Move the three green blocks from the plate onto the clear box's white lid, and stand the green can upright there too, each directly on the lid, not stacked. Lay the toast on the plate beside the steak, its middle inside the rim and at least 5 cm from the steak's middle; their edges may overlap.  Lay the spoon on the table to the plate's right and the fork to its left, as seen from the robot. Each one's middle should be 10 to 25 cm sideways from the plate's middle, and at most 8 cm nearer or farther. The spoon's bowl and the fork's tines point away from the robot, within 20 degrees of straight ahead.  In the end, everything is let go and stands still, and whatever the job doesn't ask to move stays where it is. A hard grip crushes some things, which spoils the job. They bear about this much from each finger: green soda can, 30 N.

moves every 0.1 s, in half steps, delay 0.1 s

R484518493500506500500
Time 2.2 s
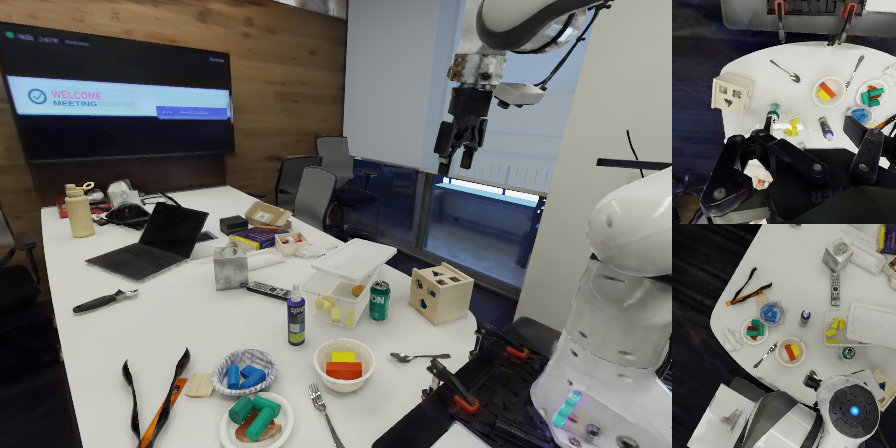C519 R562531421498599511428507431089e636462318

R469534486498510501500
R450554476499516503460
R436566469497520503460
R433570466497522503460
R431572467497524503468
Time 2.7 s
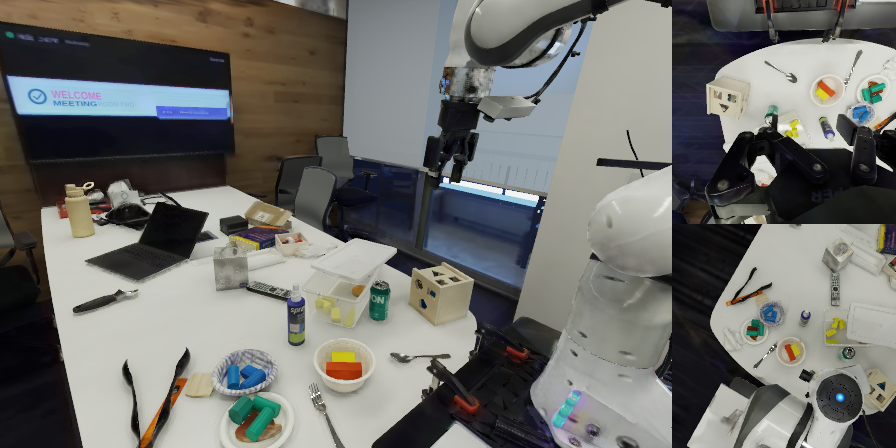C519 R556538418499599511423506437070e634460319

R431572467497524503478
R433570466497524503488
R433570466497524503500
R431572467497524503500
R433570466497524503500
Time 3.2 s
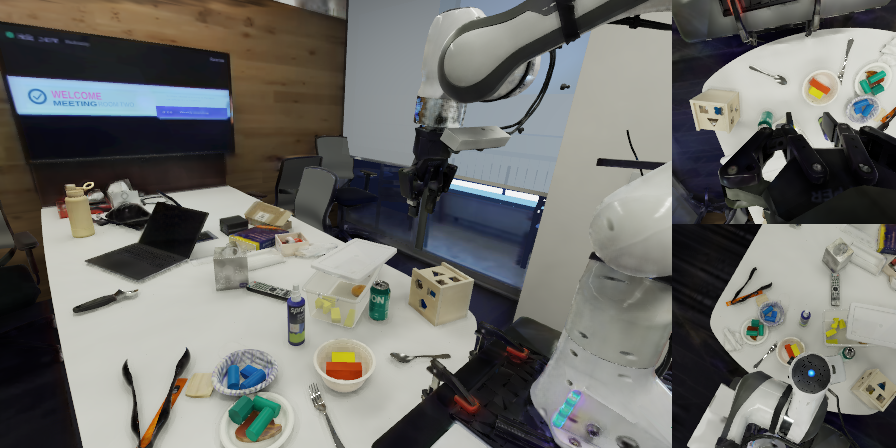C519 R545551413499600510414504448043e628456324

R433572466497524503500
R431572467495524504500
R433570466494524502500
R431572467494524502500
R431572465494524502500
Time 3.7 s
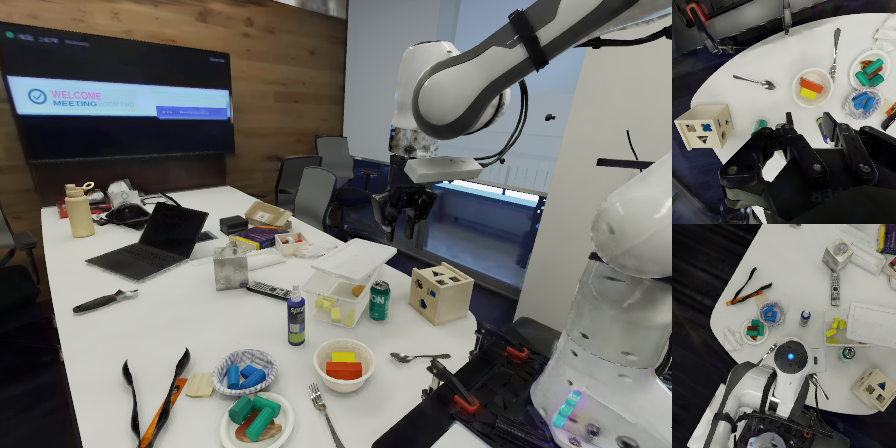C519 R533565407499600509407503462043e617451332

R431570465494524502500
R428570464494524502500
R424570465494524502500
R425568467494524502500
R424570469494526502500
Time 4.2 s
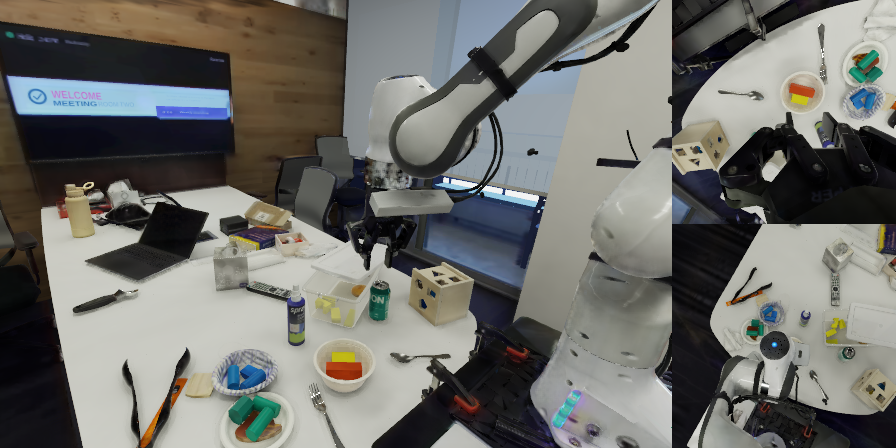C519 R523577401499600508403501474043e607449341

R425570473494526502500
R429570478496524500500
R430572480496524500500
R428572481496524500500
R427572479496524501500
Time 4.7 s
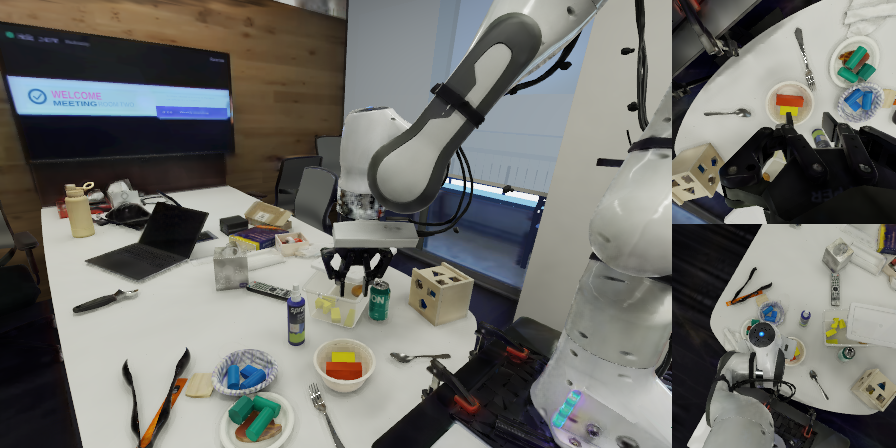C519 R511589395499600506401500489043e593449353

R427574477496524501500
R426574475496524500500
R426574475494524500500
R423574472494524500500
R423576472496524501500
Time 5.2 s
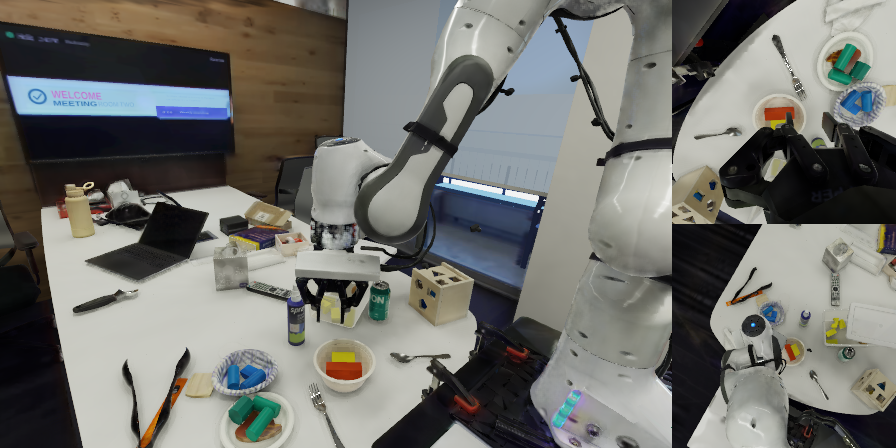C519 R498603389499600504400499505043e578455369

R425576473498524501500
R428578474498524501500
R428578474497524499500
R429576478497522499500
R427576479500522500500
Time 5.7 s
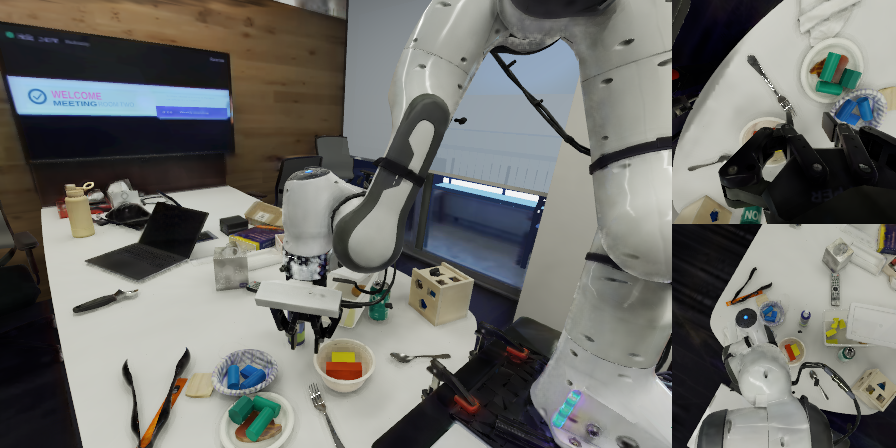C519 R488615384500600501402499518043e565463377

R426578480500522500500
R427576479500522500500
R431572482500522500500
R439564485502518499500
R447554491502516499500
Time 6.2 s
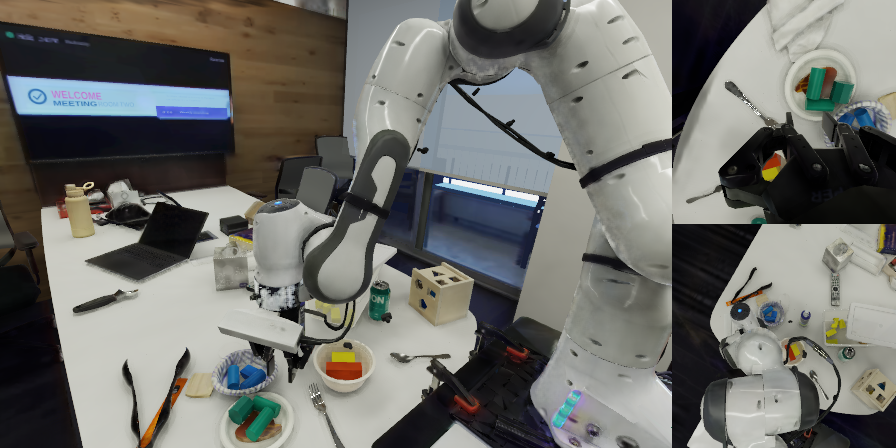C519 R476628378500600499405500532043e551474379

R462538495503512501500
R469530497503510501500
R474524499503508501500
R476520499503508501500
R478518498502508499500
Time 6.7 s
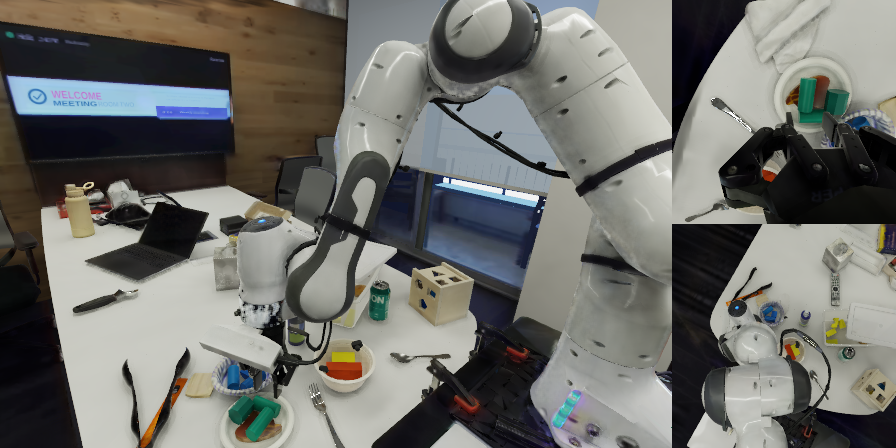C519 R471634376500600499407500537043e545480379

R480518497502508499500
R481518496502506499500
R481518496502506499500
R484518498502506499500
R489512500502506499500
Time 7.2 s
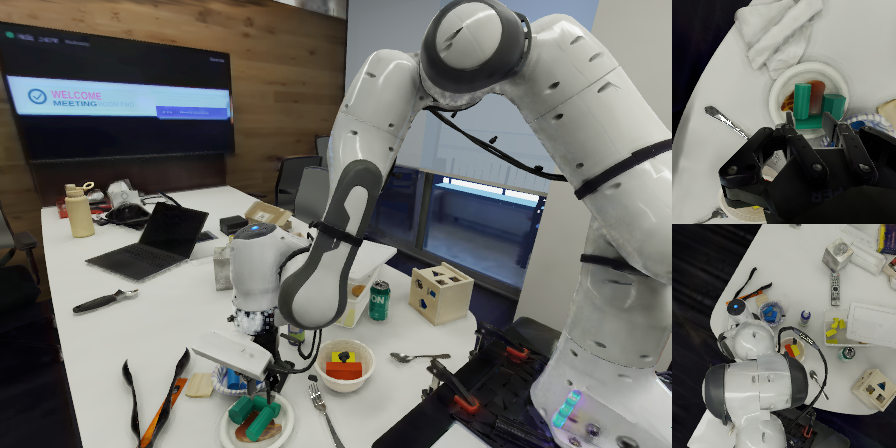C519 R468636375500600499408500540043e543483378

R492508501
R494504502
R496502501
R496502501
hold
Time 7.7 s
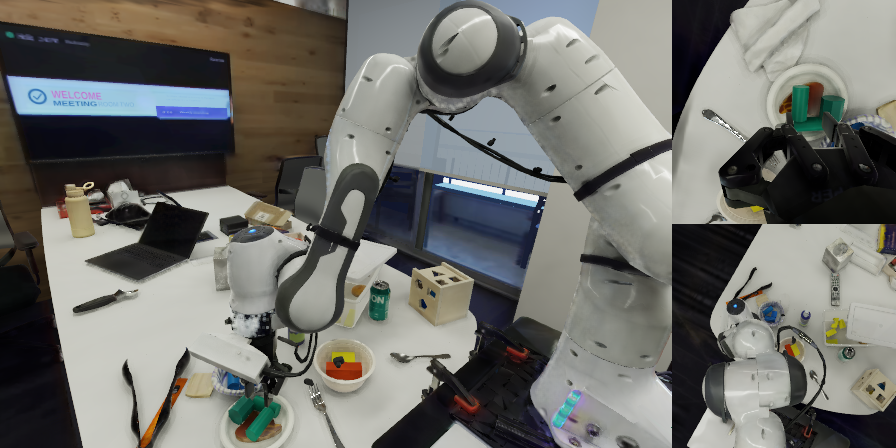C519 R467637375500600499409500541043e542485378

hold
hold
hold
hold
hold
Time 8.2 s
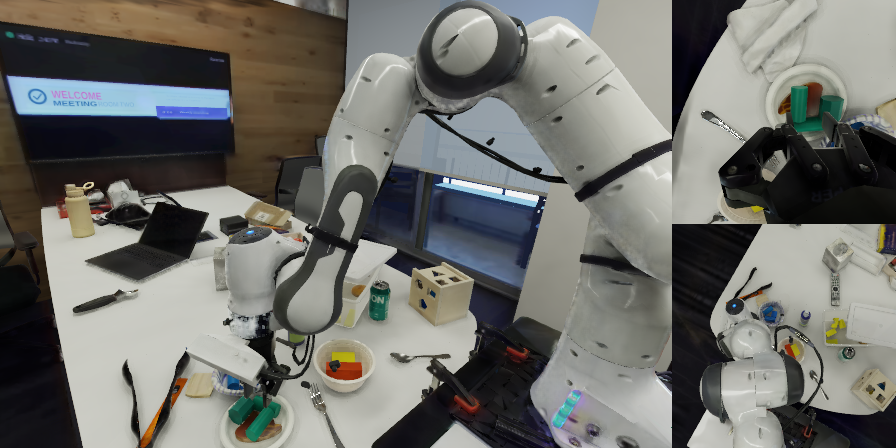C519 R467638375500600500409500542043e541485377

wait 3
R503524501
R503548501
R503570501
R497584499
R495578498
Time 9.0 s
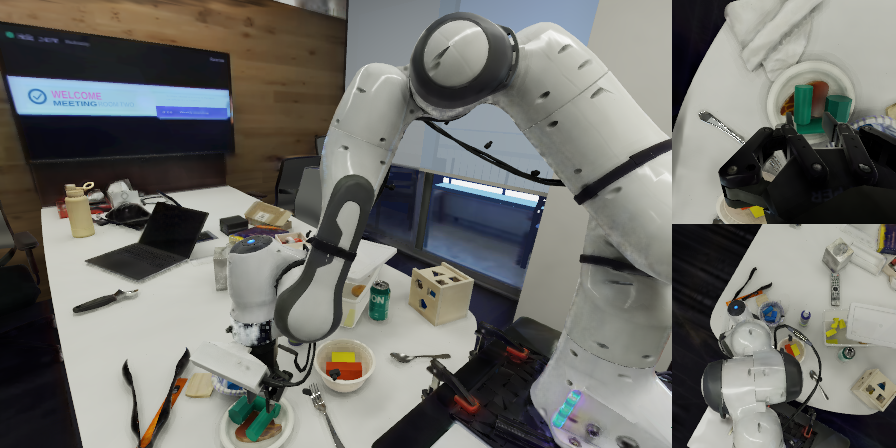C519 R468643376501600500409501542043e539488377

R490564497
R489546498
R487530501
R489522500
R492520501
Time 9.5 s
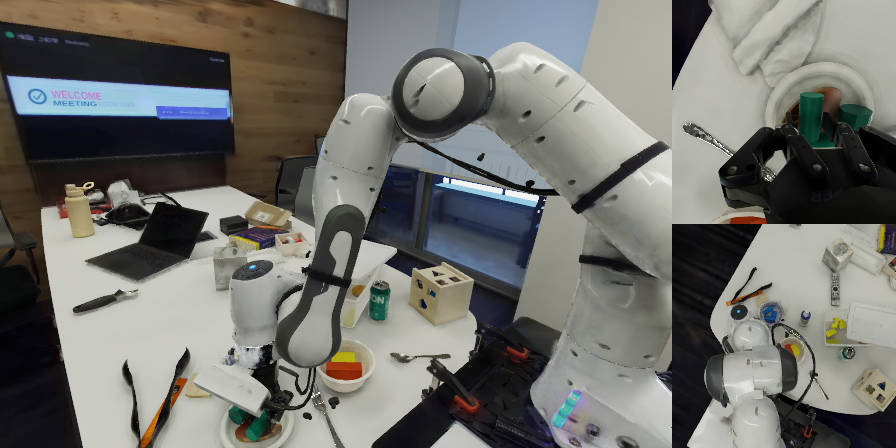C519 R468654375502600499409502542043e535496377

R494514500
R493510498
R493504498
R493502498
R496500500501500504460
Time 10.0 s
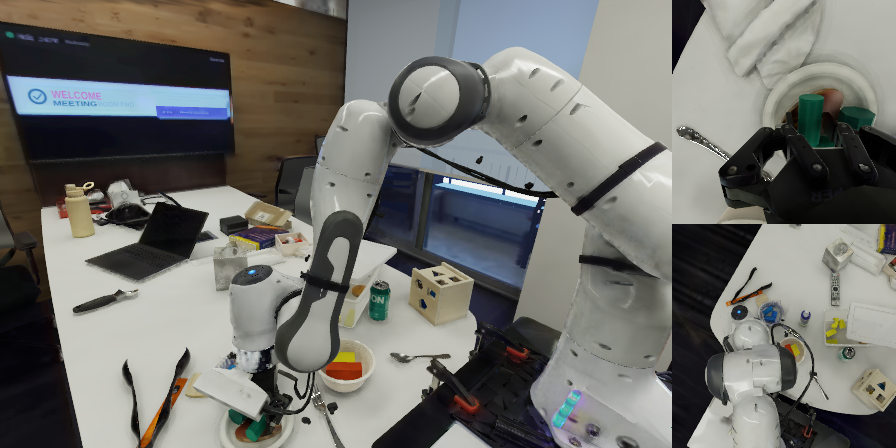C519 R468656376501600500409501542043e534498377

R496500500501500502460
R497502499501500502461
R499500498501500502471
R500500500501498502473
R503500501500498500473
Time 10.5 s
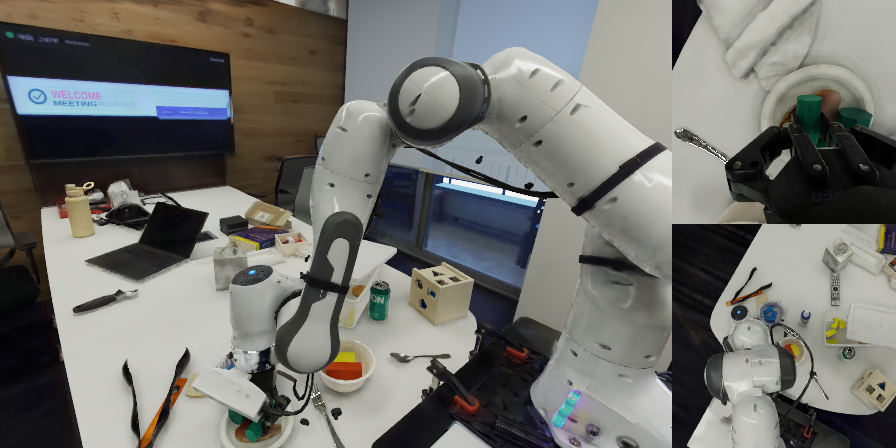C519 R467656375500600500410500543028e534499377

R503500501500498500473
hold
hold
hold
hold
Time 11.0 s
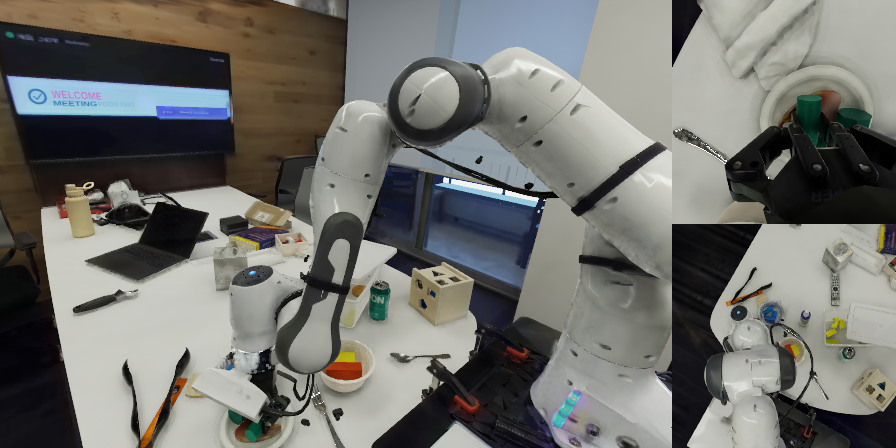C519 R467656375500600500409500542028e534498376

R503480501
R501458502
R501438502
R504420500
R510430498
R517446493
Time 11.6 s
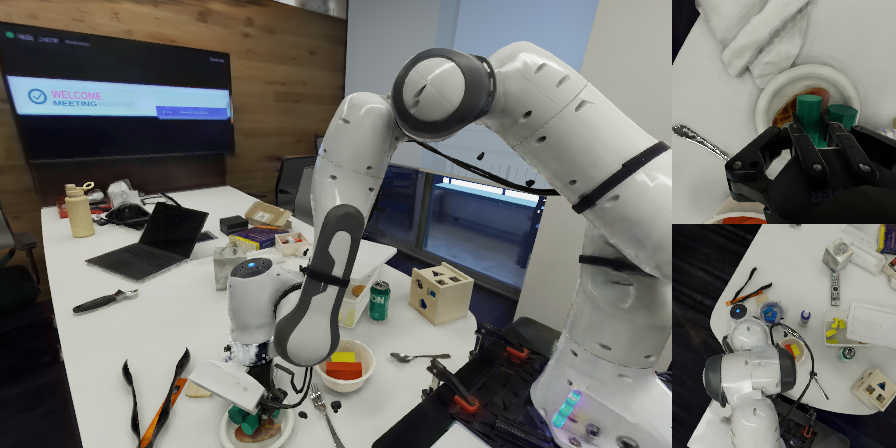C519 R465651376498600501409498542028e535496376

R521466492498500494490
R520478490498502494490
R518482491498502494490
R514482492498502494490
R510482494
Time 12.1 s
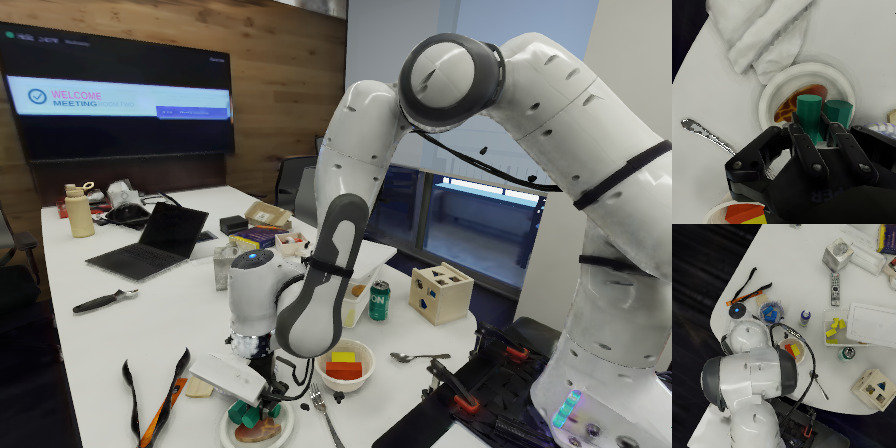C519 R466648376499600501409498542028e537492376

R507484495
R506490498
R504496499
hold
R500504500
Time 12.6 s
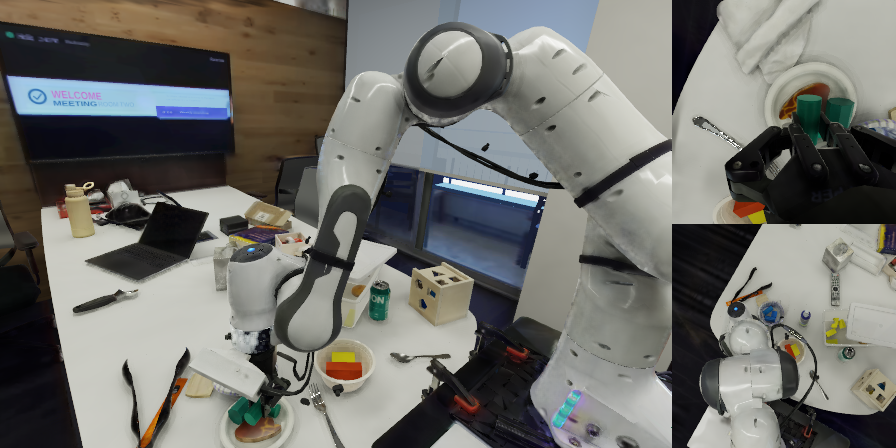C519 R467645376500600501410500543028e538490376

R498504501
R496504501
R496504501
R496504501
R496504500
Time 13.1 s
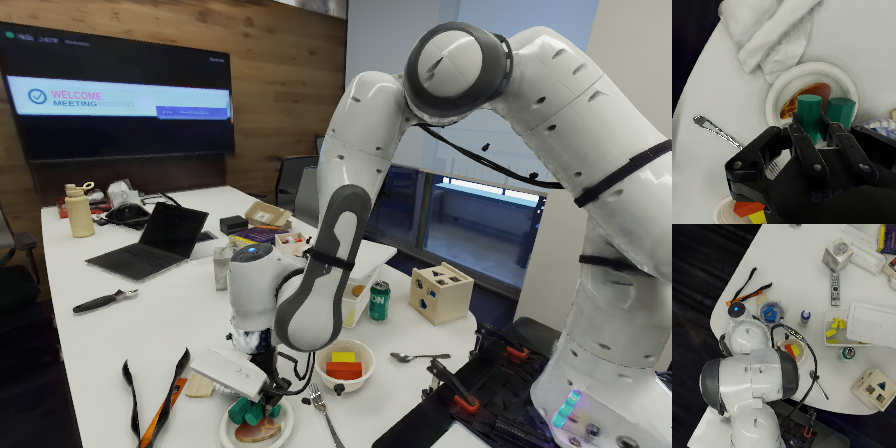C519 R468645376500600500410500543028e538490376

R496504500
R496504500
R501486514
R505468530
R517452554500502500490
R529442568
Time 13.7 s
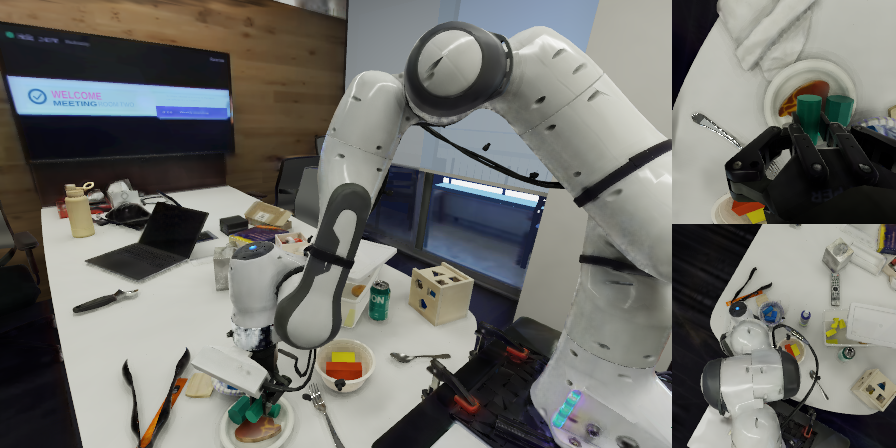C519 R467644379500600500410500543028e539488378

R539438573500504500490
R550444575
R554452573
R557458570
R555466571499502498490
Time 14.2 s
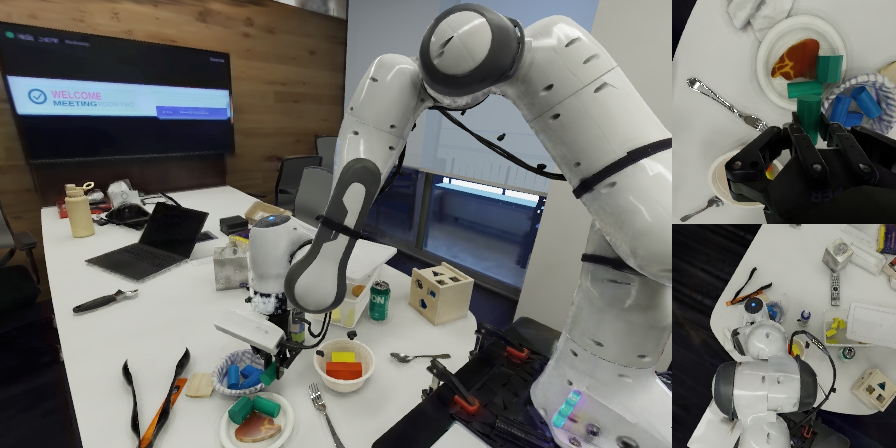C519 R472636393499600500410499544028e546483383

R555470571
R553472572
R554474573
R554474573499502498490
R552474572
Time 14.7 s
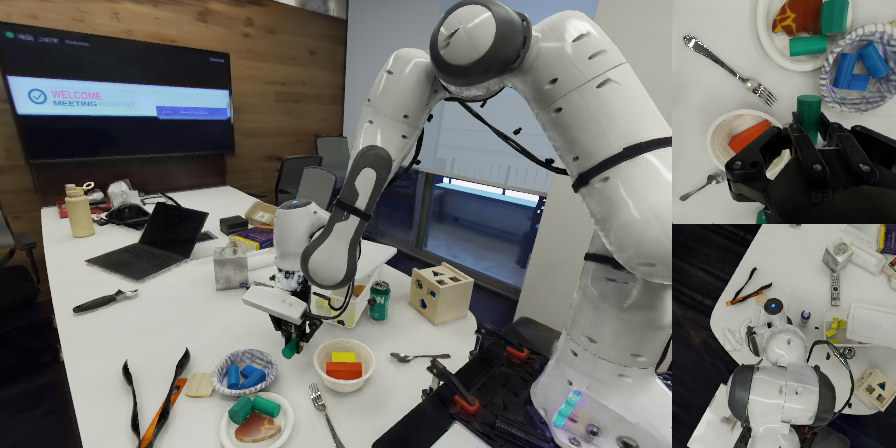C519 R482633411499600500411500545028e553479390

R550474573501504497490
R548474574
R547474572
R547476576
R544476580500502500490
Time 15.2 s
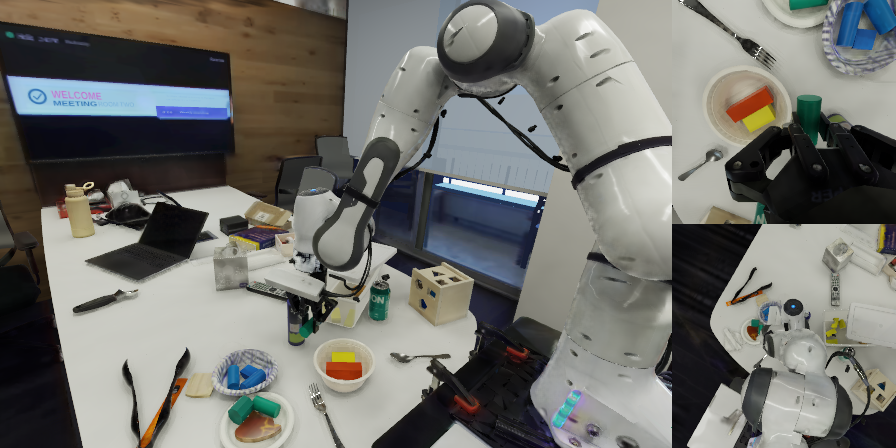C519 R490630424500600500412500547028e558478395

R540476581
R535476585500504500490
R528476588
R521478586
R515480589
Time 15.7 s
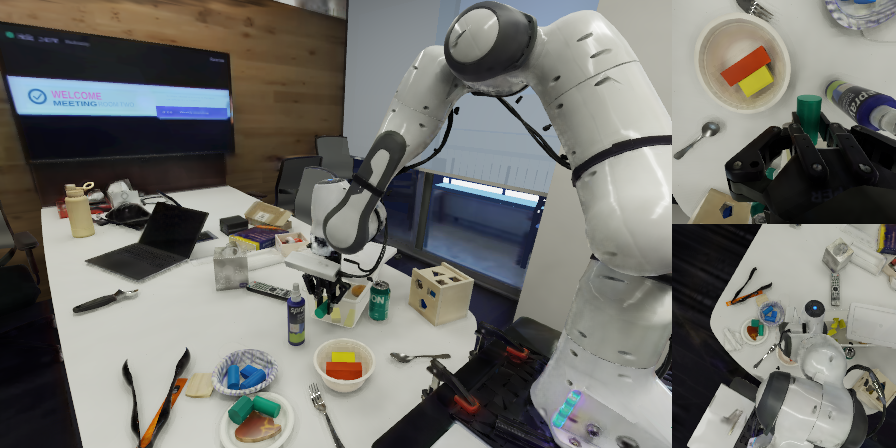C519 R498628441499600500413500549028e564477400

R511482590501502497490
R509486591
R504490593500504500490
R502496598
R500498599
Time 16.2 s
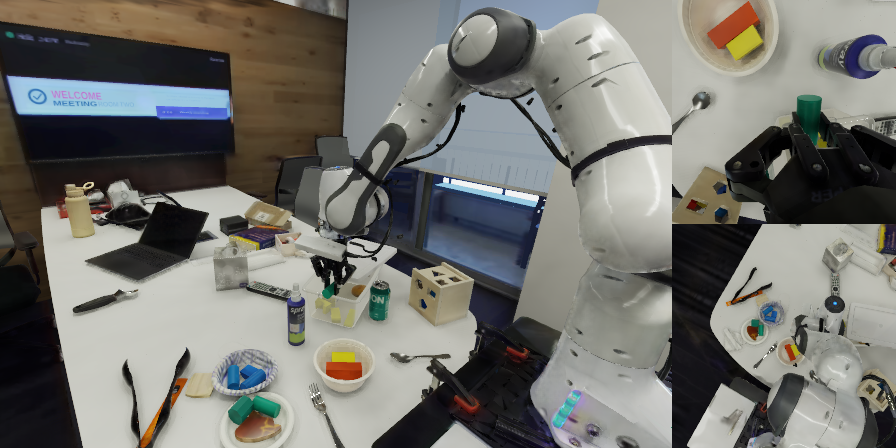C519 R501623457500600500413500550028e568478404

R496500600
R495500603499502498490
R491500600
R491500604499504498490
R492500606
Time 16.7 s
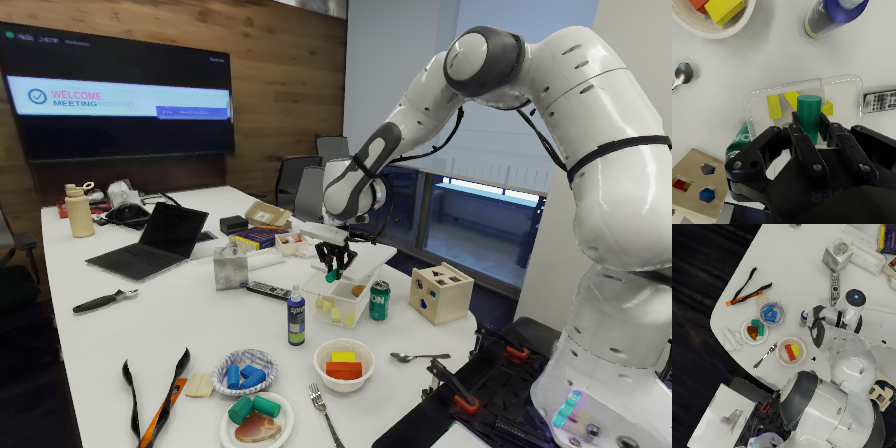C519 R503621474500600500414500551028e570483409

R494502605
R497504608
R498506610
R497508608502504499490
R498512610
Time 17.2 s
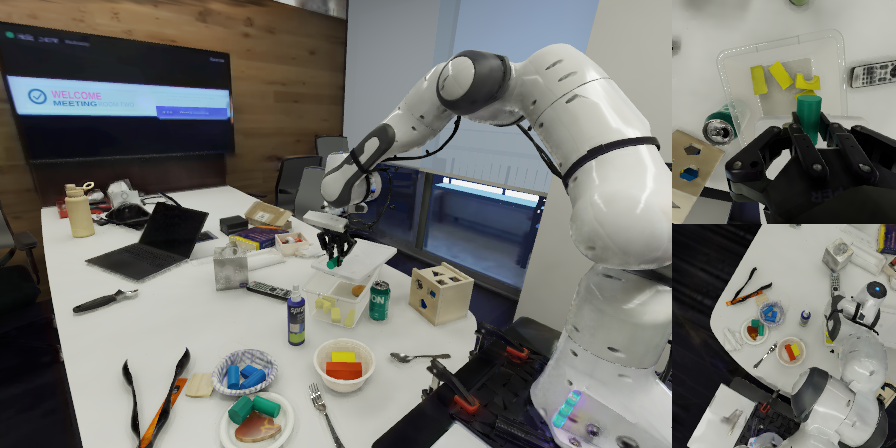C519 R503618492499600499414500552028e570491415

R498516606
R499520597
R497520581
R496526566501504497490
R496530555
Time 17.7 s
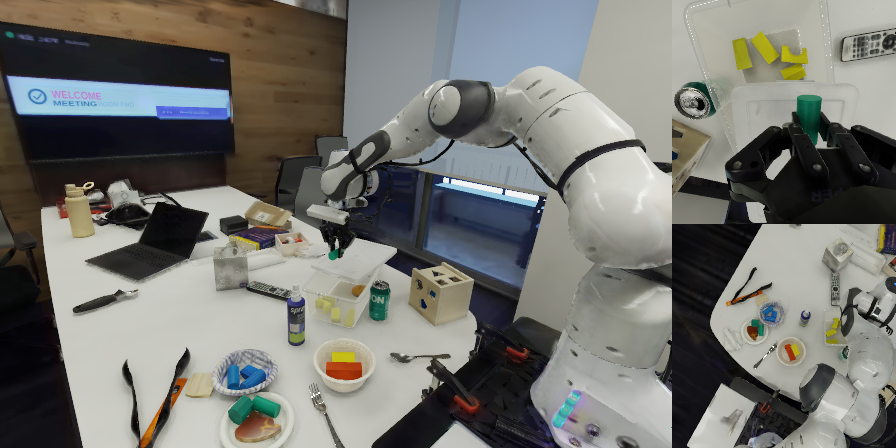C519 R504619507498600499415499553028e570501420

R497530546
R499526535
R499526526
R501524519
R502524516
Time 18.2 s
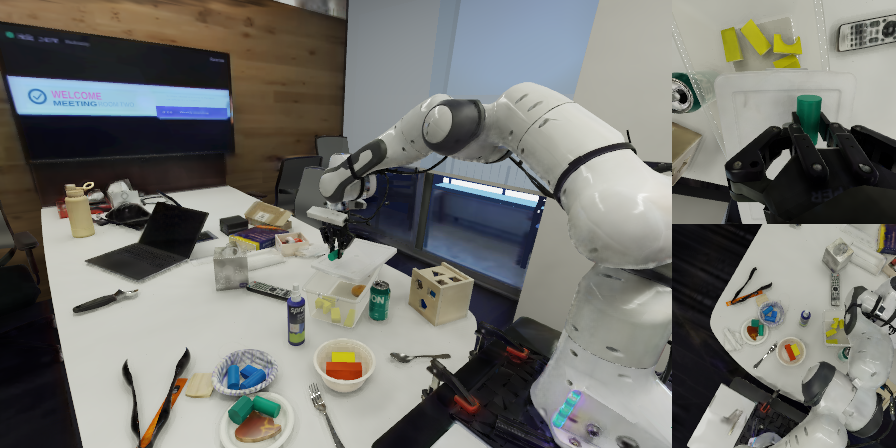C519 R504622512498600499416499554028e569509423

R501524514
R502522512
R502522510
R502522510502500495490
R502516510502500495490
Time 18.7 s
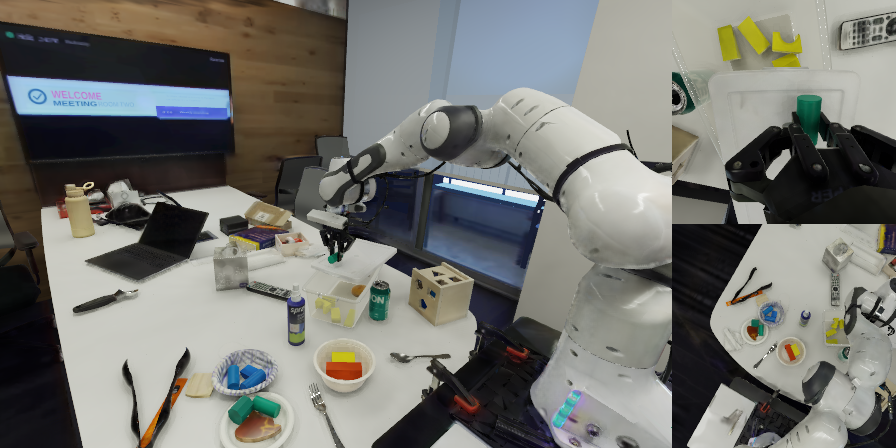C519 R504625512498600498416499554028e568512423

R502514510504500494490
R502510510504500494490
R502508510504500494490
R502508510504500494515
R502508510504500494515
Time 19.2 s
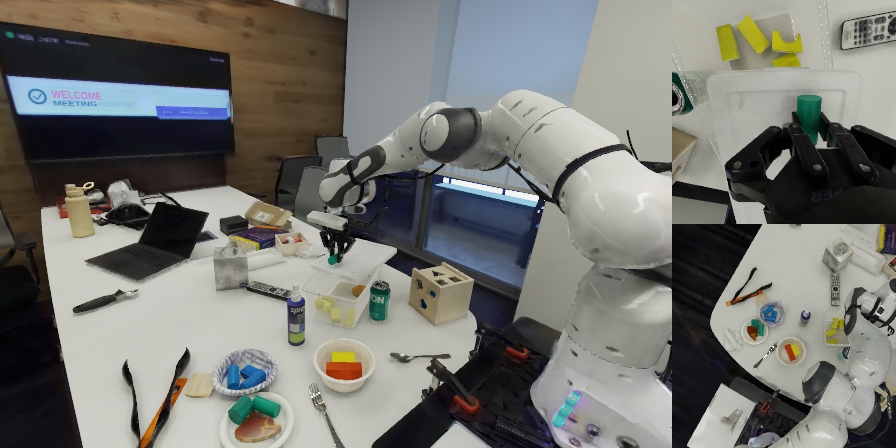C519 R504626513498600498416499554028e568513423

R500508506502500495515
R500506504503502497508
R499504503
hold
hold
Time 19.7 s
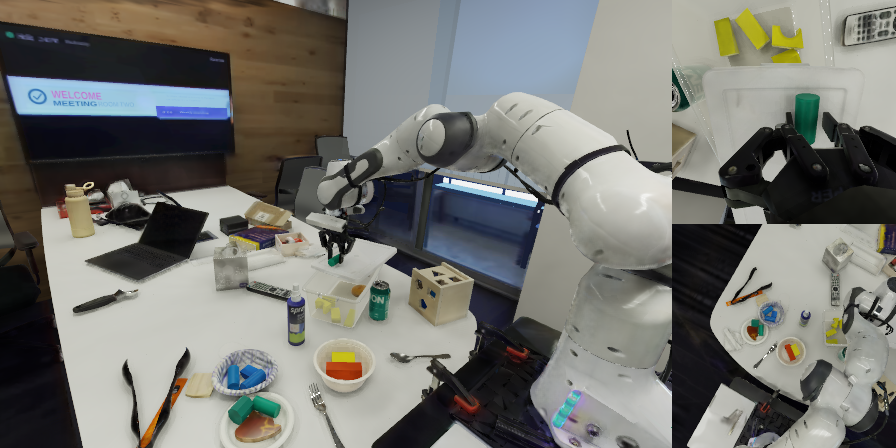C519 R504627514500600500415500553043e567514423

hold
hold
hold
hold
hold
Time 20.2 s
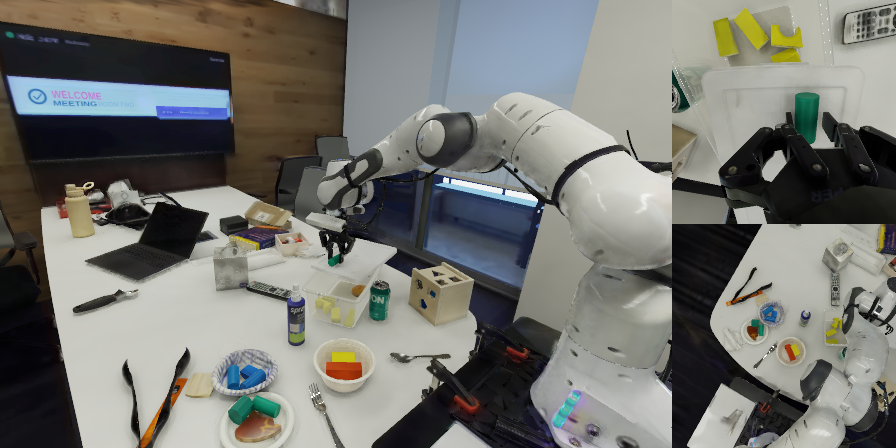C519 R504627514500600500416500555043e566514423

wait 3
R499474498
R499450498
R491436476498498501515
R485430450498496501515
R481442417497496499512
R477452395497496497500
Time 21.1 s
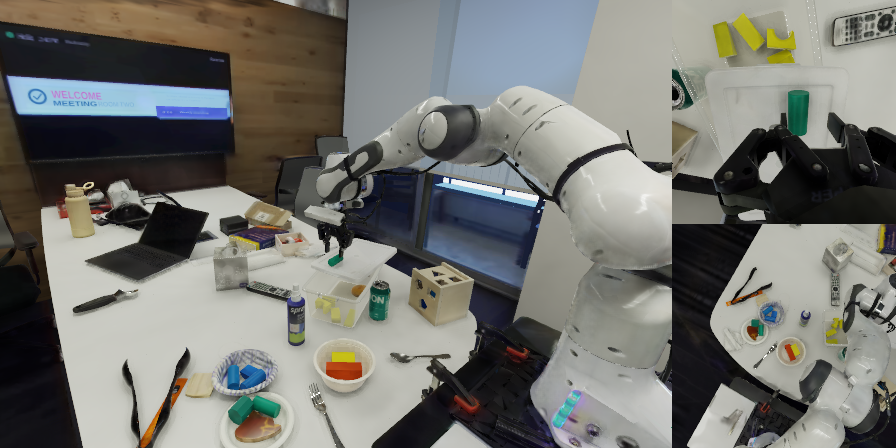C519 R501619512499600501416499554058e566508421

R476462389
R477470386
R480472388497496499500
R483474391
R483474391
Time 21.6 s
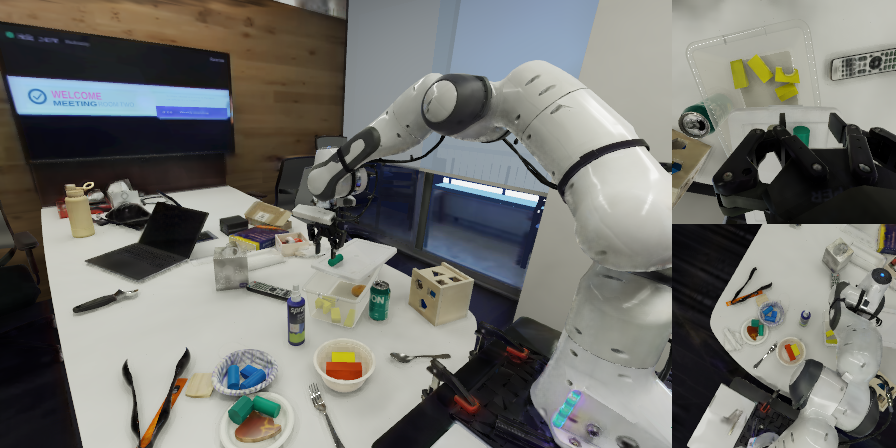C519 R494616497500600500415500553058e564497415

R481474391
R481476391500496500500
R480476392
R480474392
R478474395
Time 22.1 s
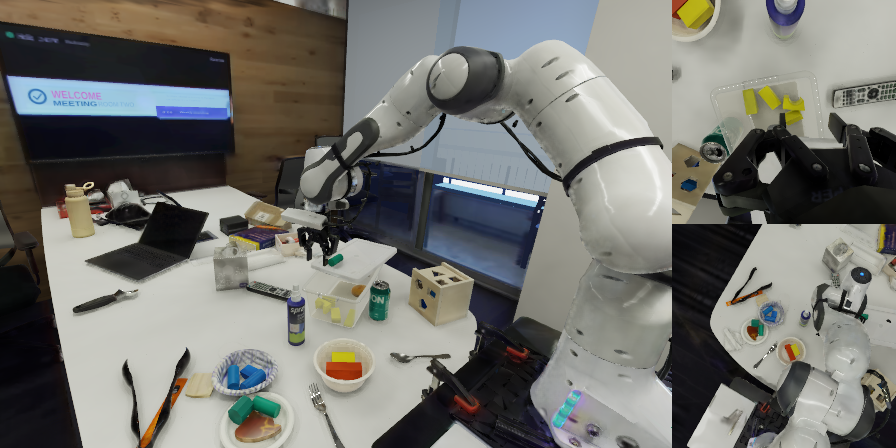C519 R488614480500600499415501552058e563488409

R478474395501496502500
R478474395
R479476397500496500500
R479474397502496499500
R477474397
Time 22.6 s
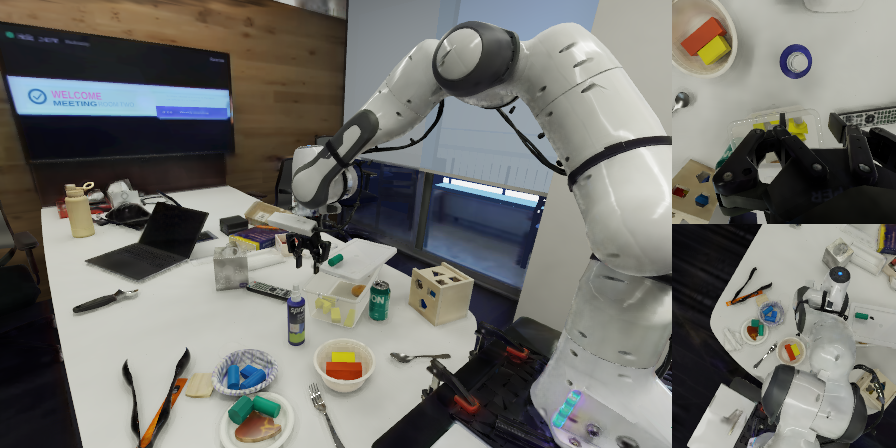C519 R482612463500600499414501551058e561482402

R476474400503494501500
R476476400
R476476400
R477476402
R477476402503496501500
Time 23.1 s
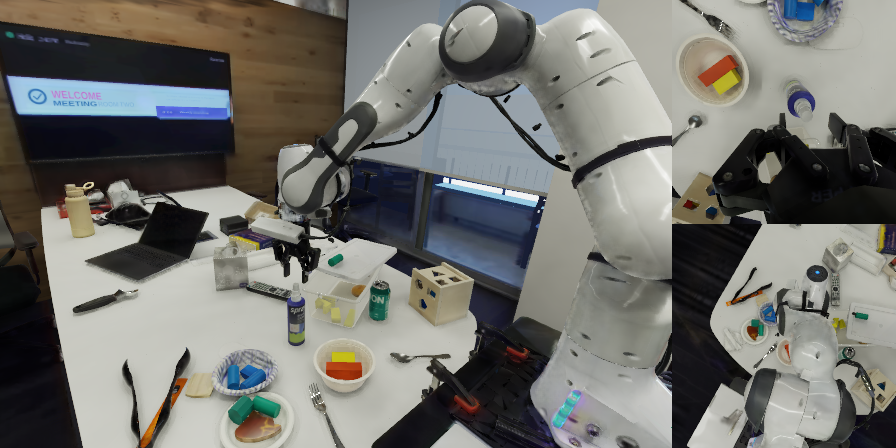C519 R476610445500600499413501550058e559477395

R477474402503494501500
R478476404
R476478404
R475482402502494499500
R476484404
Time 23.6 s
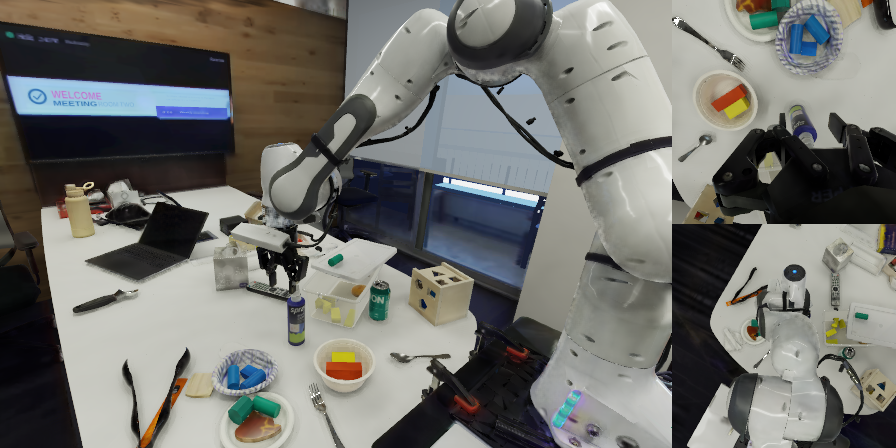C519 R470608428500600499413501549058e557474388

R476494404503494501500
R477502406503494501500
R476510411503494501500
R478522414503494501500
R475534420503494501500
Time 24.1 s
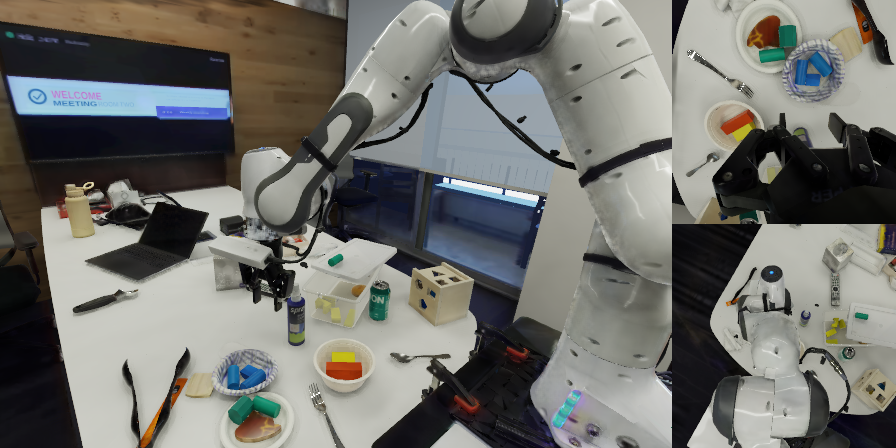C519 R464609411501600499412501547058e554473382

R475544424503494501500
R474558433503494501500
R474568439504492500500
R473572446504492500500
R470578451504492500500
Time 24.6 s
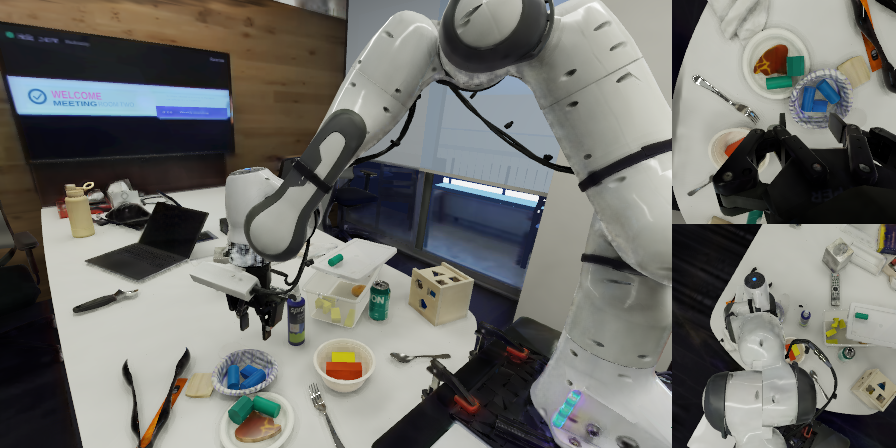C519 R461618397501600498411502546058e549477379

R469580458505494502500
R469576465505494502500
R474560476505494502500
R474550482505494502500
R475540486505494502500
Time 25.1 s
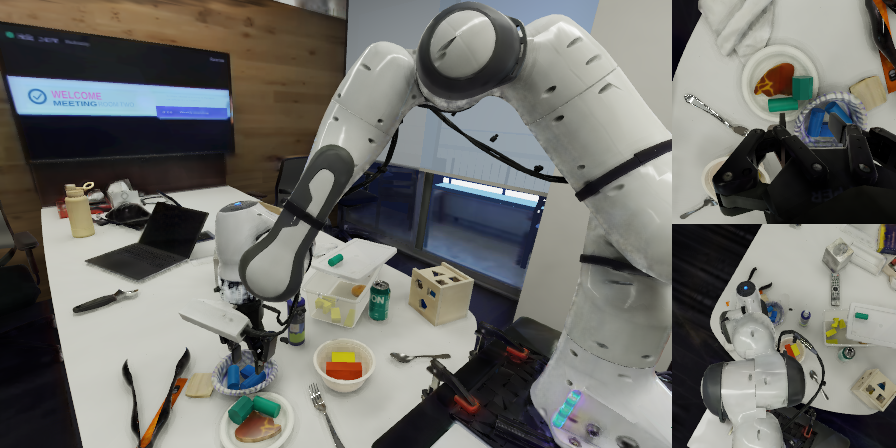C519 R458631388501600498411502545058e541485377

R476534488505494502500
R478530487505494502500
R480526488505494502500
R481522490505494502500
R482520492504494500500
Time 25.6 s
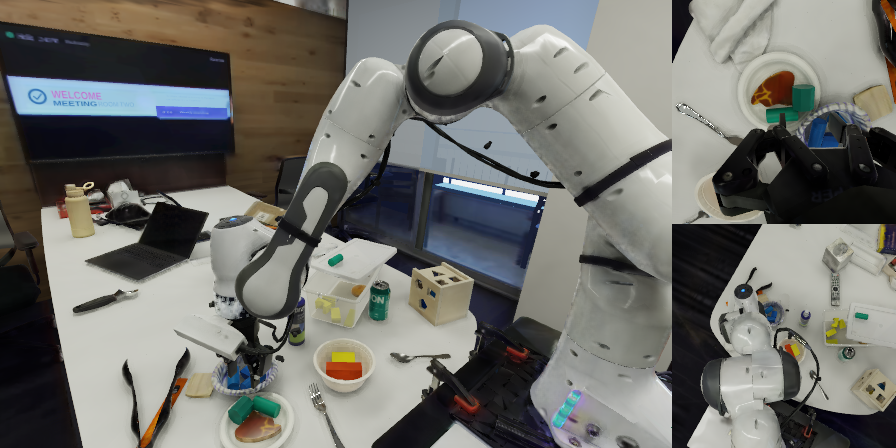C519 R457637385501600498410502544058e538489377

R482520492504494500500
R484520491504494500500
R484518493505496502500
R487514494505496502500
R489508498505496502500
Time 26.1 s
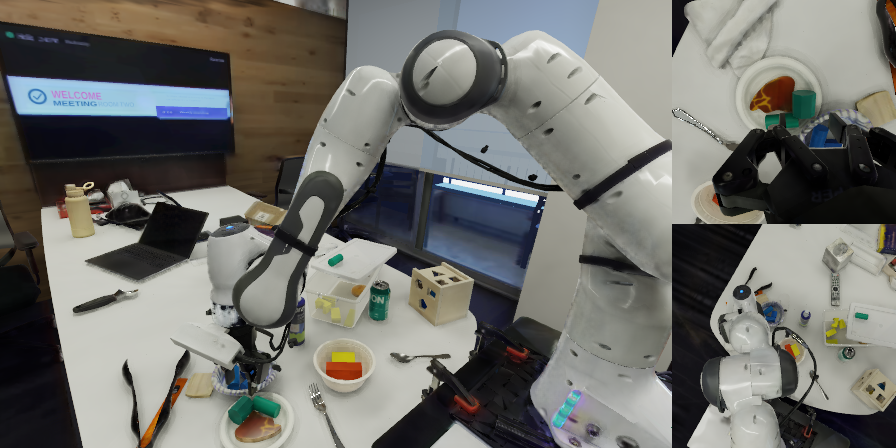C519 R456640384501600498410502544058e537492376

R489504500504494500500
R487502501504494500500
R489502500
R495504498
hold
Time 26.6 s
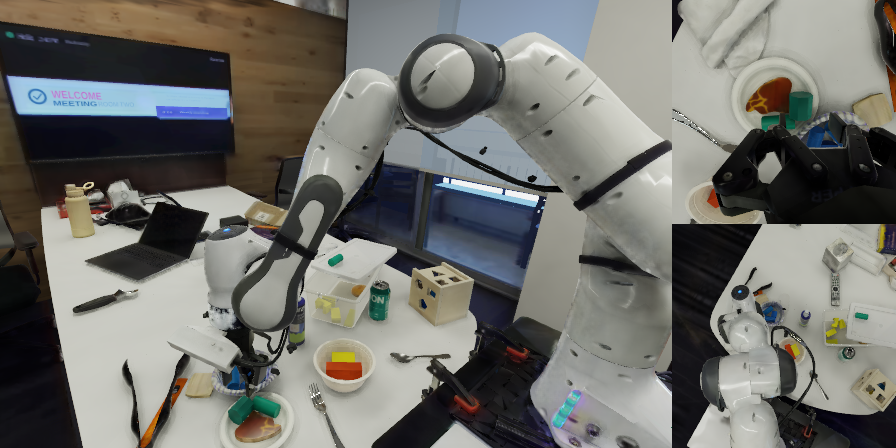C519 R454641384500600500409500542058e536493376

hold
hold
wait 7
R502520499
R502542499
R500562500
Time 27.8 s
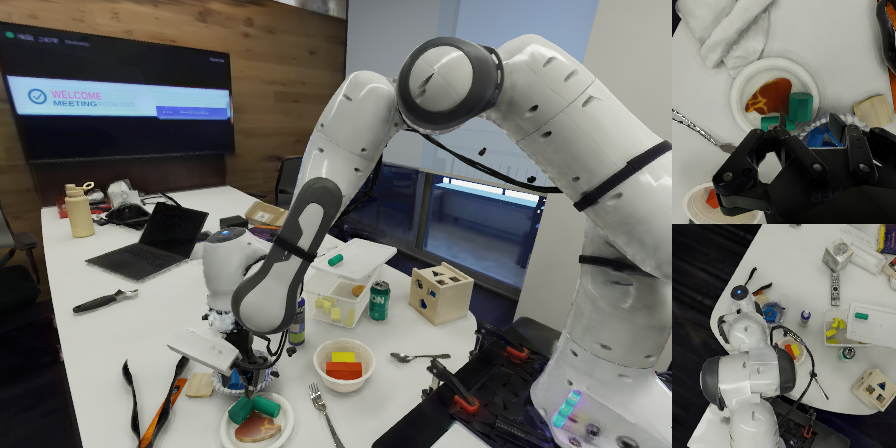C519 R454642383501600500409501542058e535494375

R497574499
R491566499
R487556501
R486540501500498506500
R484530502500498506500
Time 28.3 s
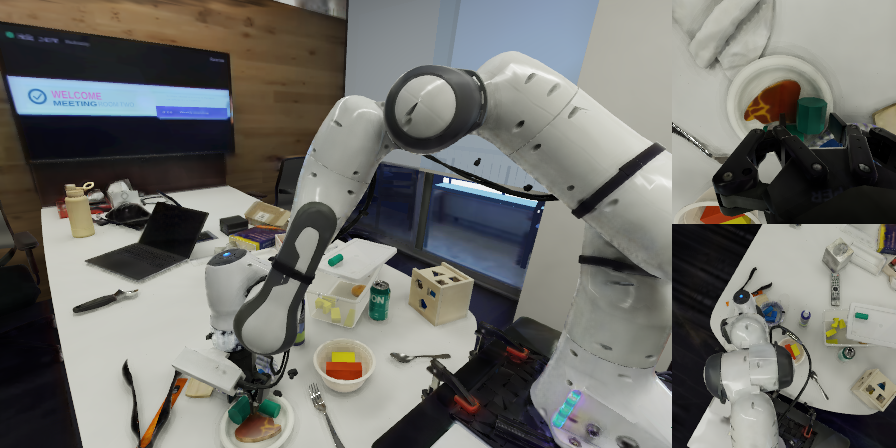C519 R456652383503600500409503542058e532501376

R486524501500498506500
R486522501500498506500
R487516501
R489512500
R490508502
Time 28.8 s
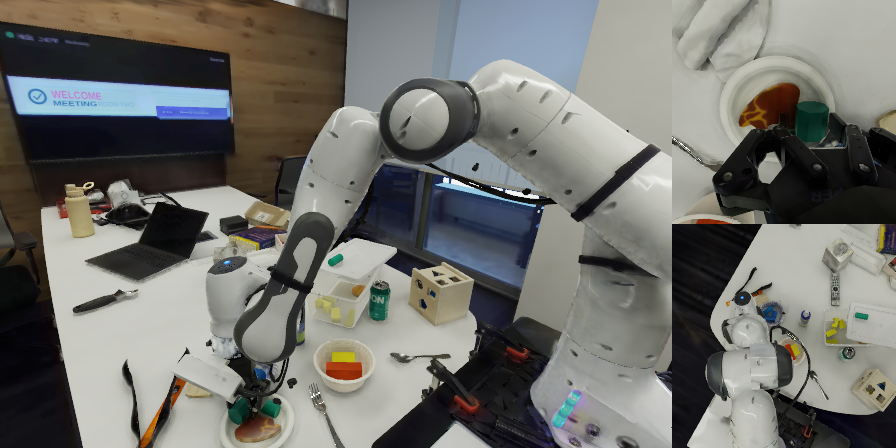C519 R456656383502600500409502542058e531504376

R490506502
R490504502501498504460
R490504502500498504460
R494506500500498504460
R496504500501500502460
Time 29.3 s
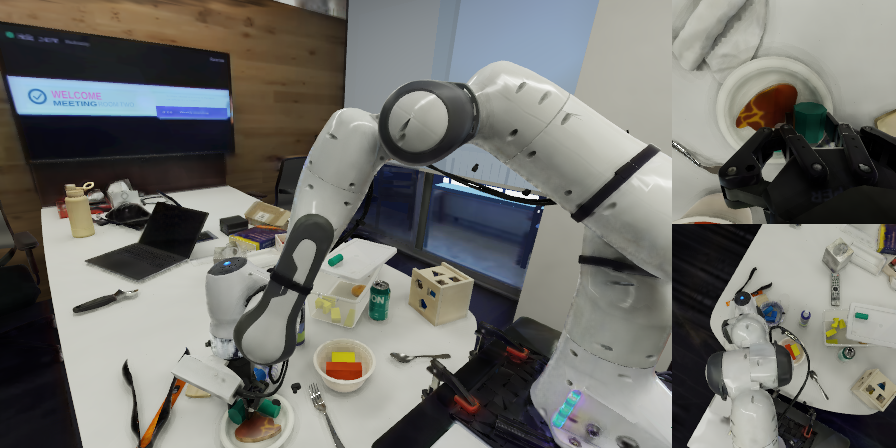C519 R455656383501600500409501542041e531505376

R500504500501500502463
R500504500500500500463
R500504500500500500463
R502504499
R502504499
R502504499
R502504499
R500490500
R500474500
R500462500
R500448500
R502436499
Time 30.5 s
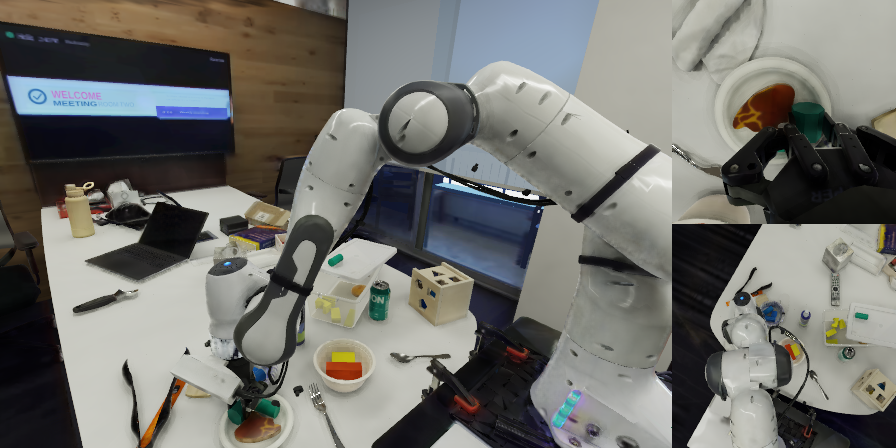C519 R454656384500600500409500542038e531504375

R504426499
R512434498
R518446495
R523458493
R525466492498500494490
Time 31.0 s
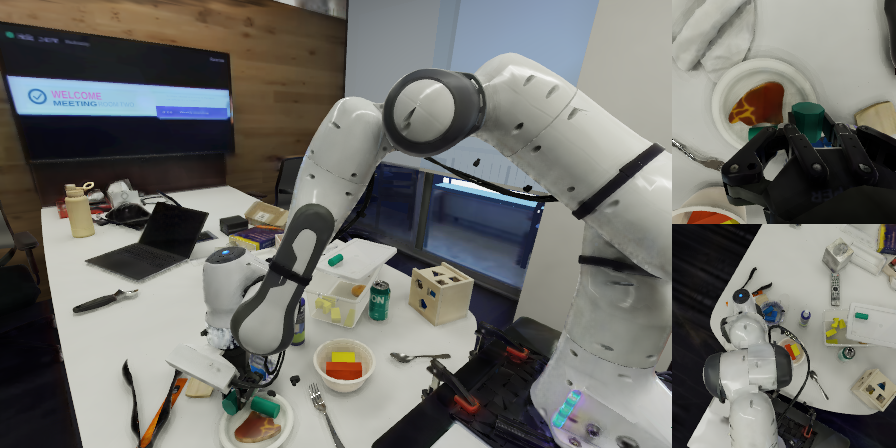C519 R451650384498600501409497541038e532501375

R523468493498500494490
R521468494498500494490
R517468493
R511474496
R507484495
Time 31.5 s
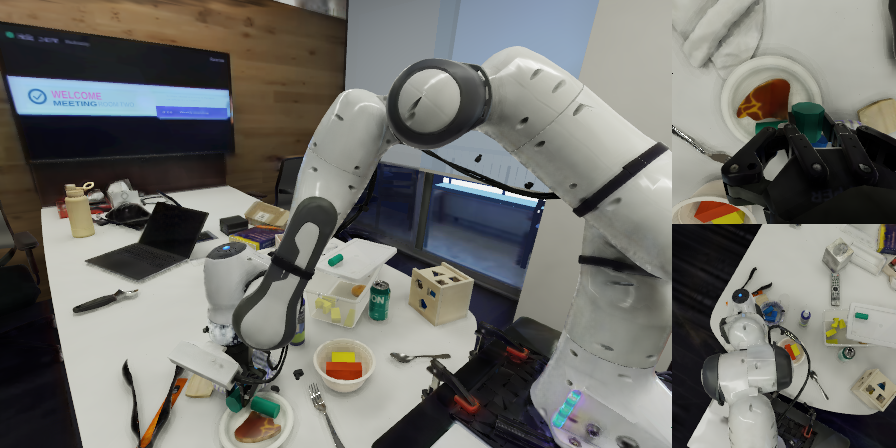C519 R454648384500600501409499541038e533498375

R502496495
R500504496
R497508497
R496508500
R494506500
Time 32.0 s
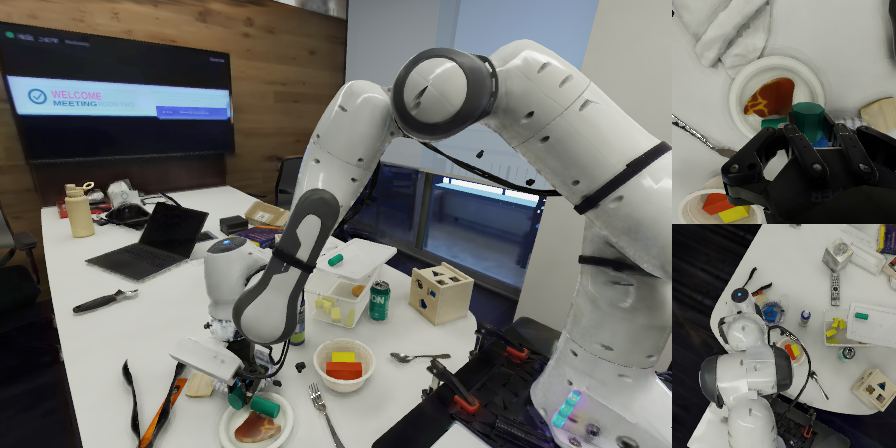C519 R455646383501600501409500541038e534496374

R494506502
R494506502
R494506502
R494506500
R494506500
R492504501
R492502501
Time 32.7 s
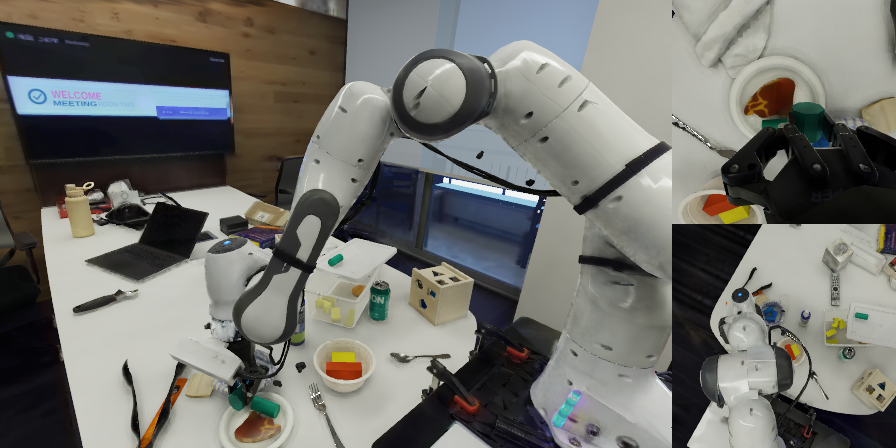C519 R455646383501600500409501541038e534496375

R494502500
R496502501
hold
hold
hold
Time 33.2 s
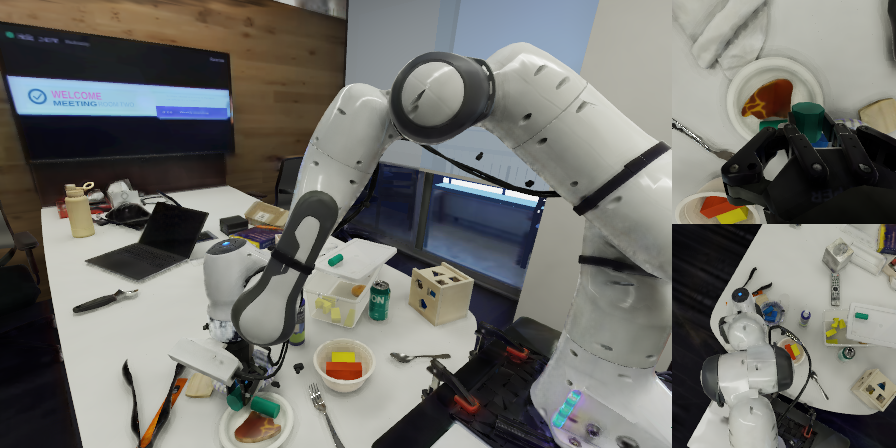C519 R454647384500600500409500541038e534496375

hold
R508480514
R516462526
R533448545
R550436558
R564432559
R574436559
R582442556
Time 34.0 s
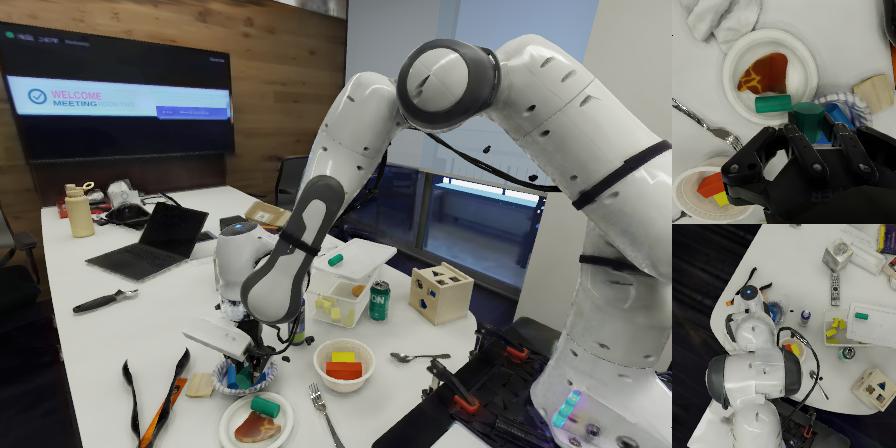C519 R458641394500600501409499541038e538492379

R583450554
R583456554
R584460556
R581462554
R582464556
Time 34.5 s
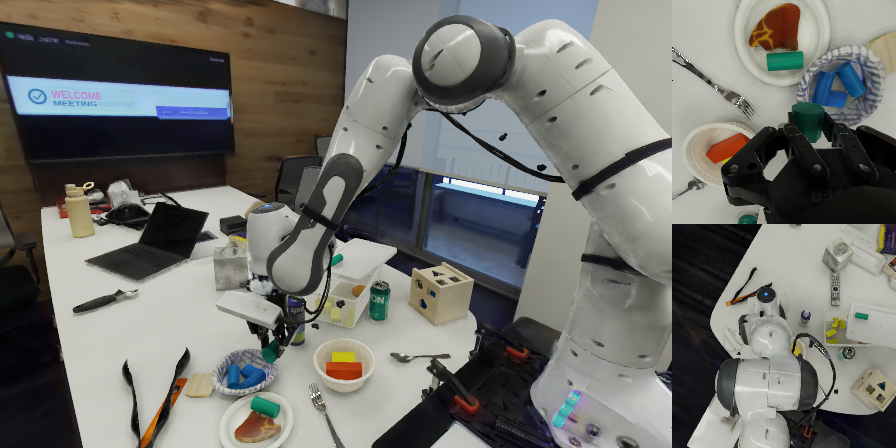C519 R471635409500600500409500541038e545484385

R582464556
R579466555
R578466558
R576466558
R574466559
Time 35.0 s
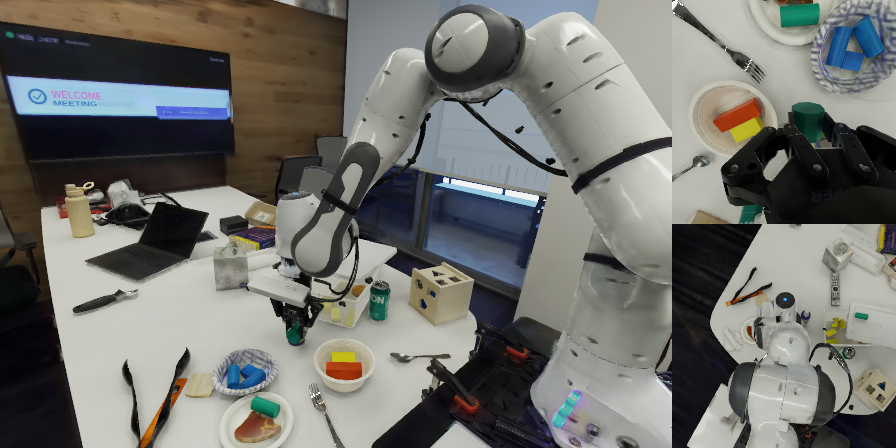C519 R481632420500600500409500541038e552480390

R573466562
R570466565
R566468565
R563468568
R559468569
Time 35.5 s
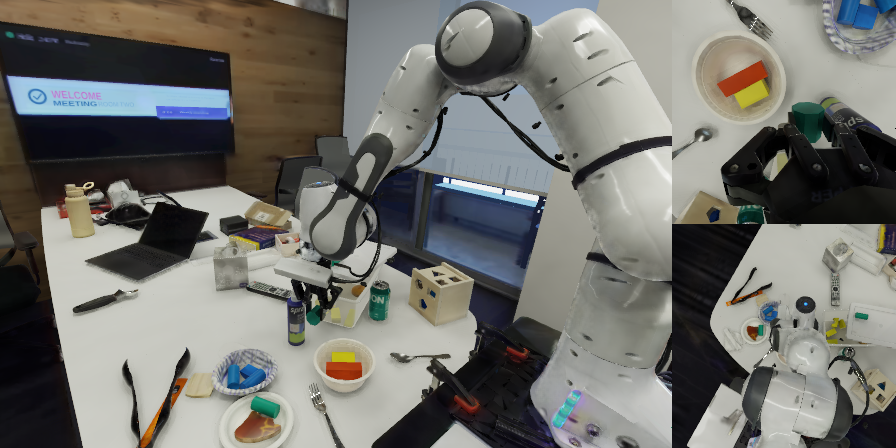C519 R492629435500600500409500541038e558478395

R556468568
R553468572
R549468576
R545470577
R540470581
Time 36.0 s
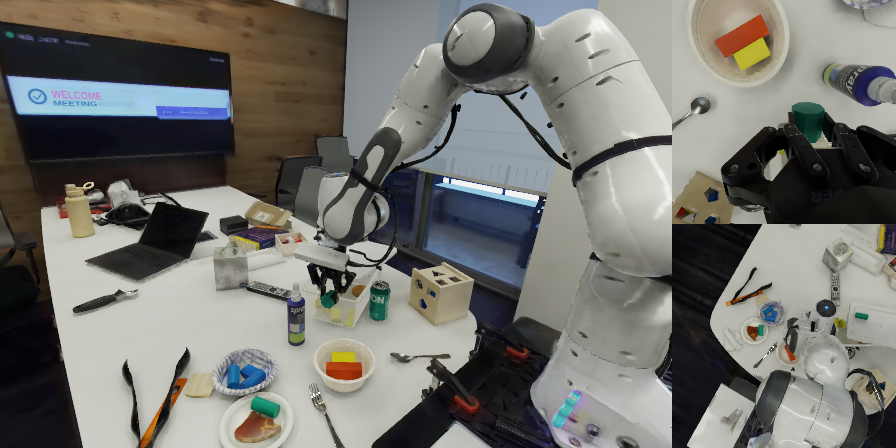C519 R501625452498600501409498541038e565477400

R536472582
R532476582
R529480585
R528484588
R527488586
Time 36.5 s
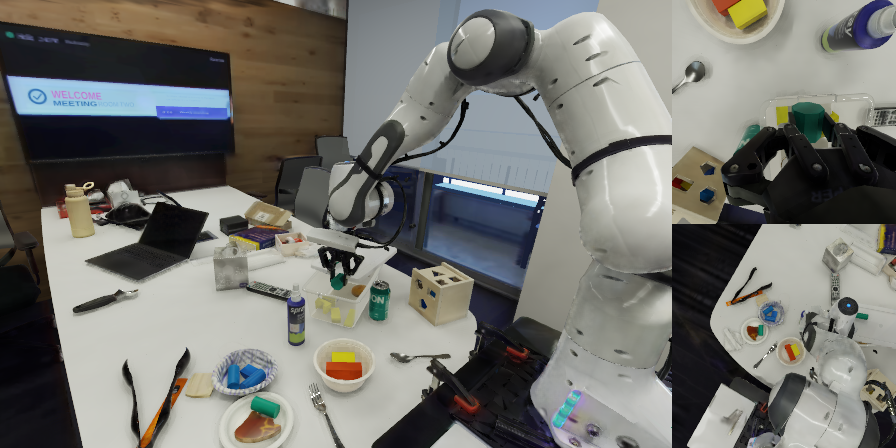C519 R507621466498600501409498541038e569477404

R526490589
R526492591
R526492591
R525496591
R525498593
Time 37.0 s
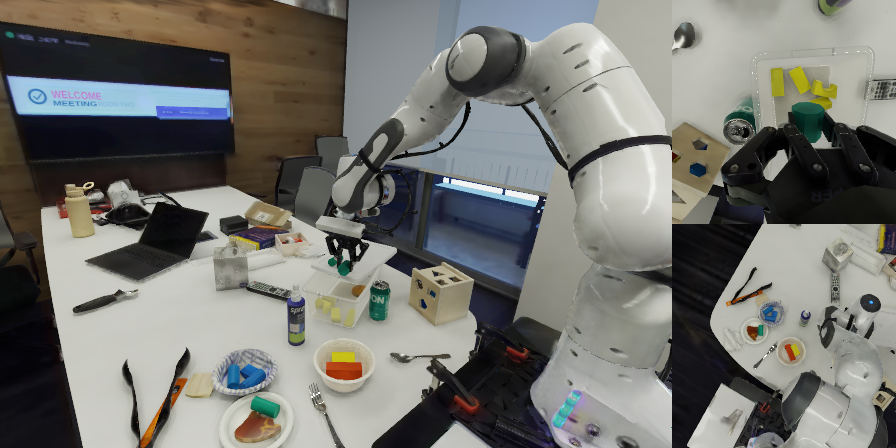C519 R512618483499600501409498541038e571481409

R524502589
R516504564
R515508554
R513512544
R514512542
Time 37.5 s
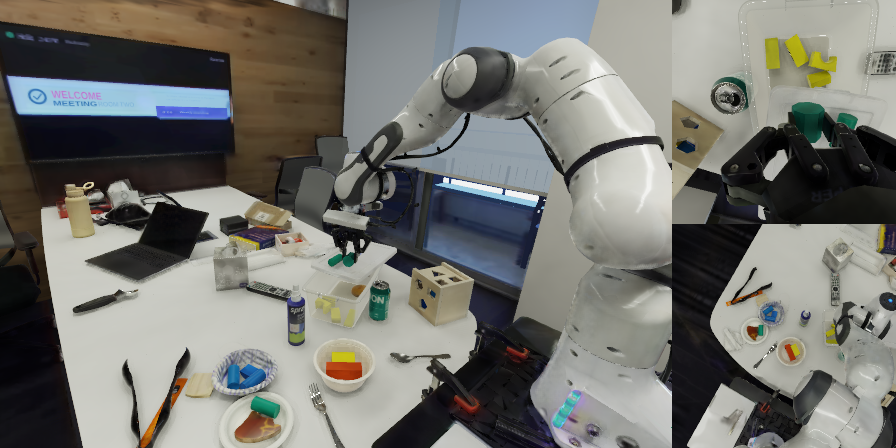C519 R515618498498600501409498541038e573488415

R512510530
R511514522
R508516516
R509518512
R507518508
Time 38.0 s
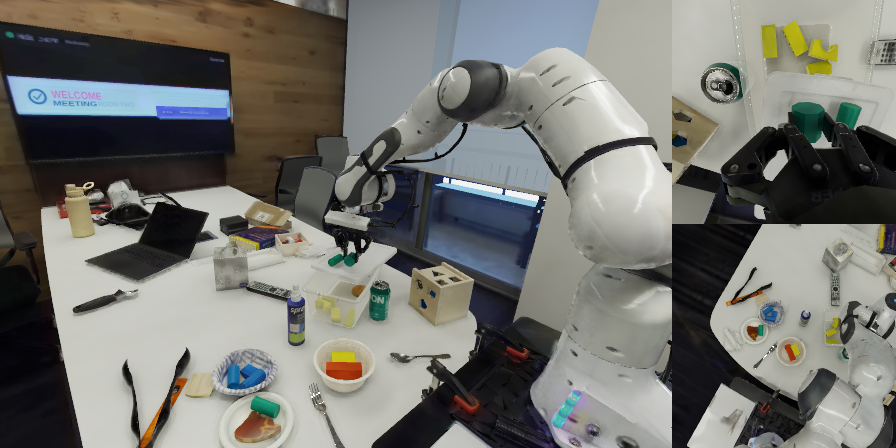C519 R516621502498600501409498541038e573492417

R508518505
R508518503
R507518502
R505512502
R506506504
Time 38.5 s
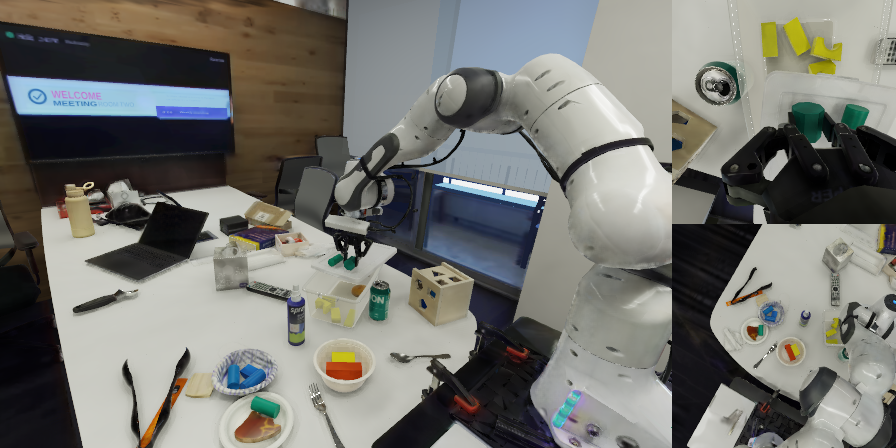C519 R517624502499600500409499541038e572494419

R506502504
R506500504
R505500502499500496515
R505500502499500496515
R507500502499500496515
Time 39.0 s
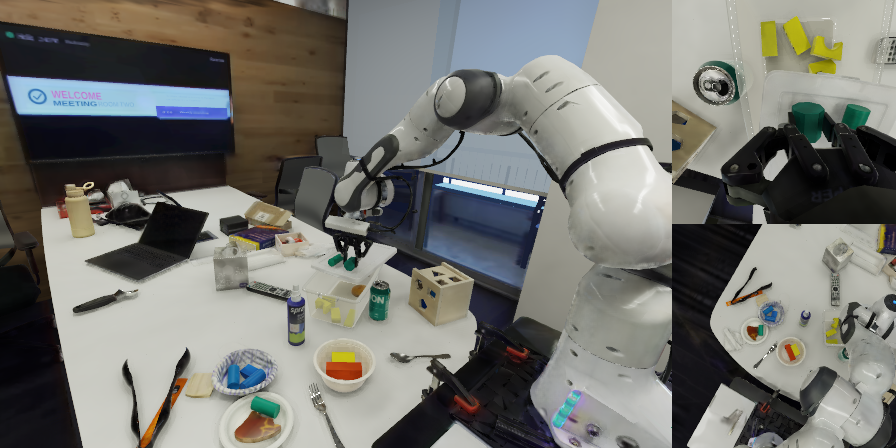C519 R517625503499600500409499541041e572495419

R504500500499500496508
hold
hold
R497500497
hold
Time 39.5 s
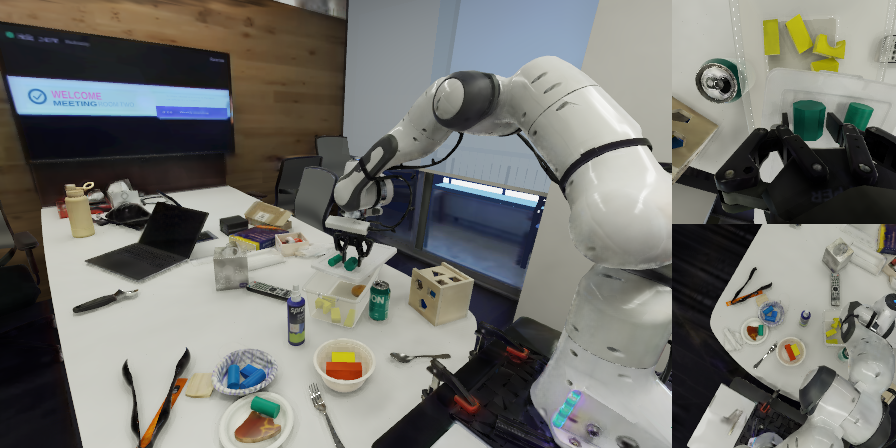C519 R517625503500600499409500541052e571495419

hold
hold
hold
hold
hold
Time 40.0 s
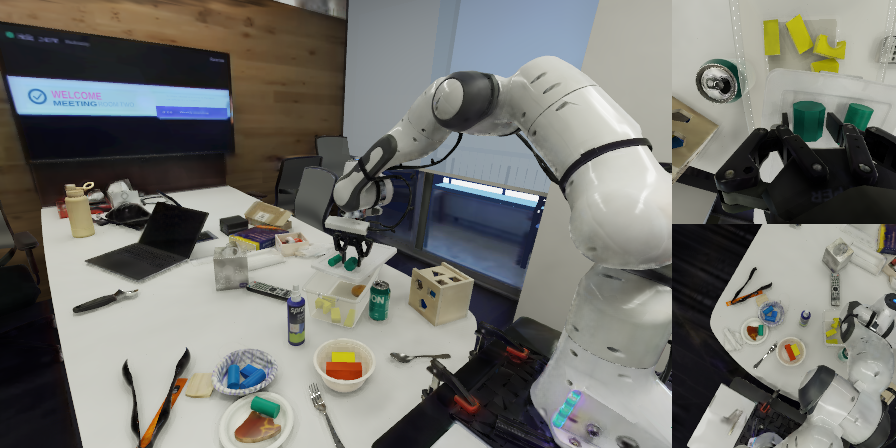C519 R517625503501600499409501541052e571495418

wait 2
R498480490
R497460480501496502500
R492462452501486502500
R489468421500474500500
R488480397500468500500
R489488388502464499500
R493494387503462501500
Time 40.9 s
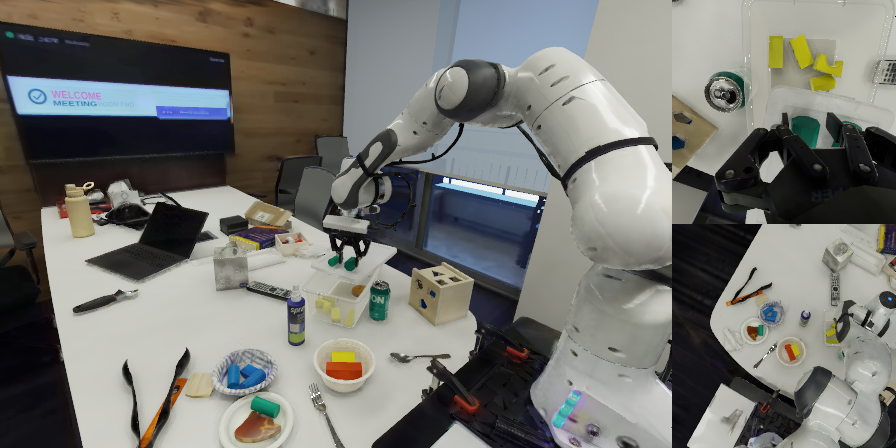C519 R514622495500600498405501532052e571491416

R496496390504462500500
R499494391504462500500
R499494391504462500500
R497492394505462502500
R496490394507460502500
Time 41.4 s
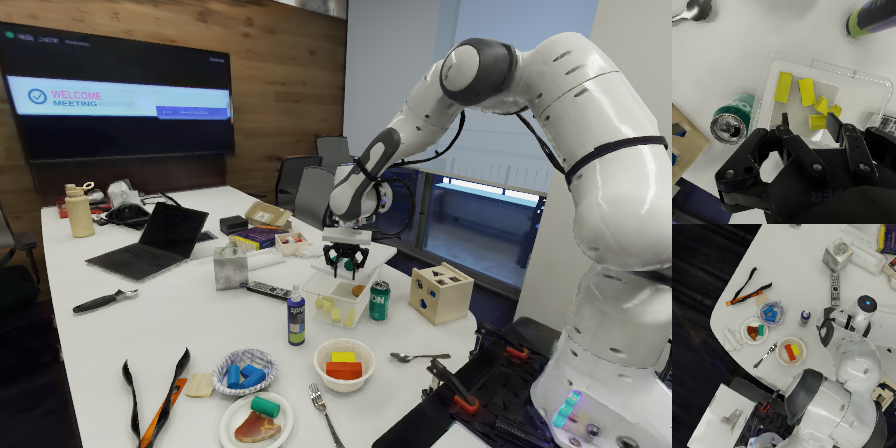C519 R510625475501600497400501510052e570484410

R496490394507460502500
R494490395507460502500
R491490394505460502500
R487492395505460502500
R484490399505460502500
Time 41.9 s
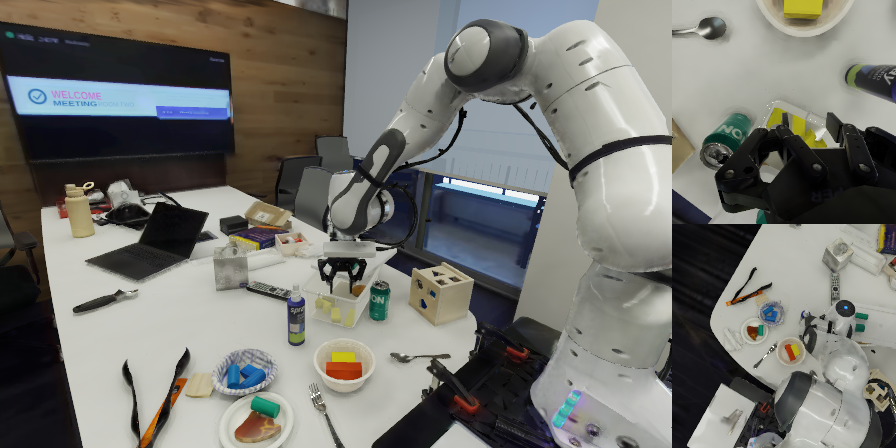C519 R508627459501600497401501490052e568480406

R481492400506460504500
R476492400506460504500
R473492403506460504500
R469492405504460505500
R464490407504458505500
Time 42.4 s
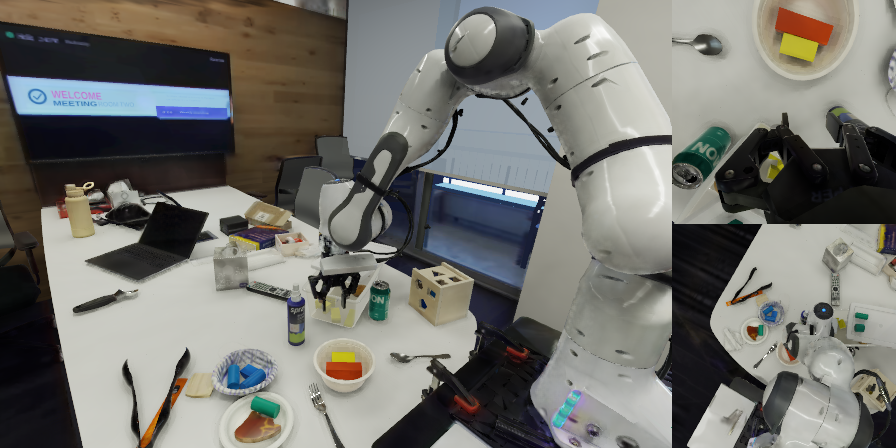C519 R502630442502600498405501469052e565478401

R463490409504460505500
R459492411506460504500
R455492412504460505500
R454494415504460505500
R449496417504460505500
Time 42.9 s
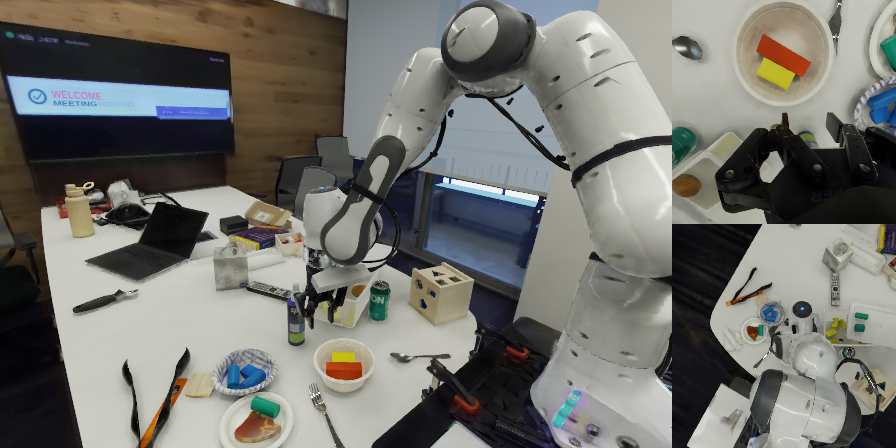C519 R493631425502600498415501447052e560477397

R447500418504460505500
R445504418502460506500
R440508418502462506500
R435510422502464506500
R434512425502466506500
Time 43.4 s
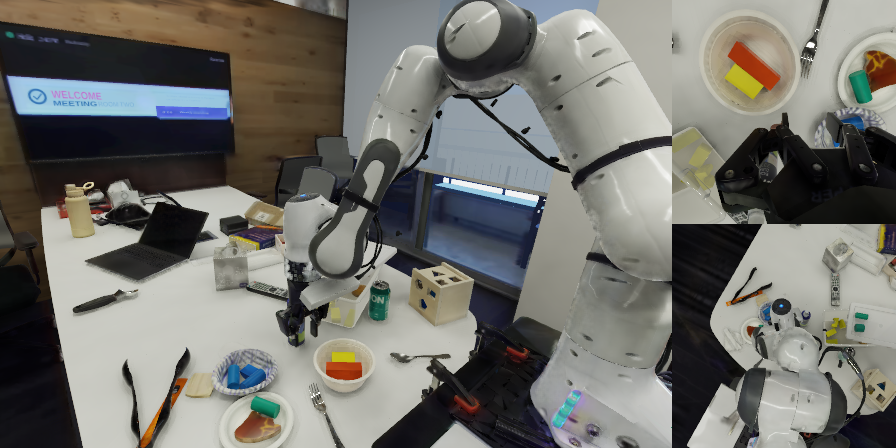C519 R485632411502600499427501432052e555478392

R432514423501466504500
R435516426501466504500
R439516431501468504500
R455512449501474502500
R463512459501476502500
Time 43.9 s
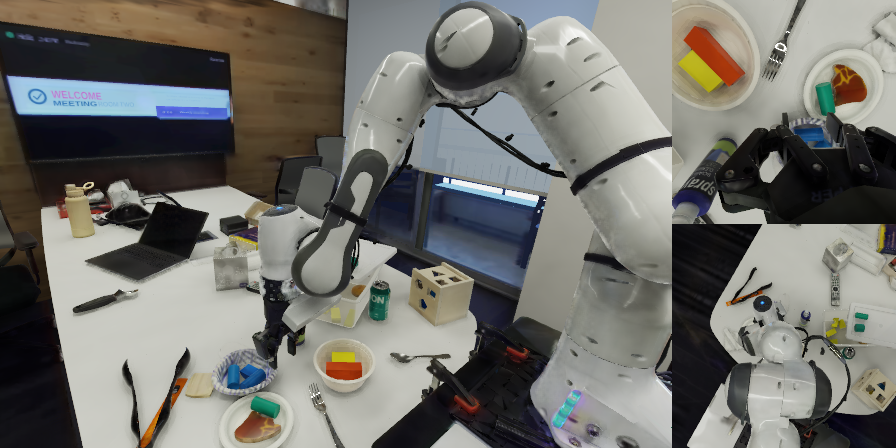C519 R475635397501600499440500420052e549482388

R467510465501476502500
R471510468501476502500
R474510471503478501500
R477510474503478501500
R481510479503478501500
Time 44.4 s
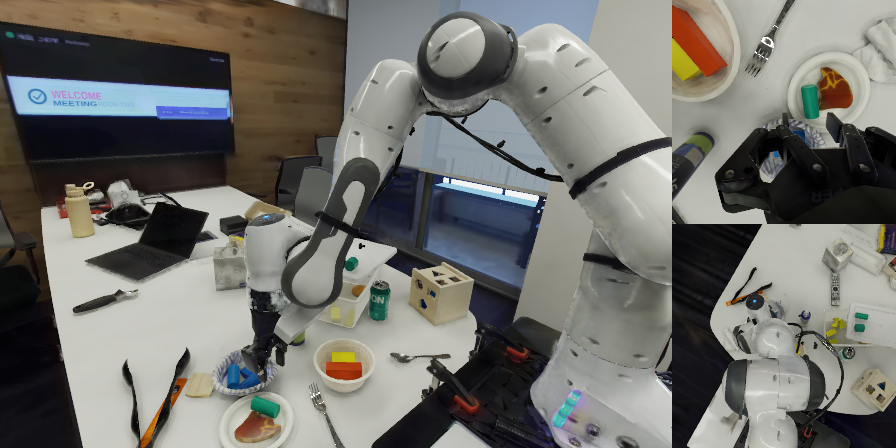C519 R470637392501600499449500414052e546485387

R485510482501476502500
R485510484501476502500
R485512484501476502500
R485508484501480502500
R488504485501486502500
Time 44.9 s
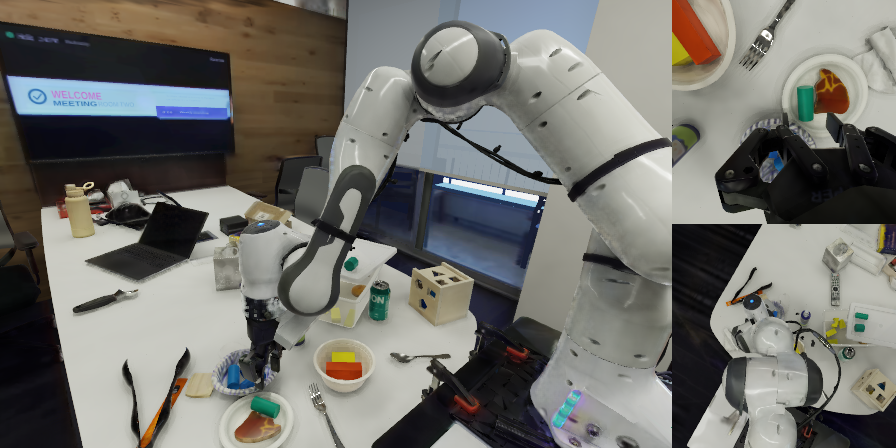C519 R468640390501600499458500409052e544488387

R489498487501490502500
R491496488501490502500
R492494490501492502500
R492494490501492502500
R495494491501494502500
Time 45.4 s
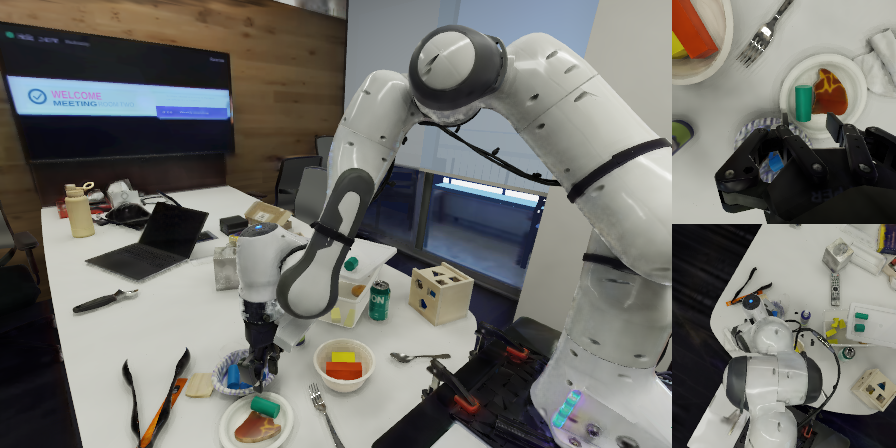C519 R468641389501600499461500408052e543489387

R499496496
hold
hold
hold
hold
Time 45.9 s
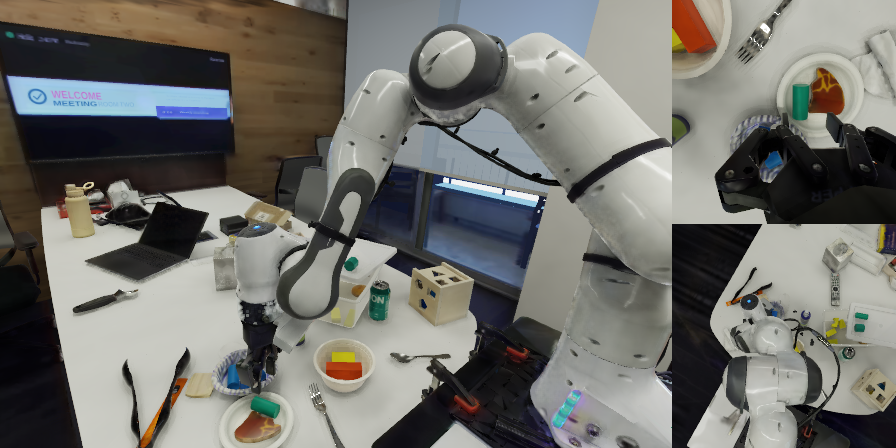C519 R467640389501600500464500407052e543489387

hold
hold
R503500497
R503500497
R502522495
R502546495
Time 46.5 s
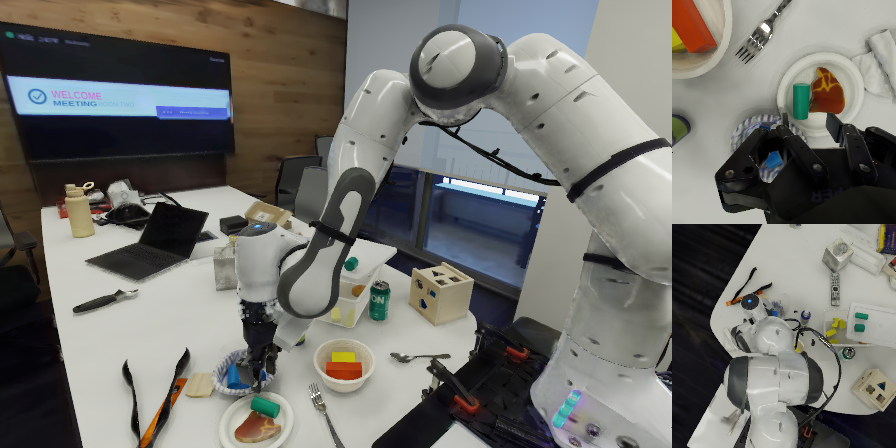C519 R467640389500600500464500407052e543490388

R500566496500500500500
R495580498
R487574505
R481564507504500505500
R479548508506500504500
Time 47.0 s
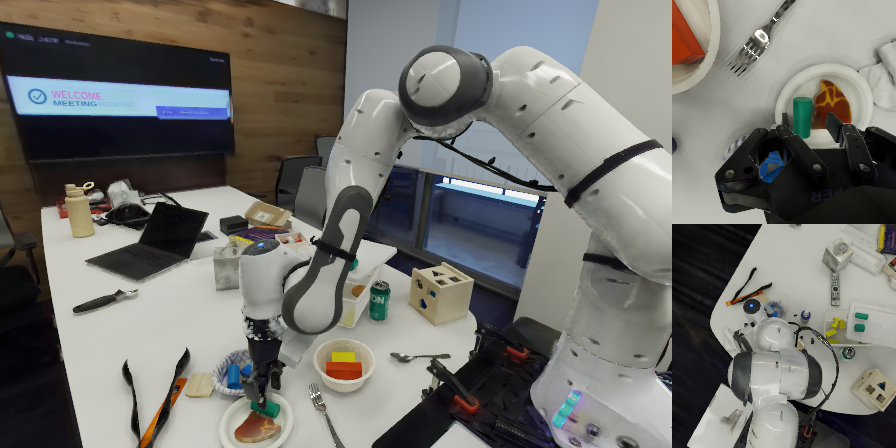C519 R470650387502600498464499407052e541495389

R478534509506500504500
R479528508506500504500
R479524508506500504500
R482520509504500505500
R482516509504500505500
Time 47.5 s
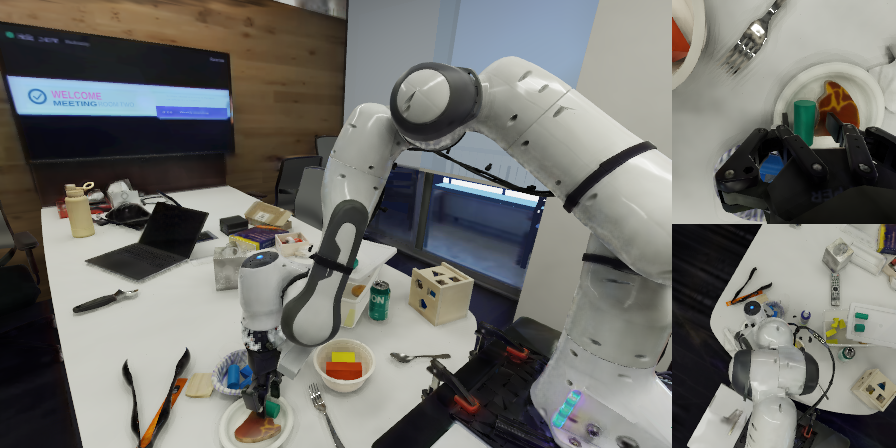C519 R469655387503600498464499407052e539500389

R485512510504500505500
R485510510506500504500
R485508510506500504460
R486508508506500504460
R487508505504500505460
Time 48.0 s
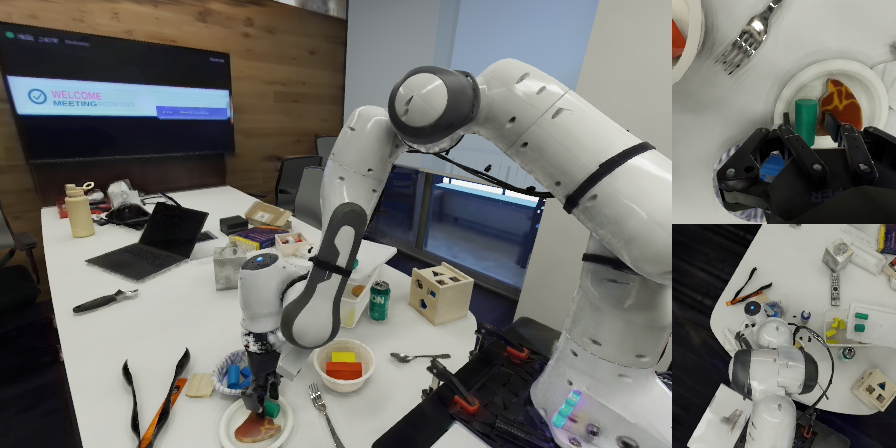C519 R468656387502600498464499407044e538501389

R493506503503500503462
R496504501501500502472
R499502503500500500473
R501502502500500500473
R501504502500500500473
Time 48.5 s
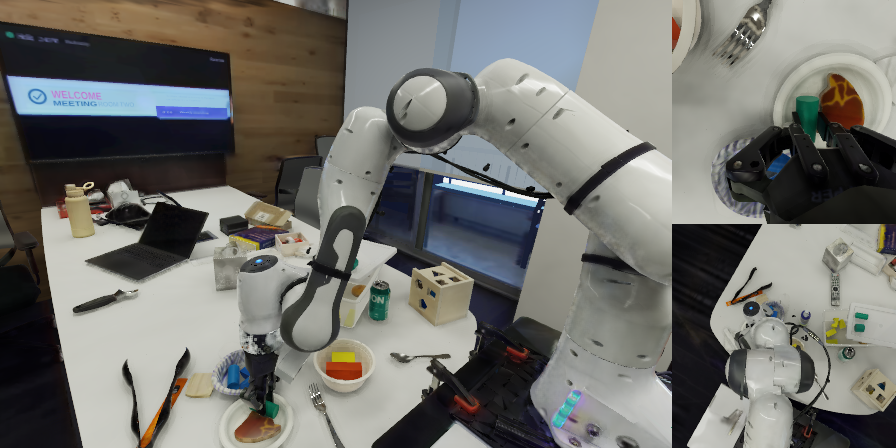C519 R467657388500600500464500407027e537501387

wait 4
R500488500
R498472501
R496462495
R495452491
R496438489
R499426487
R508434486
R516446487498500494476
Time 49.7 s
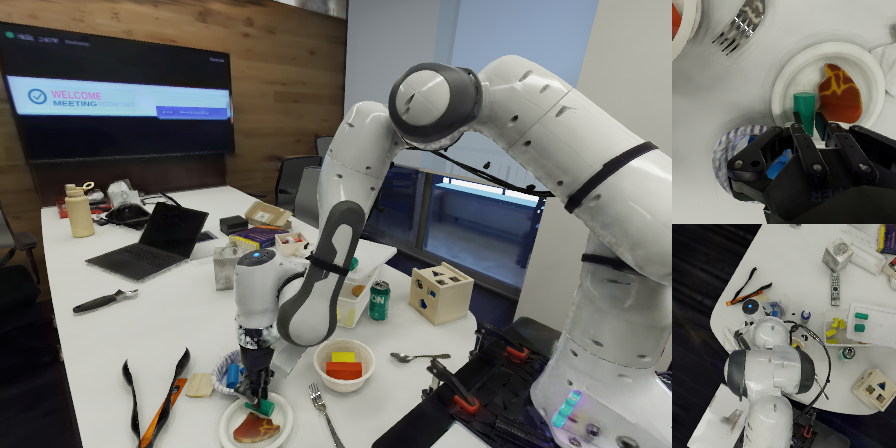C519 R463652388497600501465500406016e538499387

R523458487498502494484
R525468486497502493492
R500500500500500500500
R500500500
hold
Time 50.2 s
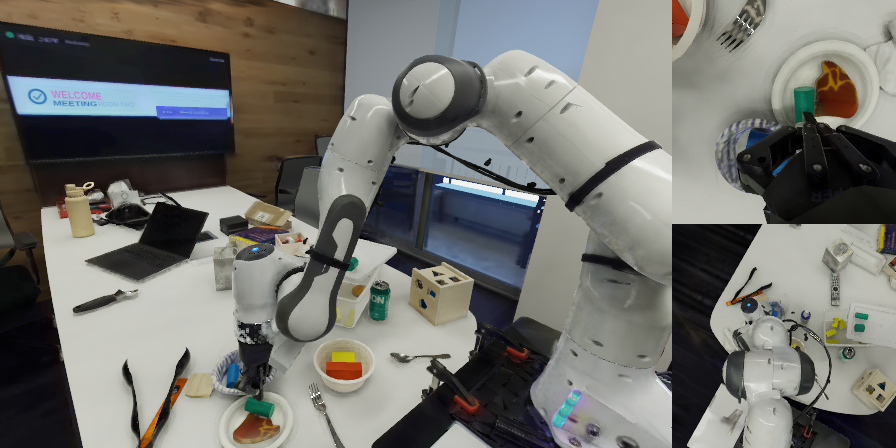C519 R463651388498600501465501406000e538498387

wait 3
R504490500488496502540
R513480501478492504540
R518476502472490505539
R523472504468488506529
R524474501470488505519
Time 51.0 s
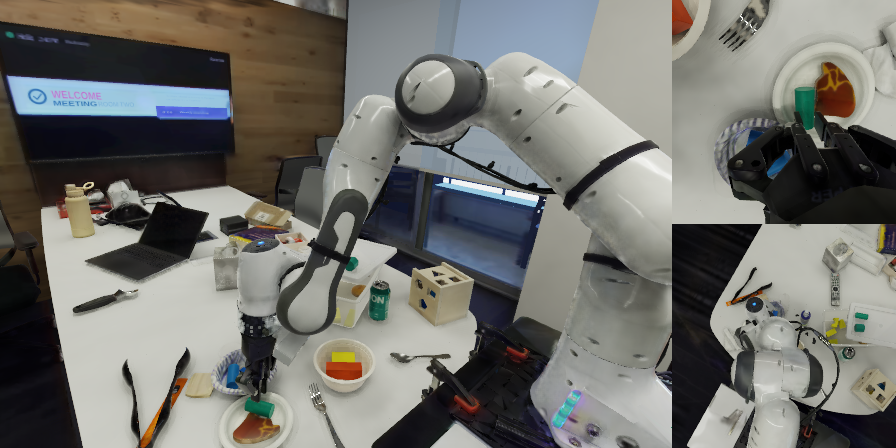C519 R464649389496600495468494406028e541497392

R524474495470488505510
R516480487477492502500
R509484484485494499500
R504488483491496499500
R502488482493496498500
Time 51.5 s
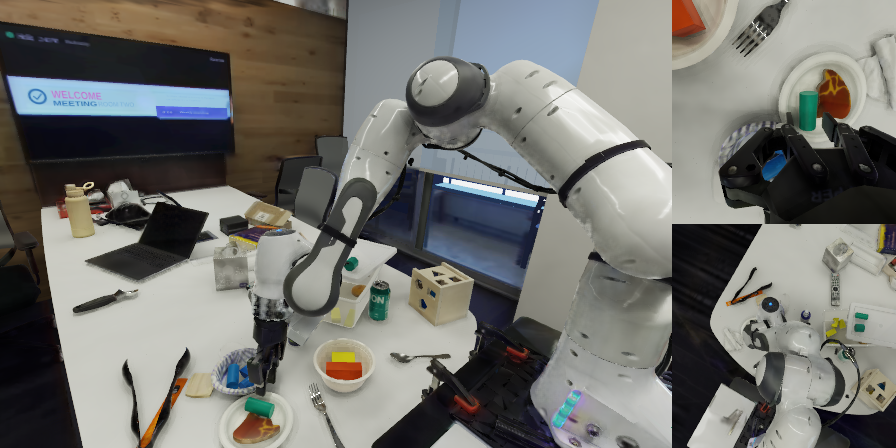C519 R467647391493598483472482406043e549498402

R502488484493496498500
R505488490493496498500
R504490494
R504492500
R503496503
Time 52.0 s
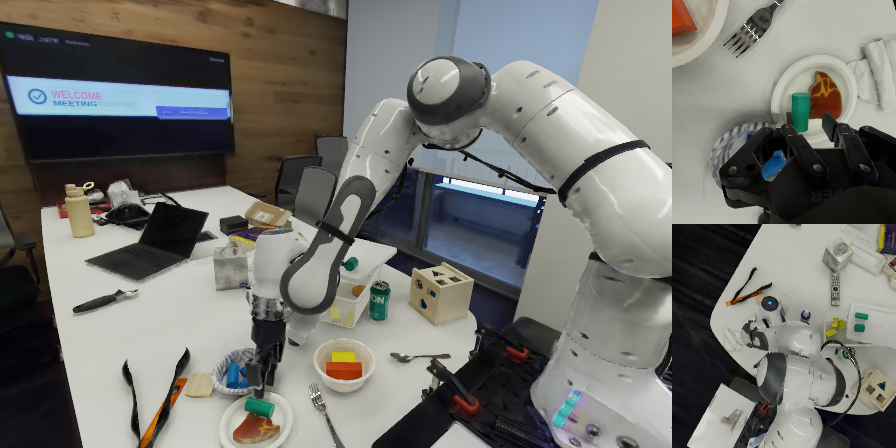C519 R467646389494598480473479406043e549498403

R503498501
hold
hold
hold
hold
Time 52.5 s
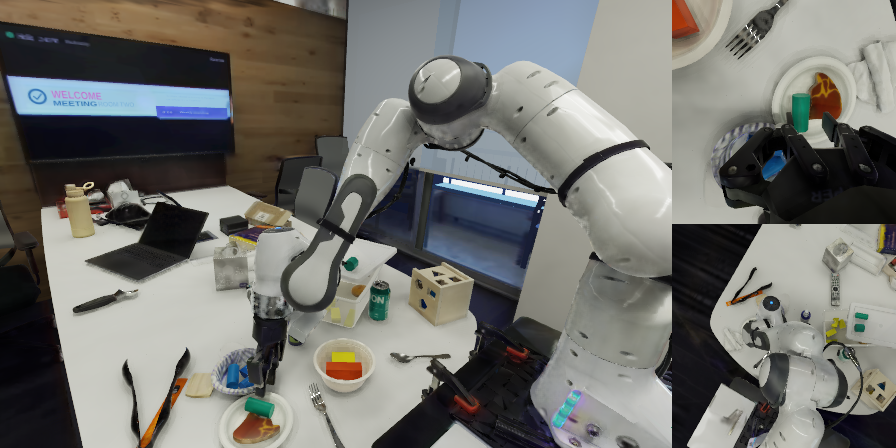C519 R467645389494598479473478406043e550498404

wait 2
R499520496502500499493
R499534492502500499493
R497538493502500499494
R493544494
R487544499
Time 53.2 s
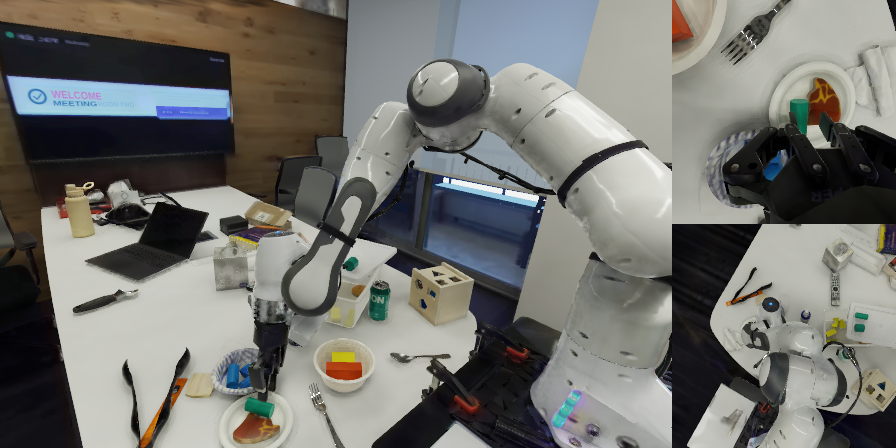C519 R469648387496597478473478406035e549499404

R482542503505502502500
R480540503506502504500
R481538505506502504500
R481534505506502504500
R481530507506502504500
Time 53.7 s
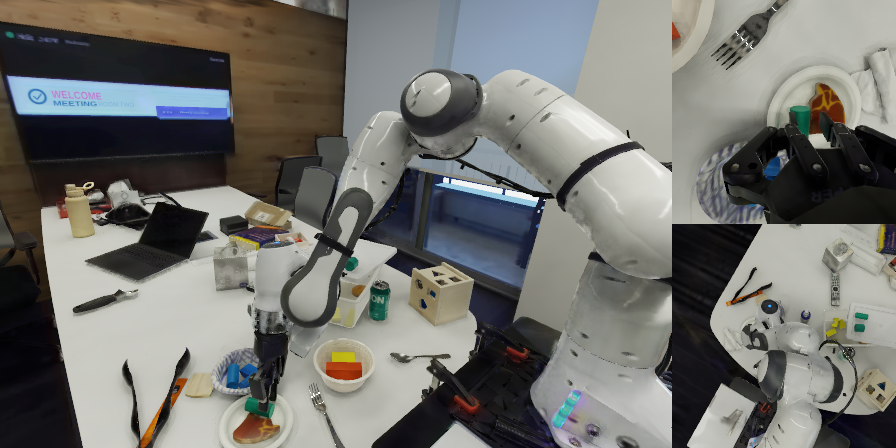C519 R469653385497597478474478406035e547503403

R481528507506502504500
R481526507506502504500
R481528507506502504500
R482524509506502504500
R482520509506502504500
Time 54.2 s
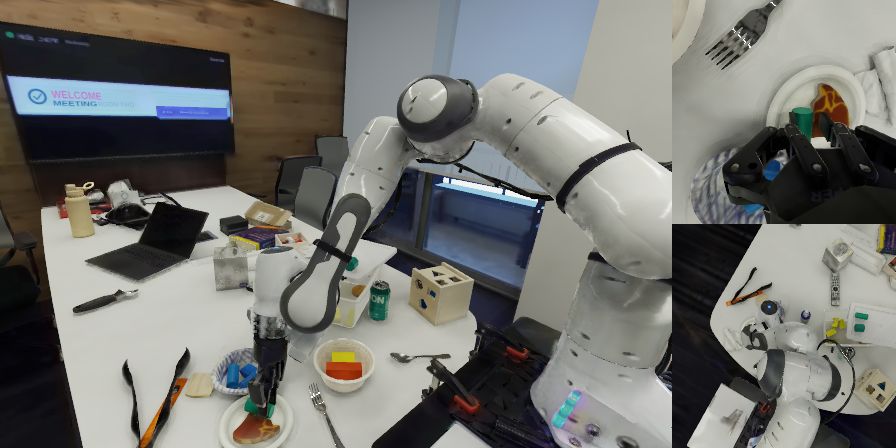C519 R469655385496597478474478406035e546505403

R484518508506502504500
R484516508506502504500
R484514508506502504500
R488512507
R491510504
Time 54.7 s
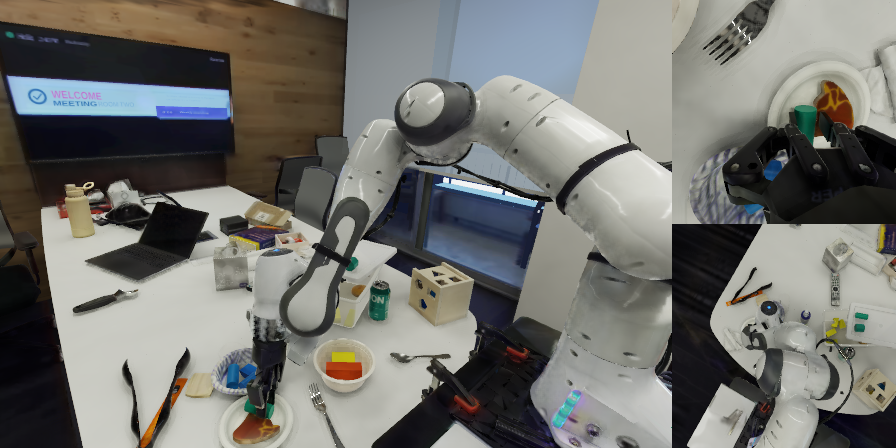C519 R467657386495598479473478406035e545506402

R495506504
R500502504
hold
hold
hold
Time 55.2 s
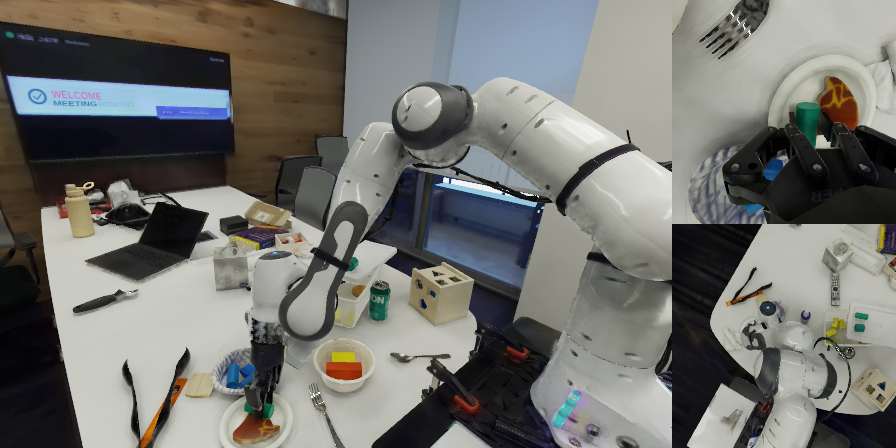C519 R466658386494598481473480406035e544507401

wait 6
R502496499
R502494499
R501494497500500500465
R501494497497500499465
R509490495497500499468
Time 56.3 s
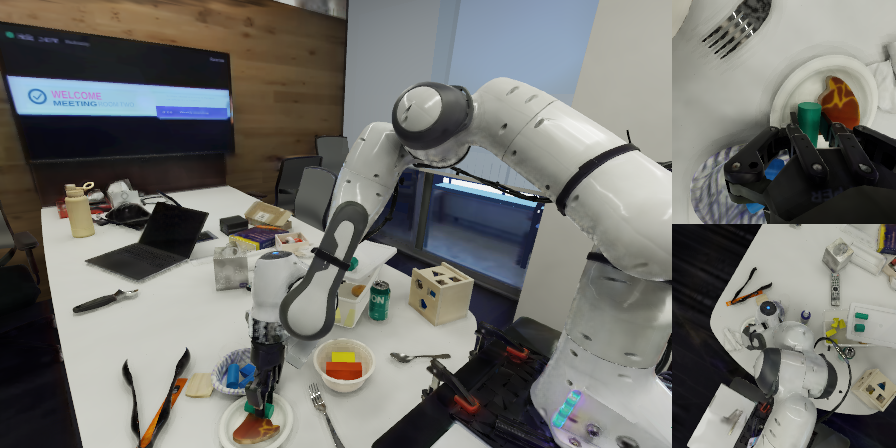C519 R466658387494598481473480406030e544507402

R516484492497500499473
R528480489497498499473
R537474486500498500473
R535460486
R532446488
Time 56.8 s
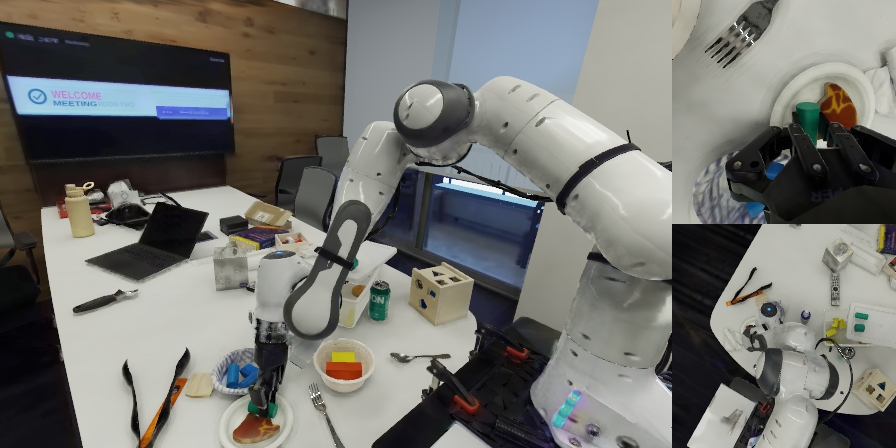C519 R469657386494598480473479406028e545505402

R524434491
R519426493
R515442494
R515458494
R517476493
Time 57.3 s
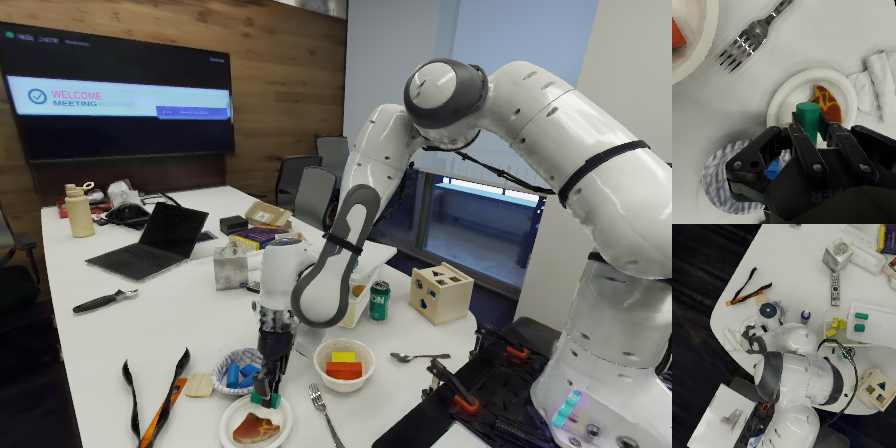C519 R470649386493598481474480406028e548498402

R514484492
R512488493
R510486494
R509486495
R507488497
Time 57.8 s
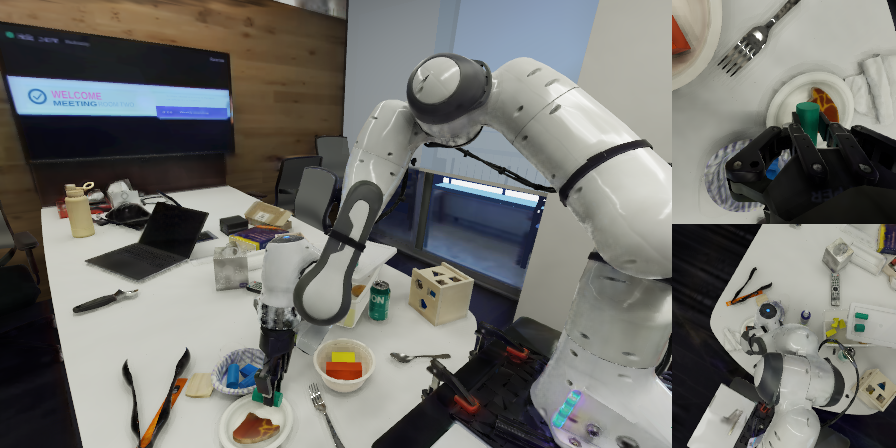C519 R472648385493598481474480406028e549497401

R506492498
R502496499
hold
hold
R499504498
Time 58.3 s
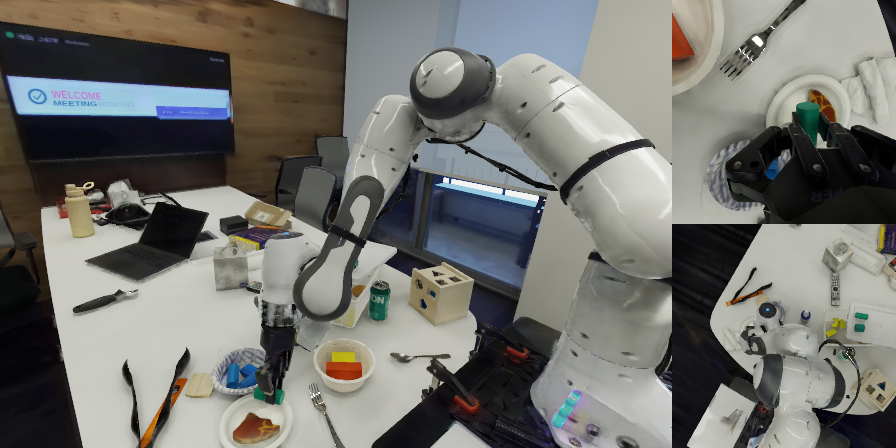C519 R472646385495598481473480406028e549495401

R497504499
R497504499
R497504499
R498504501
R497504499
R497504499
R503486514499514498490
R511468528501528497490
R525456553503534497490
R537448574505534496490
R547448583507532495490
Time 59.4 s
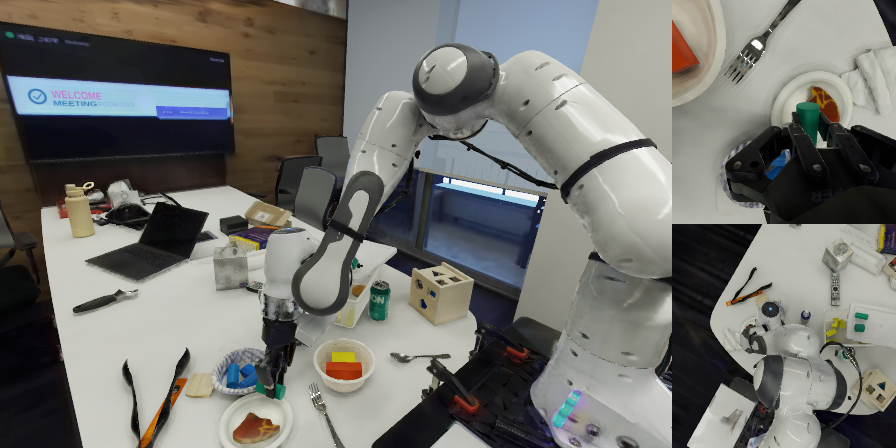C519 R473643389493598480461479410028e552492402

R554452589507530495490
R557458587507526495490
R556460583505524496490
R555462582505526496490
R554464584505528496490
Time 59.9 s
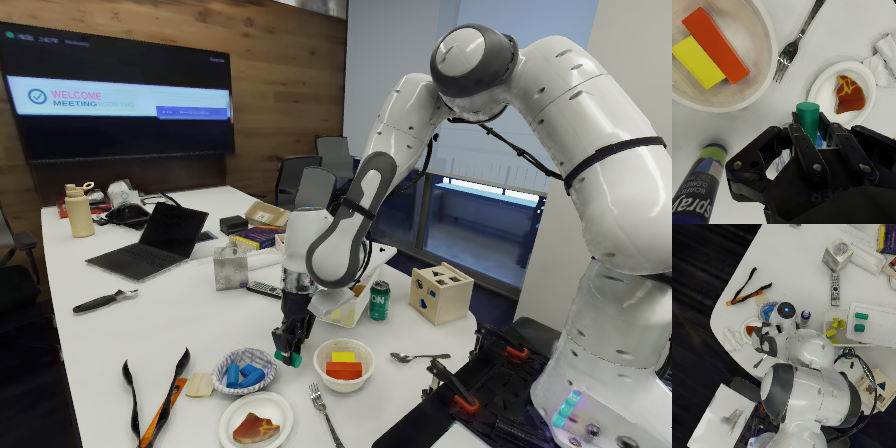C519 R480637404492598484449482416028e559486404

R553464582504530494490
R553464582504532494490
R551464583504532494490
R551464581505532496490
R551464583505532496490
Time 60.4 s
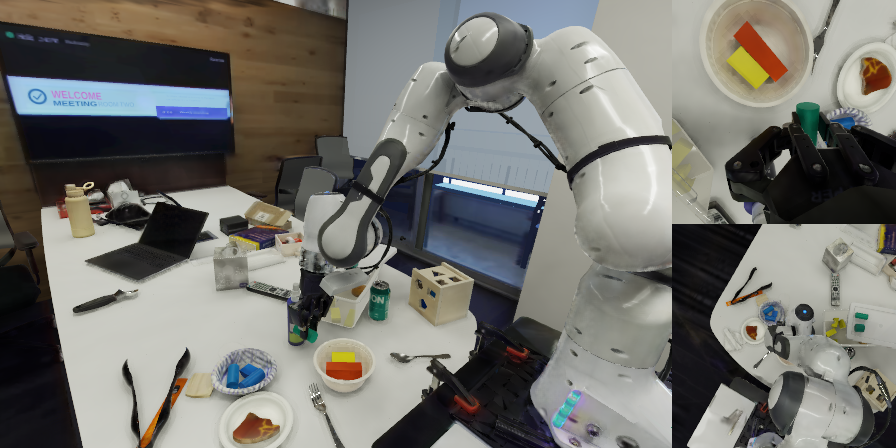C519 R489631421491599487433484427028e566480405

R553464582505532496490
R551464581505532496490
R549464582503532497490
R548464584503532497490
R543464584503532497490
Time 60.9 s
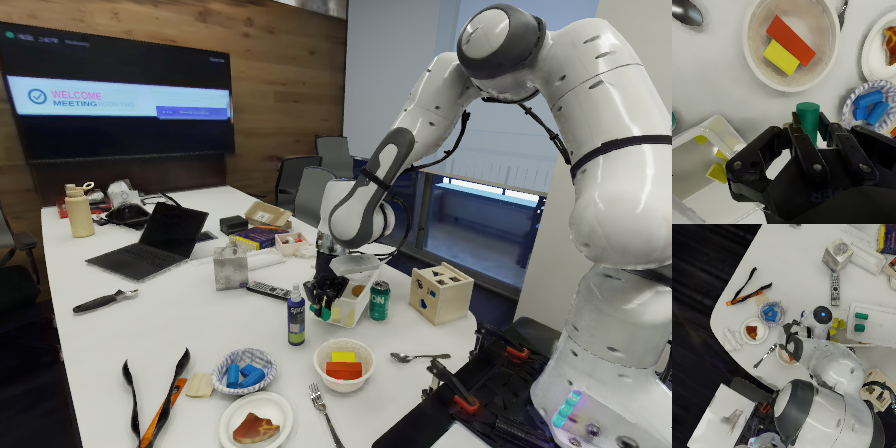C519 R497627435489599490422485439028e572477406

R538464588503532497490
R534464592503532497490
R530466594503532497490
R524466596503532497490
R522468596503532497490
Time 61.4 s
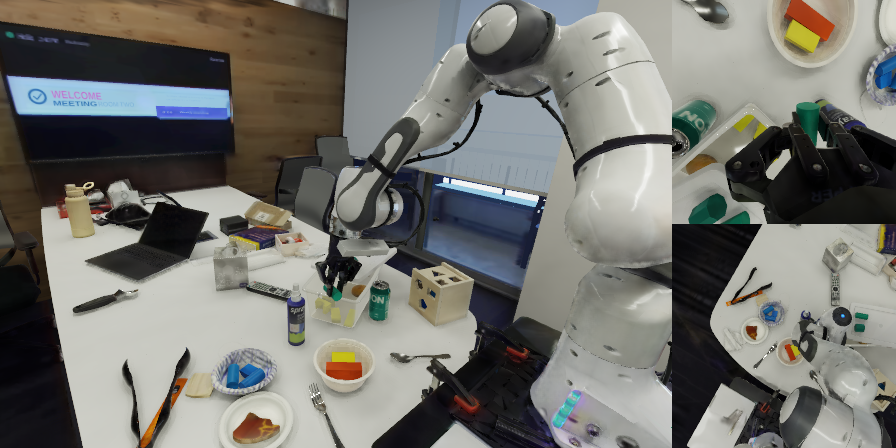C519 R503621451488599493412486454028e577475406

R520468597501532497490
R517470599502534499490
R514470602502534499490
R511472601502532499490
R509476601500532500490
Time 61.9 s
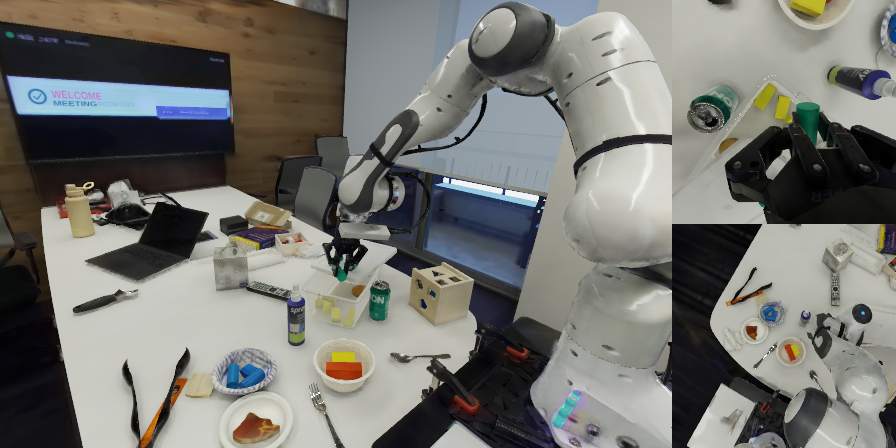C519 R507615468487599497405487471028e579475407

R506478603500532500490
R504484604500532500490
R503488606500534500490
R501488607500534500490
R501490607500532500490
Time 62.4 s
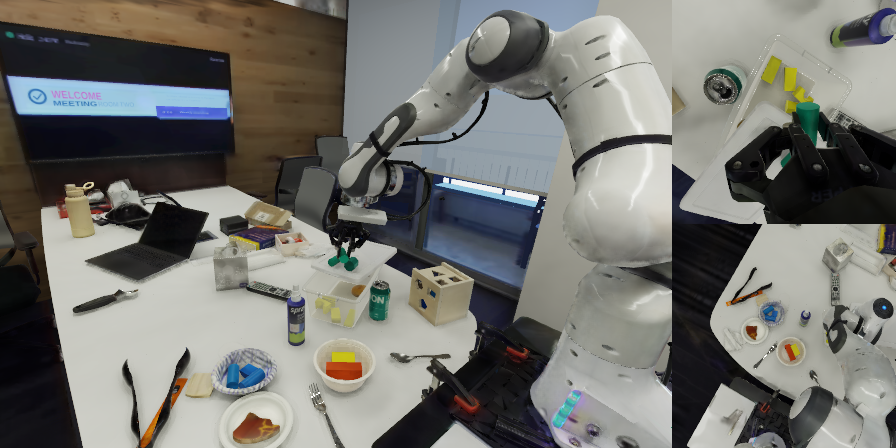C519 R509608484486599500402486488028e579477410

R501490609500532500490
R502490611500532500490
R501490609500532500490
R502498611500534500490
R501504613501536502490
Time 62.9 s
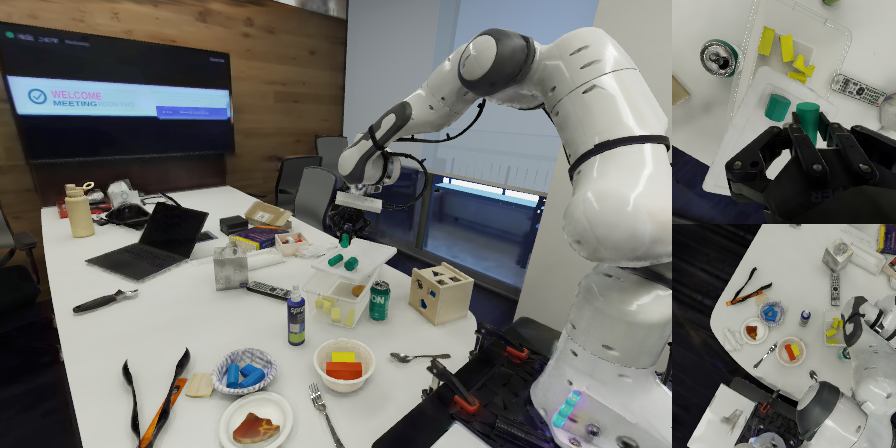C519 R510603502485599503401484506028e579482414

R501510613501538502490
R500528610499542503490
R501544607499544503490
R497568593501546502490
R496584579501546502490
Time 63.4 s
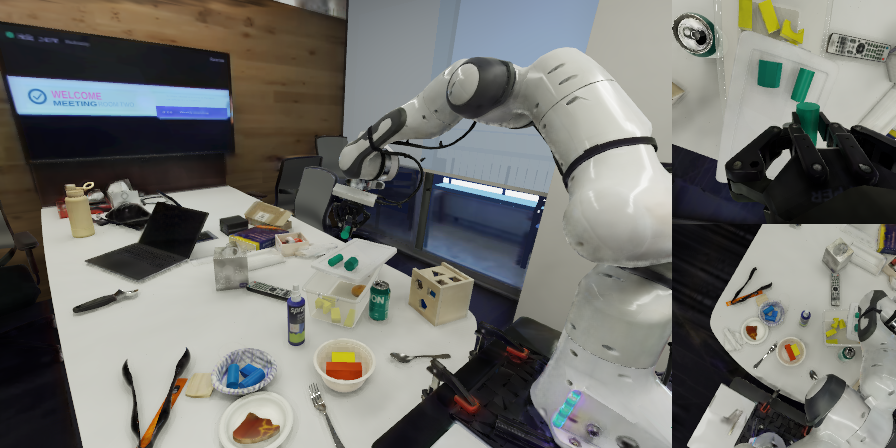C519 R512604520482598506407481531028e577493420

R496574555500534500490
R493572543502528499490
R495564536504526500490
R497558531506524500490
R498544529506518500490
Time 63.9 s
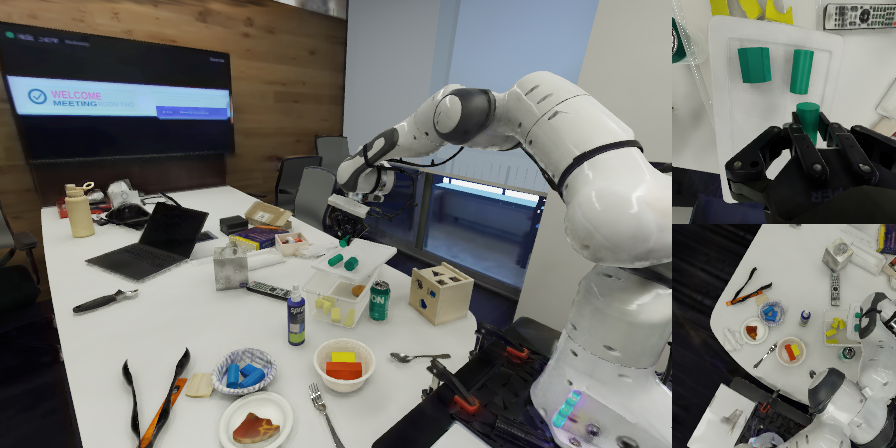C519 R511616525481598507414480547028e574503424

R500540523506514498490
R500536523506512498490
R502534521506512498490
R502530521506510498490
R502530521506508498490
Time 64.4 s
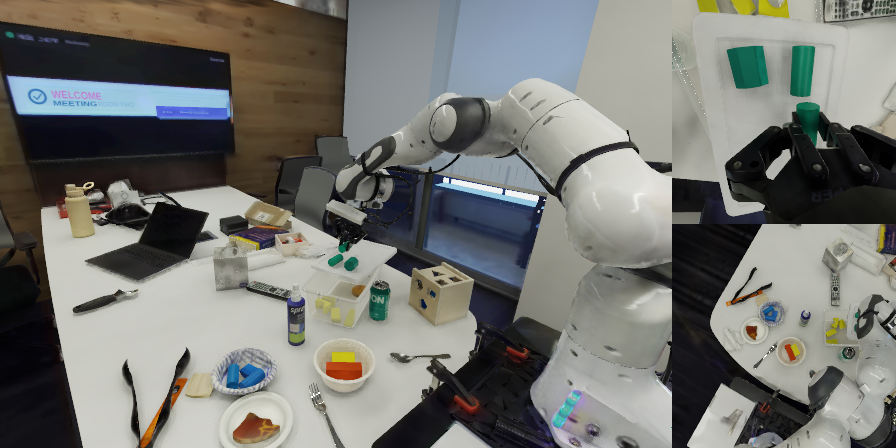C519 R511621525481598508416480550028e573507424

R502530521506506498490
R502526521506506498490
R503528518506506498490
R503530518506506498490
R503526518506506498490
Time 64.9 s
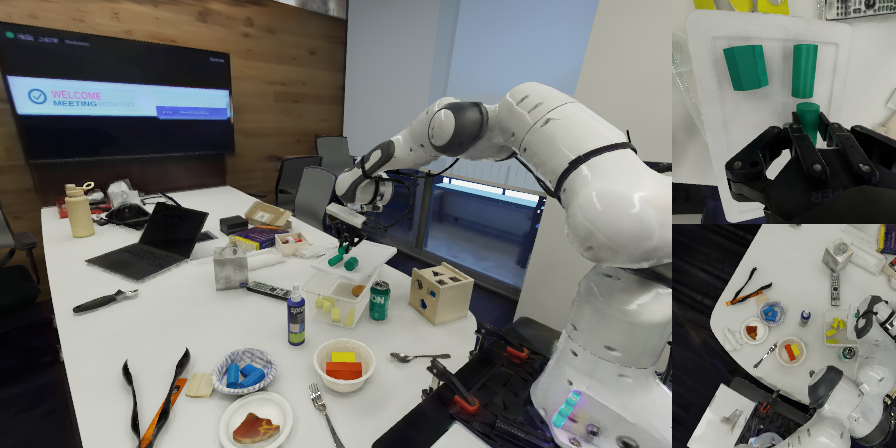C519 R511623525481598508416480551028e573509425

R503522518506506498490
R503518518506506498490
R503516518506506498490
R503516518506504498490
R503516518506504498516
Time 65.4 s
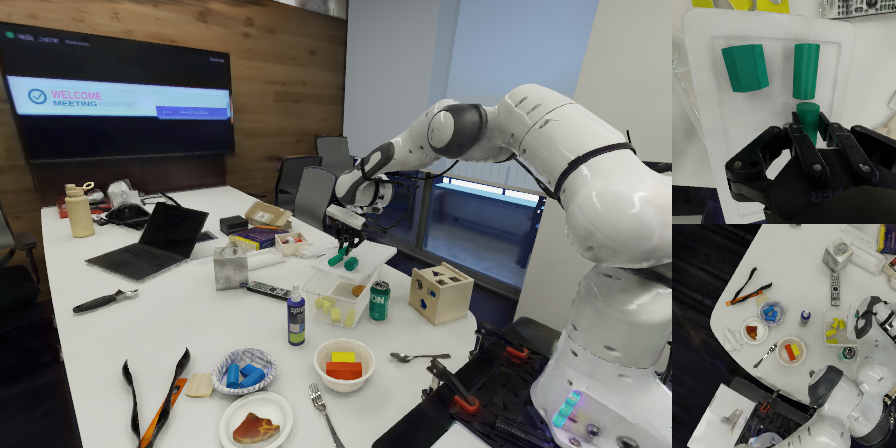C519 R511624526481598508417480551028e573510425

R502514516506504498516
R500510511504504499516
R500506506501502497508
hold
hold
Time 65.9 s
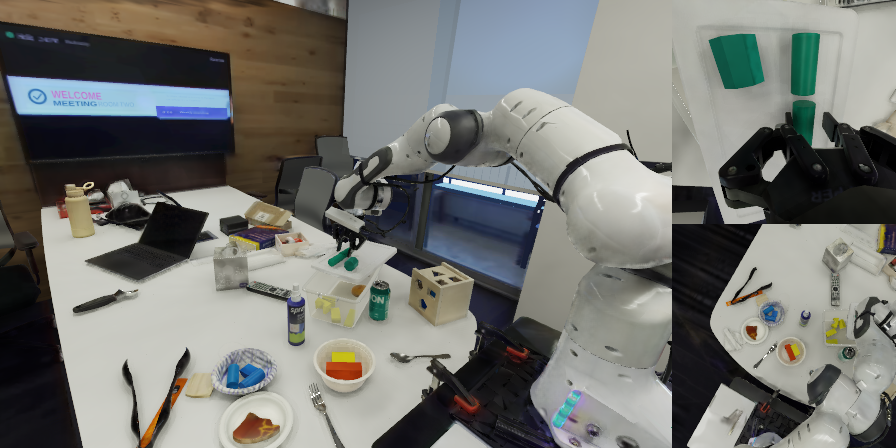C519 R511626528482598511417479552044e572512425

R504498499
R505498496
R504500494
R504500494
R504500494
R502500495
R503498497
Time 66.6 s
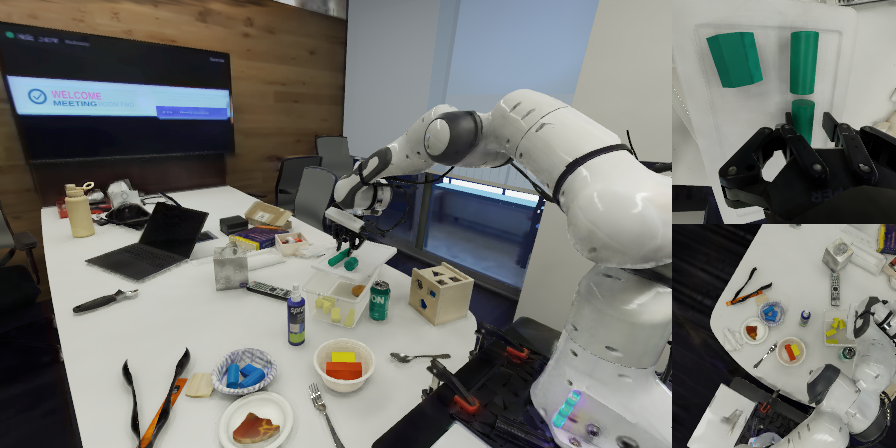C519 R511626528482598511417479553044e572512425

hold
hold
hold
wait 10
R505478496
R510456492
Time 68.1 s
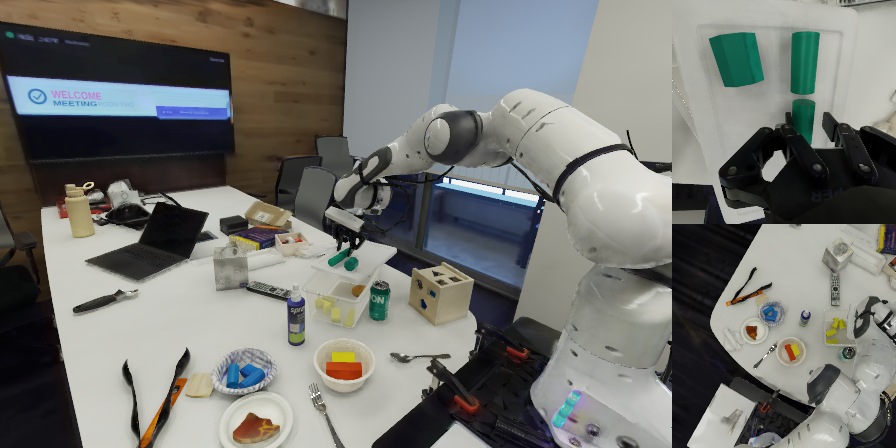C519 R511626528483598511417480552044e572511425

R517440478496514500500
R523434465491528499500
R533442447488540496540
R538454432485546495540
R543470417487548494540
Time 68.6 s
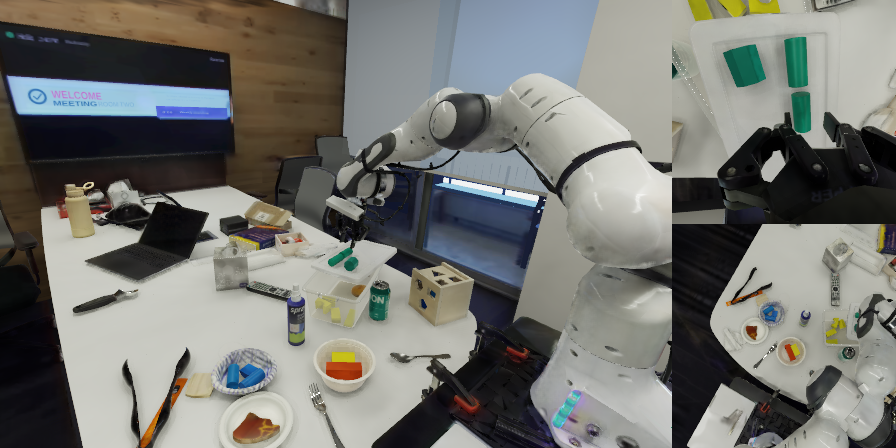C519 R515615525486599509427483566056e573501422

R545482405488550496533
R547494400488548496523
R548500402490544497513
R547506407496542500500
R546512409497540499500
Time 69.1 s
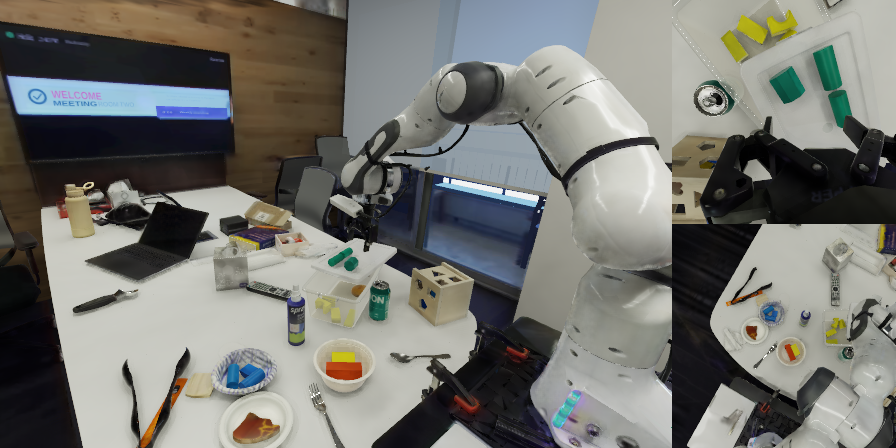C519 R523614511493600504446493584089e572490416

R544514410497542499500
R543514411497544499500
R540512416497544499500
R537510424499540498500
R527506442502532499500
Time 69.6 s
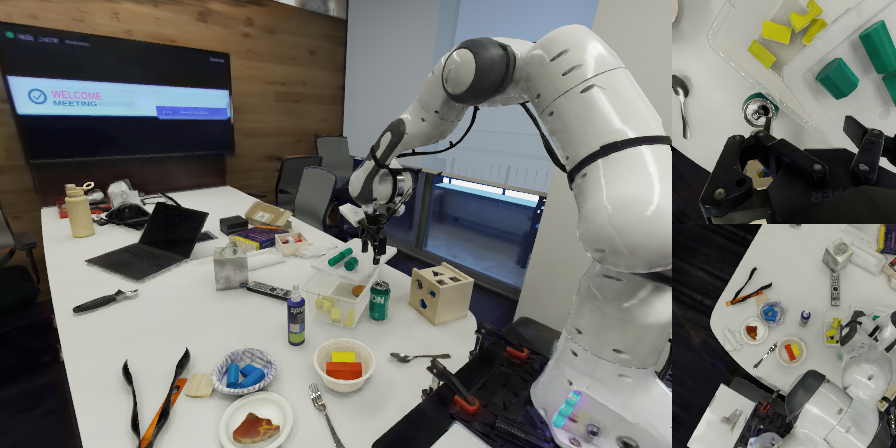C519 R533619494498600500472500596089e572481409

R518502452503528501500
R513502461503524503500
R511500468503522503500
R508500476505518502500
R504498481505514502500
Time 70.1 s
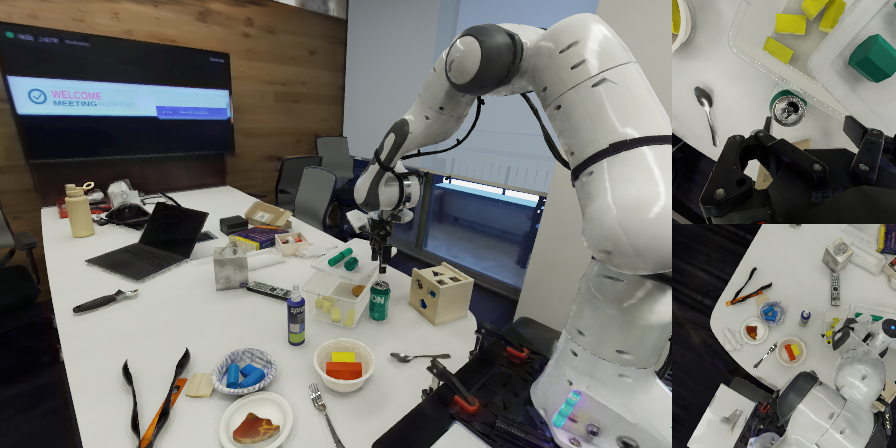C519 R538621486501600498486502599089e571477406

R501498485505512502500
R498498488505512502500
R498498490506512504500
R498498490506512504500
R497496493506510504500
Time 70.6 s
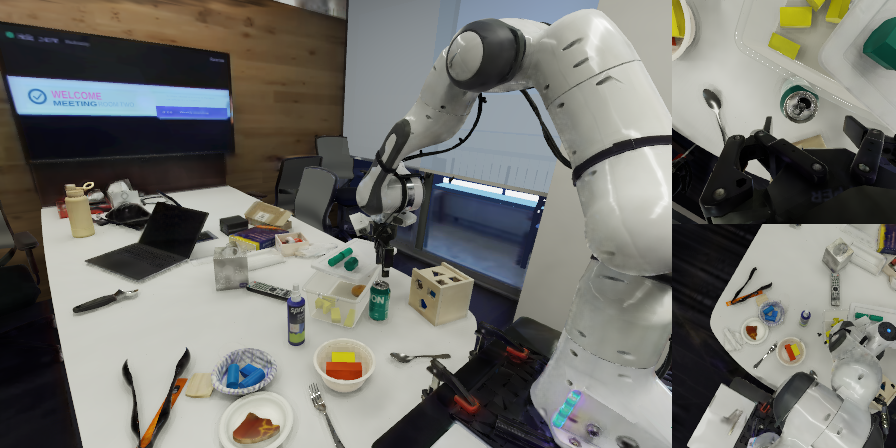C519 R540622482502600497493503600089e571476404

R493496498506506504500
R491494504506504504500
R488494507506504504500
R488494509506504504500
R488494507506502504500
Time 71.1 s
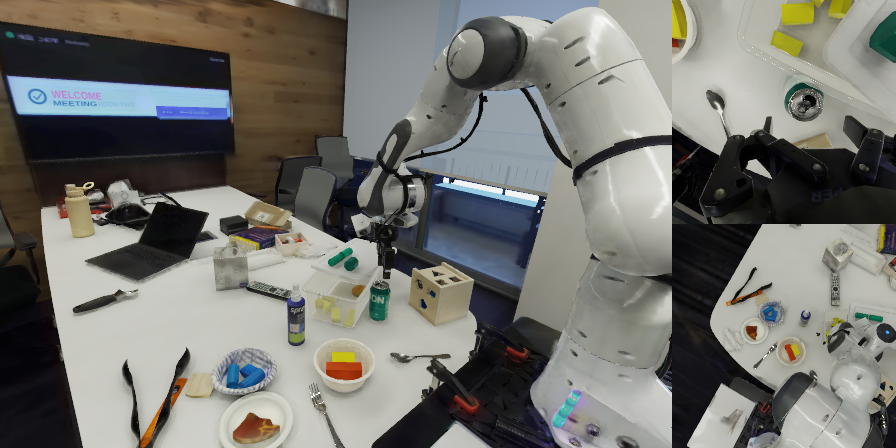C519 R541622481502600498495503600089e570476403

R490494506506500504500
R493496503
hold
hold
hold
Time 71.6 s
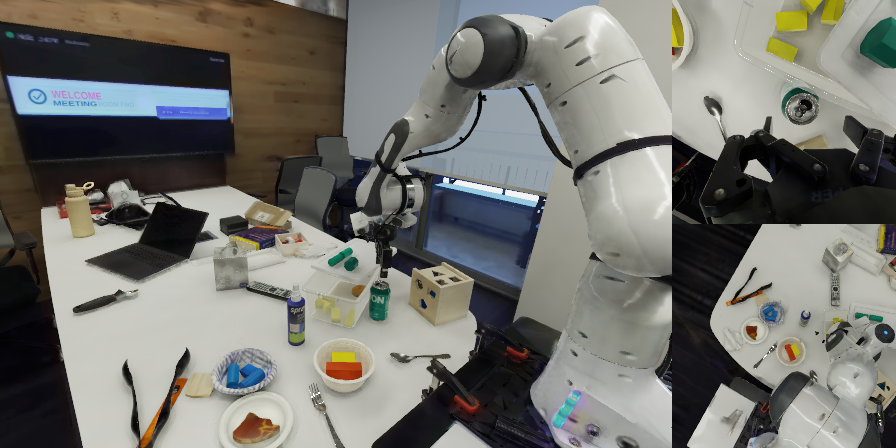C519 R539621482500600500496500600089e570475402

hold
hold
hold
hold
R504520500499504515494
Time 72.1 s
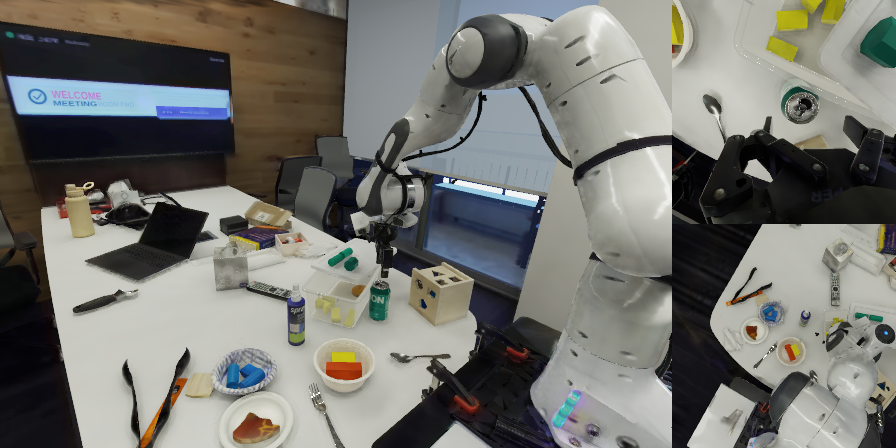C519 R540621482500600500495500600089e571475404

R511538500499506530494
R515558501497508542495
R520568503497508546500
R512564508498506533500
R499556509499504520500
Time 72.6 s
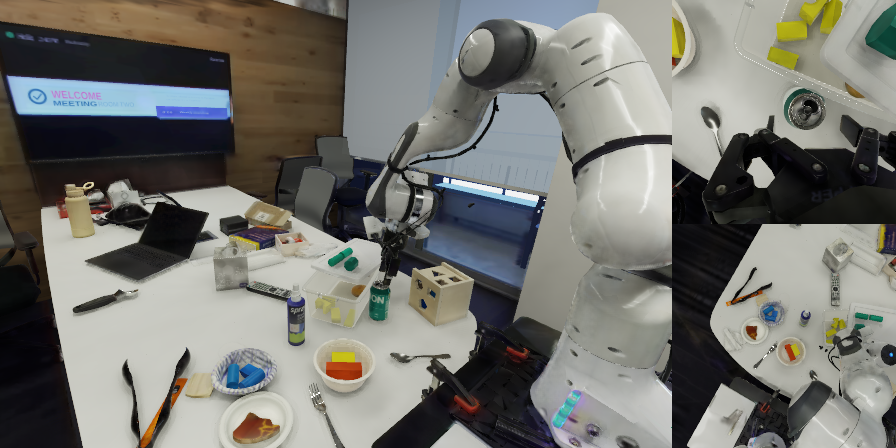C519 R542628481481598500499500600083e578477409

R483550507500502511500
R468544506500500506500
R464544507
R471546513
R476544516
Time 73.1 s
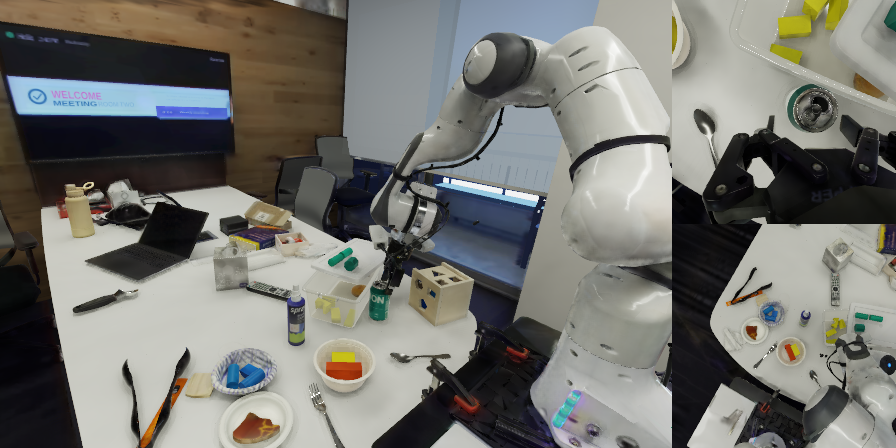C519 R543635480476597500499500600083e583481415

R479540517
R479536517
R479534517
R481528516
R482522514
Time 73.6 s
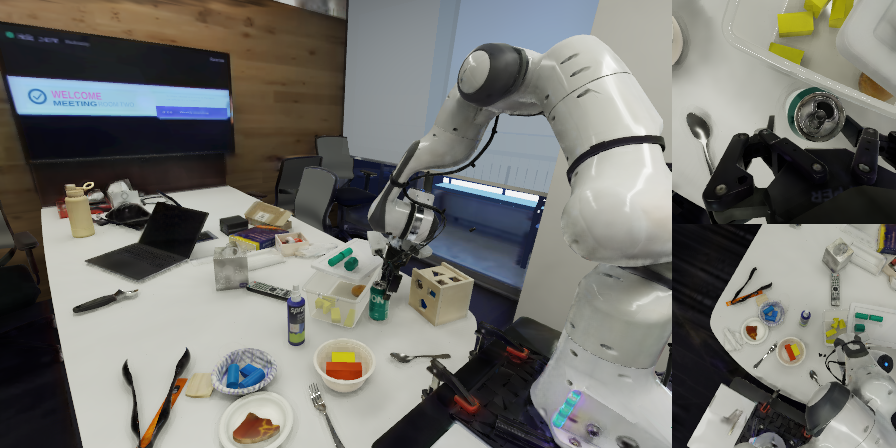C519 R542639480476597500499500600083e582485417

R482518514
R482514514
R484512513500502504483
R484514513500502504483
R487514511500502504485
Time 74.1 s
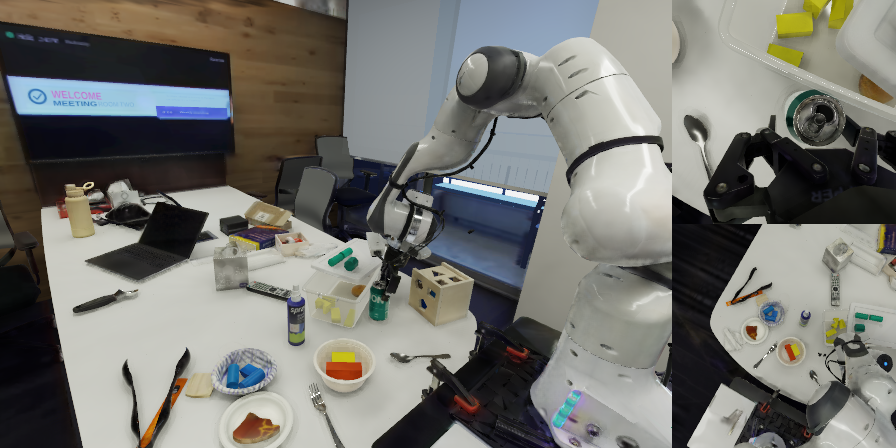C519 R541640480476597500499500600074e582486418

R493510509
R498508505
R503508501
R503506497
R503506497
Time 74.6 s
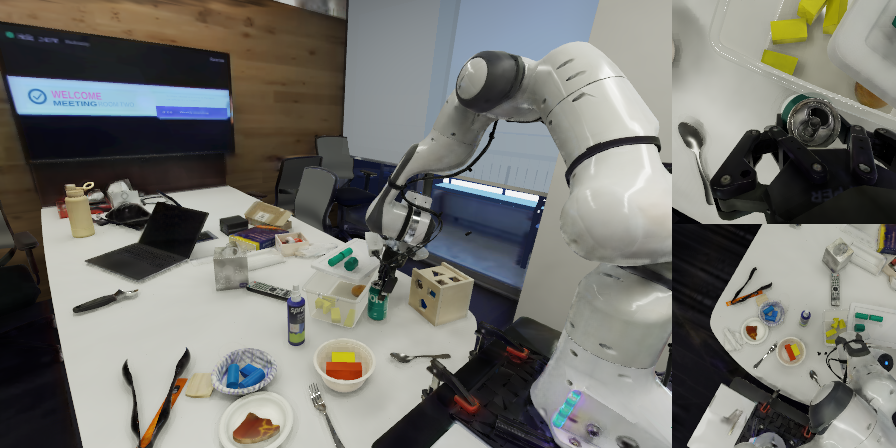C519 R539641482474596500500500600065e582488419

R502506495
R502504495
R503504497
R508500486
R513498478
R514482475
R515468473
R514444475
R511420479
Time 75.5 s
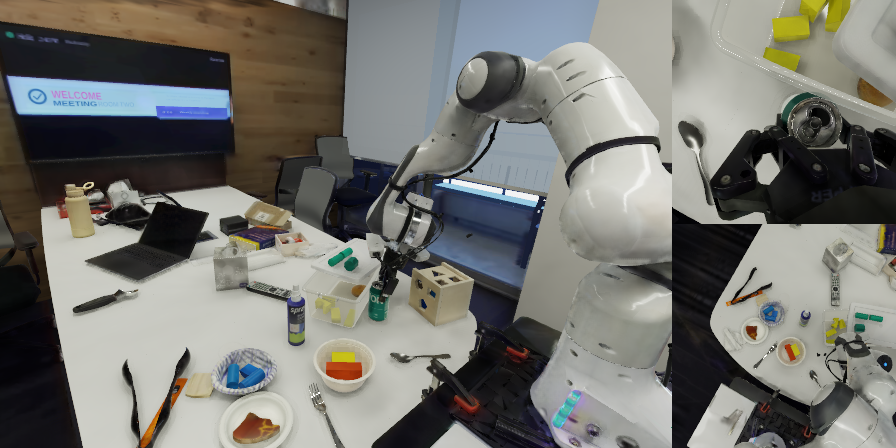C519 R540641481474597500500499600065e583487419

R507422484
R505432485
R506448483
R505462481
R506468487
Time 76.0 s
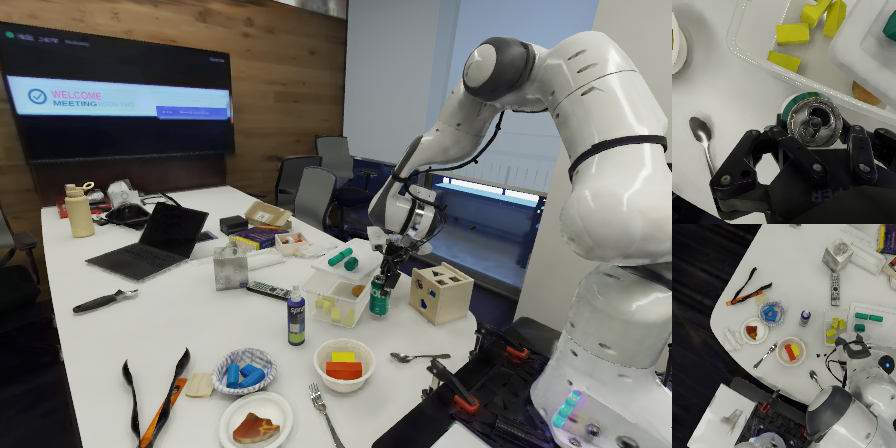C519 R541635480473596501499499600065e584482416

R503474497
R500482500
R497492503
hold
R499506503
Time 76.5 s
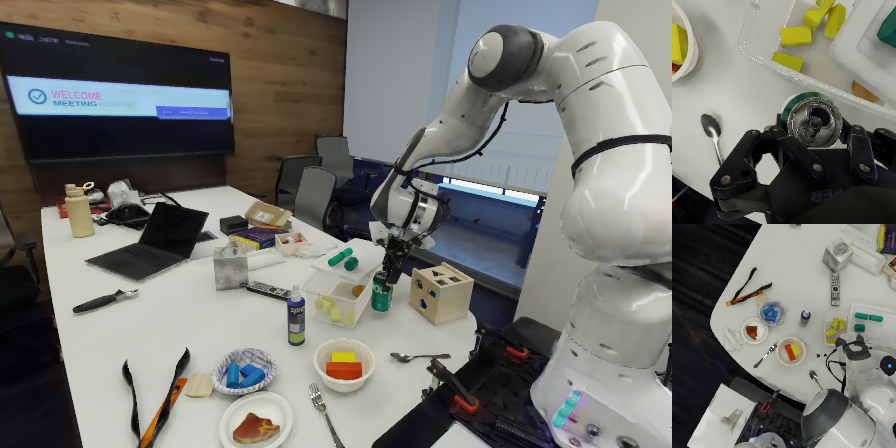C519 R541631478474597500500500600065e584479413

R500506504
R500506504
R500506504
R500506504
R500506504
R500506504
R500506504
R498504505
R498504505
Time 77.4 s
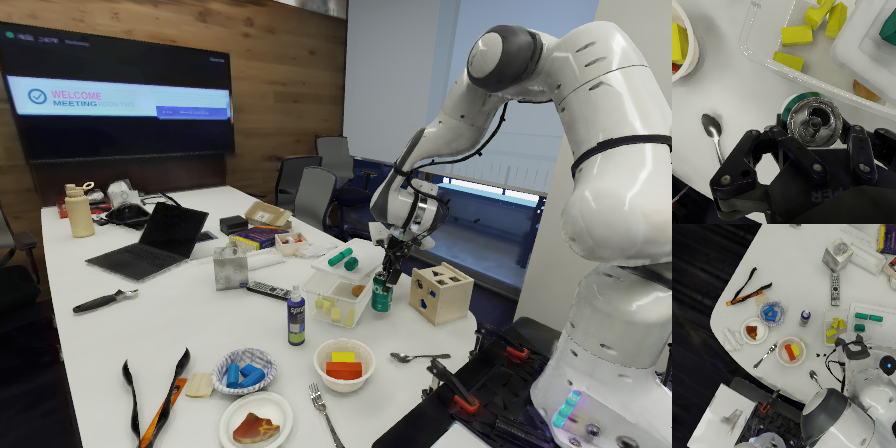C519 R541631478474597500500500600065e584479413

R498502507
R498502505
hold
hold
hold
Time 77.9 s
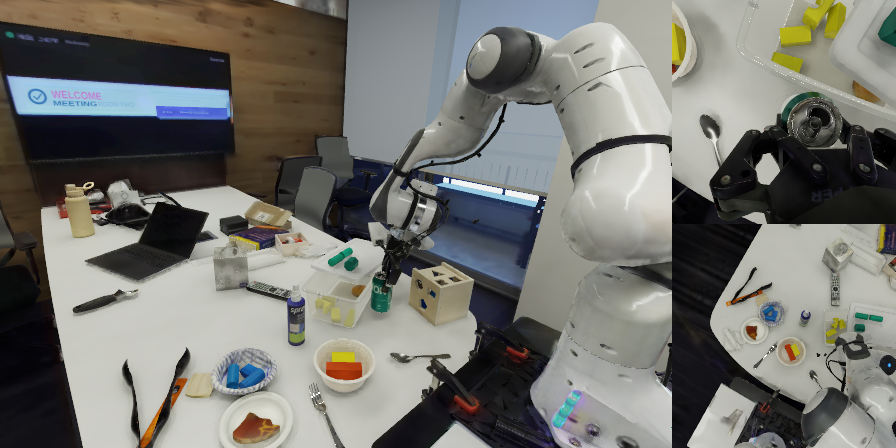C519 R541632479474597500500500600065e584479413

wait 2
R500474500500496500500
R500450500500492500500
R501408497499484498500
R504370494497480499500
R503344492497476499500
R505332490497476499500
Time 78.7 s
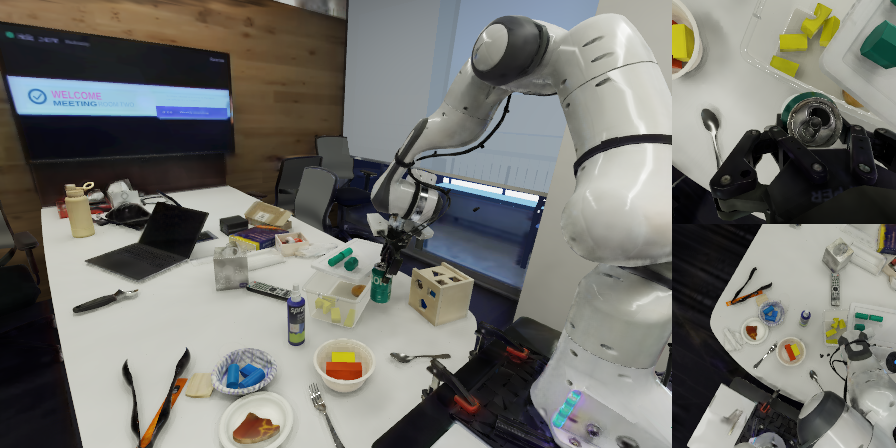C519 R540622481474597499492499600065e585475409

R507352497497476497500
R508376505497476497500
R507420529497474497500
R503454552497474499500
R496488572497474499500
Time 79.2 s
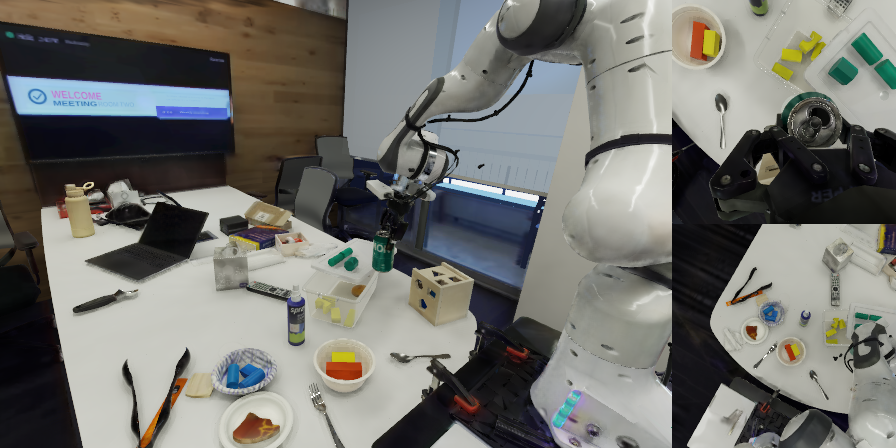C519 R540598486475597495477499597065e588465400

R489512583497474499500
R485528589496476500500
R476536593496478500500
R469536596496478501500
R463532594496480501500
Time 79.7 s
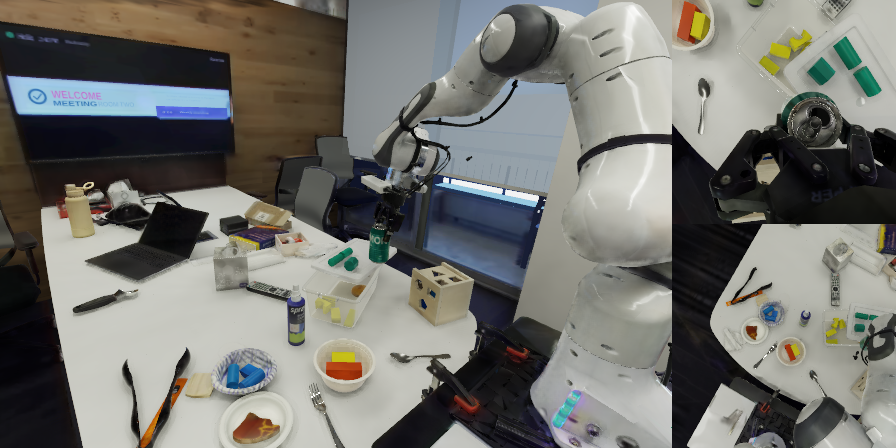C519 R538599500477597492464499593065e586473408

R460530591496480501500
R459526582496482501500
R467520564496486501500
R470518555496488501500
R471516546496488501500
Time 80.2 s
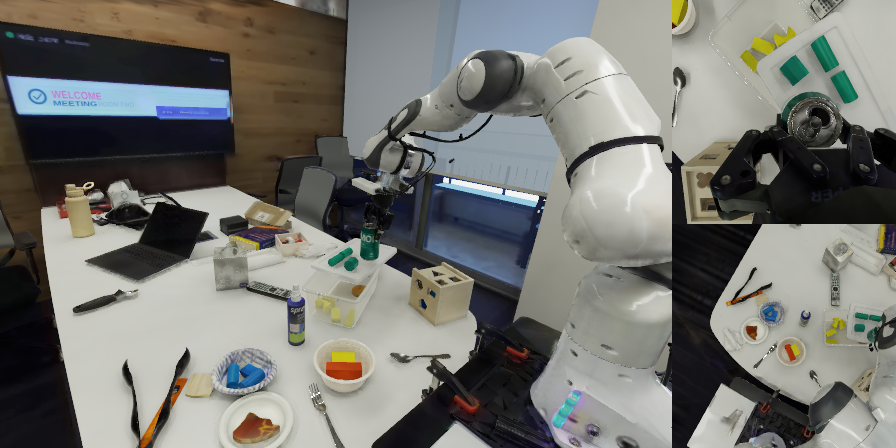C519 R532603514478597489456500590065e583487418

R473512536498490501500
R475514529498490501500
R478516521498490501500
R480514514498492501500
R483514511496494501500
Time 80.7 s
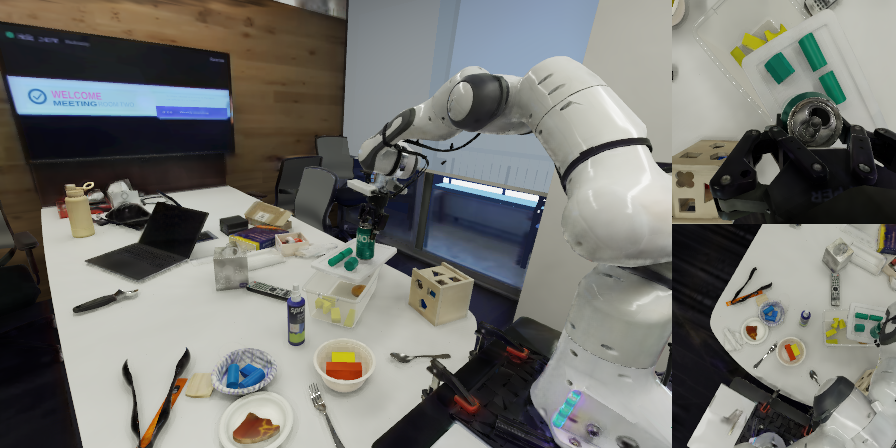C519 R529606520478597489452500588065e581495423

R485512506496494501500
R489512504498494501500
R490510502
R491510499
R490508497
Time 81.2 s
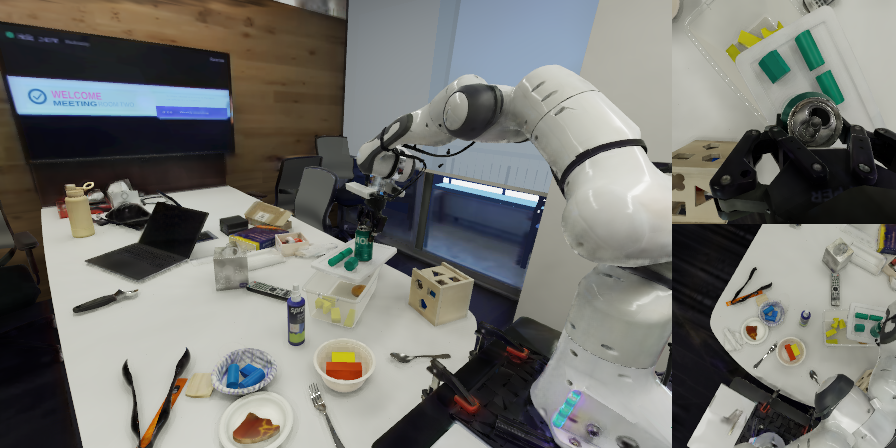C519 R529609522478597488452500587065e580499424

R490506497
R490502497
R492500495
R492500495
R492500495
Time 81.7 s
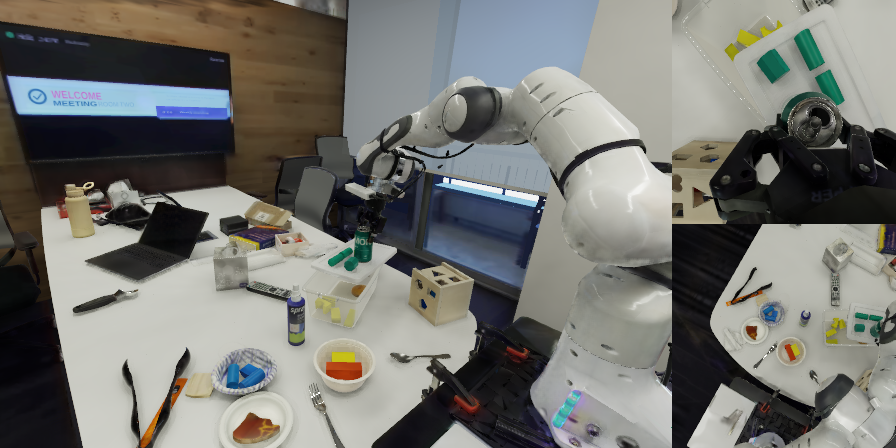C519 R528609522478597488451500587065e580500425

R493500494
R496502495498498501524
R499502498498500501524
R500500500498500501521
R500498500498500501511
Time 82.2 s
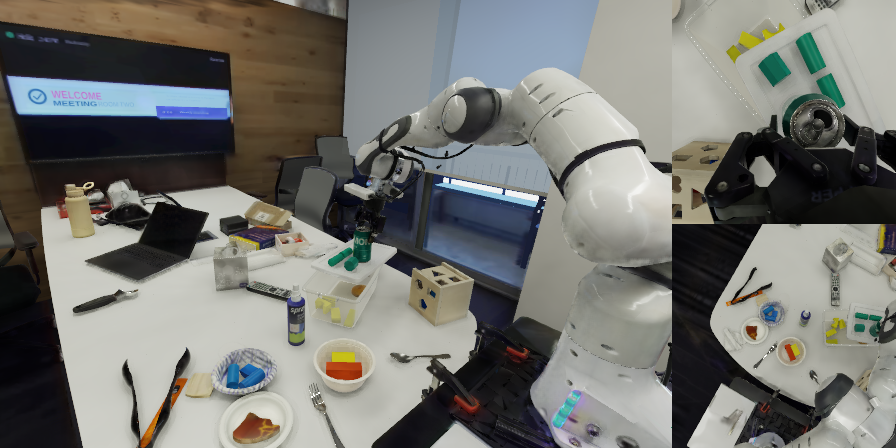C519 R527610521478597487450500587087e580501425

hold
hold
hold
hold
hold
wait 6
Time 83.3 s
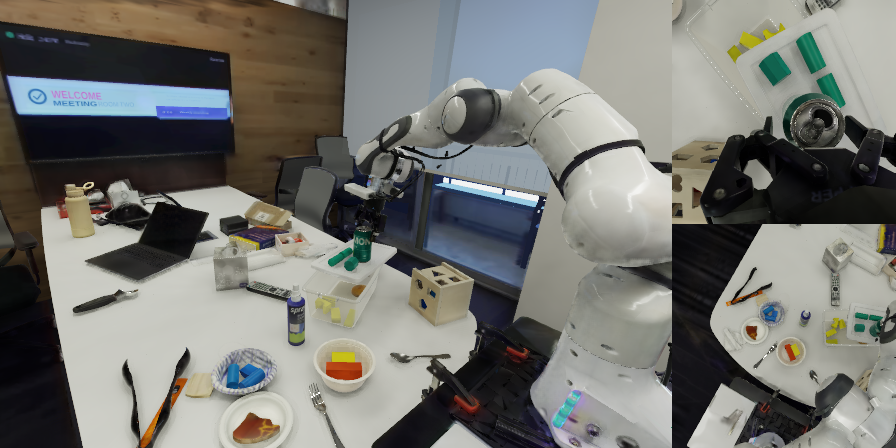C519 R527609521478597486450501587089e580501425

hold
R503478503
R511454506
R502442499503494501500
R493436488505488502500
R470458467507476502500
R453484445510466503500
R444508432511462500500
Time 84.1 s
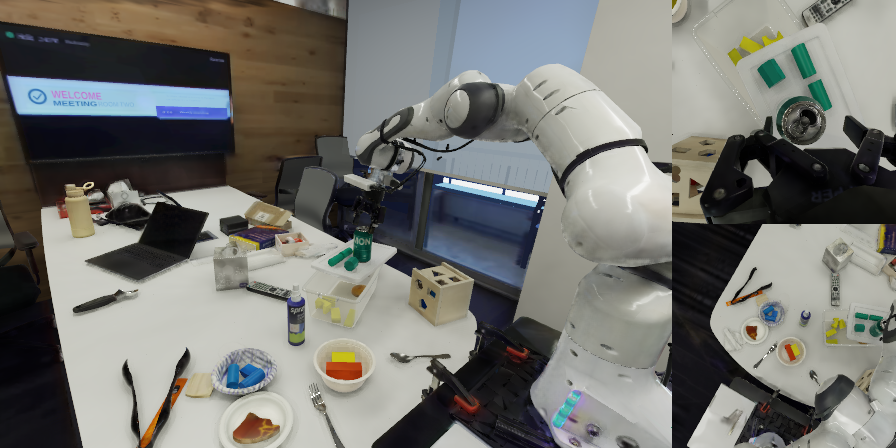C519 R523601521476596487442497582089e580498424

R440522429513460499500
R438524430514458499500
R440522433517458500500
R442520434517458500500
R445518436517460500500
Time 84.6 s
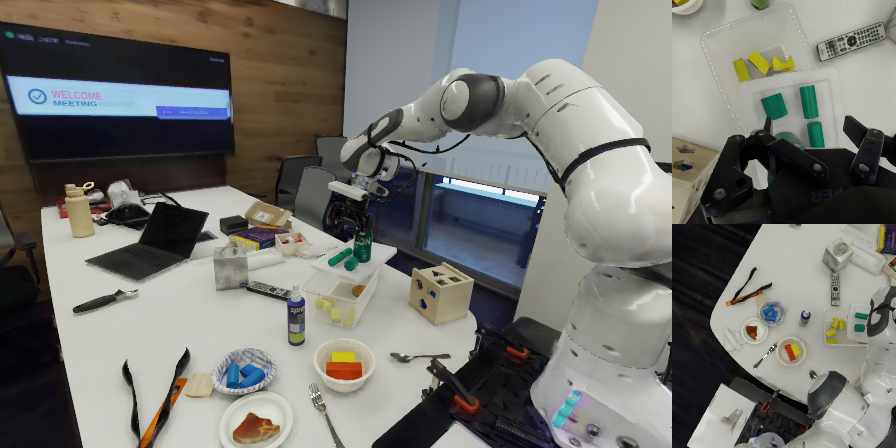C519 R510606511477596486425491565089e576496421

R448516437517460500500
R446516437518458502500
R446518437518458502500
R446518437517458500500
R446518437519458499500
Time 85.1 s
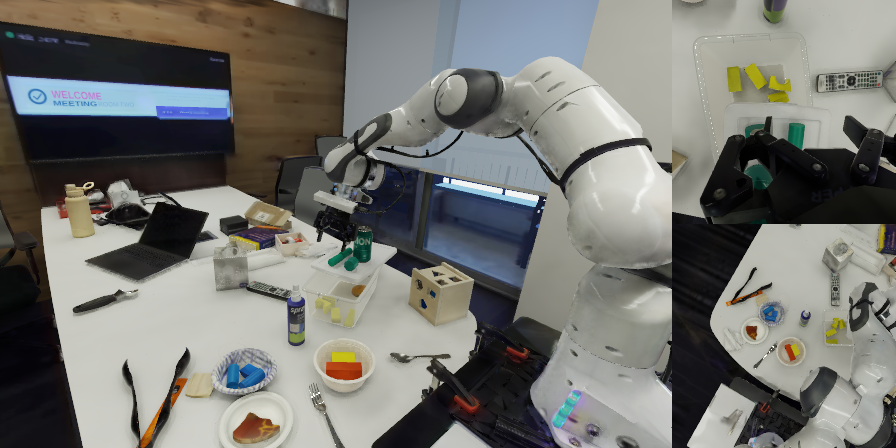C519 R497611500477596487411485543089e571495419

R445520440519458499500
R443522441518458502500
R443522443518458502500
R442526445518460502500
R442530445518460502500
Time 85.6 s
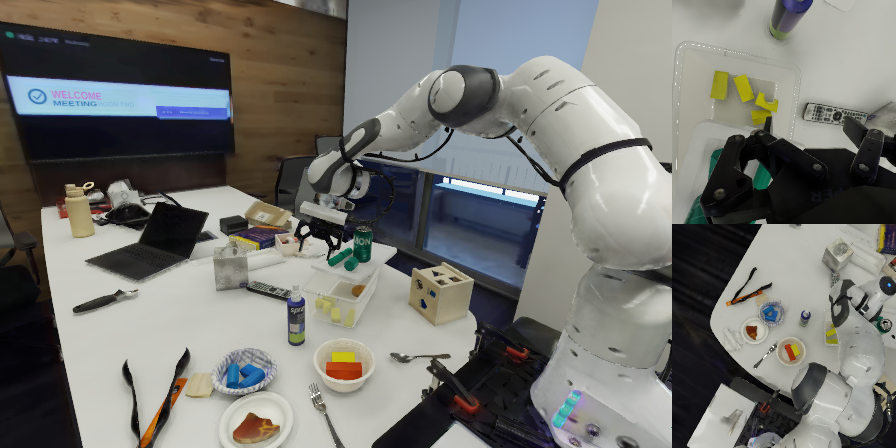C519 R483615487479597489403480514089e566496416

R442532443518458502500
R441532441518458502500
R443532441518458502500
R443532441518458502500
R444532438518456502500
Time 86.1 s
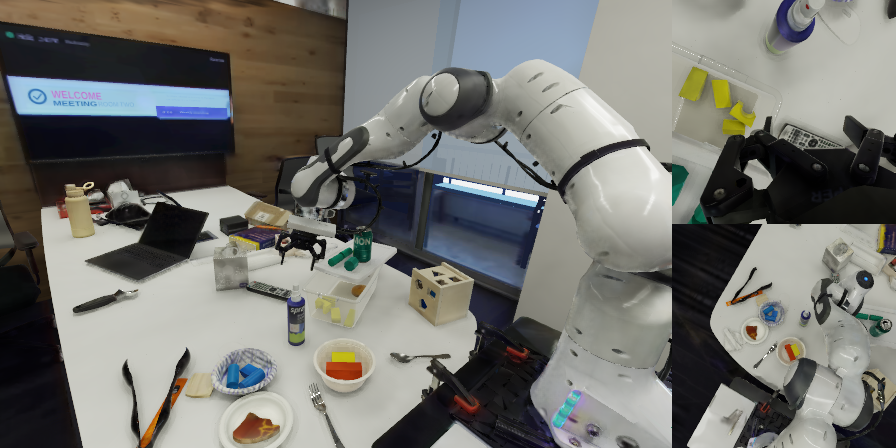C519 R472620477480597490403479489089e561498414

R446532437518456502500
R447532435518456502500
R449530434518458502500
R452530431516458502500
R453530428516458502500
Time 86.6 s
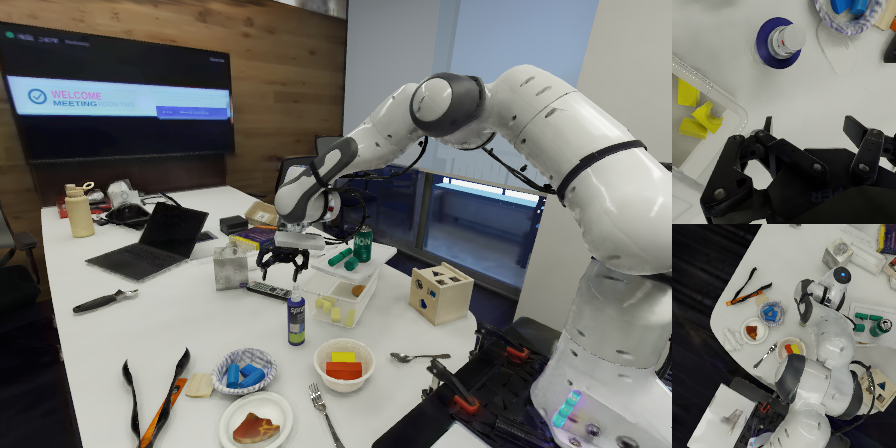C519 R460625464481598492410479462089e555501411

R455530427517456504500
R457530427517456504500
R458530426516456502500
R458530424516456502500
R456528425516456502500
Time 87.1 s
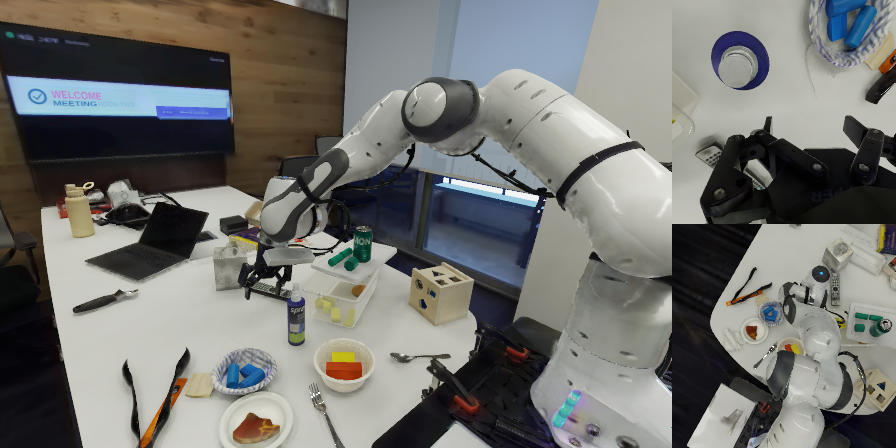C519 R450631449482598493426482436089e550503406

R456528425517456504500
R456528425517456504500
R454530426516456502500
R454530426516456502500
R450530427516458502500
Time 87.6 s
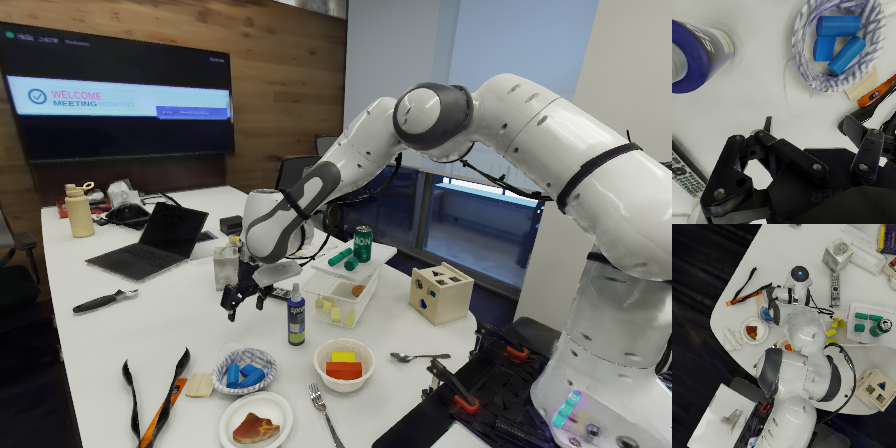C519 R443635435483598495444486419089e545506402

R447528428515456505500
R445530429515456505500
R445530431515456505500
R445530431515456505500
R456524453512468504500
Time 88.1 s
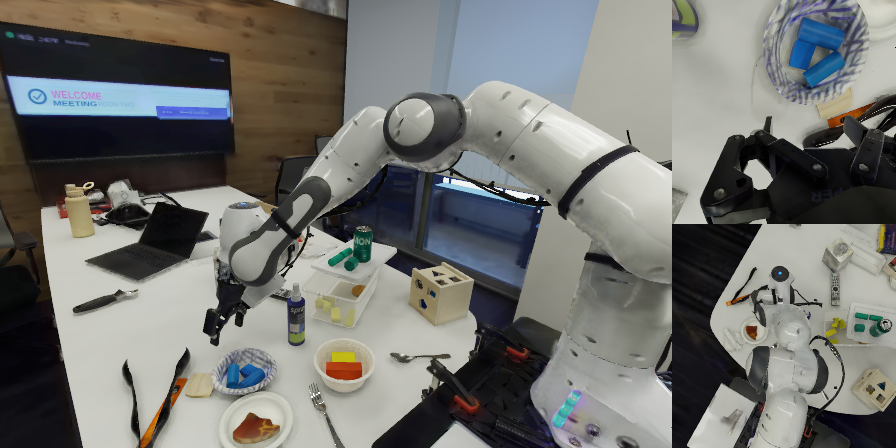C519 R435640420484599496467491406089e539510397

R460522458510472505500
R462520463510472505500
R465518464510474503500
R471514470510480503500
R475512473509482501500
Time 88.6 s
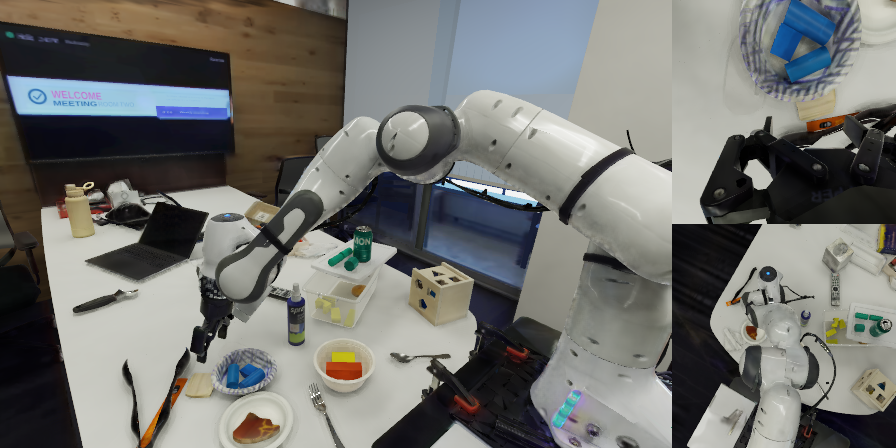C519 R429644411483599498484495401089e536515393

R478512476507482502500
R481510478507484502500
R484510481506486500500
R486510480506486500500
R486510480506486500500
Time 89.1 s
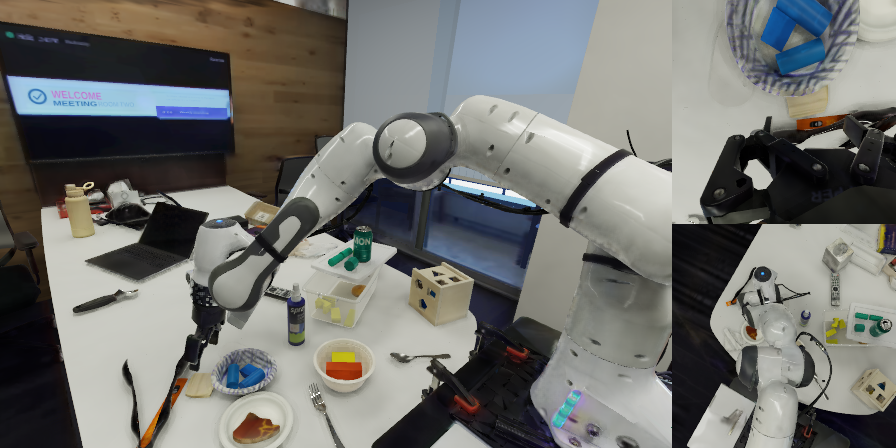C519 R426645408483599498491497400089e534518391

R485508478506486500500
R488508479506488500500
R490506485506490500500
R494504490506492500500
R495504493504494500500
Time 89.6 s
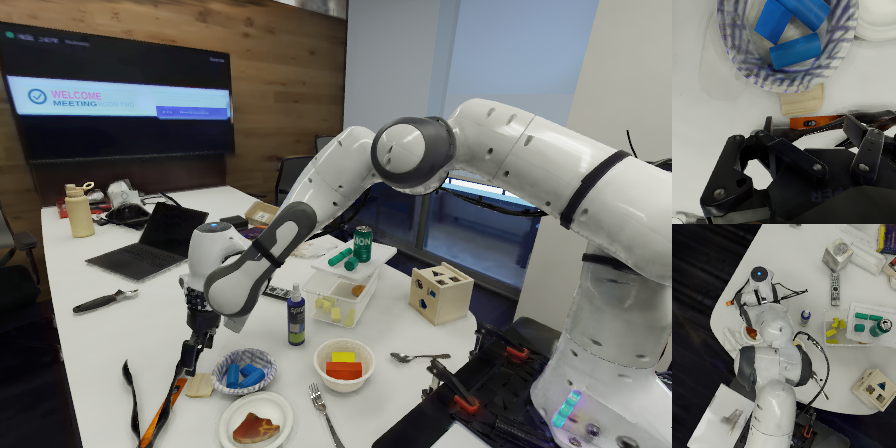C519 R424646405483598499496498400089e533519390

R496504495504496499500
R496504495504496499500
R496502495
R499502496
hold
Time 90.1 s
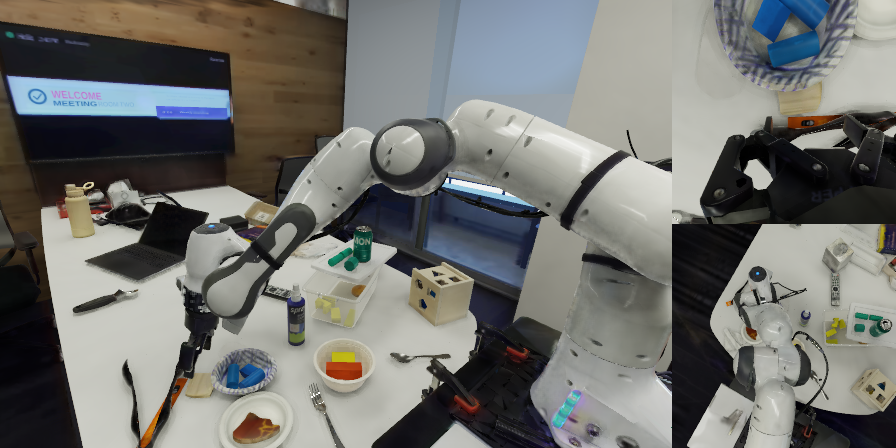C519 R424646404483599499498499400089e533520389

R502502506
R502500506
R502500506
hold
hold
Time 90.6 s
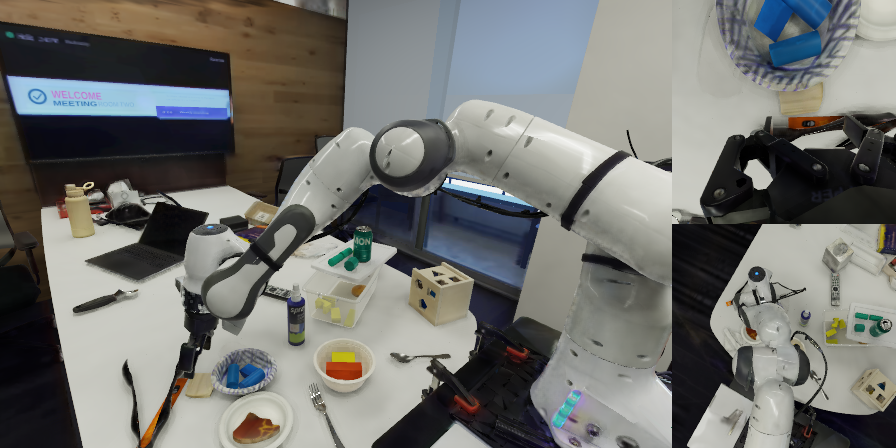C519 R424646405483599500498500400089e532520388

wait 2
R497522497500502500500
R495544498500506500500
R492562497500506500500
R488572496499508503500
R484564498499508503500
R481554501500508504500
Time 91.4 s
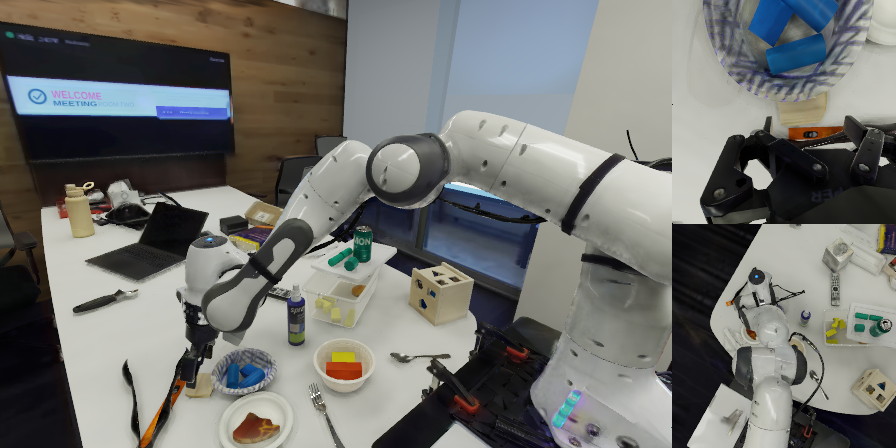C519 R425654404485599501498500400089e531526387

R480538503500506504500
R482526503500506504500
R484520502499506503500
R486520503499506503500
R490514502
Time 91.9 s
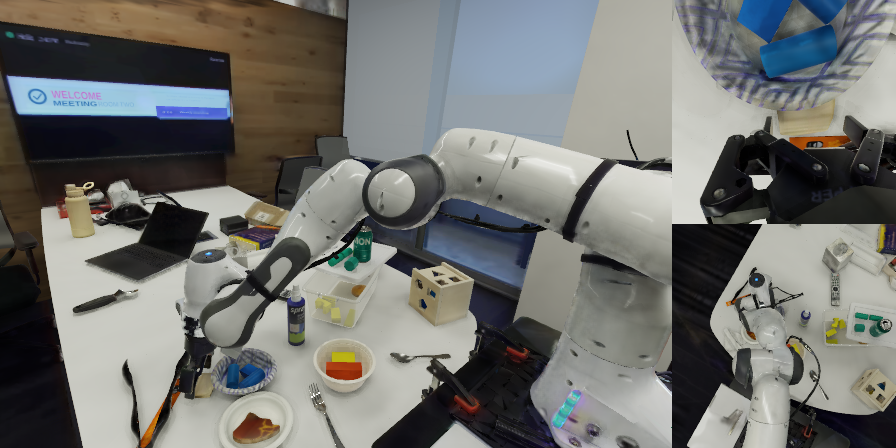C519 R423661404484599501497501400089e531534386

R492510501
R496506500
R496504500
R498502501498504501460
R498502501496504501460
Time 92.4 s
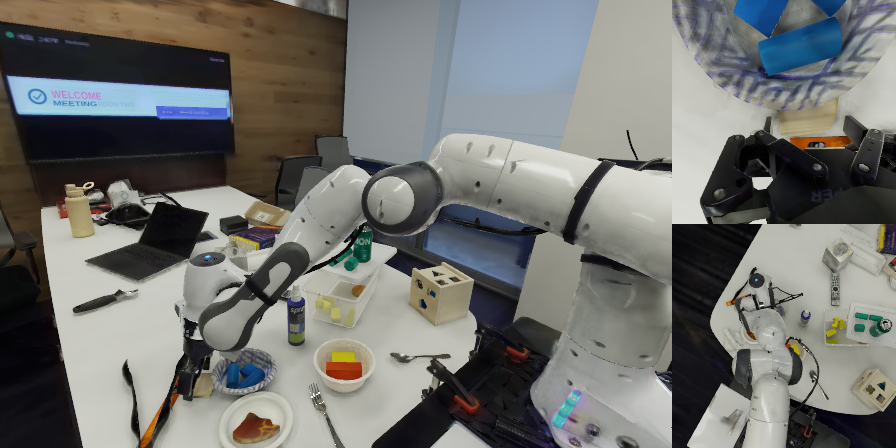C519 R422662405483599502496501400087e531536385

R500502500496504501460
R499502498498504501460
R501502497498502501460
R501502497498502501460
R501502497498502501460
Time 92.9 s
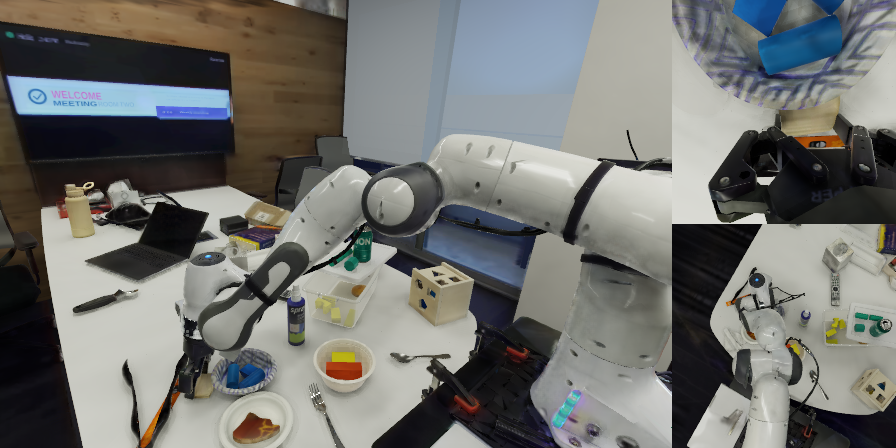C519 R422662405483599501495500400069e531536385

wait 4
R498492501
R496482500
R491470499
R487458499
R482432498
R481410496
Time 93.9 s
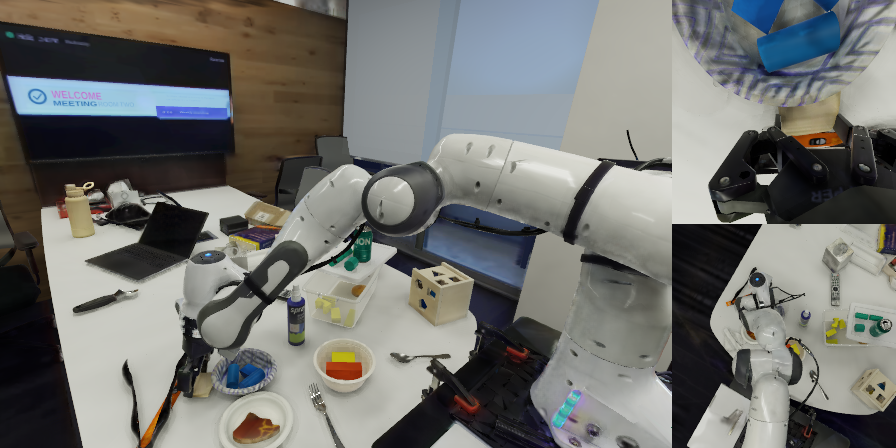C519 R421660405482598501494500400069e531535385

R490422495
R499442492
R509464490498498494490
R515480490498498494490
R515484490498498494490
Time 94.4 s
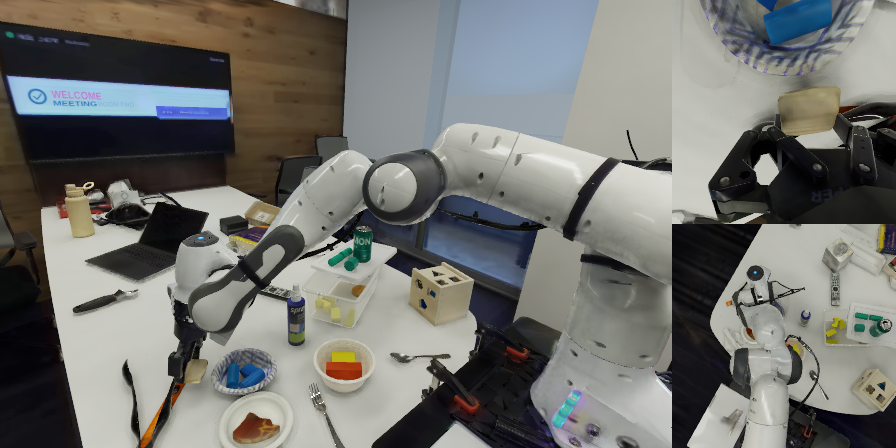C519 R417652406481598502494501400069e530531385

R513484490
R510482494
R507484495
R506490498
R504496500
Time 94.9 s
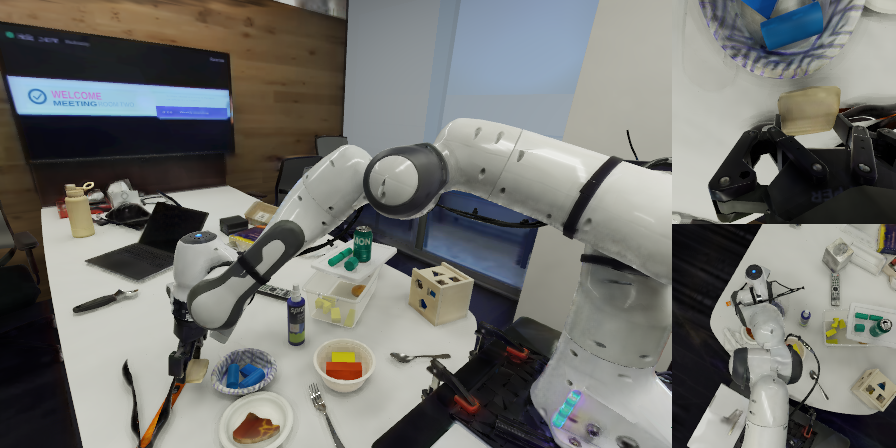C519 R418650404483599501495500400069e530528385

R503502503
R501504504
R499504503
R496502501
R494502500
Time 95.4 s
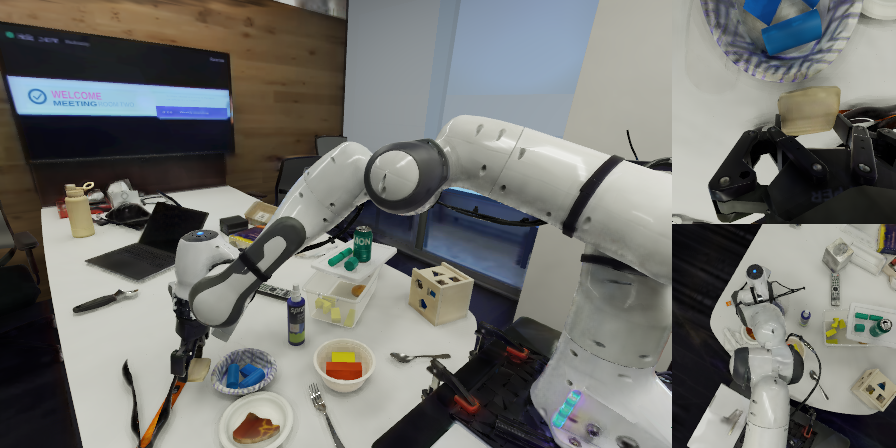C519 R419650404484599501494500400069e531527385

R494502500
R494502502
R494502502
R494502502
R518500497501508502490
R541496490500518500490
R571492483502528499490
R594484483503534497490
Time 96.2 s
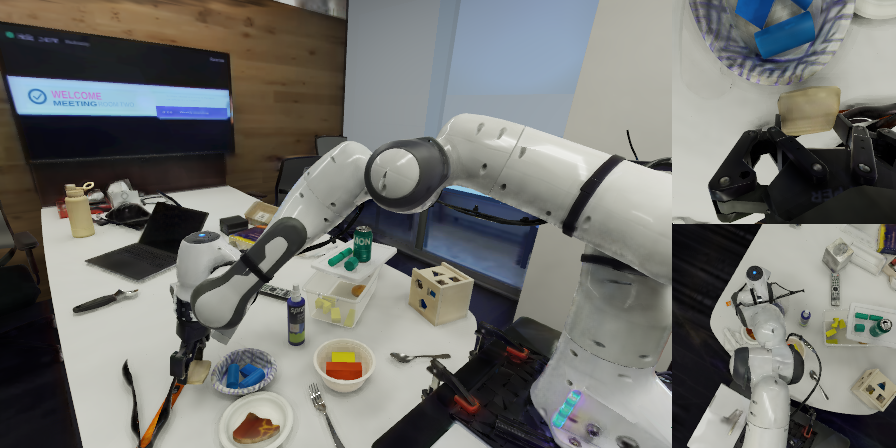C519 R421651402483599500488498401069e531524385

R608478484503536497490
R616472483505538496490
R619468482505538496490
R619468480505538496490
R619466480505538496490
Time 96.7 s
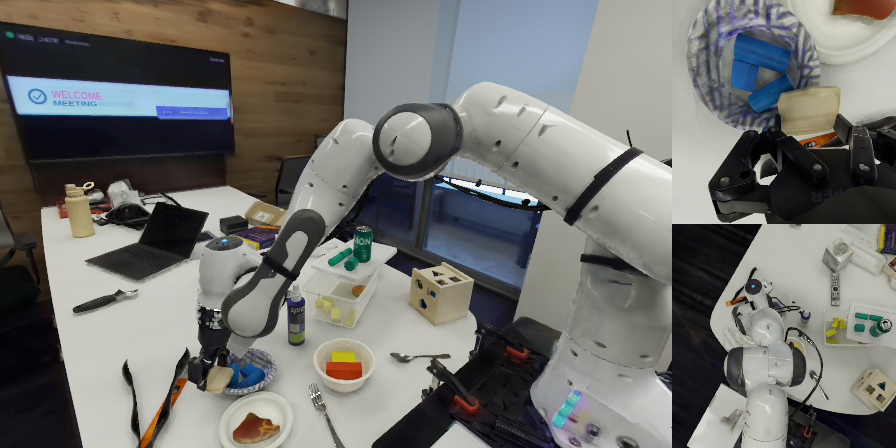C519 R436650399484599503468498405069e532511384

R618466478504538499490
R614466479504536499490
R612472478502538499490
R612478478503540501490
R605482478503540501490
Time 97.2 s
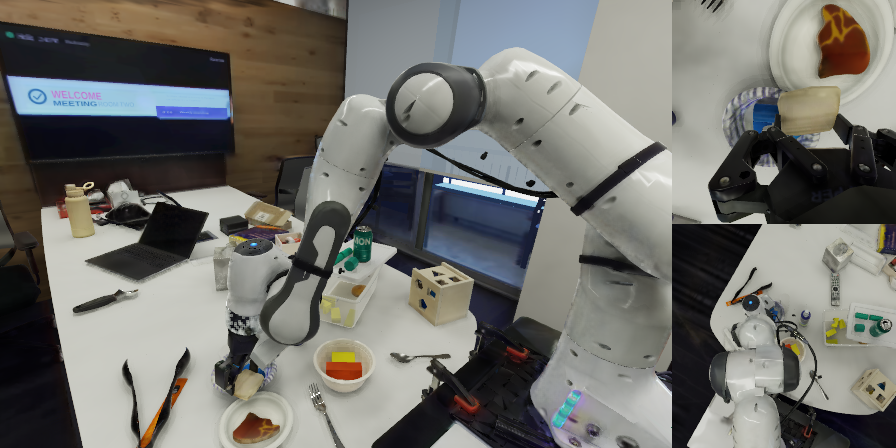C519 R455648395487599507449499414068e534498378

R595494480504544500490
R580502484505546502490
R556502489505538502490
R534510493504534505490
R517512500504530505490
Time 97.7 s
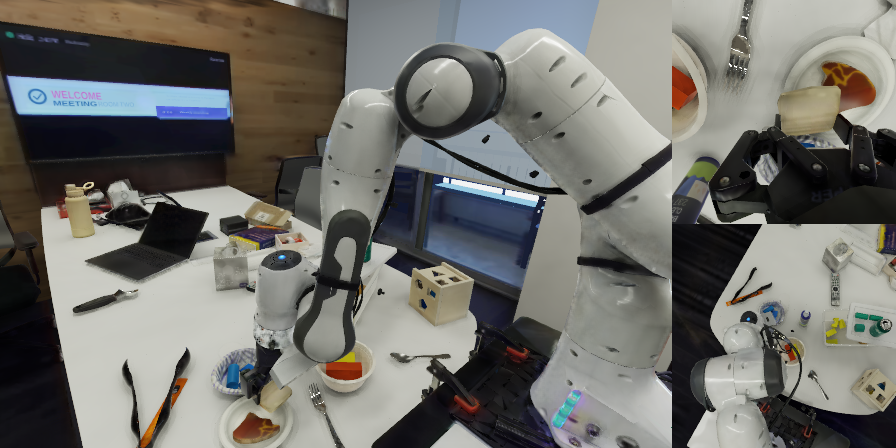C519 R470651391490599511429500430068e534493369

R507516506504526505490
R499514509504518505490
R495518508503512503490
R492518507503508503490
R490518508503504503490
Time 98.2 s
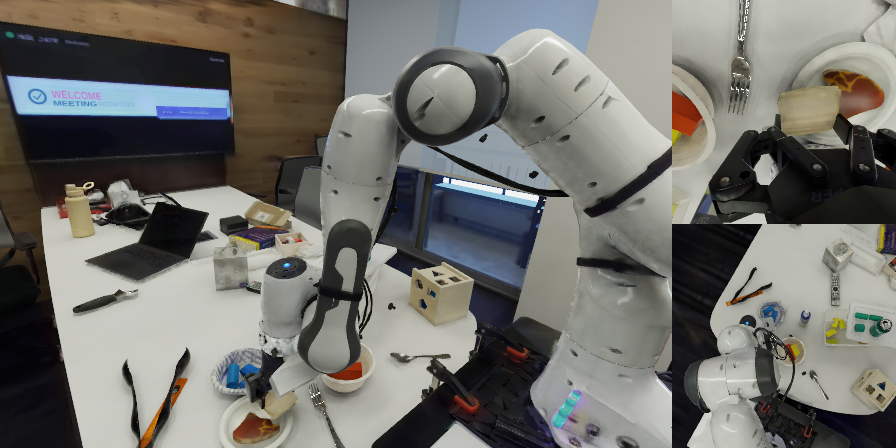C519 R473654390492599512421501439068e533495366

R486518508504504505490
R484518508504502505490
R482518509504502505490
R482518509504502505490
R482514509504502505490
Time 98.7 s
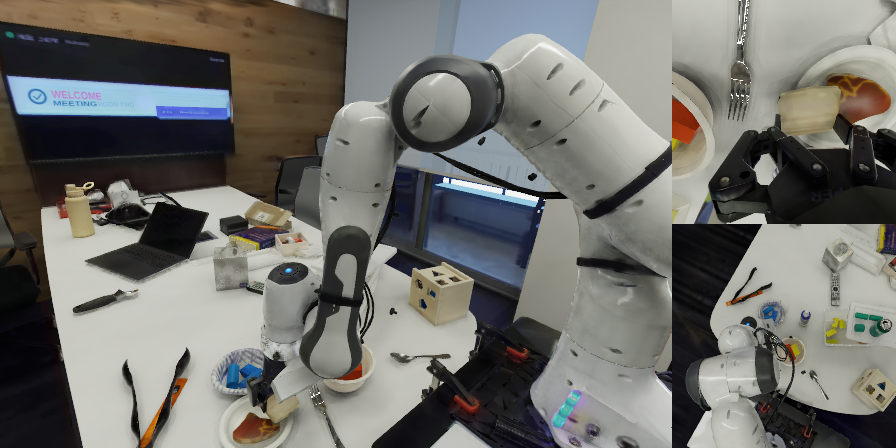C519 R474656390491599512421500439068e532496366

R482510509504502505490
R483506511503502503490
R485504510505502502490
R485504510505502502518
R488504507503502503518
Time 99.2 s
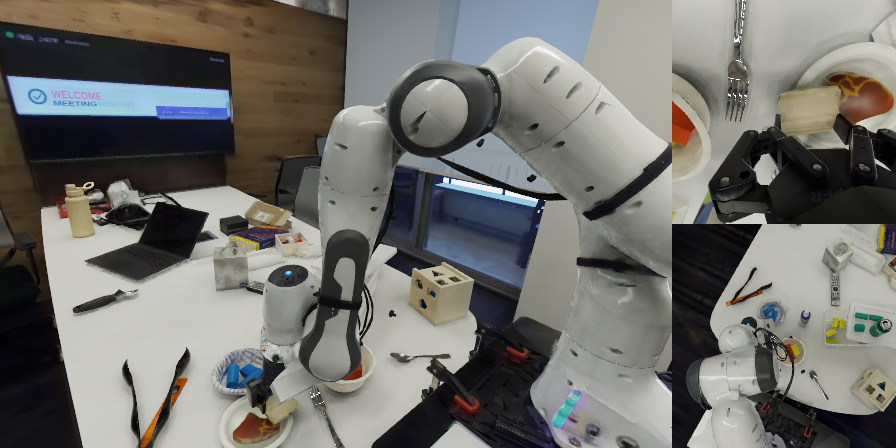C519 R473657391491599513421500439068e531498366

R490504502503502501518
R496504500501502502511
hold
hold
hold
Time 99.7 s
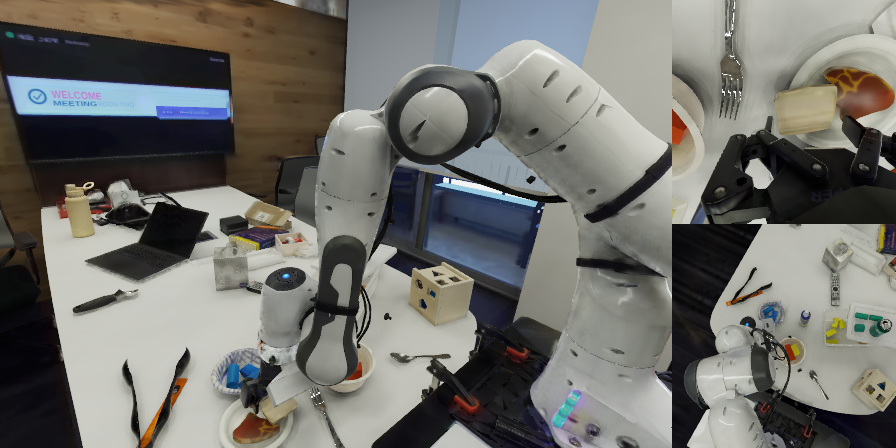C519 R471658391490599514420500440086e530499364

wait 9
R515480494497502499500
R528462489497504497500
R553450482492508497460
R575440473489512494460
R588440468486514492460
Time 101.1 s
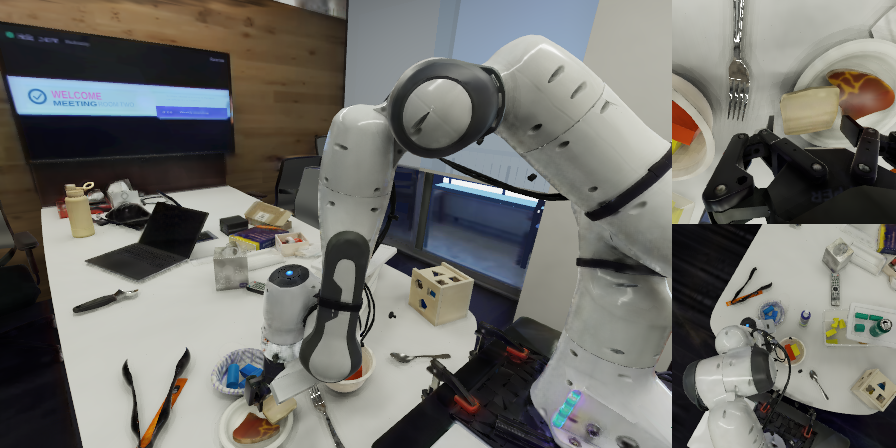C519 R476655390491599513418500443073e532495365

R596438465484516491464
R597440467484516491474
R591444469486514492485
R573452474489510494495
R562456476489510494500
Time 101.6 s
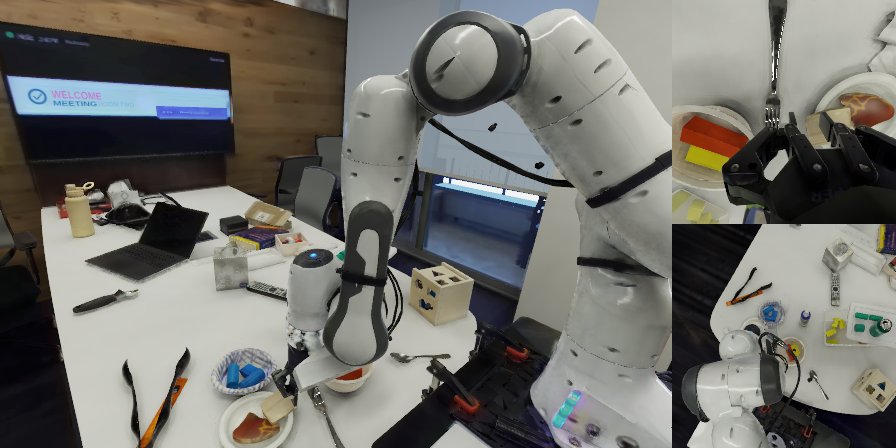C519 R489648386495600507414499450036e538485368

R551462478492508495500
R546466480492508495500
R540470482493506494500
R535472484493506494500
R529474487494504496500
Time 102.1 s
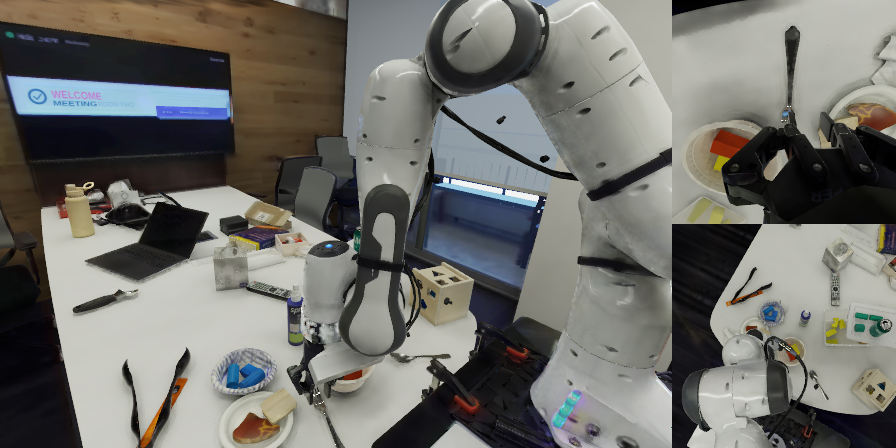C519 R497644384497600503411499454037e542480369

R527474487494504496500
R525474488494504496500
R525476488494504496500
R524476489494504496500
R518480491496502495500
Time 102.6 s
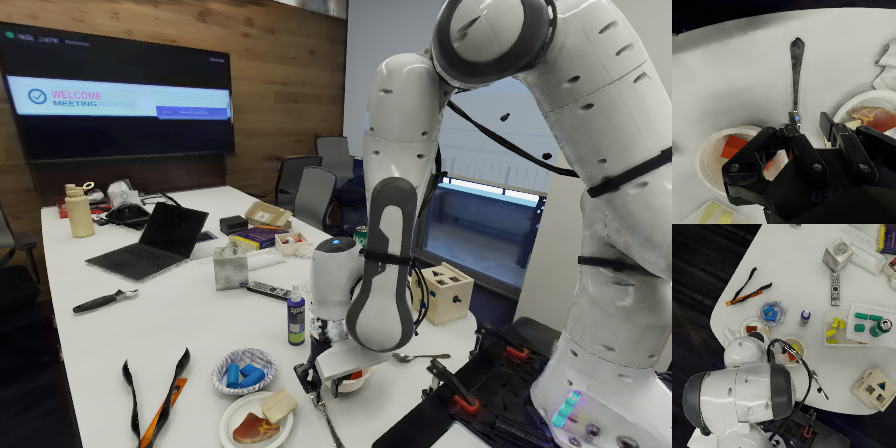C519 R500643382498600502410499456037e544478370

R512482493
R509484495
R509484495
R509484495
R507486495
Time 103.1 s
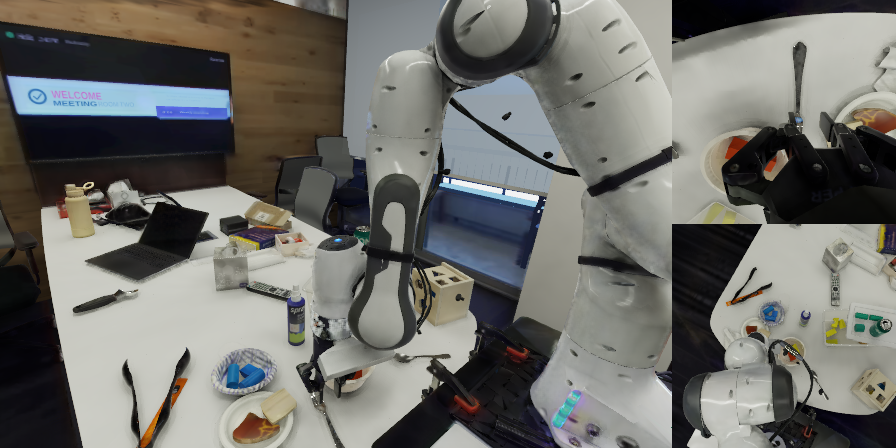C519 R502642382499600501410500456037e545477370

R503488497
R502494499
hold
hold
R500504500
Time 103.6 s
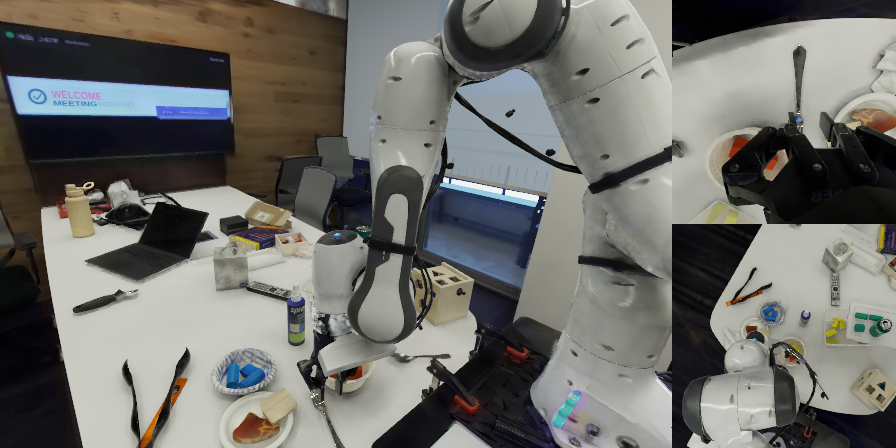C519 R502640381500600500410500457037e547475371

hold
R498504501
R498504501
R498504501
R498504501
R498504501
R498504501
R498526501
R498550501
R496574501
R491592504
R487590505
R487582505
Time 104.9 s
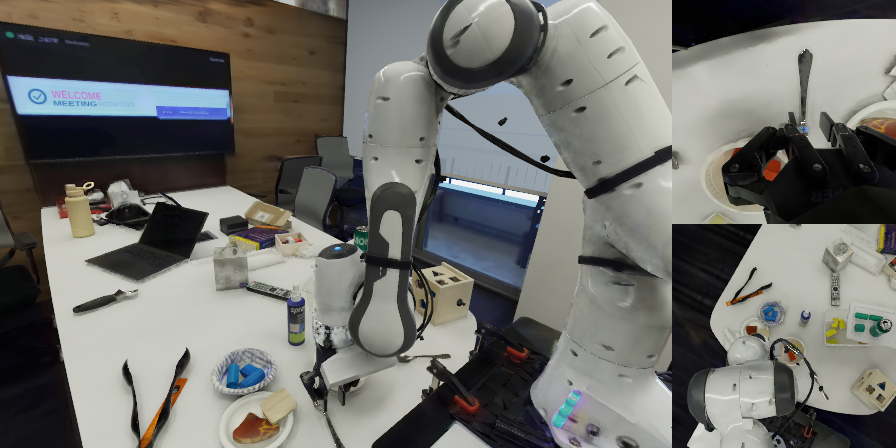C519 R504648381502600499410501457037e543480372

R486564508
R484550508
R484536508
R486528508
R488522507
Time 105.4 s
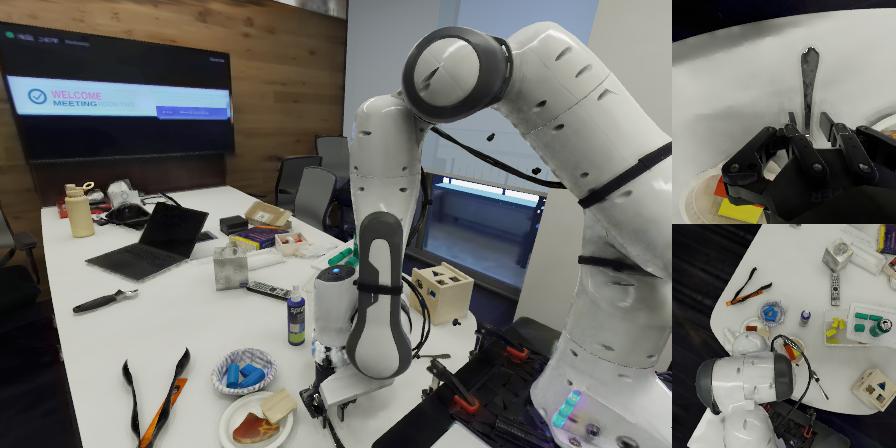C519 R504658380502600498410501457037e537490374

R488522509
R490518508
R490514508
R490510508
R490508508
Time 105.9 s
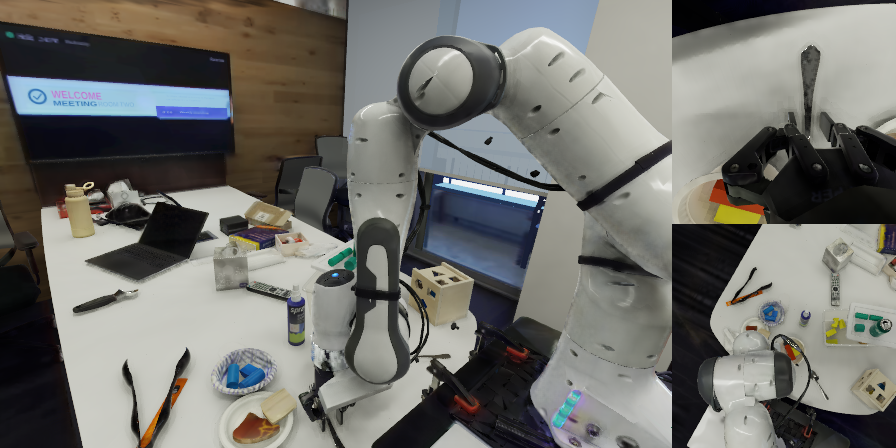C519 R504659380502600498410501457037e536492374

R492508507503500503464
R494508507503500503464
R498506505503500501467
R499504503503498501478
R498500501502500499488
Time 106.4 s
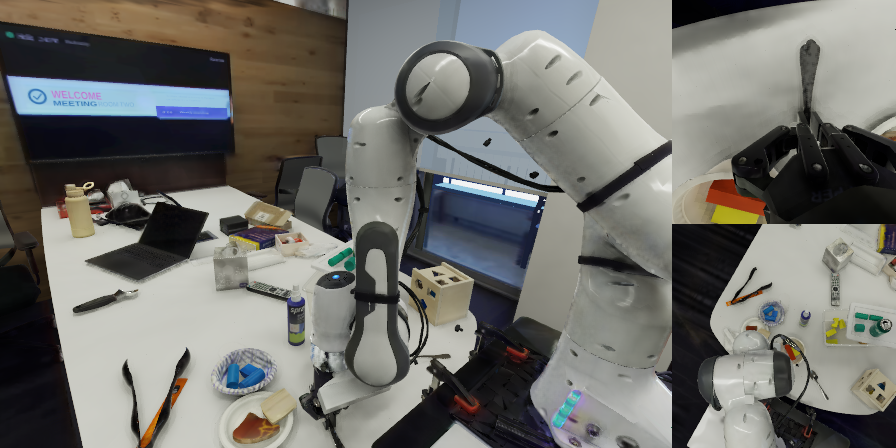C519 R503660381500600499410500457009e535493374

R500500500500500500491
R500500500500500500492
R500500500500500500492
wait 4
R493490505
R488482509
R488466509
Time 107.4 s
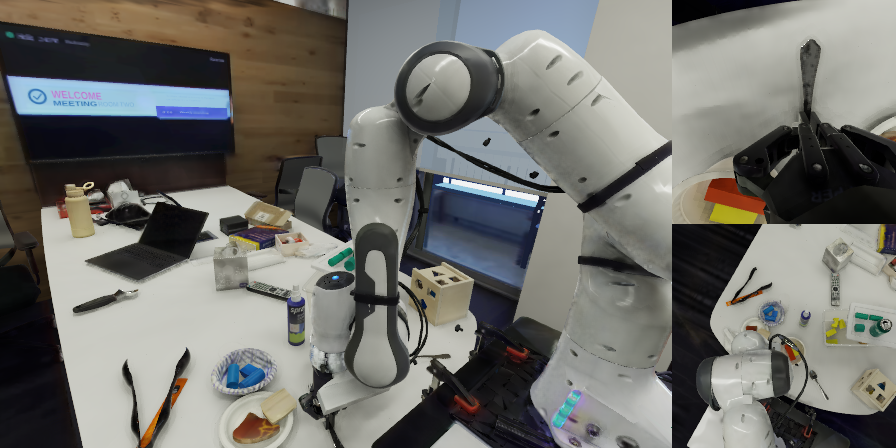C519 R502660382500600500410500456009e535493373

R493452505
R501438502
R508430499
R516440496
R519452495
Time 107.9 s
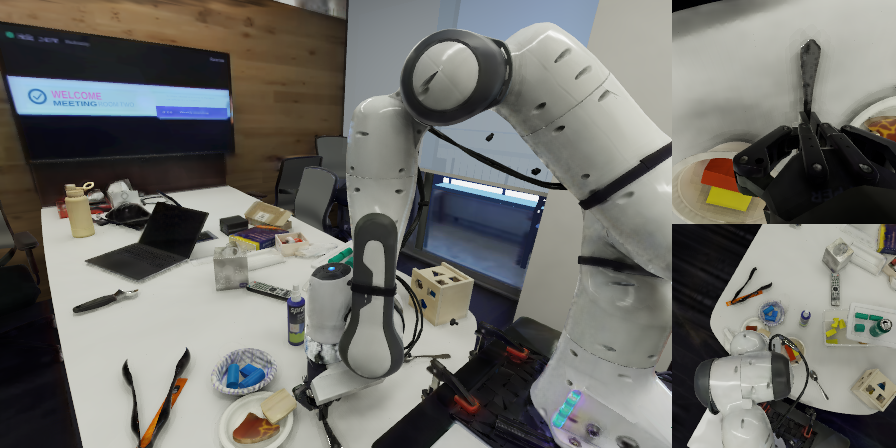C519 R498655383498600501410499457009e537490373

R521466494498500494492
R521474494498500494492
R519478495498500494492
R519480495
R514480497
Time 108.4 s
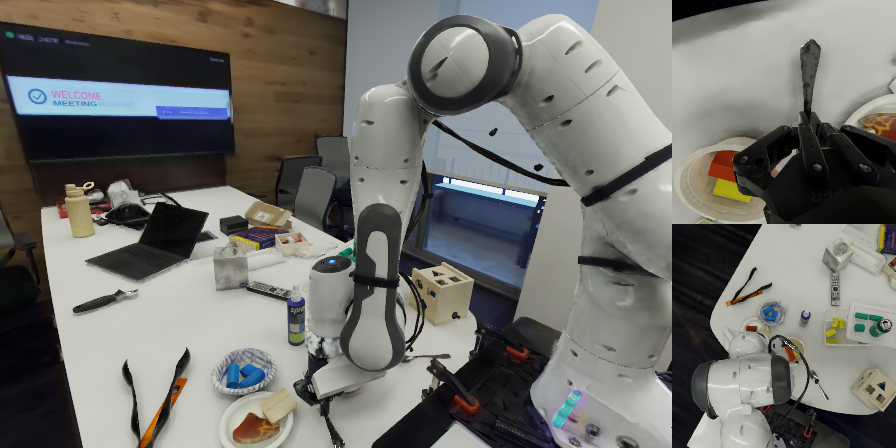C519 R499653383499600501410499457009e539486372

R509484496
R506490498
R502496499
hold
R497504499
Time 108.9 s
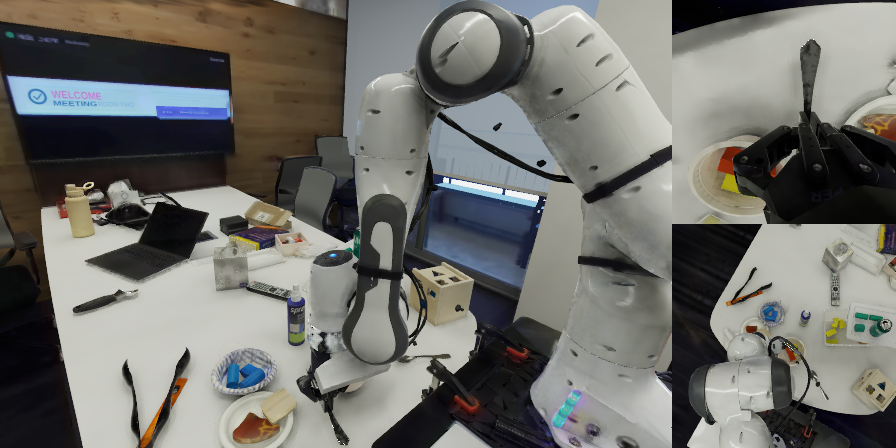C519 R501650383501600501410501457009e540483372

R497506499
R497506499
R497506499
R497506499
R497506499
R497506499
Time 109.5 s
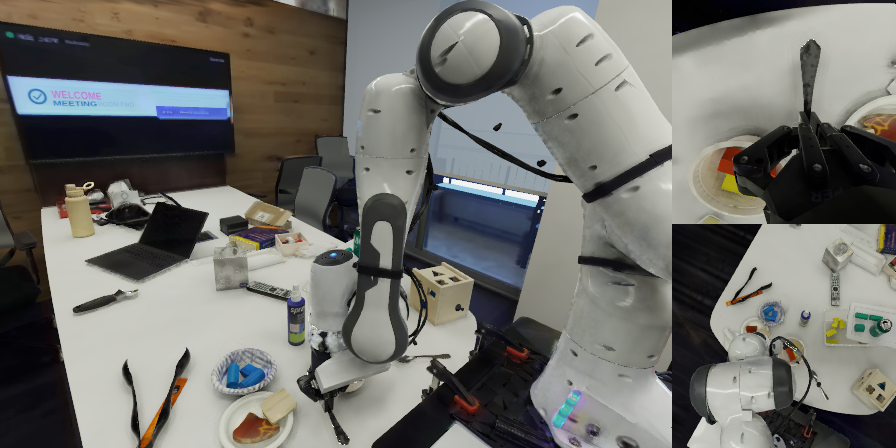C519 R501650382501600500410500457009e541483372

R497506499
R496504501
R496504501
R494504502
R494502502
R496502501
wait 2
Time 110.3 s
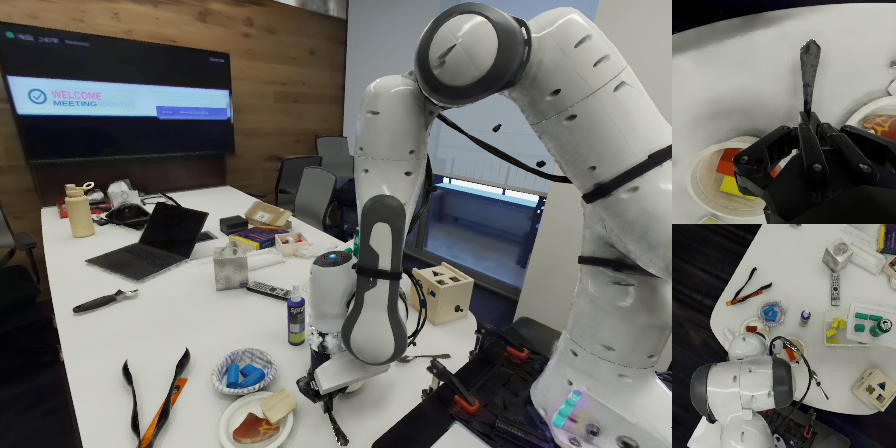C519 R501650382501600500410500457009e540484372

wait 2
R480488497
R459476494
R434472489500498500492
R418470482
R413472480
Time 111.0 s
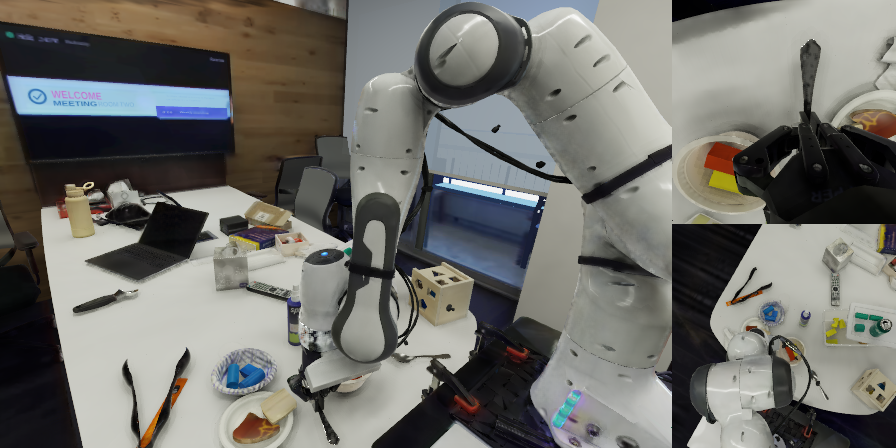C519 R493649382499600500410499456009e540484371

R410476479
R408484478501498497492
R410492479
R408500480
R408506480
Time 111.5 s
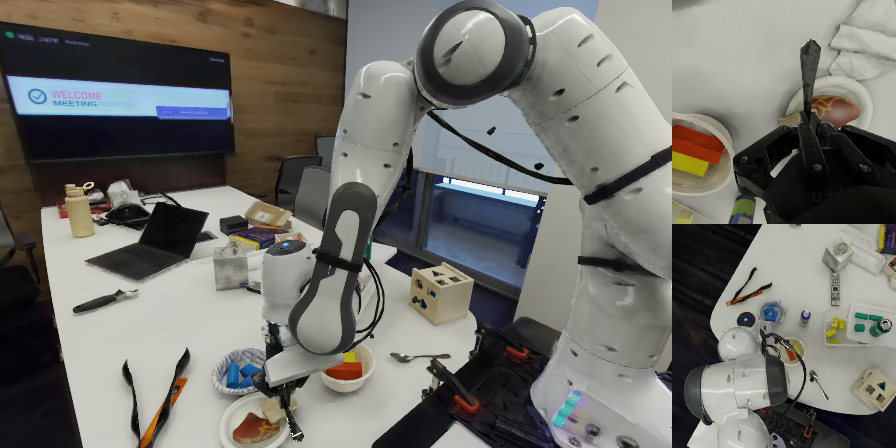C519 R476644379498600499412498453009e538486369

R408510480
R406512479
R402512480500502496492
R404512479
R402516480
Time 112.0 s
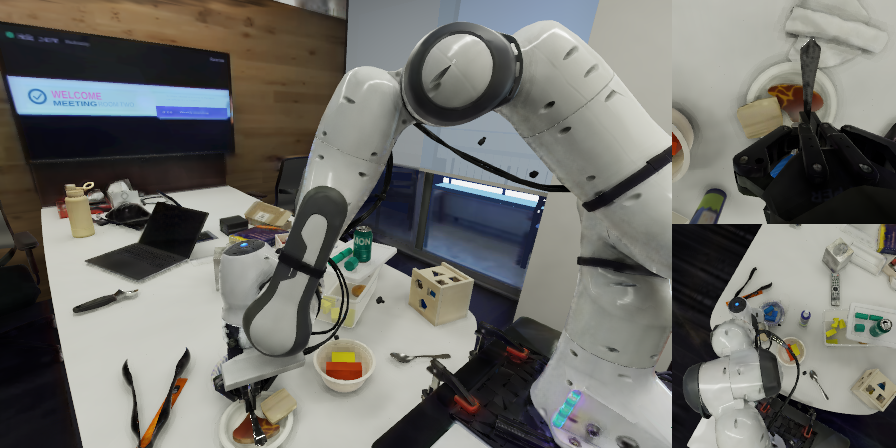C519 R460644376499600499412498453009e534491367

R400520481503502497492
R403522482
R405532481
R410538483503500497492
R431536488
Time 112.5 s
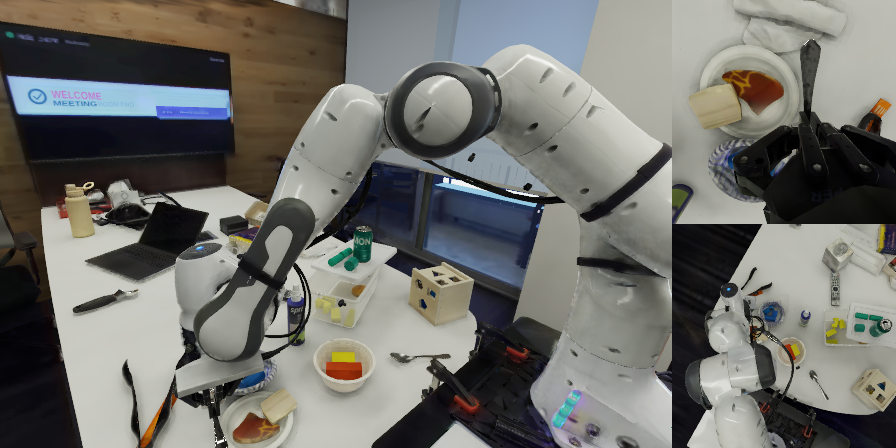C519 R442646373499600499412499452009e529502365

R447544491
R460546492
R467546491
R476544492
R484538493
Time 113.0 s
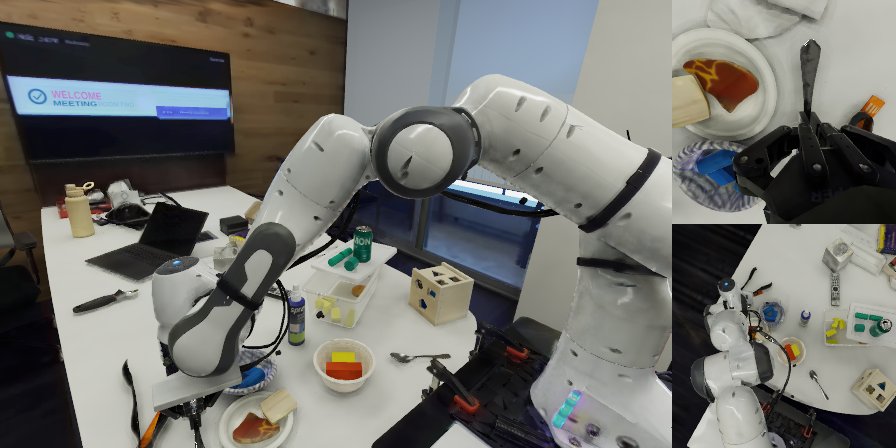C519 R435653372499600499413499451009e526513364

R491532493
R495522493
R495518493
R497518493
R497520493
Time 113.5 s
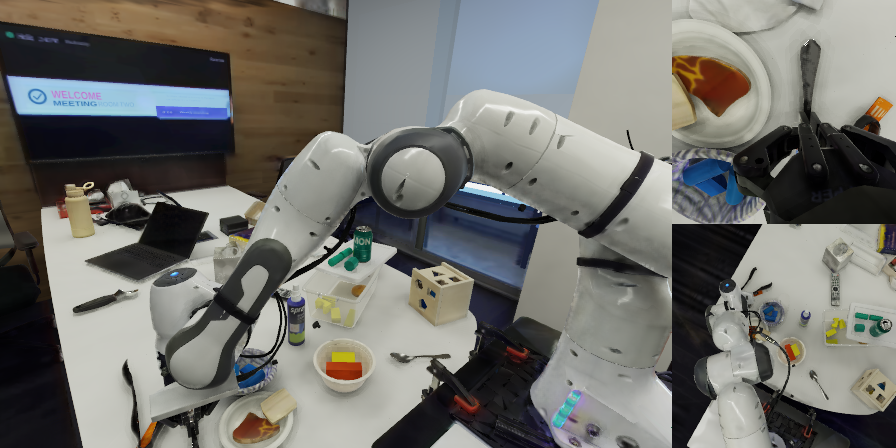C519 R434657372499600498413499451009e525518364

R500522494
R500518494
R500512494
R500506494
R500504494
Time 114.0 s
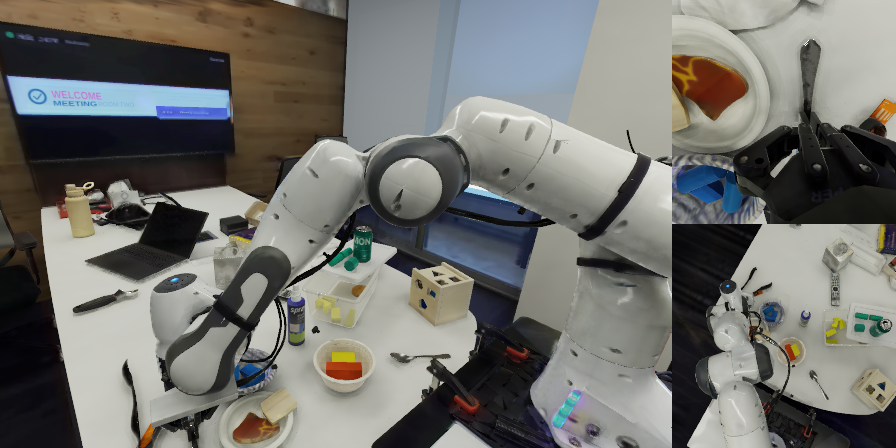C519 R433660372499600498413499451009e525520364

R502502493504500499517
R502502495504500499517
R502502499504500499517
R501502504504500499506
R503502507
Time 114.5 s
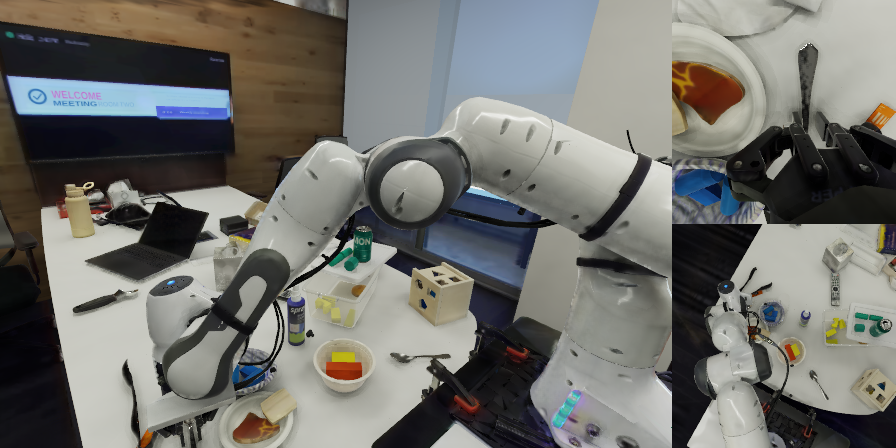C519 R433660370500600499413500451026e525521363

R502502506
R501500504
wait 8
R501476502
R501452502500496500500
R508426505500486500510
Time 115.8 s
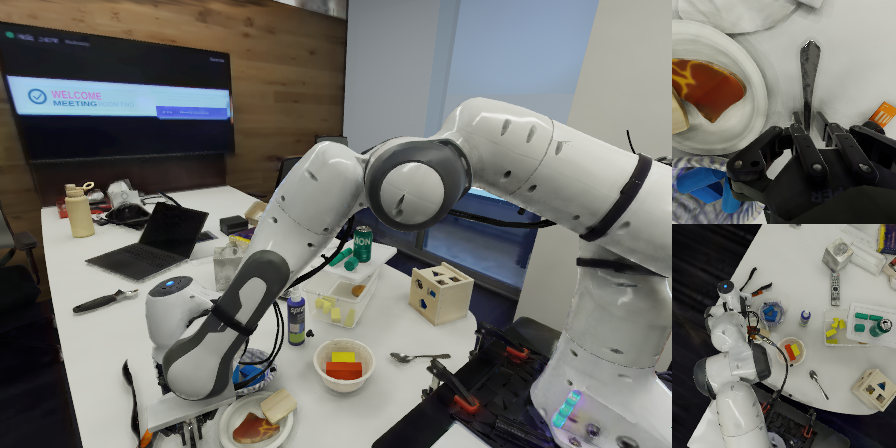C519 R433660371500600500413500451025e525520363

R523406508499478498510
R551404517499470496508
R576410524499468496500
R598428533499468496500
R611442532497470497500
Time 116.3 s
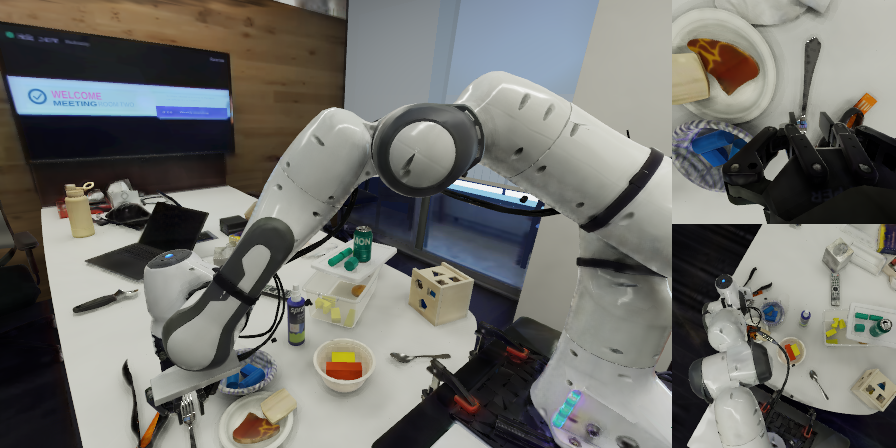C519 R435647375500600502419501441036e527509364

R612454529496472500500
R613464527494472502500
R611468526494474502500
R608472525494474502500
R606472525495474504500
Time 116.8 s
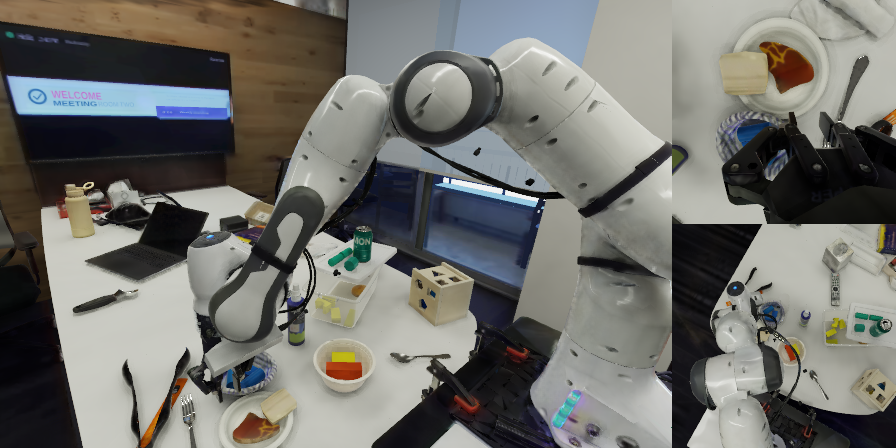C519 R451642383502600502428503431036e533496369

R606474523495474504500
R604474524495474504500
R602474525495474504500
R600474526496472506500
R597474524496472506500
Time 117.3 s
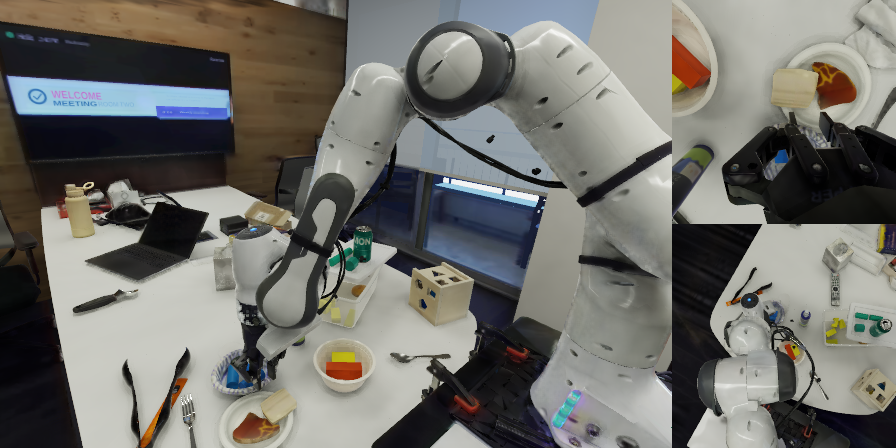C519 R470642392503600501439503421036e539487376

R597474524498474505500
R597472523498474505500
R594472521498474505500
R596472525496472506500
R594472528496472506500
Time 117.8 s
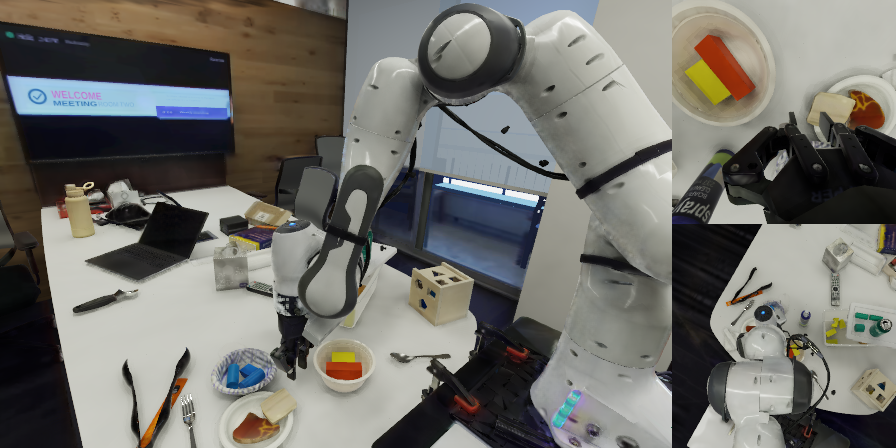C519 R487641399503600501450502414036e546482382

R593472528498474505500
R592472527498474507500
R589474525498472507500
R589474525498472507500
R591474529498474507500
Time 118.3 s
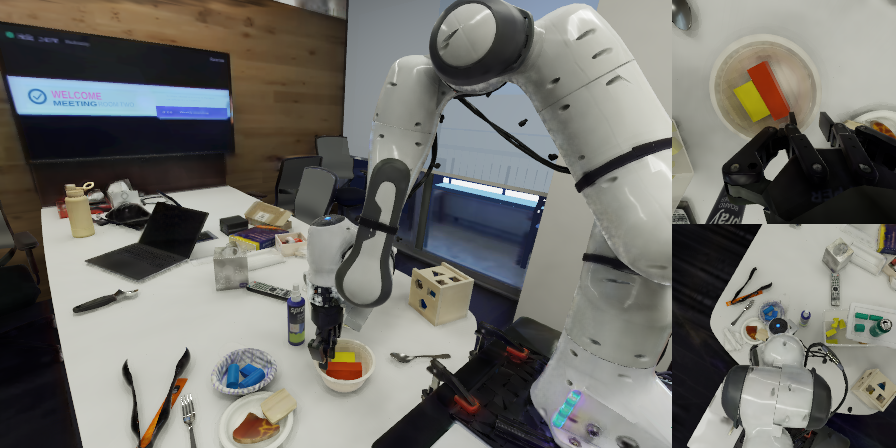C519 R502640406503600500461501408036e552478387

R591474531498474507500
R588474533498474507500
R588474533500474506500
R588472533500472506500
R584472530500474506500
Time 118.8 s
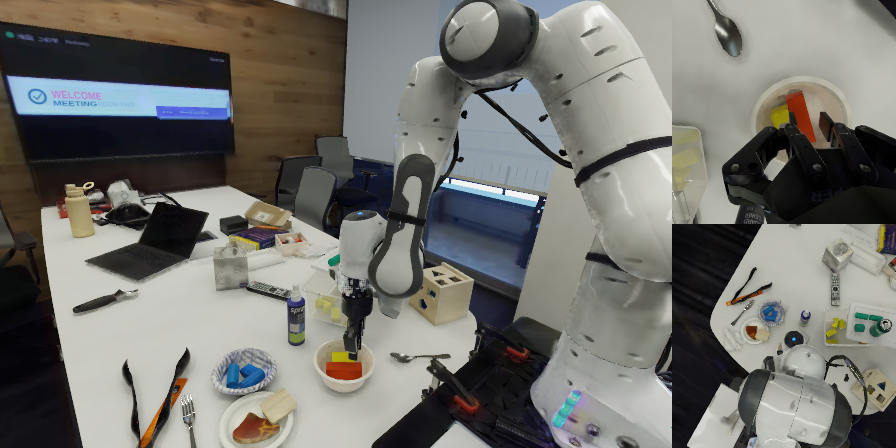C519 R519640414503600500473500404036e560475393

R584474530500474506500
R585474531501474508500
R582474530501474508500
R582474530499474509500
R582474530499476509500
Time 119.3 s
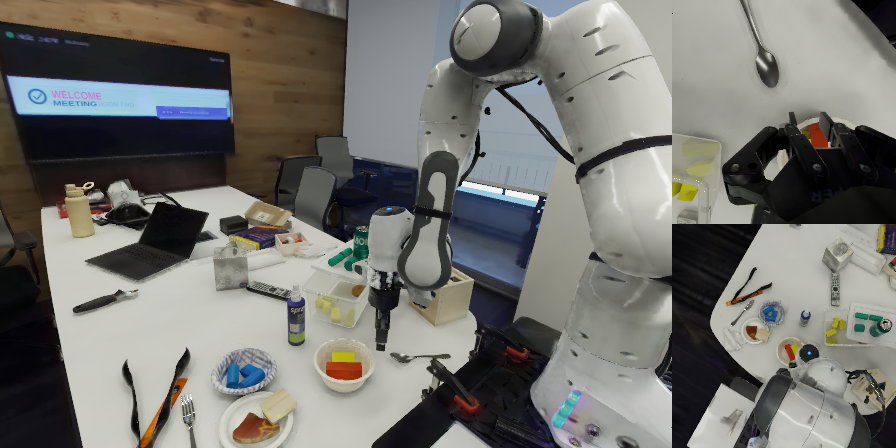C519 R536639422504600500486500401036e568473398

R581476531501478508500
R581478531501478508500
R578482530501478508500
R568482525501478508500
R550482519501482508500
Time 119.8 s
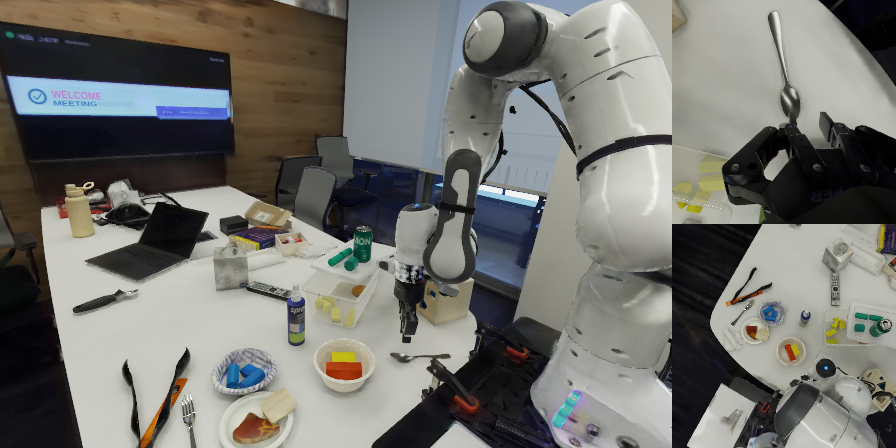C519 R552639429504600499497499400036e577472403

R539486513501482508500
R530488510501482508500
R524490508501482508500
R519490505501484508500
R515494505501484508500
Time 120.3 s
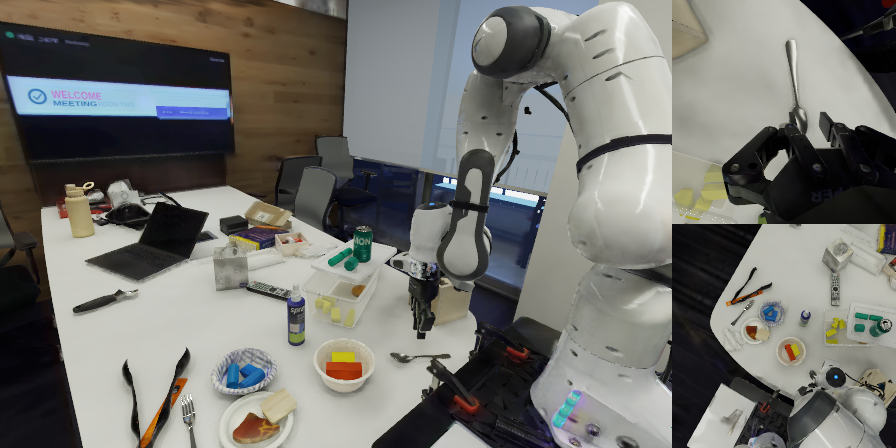C519 R562639434504600499505499400036e583472406

R510498503501486508500
R507502502501486508500
R505504502501486508500
R505506502502484510500
R501506504502486510500
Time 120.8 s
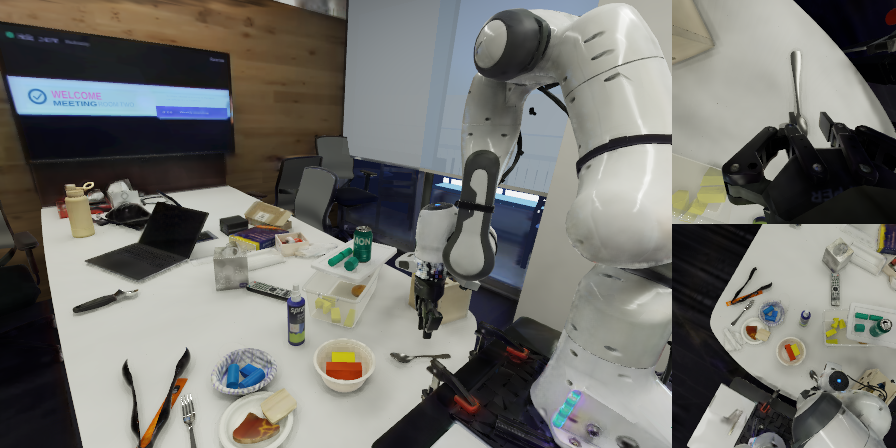C519 R565640434504600499510499401036e584472407

R497504503501490508500
R493500503501492508500
R488498502501492508500
R488496502501492508500
R488496502501494508500
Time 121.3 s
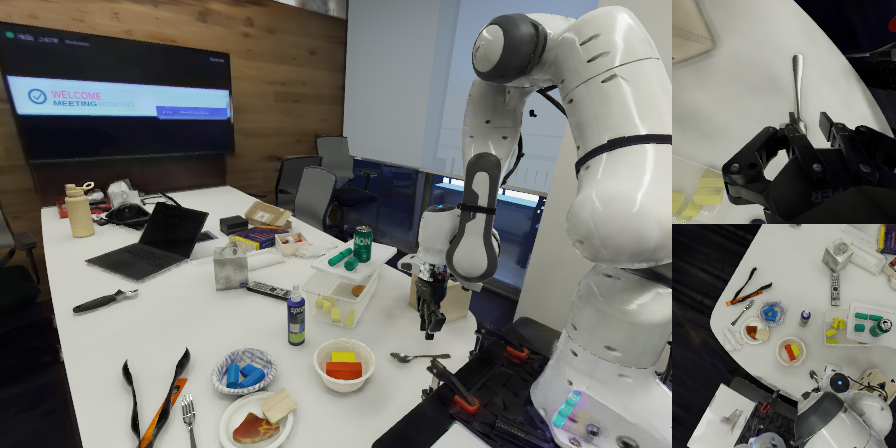C519 R566641435504600499513499401036e585473408

R490498502501496508500
R491498499500498506500
R494500496
R495500493
R496498495
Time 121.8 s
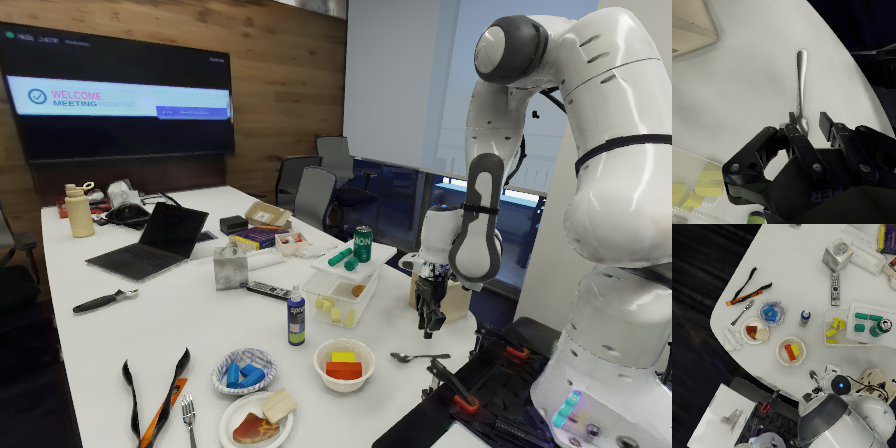C519 R565640435500600500515500401036e586474409

R499498496
hold
hold
R504498499
hold
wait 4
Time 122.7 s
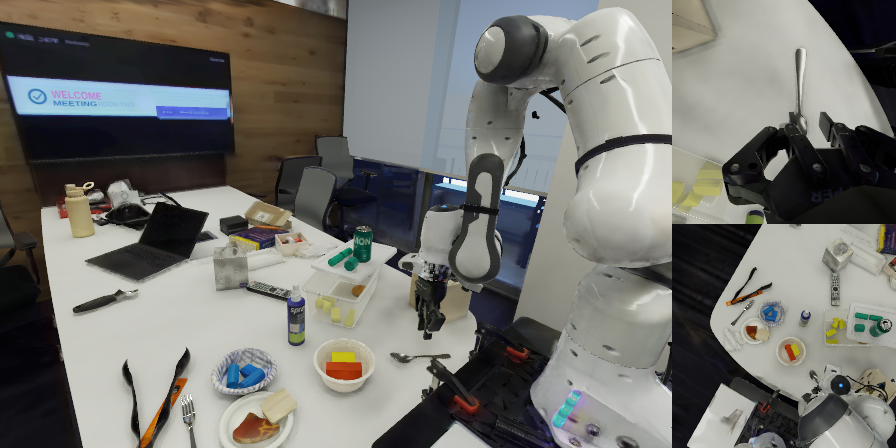C519 R565641435500600499516499401036e585475410

R502520499
R503544501
R502570499
R500590500
R495592504
R495588508
R494572513
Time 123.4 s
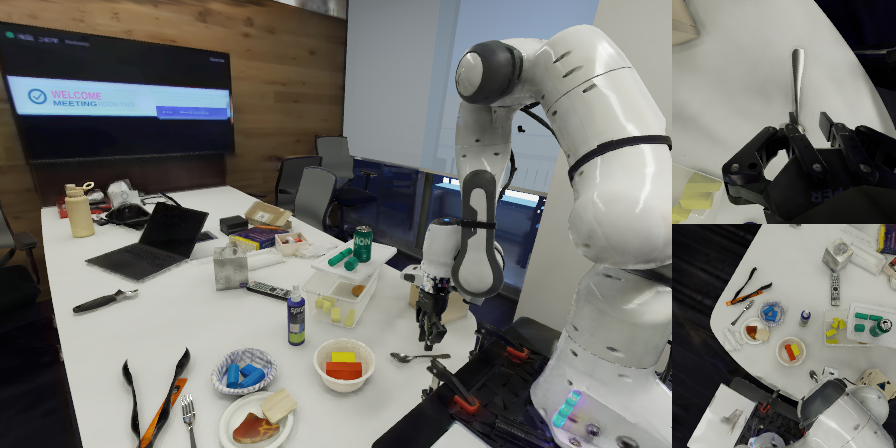C519 R566650433498600498516499401036e580482414

R495558515
R498544516
R498534516
R499530513
R499528513
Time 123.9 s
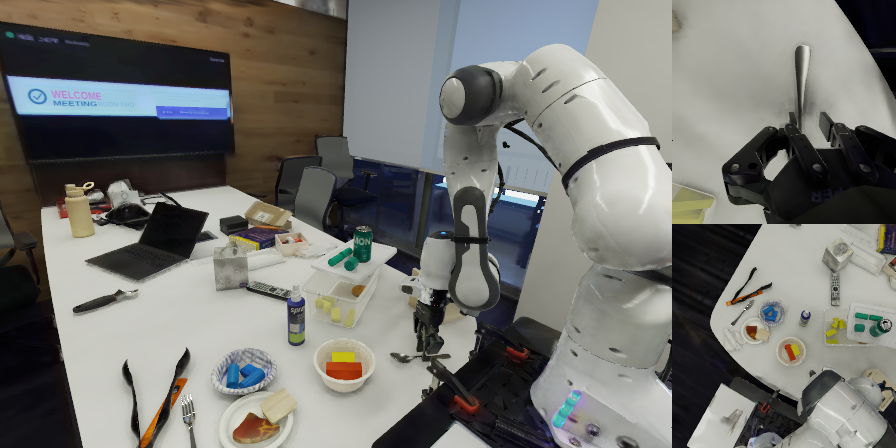C519 R566657433498600498516498401036e575490418

R498522511
R498520511
R498516511
R498514511
R497512510503502497465
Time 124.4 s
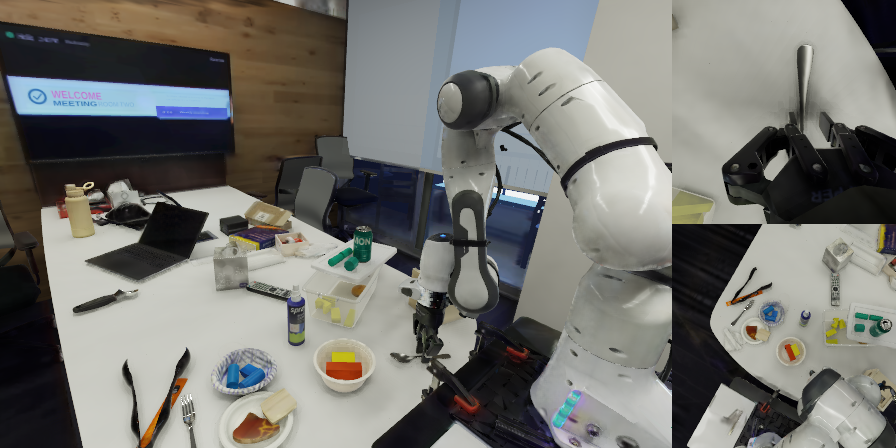C519 R566659433498600498516499401036e574492418

R499512509503502497465
R498512507503502497468
R498510505503500497479
R499506503501500497489
R500504500499500498494
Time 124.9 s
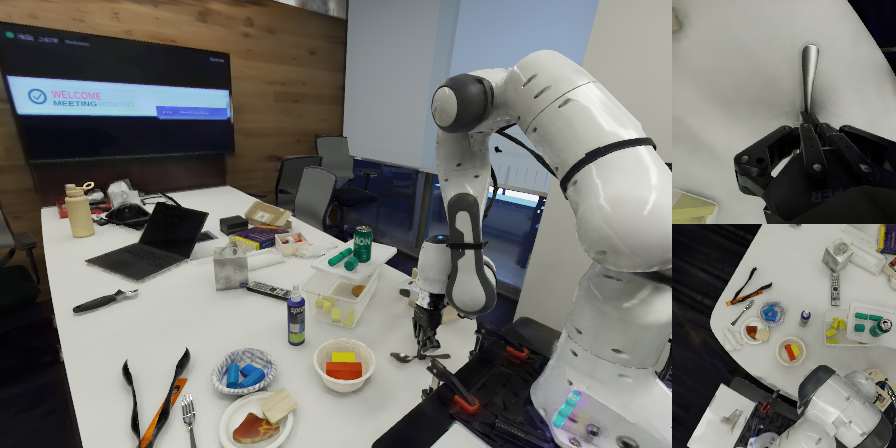C519 R565660435500600500516500401006e571493417

R502504499500500500494
R504504499498500501494
R504504499
R504504499
R504504499
R504504499
R504484499
R504466500
R504444500
R502424499
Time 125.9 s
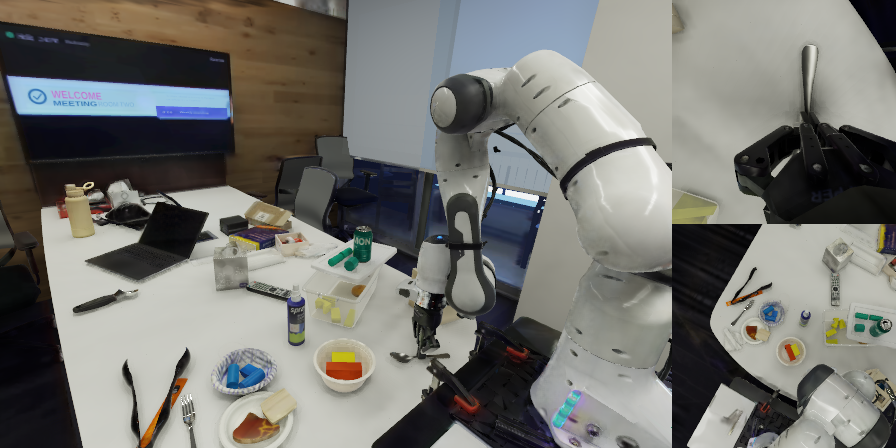C519 R565660435500600500515500401006e571492417

R499426496
R501436491
R501450487
R502460484
R501466485
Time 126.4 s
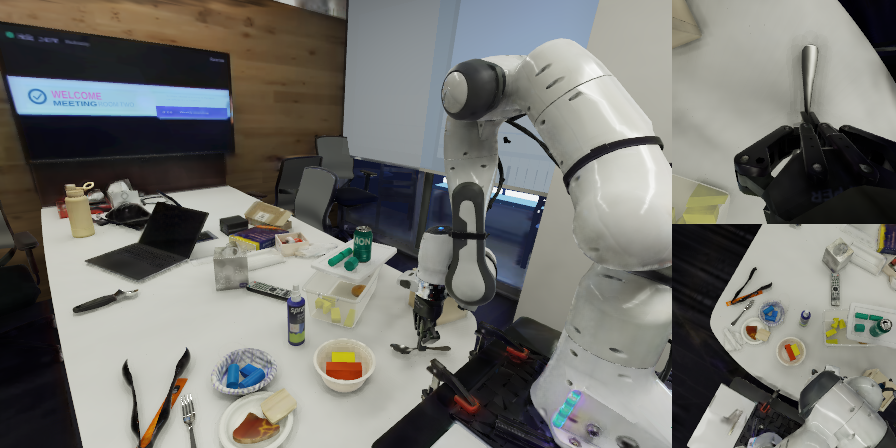C519 R565654437500600501513501401006e575487416

R501468487
R502470493
R500474500
R499482503
R499492503
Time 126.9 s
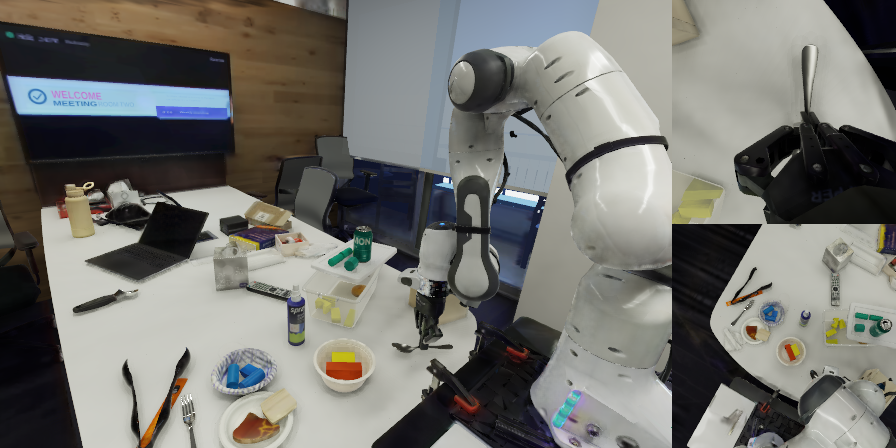C519 R566651434500600499515499401006e578484415

hold
R498504501
R498506501
R499506503
R499506503
R499506503
R499506503
R499506503
R499506503
R499506503
R499494503502504499495
R499480503502506499494
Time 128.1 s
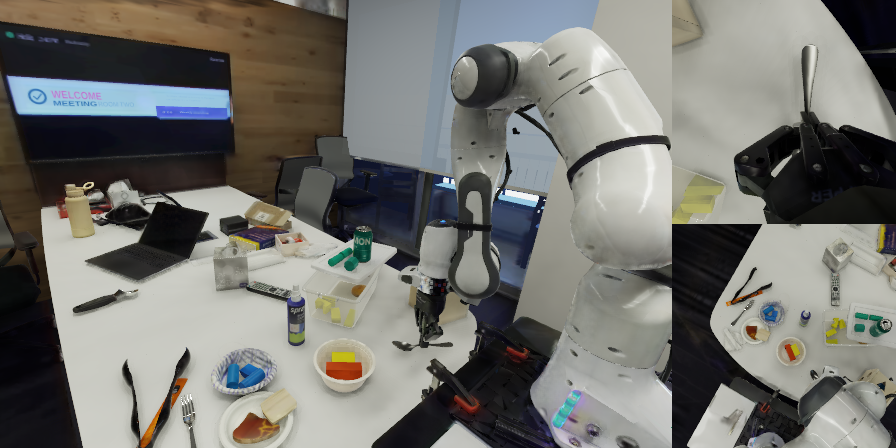C519 R566650434500600499516499401006e578482414

R499468503502510499494
R499456503502512499494
R497448499500514500494
R498444494500516500495
R500442489500516500494
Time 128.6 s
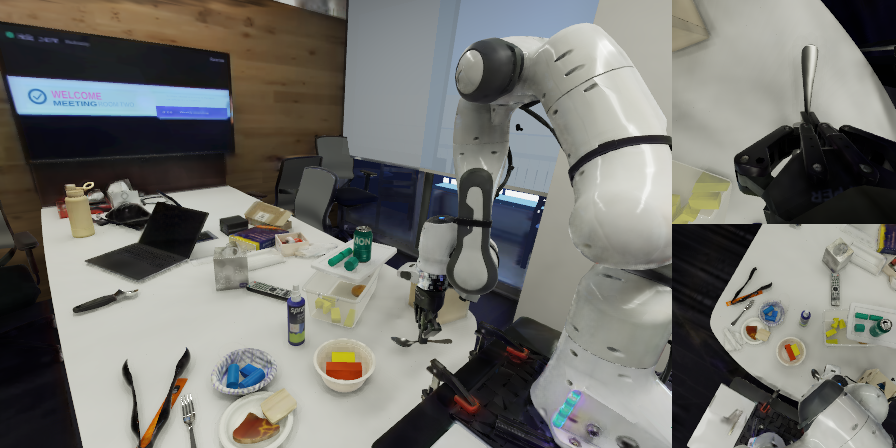C519 R565647436500600500513500401006e580480413

R501442487500516500494
R499442486499516498495
R498444484499516498494
R499444486500518500494
R499444486500518500494
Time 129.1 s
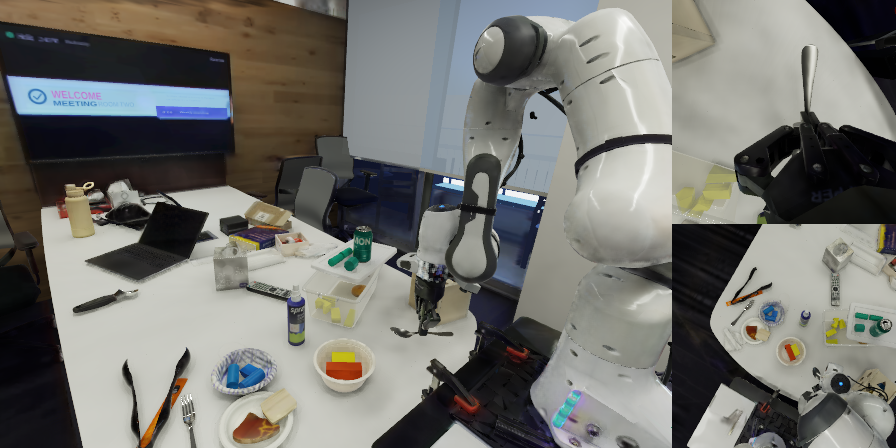C519 R564639436500600500507500400006e586472408

R489432476500524500494
R477418468500530500495
R460416458502536499494
R452420448501538497495
R442438439501538497495
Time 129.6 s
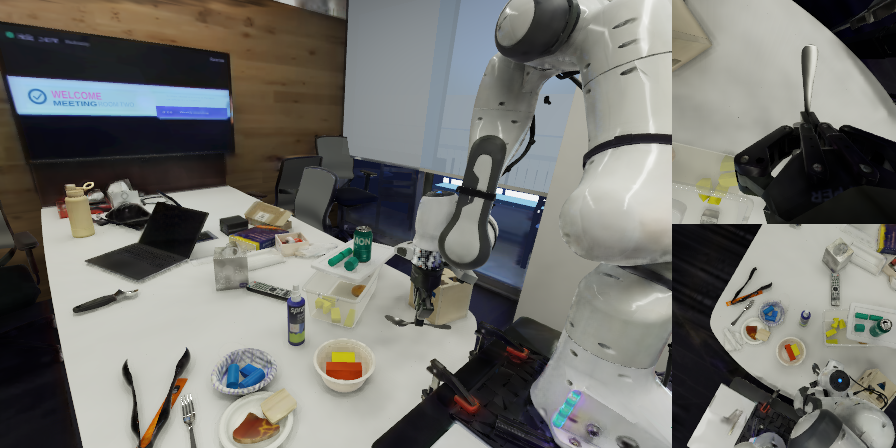C519 R559631433499600499493499400006e590466402

R435456433501536497495
R433470434501534497495
R429482433501532497495
R427492434501532497494
R429496439501530497494
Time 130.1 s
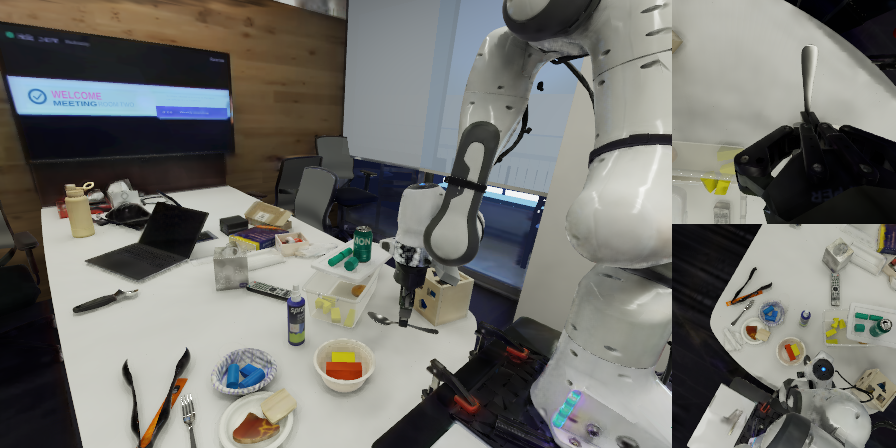C519 R544626421499600499473499404006e584462393

R430502441501530497495
R430506448501530497494
R430510452502530499495
R426514454502530499495
R424518452501530497495
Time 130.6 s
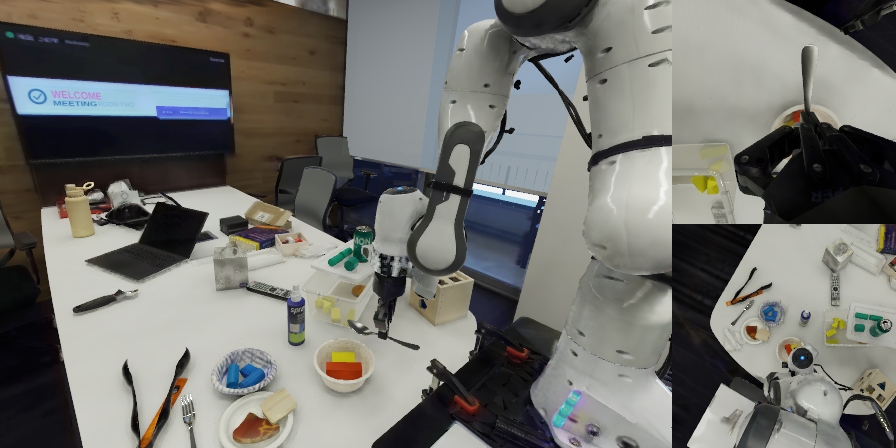C519 R531626411499600499461499408006e575462388

R424518452501530497494
R422520453501530497495
R422522453501530497494
R425522456501528497495
R427528455501530497495
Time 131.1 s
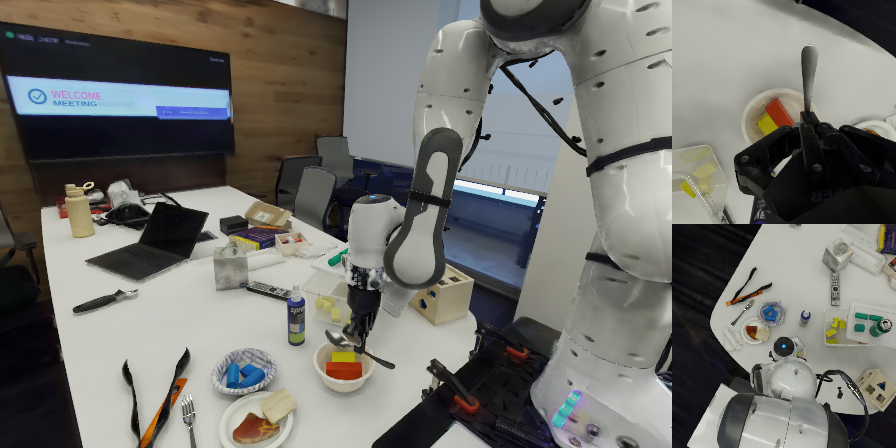C519 R515629399499600499446499416006e565466383

R427536455501530497495
R430540458501530497495
R434552461501532497494
R439560464503534497495
R446574472503536497495
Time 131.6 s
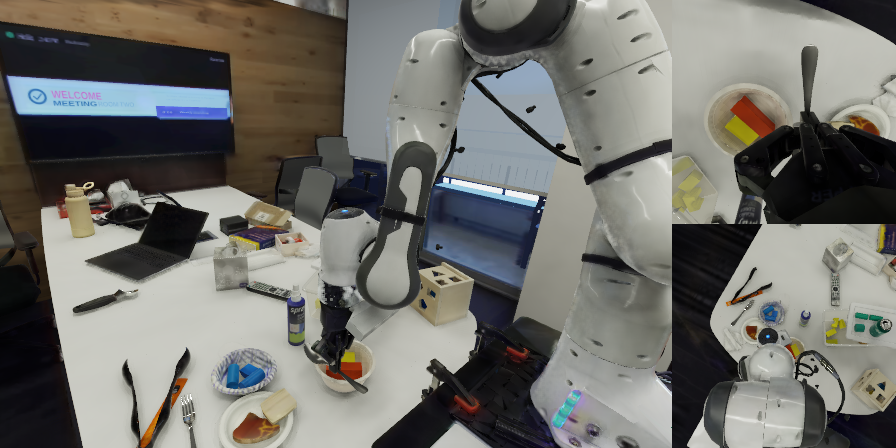C519 R502634390499600499433498426006e554472379

R452584476503536497495
R463590487502534499495
R473588496503530501494
R482576503503526503495
R488566507505522502495
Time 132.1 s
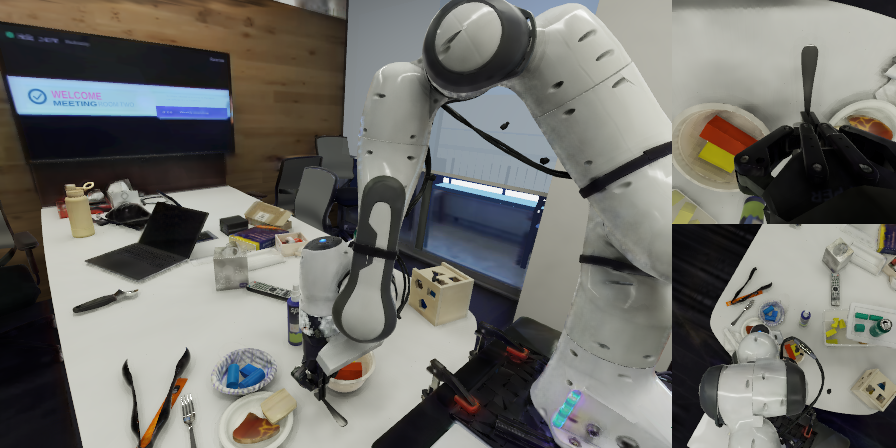C519 R497647386501600498422499437006e544481377

R490554508505518502495
R490544508505516502495
R492530507505512502495
R492524507505510502495
R494522507505508502494
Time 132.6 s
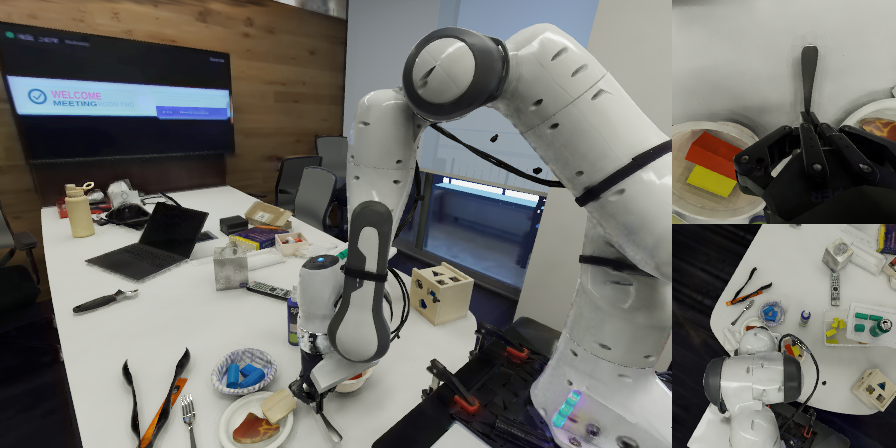C519 R496655386501600498418499443006e539489378

R496520506505506502495
R497520508505506502495
R498520507505506502495
R498520507505506502495
R498520507505506502495
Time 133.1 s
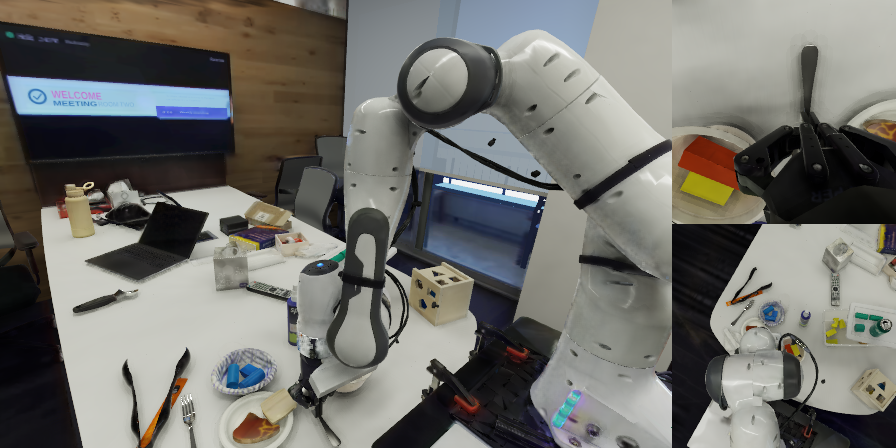C519 R496658386501600497417499444006e537492378

R498516507505504502495
R498512507505504502495
R497508508505504502495
R498504507507504502495
R498504507506504500515
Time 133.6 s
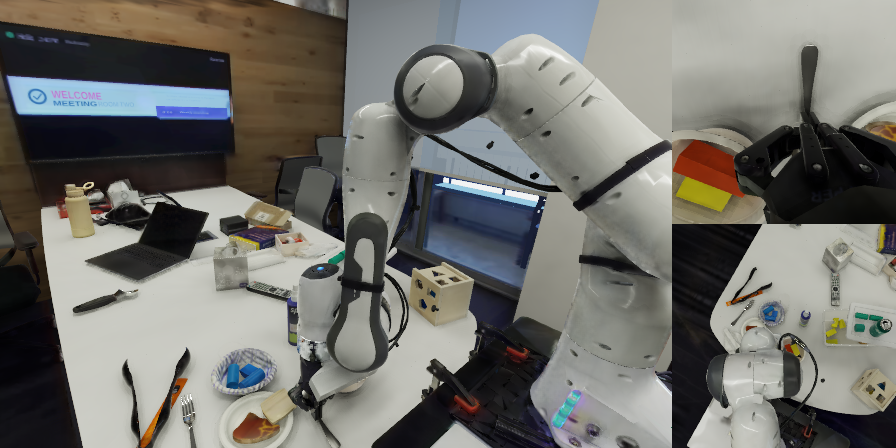C519 R496660386501600498417499444006e537493378

R500504504504504500515
R500504500503504501514
hold
R503502503
hold
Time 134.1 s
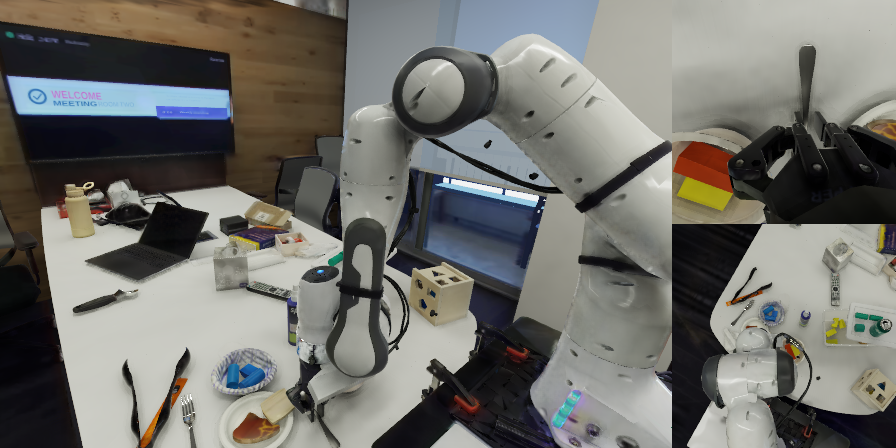C519 R495660386500600500416500446021e535494376

hold
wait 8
R497476497
R492454495
R480416488499500498540
R475384480499500498540
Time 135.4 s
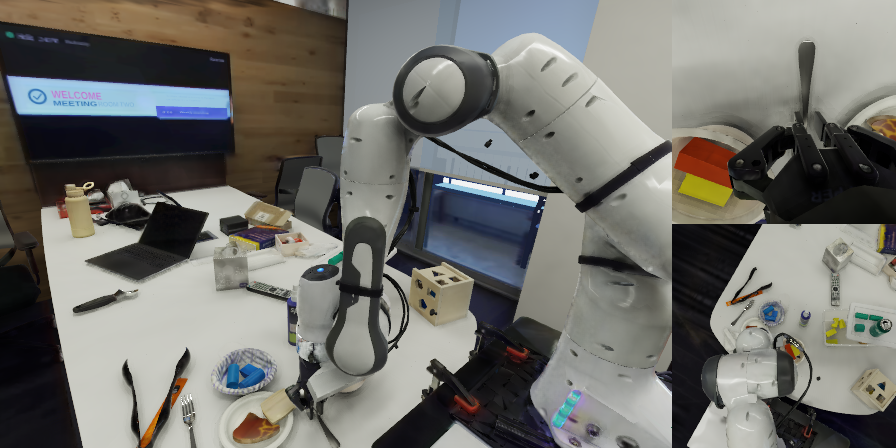C519 R493657387498600501416499446024e537490375

R480358476499500496540
R485346473498500494540
R494342472500500494540
R496344474500500494536
R501364476500500494526
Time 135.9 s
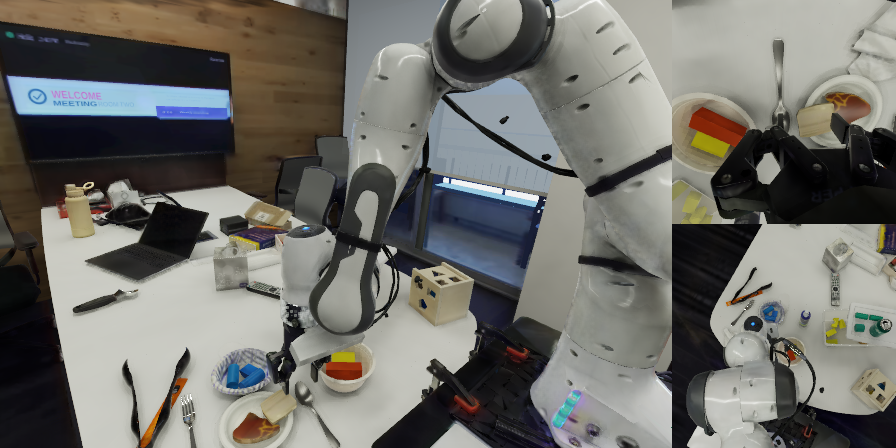C519 R486636385498600500416498446068e546477371

R506382476498500494516
R507402480499500496507
R508414482
R512442487
R515464490
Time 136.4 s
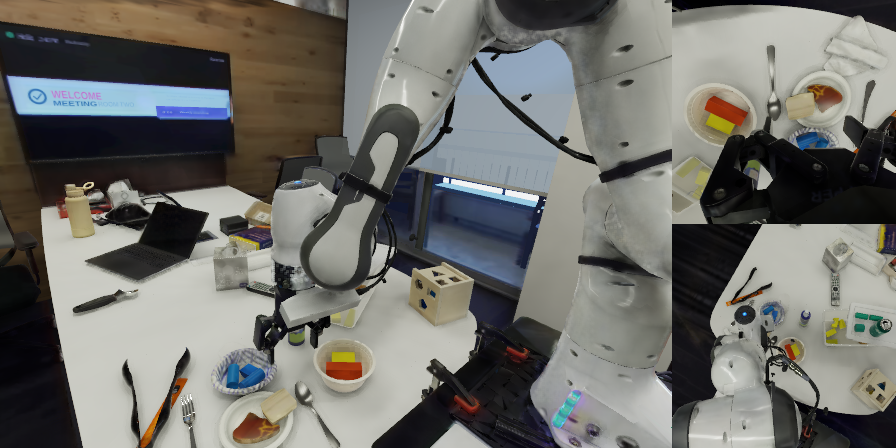C519 R483617382498600500416498446089e557465367

R516482492
R516490492
R514492492
R510492494
R505492496
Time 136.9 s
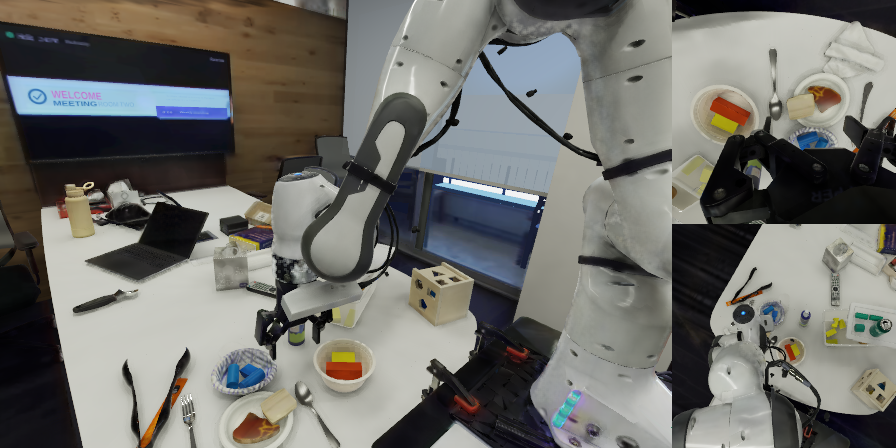C519 R485614382499600500416499446089e560463366

R503494497
hold
hold
hold
hold
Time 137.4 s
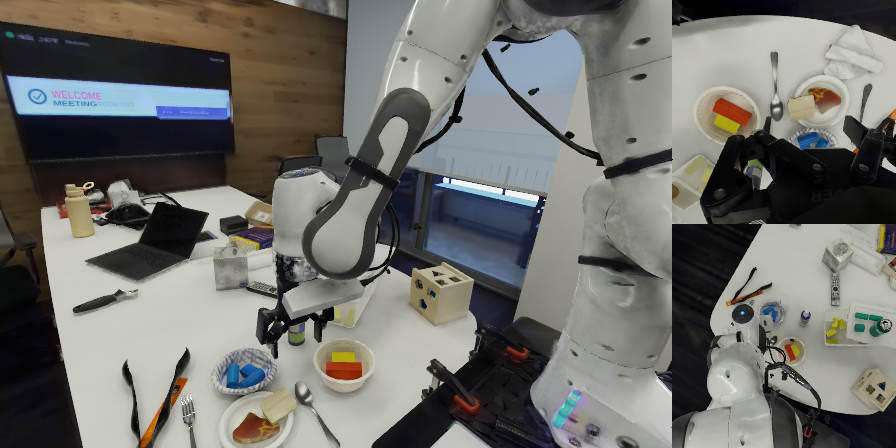C519 R485613381500600500416500446089e561462365

hold
hold
hold
hold
hold
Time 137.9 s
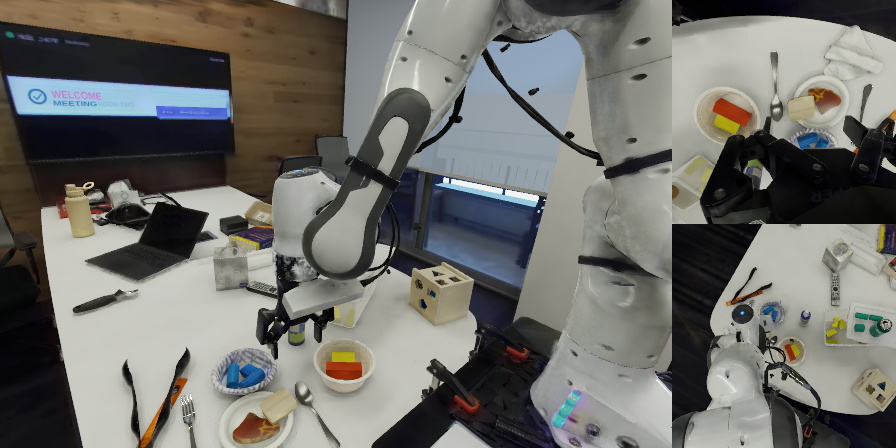C519 R485613381500600500416500446089e561462365

hold
hold
hold
hold
hold
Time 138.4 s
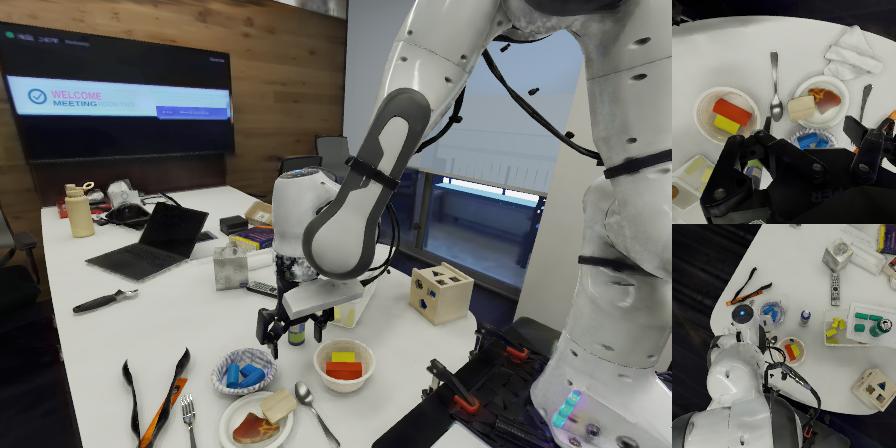C519 R485613381500600500416500446089e561462365

done
